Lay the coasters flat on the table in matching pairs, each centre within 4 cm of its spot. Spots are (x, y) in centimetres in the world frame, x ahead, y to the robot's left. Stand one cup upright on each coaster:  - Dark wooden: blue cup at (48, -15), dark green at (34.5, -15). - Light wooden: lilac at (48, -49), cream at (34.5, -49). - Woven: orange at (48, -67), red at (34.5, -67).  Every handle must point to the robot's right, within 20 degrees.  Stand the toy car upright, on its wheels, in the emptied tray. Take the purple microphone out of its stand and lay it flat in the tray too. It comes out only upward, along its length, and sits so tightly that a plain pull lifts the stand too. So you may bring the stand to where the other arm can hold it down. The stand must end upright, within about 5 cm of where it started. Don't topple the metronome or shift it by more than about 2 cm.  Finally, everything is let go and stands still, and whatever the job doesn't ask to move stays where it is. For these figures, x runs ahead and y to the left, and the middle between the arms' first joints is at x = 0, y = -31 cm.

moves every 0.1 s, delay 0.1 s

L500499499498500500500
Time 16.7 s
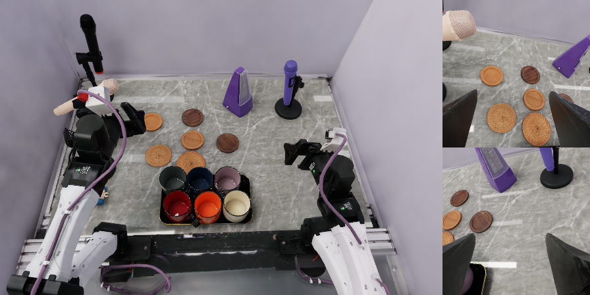C559 R565689363483515597595530511089 L441662378507519598596473498089

L499498497495500501500
L498483499496498501500
L498466502498497500500
L510472510497498501494
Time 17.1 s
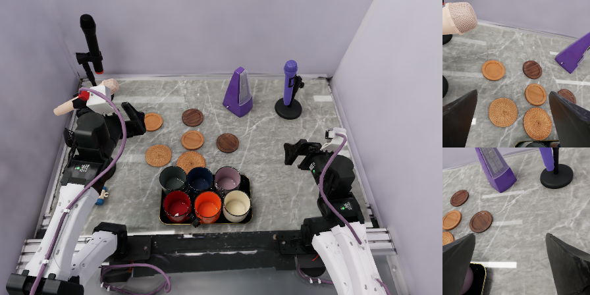C559 R565689363483515597595530511089 L441662378506524597596474500089

L524490515494501501494
L540529520487503503491
L544554522484504505494
L545566522485502507495
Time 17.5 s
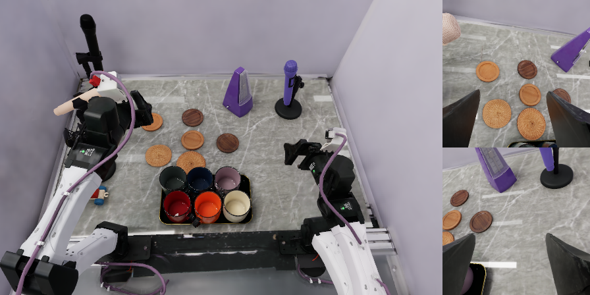C559 R565689363483515597595530511089 L452665384510534593597477498080

L544569521487501508500
L545567520490500509500
L545562521493500508500
L542559520496499508500
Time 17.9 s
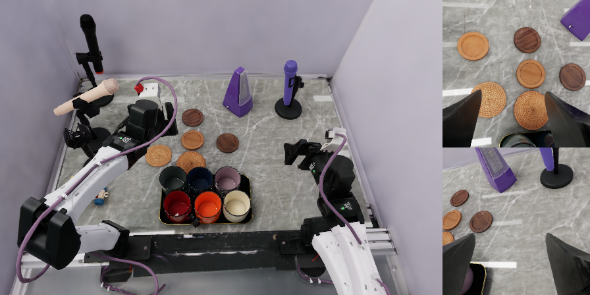C559 R565689363483515597595530511089 L465688389509551585599487497079

L540557518499499507500
L536553516501499506500
L533549514502499504500
L526541512503498502500
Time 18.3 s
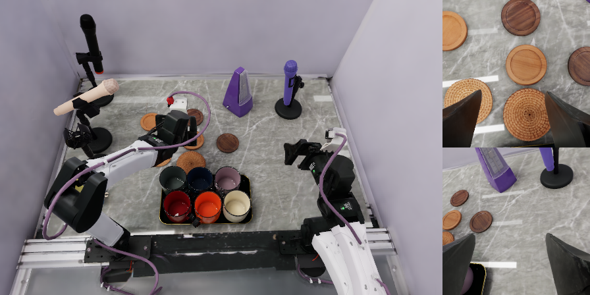C559 R565689363483515597595530511089 L478711393506560580600498494079

L521536511504498500500
L512532507504498499500
L506531504503498499500
L502526502503498499500
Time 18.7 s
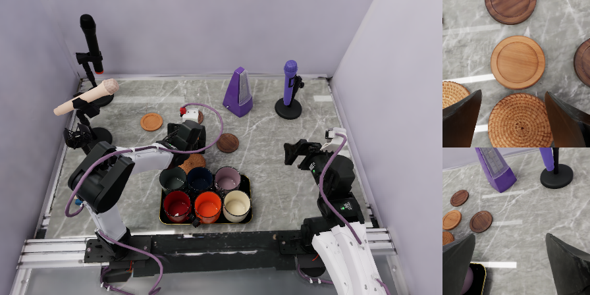C559 R565689363483515597595530511089 L483727395504562579600502494079

L502521501503498499500
L504509503503499498500
L506499505503500497500
L506494506503501497500
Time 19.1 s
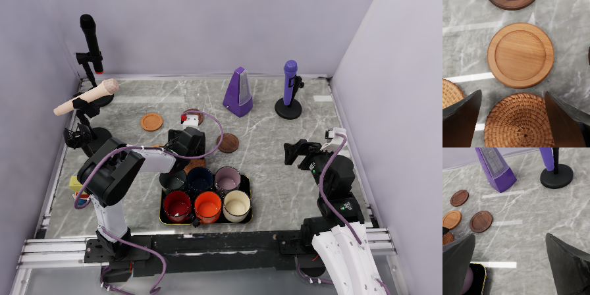C559 R565689363483515597595530511089 L483733394503562578600503494079

L505494505503501498500
L505495504502501498500
L505495504
L504496504
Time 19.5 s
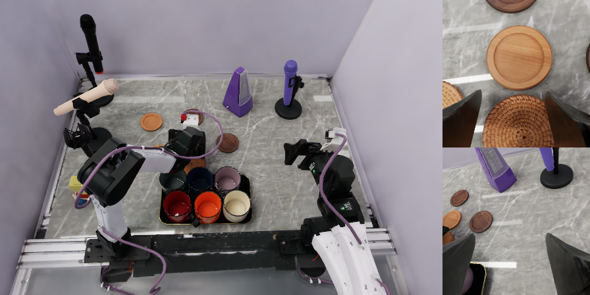C559 R565689363483515597595530511089 L483732395503562579600502494079

L504496503
L504496503
L504496503
L503497502
L502498502
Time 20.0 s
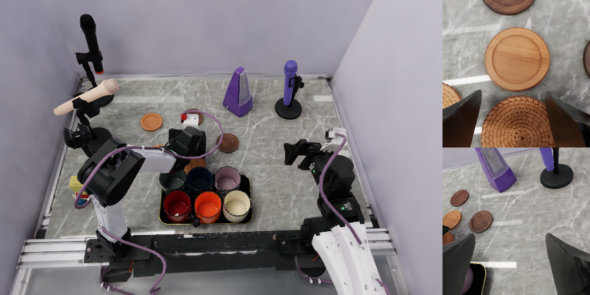C559 R565689363483515597595530511089 L483732395504561579600501494079

L502498502
L501498502
L501498502
L501499501
hold
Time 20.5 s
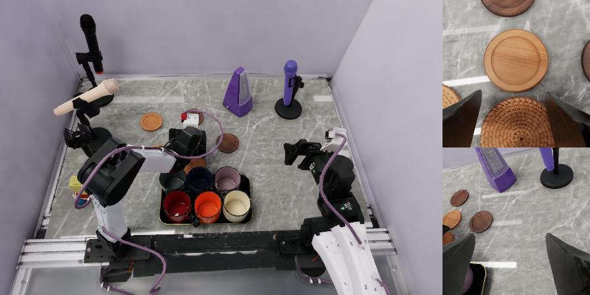C559 R565689363483516597595530511089 L484731395505560580600501493079

hold
hold
L504500504502499499508
L509500509503499498508
L506508506502499499507
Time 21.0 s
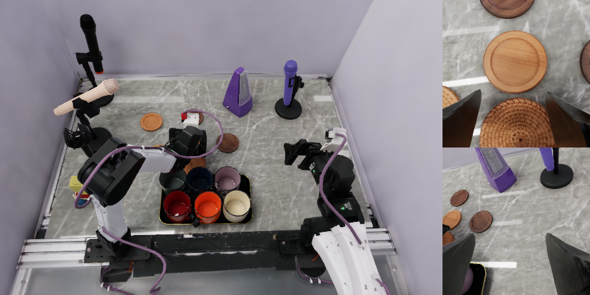C559 R565689363483516597595530511089 L484731396505560580600501493083

L502515500
L499516496
L498516495
L495519493499499502500
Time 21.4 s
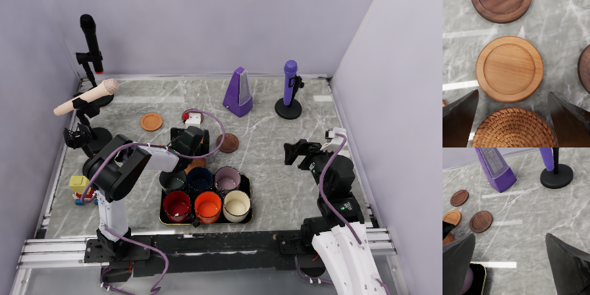C559 R565689363483516597595530511089 L486734398506558581600499493086

L494521491497499503500
L494521490497499503500
L493520490498499503500
L494519491
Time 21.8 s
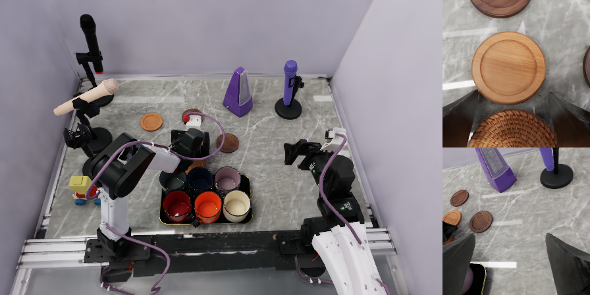C559 R565689363483516597595530511089 L486737398506559581600500493086

L494519491
L494523492496500503500
L494528490494501504500
L494531493492502505500
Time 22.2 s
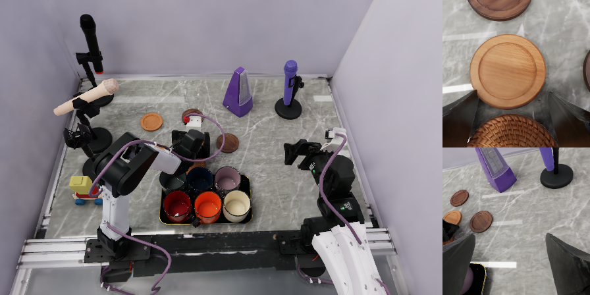C559 R565689363483516597595530511089 L487738399506556583600499494086

L495533497490503505500
L493533496486504506500
L491533493483505506500
L487532492483504506500
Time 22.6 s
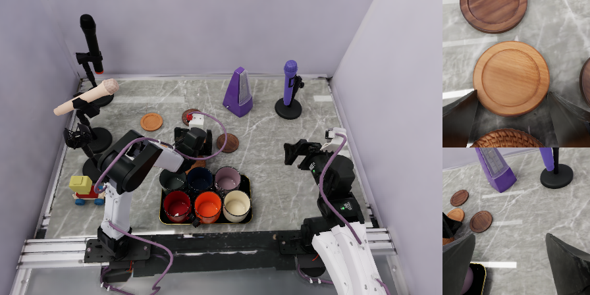C559 R565689363483516597595530511089 L489738404507555584600500492087

L487531494484502506500
L488528495486501506500
L489524496488500505500
L489519495491500504476
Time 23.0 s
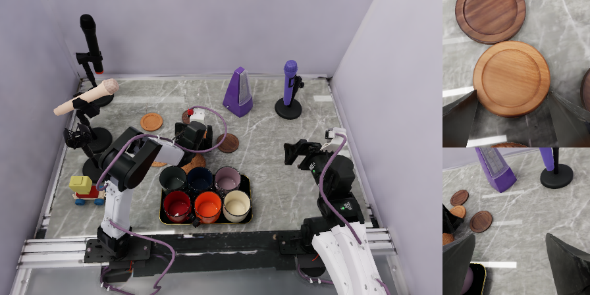C559 R565689363483516597595530511089 L489738408508558581600500490087

L490514495493500503476
L488514491494498503477
L487513488495497503478
L486513487495496503478
L487513487495497503490
L487513487495497503490
L487513487495497503490
L487513487495497503490
L487513487495497503490
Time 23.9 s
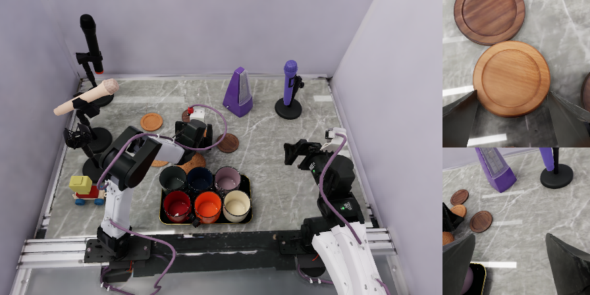C559 R565689363483516597595530511089 L489738408508558581600500490086

L487513487495497503490
L489513488494498503490
L491513490494499503490
L494512491495499502490
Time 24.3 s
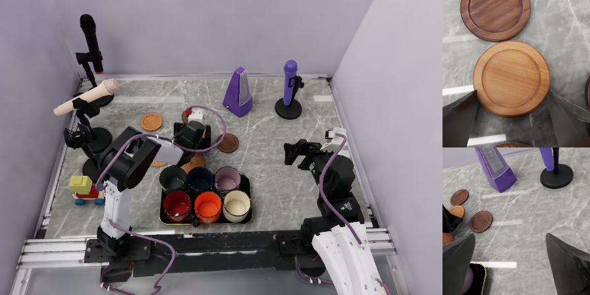C559 R565689363483516597595530511089 L487738407506557582600500492086

L494511493495499502490
L495511493495500502490
L496511494495500502490
L496511494496500502490
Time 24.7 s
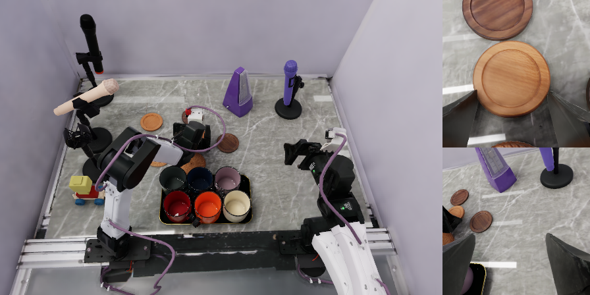C559 R565689363483516597595530511089 L487738407506558582600500493086

L500490502501500500490
L505468510506500497490
L503463505503501499490
L502459502501503501490
L523443508504509499490
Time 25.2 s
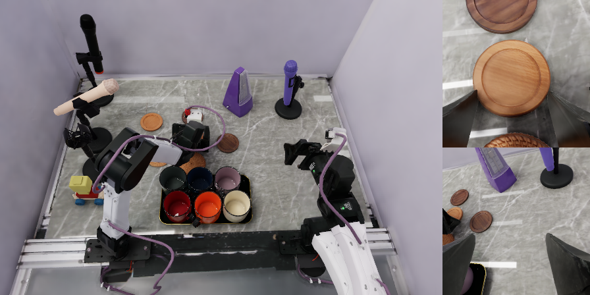C559 R565689363483516597595530511089 L485738404504562579600502494086

L545427517507514495490
L573432529509520493490
L592444533509525494490
L603458530509529495490
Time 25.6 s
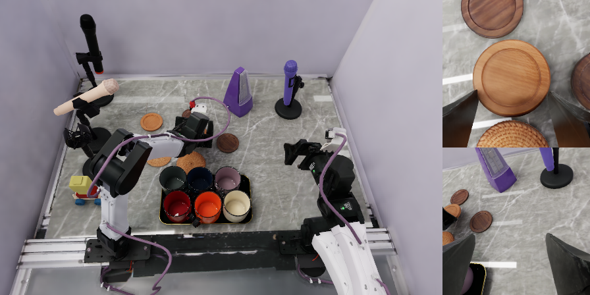C559 R565689363483516597595530511089 L495725407511564576599502484086

L606474526508530497490
L601479519507529497490
L600472518509528494490
L594466517511526492490
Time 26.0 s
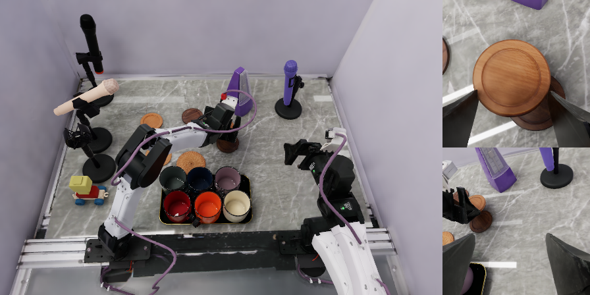C559 R565689363483516597595530511089 L519728410525567570593503464085

L588466516512524490490
L576472517512520490490
L568476519512517490490
L556480519513513490490
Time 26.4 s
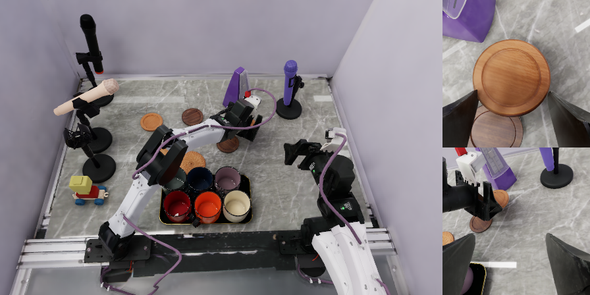C559 R565689363483516597595530511089 L540728413540565564585500447085

L548482519513511489490
L538487514513509490490
L534489513513508490490
L529491510512507490490
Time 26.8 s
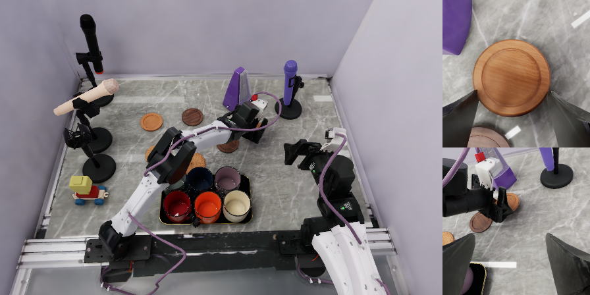C559 R565689363483516597595530511089 L544737415541567562583500445085

L526494508511507491490
L524498506510507492490
L522502505509507494490
L521506503508507495490
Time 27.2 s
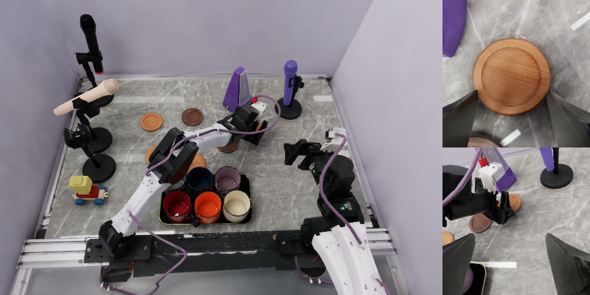C559 R565689363483516597595530511089 L545738415543565563583500444085

L519510502507507496490
L516506505506505496490
L514501508505504496490
L513501507505504497490
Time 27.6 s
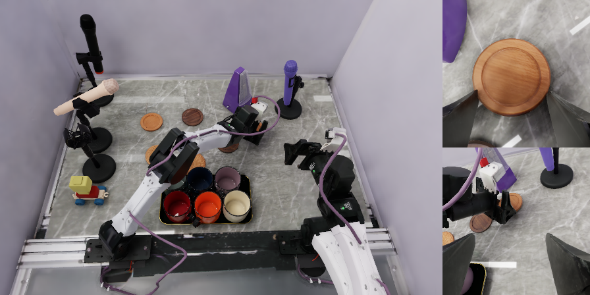C559 R565689363483516597595530511089 L546738416544562565583500444085

L513501507505504497490
L514501506505504497490
L514501506505504497490
L514501506505504497490
L514501506505504497490
L512501505504504497490
L509501502503504498490
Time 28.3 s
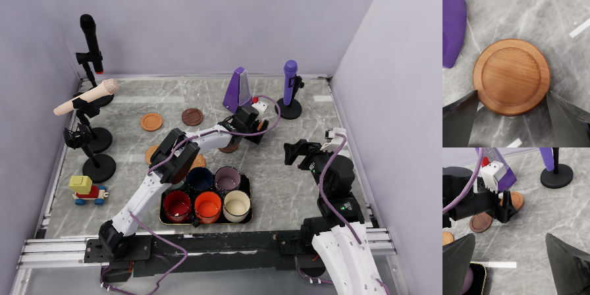C559 R565689363483516597595530511089 L547738418546559566582500443085

L506501500501503499490
L504501498
L502501498
L501501497
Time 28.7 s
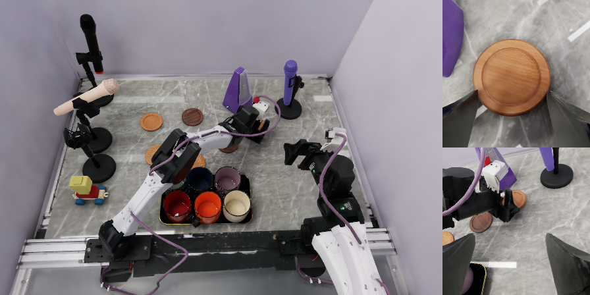C559 R565689363483516597595530511089 L548738419547558567581500442084

L501501497
L508477502504502496514
L515454507508502491506
L512453504507502493506
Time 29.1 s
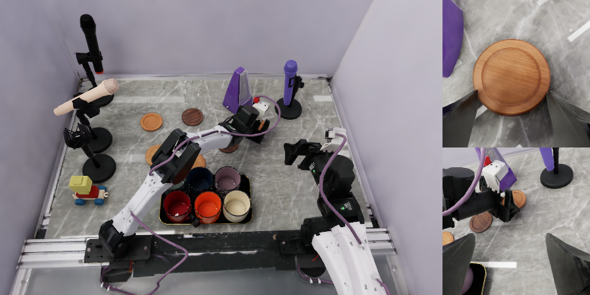C559 R565689363483516597595530511089 L549738418548557566581500441088

L507453502506501494500
L502449498504500496500
L497445493502500498500
L494426490503499497500
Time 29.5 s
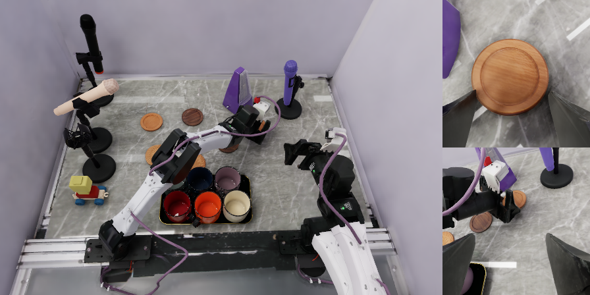C559 R565689363483516597595530511089 L548738417548559565580500440088

L492406489506498494500
L481394486509497492500
L471389484510495490500
L455400480511493489495
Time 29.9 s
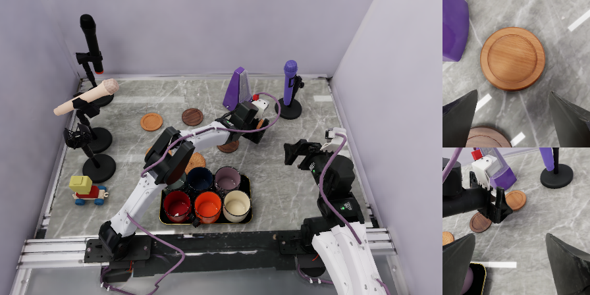C559 R565689363483516597595530511089 L544729412546563563580501440089

L445412480512491488495
L440435480512490488490
L440448485513488488493
L451466491513488489495
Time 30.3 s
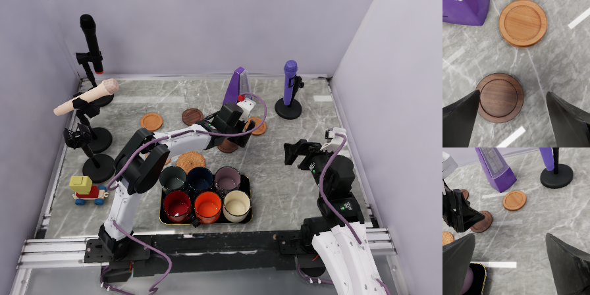C559 R565689363483516597595530511089 L525718398544563564582501442079

L462480494512489490500
L478500501509492492500
L487515505506493494500
L494510511506494494500
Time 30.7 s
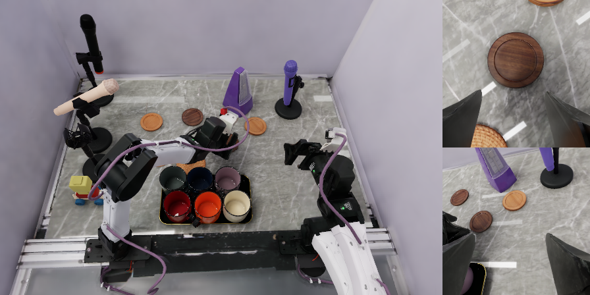C559 R565689363483516597595530511089 L514728392540565565584503445079

L498508512506494495500
L503496508506497494500
L509483507507499492500
L511474509508499491500
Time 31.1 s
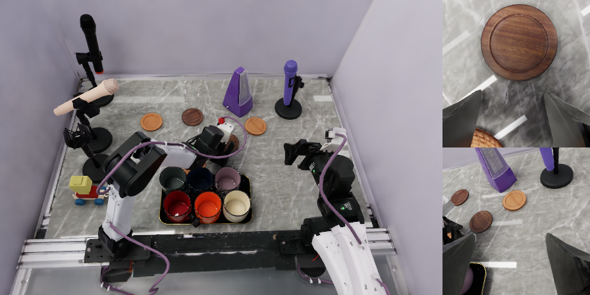C559 R565689363483516597595530511089 L513738390538568563584504446079

L510472510508499491500
L508474510507498492500
L507474510507498492500
L506475510507498493500
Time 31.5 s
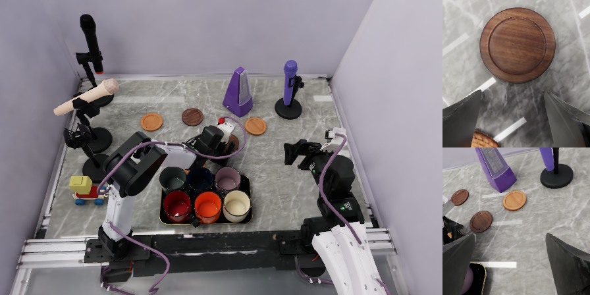C559 R565689363483516597595530511089 L513738391539567563584503445079

L506475510507498493500
L505476509506498493500
L504478507505498494500
L502481505504498496500
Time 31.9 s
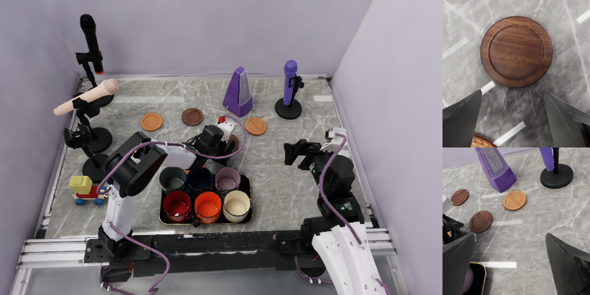C559 R565689363483516597595530511089 L514735392541564565584502445079

L502484504503498497500
L500490503502499498500
L499497501
L498501500
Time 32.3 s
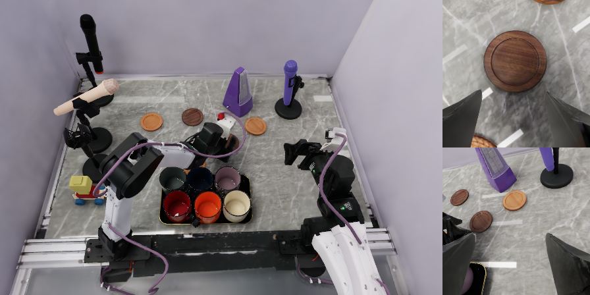C559 R565689363483516597595530511089 L515731393543560567584500446079

L499503499
L499503499
L499502499
L498502499
L498502499
L498502500
L499502499
hold
L507498505502499499508
L514496511504499497508
L511504509503499498507
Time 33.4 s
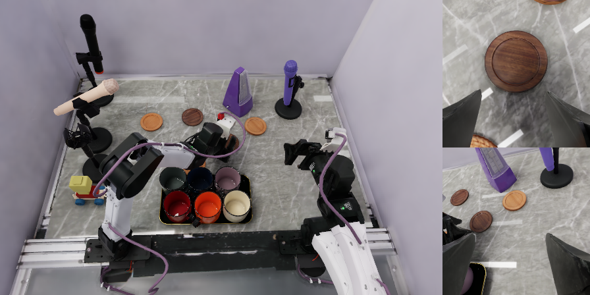C559 R565689363483516597595530511089 L515731393543560568585501447083

L509513506501499499500
L506521502
L504525499
L503525498499500501500
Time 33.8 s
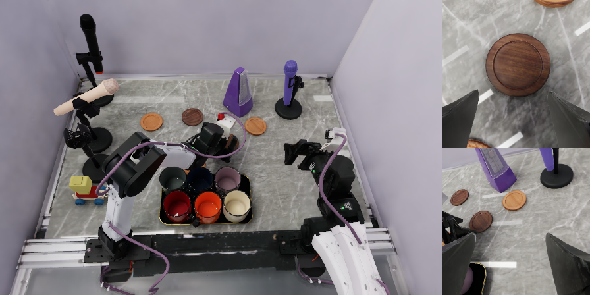C559 R565689363483516597595530511089 L515732394542559569585501448086

L502526496
L502525497
L503524497
L503523497498501501500
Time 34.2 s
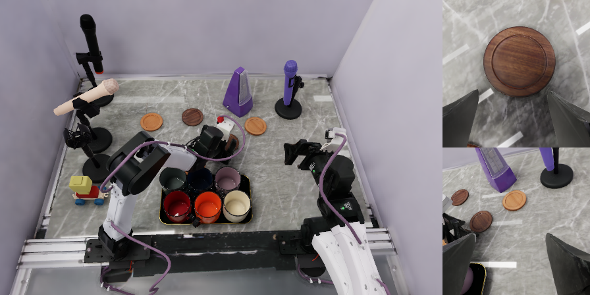C559 R565689363483516597595530511089 L515737394541559569586501448086

L504522497
L504528498497501502500
L503536497496502504500
L504538499493502506500
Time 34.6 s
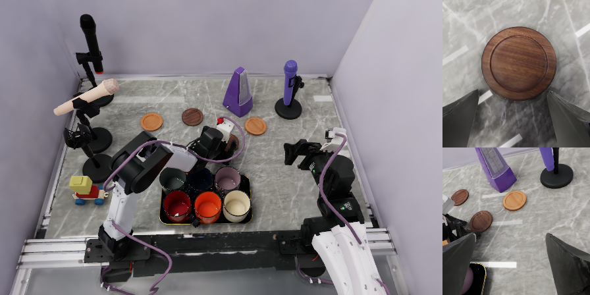C559 R565689363483516597595530511089 L516738395542557570586500449086

L503540498491503508500
L500540496488503511500
L496541492485503512500
L497539494486504512500
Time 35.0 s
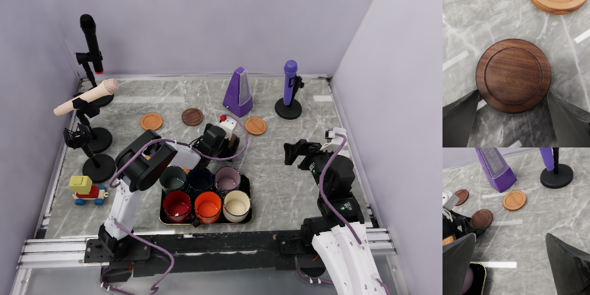C559 R565689363483516597595530511089 L519738399542556571586500449086

L500538497488504510500
L501534499490504508500
L502531500492504507500
L501524500493503505477
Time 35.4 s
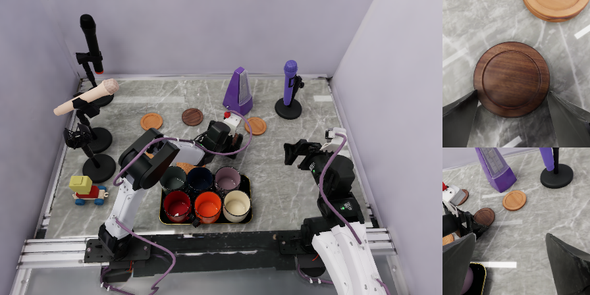C559 R565689363483516597595530511089 L522738401542558570586500448086

L502518501495503504477
L498517498496502504478
L495516496496502503478
L495516496497502503478
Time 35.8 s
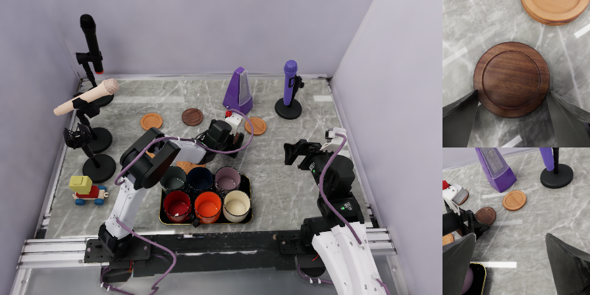C559 R565689363483516597595530511089 L522738402542559569585500448085

L495516496497502503490
L495516496497502503490
L495516496496502503490
L495516496496502503490
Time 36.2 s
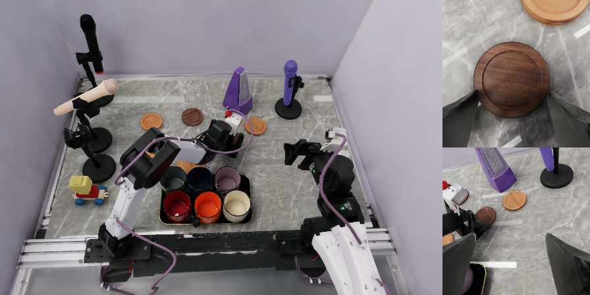C559 R565689363483516597595530511089 L522738402542559569585500448085

L495516496496502503490
L495516496496501503490
L496516496497501503490
L496515496497500503490
L496515495497500503490
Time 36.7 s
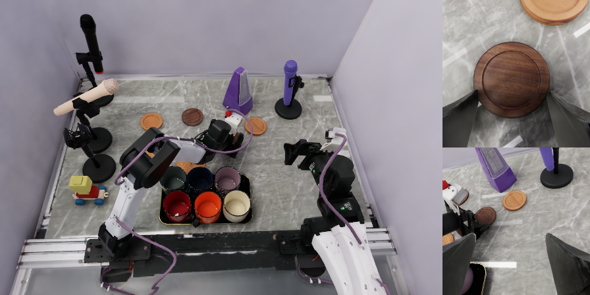C559 R565689363483516597595530511089 L522738402543558569585500447085

L496515495496500503490
L495515495496500503490
L499490501500500500490
L504466506504499497490
L502457504503499497490
L500447503502499498490
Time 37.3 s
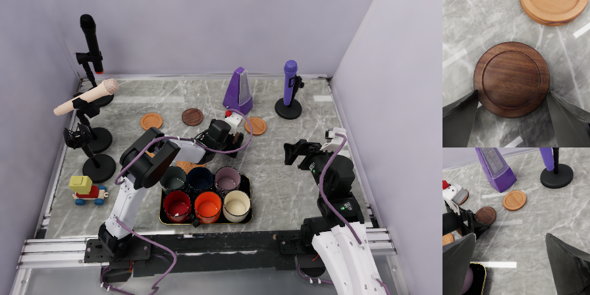C559 R565689363483516597595530511089 L522738402543559569585500447085

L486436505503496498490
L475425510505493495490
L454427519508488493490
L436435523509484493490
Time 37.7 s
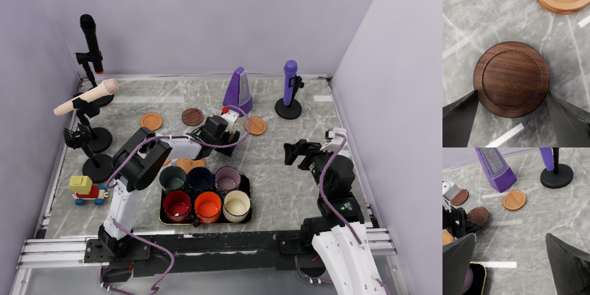C559 R565689363483516597595530511089 L515733401538564566586501449085

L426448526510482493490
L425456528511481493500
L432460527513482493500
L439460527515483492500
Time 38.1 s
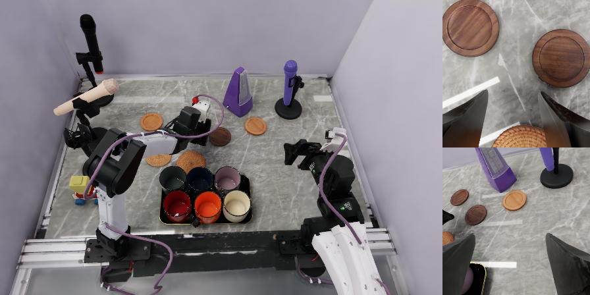C559 R565689363483516597595530511089 L489728406525565572594502466064

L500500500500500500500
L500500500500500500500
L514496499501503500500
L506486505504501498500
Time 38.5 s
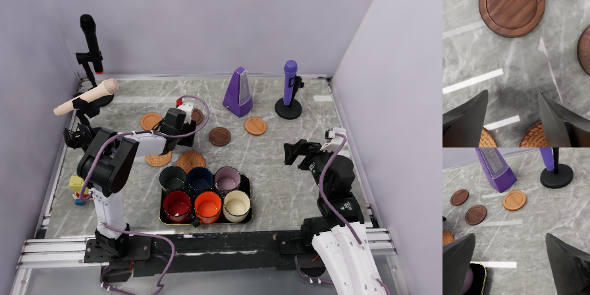C559 R565689363483516597595530511089 L479735405519570569596502472064

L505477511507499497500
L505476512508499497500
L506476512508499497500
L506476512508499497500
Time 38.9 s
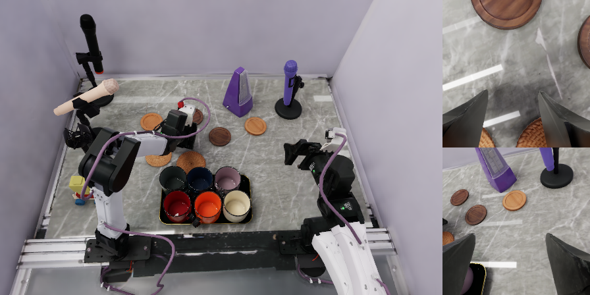C559 R565689363483516597595530511089 L478735405518571568596502472064

L506476512508499497500
L503471508506499498500
L501467504503499499500
L507445507507500497500
L514430509509501496500
L533429505512505496514
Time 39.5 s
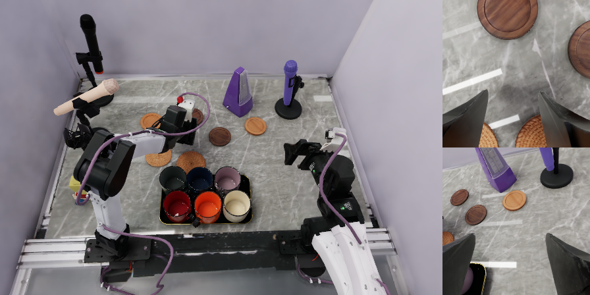C559 R565689363483516597595530511089 L479726406520567571596501472064

L550435500512508496514
L569458495512512496511
L577476495510513496500
L568494497509510496500
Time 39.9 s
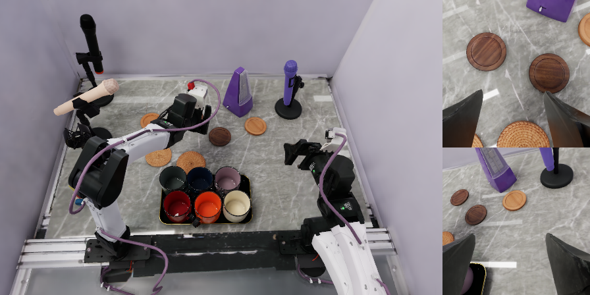C559 R565689363483516597595530511089 L494706406531555578593500463077

L561507501509508496500
L534534498503505499500
L515552496499502502500
L502552497498500503500
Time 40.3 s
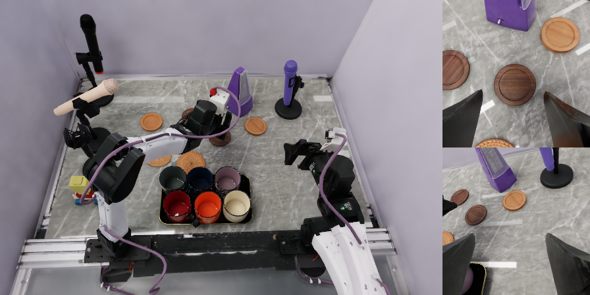C559 R565689363483516597595530511089 L511710404540551577589500454077

L498549496497500504500
L498532499
L499518503
L499510503
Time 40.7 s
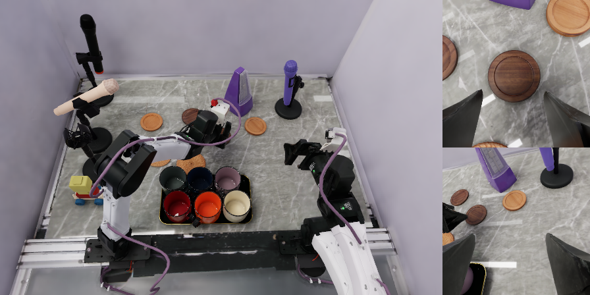C559 R565689363483516597595530511089 L510722403538554575589501454077

L499510502
L499512500
L498513499
L498514499
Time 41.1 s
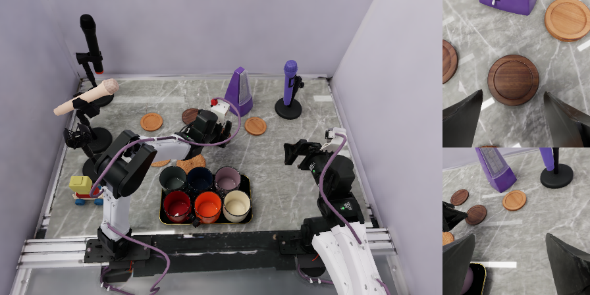C559 R565689363483516597595530511089 L511721404539553576589500454077

L498513498498501502500
L499508499
hold
hold
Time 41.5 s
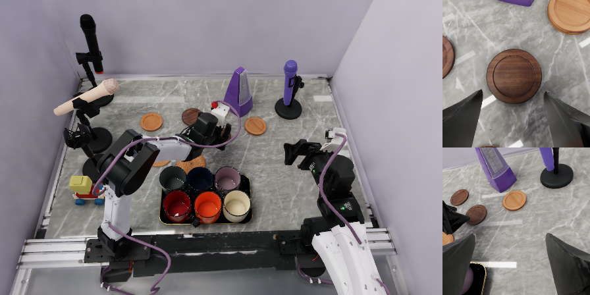C559 R565689363483516597595530511089 L510725403538555574588502453077

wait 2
L499502499501499499510
L498505497501499499510
L497509495501499499508
L497510494
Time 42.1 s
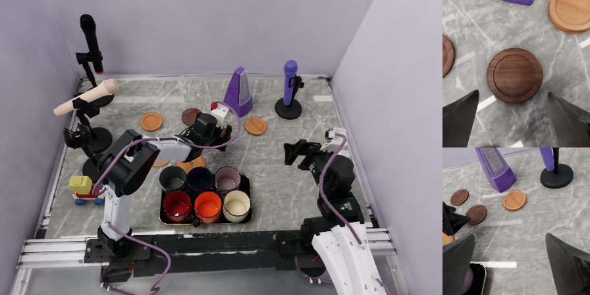C559 R565689363483516597595530511089 L510726402538554575588502453086

L500511496
L501512498
L502513499
L502514499
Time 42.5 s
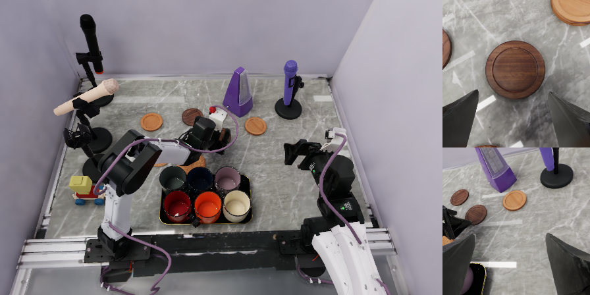C559 R565689363483516597595530511089 L509730401538554575588502453086

L502514499
L502514499
L501514499
L502512499
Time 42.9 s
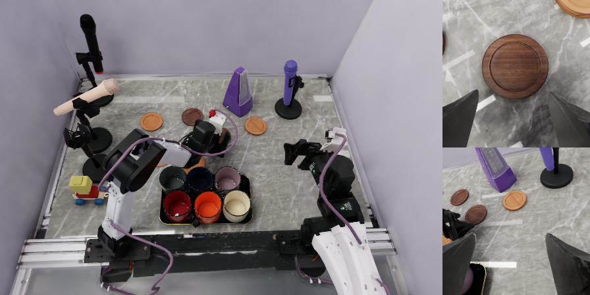C559 R565689363483516597595530511089 L509734401538554575588502453086

L501512498500500500500
L501512498
L501512498
L501513498
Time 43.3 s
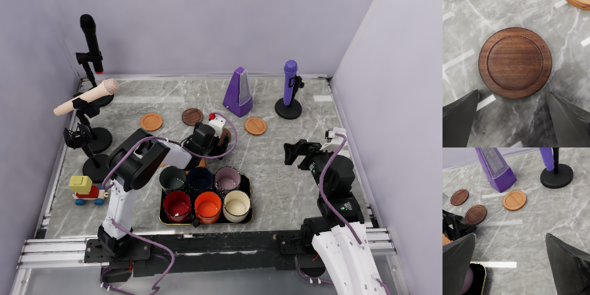C559 R565689363483516597595530511089 L509737401539554575588501453086

L500515497
L499519495497500502500
L498528494495500504500
L497537494493500506500
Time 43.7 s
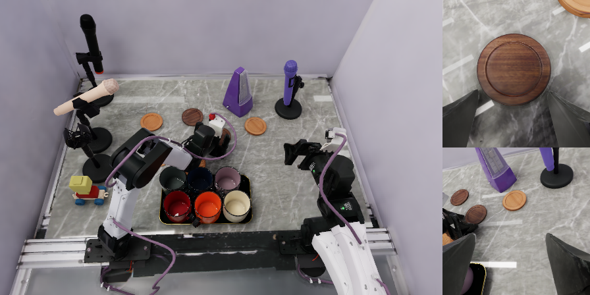C559 R565689363483516597595530511089 L510737402540550577589500454086

L497539495490500508500
L497541495487501510500
L494542492484501512500
L490542490482501514500
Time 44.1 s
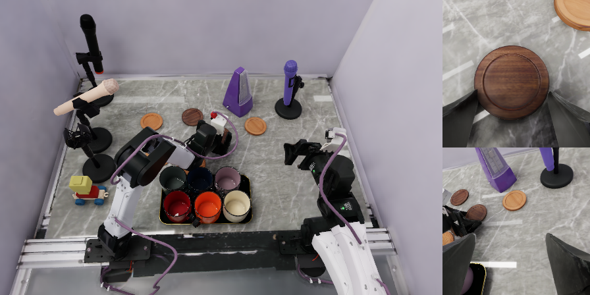C559 R565689363483516597595530511089 L513737407540547578589500454087

L491541491483502513500
L493540495484502512500
L494536497487501510500
L495531497489501509500
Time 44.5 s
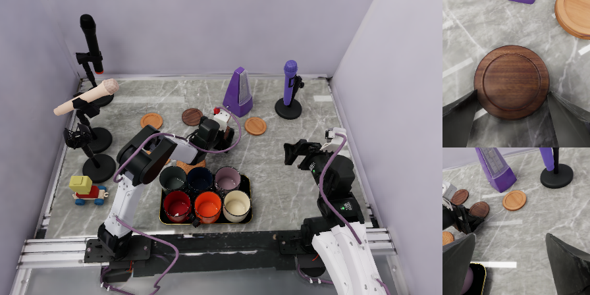C559 R565689363483516597595530511089 L515737411540550577588500453087

L494525495490501507476
L495518495492501506476
L493517492493500506477
L492516489494500506478
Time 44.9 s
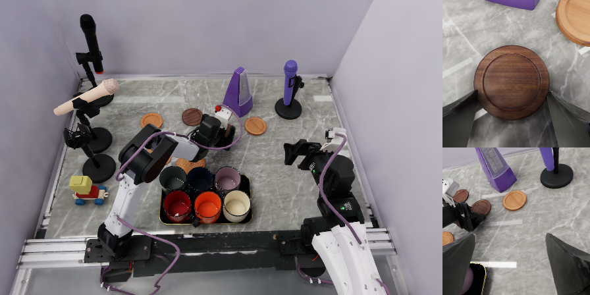C559 R565689363483516597595530511089 L515737412540550576588500453086

L492516488494499505478
L492516488494499505490
L492516488494500505490
L492516488493500505490
L492516488493500506490
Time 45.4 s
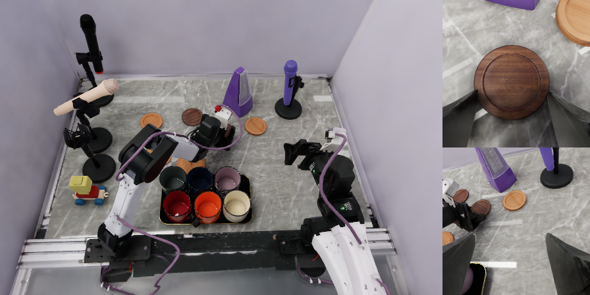C559 R565689363483516597595530511089 L515737412541550577588500453086

L492516488493500506490
L492516489493500505490
L493515490494500505490
L493514491494500505490
L494514491494500505490
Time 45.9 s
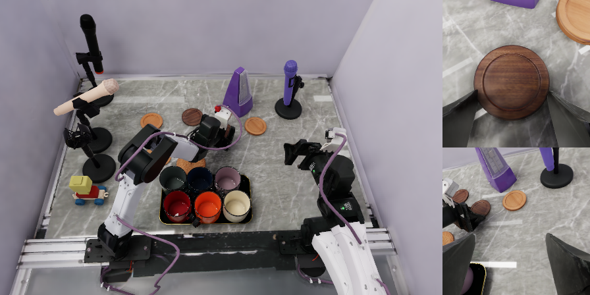C559 R565689363483516597595530511089 L515737411540550576588500453086

L494514492495500504490
L494514492495500504490
L495514493495500504490
L495514493495500504490
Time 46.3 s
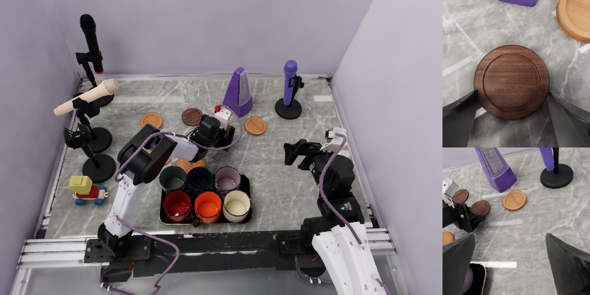C559 R565689363483516597595530511089 L515737411540551576588500453086

L495514494495500504490
L500491502500500500490
L505468509505500495490
L503461506503500497490
L502455504502500498490
L490444506504498496490
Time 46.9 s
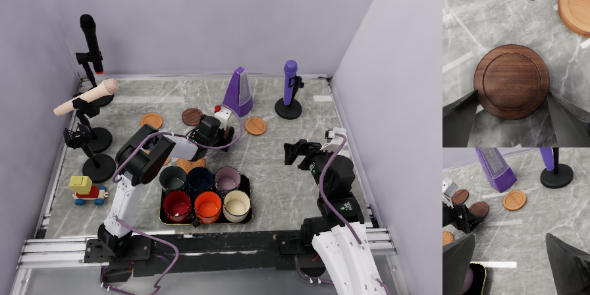C559 R565689363483516597595530511089 L513737409538556574588501453086

L480433510507495494490
L460432517511490491490
L445433523514486490490
L437439528517483489490
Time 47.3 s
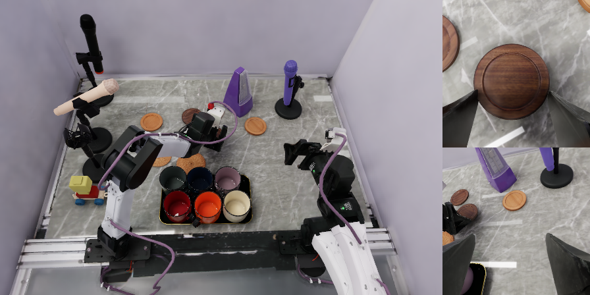C559 R565689363483516597595530511089 L499731405530563572591503459086

L436443531519482488490
L443449532520483489490
L450451533522484489490
L461452534523486489490
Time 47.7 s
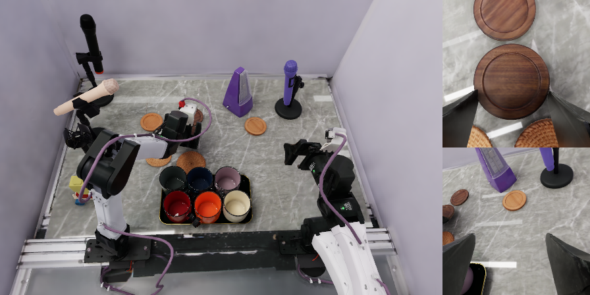C559 R565689363483516597595530511089 L475732406516564575597504476086

L469454534524488489490
L480467533522490491490
L487480532520492492490
L497484531519495492490
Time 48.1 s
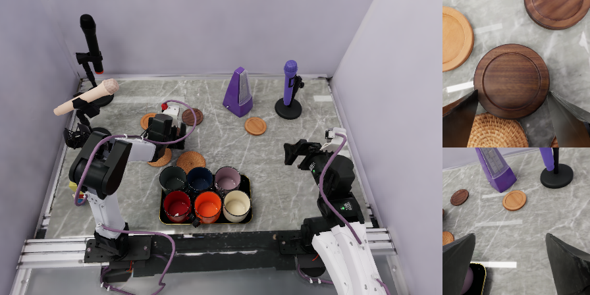C559 R565689363483516597595530511089 L464734406509563577599505485086

L501488531518496492490
L505486530517497493490
L504489526515498494490
L504493522513498495490
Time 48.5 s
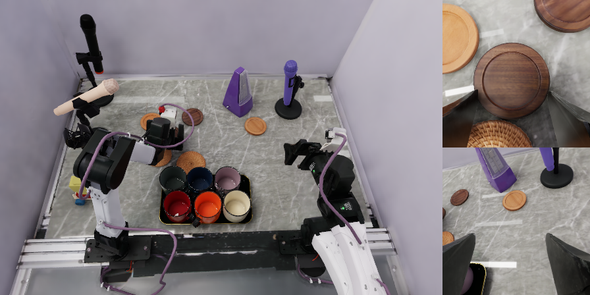C559 R565689363483516597595530511089 L463738408508559580599503487086

L502499518510498495490
L501503515508498496490
L500507511505498497490
L503505512504500498490
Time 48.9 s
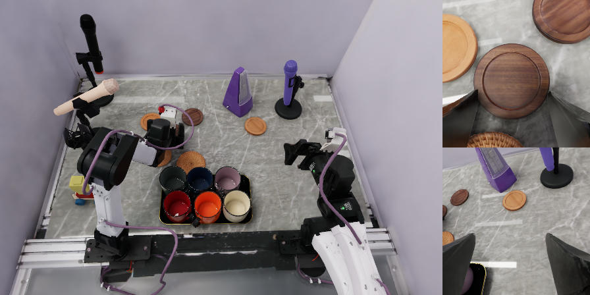C559 R565689363483516597595530511089 L463738410509554584599501488086

L507502512503502499490
L506502511
L505502510
L505502509
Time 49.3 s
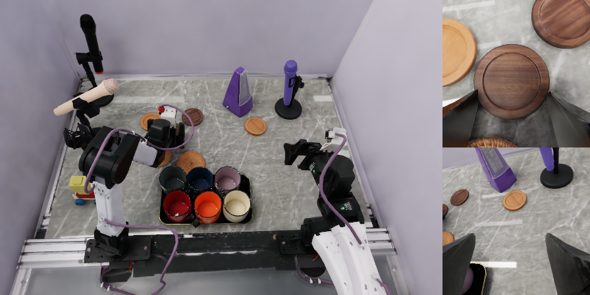C559 R565689363483516597595530511089 L464738411510552585599501488085

L504502509
L504502509
L504502509
L505502509
L504502509
L505488517506500498514
L506473525511499497505
R500501500 L505473519508499498505
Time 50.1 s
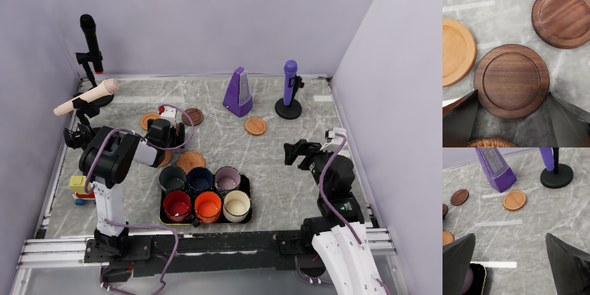C559 R565689363483516597595530511089 L464738411510552585599501488087

R500502499499500500500 L503474513506500498500
R500499498497500499500 L502471504503501500500
R499496497495499499500 L500468496500501501500
R491483497495493497500 L500451488499506505500
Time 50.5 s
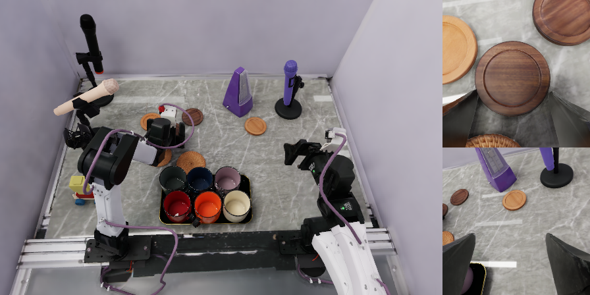C559 R565689362483517597595530511089 L463738410509556582599502488088

R483467496496488495500 L501434485500511507500
R465468500494477491490 L502414480502519508500
R449477502490468487490 L503402475503525508500
R431499506485459483482 L499400465501529508500
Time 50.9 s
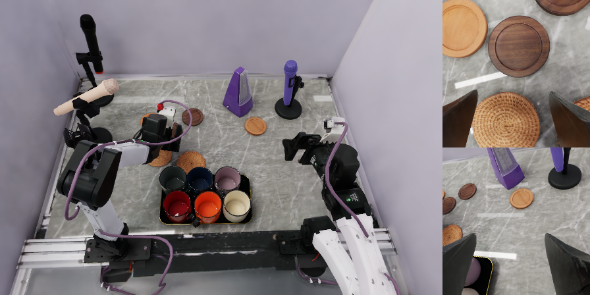C559 R560681362473522594594527520083 L460727399509567574597510479088

R422513507482455480488 L495401456500531509500
R416520507485454480484 L489407446499530506500
R414520506488454481491 L486414438498528503500
R413520506493455484493 L486416434501522496500
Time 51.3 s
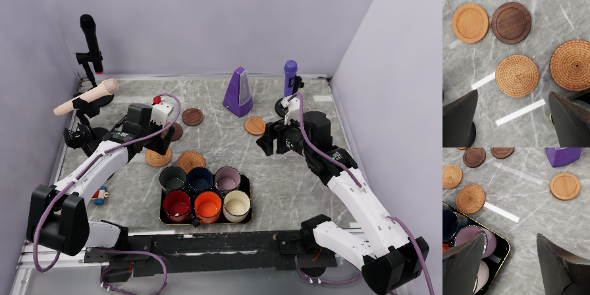C559 R537687366444548568582519554064 L457703381521573565587516454088

R412516507497455487500 L487416433503517490500
R412518508500457491500 L487418438508507484500
R412520508501458494500 L486419444511499480500
R412521508504461497500 L489431456513493480500
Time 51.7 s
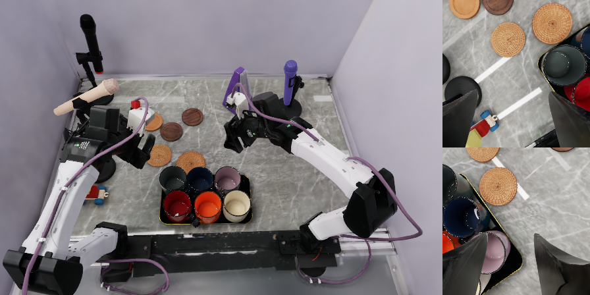C559 R512696369430562535555515582060 L450683358531573560584509446088

R412520509507462500500 L492440467514490482500
R413521507509465503500 L496459488512491487500
R414521506511467506500 L496473505510492491500
R422521502512471507500 L499477516510496494500
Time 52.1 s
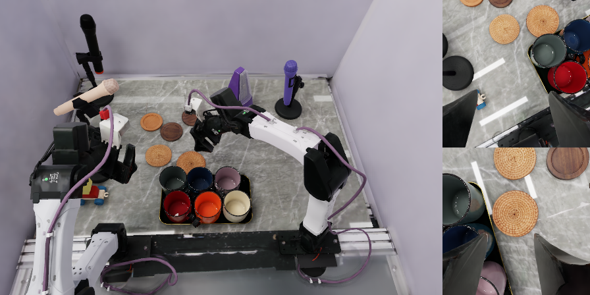C559 R485709373424565509521512597060 L443673344531568567591500458088

R428521498512474507500 L502476519512498495500
R441520495510479507500 L504474519513500496500
R449520495509483507500 L505474518513501496500
R471531491505488504500 L505473518514501496500
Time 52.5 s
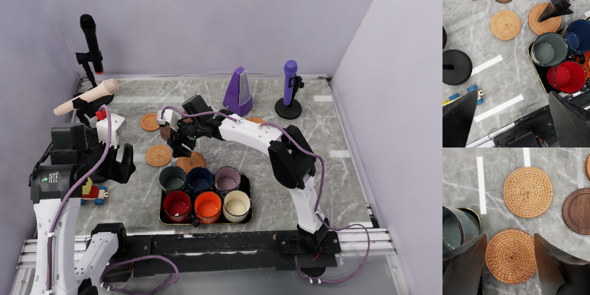C559 R467721373422562497501506600060 L443674344530569566592499460088

R487542488501491501500 L505473518514501496500
R497537488499494500500 L504474518514501497500
R501535488498495499500 L502475518513500498500
R500519494499497499500 L501477516512500499500
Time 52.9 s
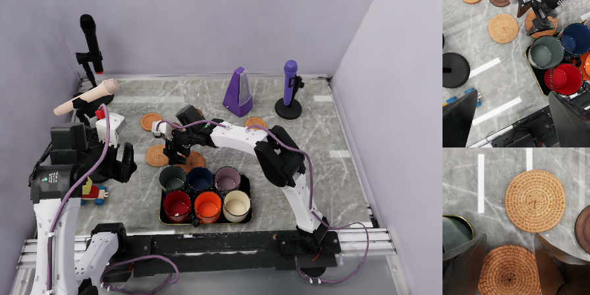C559 R465731372422563494497505600060 L444672345532567567591497459088

R499504500501499500500 L500480514510500500500
R498498500 L499487511508500500500
R498497500 L499493507504500500500
R498497499 L499498504
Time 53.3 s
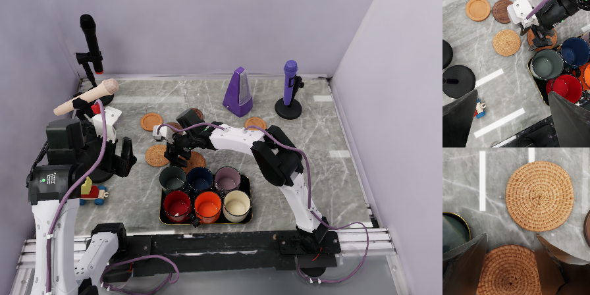C559 R466735371423564494497506600060 L444667348533559574591500459088

R499497499
R499497499
R499497499
R499497499 L500501498
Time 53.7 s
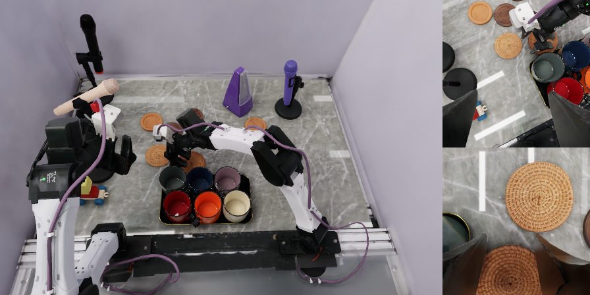C559 R466735371423564494497506600060 L444667349533559574591500459088

R499497499
R499497499
R499497499
R499497499
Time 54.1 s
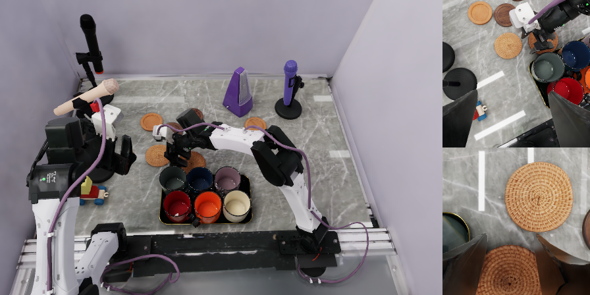C559 R466735371423564494496505600060 L444667349533559574591500459088

R499498499
R499498499
R499498499
R499498499
R500498500
R500498500
R500498501
R500498501
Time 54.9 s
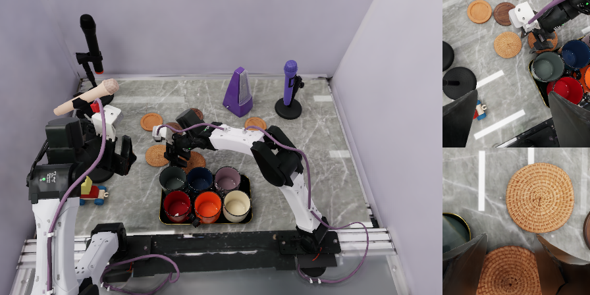C559 R466735371423564494496505600060 L444667349533560573591500459088

R500498501
R500498500
R500498500
R500498500
R500498501
hold
R498502500500500501500
R496506500501499502500
R496510500
R497515499
R499522497
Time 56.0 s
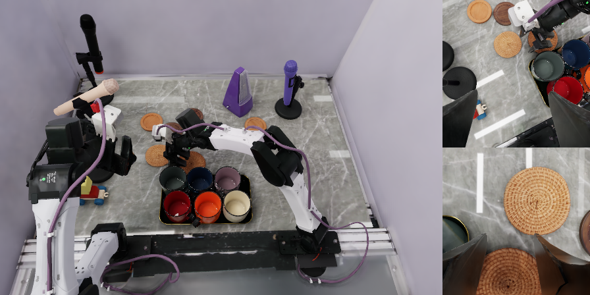C559 R464734372422562495496503600060 L444667348533560573591500459088

R501527495
R502530494497499498500
R502532495497499498500
R503535494496499497500
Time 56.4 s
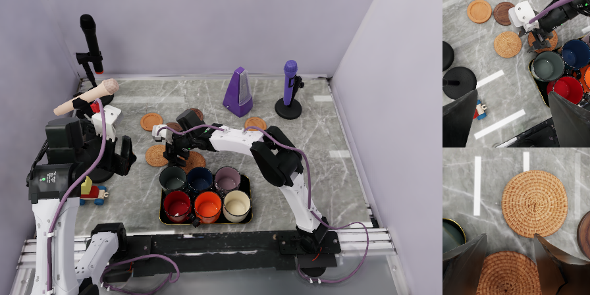C559 R464734372420560496496501600060 L444667348533560573591500459088

R505539492495499496500
R506541492495499495500
R505540492495499496500
R504538493496499496500
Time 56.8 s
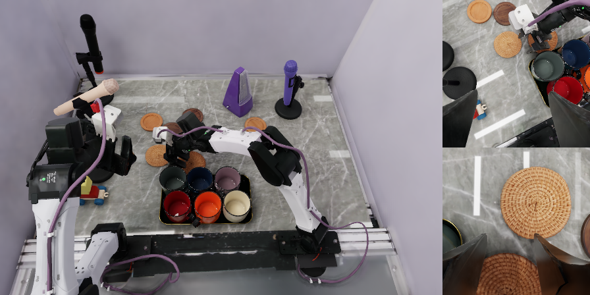C559 R464738372421561496496502600060 L444667348533560573591500459088

R504537493496499497500
R508540492496499496500
R512544491495499495500
R522546489494499493500
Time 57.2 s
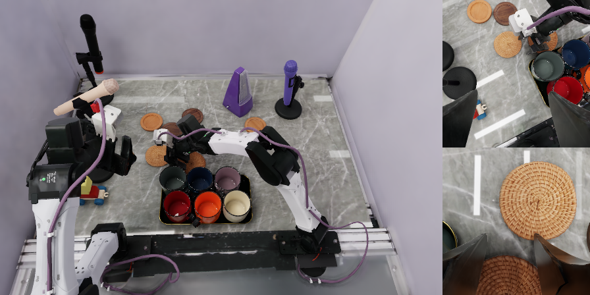C559 R464742372421561495496502600060 L444667348533560573591500459088

R531546489494499491500
R546542485491497486500
R559537480487495481500
R555534480487496481500
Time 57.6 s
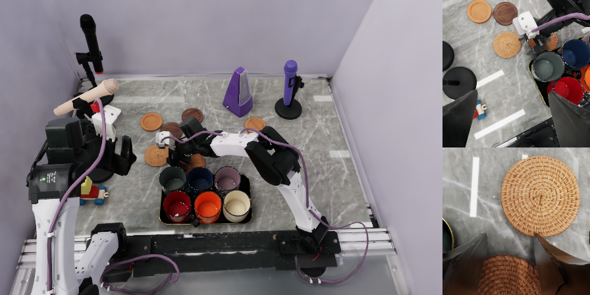C559 R467743372420560494492499600059 L444667348533560573591500459088

R559535483488494482500
R558535486489492484500
R564536489490491485500
R570537492491491485500
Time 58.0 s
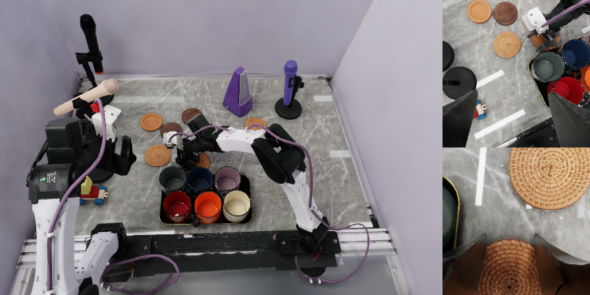C559 R476743372424564487485502599059 L444667348533560573591500459088

R574538494491494486500
R562536491491497486500
R563538491491499486500
R553538488491500485500
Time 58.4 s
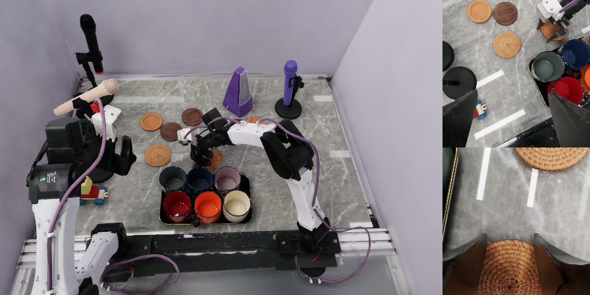C559 R487743376425564483480502598059 L444667348533560573591500459088

R560538490491502486500
R568538493490505485500
R562538491490505485500
R552537489490505485500
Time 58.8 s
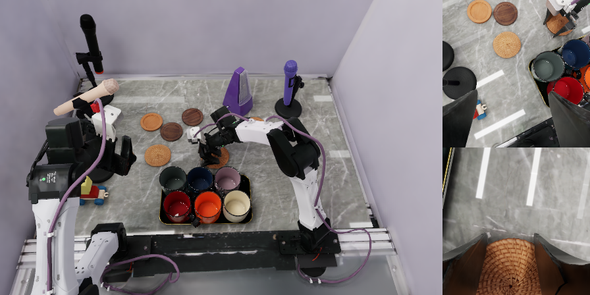C559 R497743379425564484482502598059 L444667348533560573591500459089

R552537488491505486500
R560536489492507486500
R573535491491509486500
R563535491491509486500
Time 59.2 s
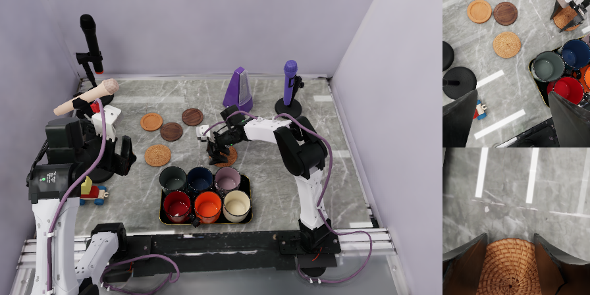C559 R503743380424564486484502599059 L444667348533560573591500459089

R562534489490508487500
R548534485491505487500
R555533483490506487500
R563532484490508487500
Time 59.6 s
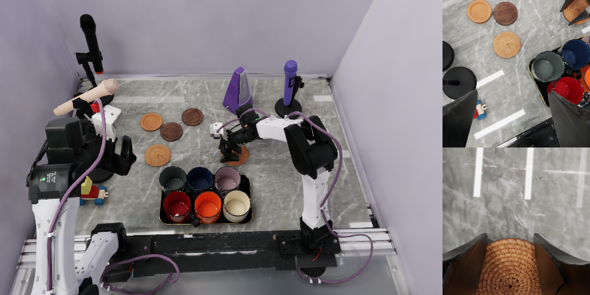C559 R514743383423564491490502600059 L444667348533560573591500459089

R557532482489507487500
R561530482489507488500
R562529481489506488500
R553529478490504489500
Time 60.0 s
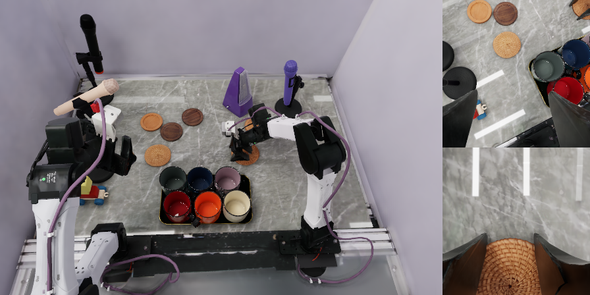C559 R523743384423564495496502600059 L444667348533560573591500459089

R557528478489505489500
R557527476490504490500
R549527476489503490500
R554526475489503490500
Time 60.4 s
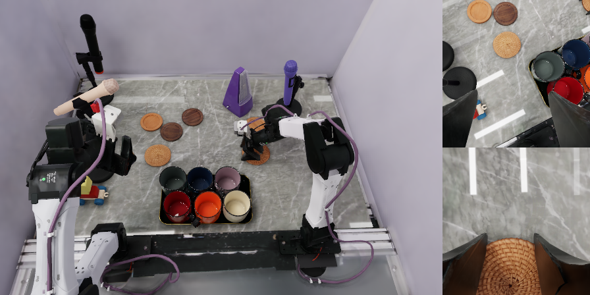C559 R536743385424565500501502600059 L444667348533560573591500459089

R556525474489502491500
R562524474490502491500
R567524475490503491500
R565523477491502492500
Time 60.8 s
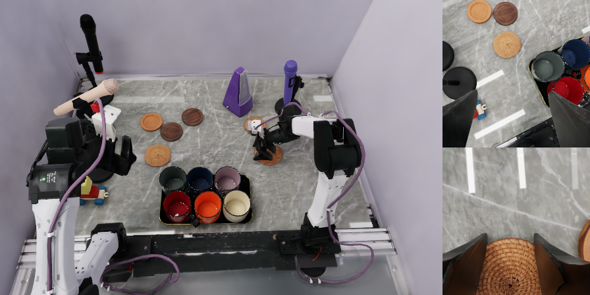C559 R547743386424565502504502600059 L444667348533560573591500459089

R562523480492500492500
R548523480492499492500
R548522481491498493500
R546522481490498494500
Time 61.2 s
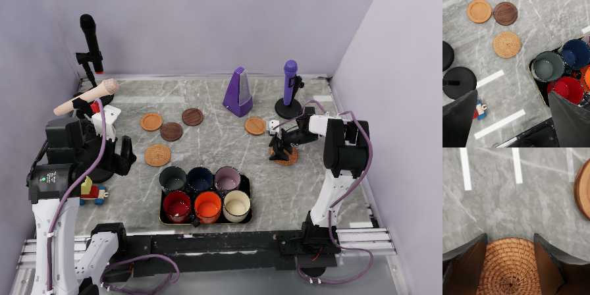C559 R562743386425566506508499600059 L444667348533560573591500459089

R540522481489498495500
R539520482490500495500
R533519481490499496500
R531517482490499496500
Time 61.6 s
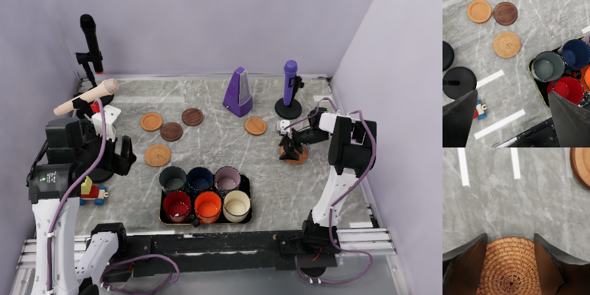C559 R572743387426567507508498600059 L444667348533560573591500459089

R526517483490500497500
R522516484490500498500
R517514485491500500500
R515513486491501500500
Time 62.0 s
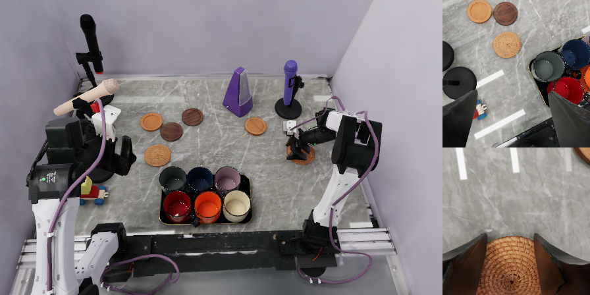C559 R578743387428569508509498600059 L444667348533560573591500459089

R514512486491501501500
R512511486491501501500
R506510485491501503500
R500509483491501505500
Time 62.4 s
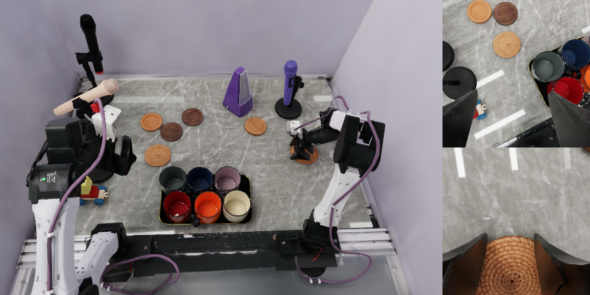C559 R582742387429570509509497600059 L444667348533560573591500459089

R497509483491501506500
R497509483490501506500
R497509483490502506500
R497509483490502505500
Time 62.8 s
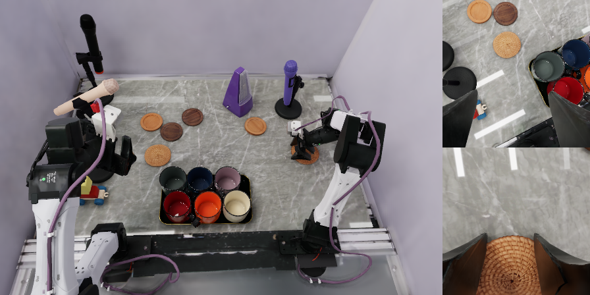C559 R582742387429570509508496600059 L444667348533560573591500459089

R497509483490502505500
R497509483490502506500
R497509484491502505500
R497508485491501504500
R497508487493500502500
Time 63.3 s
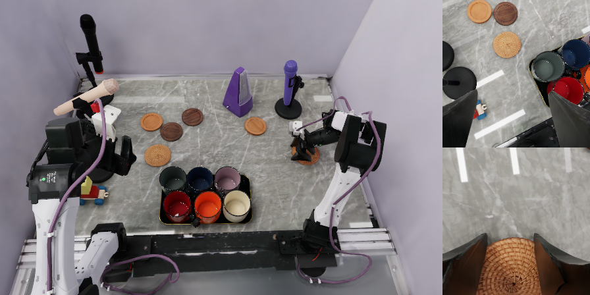C559 R582743386426566508511499599059 L444667348533560573591500459089

R498508489494500500500
R500507493496499498500
R502507496498499497500
R502506497498499497500
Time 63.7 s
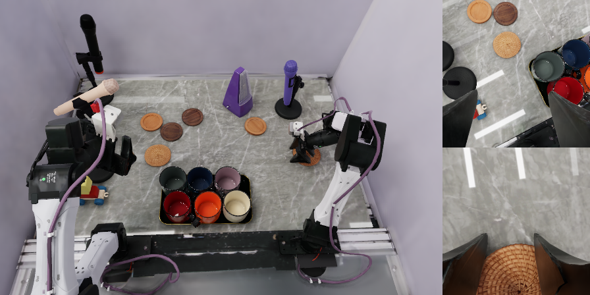C559 R581743384424565506511504599059 L444667348533560573591500459089

R503506497498500497500
R503506497498499497500
R489492505503500502500
R474477513507501506500
R474472511505502506500
R475468508504502506500
R482459506503502505500
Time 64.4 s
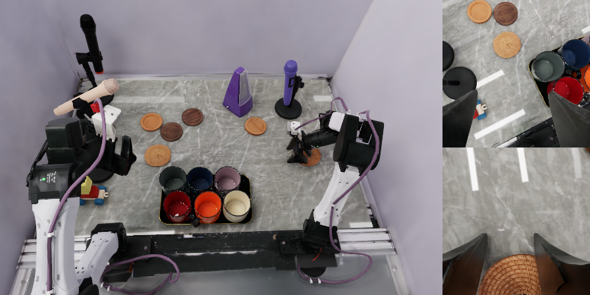C559 R576742383423563503510507599059 L444667348533560573591500459089

R486450503502503505500
R484436505502503504500
R481425511505503502500
R466430514503499498500
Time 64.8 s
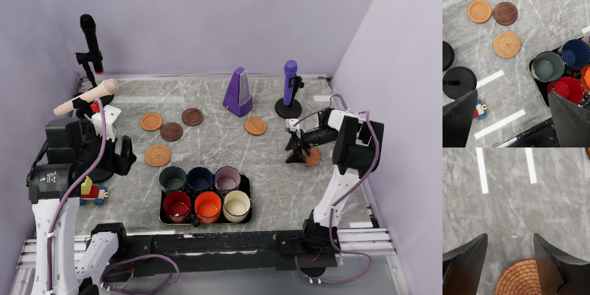C559 R574735380422563501512513598059 L444667348533560573591500459089

R453441511500495495500
R434463506494491493500
R424480503490490492500
R417488505491490491500
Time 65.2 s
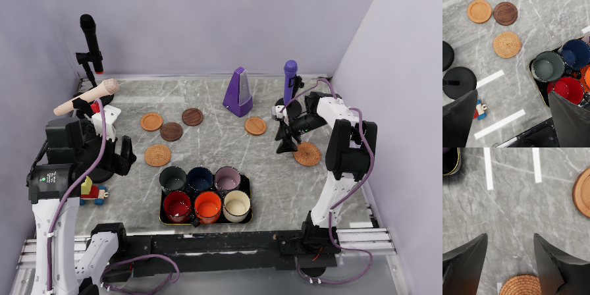C559 R556722382426567489502518598059 L444667348533560573591500459089

R413492509494492491500
R409491515501494492500
R405487520507495494500
R402485523513497497500
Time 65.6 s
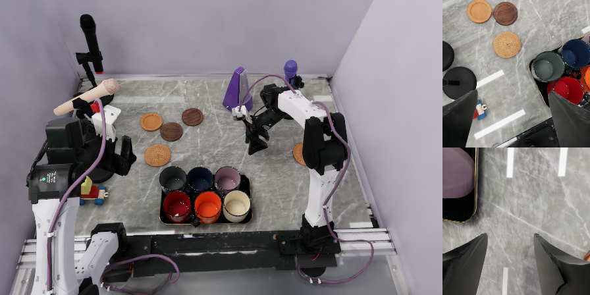C559 R533723380436572473491528596059 L444667348533560573591500459089

R399485524515499499500
R398485521518501502500
R396482521520503504500
R394480520520506508500
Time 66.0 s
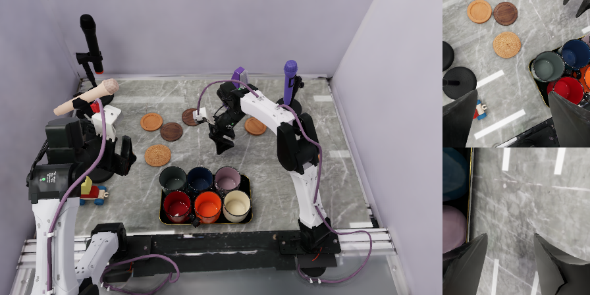C559 R504725381443578473485522596059 L444667348533560573591500459089

R392477520520509511500
R391478517517512515500
R391479514514515518500
R395482513510517521500
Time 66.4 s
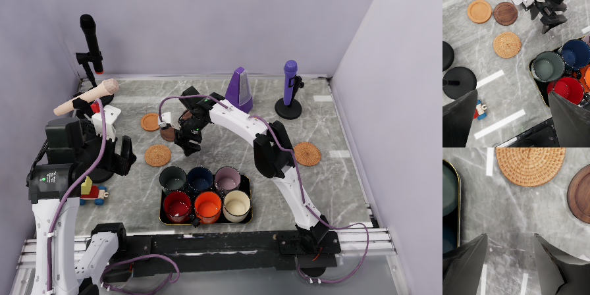C559 R476728380441579484487511599059 L444667348533560573591500459089

R399483512507517523500
R408482513506516525500
R415478514506514527500
R429471514507511526500
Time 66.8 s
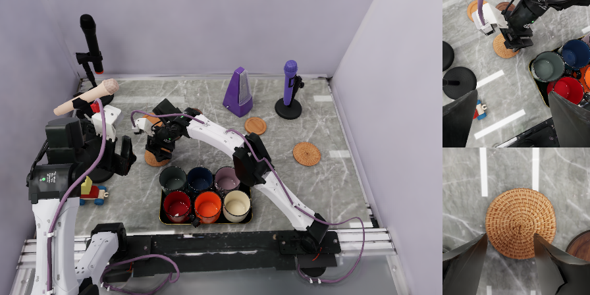C559 R449738377432573493501510599059 L444667348533560573591500459089

R438462516509508526500
R455468513509505521500
R470482509507504515500
R479478509506502512500
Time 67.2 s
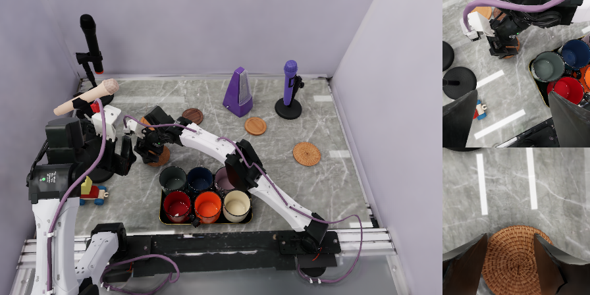C559 R440741379425566498505510599059 L444667348533560573591500459089

R484474509506500511500
R488474506505500508500
R488474506505500508500
R488474505505500508500
R488474505505500508500
R488474505505500508500
R489475506504500508500
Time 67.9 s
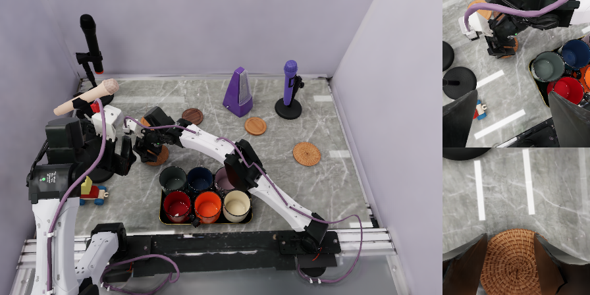C559 R438741380423564499506508600059 L444667348533560573591500459089

R489475505504500508500
R490476504504500507500
R492478504503500506500
R494479502503500505500
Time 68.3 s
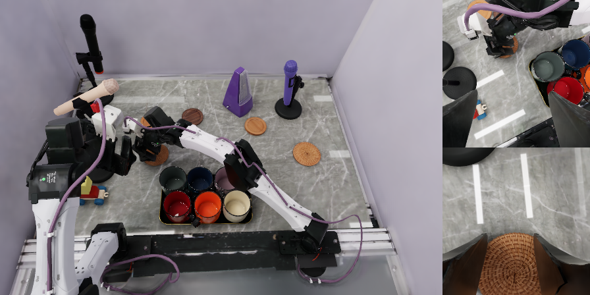C559 R437740381421562501506507600059 L444667348533560573591500459089

R495480501502500504500
R497482500502499503500
R498487500
R499495499
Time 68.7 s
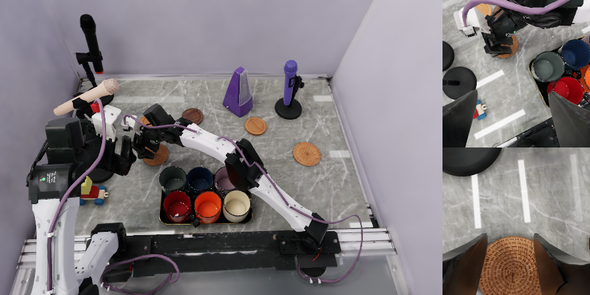C559 R436736381419559502506505600059 L444667348533560573591500459089

hold
R500503499
R500503499
R500503499
R500503499
R500503499
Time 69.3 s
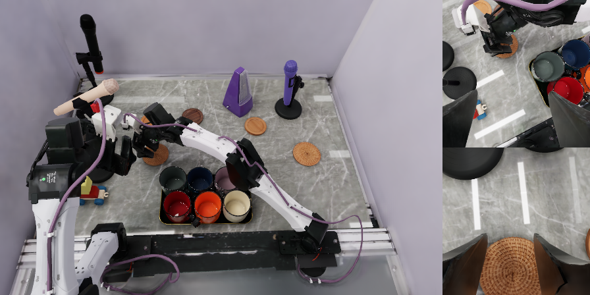C559 R435735381418558502506504600059 L444667348533560573591500459089

R500504499
R501505499
R501507499
R502509498
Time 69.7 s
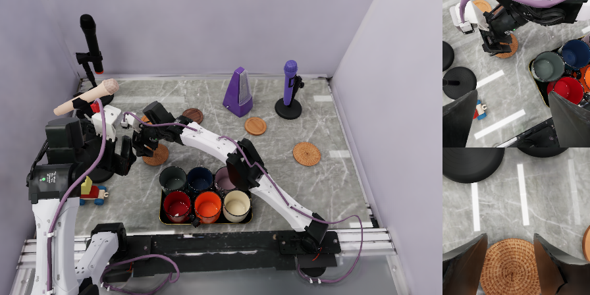C559 R435733382418557502505504600059 L444667348533560573591500459089

R501509499
R501508499
R501508499
R501508500
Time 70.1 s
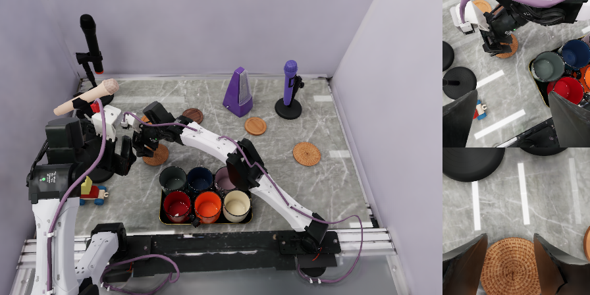C559 R435733381418558502505504600059 L444667348533560573591500459089

R500507500
R501502499499501498500
R502496499498502497500
R501495500497505498500
R500495502497507499500
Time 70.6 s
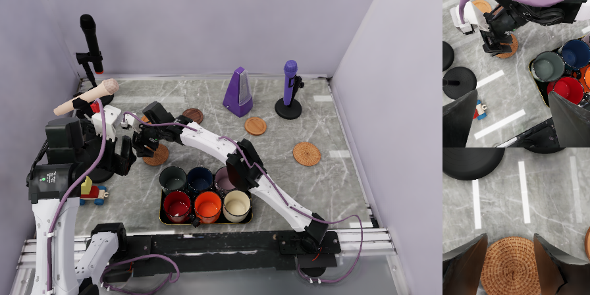C559 R435732381419558502505505600059 L444667348533560573591500459089

R492488507500509504500
R484477512503510510500
R484483512504510510500
R487492511504508509500
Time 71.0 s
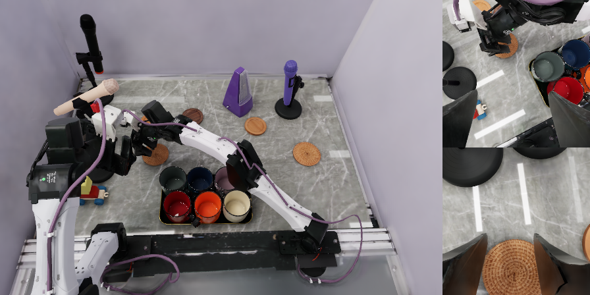C559 R432730382417555505510505599059 L444667348533560573591500459089

R494506507501507504500
R499509505500506502500
R499501506501505503500
R500502505501504502500
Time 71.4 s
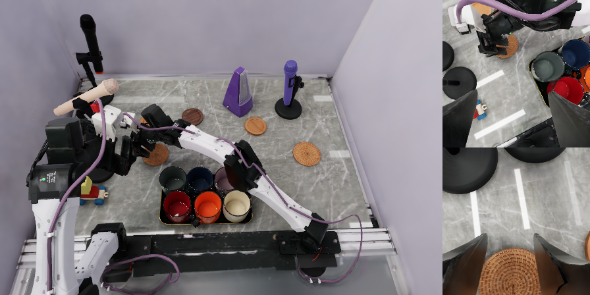C559 R432735382416554507512505599059 L444667348533560573591500459089

R500495505501503502500
R498488506502503503500
R498488506502503503500
R498488506501503503500
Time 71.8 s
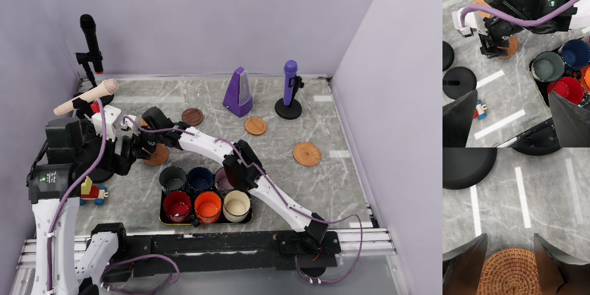C559 R432738382417555507512506599059 L444667348533560573591500459089

R498488506501503503500
R498488506501503503500
R499489506501503503500
R499489505501503502500
R500491505501503501500
R501493503
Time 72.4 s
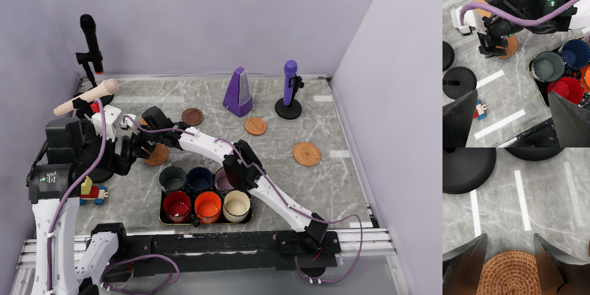C559 R431737383416553508513506599059 L444667348533560573591500459089

R501493502
R501493501
R501493501
R501493500
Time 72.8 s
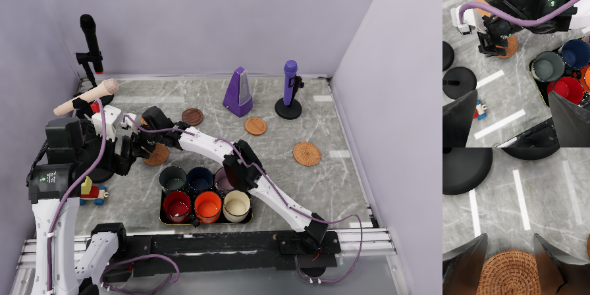C559 R431737383416554509514506599059 L444667348533560573591500459089

R500495500
R501498500
hold
R501503500
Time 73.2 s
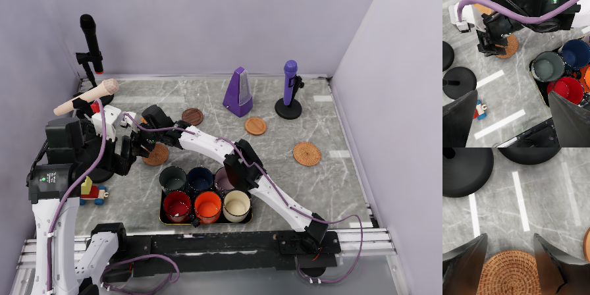C559 R431735383416553510514505599059 L444667348533560573591500459089

R500502499
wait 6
R499506501501500501500
R498510502
R498518501
R499522500
R499525500
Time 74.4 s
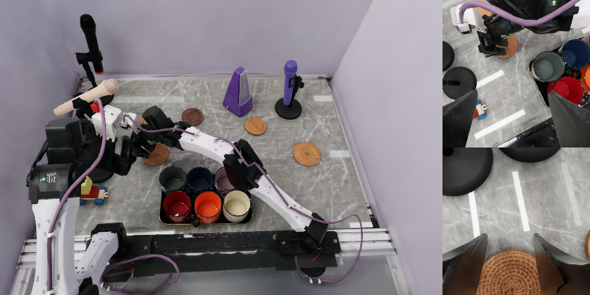C559 R431737383415553510514505599059 L444667348533560573591500459089

R500524500
R498516501500500500500
R498517501
R499522500
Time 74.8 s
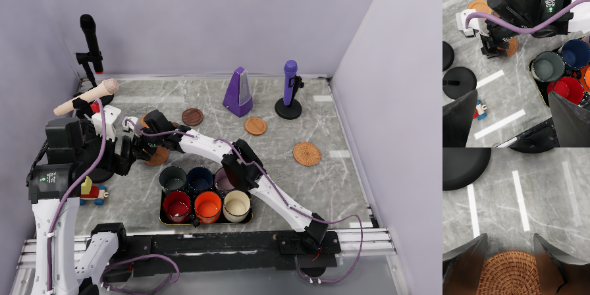C559 R432741383416553510514505599059 L444667348533560573591500459089

R499525500
R499528500
R500532500
R503546499
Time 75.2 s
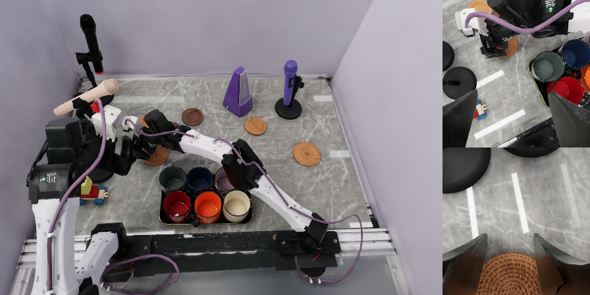C559 R431740383415551510514504599059 L444667348533560573591500459089

R506559498498500497500
R512560496497500496500
R517553494497500494500
R529544491495499490500
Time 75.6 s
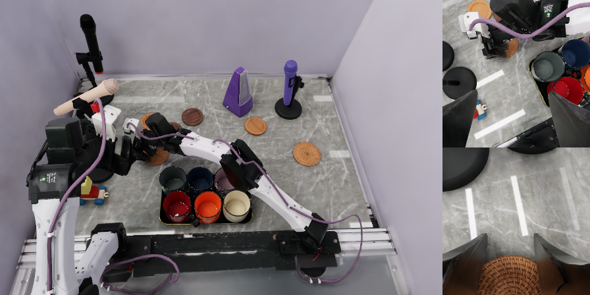C559 R430743383412547511514503599059 L444667348533560573591500459089

R542544487492499484500
R555543485491498479500
R562542486490498476500
R565543485491498475500
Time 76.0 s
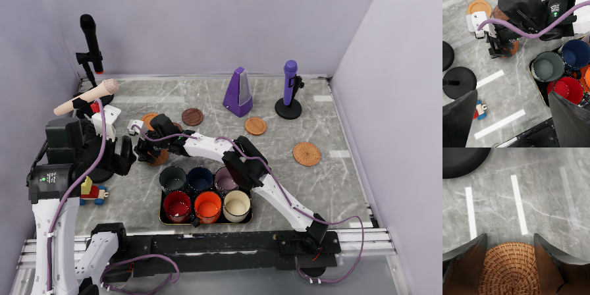C559 R436743382414551510513503599059 L444667348533560573591500459089

R566543484491497475500
R565543481491496478500
R565544479491495480500
R564544480491495484500
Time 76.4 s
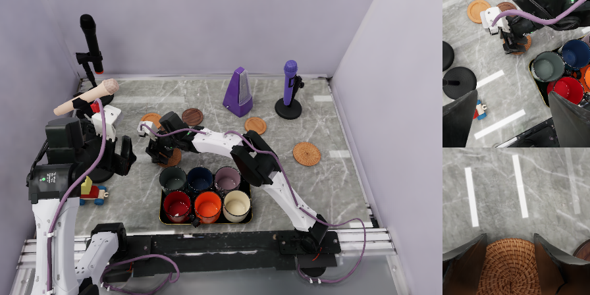C559 R450743380421561507511503599059 L444667348533560573591500459089

R562545481492495487500
R563545481492494488500
R564544481492494489500
R566543479492493488500
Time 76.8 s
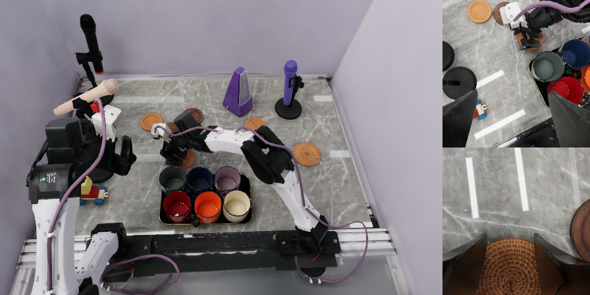C559 R464743378422562504507503600059 L444667348533560573591500459089

R568543478492493488500
R555542479492494488500
R556542479492493488500
R558541477491493488500
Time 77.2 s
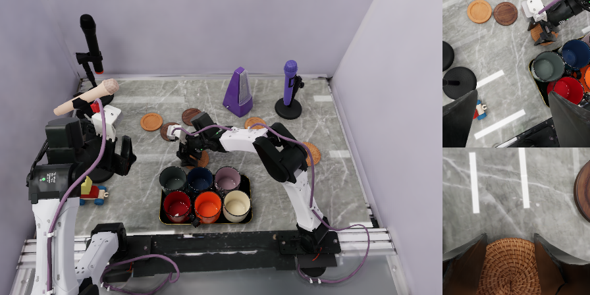C559 R476743377422562501504503600059 L444667348533560573591500459089

R555541477491493487500
R560539476490494486500
R562537474489493486500
R559537472488494486500
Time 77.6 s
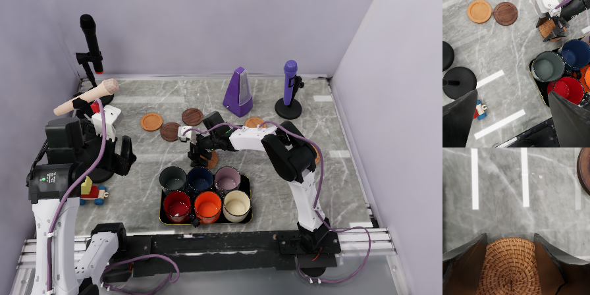C559 R485743377422562498499502600059 L444667348533560573591500459089

R563536473488494486500
R564535474488494487500
R555535474489494488500
R558534475489494488500
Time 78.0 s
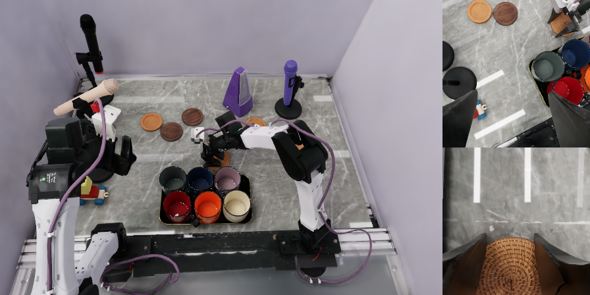C559 R499743377424565494495502600059 L444667348533560573591500459089

R560532474489494489500
R553532474489494489500
R555532477489493489500
R553531481490492490500
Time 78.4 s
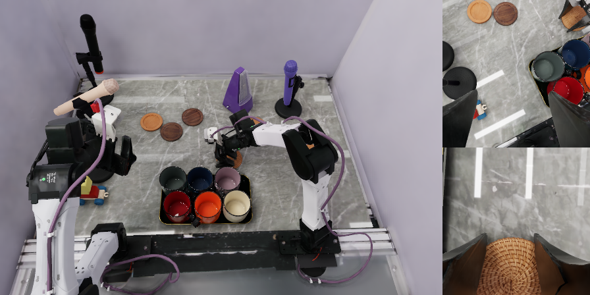C559 R509743377424565492492502600059 L444667348533560573591500459089

R553530486491489491500
R554530492492489491500
R553529492492488491500
R548528490491486492500
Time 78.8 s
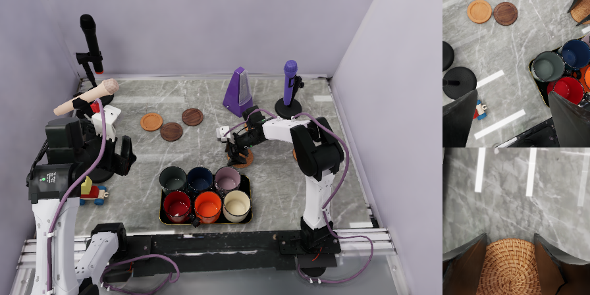C559 R522743380426566487484501599059 L444667348533560573591500459089

R545527489491485493500
R545527489491485493500
R548526491491486493500
R549526493492487493500
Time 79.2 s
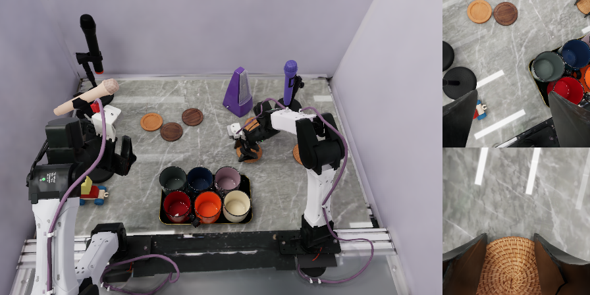C559 R530743384427566482475500597059 L444667348533560573591500459089

R552526497492490492500
R553526500492492490500
R545526498492494490500
R544526501492497491500
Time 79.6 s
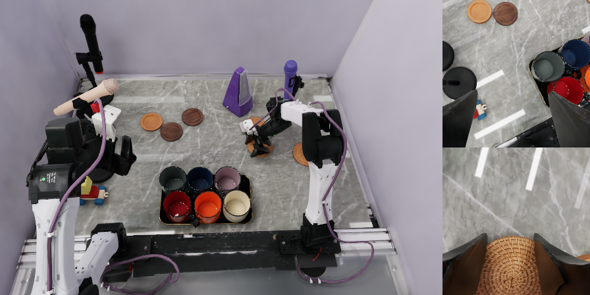C559 R544743391430568479470499596059 L444667348533560573591500459089

R545526504492499491500
R538526502491500492500
R540526506491504494500
R540527508491507495500
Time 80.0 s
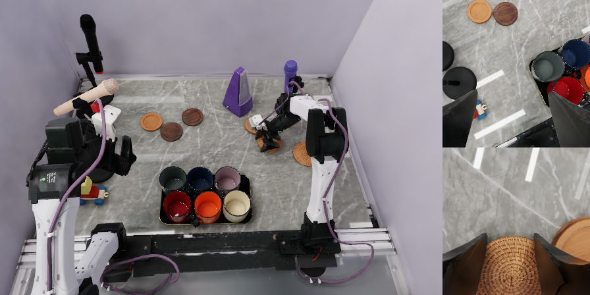C559 R552743396432571481473499596059 L444667348533560573591500459089

R532527505491506496500
R534528507490510499505
R534529508489513501505
R538529507488513501507
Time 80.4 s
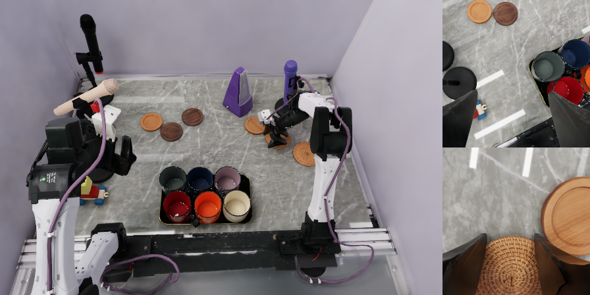C559 R560743401430571487481500598062 L444667348533560573591500459089

R543529505487513501500
R546529504489506497508
R544529503491501494506
R535529498492497493505
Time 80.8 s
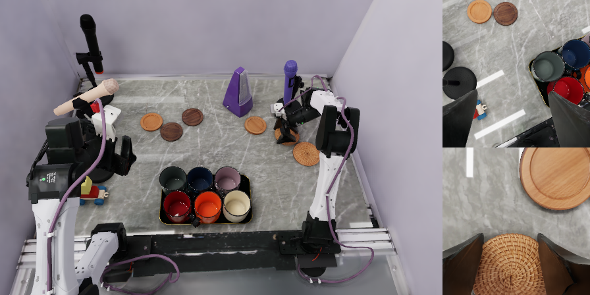C559 R572743408428569495495502600072 L444667348533560573591500459089

R528527495492495494496
R524525495492495496500
R523523496492495497500
R521519497493497499500
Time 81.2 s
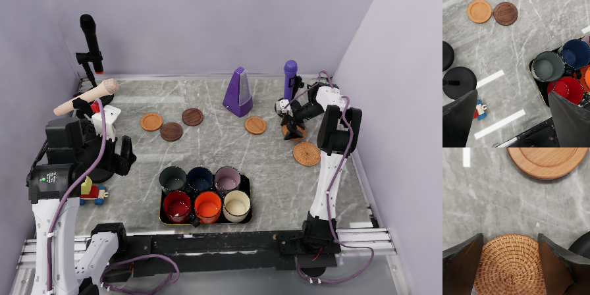C559 R579743412432573495493500600069 L444667348533560573591500459089

R518515497494497501500
R508513494493498502495
R499511490492499504495
R494512485490500505500
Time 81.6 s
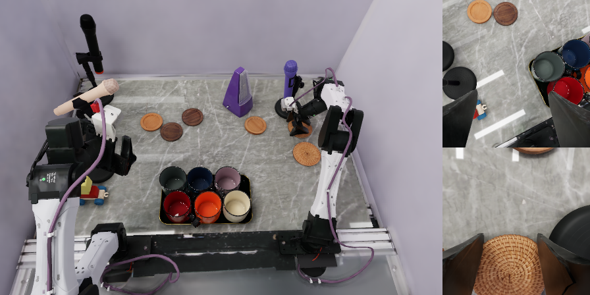C559 R584742416433574497492497600066 L444667348533560573591500459089

R494513485490500505500
R494513485490500505500
R494513485490500505500
R494513485490500505500
R494513485490500505500
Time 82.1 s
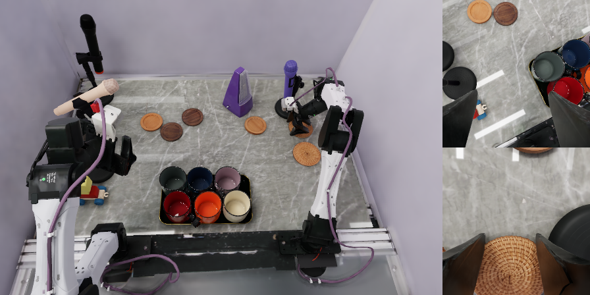C559 R584742416433574497492498600064 L444667348533560573591500459089

R494512486491500505500
R494511488493499504500
R495510490494499503500
R497510493496499501500
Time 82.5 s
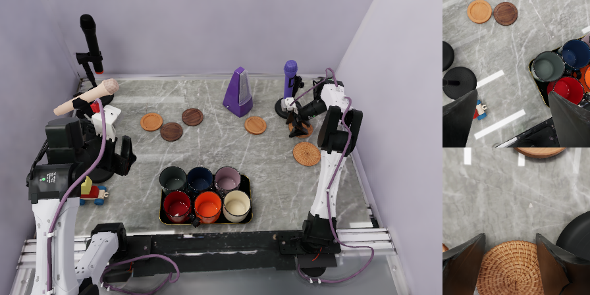C559 R582743414431572493492502600064 L444667348533560573591500459089

R500509496
R502509497
R502509497
R502509497
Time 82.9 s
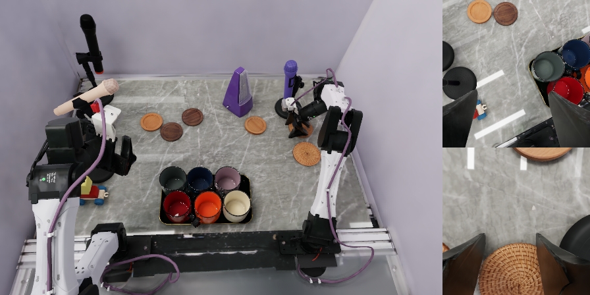C559 R582743413429570492492504600064 L444667348533560573591500459089

R486493499501501502500
R470476502503502507500
R470471500502502507500
R474466499501502504500
R480453500
R485440500502503502500
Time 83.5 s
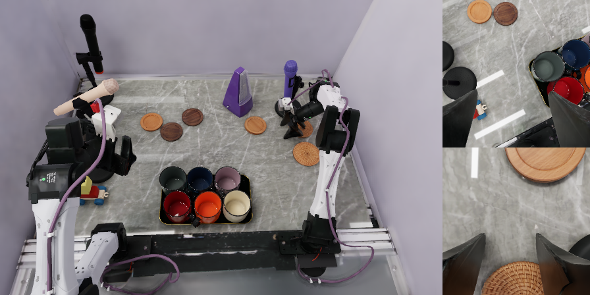C559 R576743411426566490492506600064 L444667348533560573591500459089

R484421512510504504500
R480404527519504507500
R474405529526506512500
R471412523529508516500
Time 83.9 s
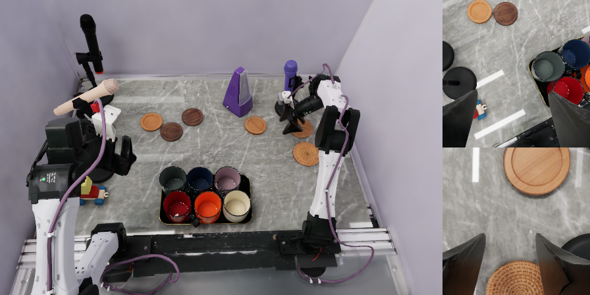C559 R572730415423564495494501600064 L444667348533560573591500459089

R463429503525509514510
R457442493522509511510
R442451499521509500511
R430454510521509492500
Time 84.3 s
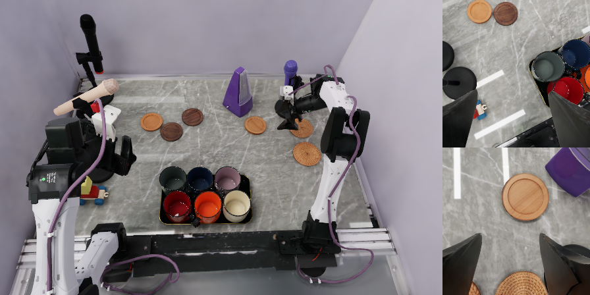C559 R562721407418556507503492600074 L444667348533560573591500459089

R417453524518515490500
R412455533515522490500
R411460544510533497500
R412463552506542503500
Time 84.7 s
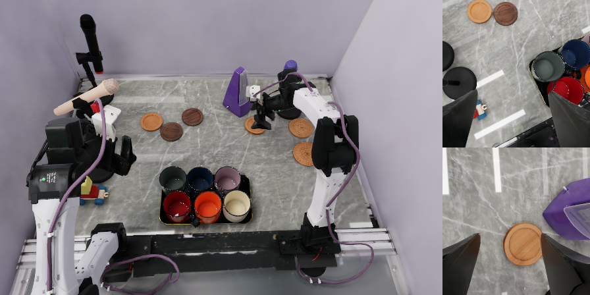C559 R536717407424564513504485599076 L444667348533560573591500459089

R416465554503548512500
R418469555502551518500
R425474548501549523500
R429472543503546526500
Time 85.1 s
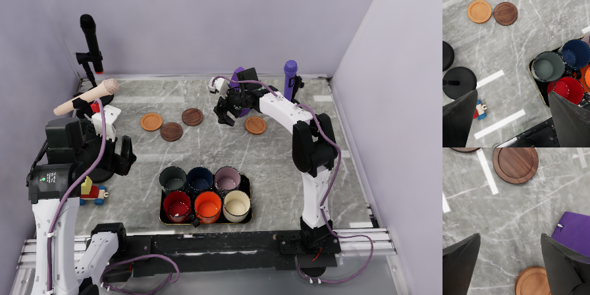C559 R505720413434566535541493591076 L444667348533560573591500459089

R439472538506538525500
R446473535508531524500
R466493524507523518500
R482513516505518512500
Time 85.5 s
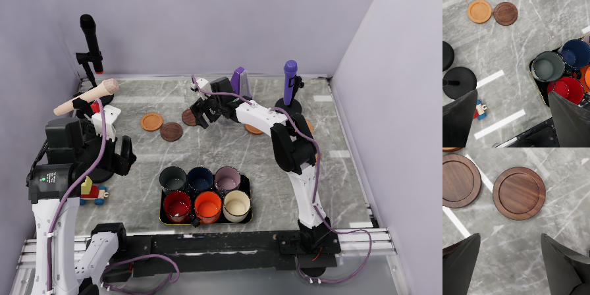C559 R490728415438563547562503579076 L444667348533560573591500459089

R493514511505513508500
R497512509505509506500
R495491515508506506500
R493471522512505507500
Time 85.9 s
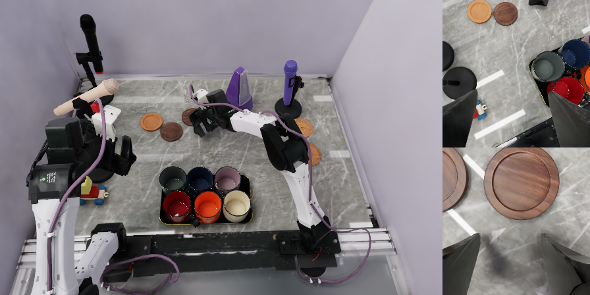C559 R489742414443567548569507572076 L444667348533560573591500459089

R492463523512504508500
R492463522512504507500
R491463522512504507500
R490463521512504507500
R491462521512504508500
R491462522512504508500
R491463521512504507500
R491465518511503507500
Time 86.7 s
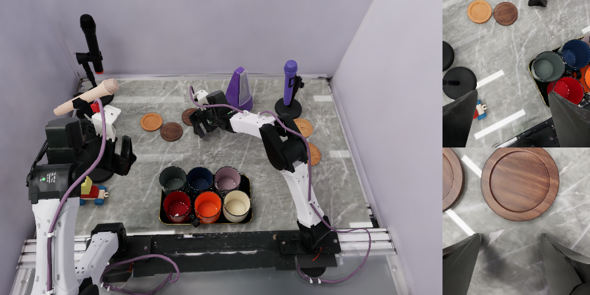C559 R489741416443565550569506572076 L444667348533560573591500459089

R493470514509503506500
R496476509506502505500
R497481505504501503500
R498485502502500502500
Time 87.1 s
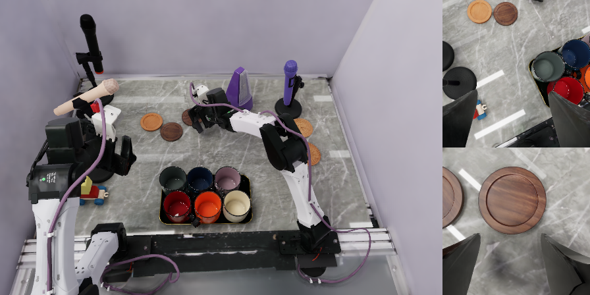C559 R487737419441559556571505570076 L444667348533560573591500459089

R499489500
R500495500
hold
R500504498
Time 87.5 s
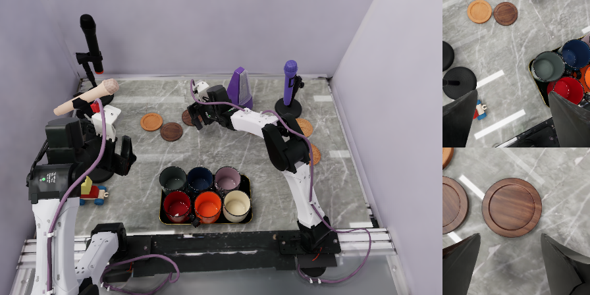C559 R487733420441557557571504570076 L444667348533560573591500459089

R500505497
R500505498
R500505498
R501505498
R501505497
R501506497
R501505497
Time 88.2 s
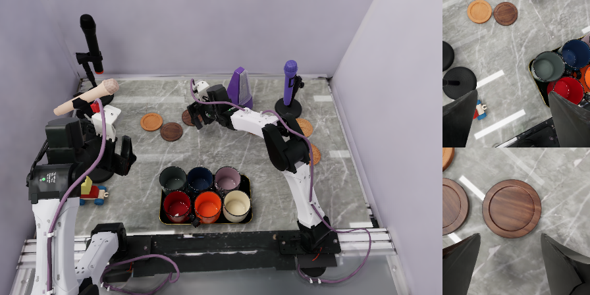C559 R487733420441557557571504570076 L444667348533560573591500459089

R501505498
R501504499
R501504499
R501503500
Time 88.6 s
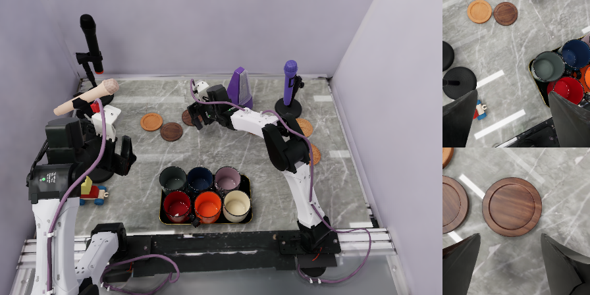C559 R487733420441557557571504570076 L444667348533560573591500459089

R496500506502500501509
R491497512504501502509
R493505509503501502507
R496518505501501500500
R500534499
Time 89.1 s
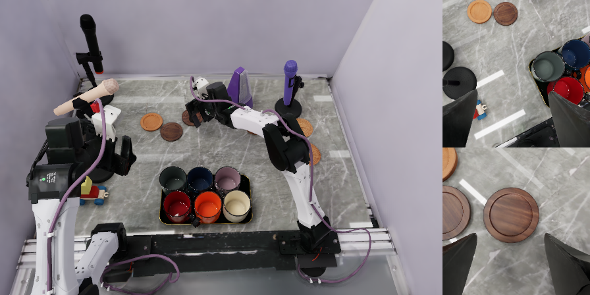C559 R485730422440554558571504570085 L444667348533560573591500459089

R503543495497500497500
R503543495497500498500
R503541494497500498500
R503538495497500498500
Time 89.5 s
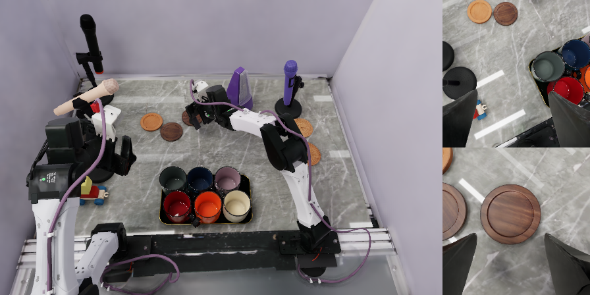C559 R486735422440555558571504570085 L444667348533560573591500459089

R503537495497500498500
R503536495497500498500
R503537494497500498500
R504537494497500498500
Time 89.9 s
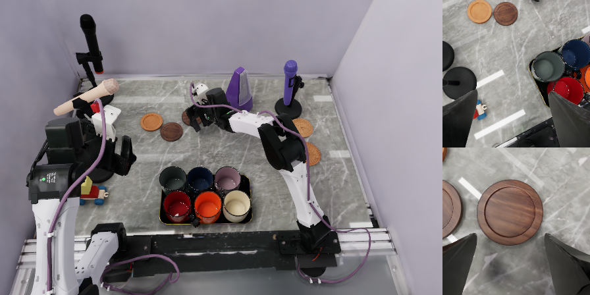C559 R485738422440555558571504570085 L444667348533560573591500459089

R504537494497500498500
R503545495496500497500
R502554496495501496500
R502552495493501494500
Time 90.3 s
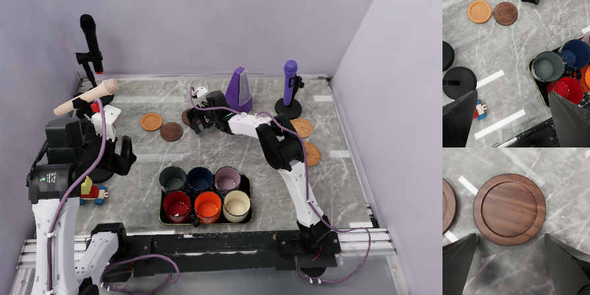C559 R485743422440556558571504570085 L444667348533560573591500459089

R502547494490501493500
R504548491487501490500
R505548488485501489500
R502547490487501490500
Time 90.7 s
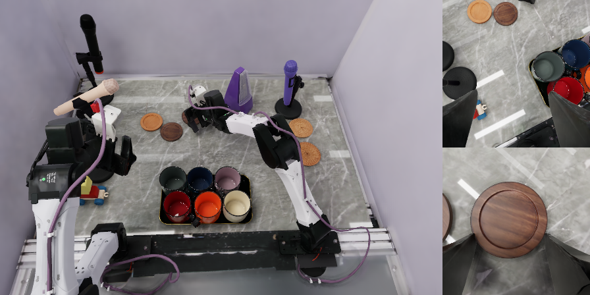C559 R483743425440555558571504570085 L444667348533560573591500459089

R499545492489501491500
R496540494491500493500
R495536495492500495500
R496528495494500496476
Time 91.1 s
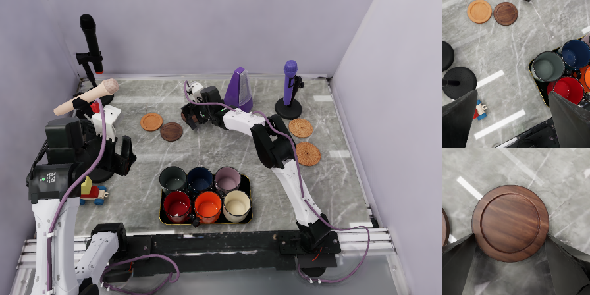C559 R481743428441557557572504570086 L444667348533560573591500459089

R496521495496500498476
R498519492497500498478
R499517491497499498478
R499518491497499498478
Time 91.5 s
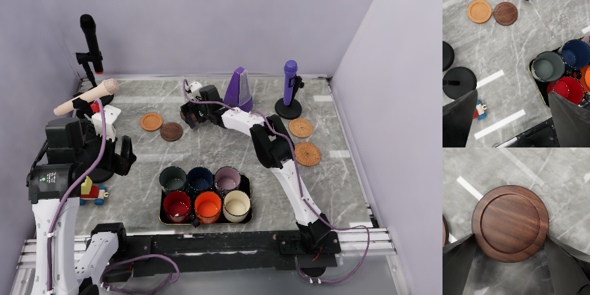C559 R480743429441557557572504570085 L444667348533560573591500459089

R499518491497499498490
R499518491497499498490
R499518491497499498490
R499518491497499498490
R499518491497499498490
R499517491497499498490
R500517492497499498490
R501517492496499498490
R502517492496500497490
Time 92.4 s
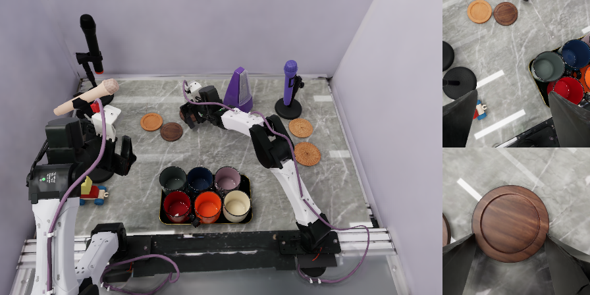C559 R479743429440556558571504570085 L444667348533560573591500459089

R503516493496500497490
R503516493496500497490
R497479502503499502490
R490442512510499508490
R490435505508495506490
R490428499506492504490
R483416481507479504490
R475403468510468505490
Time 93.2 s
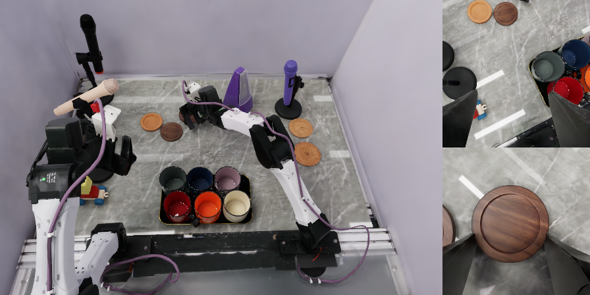C559 R479743426439558554569505572085 L444667348533560573591500459089

R472409449511457506490
R472423434510452507490
R474442423509451507490
R476458420508451506490
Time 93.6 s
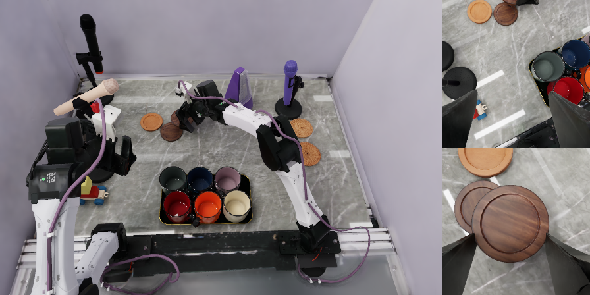C559 R474729408422557526535506593085 L444667348533560573591500459089

R478466426508456507490
R479466434508461509490
R482465448508468511490
R484464459509473512490
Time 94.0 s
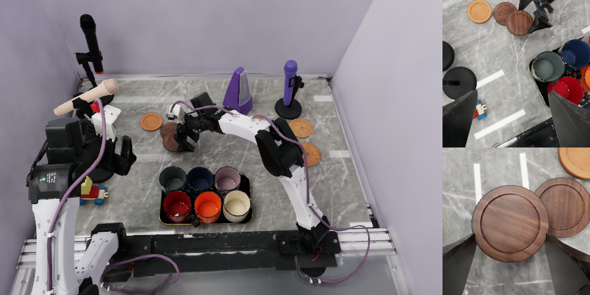C559 R471733385419558493498509600085 L444667348533560573591500459089

R486474474509480512490
R488486484508485511490
R490492494507490510490
R490496502507493509490
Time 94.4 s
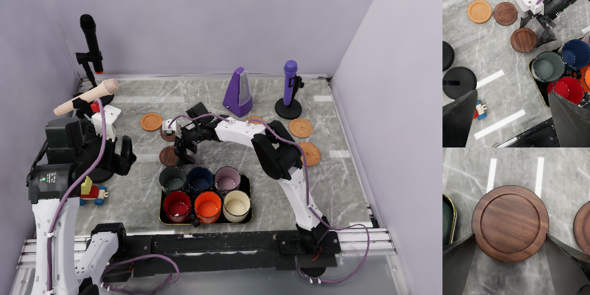C559 R470737376420557481483509598085 L444667348533560573591500459089

R492500506506495508490
R494506507505497506490
R496509506504497505490
R496507506503498505490
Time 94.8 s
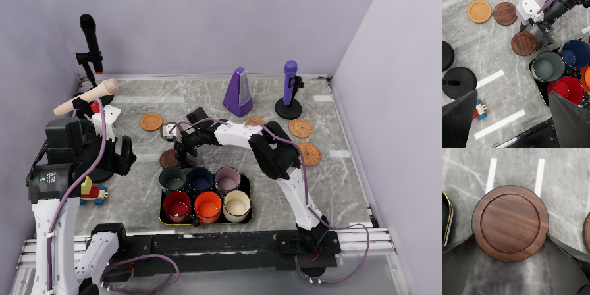C559 R470742376420556481482507598085 L444667348533560573591500459089

R496506506503499504490
R499510505
R500507507500501500490
R501503510500502499490
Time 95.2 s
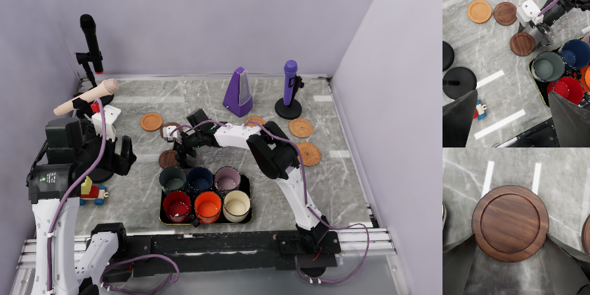C559 R469743376418554481480504598085 L444667348533560573591500459089

R501503509499503498490
R501504509500502498490
R501504509
R502504509
R502504509
R502504509
R502504509
R502503508
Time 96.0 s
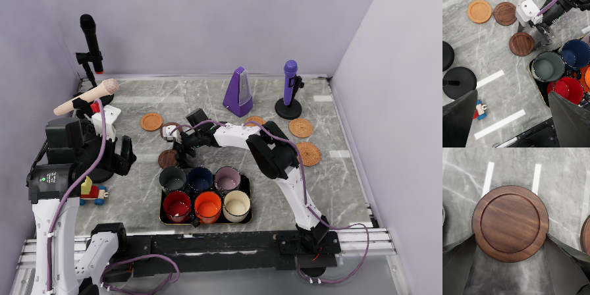C559 R468743377418554481481504598084 L444667348533560573591500459089

R503503507
R503503506
R504503504
R503503502
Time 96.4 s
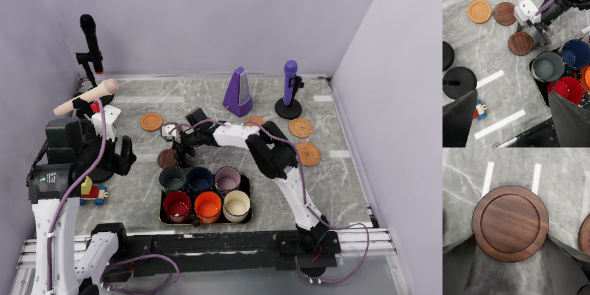C559 R468743377418554481481504598084 L444667348533560573591500459089

R503502502
R497488503502499503514
R491474504504498507505
R495469502503498506500
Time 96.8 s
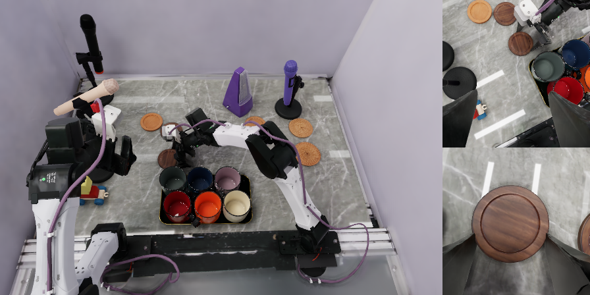C559 R468743378418554482481504598086 L444667348533560573591500459089

R499464501502498505500
R504454502500498504500 L500501499
R508443501500499503500 L500502498
R517424504498501503500 L500500496497499500500
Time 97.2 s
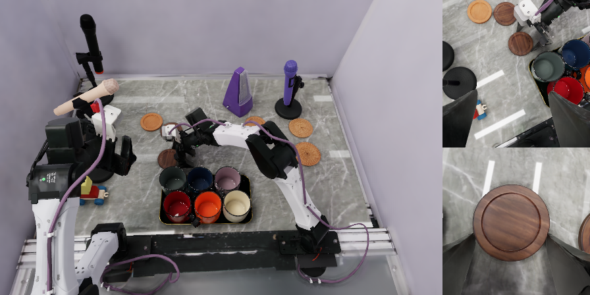C559 R469743377420556480481507598088 L444667348533560573591500459089

R523406508499504505500 L500499495494498499500
R540406504495509503500 L491487502492489499500
R555414495490514501500 L482474509491481500500
R572426488488520497500 L481479530486472500496
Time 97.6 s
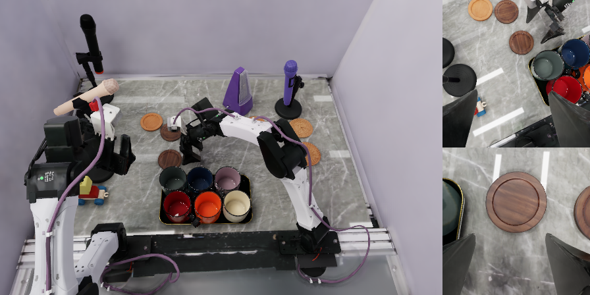C559 R480727378421559483489515598088 L442663349528561574594499465089

R583441483486524493500 L484493544480466500500
R588447483489527492500 L492518561478461500491
R589447484492529492500 L494531571479456502494
R590447482495531494500 L496541575486453505494
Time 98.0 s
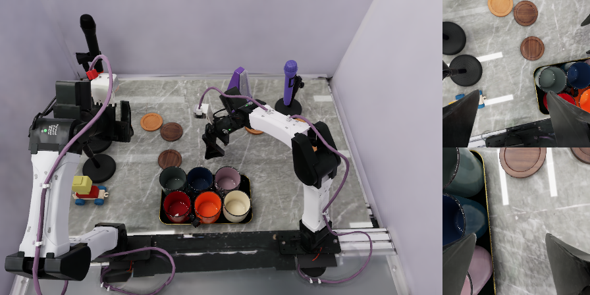C559 R502716374425566491513527595088 L440663366512574566599494488082

R589448481498532495500 L498538578494451508500
R588452479500534497500 L502538577504451511500
R588456479502536497500 L506540577509451513500
R588459478505539498500 L510545572516453514500
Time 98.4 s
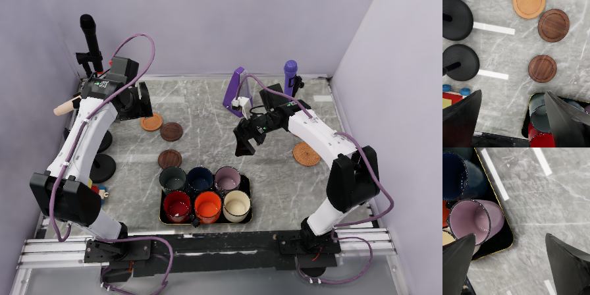C559 R529704369431572513545528584088 L441681390482584551596504527079

R587461479508541498500 L512546570521455514500
R587462479513543498500 L510547564525459513500
R587463480516545498500 L509546561528462511500
R582465480519544496500 L504544553528468509500
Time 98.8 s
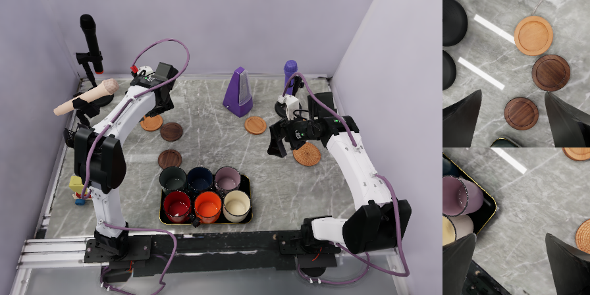C559 R555693364447572545578520559088 L446702410454576546579512560079

R578467481520543495500 L502542546527472507500
R562472484518536495500 L499541533522479507500
R552475487517531495500 L497541523518484507500
R532481495513518497500 L495540510511489507500
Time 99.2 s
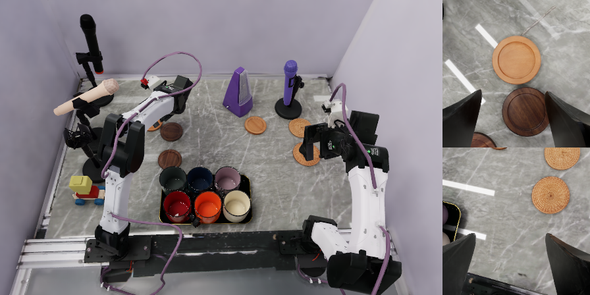C559 R579685359481564574598507519088 L447721423438564546561503579079

R518485502511509498500 L492541499506493507500
R508487506510503498500 L491536492501495507500
R502488507509501498500 L491530491500497507500
R501488507510500498500 L494511497501497504500
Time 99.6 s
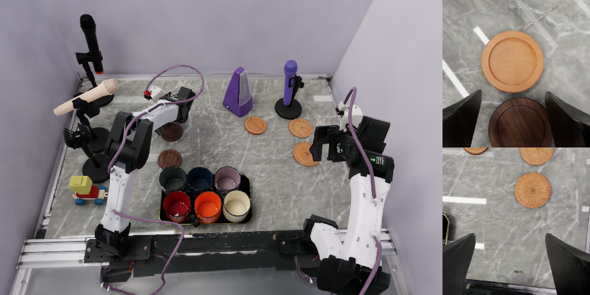C559 R583685358487563576599506511088 L446732422435562544557501582079

R501487507510500498500 L494498500501498502500
R501487507510500499500 L495493501501498502500
R501486507510500499500 L495493500501498503500
R501486506509500499500 L496494500501499503500
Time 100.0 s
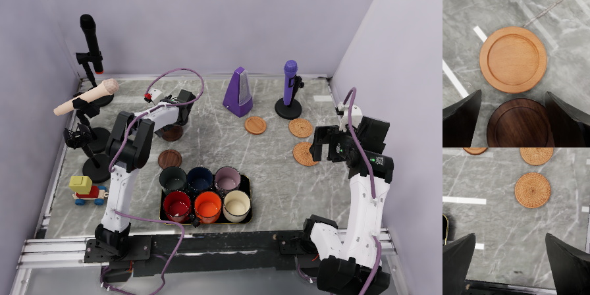C559 R583685358488562578599506511088 L446734422435562545557501582079

R501488505508500499500 L496494500501499503500
R500492504505500500500 L495494500501498503500
R499497503 L495494499500498503500
R499500502 L495494499500498503500
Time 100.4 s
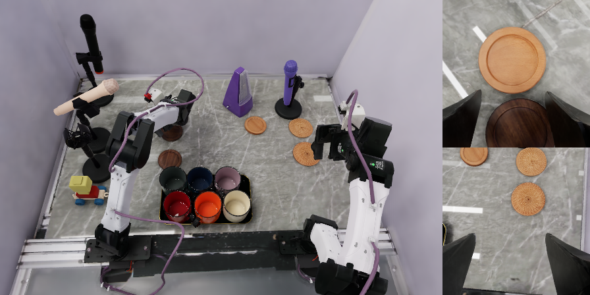C559 R584682360489557582599503511088 L447733423435562545557500582079

R498501501 L495494499500499503500
R499502500 L496497498500499503500
R499502500 L496498498
L498499498
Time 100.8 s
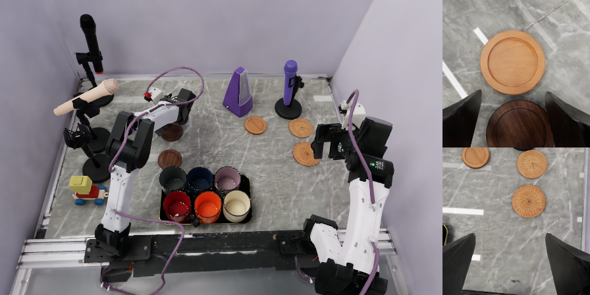C559 R584682360489556582599504511088 L446732423434560545556501583079

L498500499
hold
hold
hold
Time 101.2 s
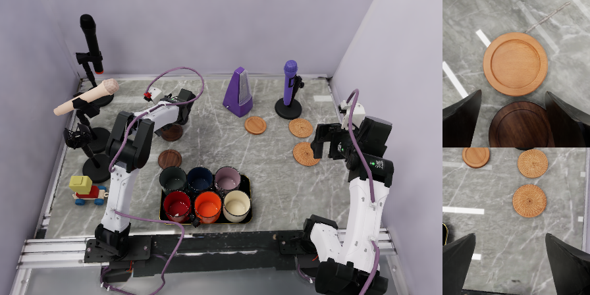C559 R584682360488556582599504511088 L445732422433560544556502583079

L501504501501500500508
L501508503501500500508
L501512503501500500507
L500516503
L501520502
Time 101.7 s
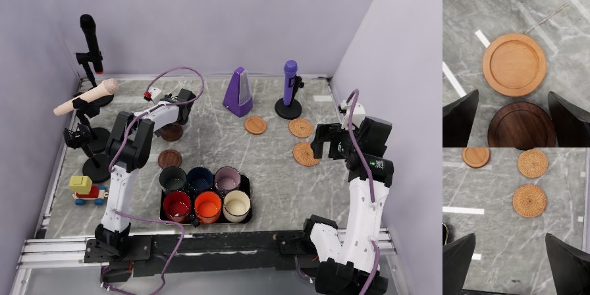C559 R584682360488556582599504511088 L445732423433559545556501583086

L500523500
L499525498
L498525496
L498524496
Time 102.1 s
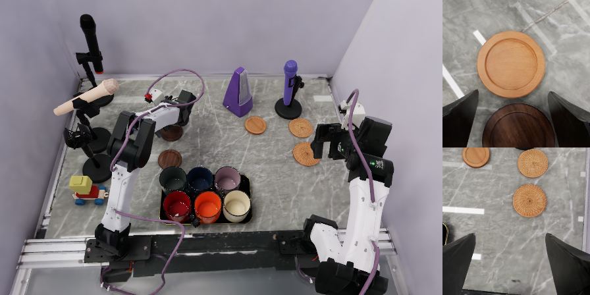C559 R584682360488557582599504511088 L446735423433559545556500583086

L499523497
L500523498
L500523499
L498526498496501501500
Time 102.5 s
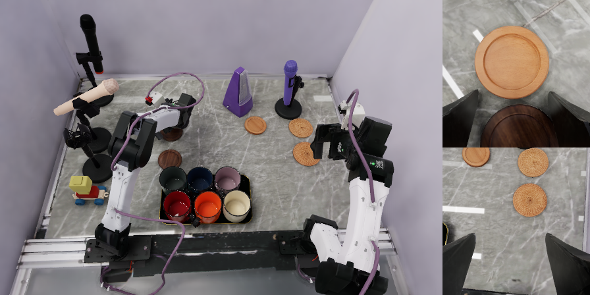C559 R584682360488557581599505511088 L446738423433559545556500583086

L497528496494502500500
L493530496492503499500
L490531497490503498500
L487531498489503497500
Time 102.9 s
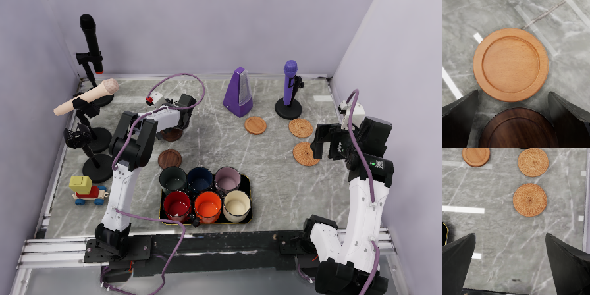C559 R584682360488557581599505511088 L445738424432557546556500583086

L485531499488503496500
L486530501489503495500
L487528503489503495500
L489525504491503495500
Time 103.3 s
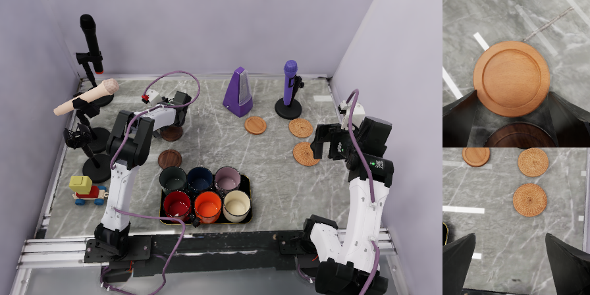C559 R584682360488557581599505511088 L440738427433558545556500583086

L491522504492503495500
L494518503494503496476
L497514504496503497476
L499512500496502499478
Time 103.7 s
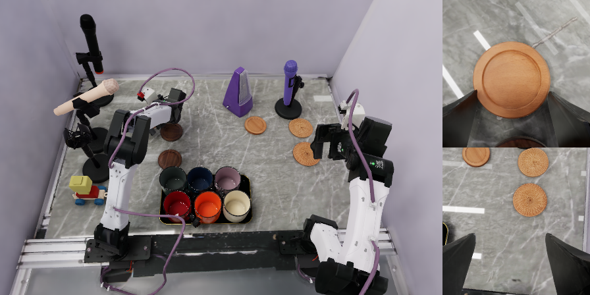C559 R584682360488557581599505511088 L438738428433560544555500583086

L500511497497501500478
L500511497497501500478
L500511497497501500490
L500511497497501500490
L500511497497501500490
L500511497497501500490
L500511497497501500490
L500511497
L500511497497501500490
L500511497497501500490
L496485500501499502490
L492459503505497504490
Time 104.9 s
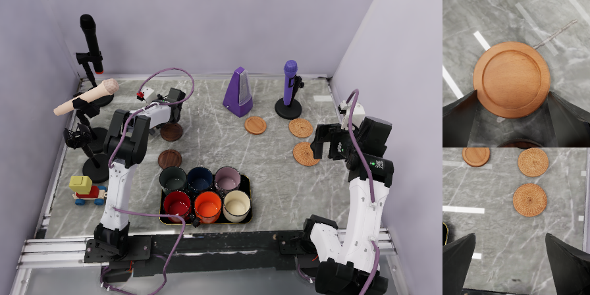C559 R584682360488557581599505511088 L437738429433559545555500583086

L492448503505497504490
L494436504505498503490
L516427504507505501490
L537420501508512499490
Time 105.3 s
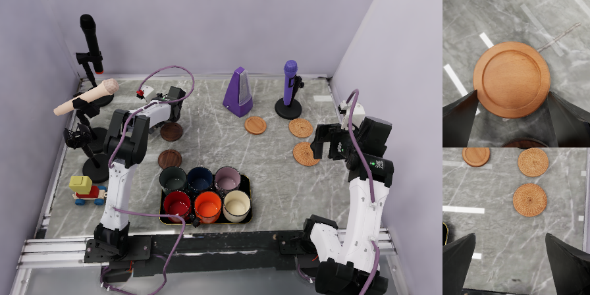C559 R584682360488557581599505511088 L436734428431559542555504583086

L562433491507520497490
L584451483505528495490
L596465475503533495490
L598474472501535495490
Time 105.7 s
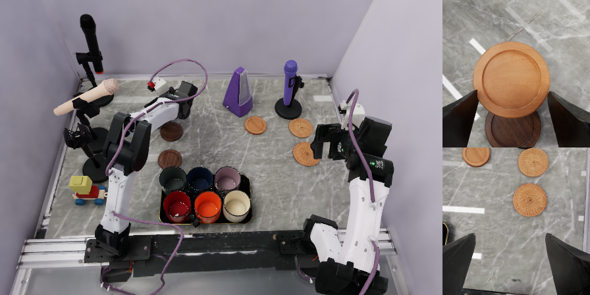C559 R584682360488557581599505511088 L458722423443558557572503569086

L597473474503536494490
L598467476505537493490
L599465474506538492490
L601463473506539491490
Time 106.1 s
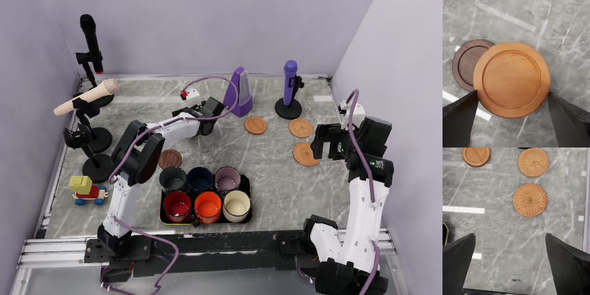C559 R584682360488557581599505511088 L487723413466562571592505539086

L601470470505541492490
L599476467504542493490
L595481467505541493490
L593484468505540493490
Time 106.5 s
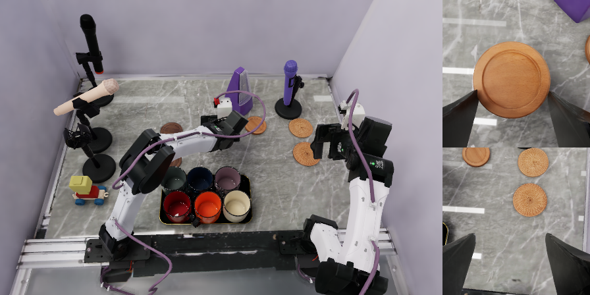C559 R584682360488557581599505511088 L516722402497563578600503502086

L587485471506537493490
L581486474506535493490
L572484480506530492490
L567477485507526489490
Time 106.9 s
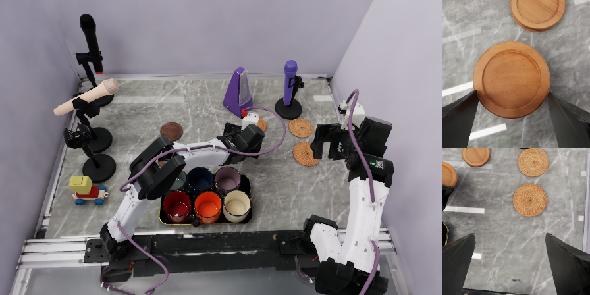C559 R584682360488557581599505511088 L537727391521563574595503470086

L556479489507521489490
L546487489506517490490
L533499490504513493490
L523508490502510495490
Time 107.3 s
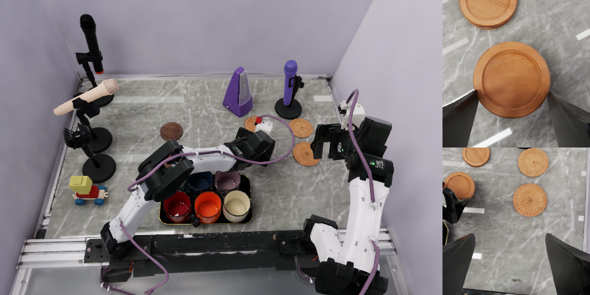C559 R584682360488557581599505511088 L546729388533562572590502457086

L516511492502508495490
L512512493501506496490
L512509494501505495490
L514504495501505494490
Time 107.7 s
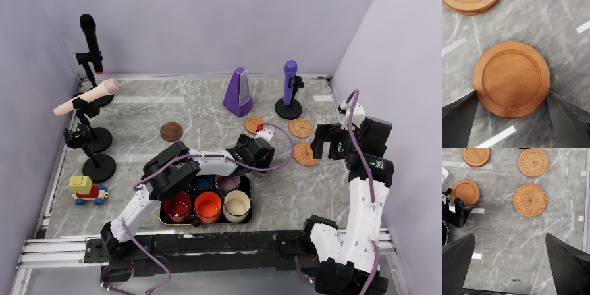C559 R584682360488557581599505511088 L547738386534563570588503453086

L511504494501505495490
L509508493500504497490
L507504497500503498490
L506500501500502498490
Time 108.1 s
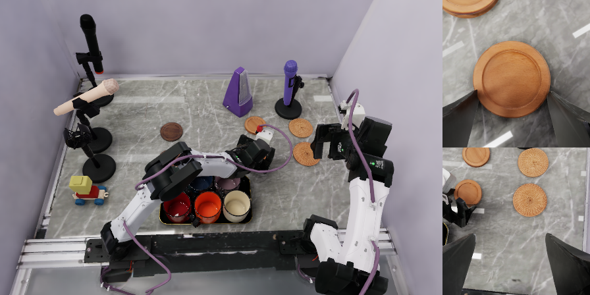C559 R584682360488557581599505511088 L548738387537560571588501453085

L505501500
L505501500
L506501498
L506501498
L506501498
L505501498
L504501498
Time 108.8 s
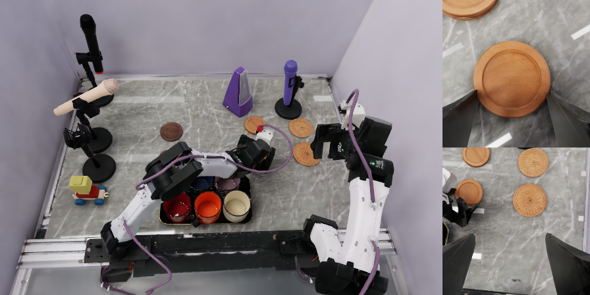C559 R584682360488557581599505511088 L549738387537560571588501453085

L503501498
L503500498
L502500499
L502500498
L502501498
L502500498
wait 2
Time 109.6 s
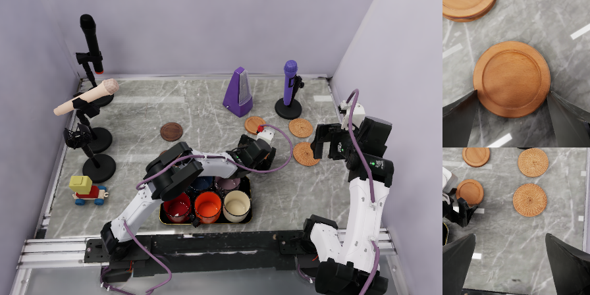C559 R584682360488557581599505511088 L549738387538560571588500452085

hold
hold
L502495501501500498514
L504489502502500497505
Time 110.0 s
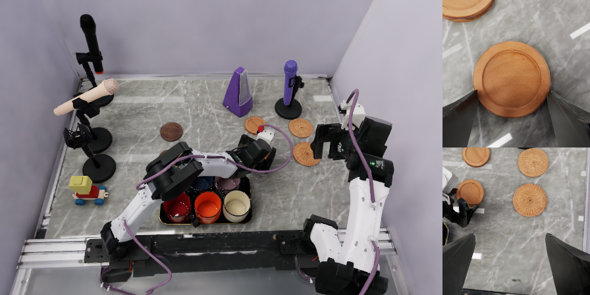C559 R584682360488557581599505511088 L550738387539560570588500452085

L502483500501500498505
L498476498
L491472493500499502500
L485467489498499505500
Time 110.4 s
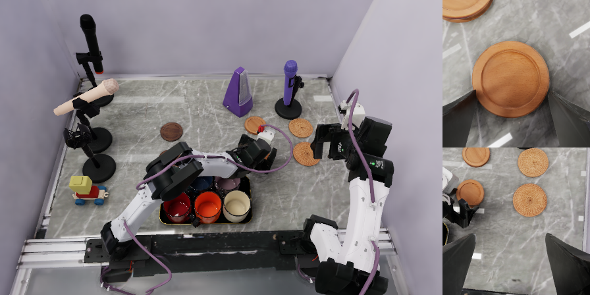C559 R584682360488557581599505511088 L550738386539560570587500451088

L481451480498507510500
L480434475498514513500
L469421480498525518500
L458415488498532522500
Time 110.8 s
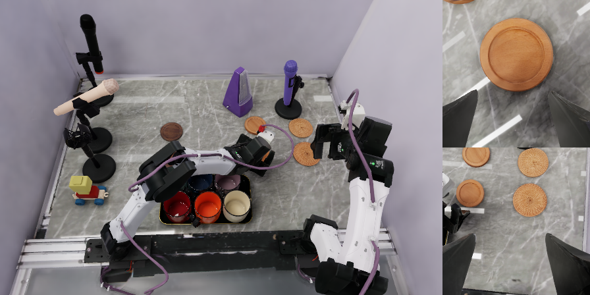C559 R584682360488557581599505511088 L544734380536571561582507443088

L441420491495540525489
L424431490492543527489
L414442479489545525460
L414447465487547522460
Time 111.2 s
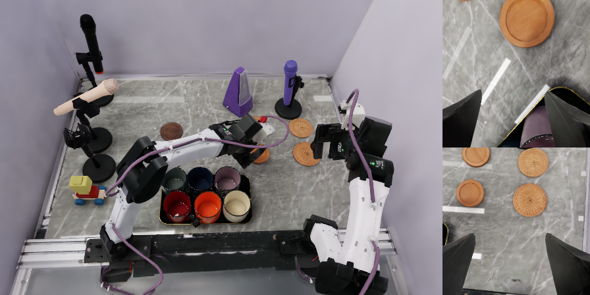C559 R584682360488557581599505511088 L530717376536584541555517418074

L427449458488544513460
L438448458490541506483
L448466466492531501492
L454485471493523500500
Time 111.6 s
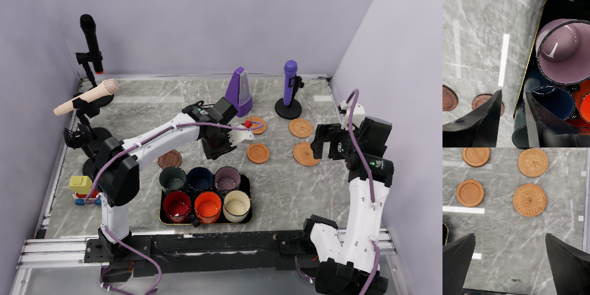C559 R584682360488557581599505511088 L508707364532594513518508402031

L468507480496515500500
L481520487498509500500
L493520493499506500500
L500515497501504499500
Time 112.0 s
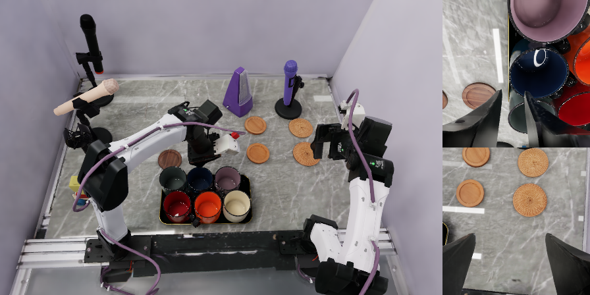C559 R584682360488557581599505511088 L497713356529596498503497400030

L503505502503502498500
L503502502503501498500
L502499503503501498500
L502497503503500498500
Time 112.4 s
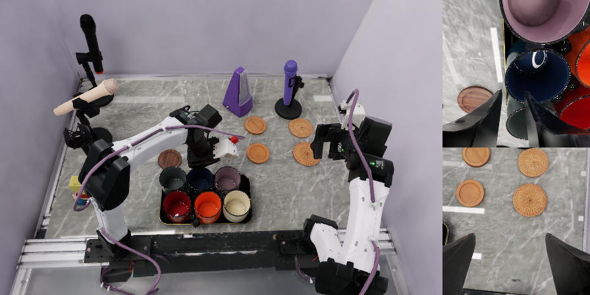C559 R584682360488557581599505511088 L497714356529596498502497400030

L501497503503500498500
L501497502503500498500
L501497502503500498500
L500496501
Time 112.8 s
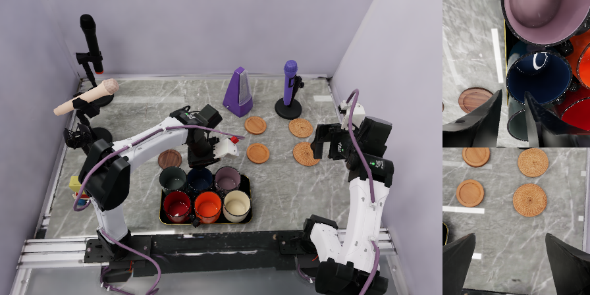C559 R584682360488557581599505511088 L498715357530595498502498400030

L500494502
L500493502
L499494501
L499495500
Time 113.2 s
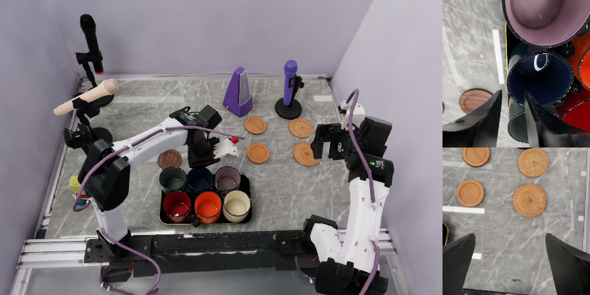C559 R584682360488557581599505511088 L498715357531595499502499400030

L499497500
hold
hold
hold
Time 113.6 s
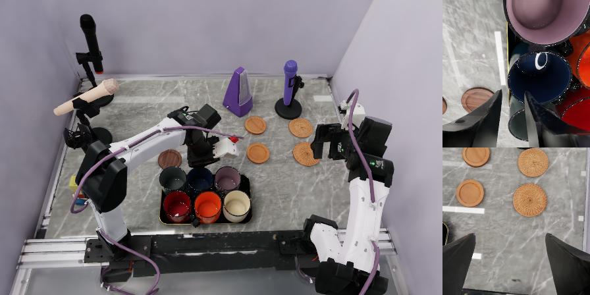C559 R584682360488557581599505511088 L498713357532595501502500400030

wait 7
L504511505500501499500
L508521511501501498500
L507532509500501499500
L506541505
L502541502498500500500
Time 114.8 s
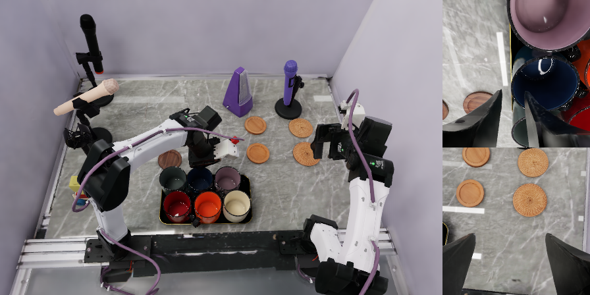C559 R584682360488557581599505511088 L498718358531595501500501400030

L501535501498500500500
L502527502
L502522502499500499500
L501517502
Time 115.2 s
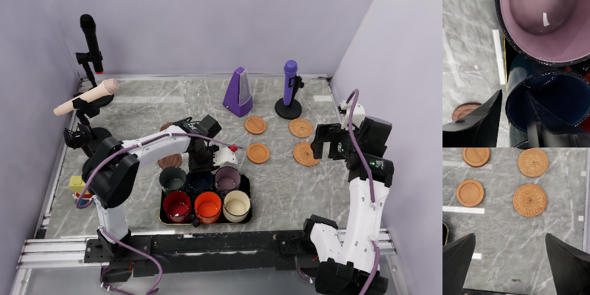C559 R584682360488557581599505511088 L498727357530595499500499400030

L502513502
L502511502
L501509501
L501508501
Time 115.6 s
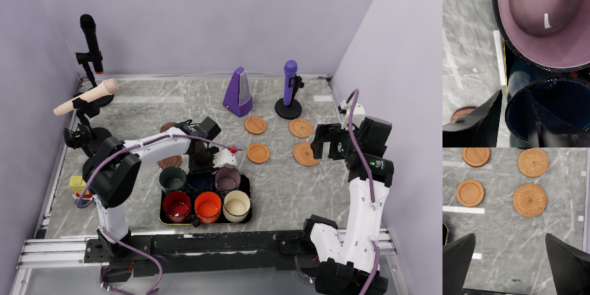C559 R584682360488557581599505511088 L498729357530595499500499400030

L500508501
L500508500498499500471
L500507500498499500471
L499505498497500501481
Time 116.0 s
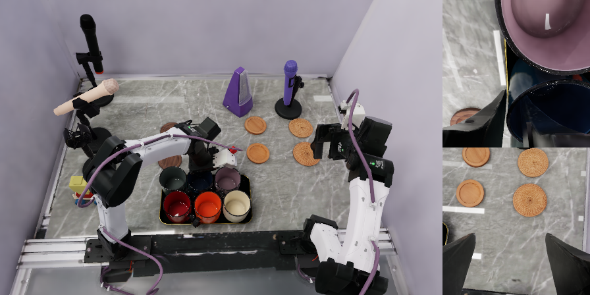C559 R584682360488557581599505511088 L498730357530595499500499400013

L499503495496499501494
L498491494496499502494
L498479494496499502494
L498462494497499501494
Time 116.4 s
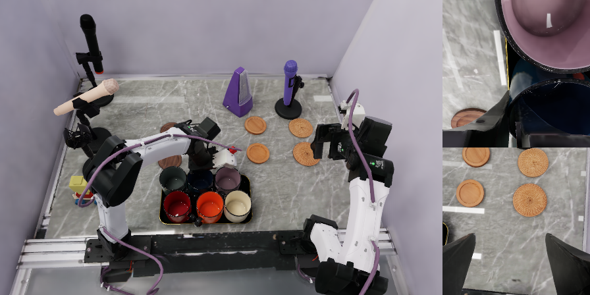C559 R584682360488557581599505511088 L497730357529596498500499400007

L500446496499499499494
L504438500502499496494
L506435503504499494494
L504449501504499495494
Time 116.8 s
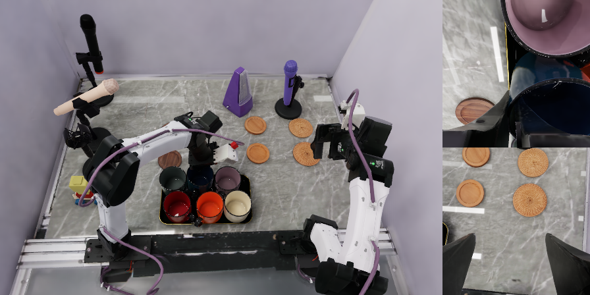C559 R584682360488557581599505511088 L498721358528596497500497400007

L502464498503499496494
L499479495
L499485494501499499494
L500485495
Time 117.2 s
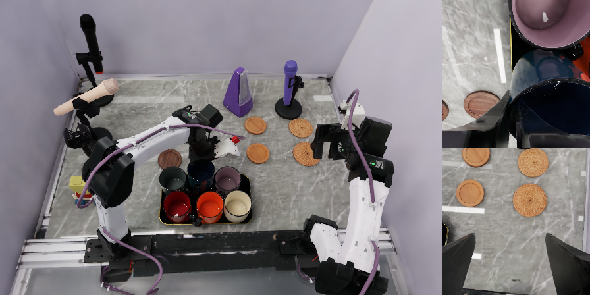C559 R584682360488557581599505511088 L498717359529596499500499400007

L500485496
L499485496
L499485496
L499485496
L499485496
L499485497
L499486498
L500490499
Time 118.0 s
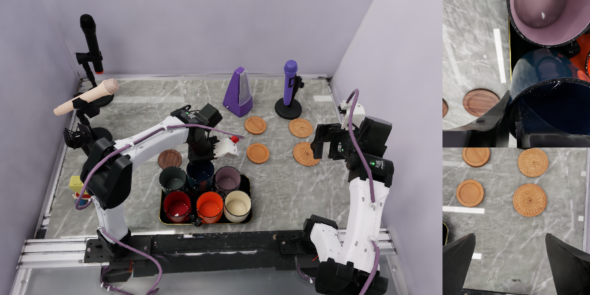C559 R584682360488557581599505511088 L497714358530595499500499400007

L502495500
L503499501
L503499502
L503499502
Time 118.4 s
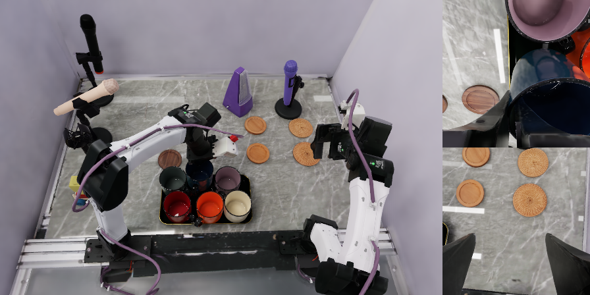C559 R584682360488557581599505511088 L497713357530595500501499400007

L501491499499497500494
L497483496497494501494
L495477506497482501494
L493475517497471502494
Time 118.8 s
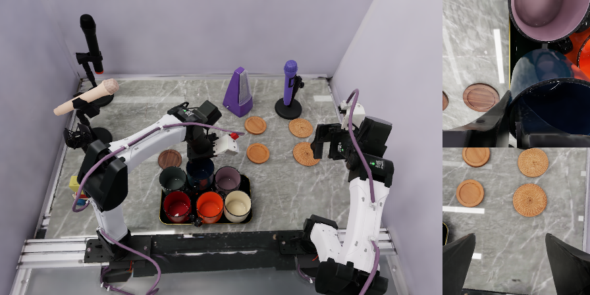C559 R584682360488557581599505511088 L498710358531595501505499400007

L486479536498456503494
L479486551498445504494
L466499561497436505494
L457506562497433505494
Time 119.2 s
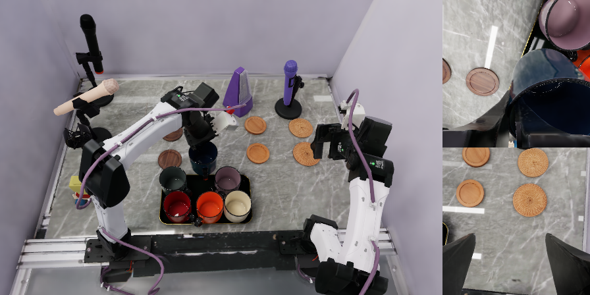C559 R584682360488557581599505511088 L495699372528595516548500412007

L451509557498433505494
L449508555500435504494
L449511553501439503494
L450514552502442502494
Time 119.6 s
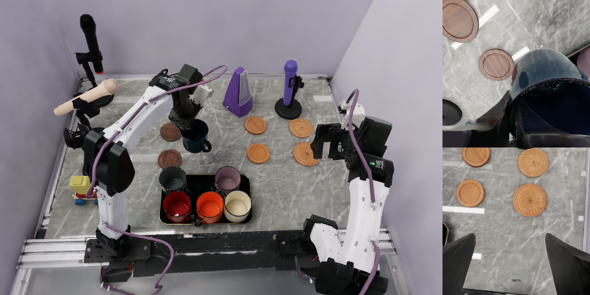C559 R584682360488557581599505511088 L482699389513595527587502450007

L452518549502446501494
L454519546502450501494
L458518543503455500494
L461518541504459500494
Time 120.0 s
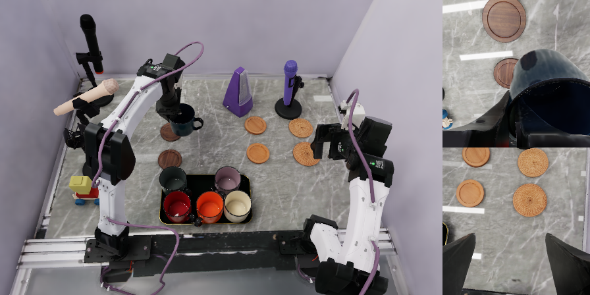C559 R584682360488557581599505511088 L465702406497595531600502505007

L465518540506465500494
L469519540508469500494
L473530533506475501494
L477539529505480501494
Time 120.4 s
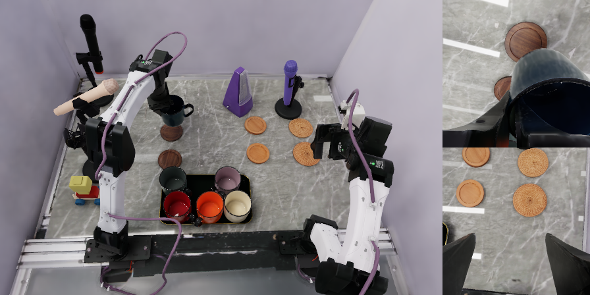C559 R584682360488557581599505511088 L456706413489594531595501532007

L483543522504487501494
L486546515502491502494
L489544511501494502494
L491539511502496502494
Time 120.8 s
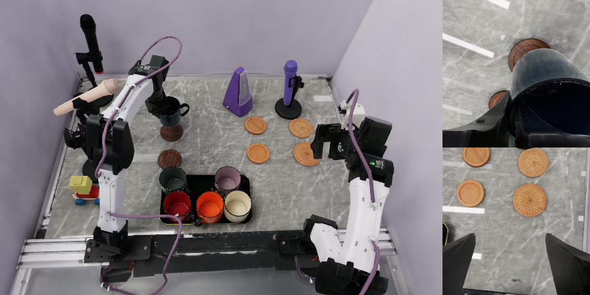C559 R584682360488557581599505511088 L452714416485594530590500543007

L491535511502497502494
L490534509502497502494
L490532508502497503494
L489532507501497503494
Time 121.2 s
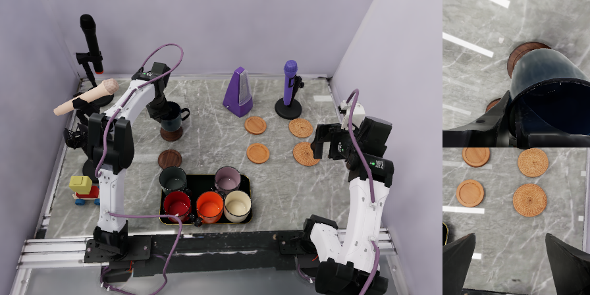C559 R584682360488557581599505511088 L452721416485594530590500544007

L489528506501497503494
L490526506501498503494
L489524505501498503494
L489522505500498503494
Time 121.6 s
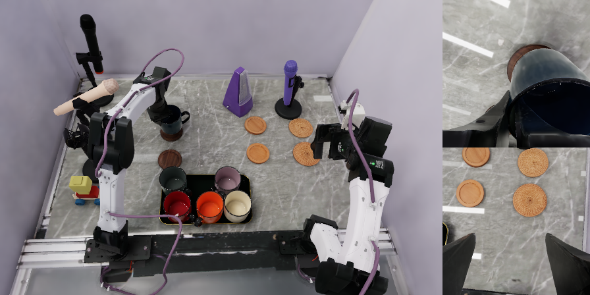C559 R584682360488557581599505511088 L452725416485594530590500544007

L489522503499498503494
L488522502498498504494
L487524500497498504494
L487525498496498504494
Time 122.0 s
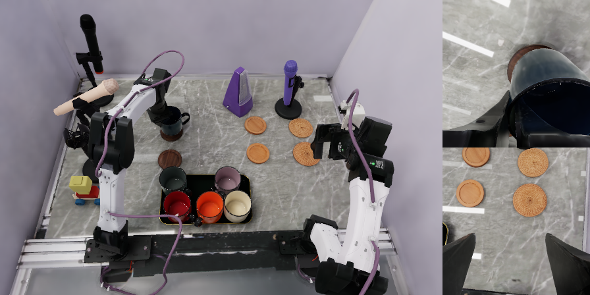C559 R584682360488557581599505511088 L452726416485594529590501544007

L488521500498498504494
L488516503500498503494
L488514503500498503494
L489514504500498503494
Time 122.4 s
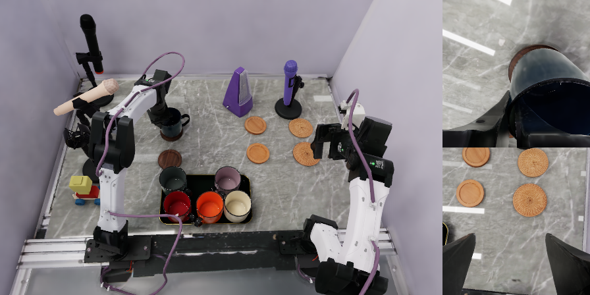C559 R584682360488557581599505511088 L452728416484595528590502544007

L489514504500498503494
L489514504500498503494
L489514504500498503494
L489514504500498503494
L490513503500498503494
L492511501
L494509500
L495509498
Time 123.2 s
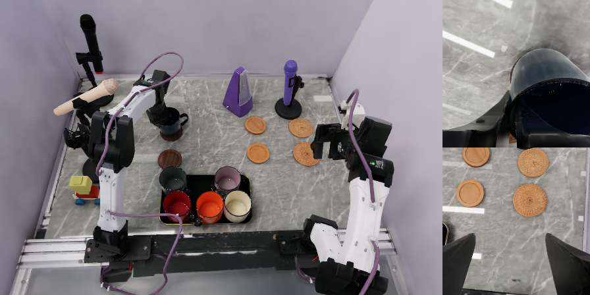C559 R584682360488557581599505511088 L450729417483594529589502545007

L495509498
L495509497
L495509497
L499494505503499500494
L502479512507499499494
L503476513507502499494
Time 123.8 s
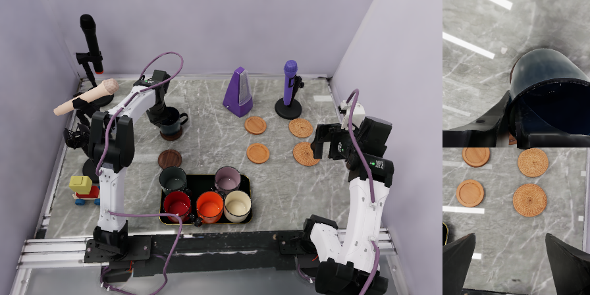C559 R584682360488557581599505511088 L450729417483594530589502545007

L504473512506505498494
L506475513507511498494
L508477515507517498494
L508481512506522498494
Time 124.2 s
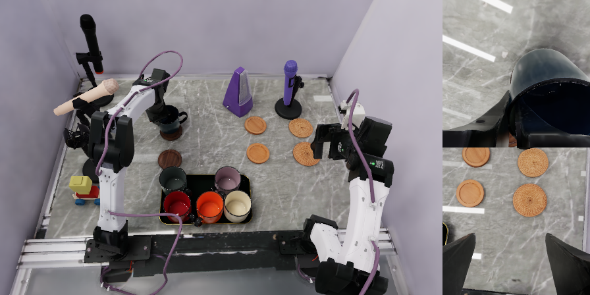C559 R584682360488557581599505511088 L450728419482593532590502543007

L509484508504524497494
L508485506504522497494
L508485505504519497494
L508488503503514497494
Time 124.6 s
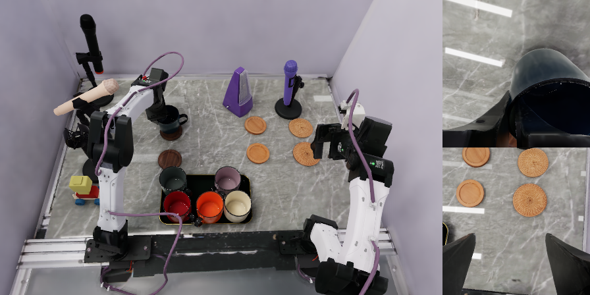C559 R584682360488557581599505511088 L450728420487593535596503528007

L508492502503510497494
L507497499501507497494
L506502496500505497494
L505505494498504497494
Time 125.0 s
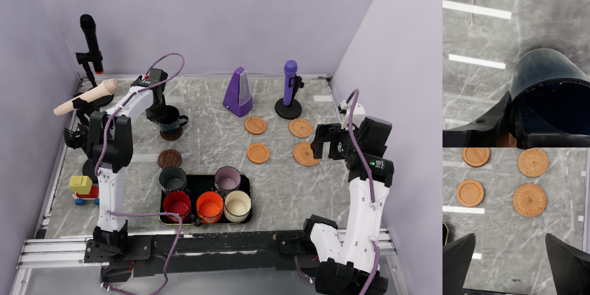C559 R584682360488557581599505511088 L451728421489592537598503521007

L504508491497504498494
L503510490495504499494
L503513488494504499494
L503510490495504499494
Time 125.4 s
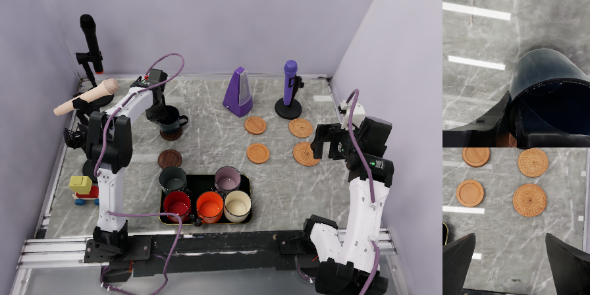C559 R584682360488557581599505511088 L451728421490592538598502521007

L504507492496504498494
L504507492496504498494
L504507492496504498494
L504507492496504498494
L504507492496504498494
L504507492496504498494
L504507492496504498494
L504507492496504498494
L504507492496504498494
L504503493497504498525
L504499494498504498525
L504490493498504498523
L504479493498504498500
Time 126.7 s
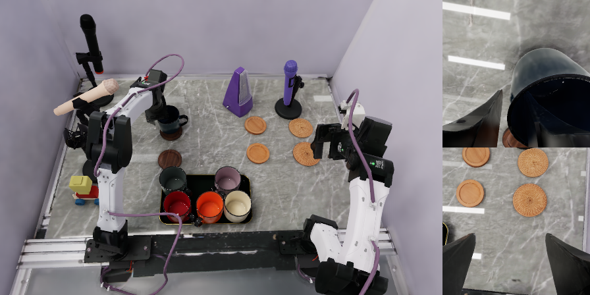C559 R584682360488557581599505511088 L450729421490592537598502521030

L504469490496504498500
L503459487496504498500
L503447486496505498500
L503442482495506499500
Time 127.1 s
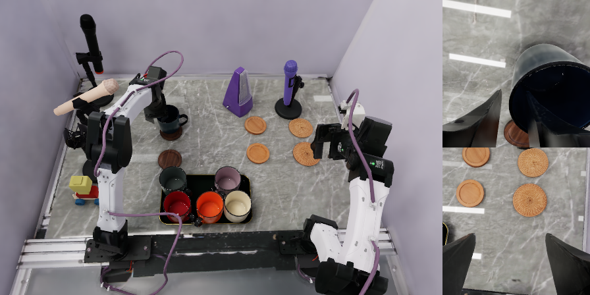C559 R584682360488557581599505511088 L450725420490593536598503521031

L507430481497512499500
L511422481500517498500
L518439457495527499500
L523458433490535500500
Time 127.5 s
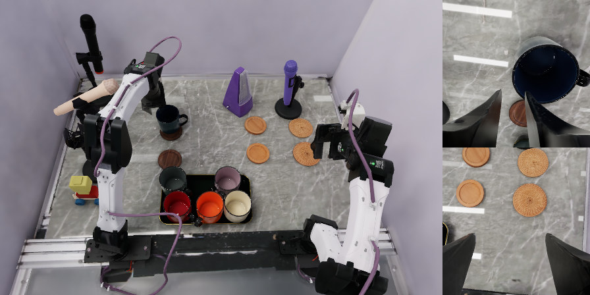C559 R584682360488557581599505511088 L451710420492593537599503515031

L527471411488543501500
L531479403489548501500
L533482407495550498500
L532484414500551496500
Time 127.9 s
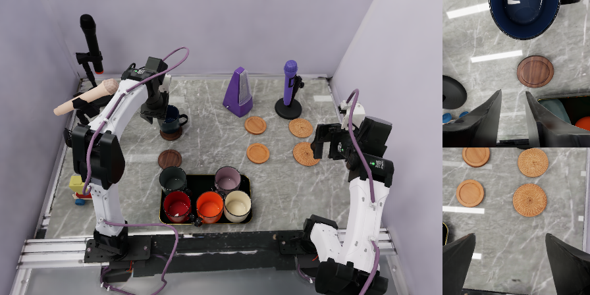C559 R584682360488557581599505511088 L458703397500596530598506481031

L531489423504548493500
L532493433506545492500
L527506446505537492500
L523517455503530493500
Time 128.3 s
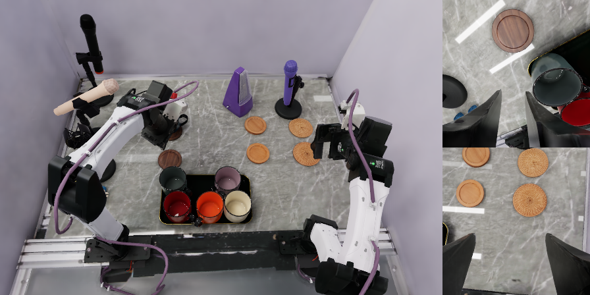C559 R584682360488557581599505511088 L465702372514595528582505443031

L515526468500521494500
L511529478498514496500
L508521488497509497500
L507514493497506497500
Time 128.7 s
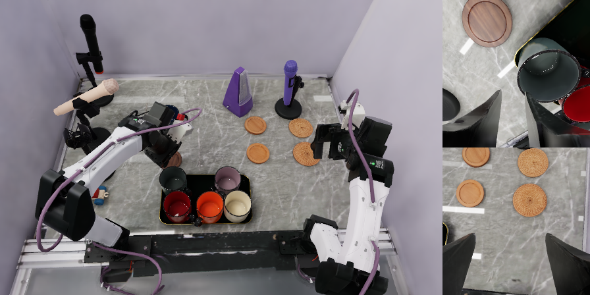C559 R584682360488557581599505511088 L467713361519595524572503431031

L508505494498505497500
L507503494498505497500
L507502492497505497500
L506501492497505497500
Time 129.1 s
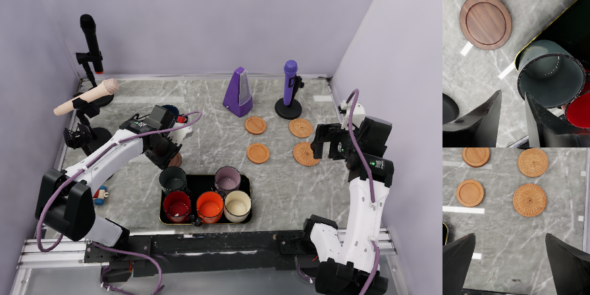C559 R584682360488557581599505511088 L467713362519595525572504431031

L507501491496505498500
L507501491496505498500
L506501491496505498500
L504501492497504499500
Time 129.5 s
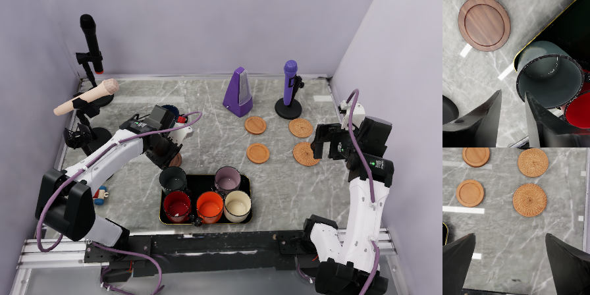C559 R584682360488557581599505511088 L468713362521595525571503430031

L503501493497503499500
L501501495
L500500497
L499500498
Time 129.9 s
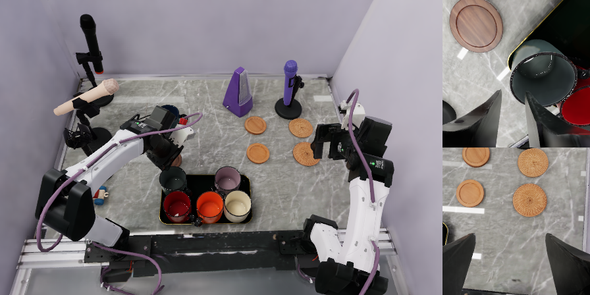C559 R584682360488557581599505511088 L469714360523595522569500428031

hold
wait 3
L503506506503500499500
L506513511505500498500
L505526509503500499500
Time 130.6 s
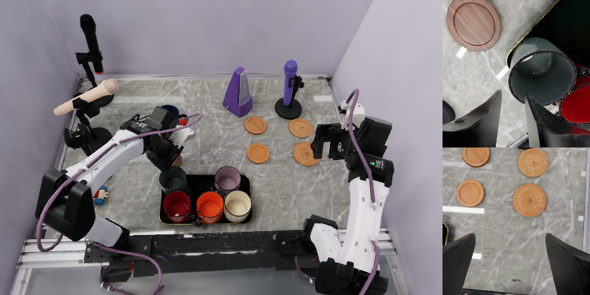C559 R584682360488557581599505511088 L469714360523595521569500427031

L504534508502500500500
L502534506501500500500
L502530505501500500500
L502521505
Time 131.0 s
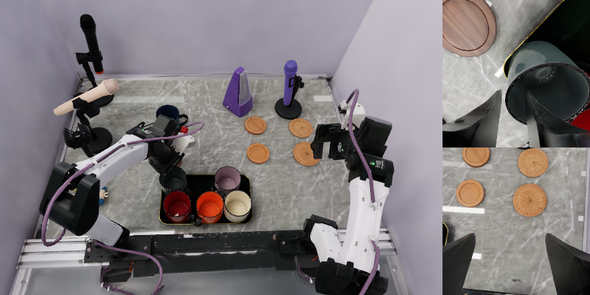C559 R584682360488557581599505511088 L468725359522596518569498427031

L502516506503500499500
L501510505503500499500
L502506506
L502503506
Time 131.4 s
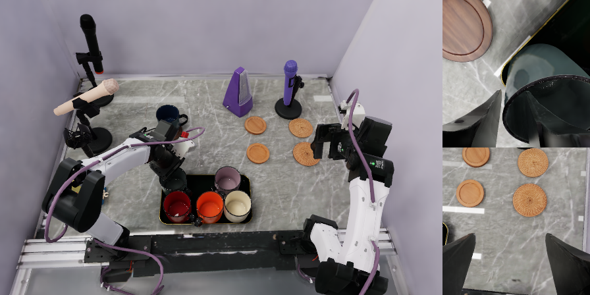C559 R584682360488557581599505511088 L468730358521596517569498427031

L501502505
L501502504
L501502504
L501501504502500500469
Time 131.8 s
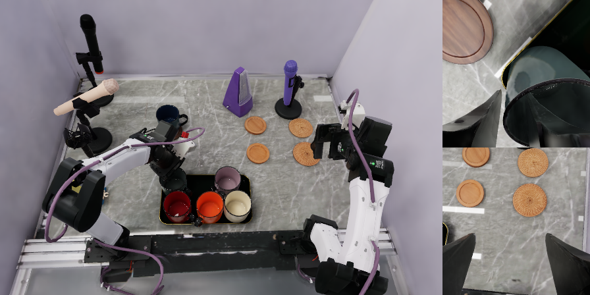C559 R584682360488557581599505511088 L469730359522596518569498427031

L500500503501500500469
L498500500500500501480
L497501496498499501494
L497489495497499501494
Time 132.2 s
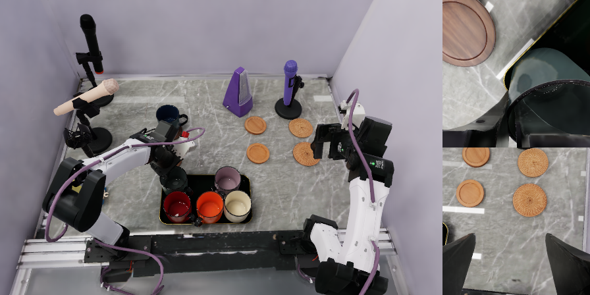C559 R584682360488557581599505511088 L469731360522596520568499427007

L497477494497499501494
L497461495498499501494
L499447498501499499494
L502438504505499497494
L504436507507499496494
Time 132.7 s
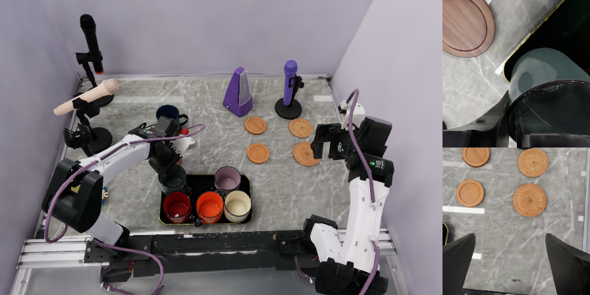C559 R584682360488557581599505511088 L468724359520596517568499427007

L503455505505499497494
L500475501503499498494
L498490497500499500494
L497494496
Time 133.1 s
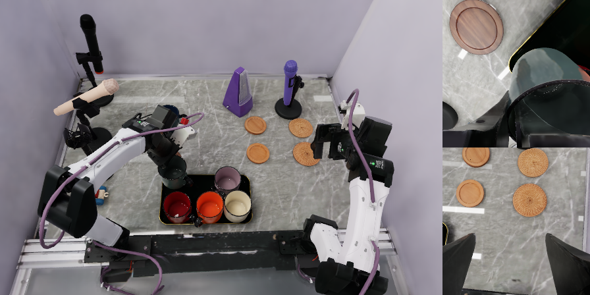C559 R584682360488557581599505511088 L469714361522595521568500427007

L498493497
L498493498
L498493498
L498493498
L498493498
L498493498
L498493498
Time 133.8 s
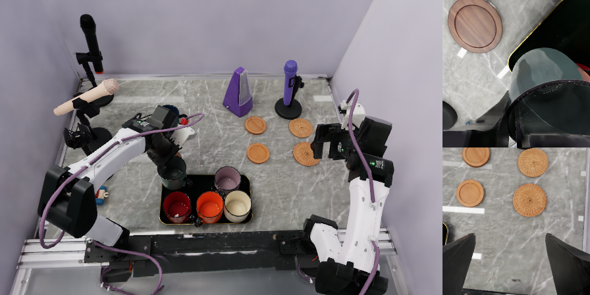C559 R584682360488557581599505511088 L469714361522595520568500427007

L499493499
L500493500
L500495501
L500498502
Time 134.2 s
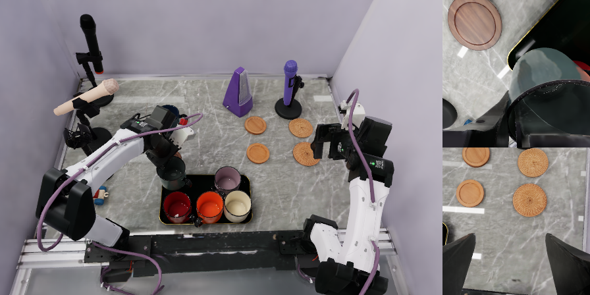C559 R584682360488557581599505511088 L468713360522595521568500427007

L501498502
L501498503
L501498503
L501498503
L501498502
L502498502
L502498502
L501498502
hold
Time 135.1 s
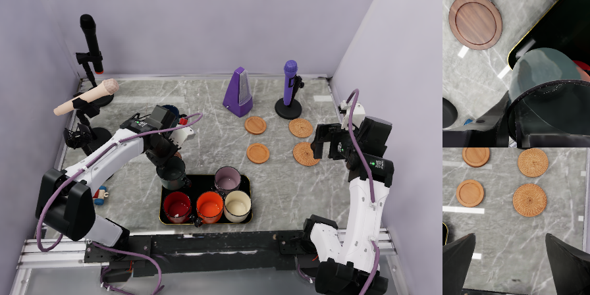C559 R584682360488557581599505511088 L468713360522595521568500427007

hold
hold
L499494497499498500494
L498486494498498501494
L493480506499490502494
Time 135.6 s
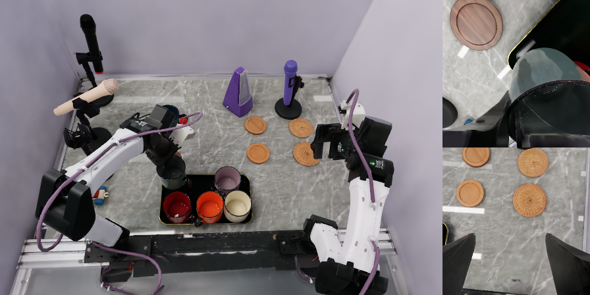C559 R584682360488557581599505511088 L469712360522595521569500427007

L488478518500482502494
L482486532501473502494
L476497542500467503494
L474508548499465502494
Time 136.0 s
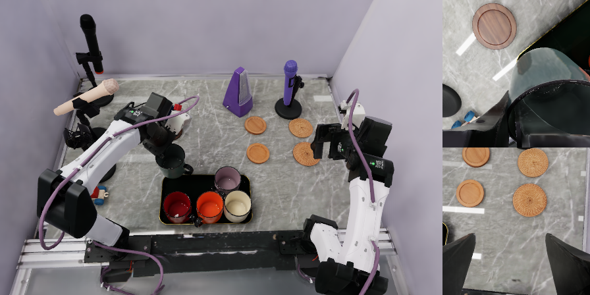C559 R584682360488557581599505511088 L466703367519594528580502439007

L476512551501465500494
L480513549503469499494
L483514547505473499494
L486523536504479499494
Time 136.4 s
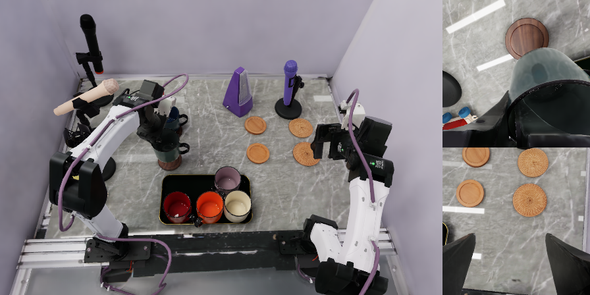C559 R584682360488557581599505511088 L457707384507594532596503471007

L487533526502484500494
L489539514500489501494
L491545504498493501494
L494545499497496501494
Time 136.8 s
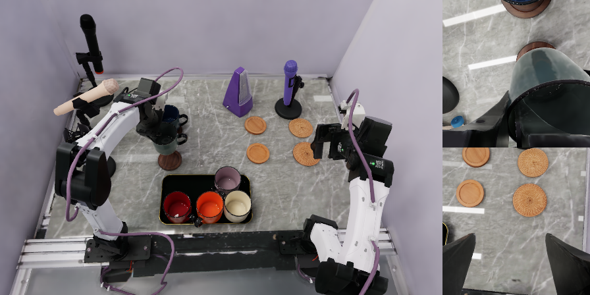C559 R584682360488557581599505511088 L454713389503594535599503483007

L495540498498498501494
L496534501
L496532501
L496530500499499501494
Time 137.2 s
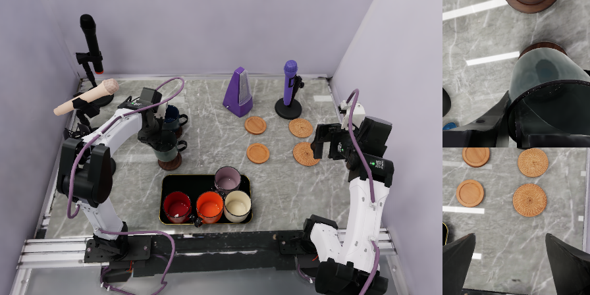C559 R584682360488557581599505511088 L454722388503595532599502485007

L496530498
L495527497498499502494
L495525496498499502494
L495521496497499502494
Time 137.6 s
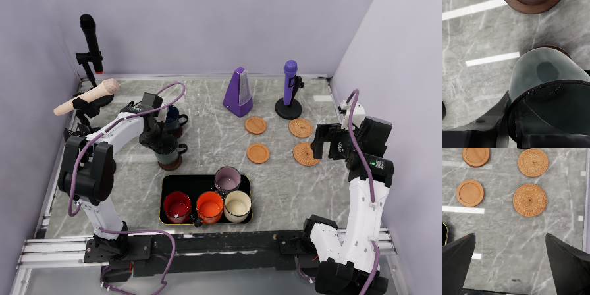C559 R584682360488557581599505511088 L453727388503595532599503485007

L495519496
L494519494497499502494
L493519492496499502494
L493519491495499503494
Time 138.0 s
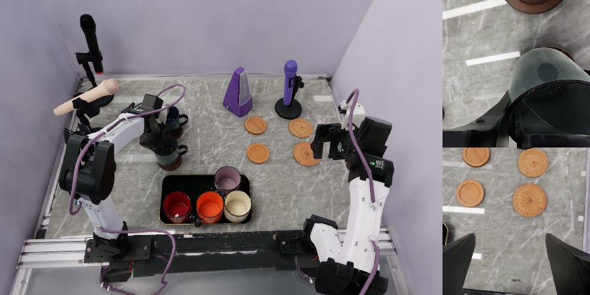C559 R584682360488557581599505511088 L453729388502595531599503485007

L492519491495499503494
L493516493496499502494
L495513495498499501494
L495513495
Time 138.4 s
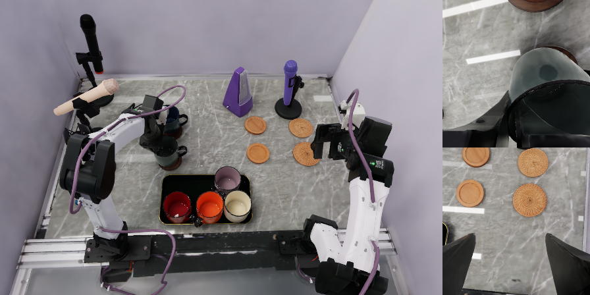C559 R584682360488557581599505511088 L453729388502595531599503485007

L495513494497499502494
L495513494497499502494
L495513494497499502494
L495513494497499501494
L495513494497499501494
L495513494497499501494
L495512494497500502494
L496512494497500502494
L496512494497500502494
L496512494497500502494
R500495495498500500500 L496507497499500502525
R499491491496500500500 L496502500501499502525
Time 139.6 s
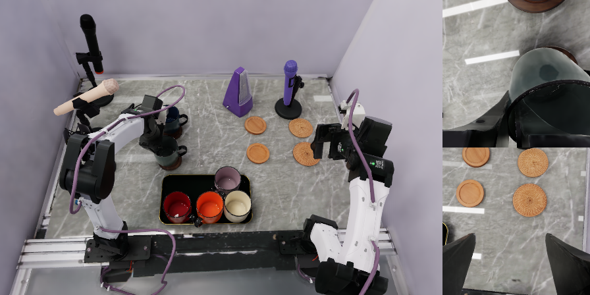C559 R584682360488557581599505511088 L453730388502595531599502485009

R494480491494494498500 L495491499501499502523
R490473493493488495500 L495479499
R471478494490472492479 L494469494499499502500
R452489492488457491479 L494458491498499502500
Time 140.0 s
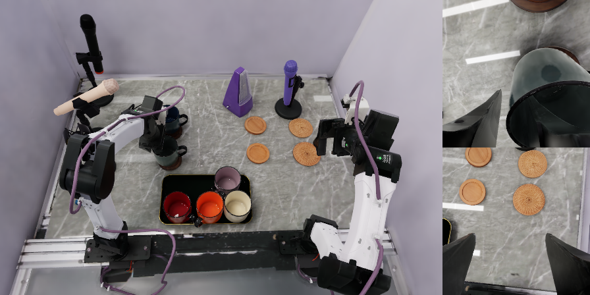C559 R583674359487559580599502515086 L452729388501595531599503486031

R437506489484445490463 L495445490499500501500
R432515485483439490477 L496439487498501500500
R430520484484436489469 L503431484500507495500
R429522484486434489484 L509425482501512490500
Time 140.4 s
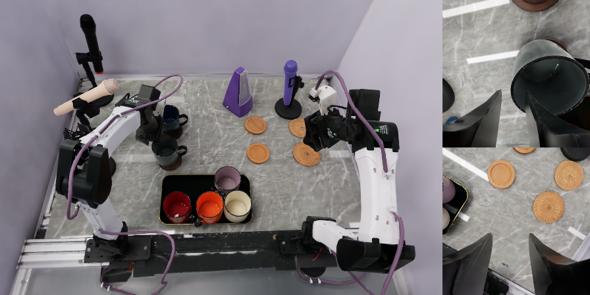C559 R566675359456574551574498567042 L452713388502594533599503486031

R428524483488432490486 L505431463503517486500
R428524483490432491500 L498439446504520484500
R427527482492431494500 L490442430511521484500
R426529481494431496500 L487442424517522484500
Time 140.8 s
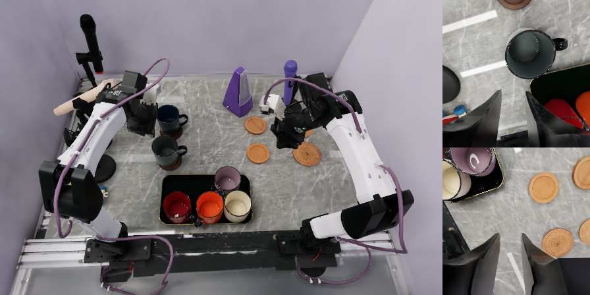C559 R546683358446584508517501599028 L452691378519589541597491475031

R425533479496433499500 L488446425524520488500
R424534479497434501500 L489450430529517491500
R426534481500440503500 L492464441527514496500
R429533483502445505500 L494474452523511499500
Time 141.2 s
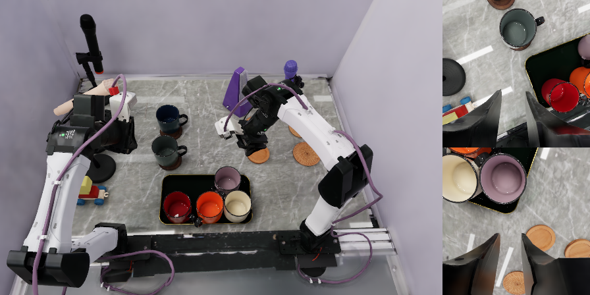C559 R526694358454586477460504592028 L446674358531572562593491464031

R441537486502457506500 L496486474515507501500
R451539489503466506500 L496494491508503502500
R474541487499479504500 L498501500502503502500
R491541484496487500500 L501503502501503502500
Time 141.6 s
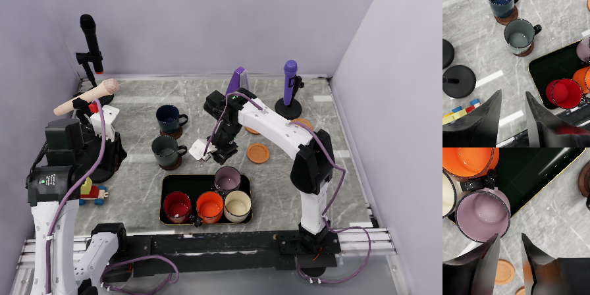C559 R509707358466586463426500567028 L443666348531559574593499462031

R507529484495494497500 L502502502501504502500
R514516487495498496500 L502502502501504501500
R511505490496499497500 L502501502501504501500
R510502490496499497500 L502501502501504501500
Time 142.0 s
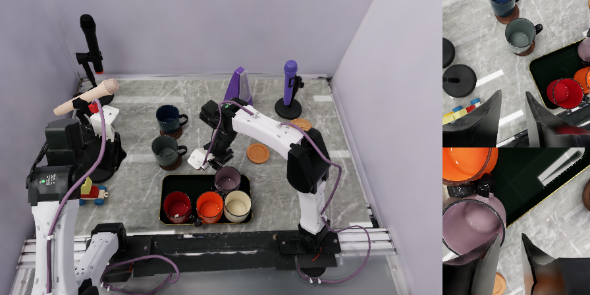C559 R508715357468586461422500563028 L443667348531560574593499462031

R509501489496499497500 L503501502501504501500
R509500489496499497500 L502501501
R509500489496499497500
R509501490496499497500
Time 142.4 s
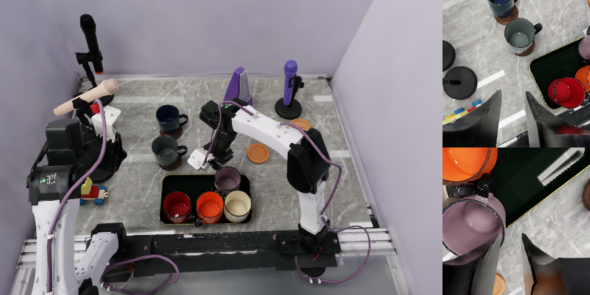C559 R508715357468586461422500563028 L444667348532559574591501460031

R509500490496499497500
R508499491497499498500
R506498493
R503498495
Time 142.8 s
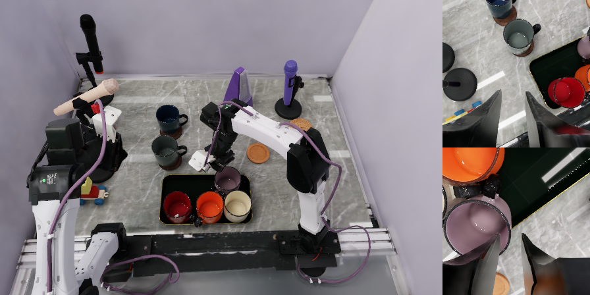C559 R509716355470586459422503562028 L444667348533559574591501458031

R501496498
R499495499
R499495500
R499497500
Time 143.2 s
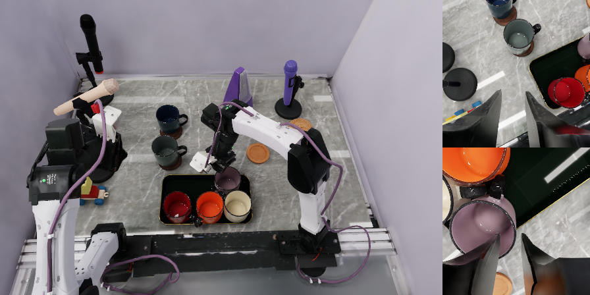C559 R510716354471586458422504562028 L444667348533559574591501459031

hold
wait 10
R494509503501500501500
R490518506502500503500
R492528506502500503500
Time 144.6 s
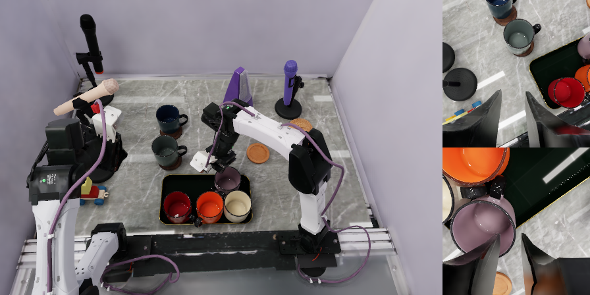C559 R510716354470586458422502562028 L444667348533559574591501459031

R494534505
R496534503501500501500
R496532503500500500500
R497527503
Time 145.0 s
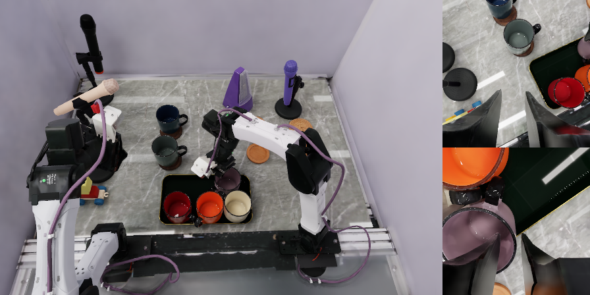C559 R510724354469586458422502562028 L444667348533559574591501459031

R498525503499500499500
R499522501
R498518501
R499514501
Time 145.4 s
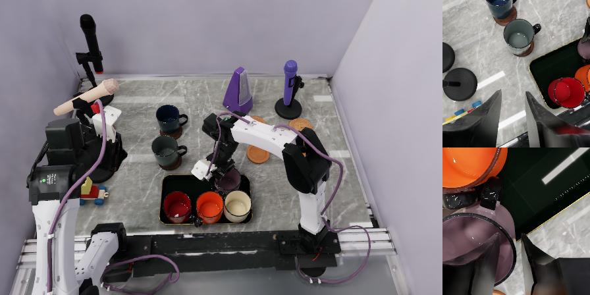C559 R510727354469586458421502562028 L444667348533559574591501459031

R499512502
R499511502
R499511501
R499511500499500498471
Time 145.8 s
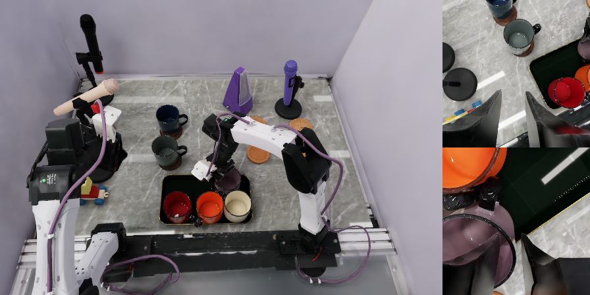C559 R510728354469586459421502562028 L444667348533559574591501459031

R499510500499500498471
R501506499498500498482
R504504497498500497493
R505492496497500497493
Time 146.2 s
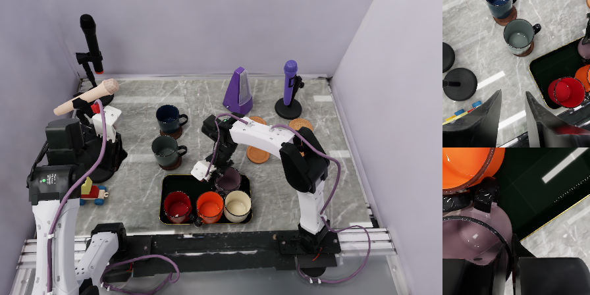C559 R510729354469586458421502562007 L444667348533559574591501459031

R505479495497500497493
R506463495498500497493
R505448495499501499493
R502440498501501501493
R500437501503501503493
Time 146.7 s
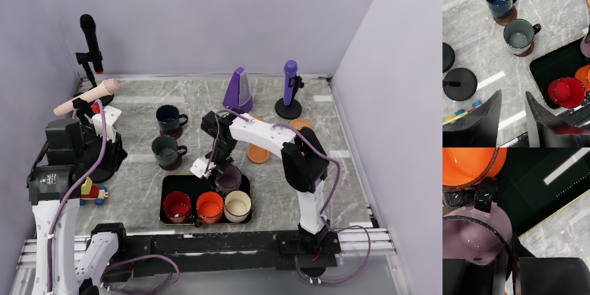C559 R509724354471585457421504562007 L444667348533559574591501459031

R500451500503501503493
R502465499502501502493
R506479496
R506484496500501499493
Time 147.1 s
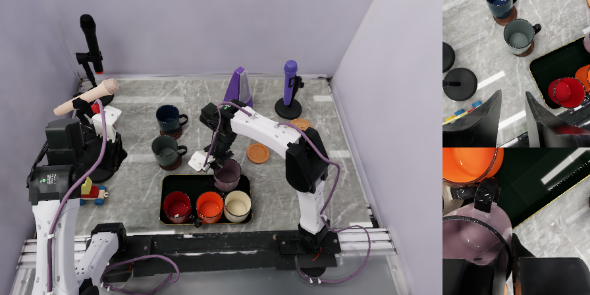C559 R508717355470585458421503562007 L444667348533559574591501459031

R504488497
R504490497
R504490498
R504489498
R504489498
R504489498
R504489498
R504489498
R504490498
R503490498
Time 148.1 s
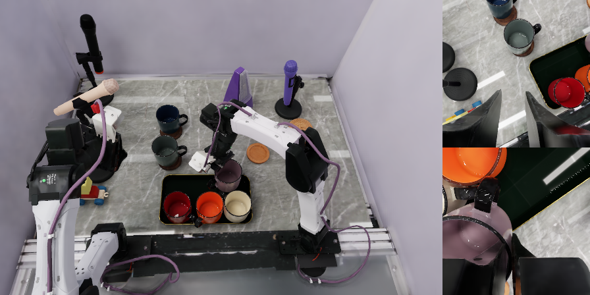C559 R509717355471585457421504562007 L444667348533559574591501459031

R502491499
R501494500
hold
R499501502
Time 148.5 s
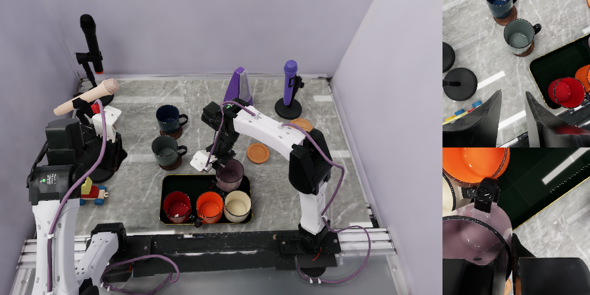C559 R510714354470585458421503562007 L444667348533559574591501459031

R499502502
R499501502
R499501502
R499501502
R499501502
R499501502
R498501502
R498501502
R498501502
R498501502
R498501501
R499502501
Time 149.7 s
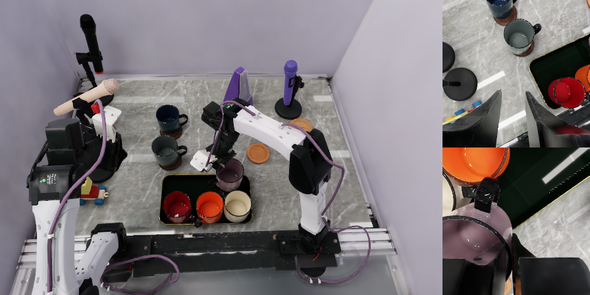C559 R510714354470586458421503562007 L444667348533559574591501459031

R499502501
R499502501
R500493500499503498493
R502484499498507497493
R506476513500519495493
R512473523502531493493
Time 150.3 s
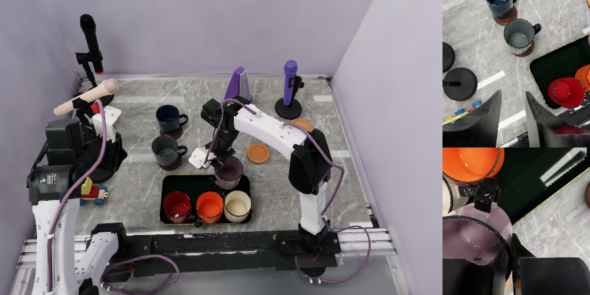C559 R508710356467586461425501566007 L444667348533559574591501459031

R516473539503545493493
R518472552506556495493
R522472556506564497493
R523472556506568498493
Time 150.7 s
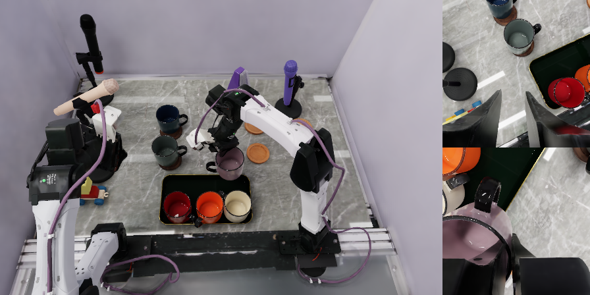C559 R512705364462589476455505589007 L444667348533559574591501459031

R525471551505570500493
R526470549505571501493
R526474546505572501493
R527478545505572501493
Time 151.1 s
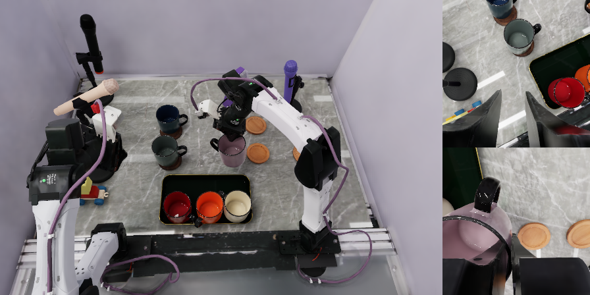C559 R518701376462593502519505598007 L444667348533559574591501459031

R527485544505572500493
R528492545505572500493
R530497543505572499493
R533503541505573498493
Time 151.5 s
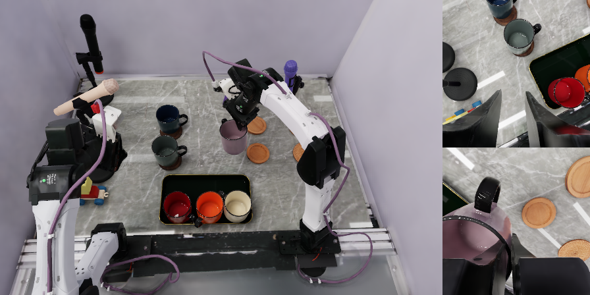C559 R523698385475594525575503566007 L444667348533559574591501459031

R536507537506573497493
R540506533507573495493
R542505532509572495493
R543505533511571494493
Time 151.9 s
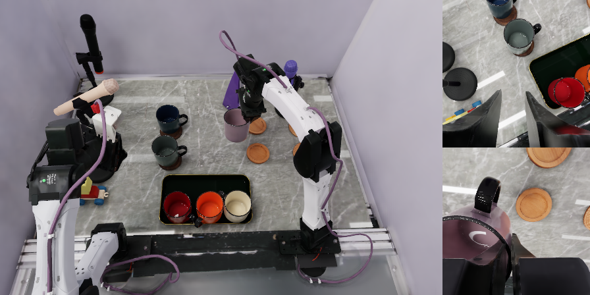C559 R529700395499594534600499504007 L444667348533559574591501459031

R544508533513568494493
R545509532514566493493
R544511530514561493493
R542511530515556493493
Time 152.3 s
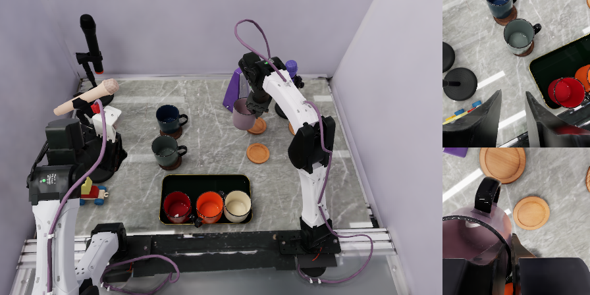C559 R538704406525591532583497444007 L444667348533559574591501459031

R538514527515547493493
R535515525514540493493
R530523521511530492493
R525529519509522492493
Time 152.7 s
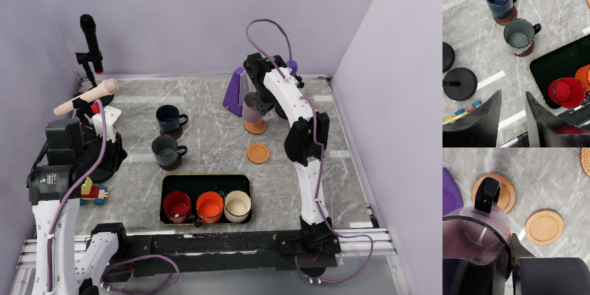C559 R546710415540589524551501414007 L444667348533559574591501459031

R520527516508514493493
R516525513508509493493
R514522510507505494493
R513517509507503494493
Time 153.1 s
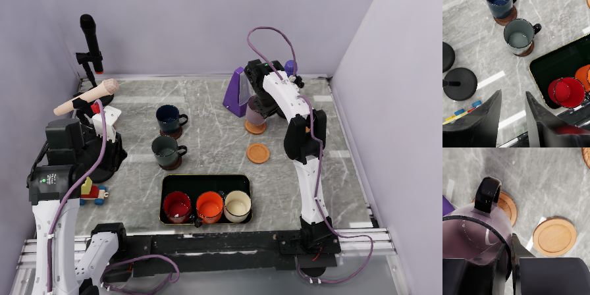C559 R549720417544587519538501407007 L444667348533559574591501459031

R513512509508502494493
R513507509508502494493
R513504509508502494493
R513501508508501494493
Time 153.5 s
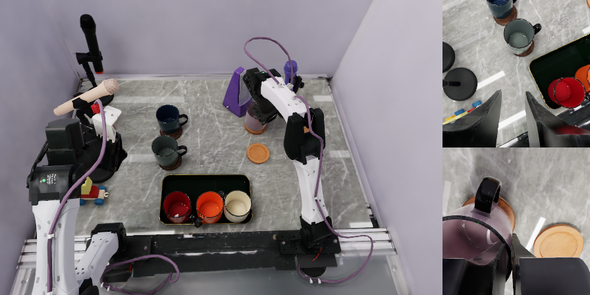C559 R549727417545587518537500407007 L444667348533559574591501459031

R514500507507501494493
R514501505506501494493
R514501504505501494493
R514502504504501494493
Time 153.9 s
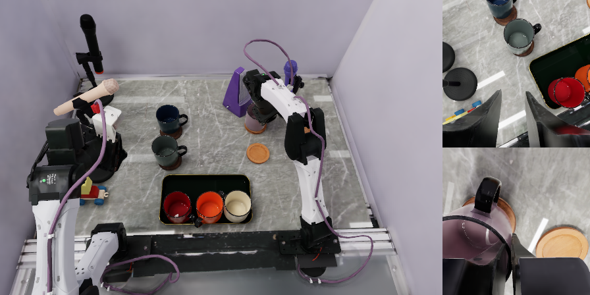C559 R549728417545587520536503407007 L444667348533559574591501459031

R514504501502501493493
R514507499501500493493
R514508498500500493493
R514510496499500493493
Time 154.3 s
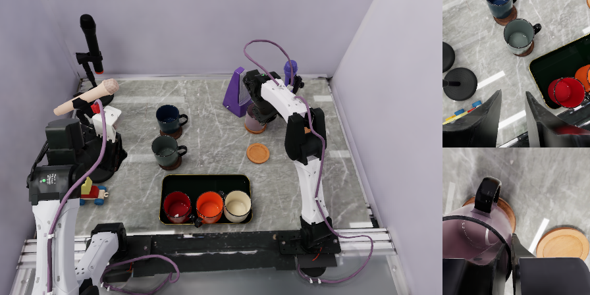C559 R549728417545587520536503407007 L444667348533559574591501459031

R514508498500500493493
R514505500501501493493
R514505500501501493493
R514505500501501493493
R514505500501500493493
R514505500501500493493
R514505500501500494493
R513505500500500494493
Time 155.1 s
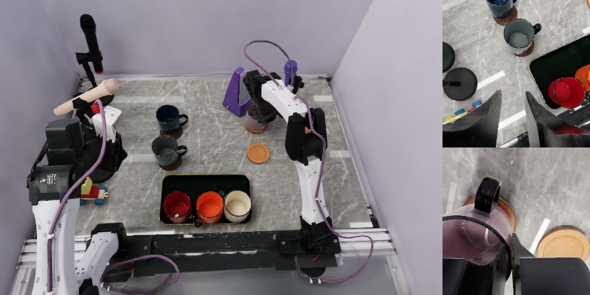C559 R549729417545587521536504407007 L444667348533559574591501459031

R513505500500500493493
R513505500500500493493
R513505500500500493493
R514496502502501493524
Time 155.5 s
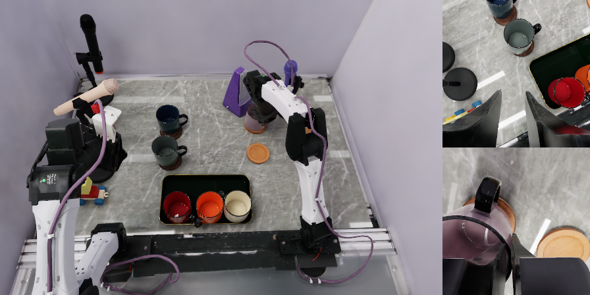C559 R549729417545587521536504407007 L444667348533559574591501459031

R516488505504501493524
R516479502503501493522
R511471499502501495500
R507462492499500497500
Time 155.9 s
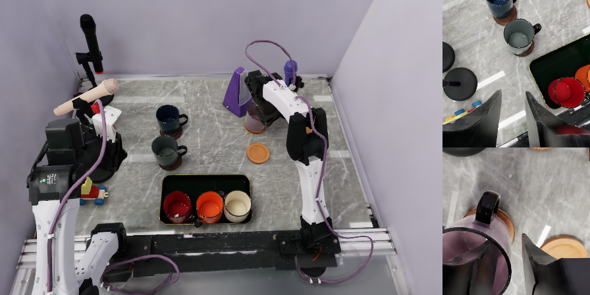C559 R553728418549584522535504406030 L444667348533559574591501459031

R506454487497500497500
R504449487494496497500
R502447487492492498500
R486453481486479501500
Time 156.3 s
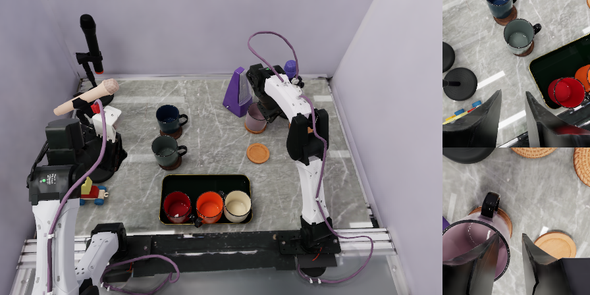C559 R554715418550583523536504407030 L444667348533559574591501459031

R471468471478466502500
R462485452468452501500
R454493438463443501500
R450496432462436502500
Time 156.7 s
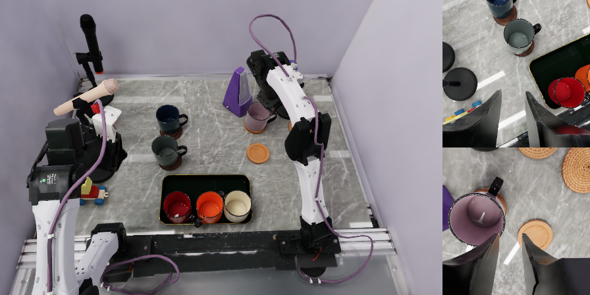C559 R549706412545586525558493419030 L444667348533559574591501459031

R450491431464434504500
R451482435469433507500
R451479438473432509500
R450482440475431510500
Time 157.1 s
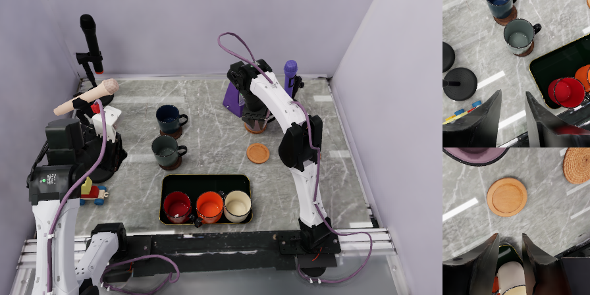C559 R534706390532593518594472478030 L444667348533559574591501459031

R449486442477430511500
R447489445480429513500
R446491446482429514500
R446491447484428515500
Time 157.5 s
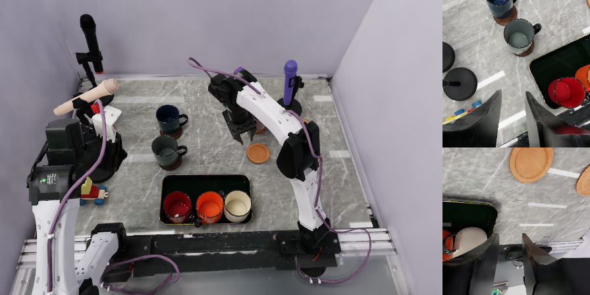C559 R525704374519597513591477536030 L444667348533559574591501459031

R446490447486428516500
R447492446487427516500
R448492445488427517500
R448493445490427519500
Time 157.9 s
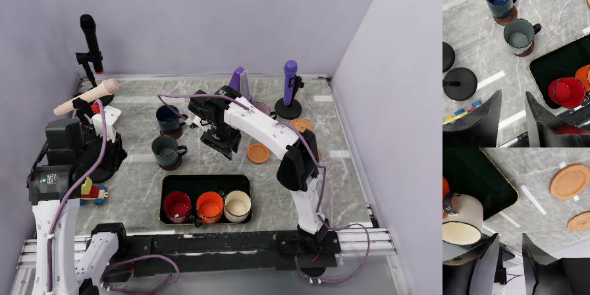C559 R514703357502600506543494590030 L444667348533559574591501459031

R447494445491427520500
R447494446493431521500
R446495447495433522500
R452501451496444521500
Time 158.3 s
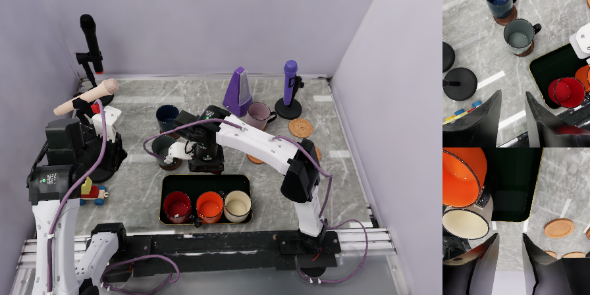C559 R504704344490599496481502598030 L444667348533559574591501459031

R457506455496452519500
R471514465495467514500
R481521473494477510500
R491520484495488505500
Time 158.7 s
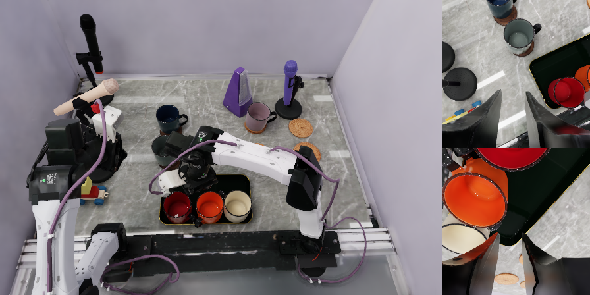C559 R499709337485598490450501586030 L444667348533559574591501459031

R495514493496494503500
R492503494497496505500
R492500494497496504500
R494500491497496504500
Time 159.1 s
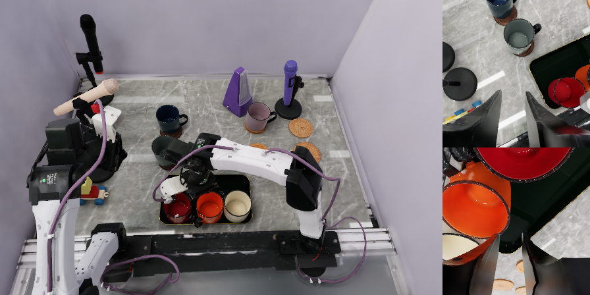C559 R499715336486598489447502584030 L444667348533559574591501459031

R494498491497496504500
R494498491496496503500
R494496492496496504500
R495496493497496503500
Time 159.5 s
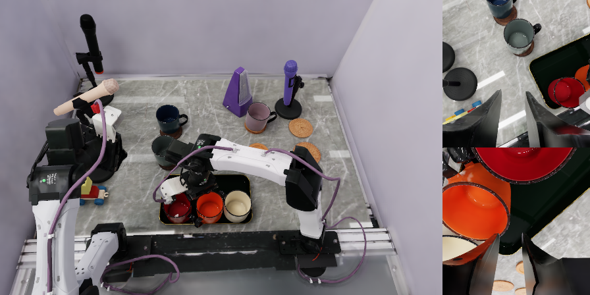C559 R499715336486598489446502584030 L444667348533559574591501459031

R495496493497497503500
R496496494498498503500
R496496495498499502500
R497496497
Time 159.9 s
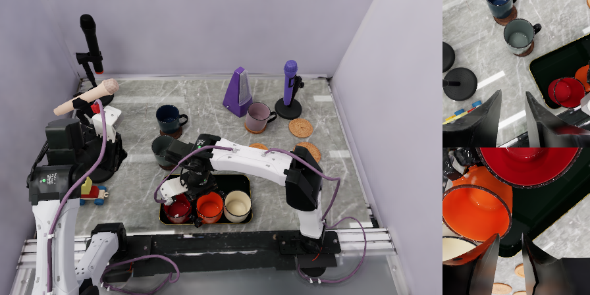C559 R499715335485598486444503583030 L444667348533559574591501459031

R498496498
R498496499
R499497500
R499496500
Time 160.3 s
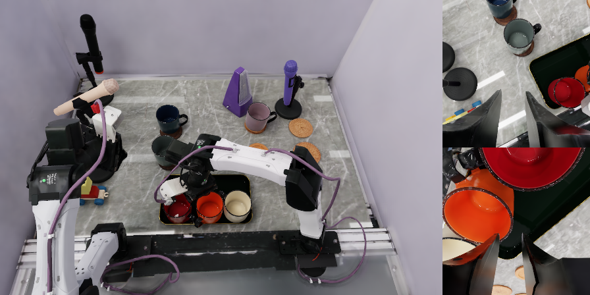C559 R498715335484598485444504583030 L444667348533559574591501459031

R499497501
R499497501
hold
hold
hold
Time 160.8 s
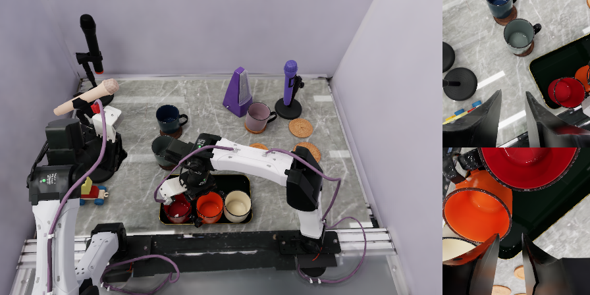C559 R498714335483598485444503583030 L444667348533559574591501459031

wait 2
R497506499501500502500
R492512498502500505500
R494524498501500504500
R498536498500500501500
R501543499499501498500
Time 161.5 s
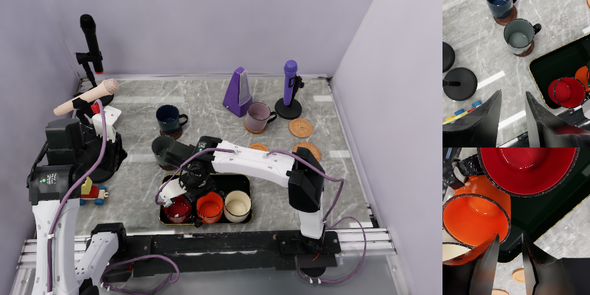C559 R497716334481597486443500582030 L444667348533559574591501459031

R503545499499501497500
R504542499498501496500
R505541498498501495500
R505535498498501494500
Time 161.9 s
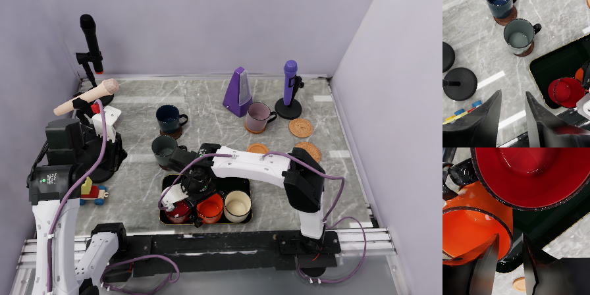C559 R497724334481597486443500582030 L444667348533559574591501459031

R506533498497501494500
R506528498498501494500
R507526498498501495500
R507524498498501495500
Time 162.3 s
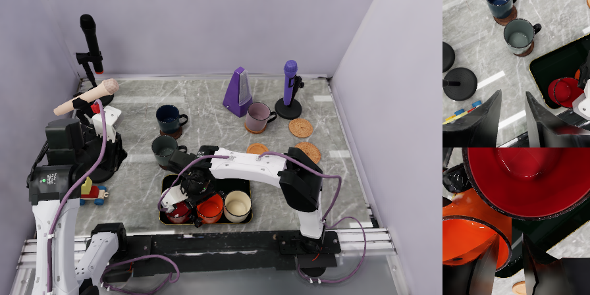C559 R497726334481597486443501582030 L444667348533559574591501459031

R507524498498501495500
R507523498498501495469
R507522498498501495469
R507520498498501495480
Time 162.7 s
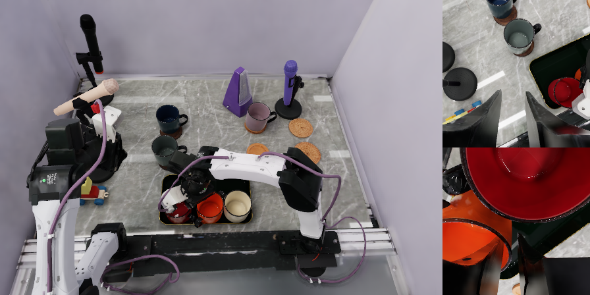C559 R497727334482597486442501581006 L444667348533559574591501459031

R506518497498502495494
R506518498498502495494
R506518498498502495494
R508518497497502494494
R510518496497502493494
R511506495497502493494
R512494495496502492494
R511478495497502494494
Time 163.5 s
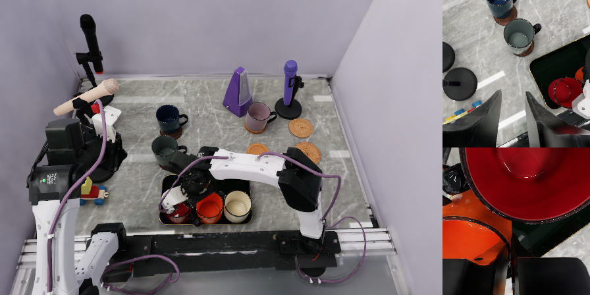C559 R497727334482597486442501581006 L444667348533559574591501459031

R510462496498502495494
R503450498499502500494
R498444501501502503494
R499459501501502503494
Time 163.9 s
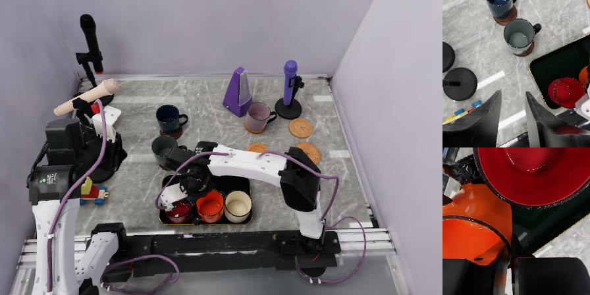C559 R498720334485598485442503581006 L444667348533559574591501459031

R503474500
R505487499500502500494
R506490499
R505490500
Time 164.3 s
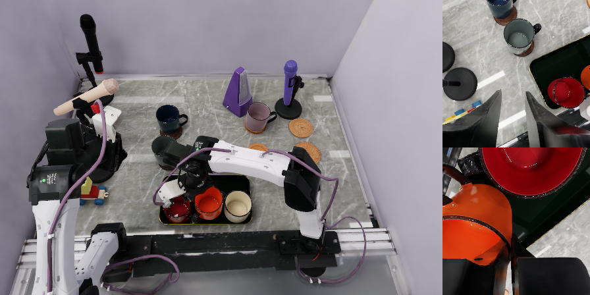C559 R497716334484598485442503582006 L444667348533559574591501459031

R505490500
R505490500
R505490500
R505490500
R505490500
R505490500
R504490500
R502491500
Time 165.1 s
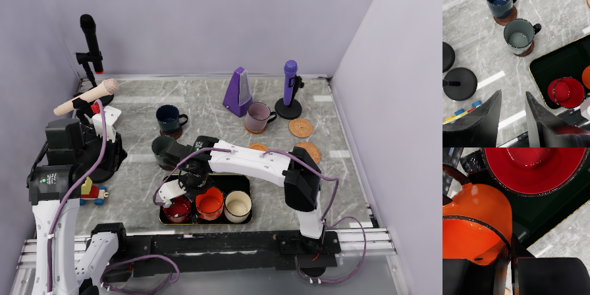C559 R498716334485598485443504582006 L444667348533559574591501459031

R500493501
R499497501
R498500501
R498500501
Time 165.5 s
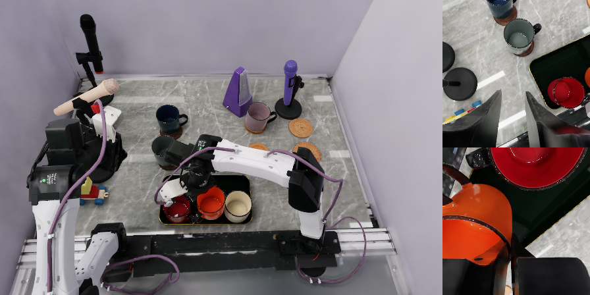C559 R498713333484598485443503582006 L444667348533559574591501459031

R498500501
R498500502
R498500501
R498500501
R498500501
R498500501
R498500501
hold
R503491498499503499494
R507483494497507497494
R510474500496521497494
R514469505494533496494
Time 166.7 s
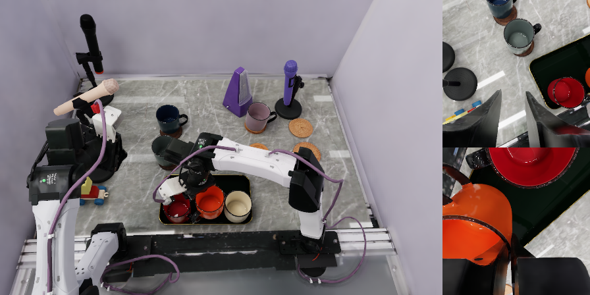C559 R498710333482597486446502584006 L444667348533559574591501459031

R519468515493547496494
R523468524493557496494
R528472531495565495494
R533476536496569494494
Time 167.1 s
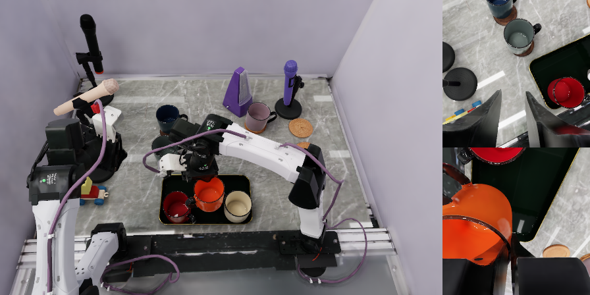C559 R500699338477597490485506599006 L444667348533559574591501459031

R537481538497570494494
R540484539498571494494
R546488541499570493494
R550489541501570493494
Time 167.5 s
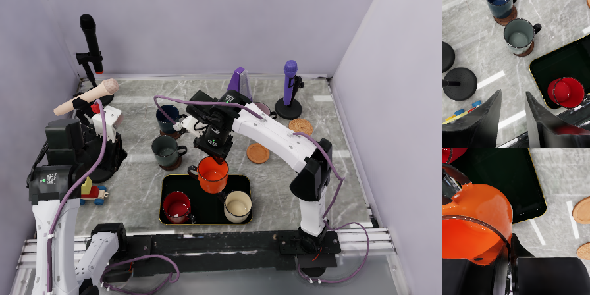C559 R509692351481598504557507582006 L444667348533559574591501459031

R556492543502569492494
R561495543503569491494
R565500544503569491494
R566505545503569491494
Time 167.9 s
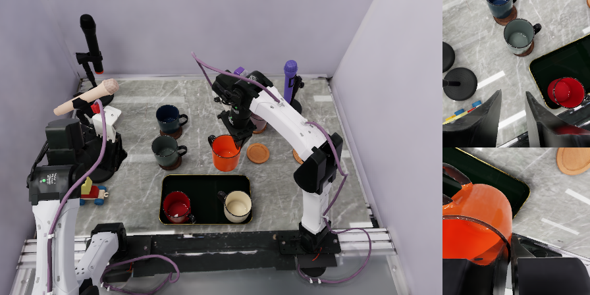C559 R523691366495599513596501529006 L444667348533559574591501459031

R568512545502568492494
R568517546501568492494
R568521547501568494494
R567524547501567495494
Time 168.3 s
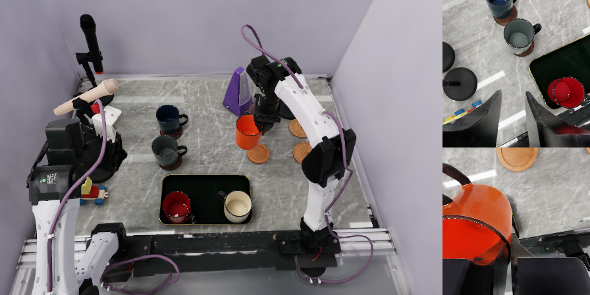C559 R539691380507599515595497470006 L444667348533559574591501459031

R566525544501565496494
R565523542503562496494
R560523539504558496494
R558523536504555496494
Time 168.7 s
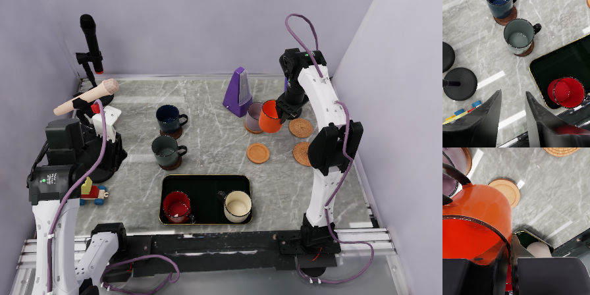C559 R559696397516598509558498419006 L444667348533559574591501459031

R553524534504550496494
R550524532504546496494
R546525530504542495494
R544526528504538495494
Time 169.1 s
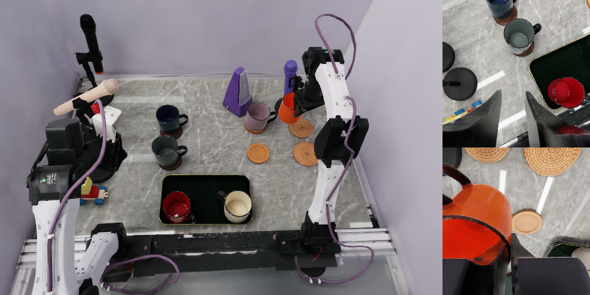C559 R576701408519598504513502401006 L444667348533559574591501459031

R540526527504533495494
R538527526505530495494
R533535520502524495494
R528542513499519495494
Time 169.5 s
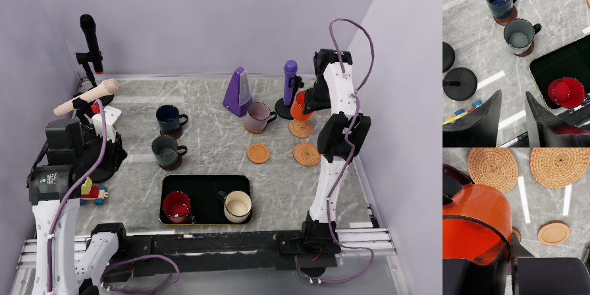C559 R588706416521598500478505403006 L444667348533559574591501459031

R521544506497513495494
R516545500496509495494
R512541498496505495494
R511535499498503495494
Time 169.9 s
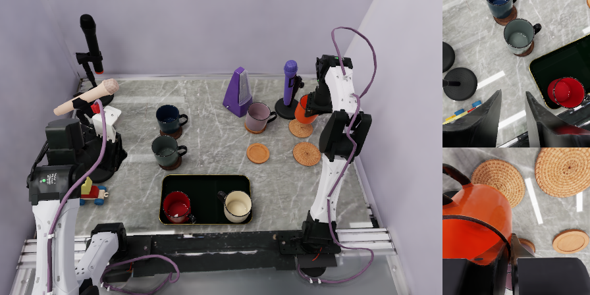C559 R591715417521598496469503405006 L444667348533559574591501459031

R511530501500502495494
R511527500500502495494
R510524499500502495494
R510521498500502495494
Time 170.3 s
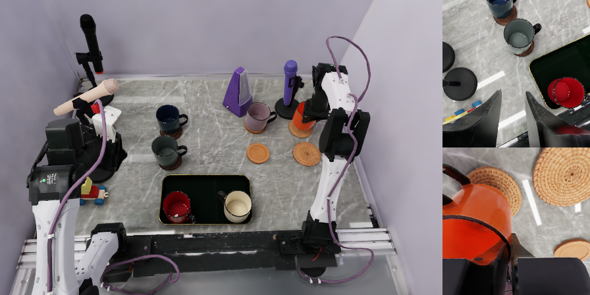C559 R591722417521598495468502405006 L444667348533559574591501459031

R510518497500501495494
R510516496499501496494
R510512497499501496494
R510509497499501495494
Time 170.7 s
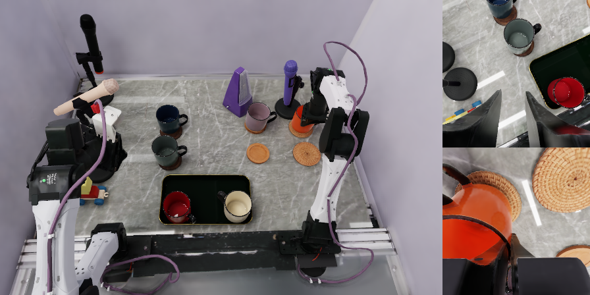C559 R591726416521598494468502405006 L444667348533559574591501459031

R510511494498501496494
R509514491496501496494
R508515489495501496494
R508517488494501496494
R509515490495501496494
R509512491497501496494
R509512492497501496494
R509513491496501496494
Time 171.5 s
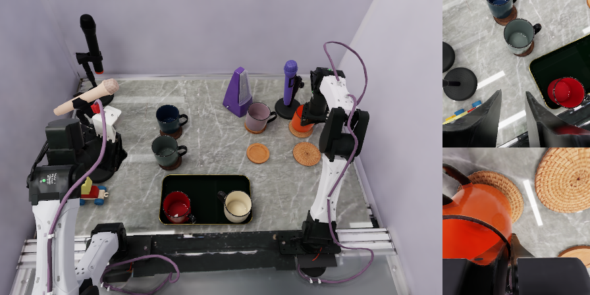C559 R591726417521598495468502405006 L444667348533559574591501459031

R509513491496501496494
R509513491496501496494
R509513491496501496494
R509513491496501496494
R509512492496501496494
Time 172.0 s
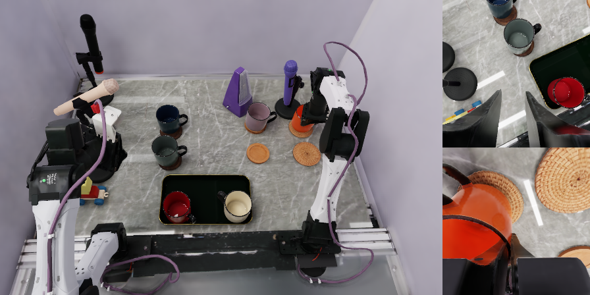C559 R591726417521598496468503405006 L444667348533559574591501459031

R509512493496501496494
R508511494496501497494
R508512493496501497494
R507511493496501497494
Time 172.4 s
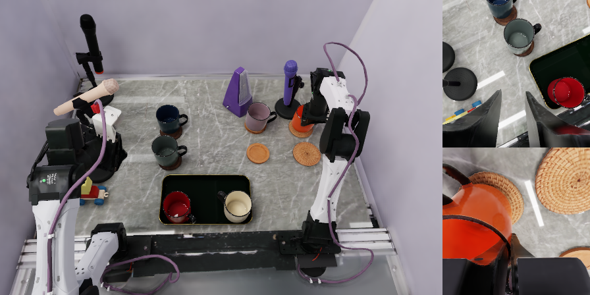C559 R591726417522598496468504405006 L444667348533559574591501459031

R508507493496501497525 L501494498499500500500
R508503494497501497525 L501488495
R509492493497501496523 L499479497496498500500
R505482492497501498500 L497472499494496500500
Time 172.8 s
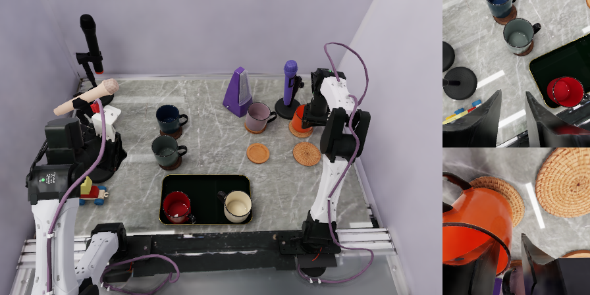C559 R593726416524597496467505406030 L444664348533560573591501459031

R501473487495500499500 L497481515485494501500
R498464485494500500500 L499496529477494502500
R497457492497498501500 L503520542468494505500
R496454497498495502500 L505537547464494508500
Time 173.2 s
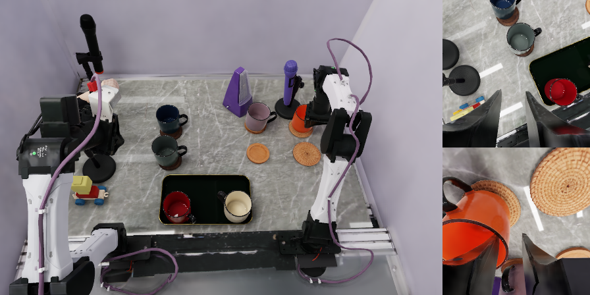C559 R594720415525597493466502406030 L443659358530571564593495462031

R490443509507483506500 L507546548465493511500
R483437516513471510500 L506547548468493514500
R481451499512456512500 L506545551474492515500
R482461483512446512500 L506547555477491516500
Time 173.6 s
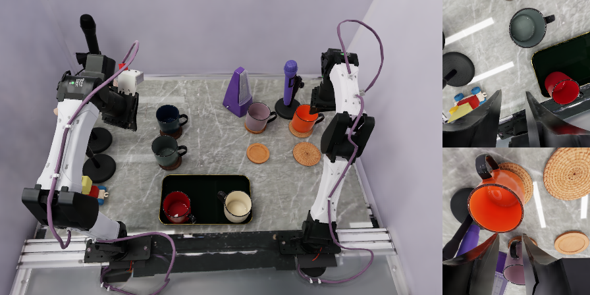C559 R592702419522597509482513403030 L447677379520592535595492468031

R484464463513439507500 L506552556481490515500
R485459458519435503500 L506553557485490514500
R483459458525432497500 L506554560491490511500
R482462460529431493500 L507554563496489509500
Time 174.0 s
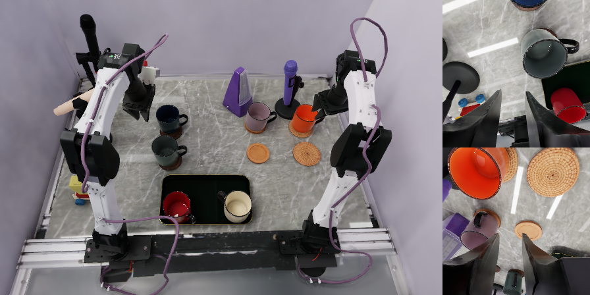C559 R590694403509597522525519405030 L448694398508598519597497476031

R483468462531433488500 L507548565504490505500
R485472465533435484500 L508541568510491502500
R486474467534438478500 L508519561516493500500
R486475468536440475500 L508499557520495498500
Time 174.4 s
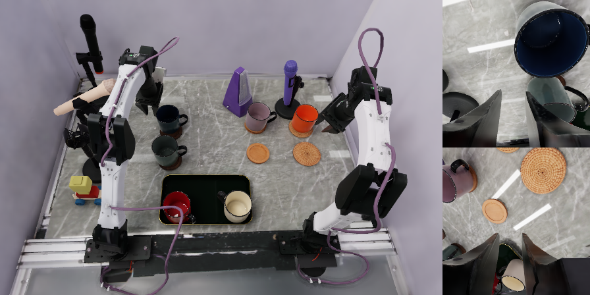C559 R586686379498587550577533445030 L450714420502598521599501485031

R487475471536447472500 L504490534516496499500
R488477472536452471500 L502489517512497500500
R488481479532461473500 L499499501504499500500
R489484484528468476500 L498502491499501499500
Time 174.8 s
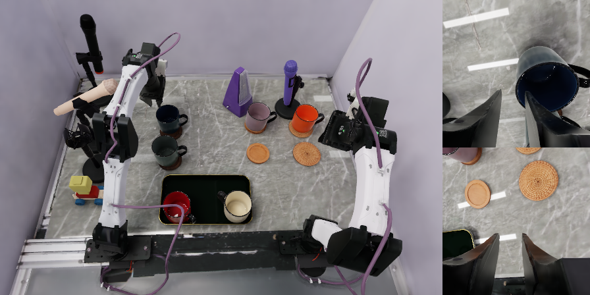C559 R584683364494571570596523486030 L451715428503595531599502487031

R493488495519478483500 L499492494
R497493502512485488500 L501484497503501498500
R499494509507490493500 L501481498504501498500
R498496511505492496500 L501480498504501499500
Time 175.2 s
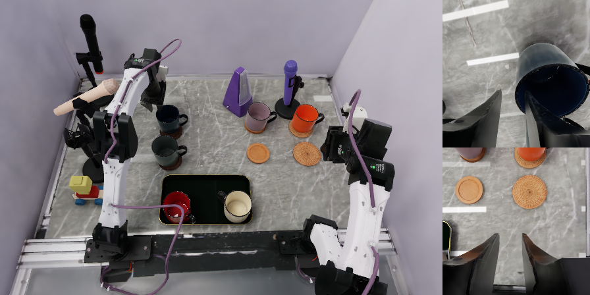C559 R584682357493559580600506505030 L451719426503596527599501486031

R497496512504493498500 L500481498504501499500
R497496512504493499500 L500482498503500499500
R497495512504493499500 L500484498503501499500
R496495512504494500500 L500489499
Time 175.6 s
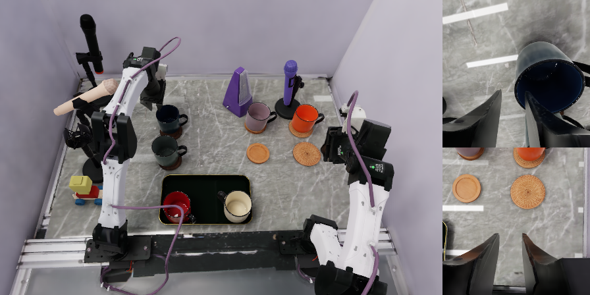C559 R584683357493559580600504506030 L451715426503595530599501486031

R496495510504494500500 L500496499
R496495507503496500500 L500503499
R496497504502497500500 L500505499
R498498501 L500505499
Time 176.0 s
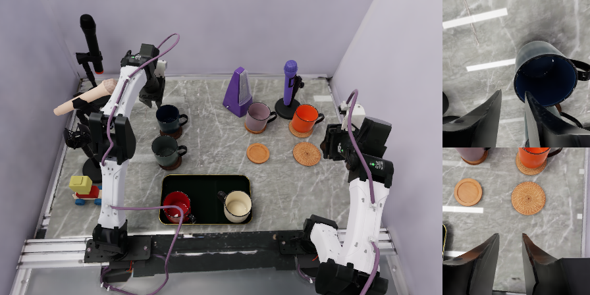C559 R584682360490557582599504510030 L451712426504595532599500486031

L500505499
L499505499
L500505499
L500505499
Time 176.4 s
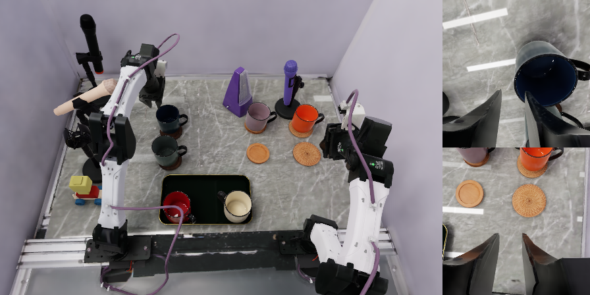C559 R584682360489556582599504511030 L451712426504595532599500486031

L500505499
L500505499
L500505499
L500504500
L500504500
L500504500
L500503500
L500503500
L500502500
hold
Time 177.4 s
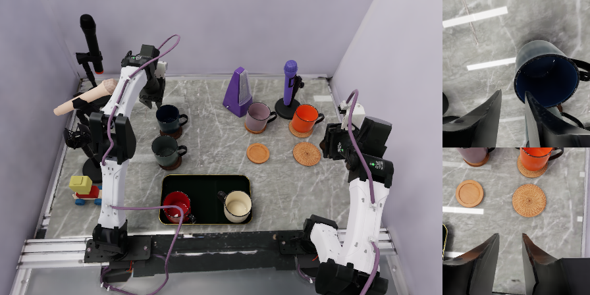C559 R584682360489557582599504511030 L451714426504595530599500486031

hold
L500498501
L500498501
L503502504504499500500
L506505507507499500500
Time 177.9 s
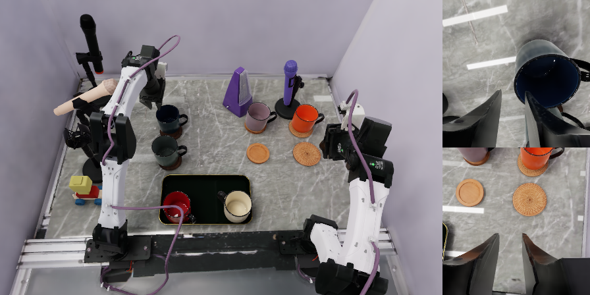C559 R584682360489557581599504511030 L451714426504595530599500486031

L506515505506499500500
L504514505507499500500
L503506507509499499500
L503501507509499499500
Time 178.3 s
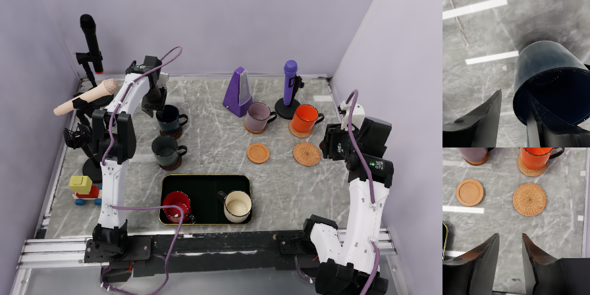C559 R584682360489557581599504511030 L451726424503597525599500485031

L503496508509499500500
L503494507508499500500
L503491506507499500500
L502488505507499500500
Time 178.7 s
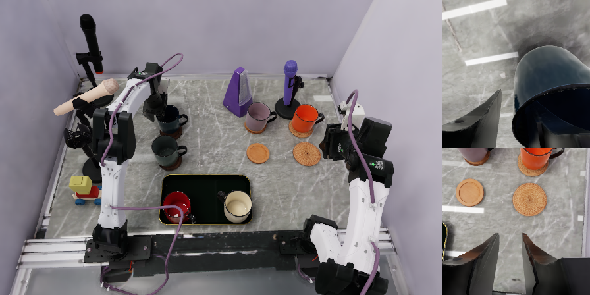C559 R584682360489557581599504511030 L451732423504597526599500485031

L502485506507499500500
L502483505507499500500
L502481506507499500500
L502481505506499500500
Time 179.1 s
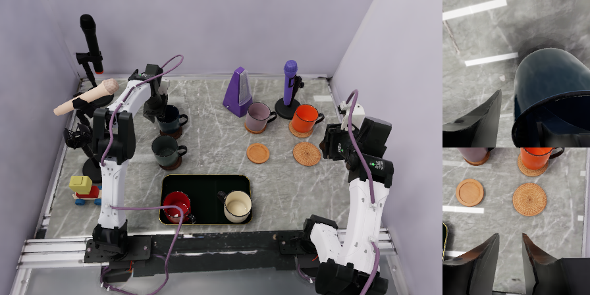C559 R584682360489557581599504511030 L451733423504596526599500485031

L502481505506499500469
L502482504506499500469
L502487501503499500480
L502492498501499500493
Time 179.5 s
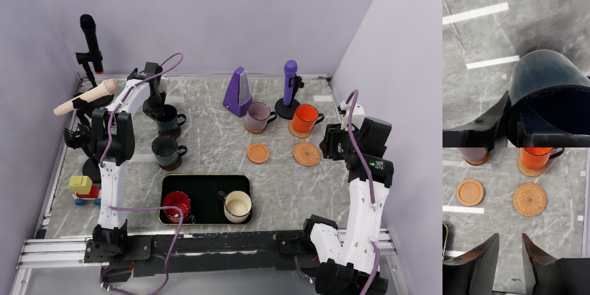C559 R584682360489557581599504511030 L451730424502596529599502486009

L502483497500499500492
L502472494498499500492
L502460493
L503449496
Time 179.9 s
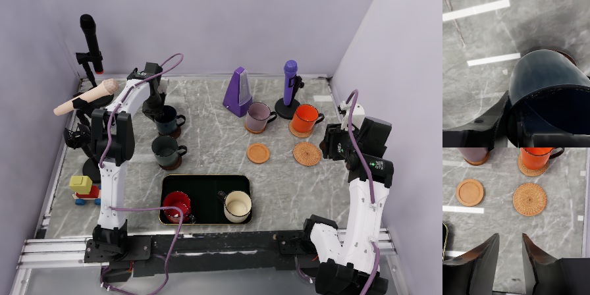C559 R584682360489557581599504511030 L450729422501596527599502486009

L504451503502500498492
L504457506502500498492
L504471505
L503488502500500498492
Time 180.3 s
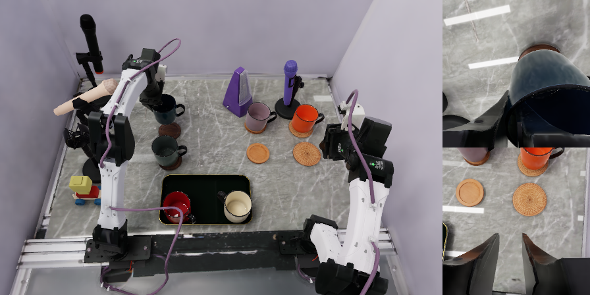C559 R584682360489557581599504511030 L451710425502594534599502487009

L502508497496500499492
L502515495494500499492
L502513496495500499492
L503512498496500499492
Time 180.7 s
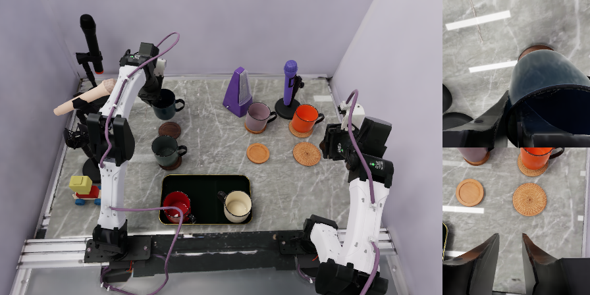C559 R584682360489557581599504511030 L451710425502594534599502487009

L503512499496500499492
L503511499496500499492
L503510499497500499492
L503506500
L503498502
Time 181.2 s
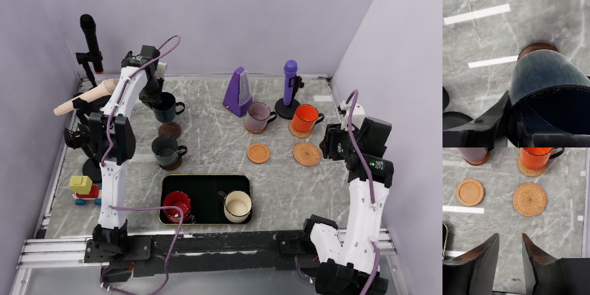C559 R584682360489557581599504511030 L451714424502596529599502487009

L502495502
L501495502
L501495502
L501495502
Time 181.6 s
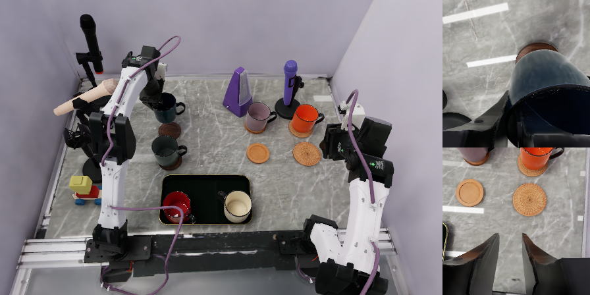C559 R584682360489557581599504511030 L451714424503596529599501487009

L500496502
L501493504
L501490505
L501487505505499499492
L500492502506499499492
L498508493503498500492
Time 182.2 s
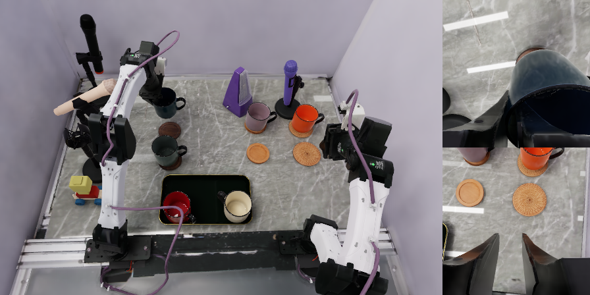C559 R584682360489557581599504511030 L451710426504594534599501487009

L496511489503498500492
L497508493505498500492
L498507499506499499492
L498508503507499500492
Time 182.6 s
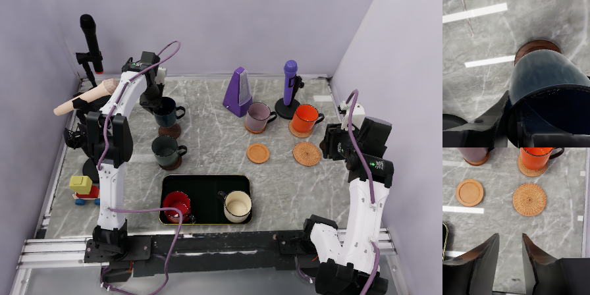C559 R584682360489557581599504511030 L451717422503595530599500488009

L498510503505499500492
L498511502504499500492
L498509502504499500492
L498510502504499500492
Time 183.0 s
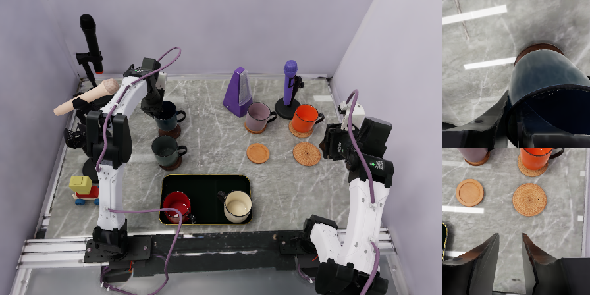C559 R584682360489557581599504511030 L451723422504595531599500488009

L497510499502500501492
L497508499
L497506499
L497505498501500501492
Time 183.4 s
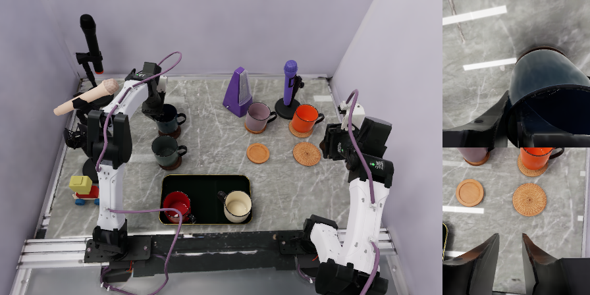C559 R584682360489557581599504511030 L451728422504595532599500488009

L496504497
L496503497500500502492
L495506495499500502492
L494508493498500502492
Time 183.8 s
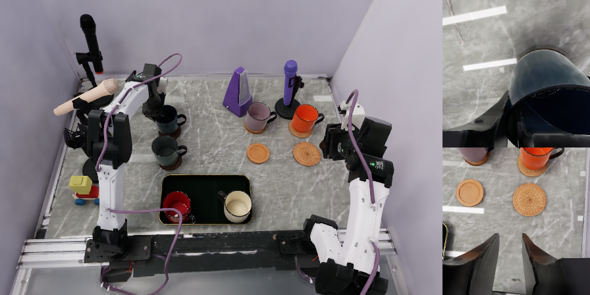C559 R584682360489557581599504511030 L451728421504595532599500488009

L494510492497500503492
L495506494498500502492
L496502497500500502492
L495502497
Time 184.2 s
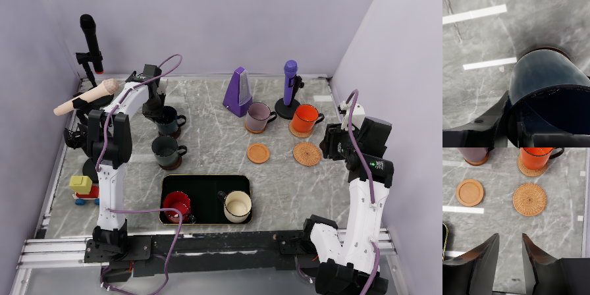C559 R584682360489557581599504511030 L451729421504595531599500488009

L496502497
L496502497
L496502497
L496502497
L496502497
L496502497
L496501498
L497498499
L498496501
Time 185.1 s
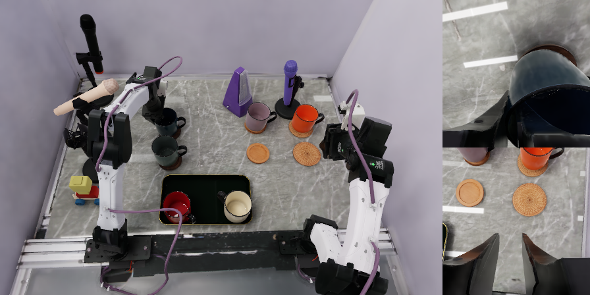C559 R584682360489557581599504511030 L450731420502596529599501489009

L499496501
L499496501
L499496500
L499496500
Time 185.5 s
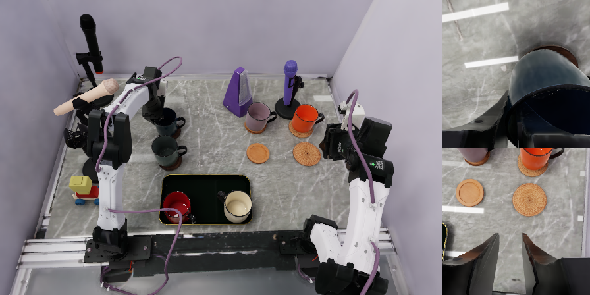C559 R584682360489557581599504511030 L450731420502595530599502489009

L500497500
hold
hold
hold
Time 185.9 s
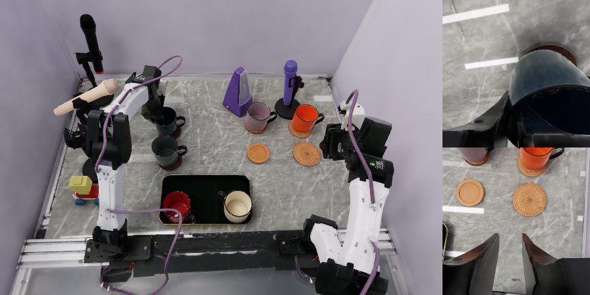C559 R584682360489557581599504511030 L450730420502595531599502489009

L500504501
L500506502501499500492
L500509502
L500512502
L500510501500499500492
L500510500499500500492
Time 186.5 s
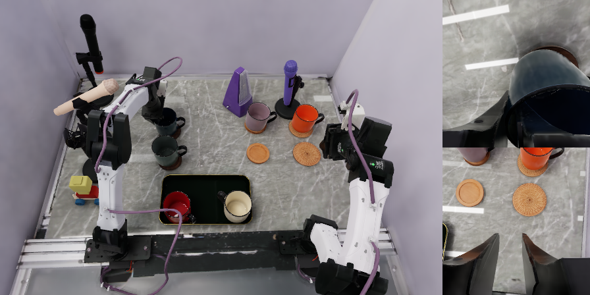C559 R584682360489557581599504511030 L450731420502595532599502489009

L500510499
L500510499
L500510499
L500510499
L500510499
L500510499
L500510499
L500510499
R498495496498499501500 L500507500499500500523
R497491491496499501500 L500504500499499500523
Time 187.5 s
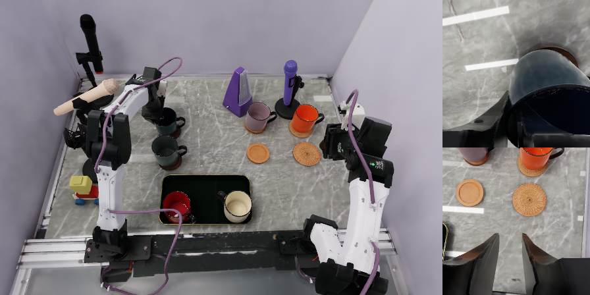C559 R584682360489557581599504511030 L450731420502595532599502489010

R495483489493497499500 L499493498499499500521
R493480487489495497500 L498483494497499501500
R480490479486485492500 L498471490496499501500
R466501471483475488500 L497459487495499501500
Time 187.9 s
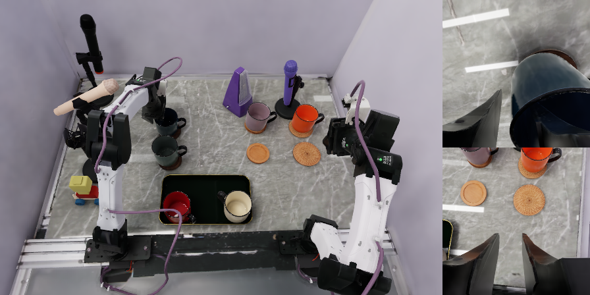C559 R582672358487559580599502515030 L450730421502594533599502489031

R449521461480463486500 L497446486496500501500
R441527455480455485500 L497439483495501501500
R440537454479449484500 L501429482498506499500
R441543454479446483500 L504423481500511497500
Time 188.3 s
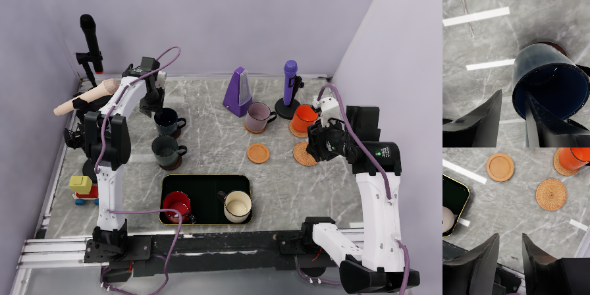C559 R567675349467571562586496550030 L450718421502594533599502488031

R444548454480444483500 L506435456497516494500
R446553452481442482500 L507447433494519491500
R446555453485442481500 L500453412494517489500
R445552456491442482500 L494452406497515487500
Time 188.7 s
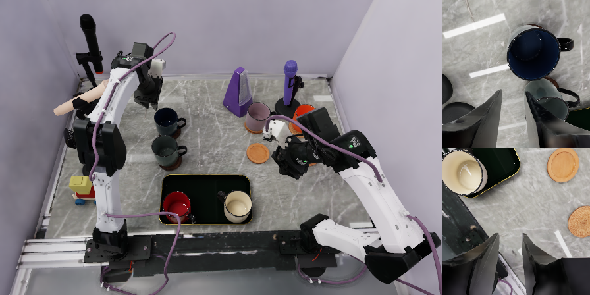C559 R548687334453586520535497594030 L452698408513593534596496474031

R446549459497446485500 L491451412505512485500
R447547463501449488500 L488452418512510485500
R457548468503459491500 L488457421517509486500
R467550471503466492500 L491460426522509488500
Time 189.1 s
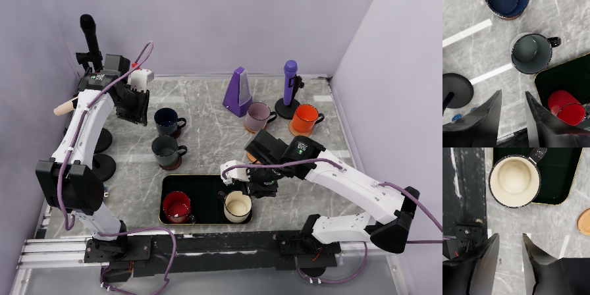C559 R532699323462592493480499598030 L448681380527586543593488465031

R487550480501479493500 L493465432525508491500
R500547486500487493500 L493469436527506494500
R507533491498494496500 L495477448524505496500
R508521491497497499500 L496482457521503498500
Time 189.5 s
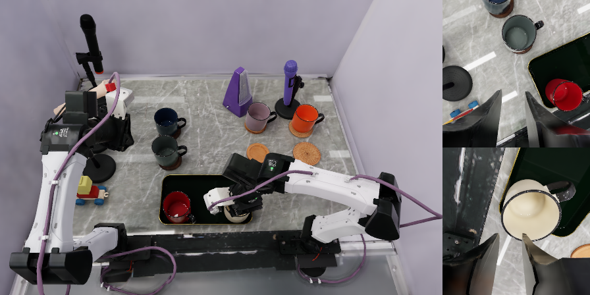C559 R529711319468594488464500593030 L445669356533567566591496459031

R507512492497497500500 L498492475512501499500
R507509491497498499500 L498499487505499500500
R508507491496498499500 L499505498
R508506491496498499500 L499506502497499499500
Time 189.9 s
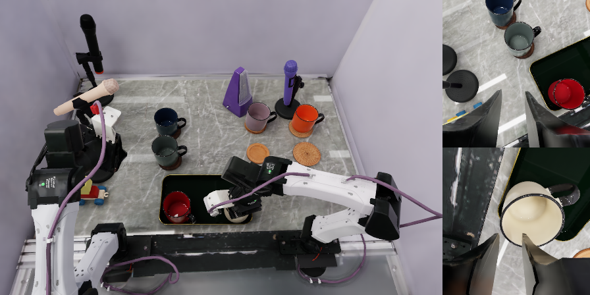C559 R528713319467594488464499593030 L444666348533557575591502459031

R509506491496498498500 L499503503497499499500
R509506490496498498500 L499502503
R509506492497498498500 L499502502
R507504494497498498500 L499502502
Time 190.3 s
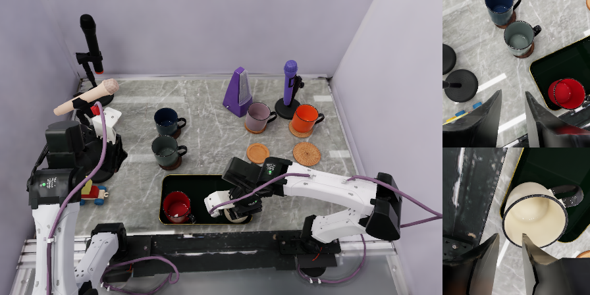C559 R529713318467594487463501593030 L444667348533557575591502459031

R505502496 L499502502
R503501497 L499501502
R503501498 L500500500
R502501499 L501498498
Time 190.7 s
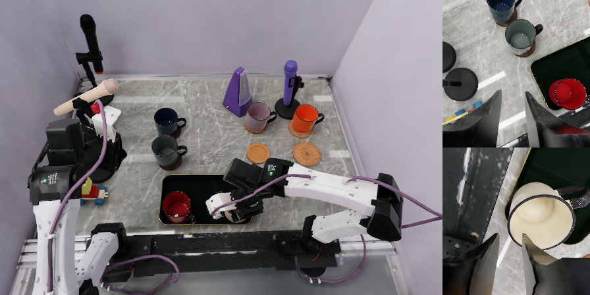C559 R530714317468593484462503592030 L443668349532559574592501460031

L502497497
L502497497
L502497497
L501497498
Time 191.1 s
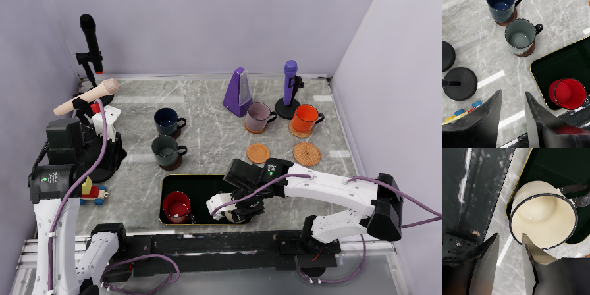C559 R530714316469594484462503592030 L443668349532559574592500460031

L501498498
hold
hold
hold
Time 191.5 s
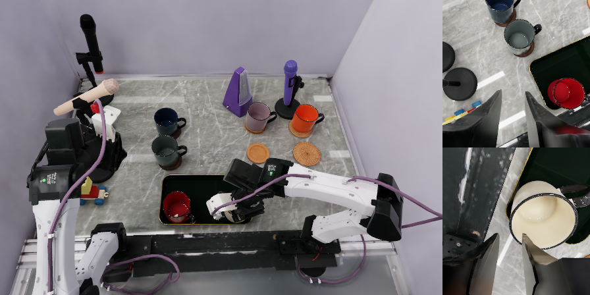C559 R530714316469594484462503592030 L444667348533559574591500459031

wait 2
R494507503502500502500
R489515505503500504500
R490524505503500504500
R492530504503500503500
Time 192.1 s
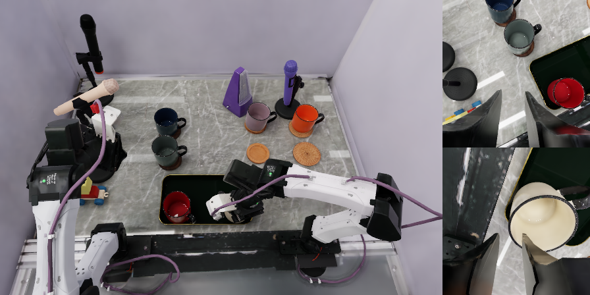C559 R530717317468594484462503592030 L444667348533559574591500459031

R494530503502500502500
R495528503502500502500
R496522503502501501500
R497517502
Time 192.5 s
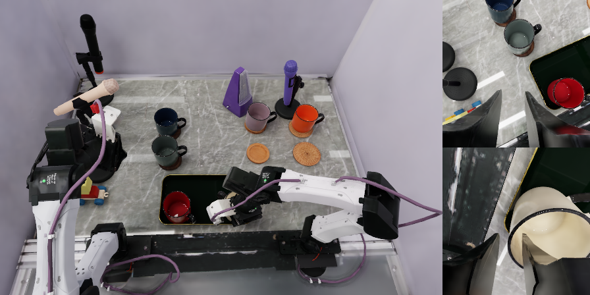C559 R531726316470594483462504592030 L444667348533559574591500459031

R496511503
R496508503502500501500
R496504503
R496503503
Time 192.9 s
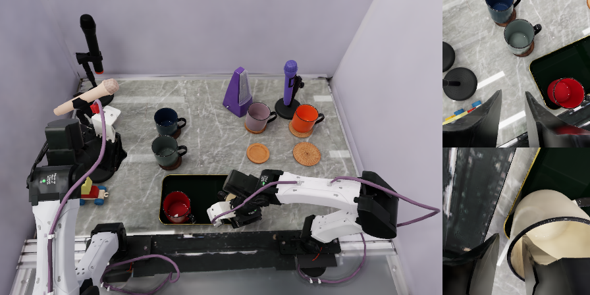C559 R531729316470594483462504592030 L444667348533559574591500459031

R497501502
R496500502502501502500
R496500502502501502469
R497500502502501501469
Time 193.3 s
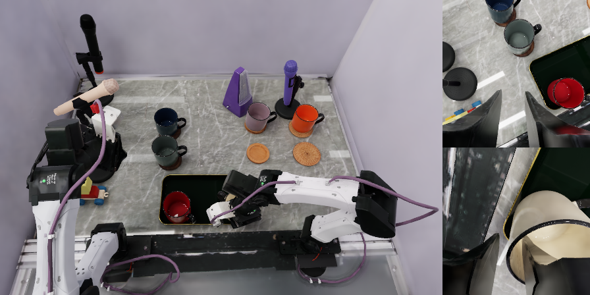C559 R530729316470594483461504592020 L444667348533559574591500459031

R501501501501500500480
R505501499500500498494
R506490499500500498494
R507478498500500497494
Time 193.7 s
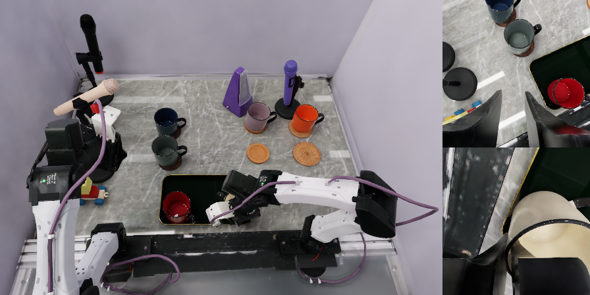C559 R530729316469594484462503592007 L444667348533559574591500459031

R507463498500500498494
R504449499501500501494
R494440504504501507494
R490439505505501510494
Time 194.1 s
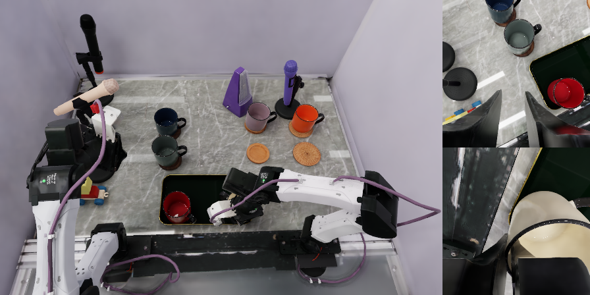C559 R532723316473595483462506592007 L444667348533559574591500459031

R492458504503501506494
R496477502
R500491501500500500494
R500497500499500499494
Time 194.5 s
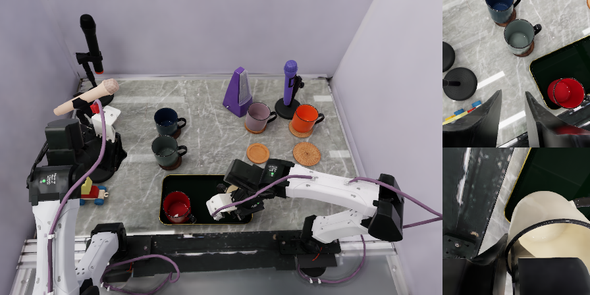C559 R530714316468594485461502592007 L444667348533559574591500459031

R498498501
R497497501
R497496501
R497495501
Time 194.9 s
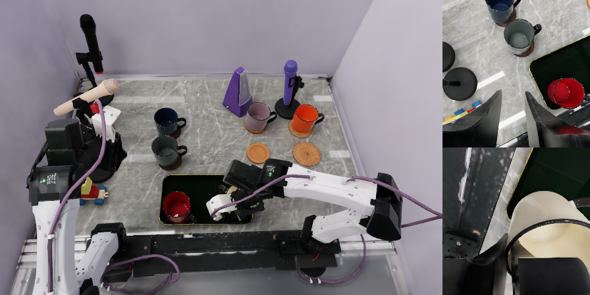C559 R531714316470594484461503592007 L444667348533559574591500459031

R497495501
R497495501
R497495501
R497495501
R497495501
R497495501
R497495501
R497495501
R497495501
R498496501
R499497500
hold
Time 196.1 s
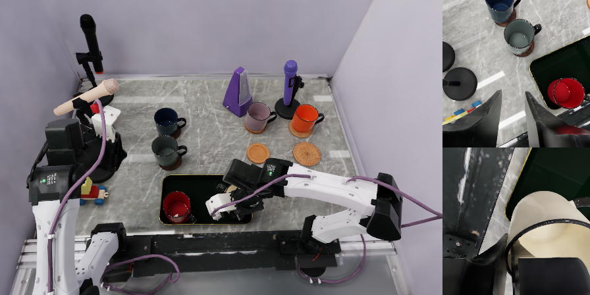C559 R530714317469594485461502592007 L444667348533559574591500459031

hold
R504491500500503499494
R508483500500506497494
R507475511500519497494
R505472522501530497494
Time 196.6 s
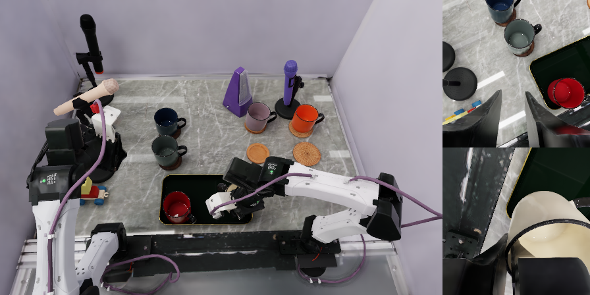C559 R530709316469594485465503593007 L443667348533559574591500459031

R507479539501546496494
R510487551501556494494
R512496561500565493494
R512500566500569494494
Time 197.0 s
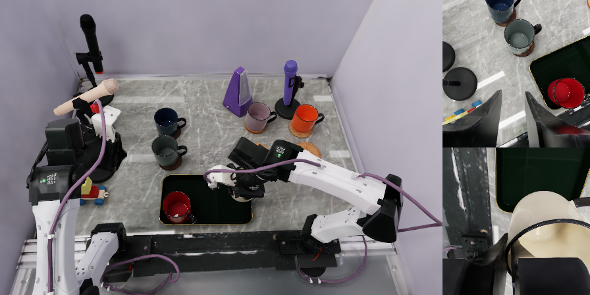C559 R529701327465594500511504599007 L443667348533559574591500459031

R512501570501571496494
R512500573503572498494
R513502575504571498494
R515505575504570498494
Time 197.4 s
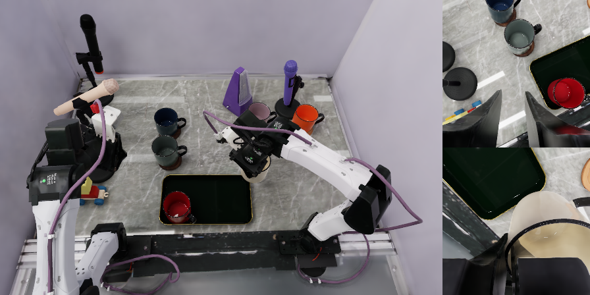C559 R529700343473595516564505576007 L443667348533559574591500459031

R518509572504566497494
R521512569504564495494
R523514563503559494494
R524515557503555493494
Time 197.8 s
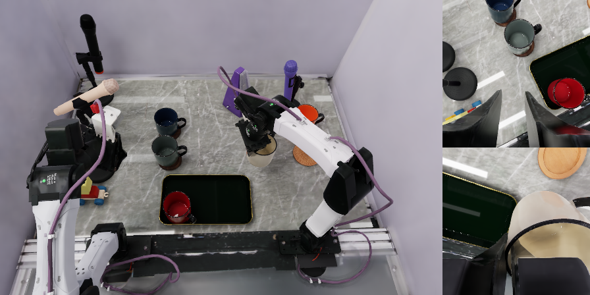C559 R529702365488595528597505524007 L443667348533559574591500459031

R525517549502549493494
R526517544502545493494
R523518540503539494494
R522519539504535495494
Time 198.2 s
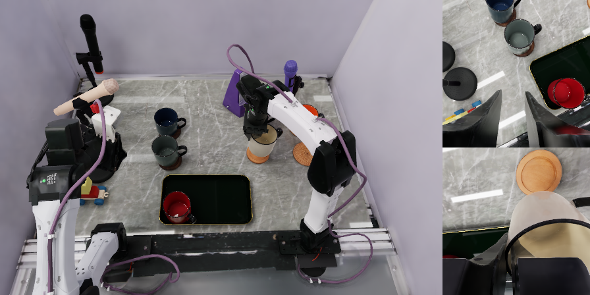C559 R531706385504595531597504475007 L443667348533559574591500459031

R518523536505528495494
R514526536506522496494
R514536523504515495494
R515543511501511493494
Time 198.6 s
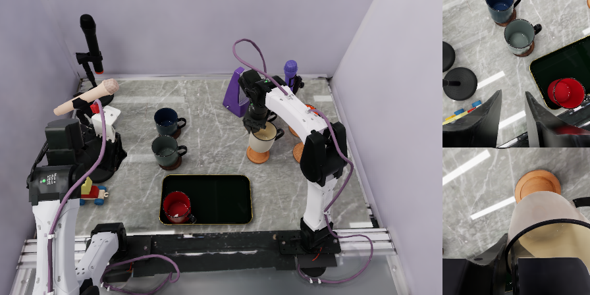C559 R532712394510595531589506455007 L443667348533559574591500459031

R516543502500507493494
R517544496498505492494
R517540497498504492494
R516535499499504492494
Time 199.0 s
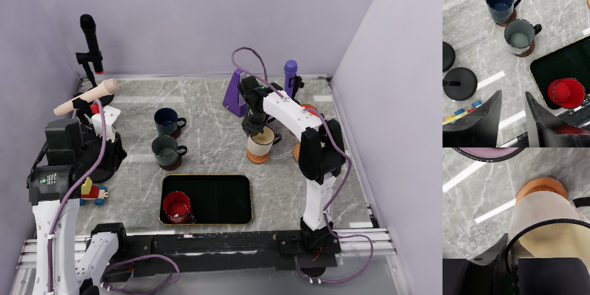C559 R532720394511595530587505452007 L443667348533559574591500459031

R516532499499504492494
R517532497499503492494
R517530495498503492494
R518528495498503491494
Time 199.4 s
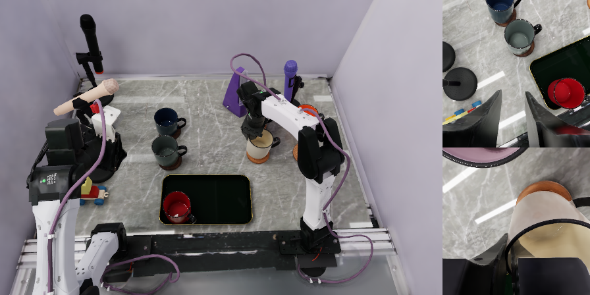C559 R532726394511595530587505451007 L443667348533559574591500459031

R517524495498503491494
R518521495498503491494
R517521494497503492494
R517522493497503492494
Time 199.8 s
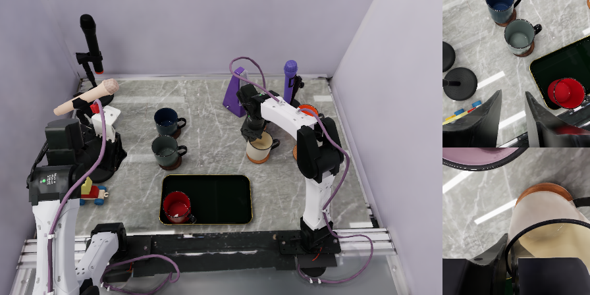C559 R532727394511595530587505451007 L443667348533559574591500459031

R517522492496503492494
R517523491496503492494
R517521492496503492494
R517519493497503492494
R518519493497503492494
R517519493497503492494
R517519493497503492494
R517519493497503492494
R517519493497503492494
R517519493497503492494
R517519492497503492494
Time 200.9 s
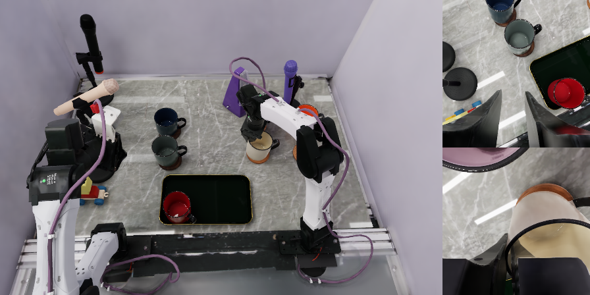C559 R532728394511595530587505451007 L443667348533559574591500459031

R516518492496502492494
R516518492496502492494
R515518492496501492494
R515518491495501493494
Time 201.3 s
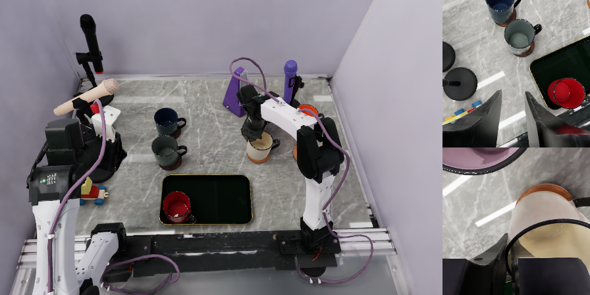C559 R533728395512594531587505450007 L443667348533559574591500459031

R515518491495501493494
R515518491495501493494
R514512494497501493525
R514506496499502494525
R515495495498502494522
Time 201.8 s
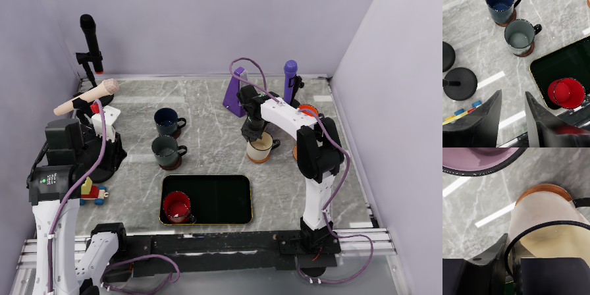C559 R534729395514594531586503450029 L443667348533559574591500459031

R512483496499502495500
R511471491497501495500
R510460490497501496500
R510447489498501497500
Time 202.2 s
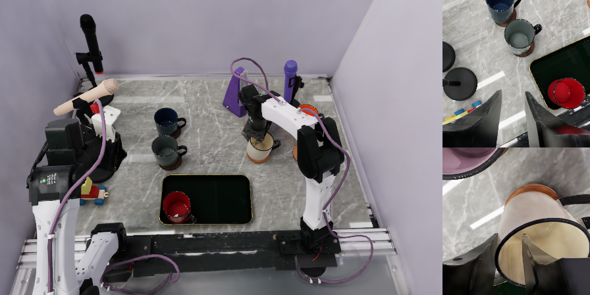C559 R536727394517594528586500449030 L443667348533559574591500459031

R511439485498501497500
R500431480500498497500
R489427475501495498500
R471440460500489497500
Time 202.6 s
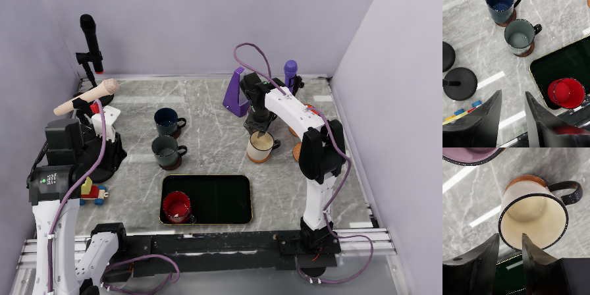C559 R536713393518594528586499449030 L443667348533559574591500459031

R456455444497483496500
R443470430496478496500
R439476427496477497500
R437480428498478499500
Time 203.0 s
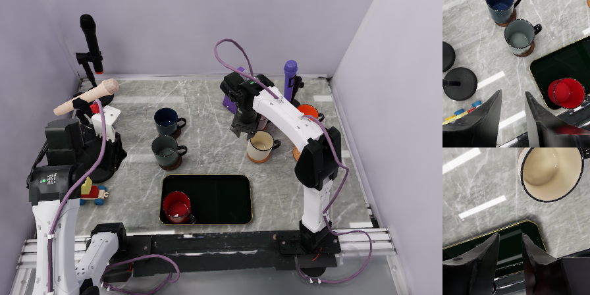C559 R521702378515594530594496465030 L443667348533559574591500459031

R436482430500478502500
R433490431501479504500
R431498433502479505500
R430501438504481508500
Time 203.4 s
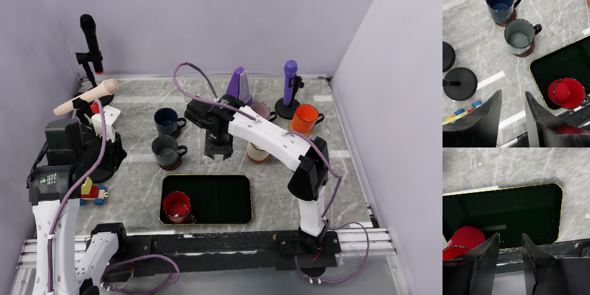C559 R498699352503594533600498494030 L443667348533559574591500459031

R428504443506483510500
R442520451504486507500
R456533457503489504500
R479539473501494499500
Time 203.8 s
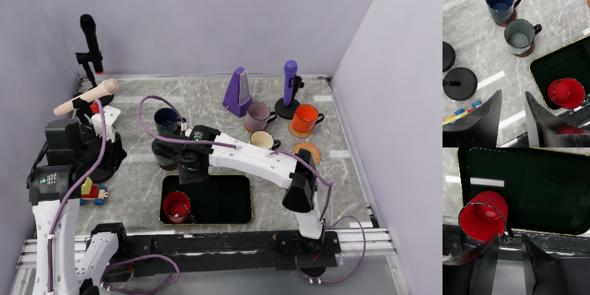C559 R482702335491593535599505512030 L443667348533559574591500459031

R496544485500497495500
R503533496500500495500
R504523500500500497500
R502512501
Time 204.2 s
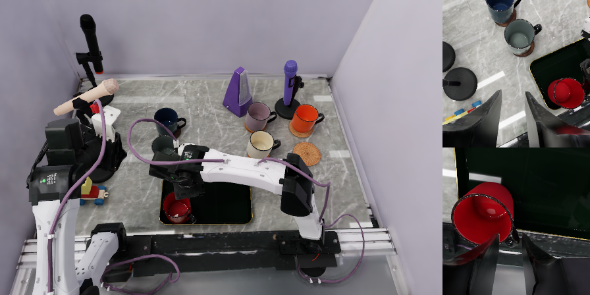C559 R481712329492594533599502516030 L443667348533559574591500459031

R502508501
R502505500
R503504499
R503504499
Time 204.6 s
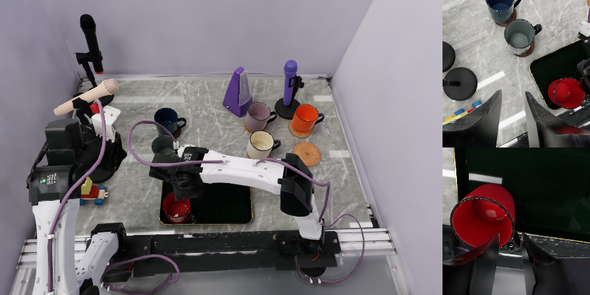C559 R480714329492594534599503516030 L443667348533559574591500459031

R504504499
R504503499
R503502499
hold
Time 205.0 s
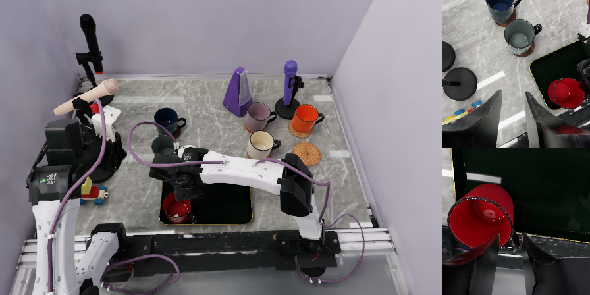C559 R481714329493594533599502516030 L443667348533559574591500459031

hold
hold
R495508499502500501500
R488517497502501503500
R489526497502501502500
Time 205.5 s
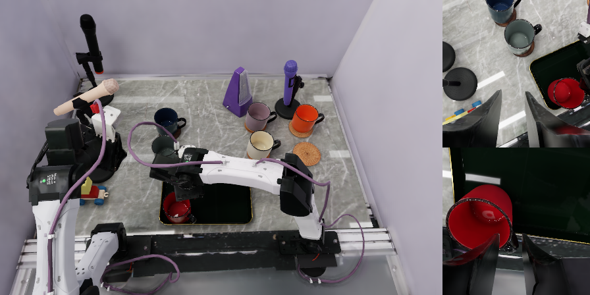C559 R481715329493594534599502515030 L443667348533559574591500459031

R490531496
R493532496501500501500
R496530497500500501500
R495523498
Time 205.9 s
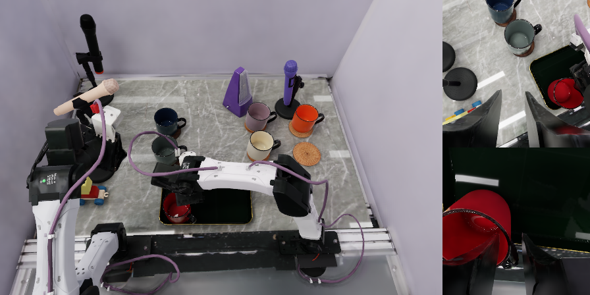C559 R481725329495594535599500515030 L443667348533559574591500459031

R495519497500500501500
R495513497
R495509498
R496507497
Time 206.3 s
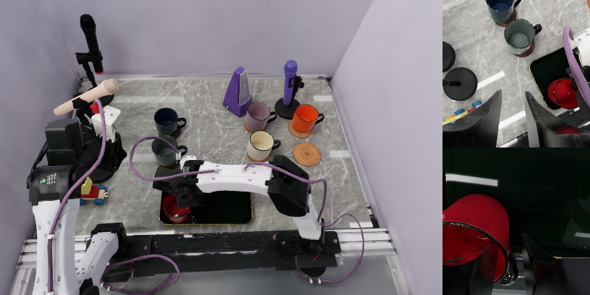C559 R481729329495594535599500515030 L443667348533559574591500459031

R496504497
R496503497
R496503497
R496503497500500500469
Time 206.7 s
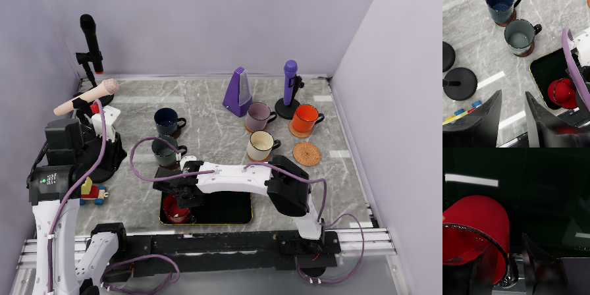C559 R481730329495593535599500515030 L443667348533559574591500459031

R497503498500500500469
R500502497500500499480
R503502497498499498494
R505490497498499497494
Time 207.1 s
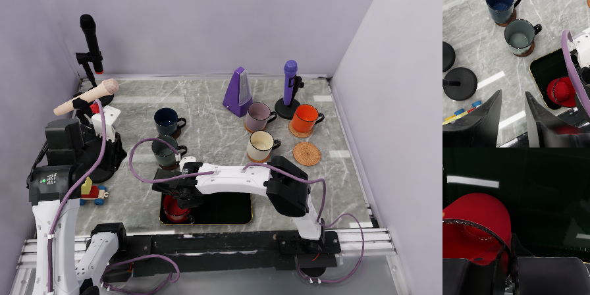C559 R481730329494593536599500514006 L443667348533559574591500459031

R506477496498499497494
R505461497
R502446497499499501494
R492437500500499506494
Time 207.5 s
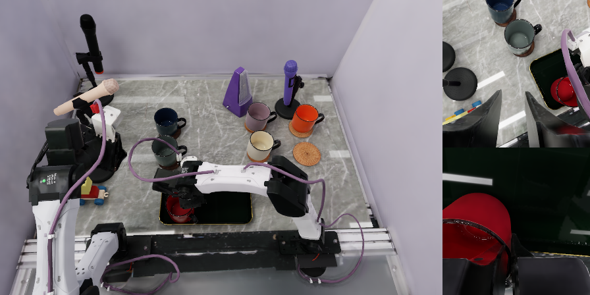C559 R483727328499594535599496514006 L443667348533559574591500459031

R489436501501499509494
R492451500501499508494
R496466499500499506494
R500479497499499504494
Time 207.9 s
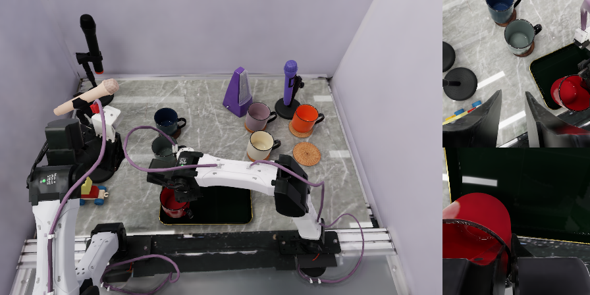C559 R480717329496593536599499514006 L443667348533559574591500459031

R499483497499499503494
R497486498499499504494
R497488498499499504494
R497488498499499504494
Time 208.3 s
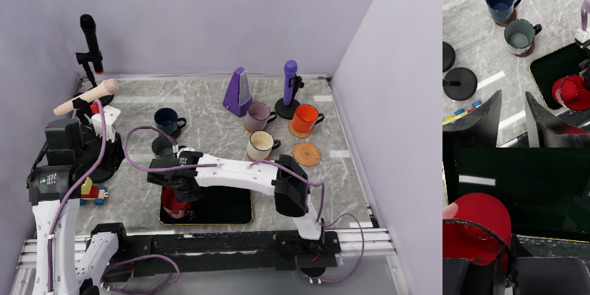C559 R481717328498594535599497514006 L443667348532559574591500459031

R497487498499499504494
R497487498499499504494
R497487498499499504494
R497487498499499504494
R497487498499499504494
R497488498499499504494
R497488498499499504494
R497488498499499504494
R497488499500499504494
R497489500500499503494
R498491501
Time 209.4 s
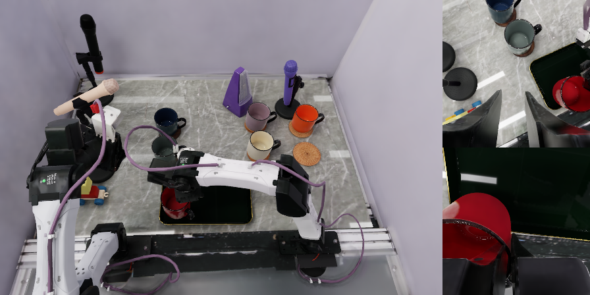C559 R481716328496594534599499514006 L443667348532559574591500459031

R498495501
hold
hold
hold
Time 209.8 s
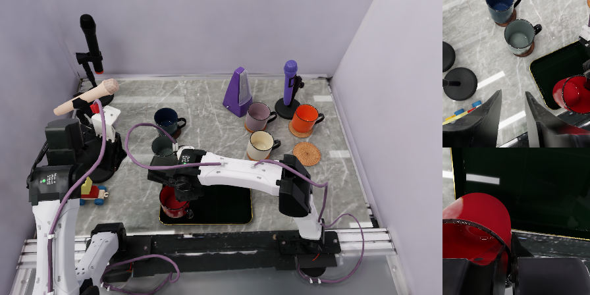C559 R480714328494594534599501515006 L443667348532559574591500459031

hold
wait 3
R504494499500499498494
R508487498500498496494
R514477507498495496494
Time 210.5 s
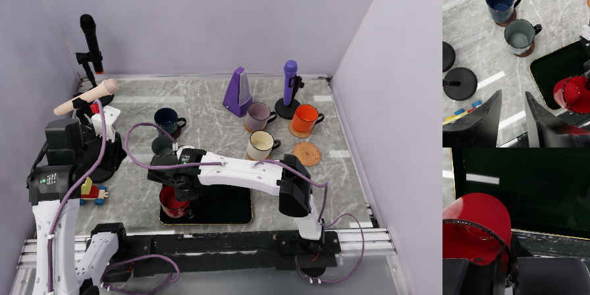C559 R480713328494594534599500516006 L443667348532559574591500459031

R519471515496493497494
R534475528493492497494
R547478539492493497494
R557481551493494500494
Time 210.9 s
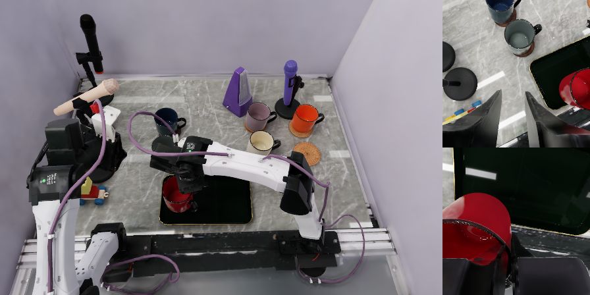C559 R485705333493595531598500521006 L443667348532559574591500459031

R560487555494493502494
R562493556496491504494
R557495559499490507494
R557496559503488509494
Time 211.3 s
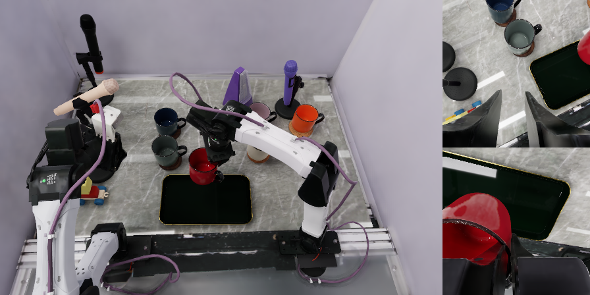C559 R504697352490596527598504521006 L443667348532559574591500459031

R558494558506486509494
R564495553508482506494
R568496550509480503494
R570497544509476498494
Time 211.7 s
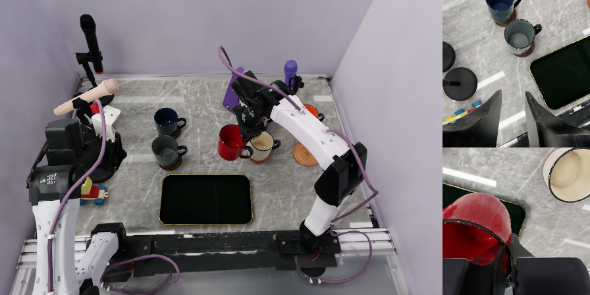C559 R530691373482593533596509528006 L443667348532559574591500460031

R572497539509474495494
R570504533504471492494
R569510529500469491494
R564513525498469492494
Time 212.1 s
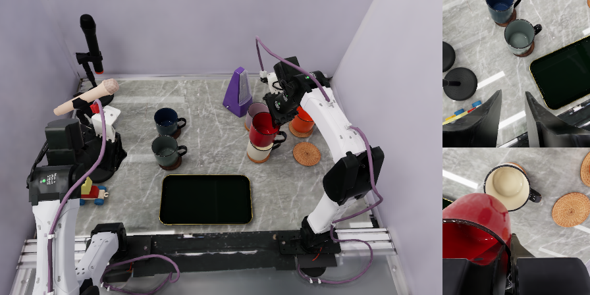C559 R556690384483592536589499545006 L443667348532559574591500460031

R559519523496469493494
R553529519493471496494
R549533517493473499494
R543535515493476503494
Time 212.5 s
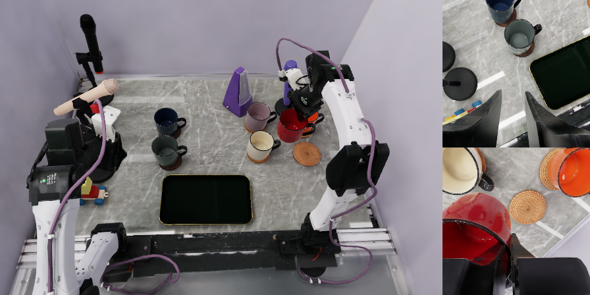C559 R575692389483593531579493561006 L443667348532559574591500460031

R538536514494479505494
R531540513495482507494
R527543511496485509494
R521548509496488510494
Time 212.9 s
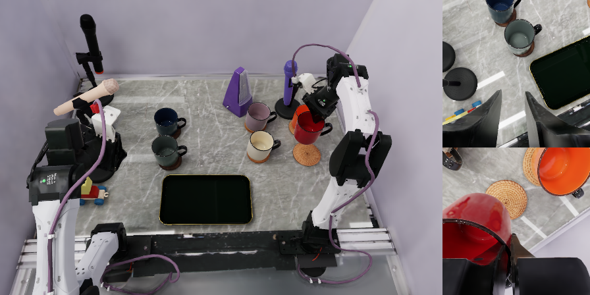C559 R590699393479595525568496573006 L443667348532559574591500460031

R518553507497490510494
R513555505496493509494
R509555503496495509494
R503552502496496508494
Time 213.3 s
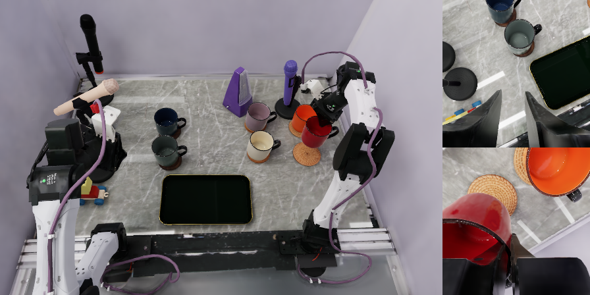C559 R598708395474594523563499578006 L443667348532559574591500460031

R499550500496497508494
R495548497496498507494
R493547495495499507494
R493545494495500507494
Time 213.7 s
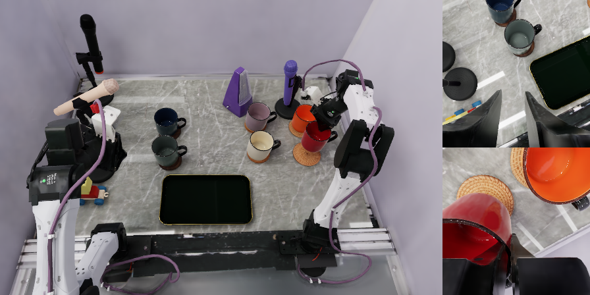C559 R600716396472593522561499579006 L443667348532559574591500460031

R493542494495500507494
R493541494495500507494
R493540492494500507494
R493538491494500507494
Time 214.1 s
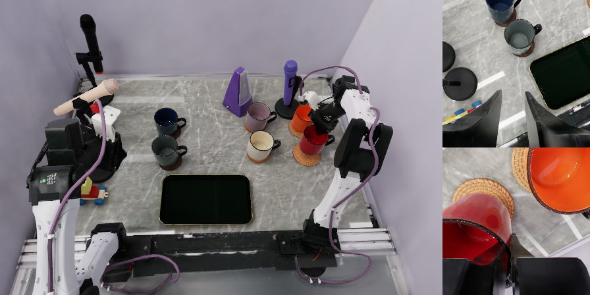C559 R600722396472593522561499579006 L443667348532559574591500460031

R493536489493500507494
R493532489493500507494
R493530489493500507494
R493529489493500507494
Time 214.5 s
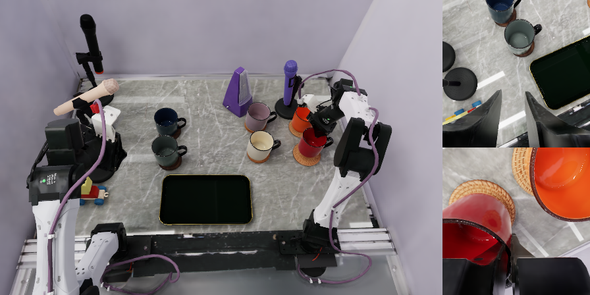C559 R600725396472593522560500580006 L443667348532559574591500460031

R493530488493500506494
R493531487492500506494
R494531487492500506494
R494527488492501506494
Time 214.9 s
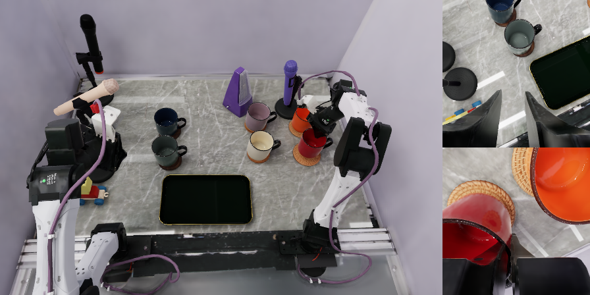C559 R600726396472593521560500580006 L443667348532559574591500460031

R493525489493501506494
R493523488493501506494
R493523488493501506494
R493523488493501506494
R493523488493501506494
R493523488493501506494
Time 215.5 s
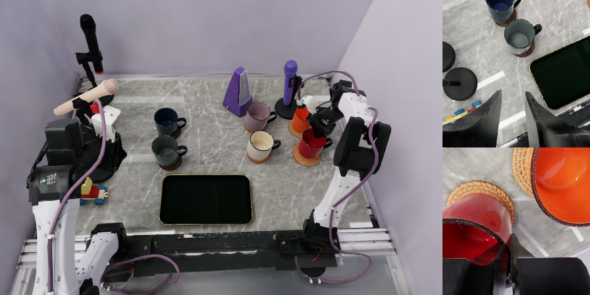C559 R600727396471593521560500580006 L443667348532559574591500460031

R494522489494501506494
R495516492495501505494
R496511494497500504494
R495511494496500502494
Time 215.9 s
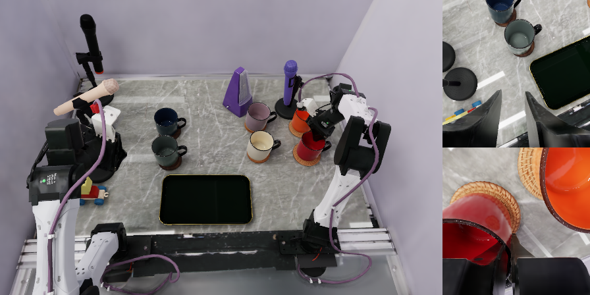C559 R600729394468593519561504579006 L443667348532559574591500460031

R495511495496500502494
R495511494496500502494
R496511494496500502494
R495509494496500502525
R495507494497499502525
R495497493496499503522
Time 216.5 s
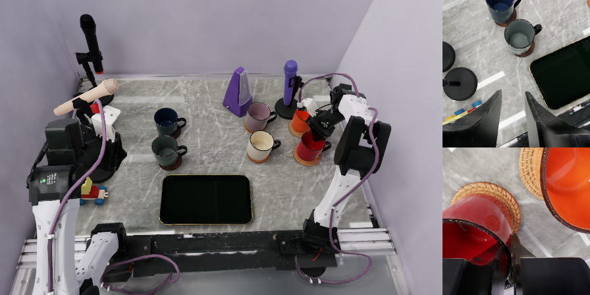C559 R599731393467593517561507579029 L443667348532559574591500460031

R497481495
R497463494
R498450494500500500500
R508435504505502494500
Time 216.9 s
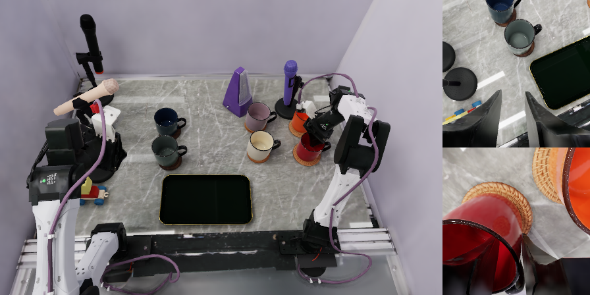C559 R598730391464592513560512579030 L443667348532559574591500460031

R516424513509503489500
R520410535523506473500
R521403550533510460500
R500416548540514453500
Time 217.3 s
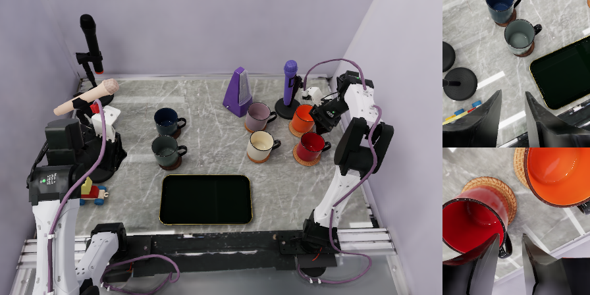C559 R601712398477594525563495577030 L443667348532559574591500460031

R479425549548515451500
R464436541555522459500
R461439537562527467500
R466442537568534479518
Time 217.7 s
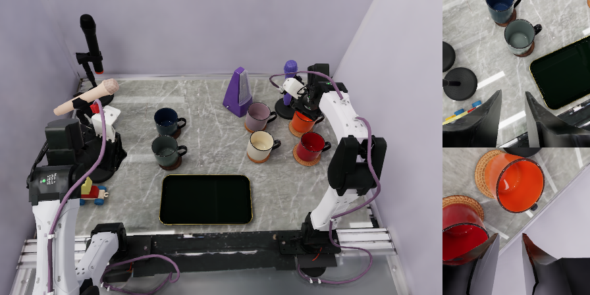C559 R588704405508584554554451568030 L443667348532559574591500460031

R469443534572537489518
R473449527572540502530
R475453520573540511518
R477461513571539521522
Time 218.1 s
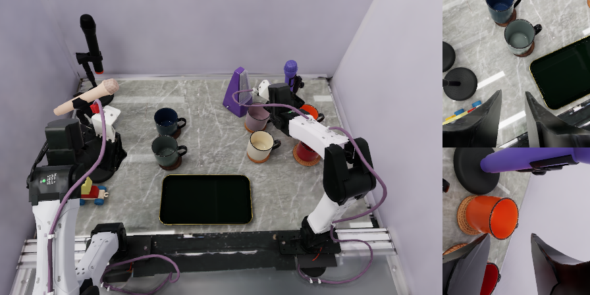C559 R572704414531545584554419523058 L443667348532559574591500460031

R478469506569537527511
R477464505570535536508
R476458506572532543500
R478467510566526545500
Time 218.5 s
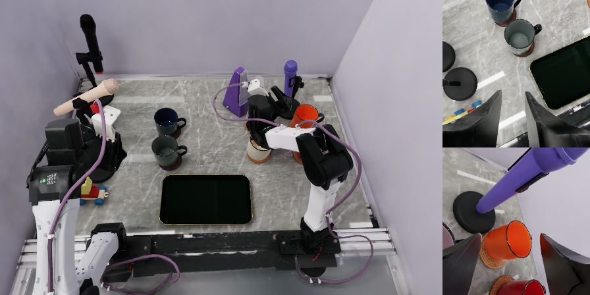C559 R561706421548508588566431471075 L443667348532559574591500460031

R479474515560521545500
R497476518548516537500
R513477520537512529500
R522475518524508519500
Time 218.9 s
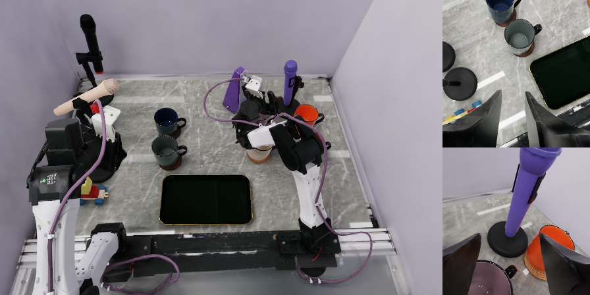C559 R553706430561488579575474439075 L443667348532559574591500460031

R525474519516506512500
R523483510509506508500
R514490503505504504500
R505492499503502503500
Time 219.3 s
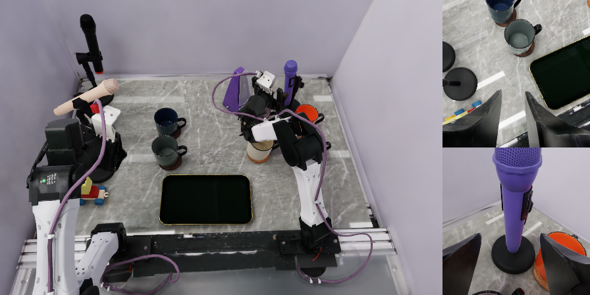C559 R561702435567485573572489432075 L443667348532559574591500460031

R501492499503502503500
R500492498503502503500
R500492498503502503500
R500492498503502503500
R500492498503502503500
R500492498503502503500
R501492498503502502500
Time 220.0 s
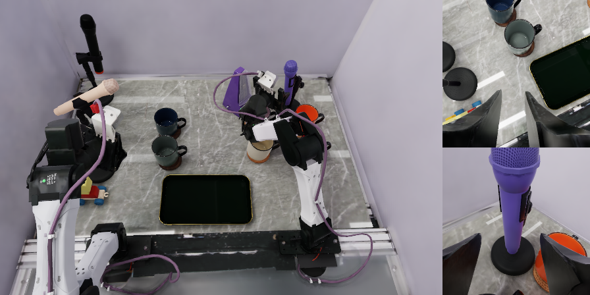C559 R561702436567485573572490432075 L443667348532559574591500460031

R501492498503502502500
R501492499502502502500
R501492499502501502500
R501492500
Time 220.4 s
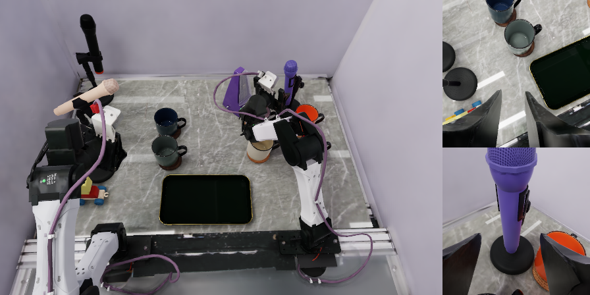C559 R562702435568486572571491430075 L443667348532559574591500460031

R500493500
R500493500
R500493500
R500494500
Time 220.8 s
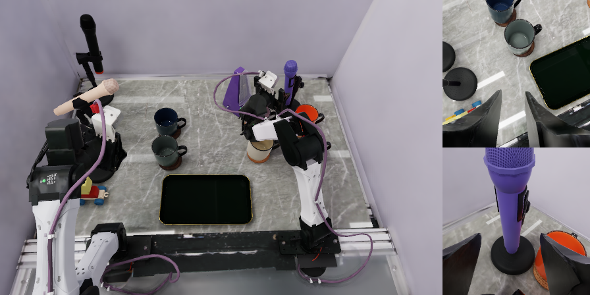C559 R562702435569486571571492430075 L443667348532559574591500460031

R499495500
R499498501
hold
R500502501
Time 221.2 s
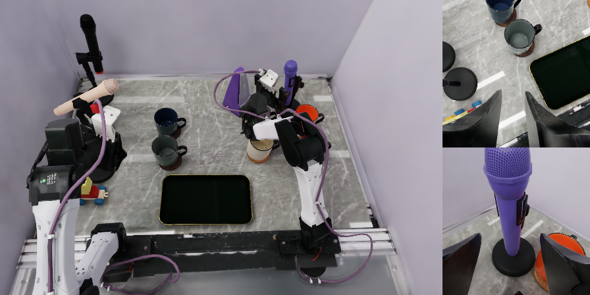C559 R561700435569485571571493430075 L443667348532559574591500460031

R500502500
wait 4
R505501511500498499500
R510501521499497499500
R516499527499497499500
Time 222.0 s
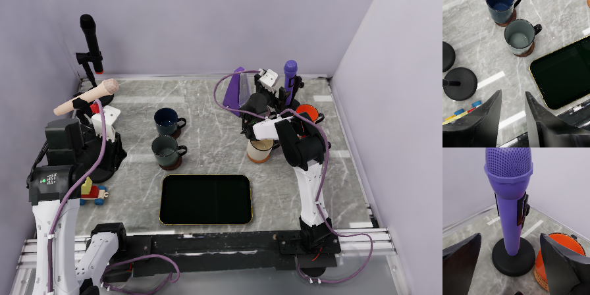C559 R562699436568485572572493430075 L443667348532559574591500460031

R522500529
R522505525498498498500
R517507522498498498500
R510510518498498498500
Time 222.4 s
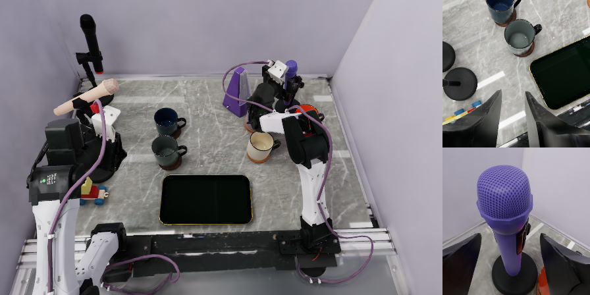C559 R570695443569484570571496429075 L443667348532559574591500460031

R507512515497498499500
R503517511496498498500
R501520509496498498500
R500520507496499498500
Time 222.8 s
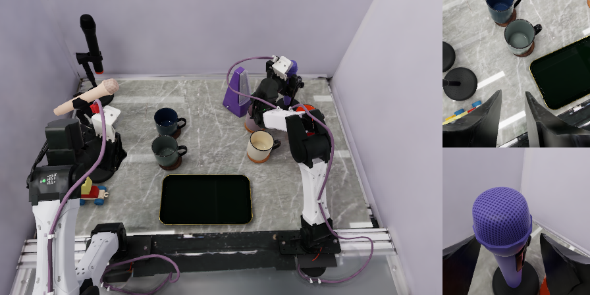C559 R571693445569484571571497430075 L443667348532559574591500460031

R500519507496499498500
R500519507496499498460
R500519506496499498460
R500517505497499498460
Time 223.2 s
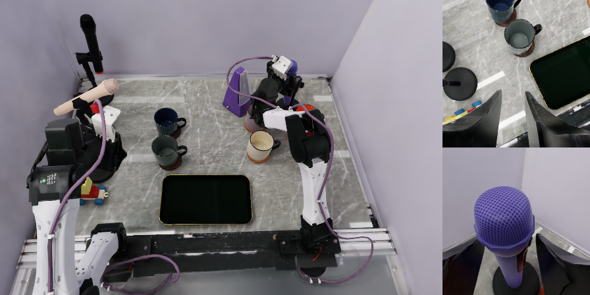C559 R571694446569484571571496430042 L443667348532559574591500460031

R500512504498498499476
R499492503504498500476
R499472501510497502476
R497459503510497502490
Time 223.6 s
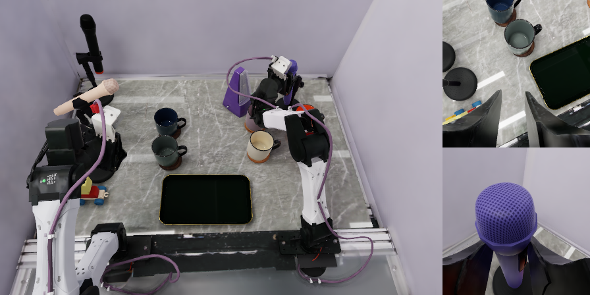C559 R571694447568483571572496430043 L443667348532559574591500460031

R496446505510497501490
R493437509510497501490
R492429511510497501490
R494420506512498502490
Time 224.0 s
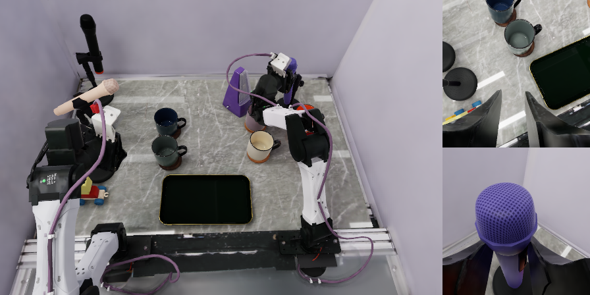C559 R570693449568486572571491431043 L443667348532559574591500460031

R495414500513498503490
R498415494513499503490
R500413490512499503490
R501409487513500504490
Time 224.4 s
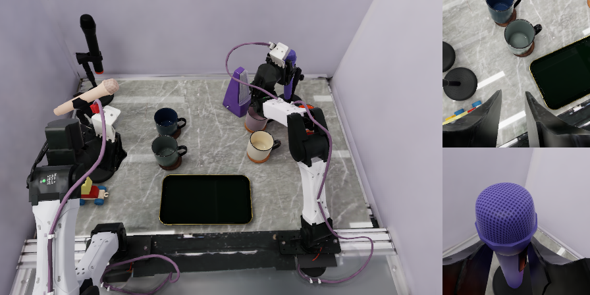C559 R569689452568488572571487431043 L443667348532559574591500460031

R502403485515501505490
R504398482517502505490
R505396480517502505490
R503407483517501504490
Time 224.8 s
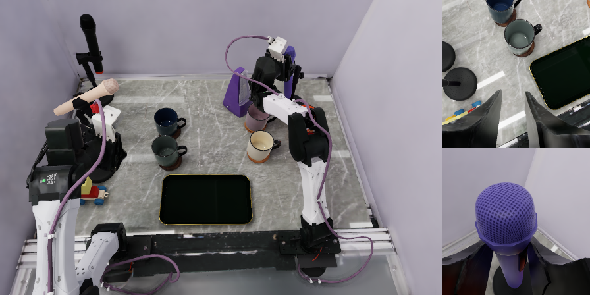C559 R569687454568492573571482432043 L443667348532559574591500460031

R501418487515500503490
R501422486516500503490
R501424485517500504490
R502425485517500504490
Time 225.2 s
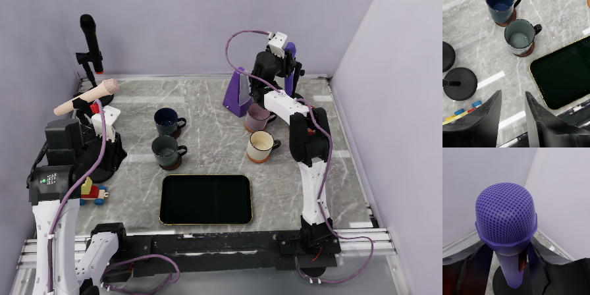C559 R568684454567493573571481433043 L443667348532559574591500460031

R502425484518501504490
R502424484518501504490
R502423484518501504490
R504426484518501504490
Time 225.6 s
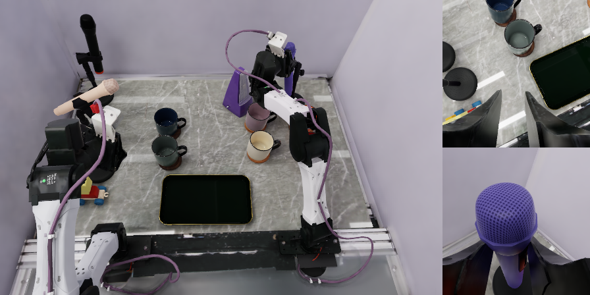C559 R568683454567493574572481433043 L443667348532559574591500460031

R505433483516501504490
R505443484514501503490
R503456487512501503490
R501472493509500503490
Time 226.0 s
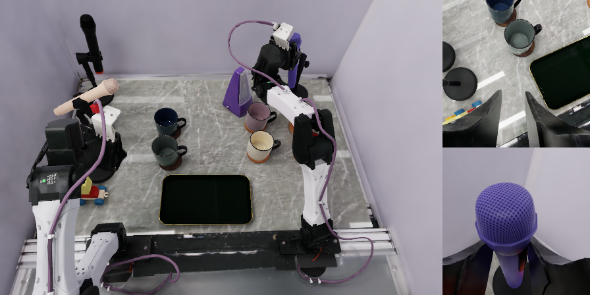C559 R570670452569488572571488430043 L443667348532559574591500460031

R498491499505499502490
R496505503
R495512505
R495513505498498499490
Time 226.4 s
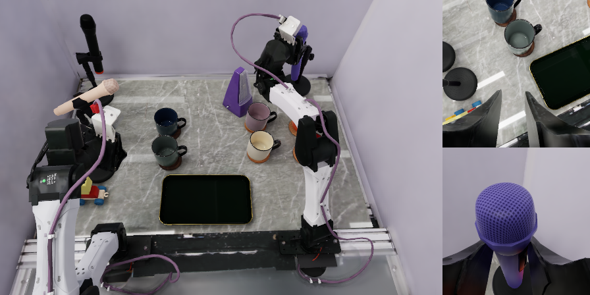C559 R571662450570484570570495429043 L443667348532559574591500460031

R495512505498498499490
R496507505496498499490
R496501505495497499490
R486488509495490498490
R476473512497482498490
R458462505497471499490
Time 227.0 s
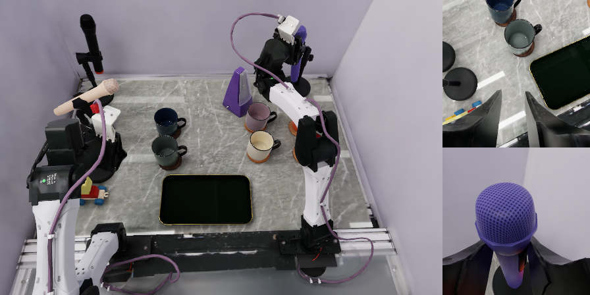C559 R570663451569486572571491430043 L443667348532559574591500460031

R444457495498463500490
R433444477501455503490
R430434463504450505490
R431435453507446505490
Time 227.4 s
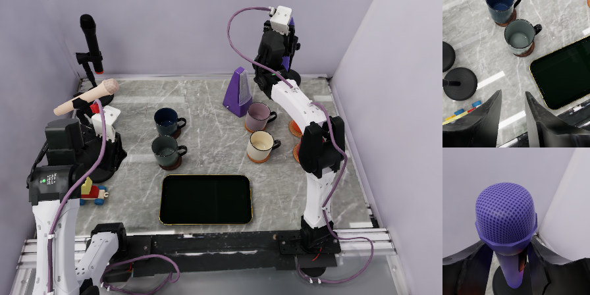C559 R552649446535488593593490463043 L443667348532559574591500460031

R433441450508444504490
R436458449508443503490
R437471449507442501490
R440486448508442500490
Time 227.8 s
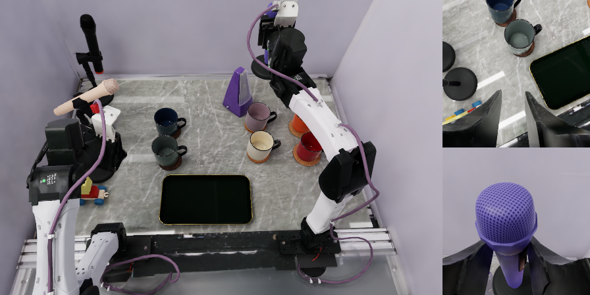C559 R537633430490482598599494509043 L443667348532559574591500460031

R446492446509442500490
R455502447509445501490
R462505447511448502490
R466517456511453503490
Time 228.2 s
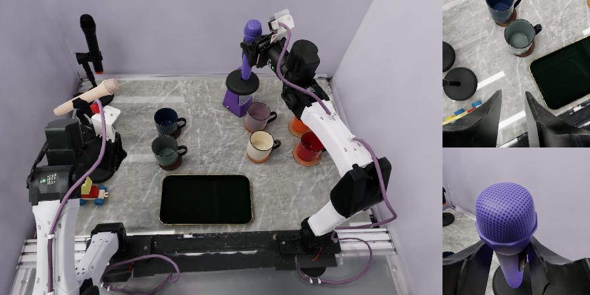C559 R522639413438487577578495562043 L443667348532559574591500460031

R467529462510456503490
R472535469509462503490
R477541476508468503490
R483547487507477503490
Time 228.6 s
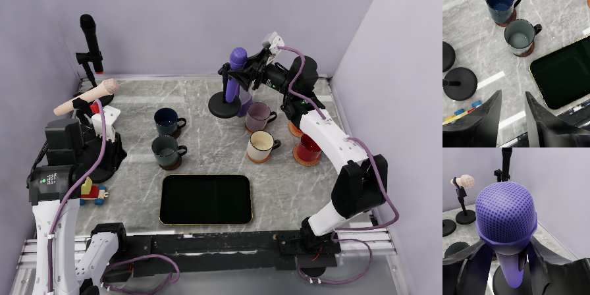C559 R512652397408486538539497592043 L443667348532559574591500460031

R489552494505484502490
R495551500504491502490
R499546504504496503490
R502541507504501503490
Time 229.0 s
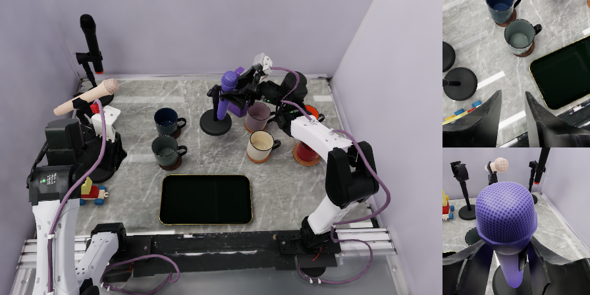C559 R509667393403487521522497598043 L443667348532559574591500460031

R504539510504504503490
R505537511503506503490
R506538513502507503490
R506538513500507503490
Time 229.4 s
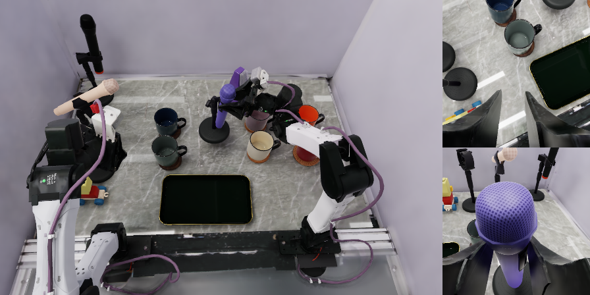C559 R509677391402487517517495598043 L443667348532559574591500460031

R506538513500507503490
R506536513499507502490
R507534512498508502490
R507530512498508502490
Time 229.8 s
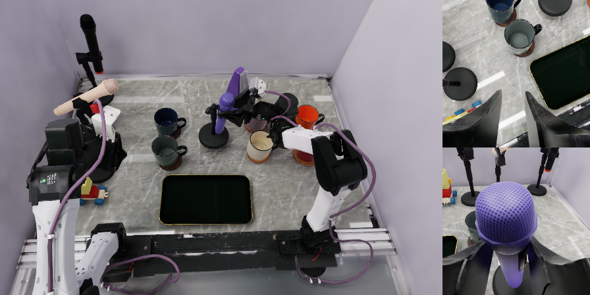C559 R509686391402487516517495598043 L443667348532559574591500460031

R507528512498508502490
R507524513498508502490
R506522512497507502490
R507531509492507500490
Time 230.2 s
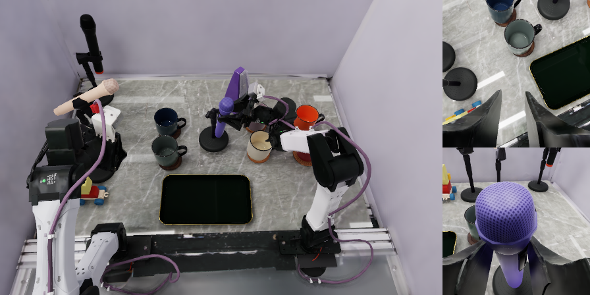C559 R509691391402487516517496598043 L443667348532559574591500460031

R507542507487506498490
R507549505483506497490
R507553504480505496490
R507555503479505496490
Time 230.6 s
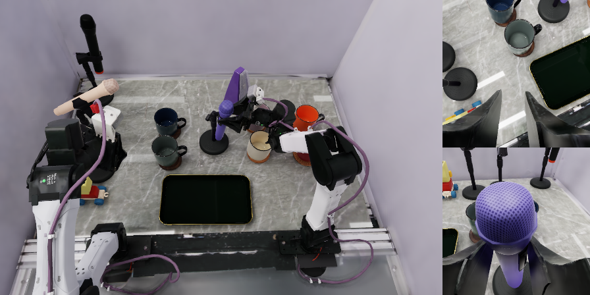C559 R509693390402488516516497599043 L443667348532559574591500460031

R507561501476505495490
R507566499474505494490
R507571497471504493490
R508576496469504492490
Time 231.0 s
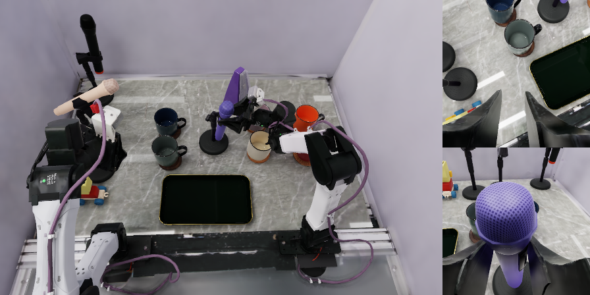C559 R509693390402487515516496599043 L443667348532559574591500460031

R508580495466504491490
R507569498470503492490
R505558502474503492490
R506558502474503492490
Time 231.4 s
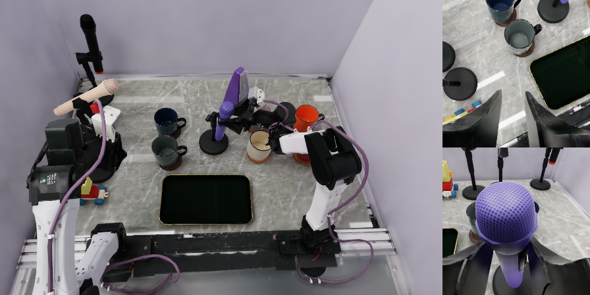C559 R509694389402487515516496599043 L443667348532559574591500460031

R505558502474503492490
R506558503474503493490
R505558503474503493490
R506558503474504493490
R505558503473503493490
R505558502474503493490
R504557501474502493490
R503553499476502493490
R502552498476502492490
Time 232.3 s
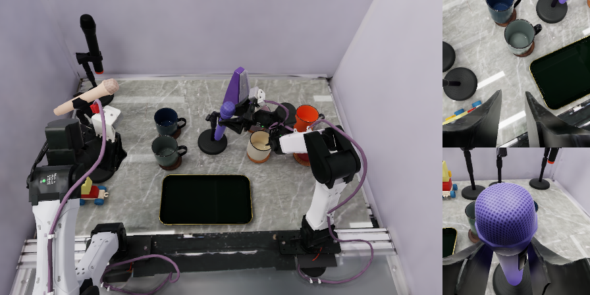C559 R510694390402486516517496599043 L443667348532559574591500460031

R503552498476502492490
R503552498476502492490
R503552498476502492490 L502495496498501500500
R502552498476502492490 L503490492497503499500
R503552498476502492490 L510473496499509499500
R503552498476502492490 L517458501502516498500
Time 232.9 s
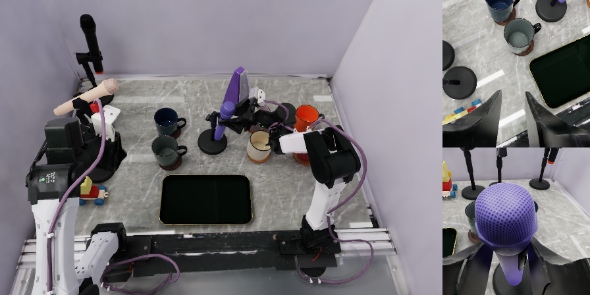C559 R510694390402486516517496599043 L444665348533560573591499459031

R502552498476502492490 L533460517503530496521
R503552498476502492490 L546472529502541494521
R503552498476502492490 L558491546504551491533
R503552498476502492490 L565500558507556488519
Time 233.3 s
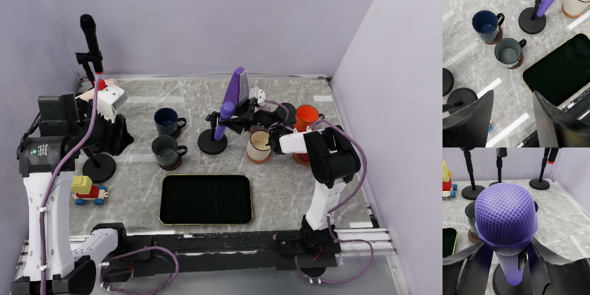C559 R510694390402486516517496599043 L451655355551557564579498439053

R503552498476502492490 L569505562513556483514
R503552498476502492490 L573503563519555479500
R503552498476502492490 L572503556524549475500
R503552498476502492490 L570503552525544473500
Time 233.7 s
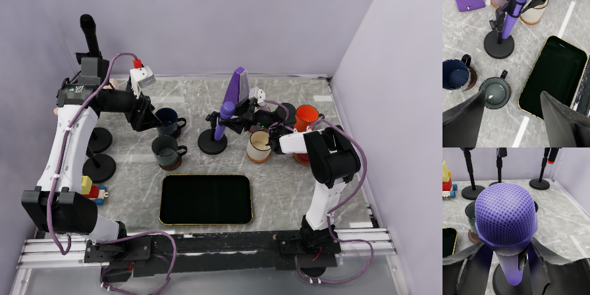C559 R510694390402486516517496599043 L468664376582549530540488409069

R502552498476502492490 L564505545524536475500
R503552498476502492490 L560502542523530477500
R503552498476502492490 L554507527515521482500
R503552498476502492490 L551512514508515486500
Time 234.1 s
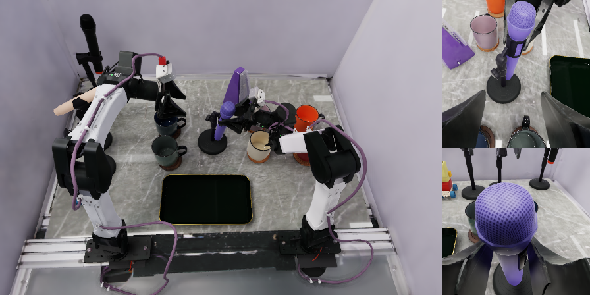C559 R510694390402486516517496599043 L484673391595530507508498400069

R502552498476502492490 L545509501504509492500
R503552498476502492490 L542509494501505496500
R503552498476502492490 L535507493499503498500
R503552498476502492490 L528507494498501500500
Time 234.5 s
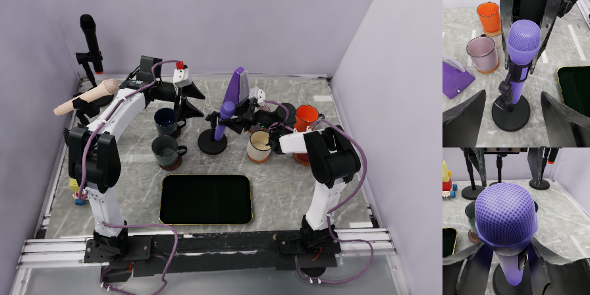C559 R510694390402486516517496599043 L499677392597522498497505400069

R503552498476502492490 L517500494499501499500
R503552498476502492490 L508495493500502498500
R502552498476502492490 L503496494
R503552498476502492490 L502496494
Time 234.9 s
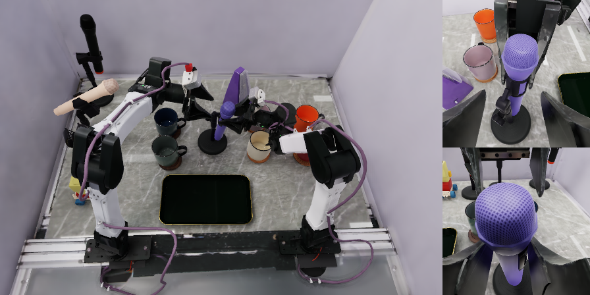C559 R510694390402486516517496599043 L502677392598521498496507400069

R503552498476502492490 L501497493
R503552498476502492490 L501497493498502499500
R503552498476502492490 L501498493497502499500
R502552498476502492490 L501498493497502499500
R502552498476502492490 L501498493
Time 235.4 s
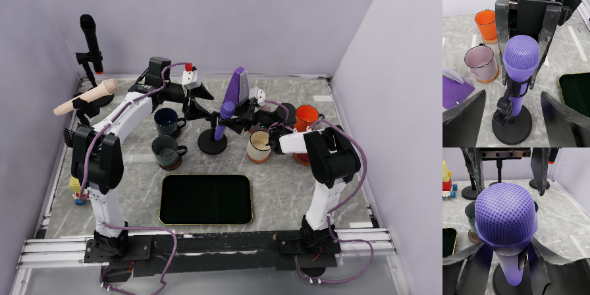C559 R510694390402486516517496599043 L502677392598521498496507400069

R503552498476502492490 L501498494
R503552498476502492490 L501497495
R503552498475502492490 L501497496
R503552498476502492490 L501497497
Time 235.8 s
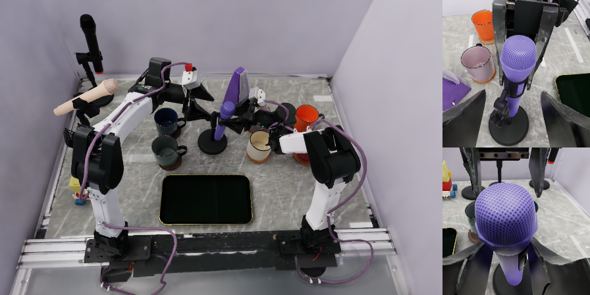C559 R510694390402486516517496599043 L502677391598520496495504400069

R503552498476502492490 L501498498
R502552498476502492490 L500498498
R502552498476502492490 L499498499
R503552498476502492490 L499498499
R503552498476502492490 L499498500
R503552498476502492490
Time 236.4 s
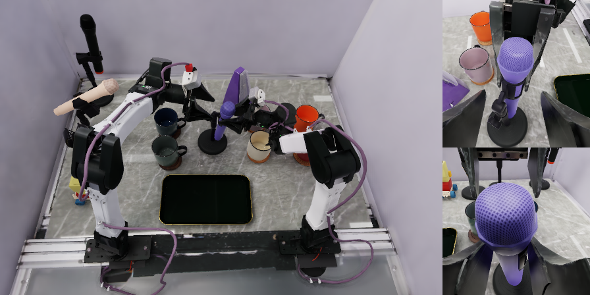C559 R510694390402486516517496599043 L503676391598520495494504400069

R502552498476502492490
R503552498476502492490
R503552498476502492490
R502554493475499492490 L508497502502498500500
R501555487475496492490 L517494504504496499500
R501555488475496492490 L526498503504496499500
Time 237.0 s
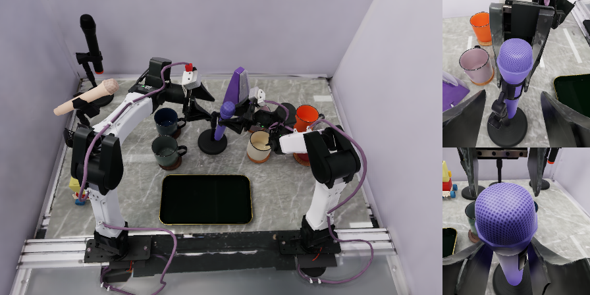C559 R510694390402486516517496599043 L503676390598520495494504400069

R501555489475497492490 L532503504503497500500
R501555489475497492490 L529504507502497500500
R501555489475497491490 L526505509502496500500
R501555489475497491490 L520507512502496501500
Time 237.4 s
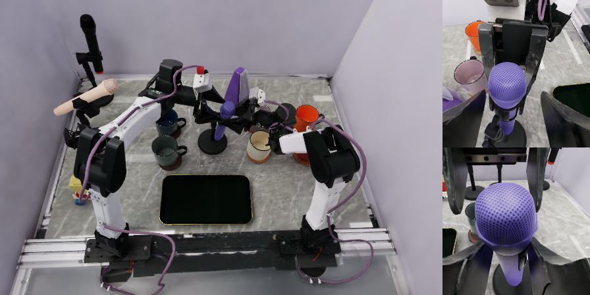C559 R510694390402486516516496599043 L513674387598518494492507401069

R501555489475497491490 L517509514501496501500
R501555489475497491490 L511511514500496501500
R501555489475497491490 L508509516501496501500
R501555489475497491490 L505506516502496501500
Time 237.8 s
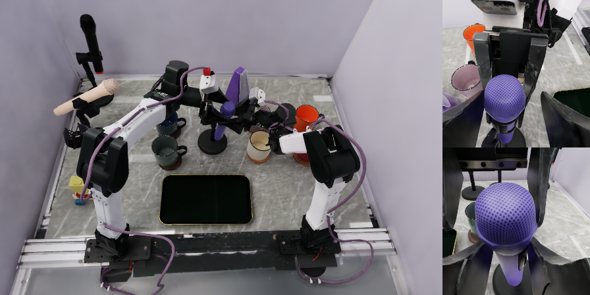C559 R510694390402486516516496599043 L516675386598518493492506401069

R501555489475497491490 L505506515502496501500
R501555489475497491490 L505506515502496501460
R501555489475497491490 L505506515502496501460
R501556489475497491490 L504505512501497501464
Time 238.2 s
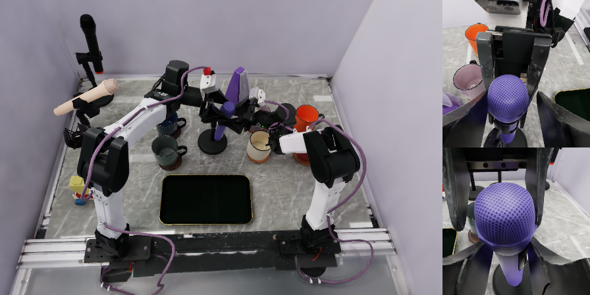C559 R510694390402486516516496599043 L516675388598519496494507400050

R501556489474497491490 L503504507501499500474
R501556489474497491490 L503487505505499498474
R501557488474497491490 L504471503509501496474
R501557488474497491490 L503454498512502494490
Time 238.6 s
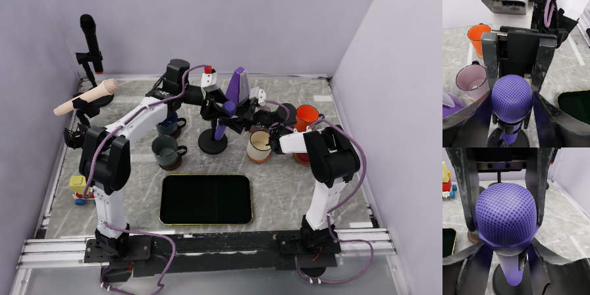C559 R510694390402485516517496598043 L516675389598519495494507400050

R501557488474496491490 L502439493515502492490
R500558488474496491490 L501436490513502493490
R500558487474496491490 L500434488510501493490
R500557488474496491490 L501433492508499495490
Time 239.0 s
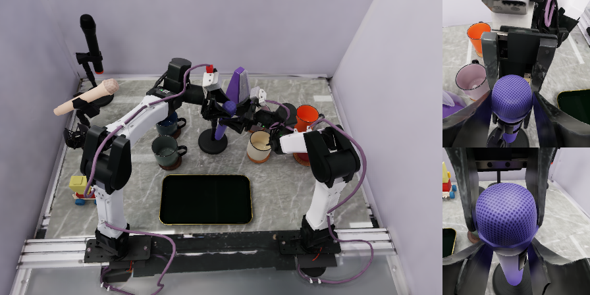C559 R510694391402485516517496598043 L517675389598521496494505400050

R500557488474497491490 L503432495507498495490
R500557489475497491490 L504424497508495494490
R501556490475498491490 L505416498509494492490
R500546493479498492490 L505402497513490490490
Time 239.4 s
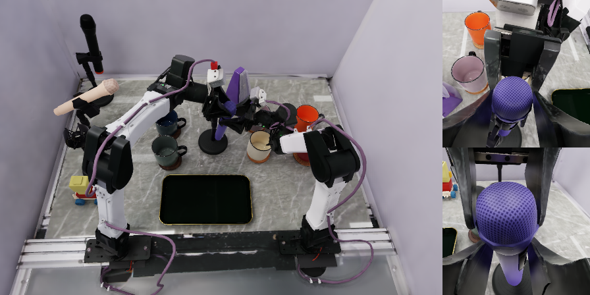C559 R510694390402486515516496599043 L518674389596529499500497400050

R500537496483500494490 L505388497516487487490
R500529499486501495490 L505375494521485485490
R499522501489501496490 L505362492525484482490
R499514502491502497490 L504351487529485481490
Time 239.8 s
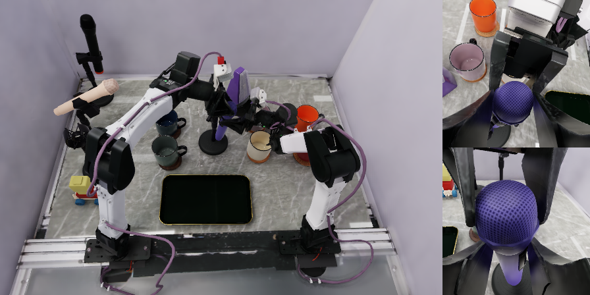C559 R511694390402486515515495599043 L521671391592538510515488402049

R497506503494502498490 L503346482531486480490
R497499503496502499490 L501384487525488485490
R497492504498502500490 L502433496512489493480
R497488505500503501490 L504468506504491497481
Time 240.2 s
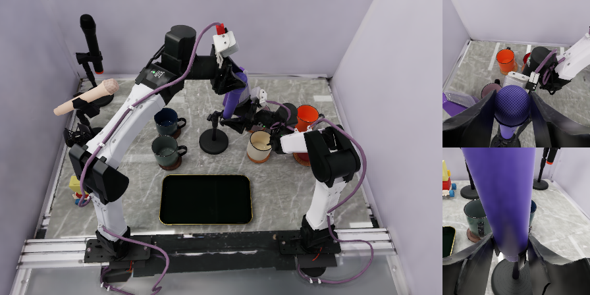C559 R511695391402486516517495598043 L523634384595518524522510403043

R497483506502503501490 L505482508501493500481
R497499502496502499490 L503491507501495500490
R497516498491500497490 L501492505502497500490
R497515498492500497490 L499492503503498499490
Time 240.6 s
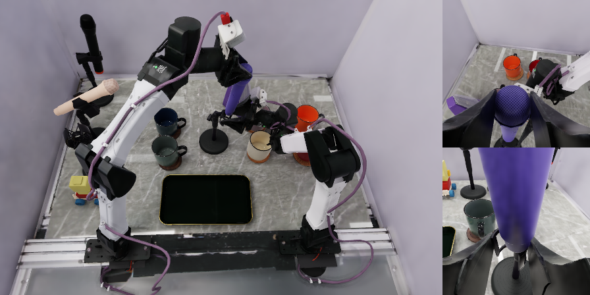C559 R511695391402486516517495598043 L526629386594518529528510405043

R497515498492500497490 L498492502503499499490
R497514498492500497490 L497492501503499499490
R497515498492500497490 L497492501503499499490
R497515498492500497490 L497492501504499499490
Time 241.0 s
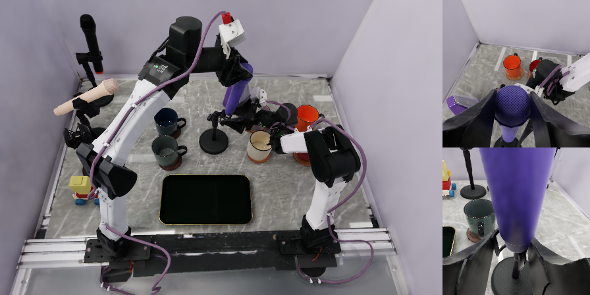C559 R511695391402486516517495598043 L526629386594518530528510405043

R497514498492500497490 L497492501504499498490
R497513498492500497490 L497492501504499498490
R497513498492500497490 L497492501503499499490
R497514498492500497490 L497492501503500499490
R497513498492500497490 L498492501503500499490
R497513498492500497490 L498492500503500499490
R497513498492500497490 L499492500503500499490
R497513498492500497490 L499494500503500499490
R497513498492500497490 L499495500
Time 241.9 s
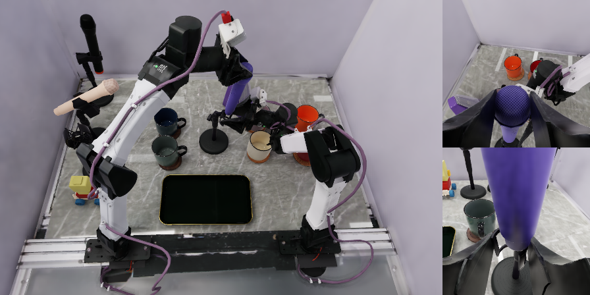C559 R511695391402486516517495598043 L526628386594518530529511405042

R497513498492500497490 L500497499
R497513498492500497490 L500497499
R497513498492500497490 L500497499
R497513498492500497490 L499497500
R497513498492500497490 L499497500
R497514498492500497490 L499498500
R497513498492500497490 L500498499
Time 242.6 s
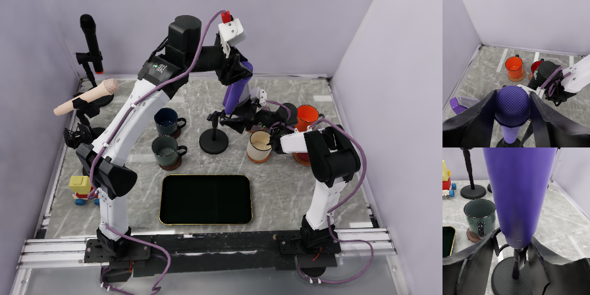C559 R511695391402486516517495598043 L526628386594517530529512405042

R497513498492500497490 L500498499
R497514498492500497490
R497514498492500497490
R497513498492500497490
R497513498492500497490
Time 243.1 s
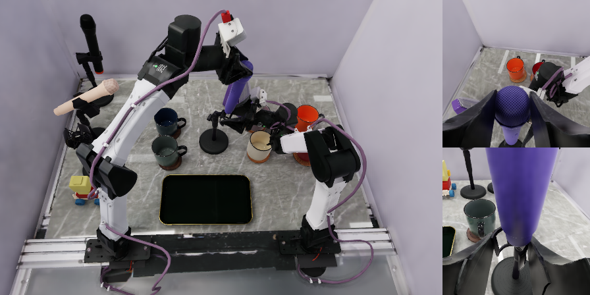C559 R511695391402486516517495598043 L526627387594516530529513405042

R497513498492500497490 L499501498
R497513498492500497490 L499501499
R497513498492500497490 L499502499
R497514498492500497490 L500503499
R497514498492500497490 L500507499496500501490
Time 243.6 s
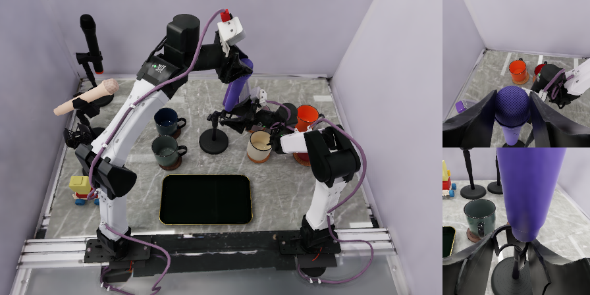C559 R511695391402486516517495598043 L526625387594514531529515406042

R497513498492500497490 L501508499496500501490
R497513498492500497490 L500508499496500501490
R497513498492500497490 L500506499496500501490
R497513498492500497490 L500504499497500501490
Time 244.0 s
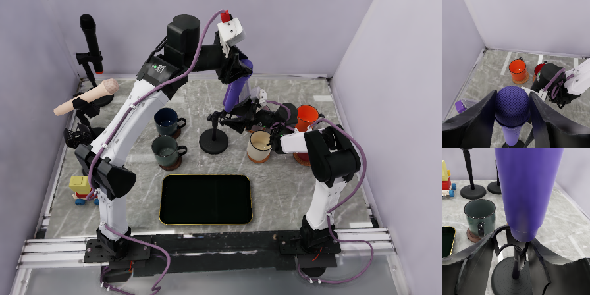C559 R511695391402486516517495598043 L526626387594515531529515405042

R497513498492500497490 L500503499
R497514498492500497490 L501503499
R497514498492500497490 L500502499
R497513498492500497490
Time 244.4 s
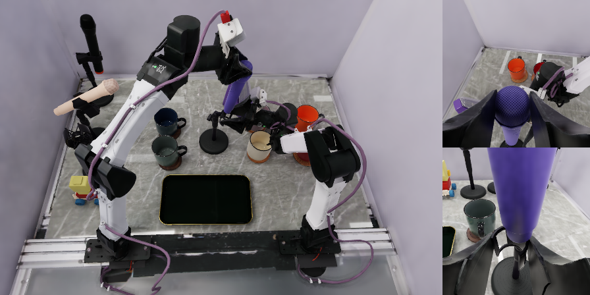C559 R511695391402486516517495598043 L526627386594516531529513405042

R497513498492500497490
R497514498492500497490
R497514498492500497490
R497514498492500497490 L501498501
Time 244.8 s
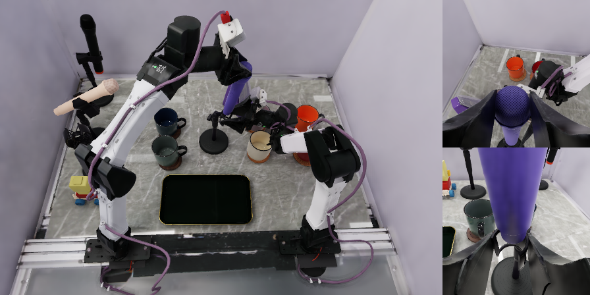C559 R511695391402486516517495598043 L526628386594517531529512405042

R497513498492500497490 L501498501
R497514498492500497490
R497513498492500497490 L501502501
R497513498492500497490 L502503502
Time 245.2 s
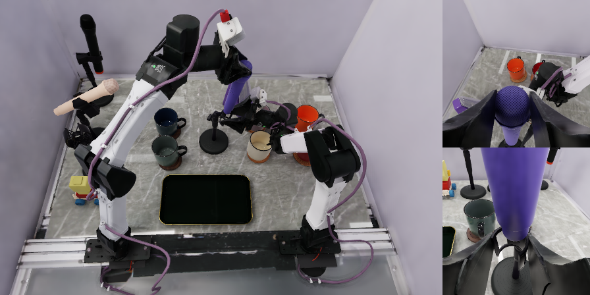C559 R511695391402486516517495598043 L526626386594516531529513405042

R497513498492500497490 L502504502
R500501500499500499490 L496501496499502500490
R502489501505500501490 L490498489498503501490
R502482503508502502490 L476499483496504502490
R503475505510503503490 L463500477494505504490
R503467506513504504490 L442497473492498505490
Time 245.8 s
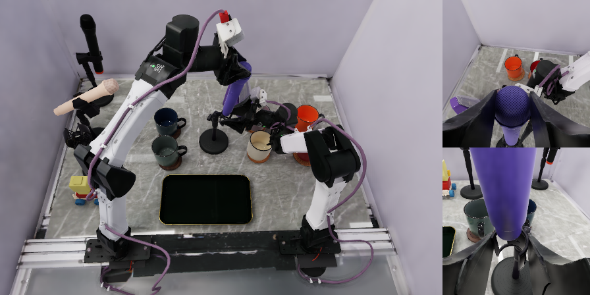C559 R511695391402486516517495598043 L522628385594519529528510404042

R503458507515504504490 L430493471492492505490
R504446507515505504490 L428511464488484510490
R504433507516505504490 L430530461484478514490
R505413505518506505490 L437555453480476519490
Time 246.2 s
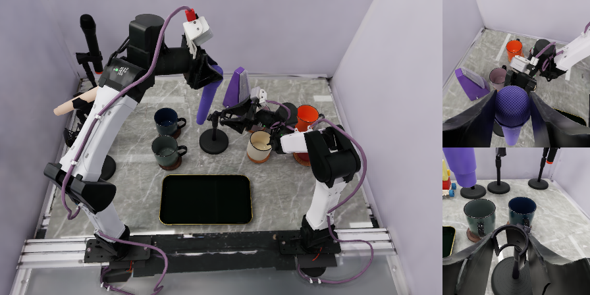C559 R511694391402487516517495598043 L504625378589524537537505407042

R505393503521506507490 L440570451478475522490
R506381502523506508490 L447581448478479525490
R507371501526506509490 L454583445479484526490
R510363503528510510490 L470586446480493529490
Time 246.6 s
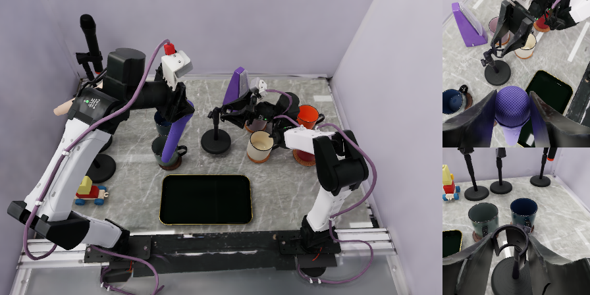C559 R511686391402490517517501599043 L489641363574547548556498417042

R513362505528514510490 L483587450481500531490
R524361513527524510490 L505593458480510535490
R535359519527532511490 L520599465479517538490
R550355525529542512490 L533589473483521537490
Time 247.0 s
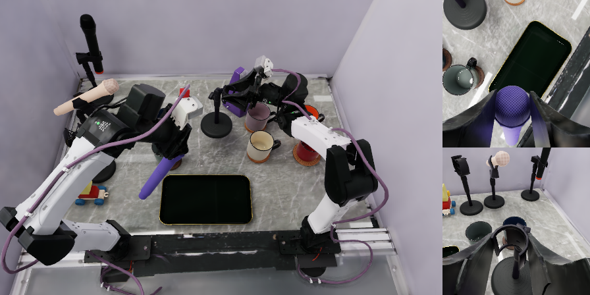C559 R512664395404489526526497596043 L490668346557576531551497414042

R562350527530550512490 L539578478487523534490
R576348527531557514490 L536565479492523529490
R586344524532562515490 L533554480496522524490
R590356524531565515490 L531548483499521520490
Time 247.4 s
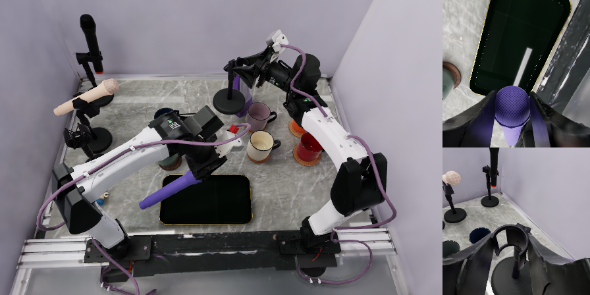C559 R520649407419488557558495581043 L504691340537592510534496406042

R591367524529566515490 L529547484500519518490
R592380519529566516490 L528546487502518515490
R592391515528566516490 L528544489503516512490
R587410511526564516490 L524541491504514509490
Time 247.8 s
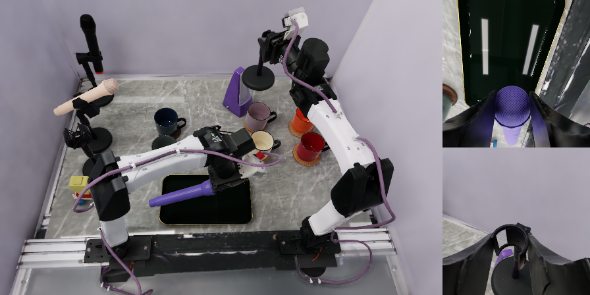C559 R540637425470486594595492530043 L516708333521598502515499401042

R585424506525563516490 L521538492503513508490
R582445506522561513490 L510542492502510509490
R579457506520559510490 L500547491501509510490
R575463507520554507490 L494546492500507509490
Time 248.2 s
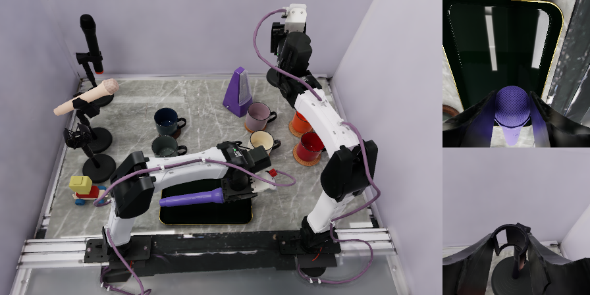C559 R557648439523494597596486477043 L523720331516599502506501400042

R571465507520549506490 L488545492500505508490
R561462503521540505490 L487541494500504507490
R554458500521533505490 L488537495500504506490
R541447491522524505490 L489533495500504506490
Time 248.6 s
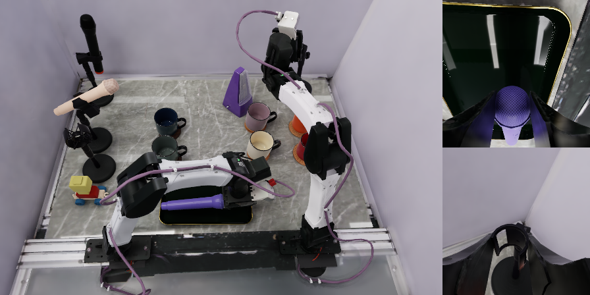C559 R570665450556498583580477445043 L522730330513599502505501400042

R529439487523516505490 L488532495499504506490
R519429483524510506490 L486530494499504507490
R515424484525507506490 L486530493498503506490
R512425485524505505490 L485527493498503507490
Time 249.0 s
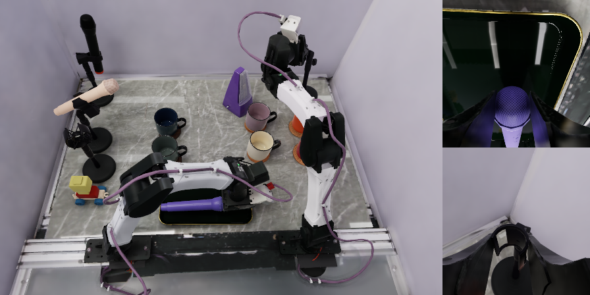C559 R574669451564498577574475437043 L522735330513599502504501400042

R511426486524505505490 L483526492498503508490
R511427486524504505490 L493515495498502504490
R511428486523504505490 L503507497499501499490
R509432487522503505490 L503505497
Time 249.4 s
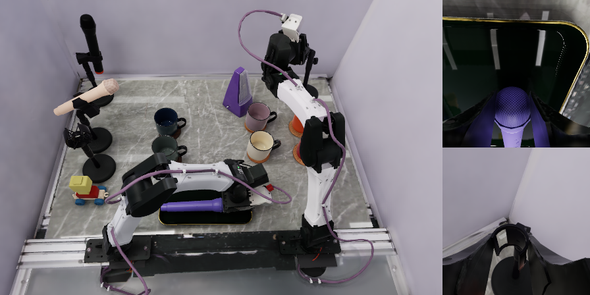C559 R575666451566496575573477435043 L522738330513599502504502400042

R507441488520502504490 L503505497
R506453489516501503490 L502506497
R505465491512500503490 L502506497
R503475493509499502490 L502506497
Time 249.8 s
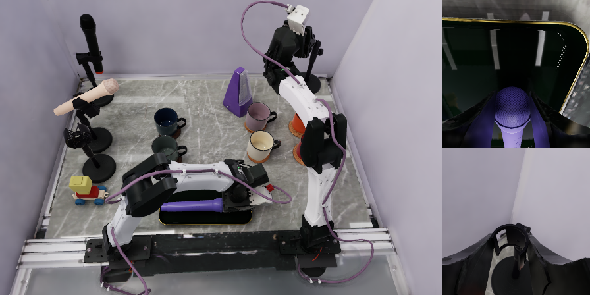C559 R576655449569489572571486430043 L522738330513599502504502400042

R501485498506498502490 L502505497
R499495501503498501490 L502505497
R497503505 L502505497
R496508506 L501505497
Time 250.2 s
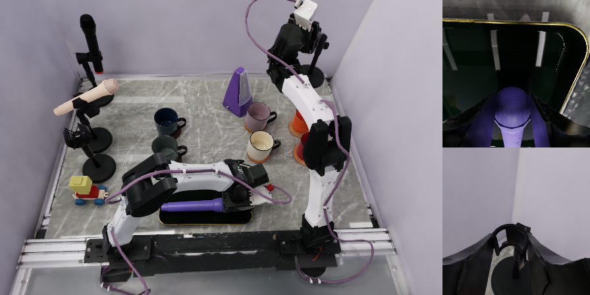C559 R578648447570485570570493429043 L522738330514599502504502400042

R496508506 L501505497
R496508506 L500505496
R496508506 L500505496
R496507506 L499505496
R497507505 L499505496
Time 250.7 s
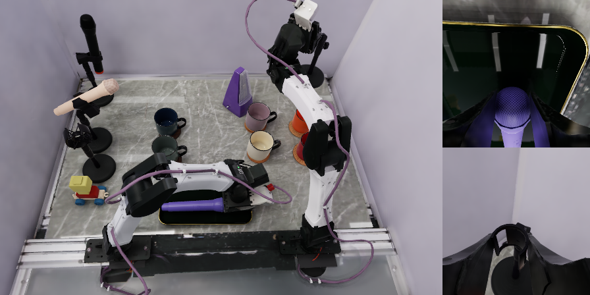C559 R578648447569485570570494429043 L523738330515599503504502400042

R497507505 L499505496
R498507504 L498505496
R498507503 L498505496
R499506502 L498505496
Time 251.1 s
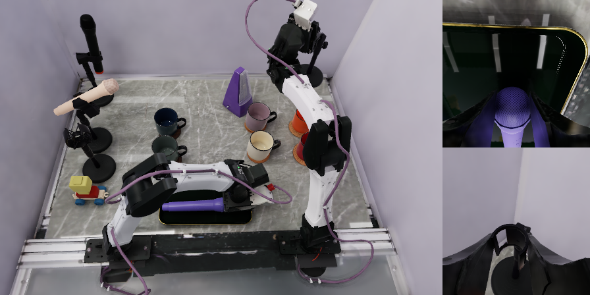C559 R577648448568485572571493430043 L523738331515599503504502400042

R499505502 L498505496
R499505502 L497505496
R500505502 L497505496
R491509501500501500490 L497505496498501502527
R483513500501501500490 L497505496498501502527
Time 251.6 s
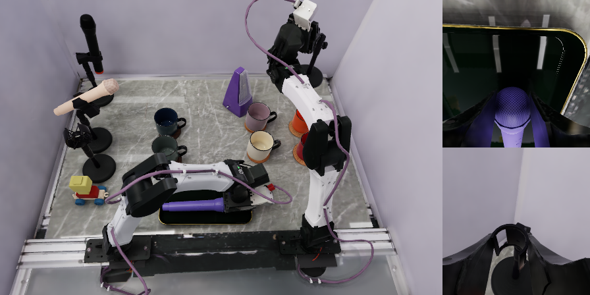C559 R577649448568485572571493430043 L524738330516599503504502400043

R478518500 L494505496498501503524
R474521498500502500490 L489500497499500505500
R472520497501501500490 L486489498500500505500
R474520496502501501490 L484481498500501507500
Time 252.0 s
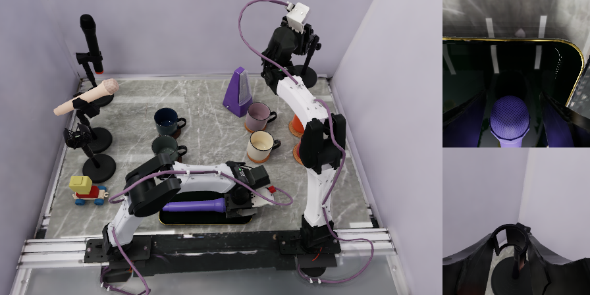C559 R572652449567485572572494431043 L525740329516599501503500400067

R485533495 L482464497500500507500
R494547494499503500490 L483447498501500505500
R500558494497503499490 L486429501502494502500
R502560494496504499490 L484417502502487501500
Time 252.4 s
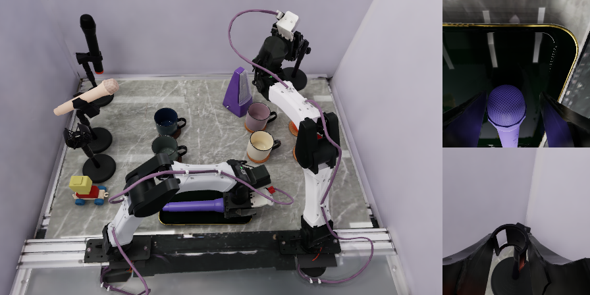C559 R566659449566483573574496432043 L523737328511599499503499400067

R502557494498503499490 L463421507502474505500
R502553493 L439433510501462510500
R502553492499503499490 L408451512501450518500
R502554492498503499490 L390461515502442523500
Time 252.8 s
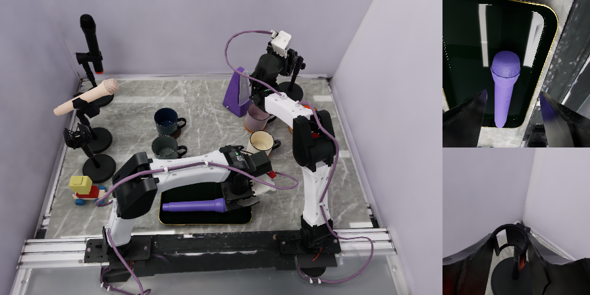C559 R566677449566485573573493432043 L517717331512599501527498404067

R502545492497503499490 L381466514505437524500
R503536491498503499490 L381465512508436524500
R503527491499503499490 L384464512514435521500
R503522490 L385463512518435520500
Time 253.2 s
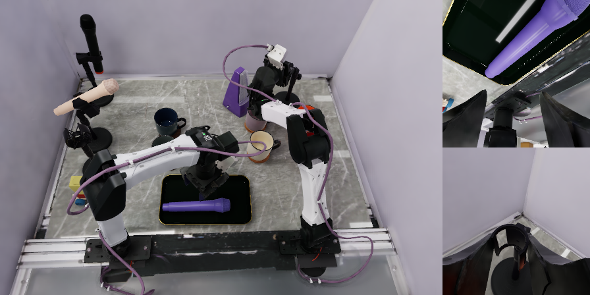C559 R566688449566486573573491432043 L488710339493600504576508436067

R503525491498503499490 L386466510522435520500
R504531490495503498490 L387468508524435520500
R505538491490504497490 L390472505526435520493
R506543491486504496490 L392473503528435520493
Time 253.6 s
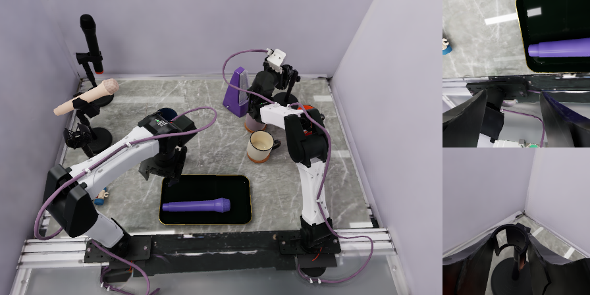C559 R566691449567485573573493432043 L461704346479597513597522488066

R507540493487505496490 L397474500530435521492
R508537493487505497490 L400475498531435521500
R508538495487506497490 L405476500534436521500
R507540496487506497490 L408476502537436520500
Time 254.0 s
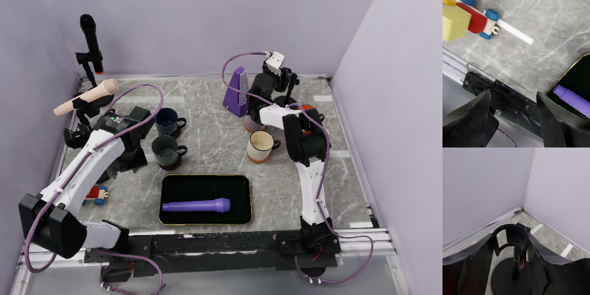C559 R567694449567486573573491432043 L431698350459589517579526555059

R507541497487506497490 L413477501537439521500
R508542498487506497490 L417477500537442522500
R508539498487505497490 L426484496531449521500
R507536499488504497490 L433490493526456520500
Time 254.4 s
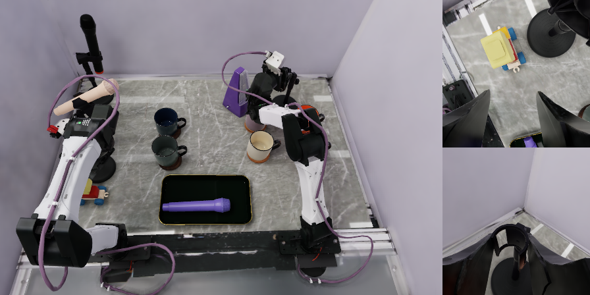C559 R566694450567486573572492431043 L406693350439578511530509595059

R508531498490504497490 L451503488516469517500
R509525498492503498490 L465513484509479514500
R509525497492503498490 L480514485501489511500
R508526497491503498490 L486510487496495509500
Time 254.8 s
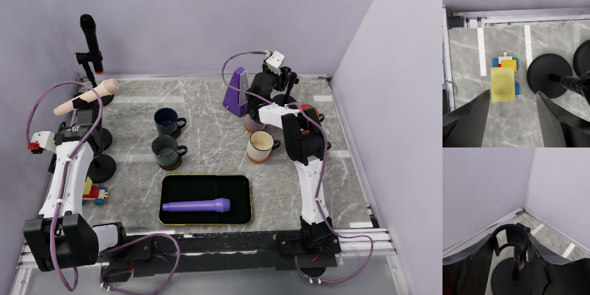C559 R567694451568486572572493431043 L394698348430572502501498600059

R508526497491503498490 L487499490496496508500
R508526497491503498490 L487495489496496508500
R509526497491503497490 L488493488496496508500
R509526497491503497490 L488491487497496508500
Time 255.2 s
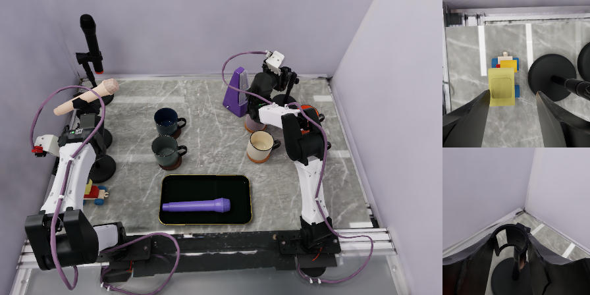C559 R567694451568486572572493431043 L394701348430572501500498600059

R508526497491503497490 L488491486497496508500
R507525497491503498490 L488491486497496508500
R505524496491503497490 L488491487497497508500
R504524496491503497490 L490493488497497507500
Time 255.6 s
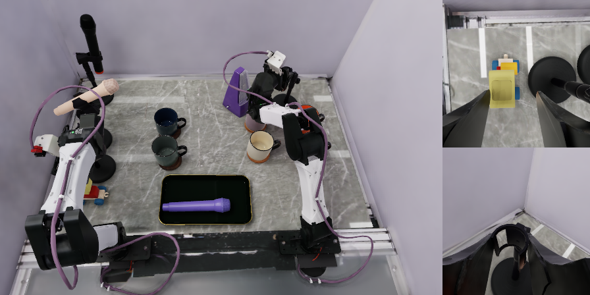C559 R568694451568485572572494431043 L393700348429570500499498600059

R503524496491502497490 L494494491498498505500
R503523496491502497490 L497497493498499503500
R503522497491502497490 L499499496
R502521497492502498490
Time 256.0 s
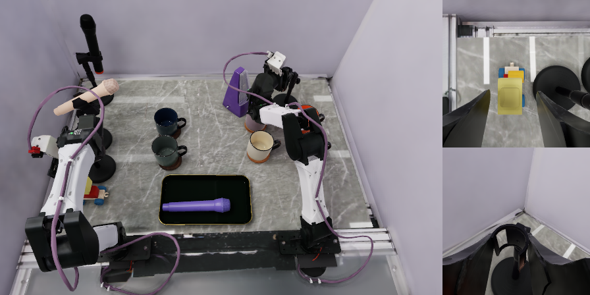C559 R568695451568485572572494431043 L391698345425566497497500600059

R502521497492502498490
R502521497492502498490
R503521497492502498490
R503521497492502498490
R502520498492502498490
R502520497492502498490
R502521497492502498490
R503521497492502498490
R502520497492502498490
R502521497492502498490
R500491499502499500490 L501507504503501500500
R497462501512496502490 L501513506506502501500
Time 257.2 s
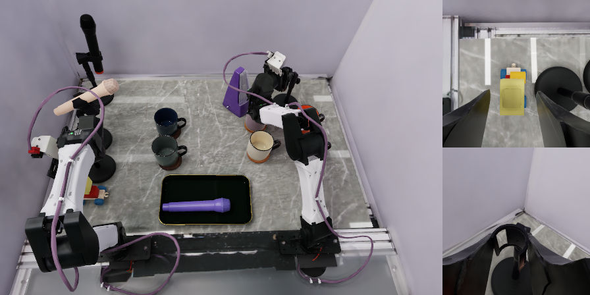C559 R568695451568485572572494431043 L391699344425566497497501600059

R497455500514496503538 L501522505505502500500
R498450499515496503538 L500525506505502500500
R498450498515497503534 L500526507502502500500
R496451497515497503500 L500527506500502500500
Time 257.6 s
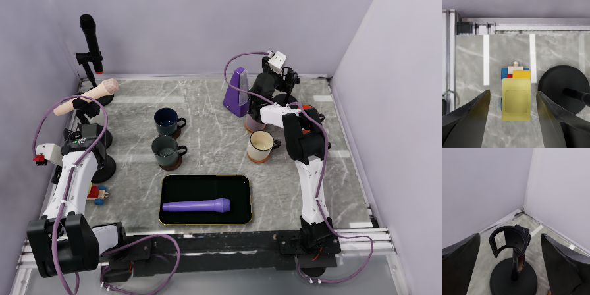C559 R569695451568485572572494431078 L391706343425566498497500600059

R492455492514498503500 L500522506
R489460488513498504500 L500519505498502500500
R486465479511501504500 L500513505
R485470470509503504500 L500509504
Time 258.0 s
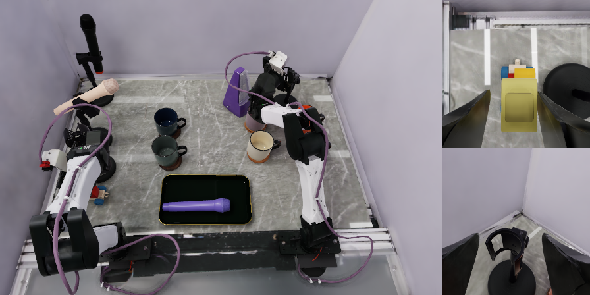C559 R570695451568484571571493430080 L391713343425566497497501600059

R471467465506500502500 L500505504
R457463464504497501500 L500503503
R453461463495490495500 L500501504499502500460
R456464462486484490500 L500501503498501500460
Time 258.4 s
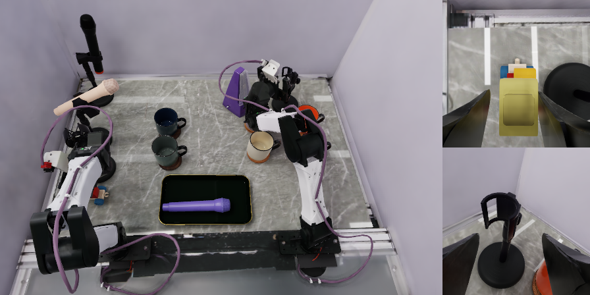C559 R564701443568488572570483431080 L391715343425566497497501600053

R473469457476477485500 L500501503498502500467
R486473456471472484500 L500501503498502500481
R497477451469467489500 L500501499497501499480
R503483446469465496500 L501502496495501499480
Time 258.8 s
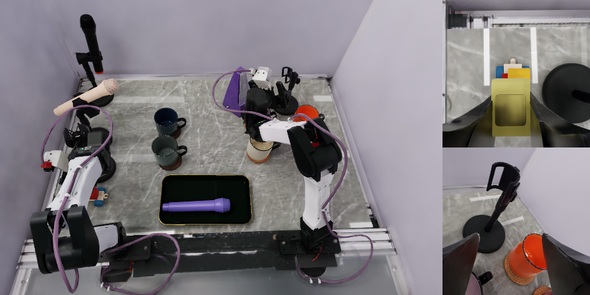C559 R561700424550504586575449459080 L391714343424565498497500600035

R503489438470464505500 L502489495495501499490
R505494432470465513500 L502477496496501499490
R502495423472466523500 L501465496498501499490
R499496416473468530500 L501457500502501499490
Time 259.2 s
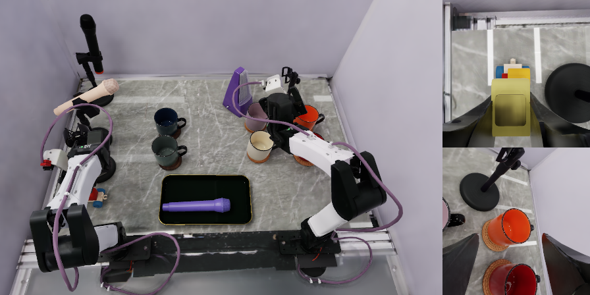C559 R567697406526531592582443496080 L391712343425566496497504600035

R501487412478474536500 L501457501504500499490
R501478412482480540500 L501460500504500500490
R504472418488489539500 L501475500
R506463425494496537500 L502489499501500499490
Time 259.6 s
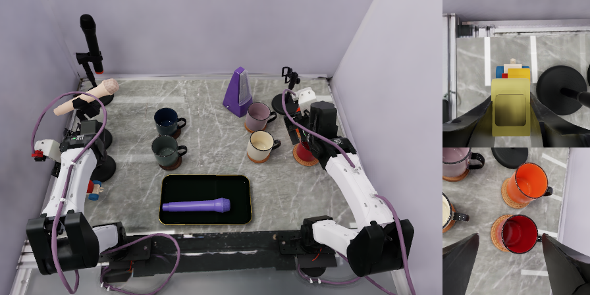C559 R577693380499555583593470521080 L391702344424565498498501600035

R503459442500501531500 L502496498
R501459455504504525500 L502496499
R497469474505503517500 L502496500
R498477488505502510500 L501496500
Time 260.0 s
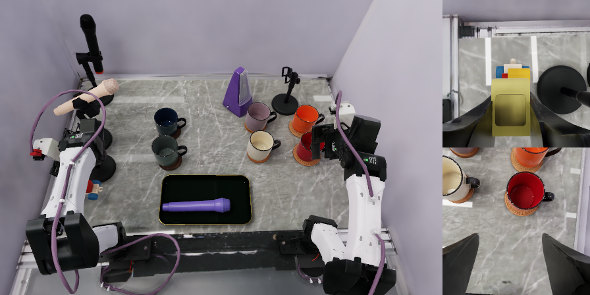C559 R585687360492562578599500511080 L391701344425566497498502600035

R496478498506500505500 L501496500
R495475504509498502500 L501495500
R493472507511498501500 L501495500
R494470508512498500500 L501495501
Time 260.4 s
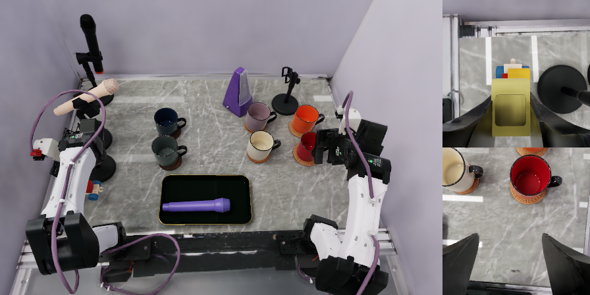C559 R585689357490565575599505509080 L391701344425566497498502600035

R495469509512498500500 L500495501
R495469509512498500500 L500496502
R495472508512498500500 L500497502
R496480506509498499500
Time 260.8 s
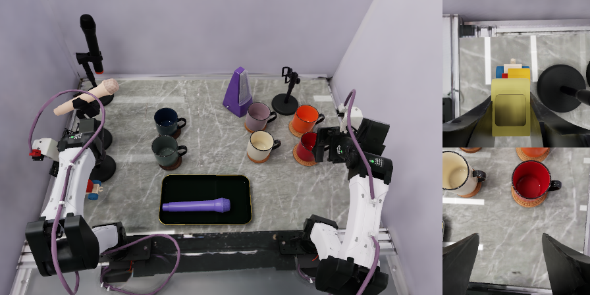C559 R585685358489562578599505510080 L391700344425566498498501600035

R498488505506499499500
R500494504503500499500
R500498504
R500500502
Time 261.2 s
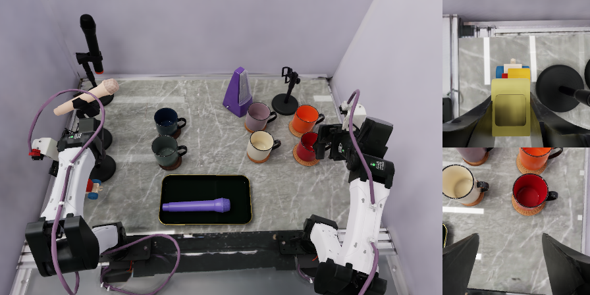C559 R584681359489556582599504510080 L391699344425566498498500600035

hold
R501502500
R501502500
R501502500
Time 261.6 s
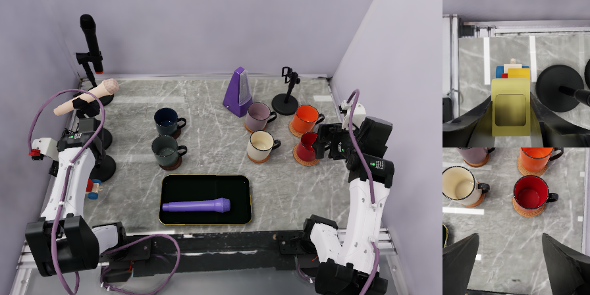C559 R584681360489556582599504511080 L391699344425566498498500600035

R502501500
R502501499
R502501499
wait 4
L501493497497503499490
L503485495495505498490
L515478502495518494490
L527475509495529491490
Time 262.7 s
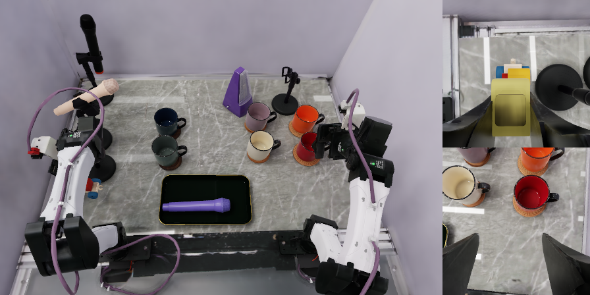C559 R584682360488557582599504511080 L391697344426567499500501600035

L543478514497546490490
L552480517499556492490
L560489513499565494490
L563496512498570496490
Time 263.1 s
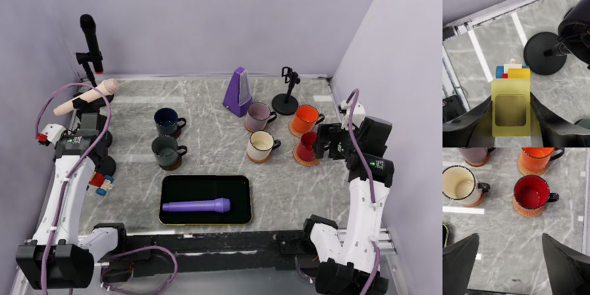C559 R584682360488557582599504511080 L407689350440573533546498589035

L566502510498572499490
L568502511499574501490
L571498512503574501490
L574495512506575501490
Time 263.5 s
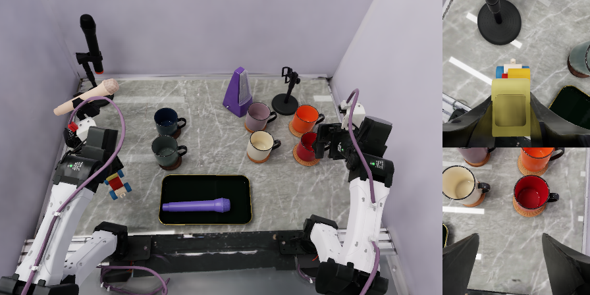C559 R584682360488557582599504511080 L426688350470575559588498547035

L577498510507575501490
L580501509507576501490
L581504507507576501490
L582505505508576499490
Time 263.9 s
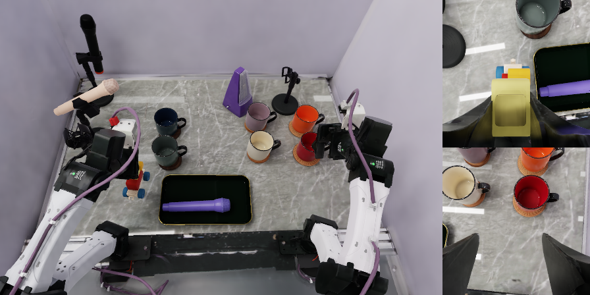C559 R584682360488557582599504511080 L448688350514574566598498481035

L581504504509574497490
L580501502511573494490
L578495503513568490490
L576487504516564487490
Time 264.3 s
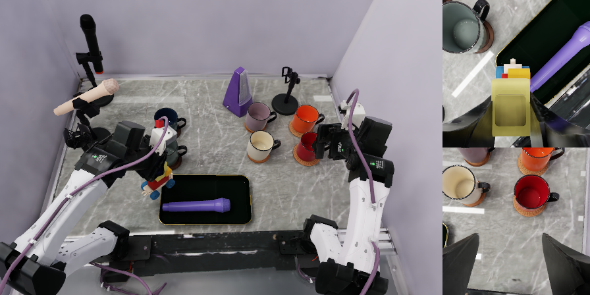C559 R584682360488557581599504511080 L469694348549577541566497425035

L570487505515555484490
L563491506514549483490
L550504502510538485490
L540514499506531488490
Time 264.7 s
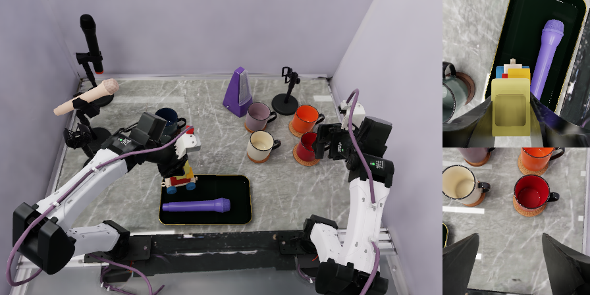C559 R584682360488557581599504511080 L487698347568572512520497402035

L529518496505522489490
L520523493503516491490
L513523493502511492490
L511519495502509492490
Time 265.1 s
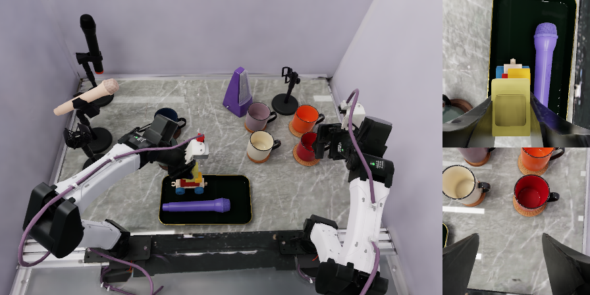C559 R584682360488557581599504511080 L491706345571571502507497400035

L511515497503508491490
L510514497503507491490
L509515496502506492490
L508515496502506492490
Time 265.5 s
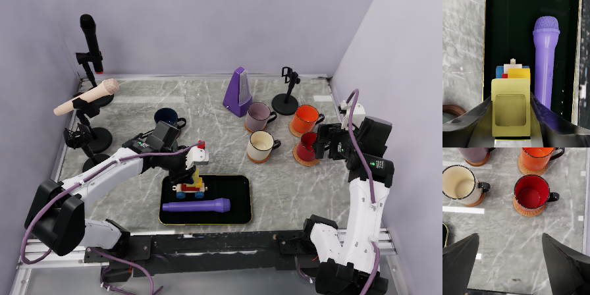C559 R584682360488557581599504511080 L491712345571570502505497400035

L507513495501506493490
L507511495501506493490
L503506498501503495490
L500501501501501497490
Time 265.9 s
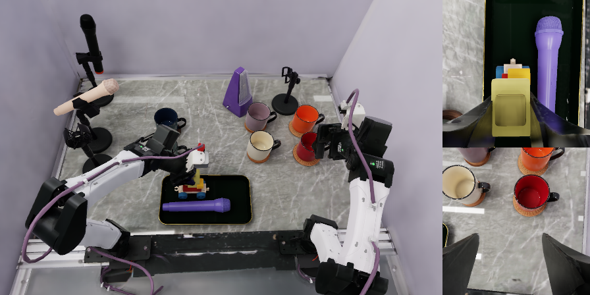C559 R584682360488557581599504511080 L492713345573568502504499400035

hold
hold
hold
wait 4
L500501498
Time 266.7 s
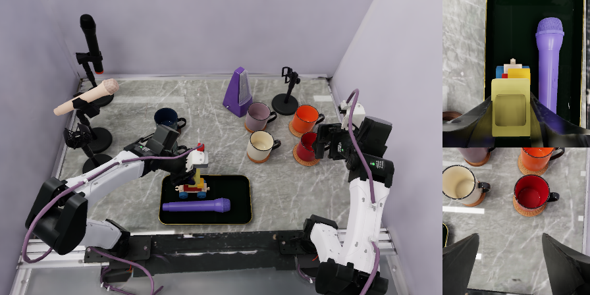C559 R584682360488557581599504511080 L492713346574567502504500400035

L500500498
L499500497
L499500498
L499500498
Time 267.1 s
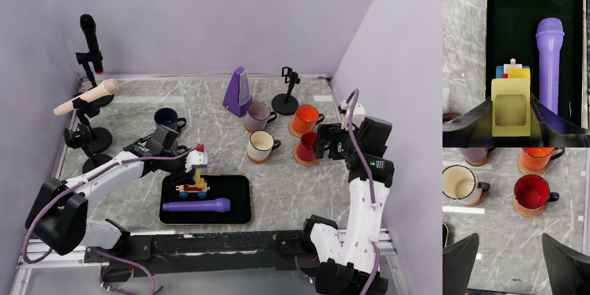C559 R584682360488557581599504511080 L492714346575567502503500400035

L500500498
L500500498
L500500498499500500529
L500500498499500500529
L498502495498500501526
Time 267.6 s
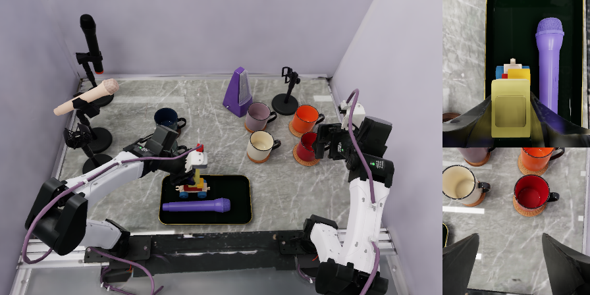C559 R584682360488557581599504511080 L492714345574567502503500400060

L497502494497500502500
L499485495498500501500
L501468496500501499500
L502453499502501498500
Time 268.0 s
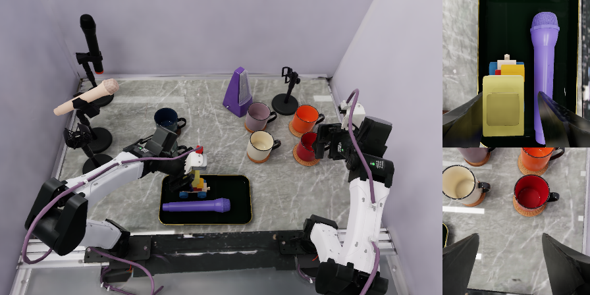C559 R584682360488557581599504511080 L490714343572569499503495400062

L504442502505501496500
L504444502504501497500
L502450499502501498500
L503467503500500500500
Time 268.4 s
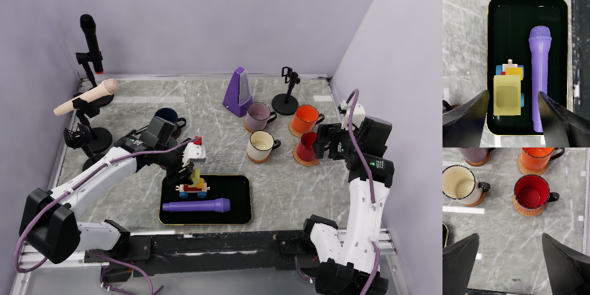C559 R584682360488557581599504511080 L491698344575566502503500400062

L503481505499499500500
L503491505
L503495505
L505494505
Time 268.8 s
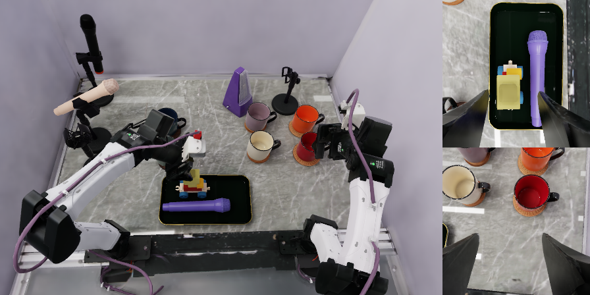C559 R584682360488557581599504511080 L491695344574567501502499400062

L505492506
L505491506
L505491506
L505492505
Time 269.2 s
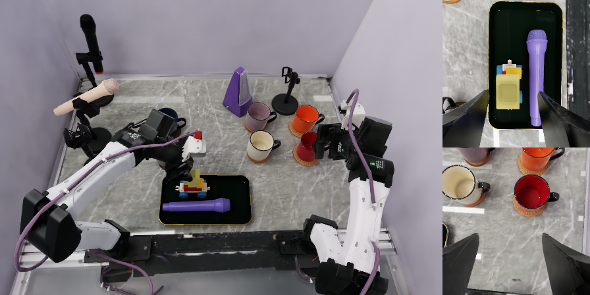C559 R584682360488557581599504511080 L491695344574567501502499400062

L503496503
L502498502
hold
hold
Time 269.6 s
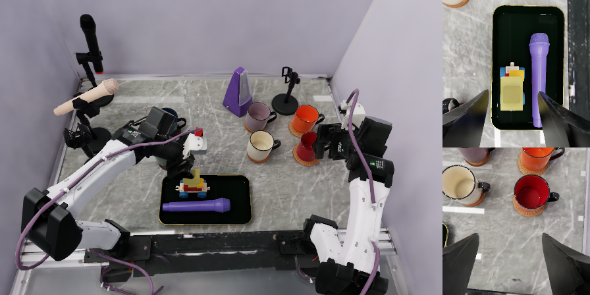C559 R584682360488557581599504511080 L491694345575567502503500400062

hold
hold
hold
hold
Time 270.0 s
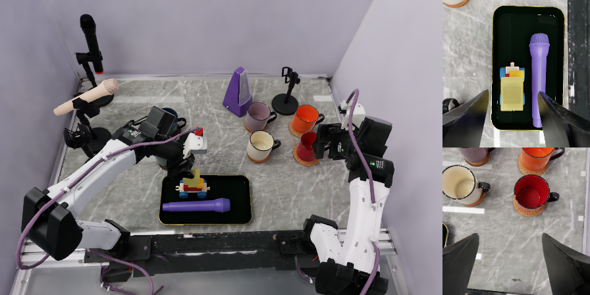C559 R584682360488557581599504511080 L492694345575567502503499400062

hold
hold
hold
hold
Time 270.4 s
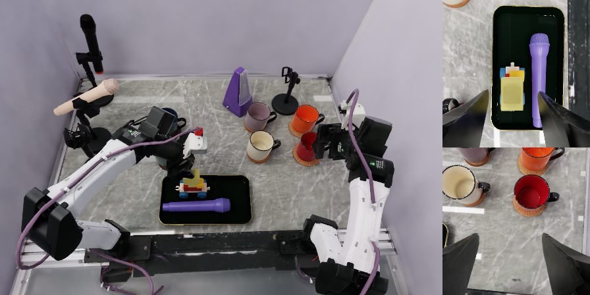C559 R584682360488557581599504511080 L492693345575567502503499400062

hold
hold
hold
hold
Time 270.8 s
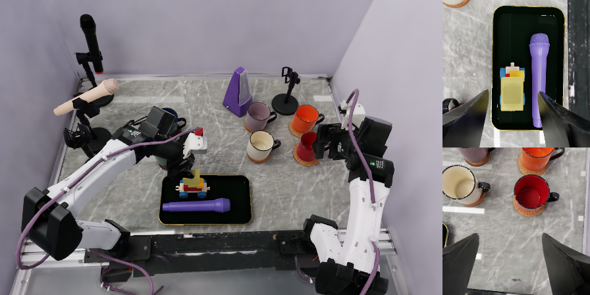C559 R584682360488557581599504511080 L492693345575567502503499400062

done
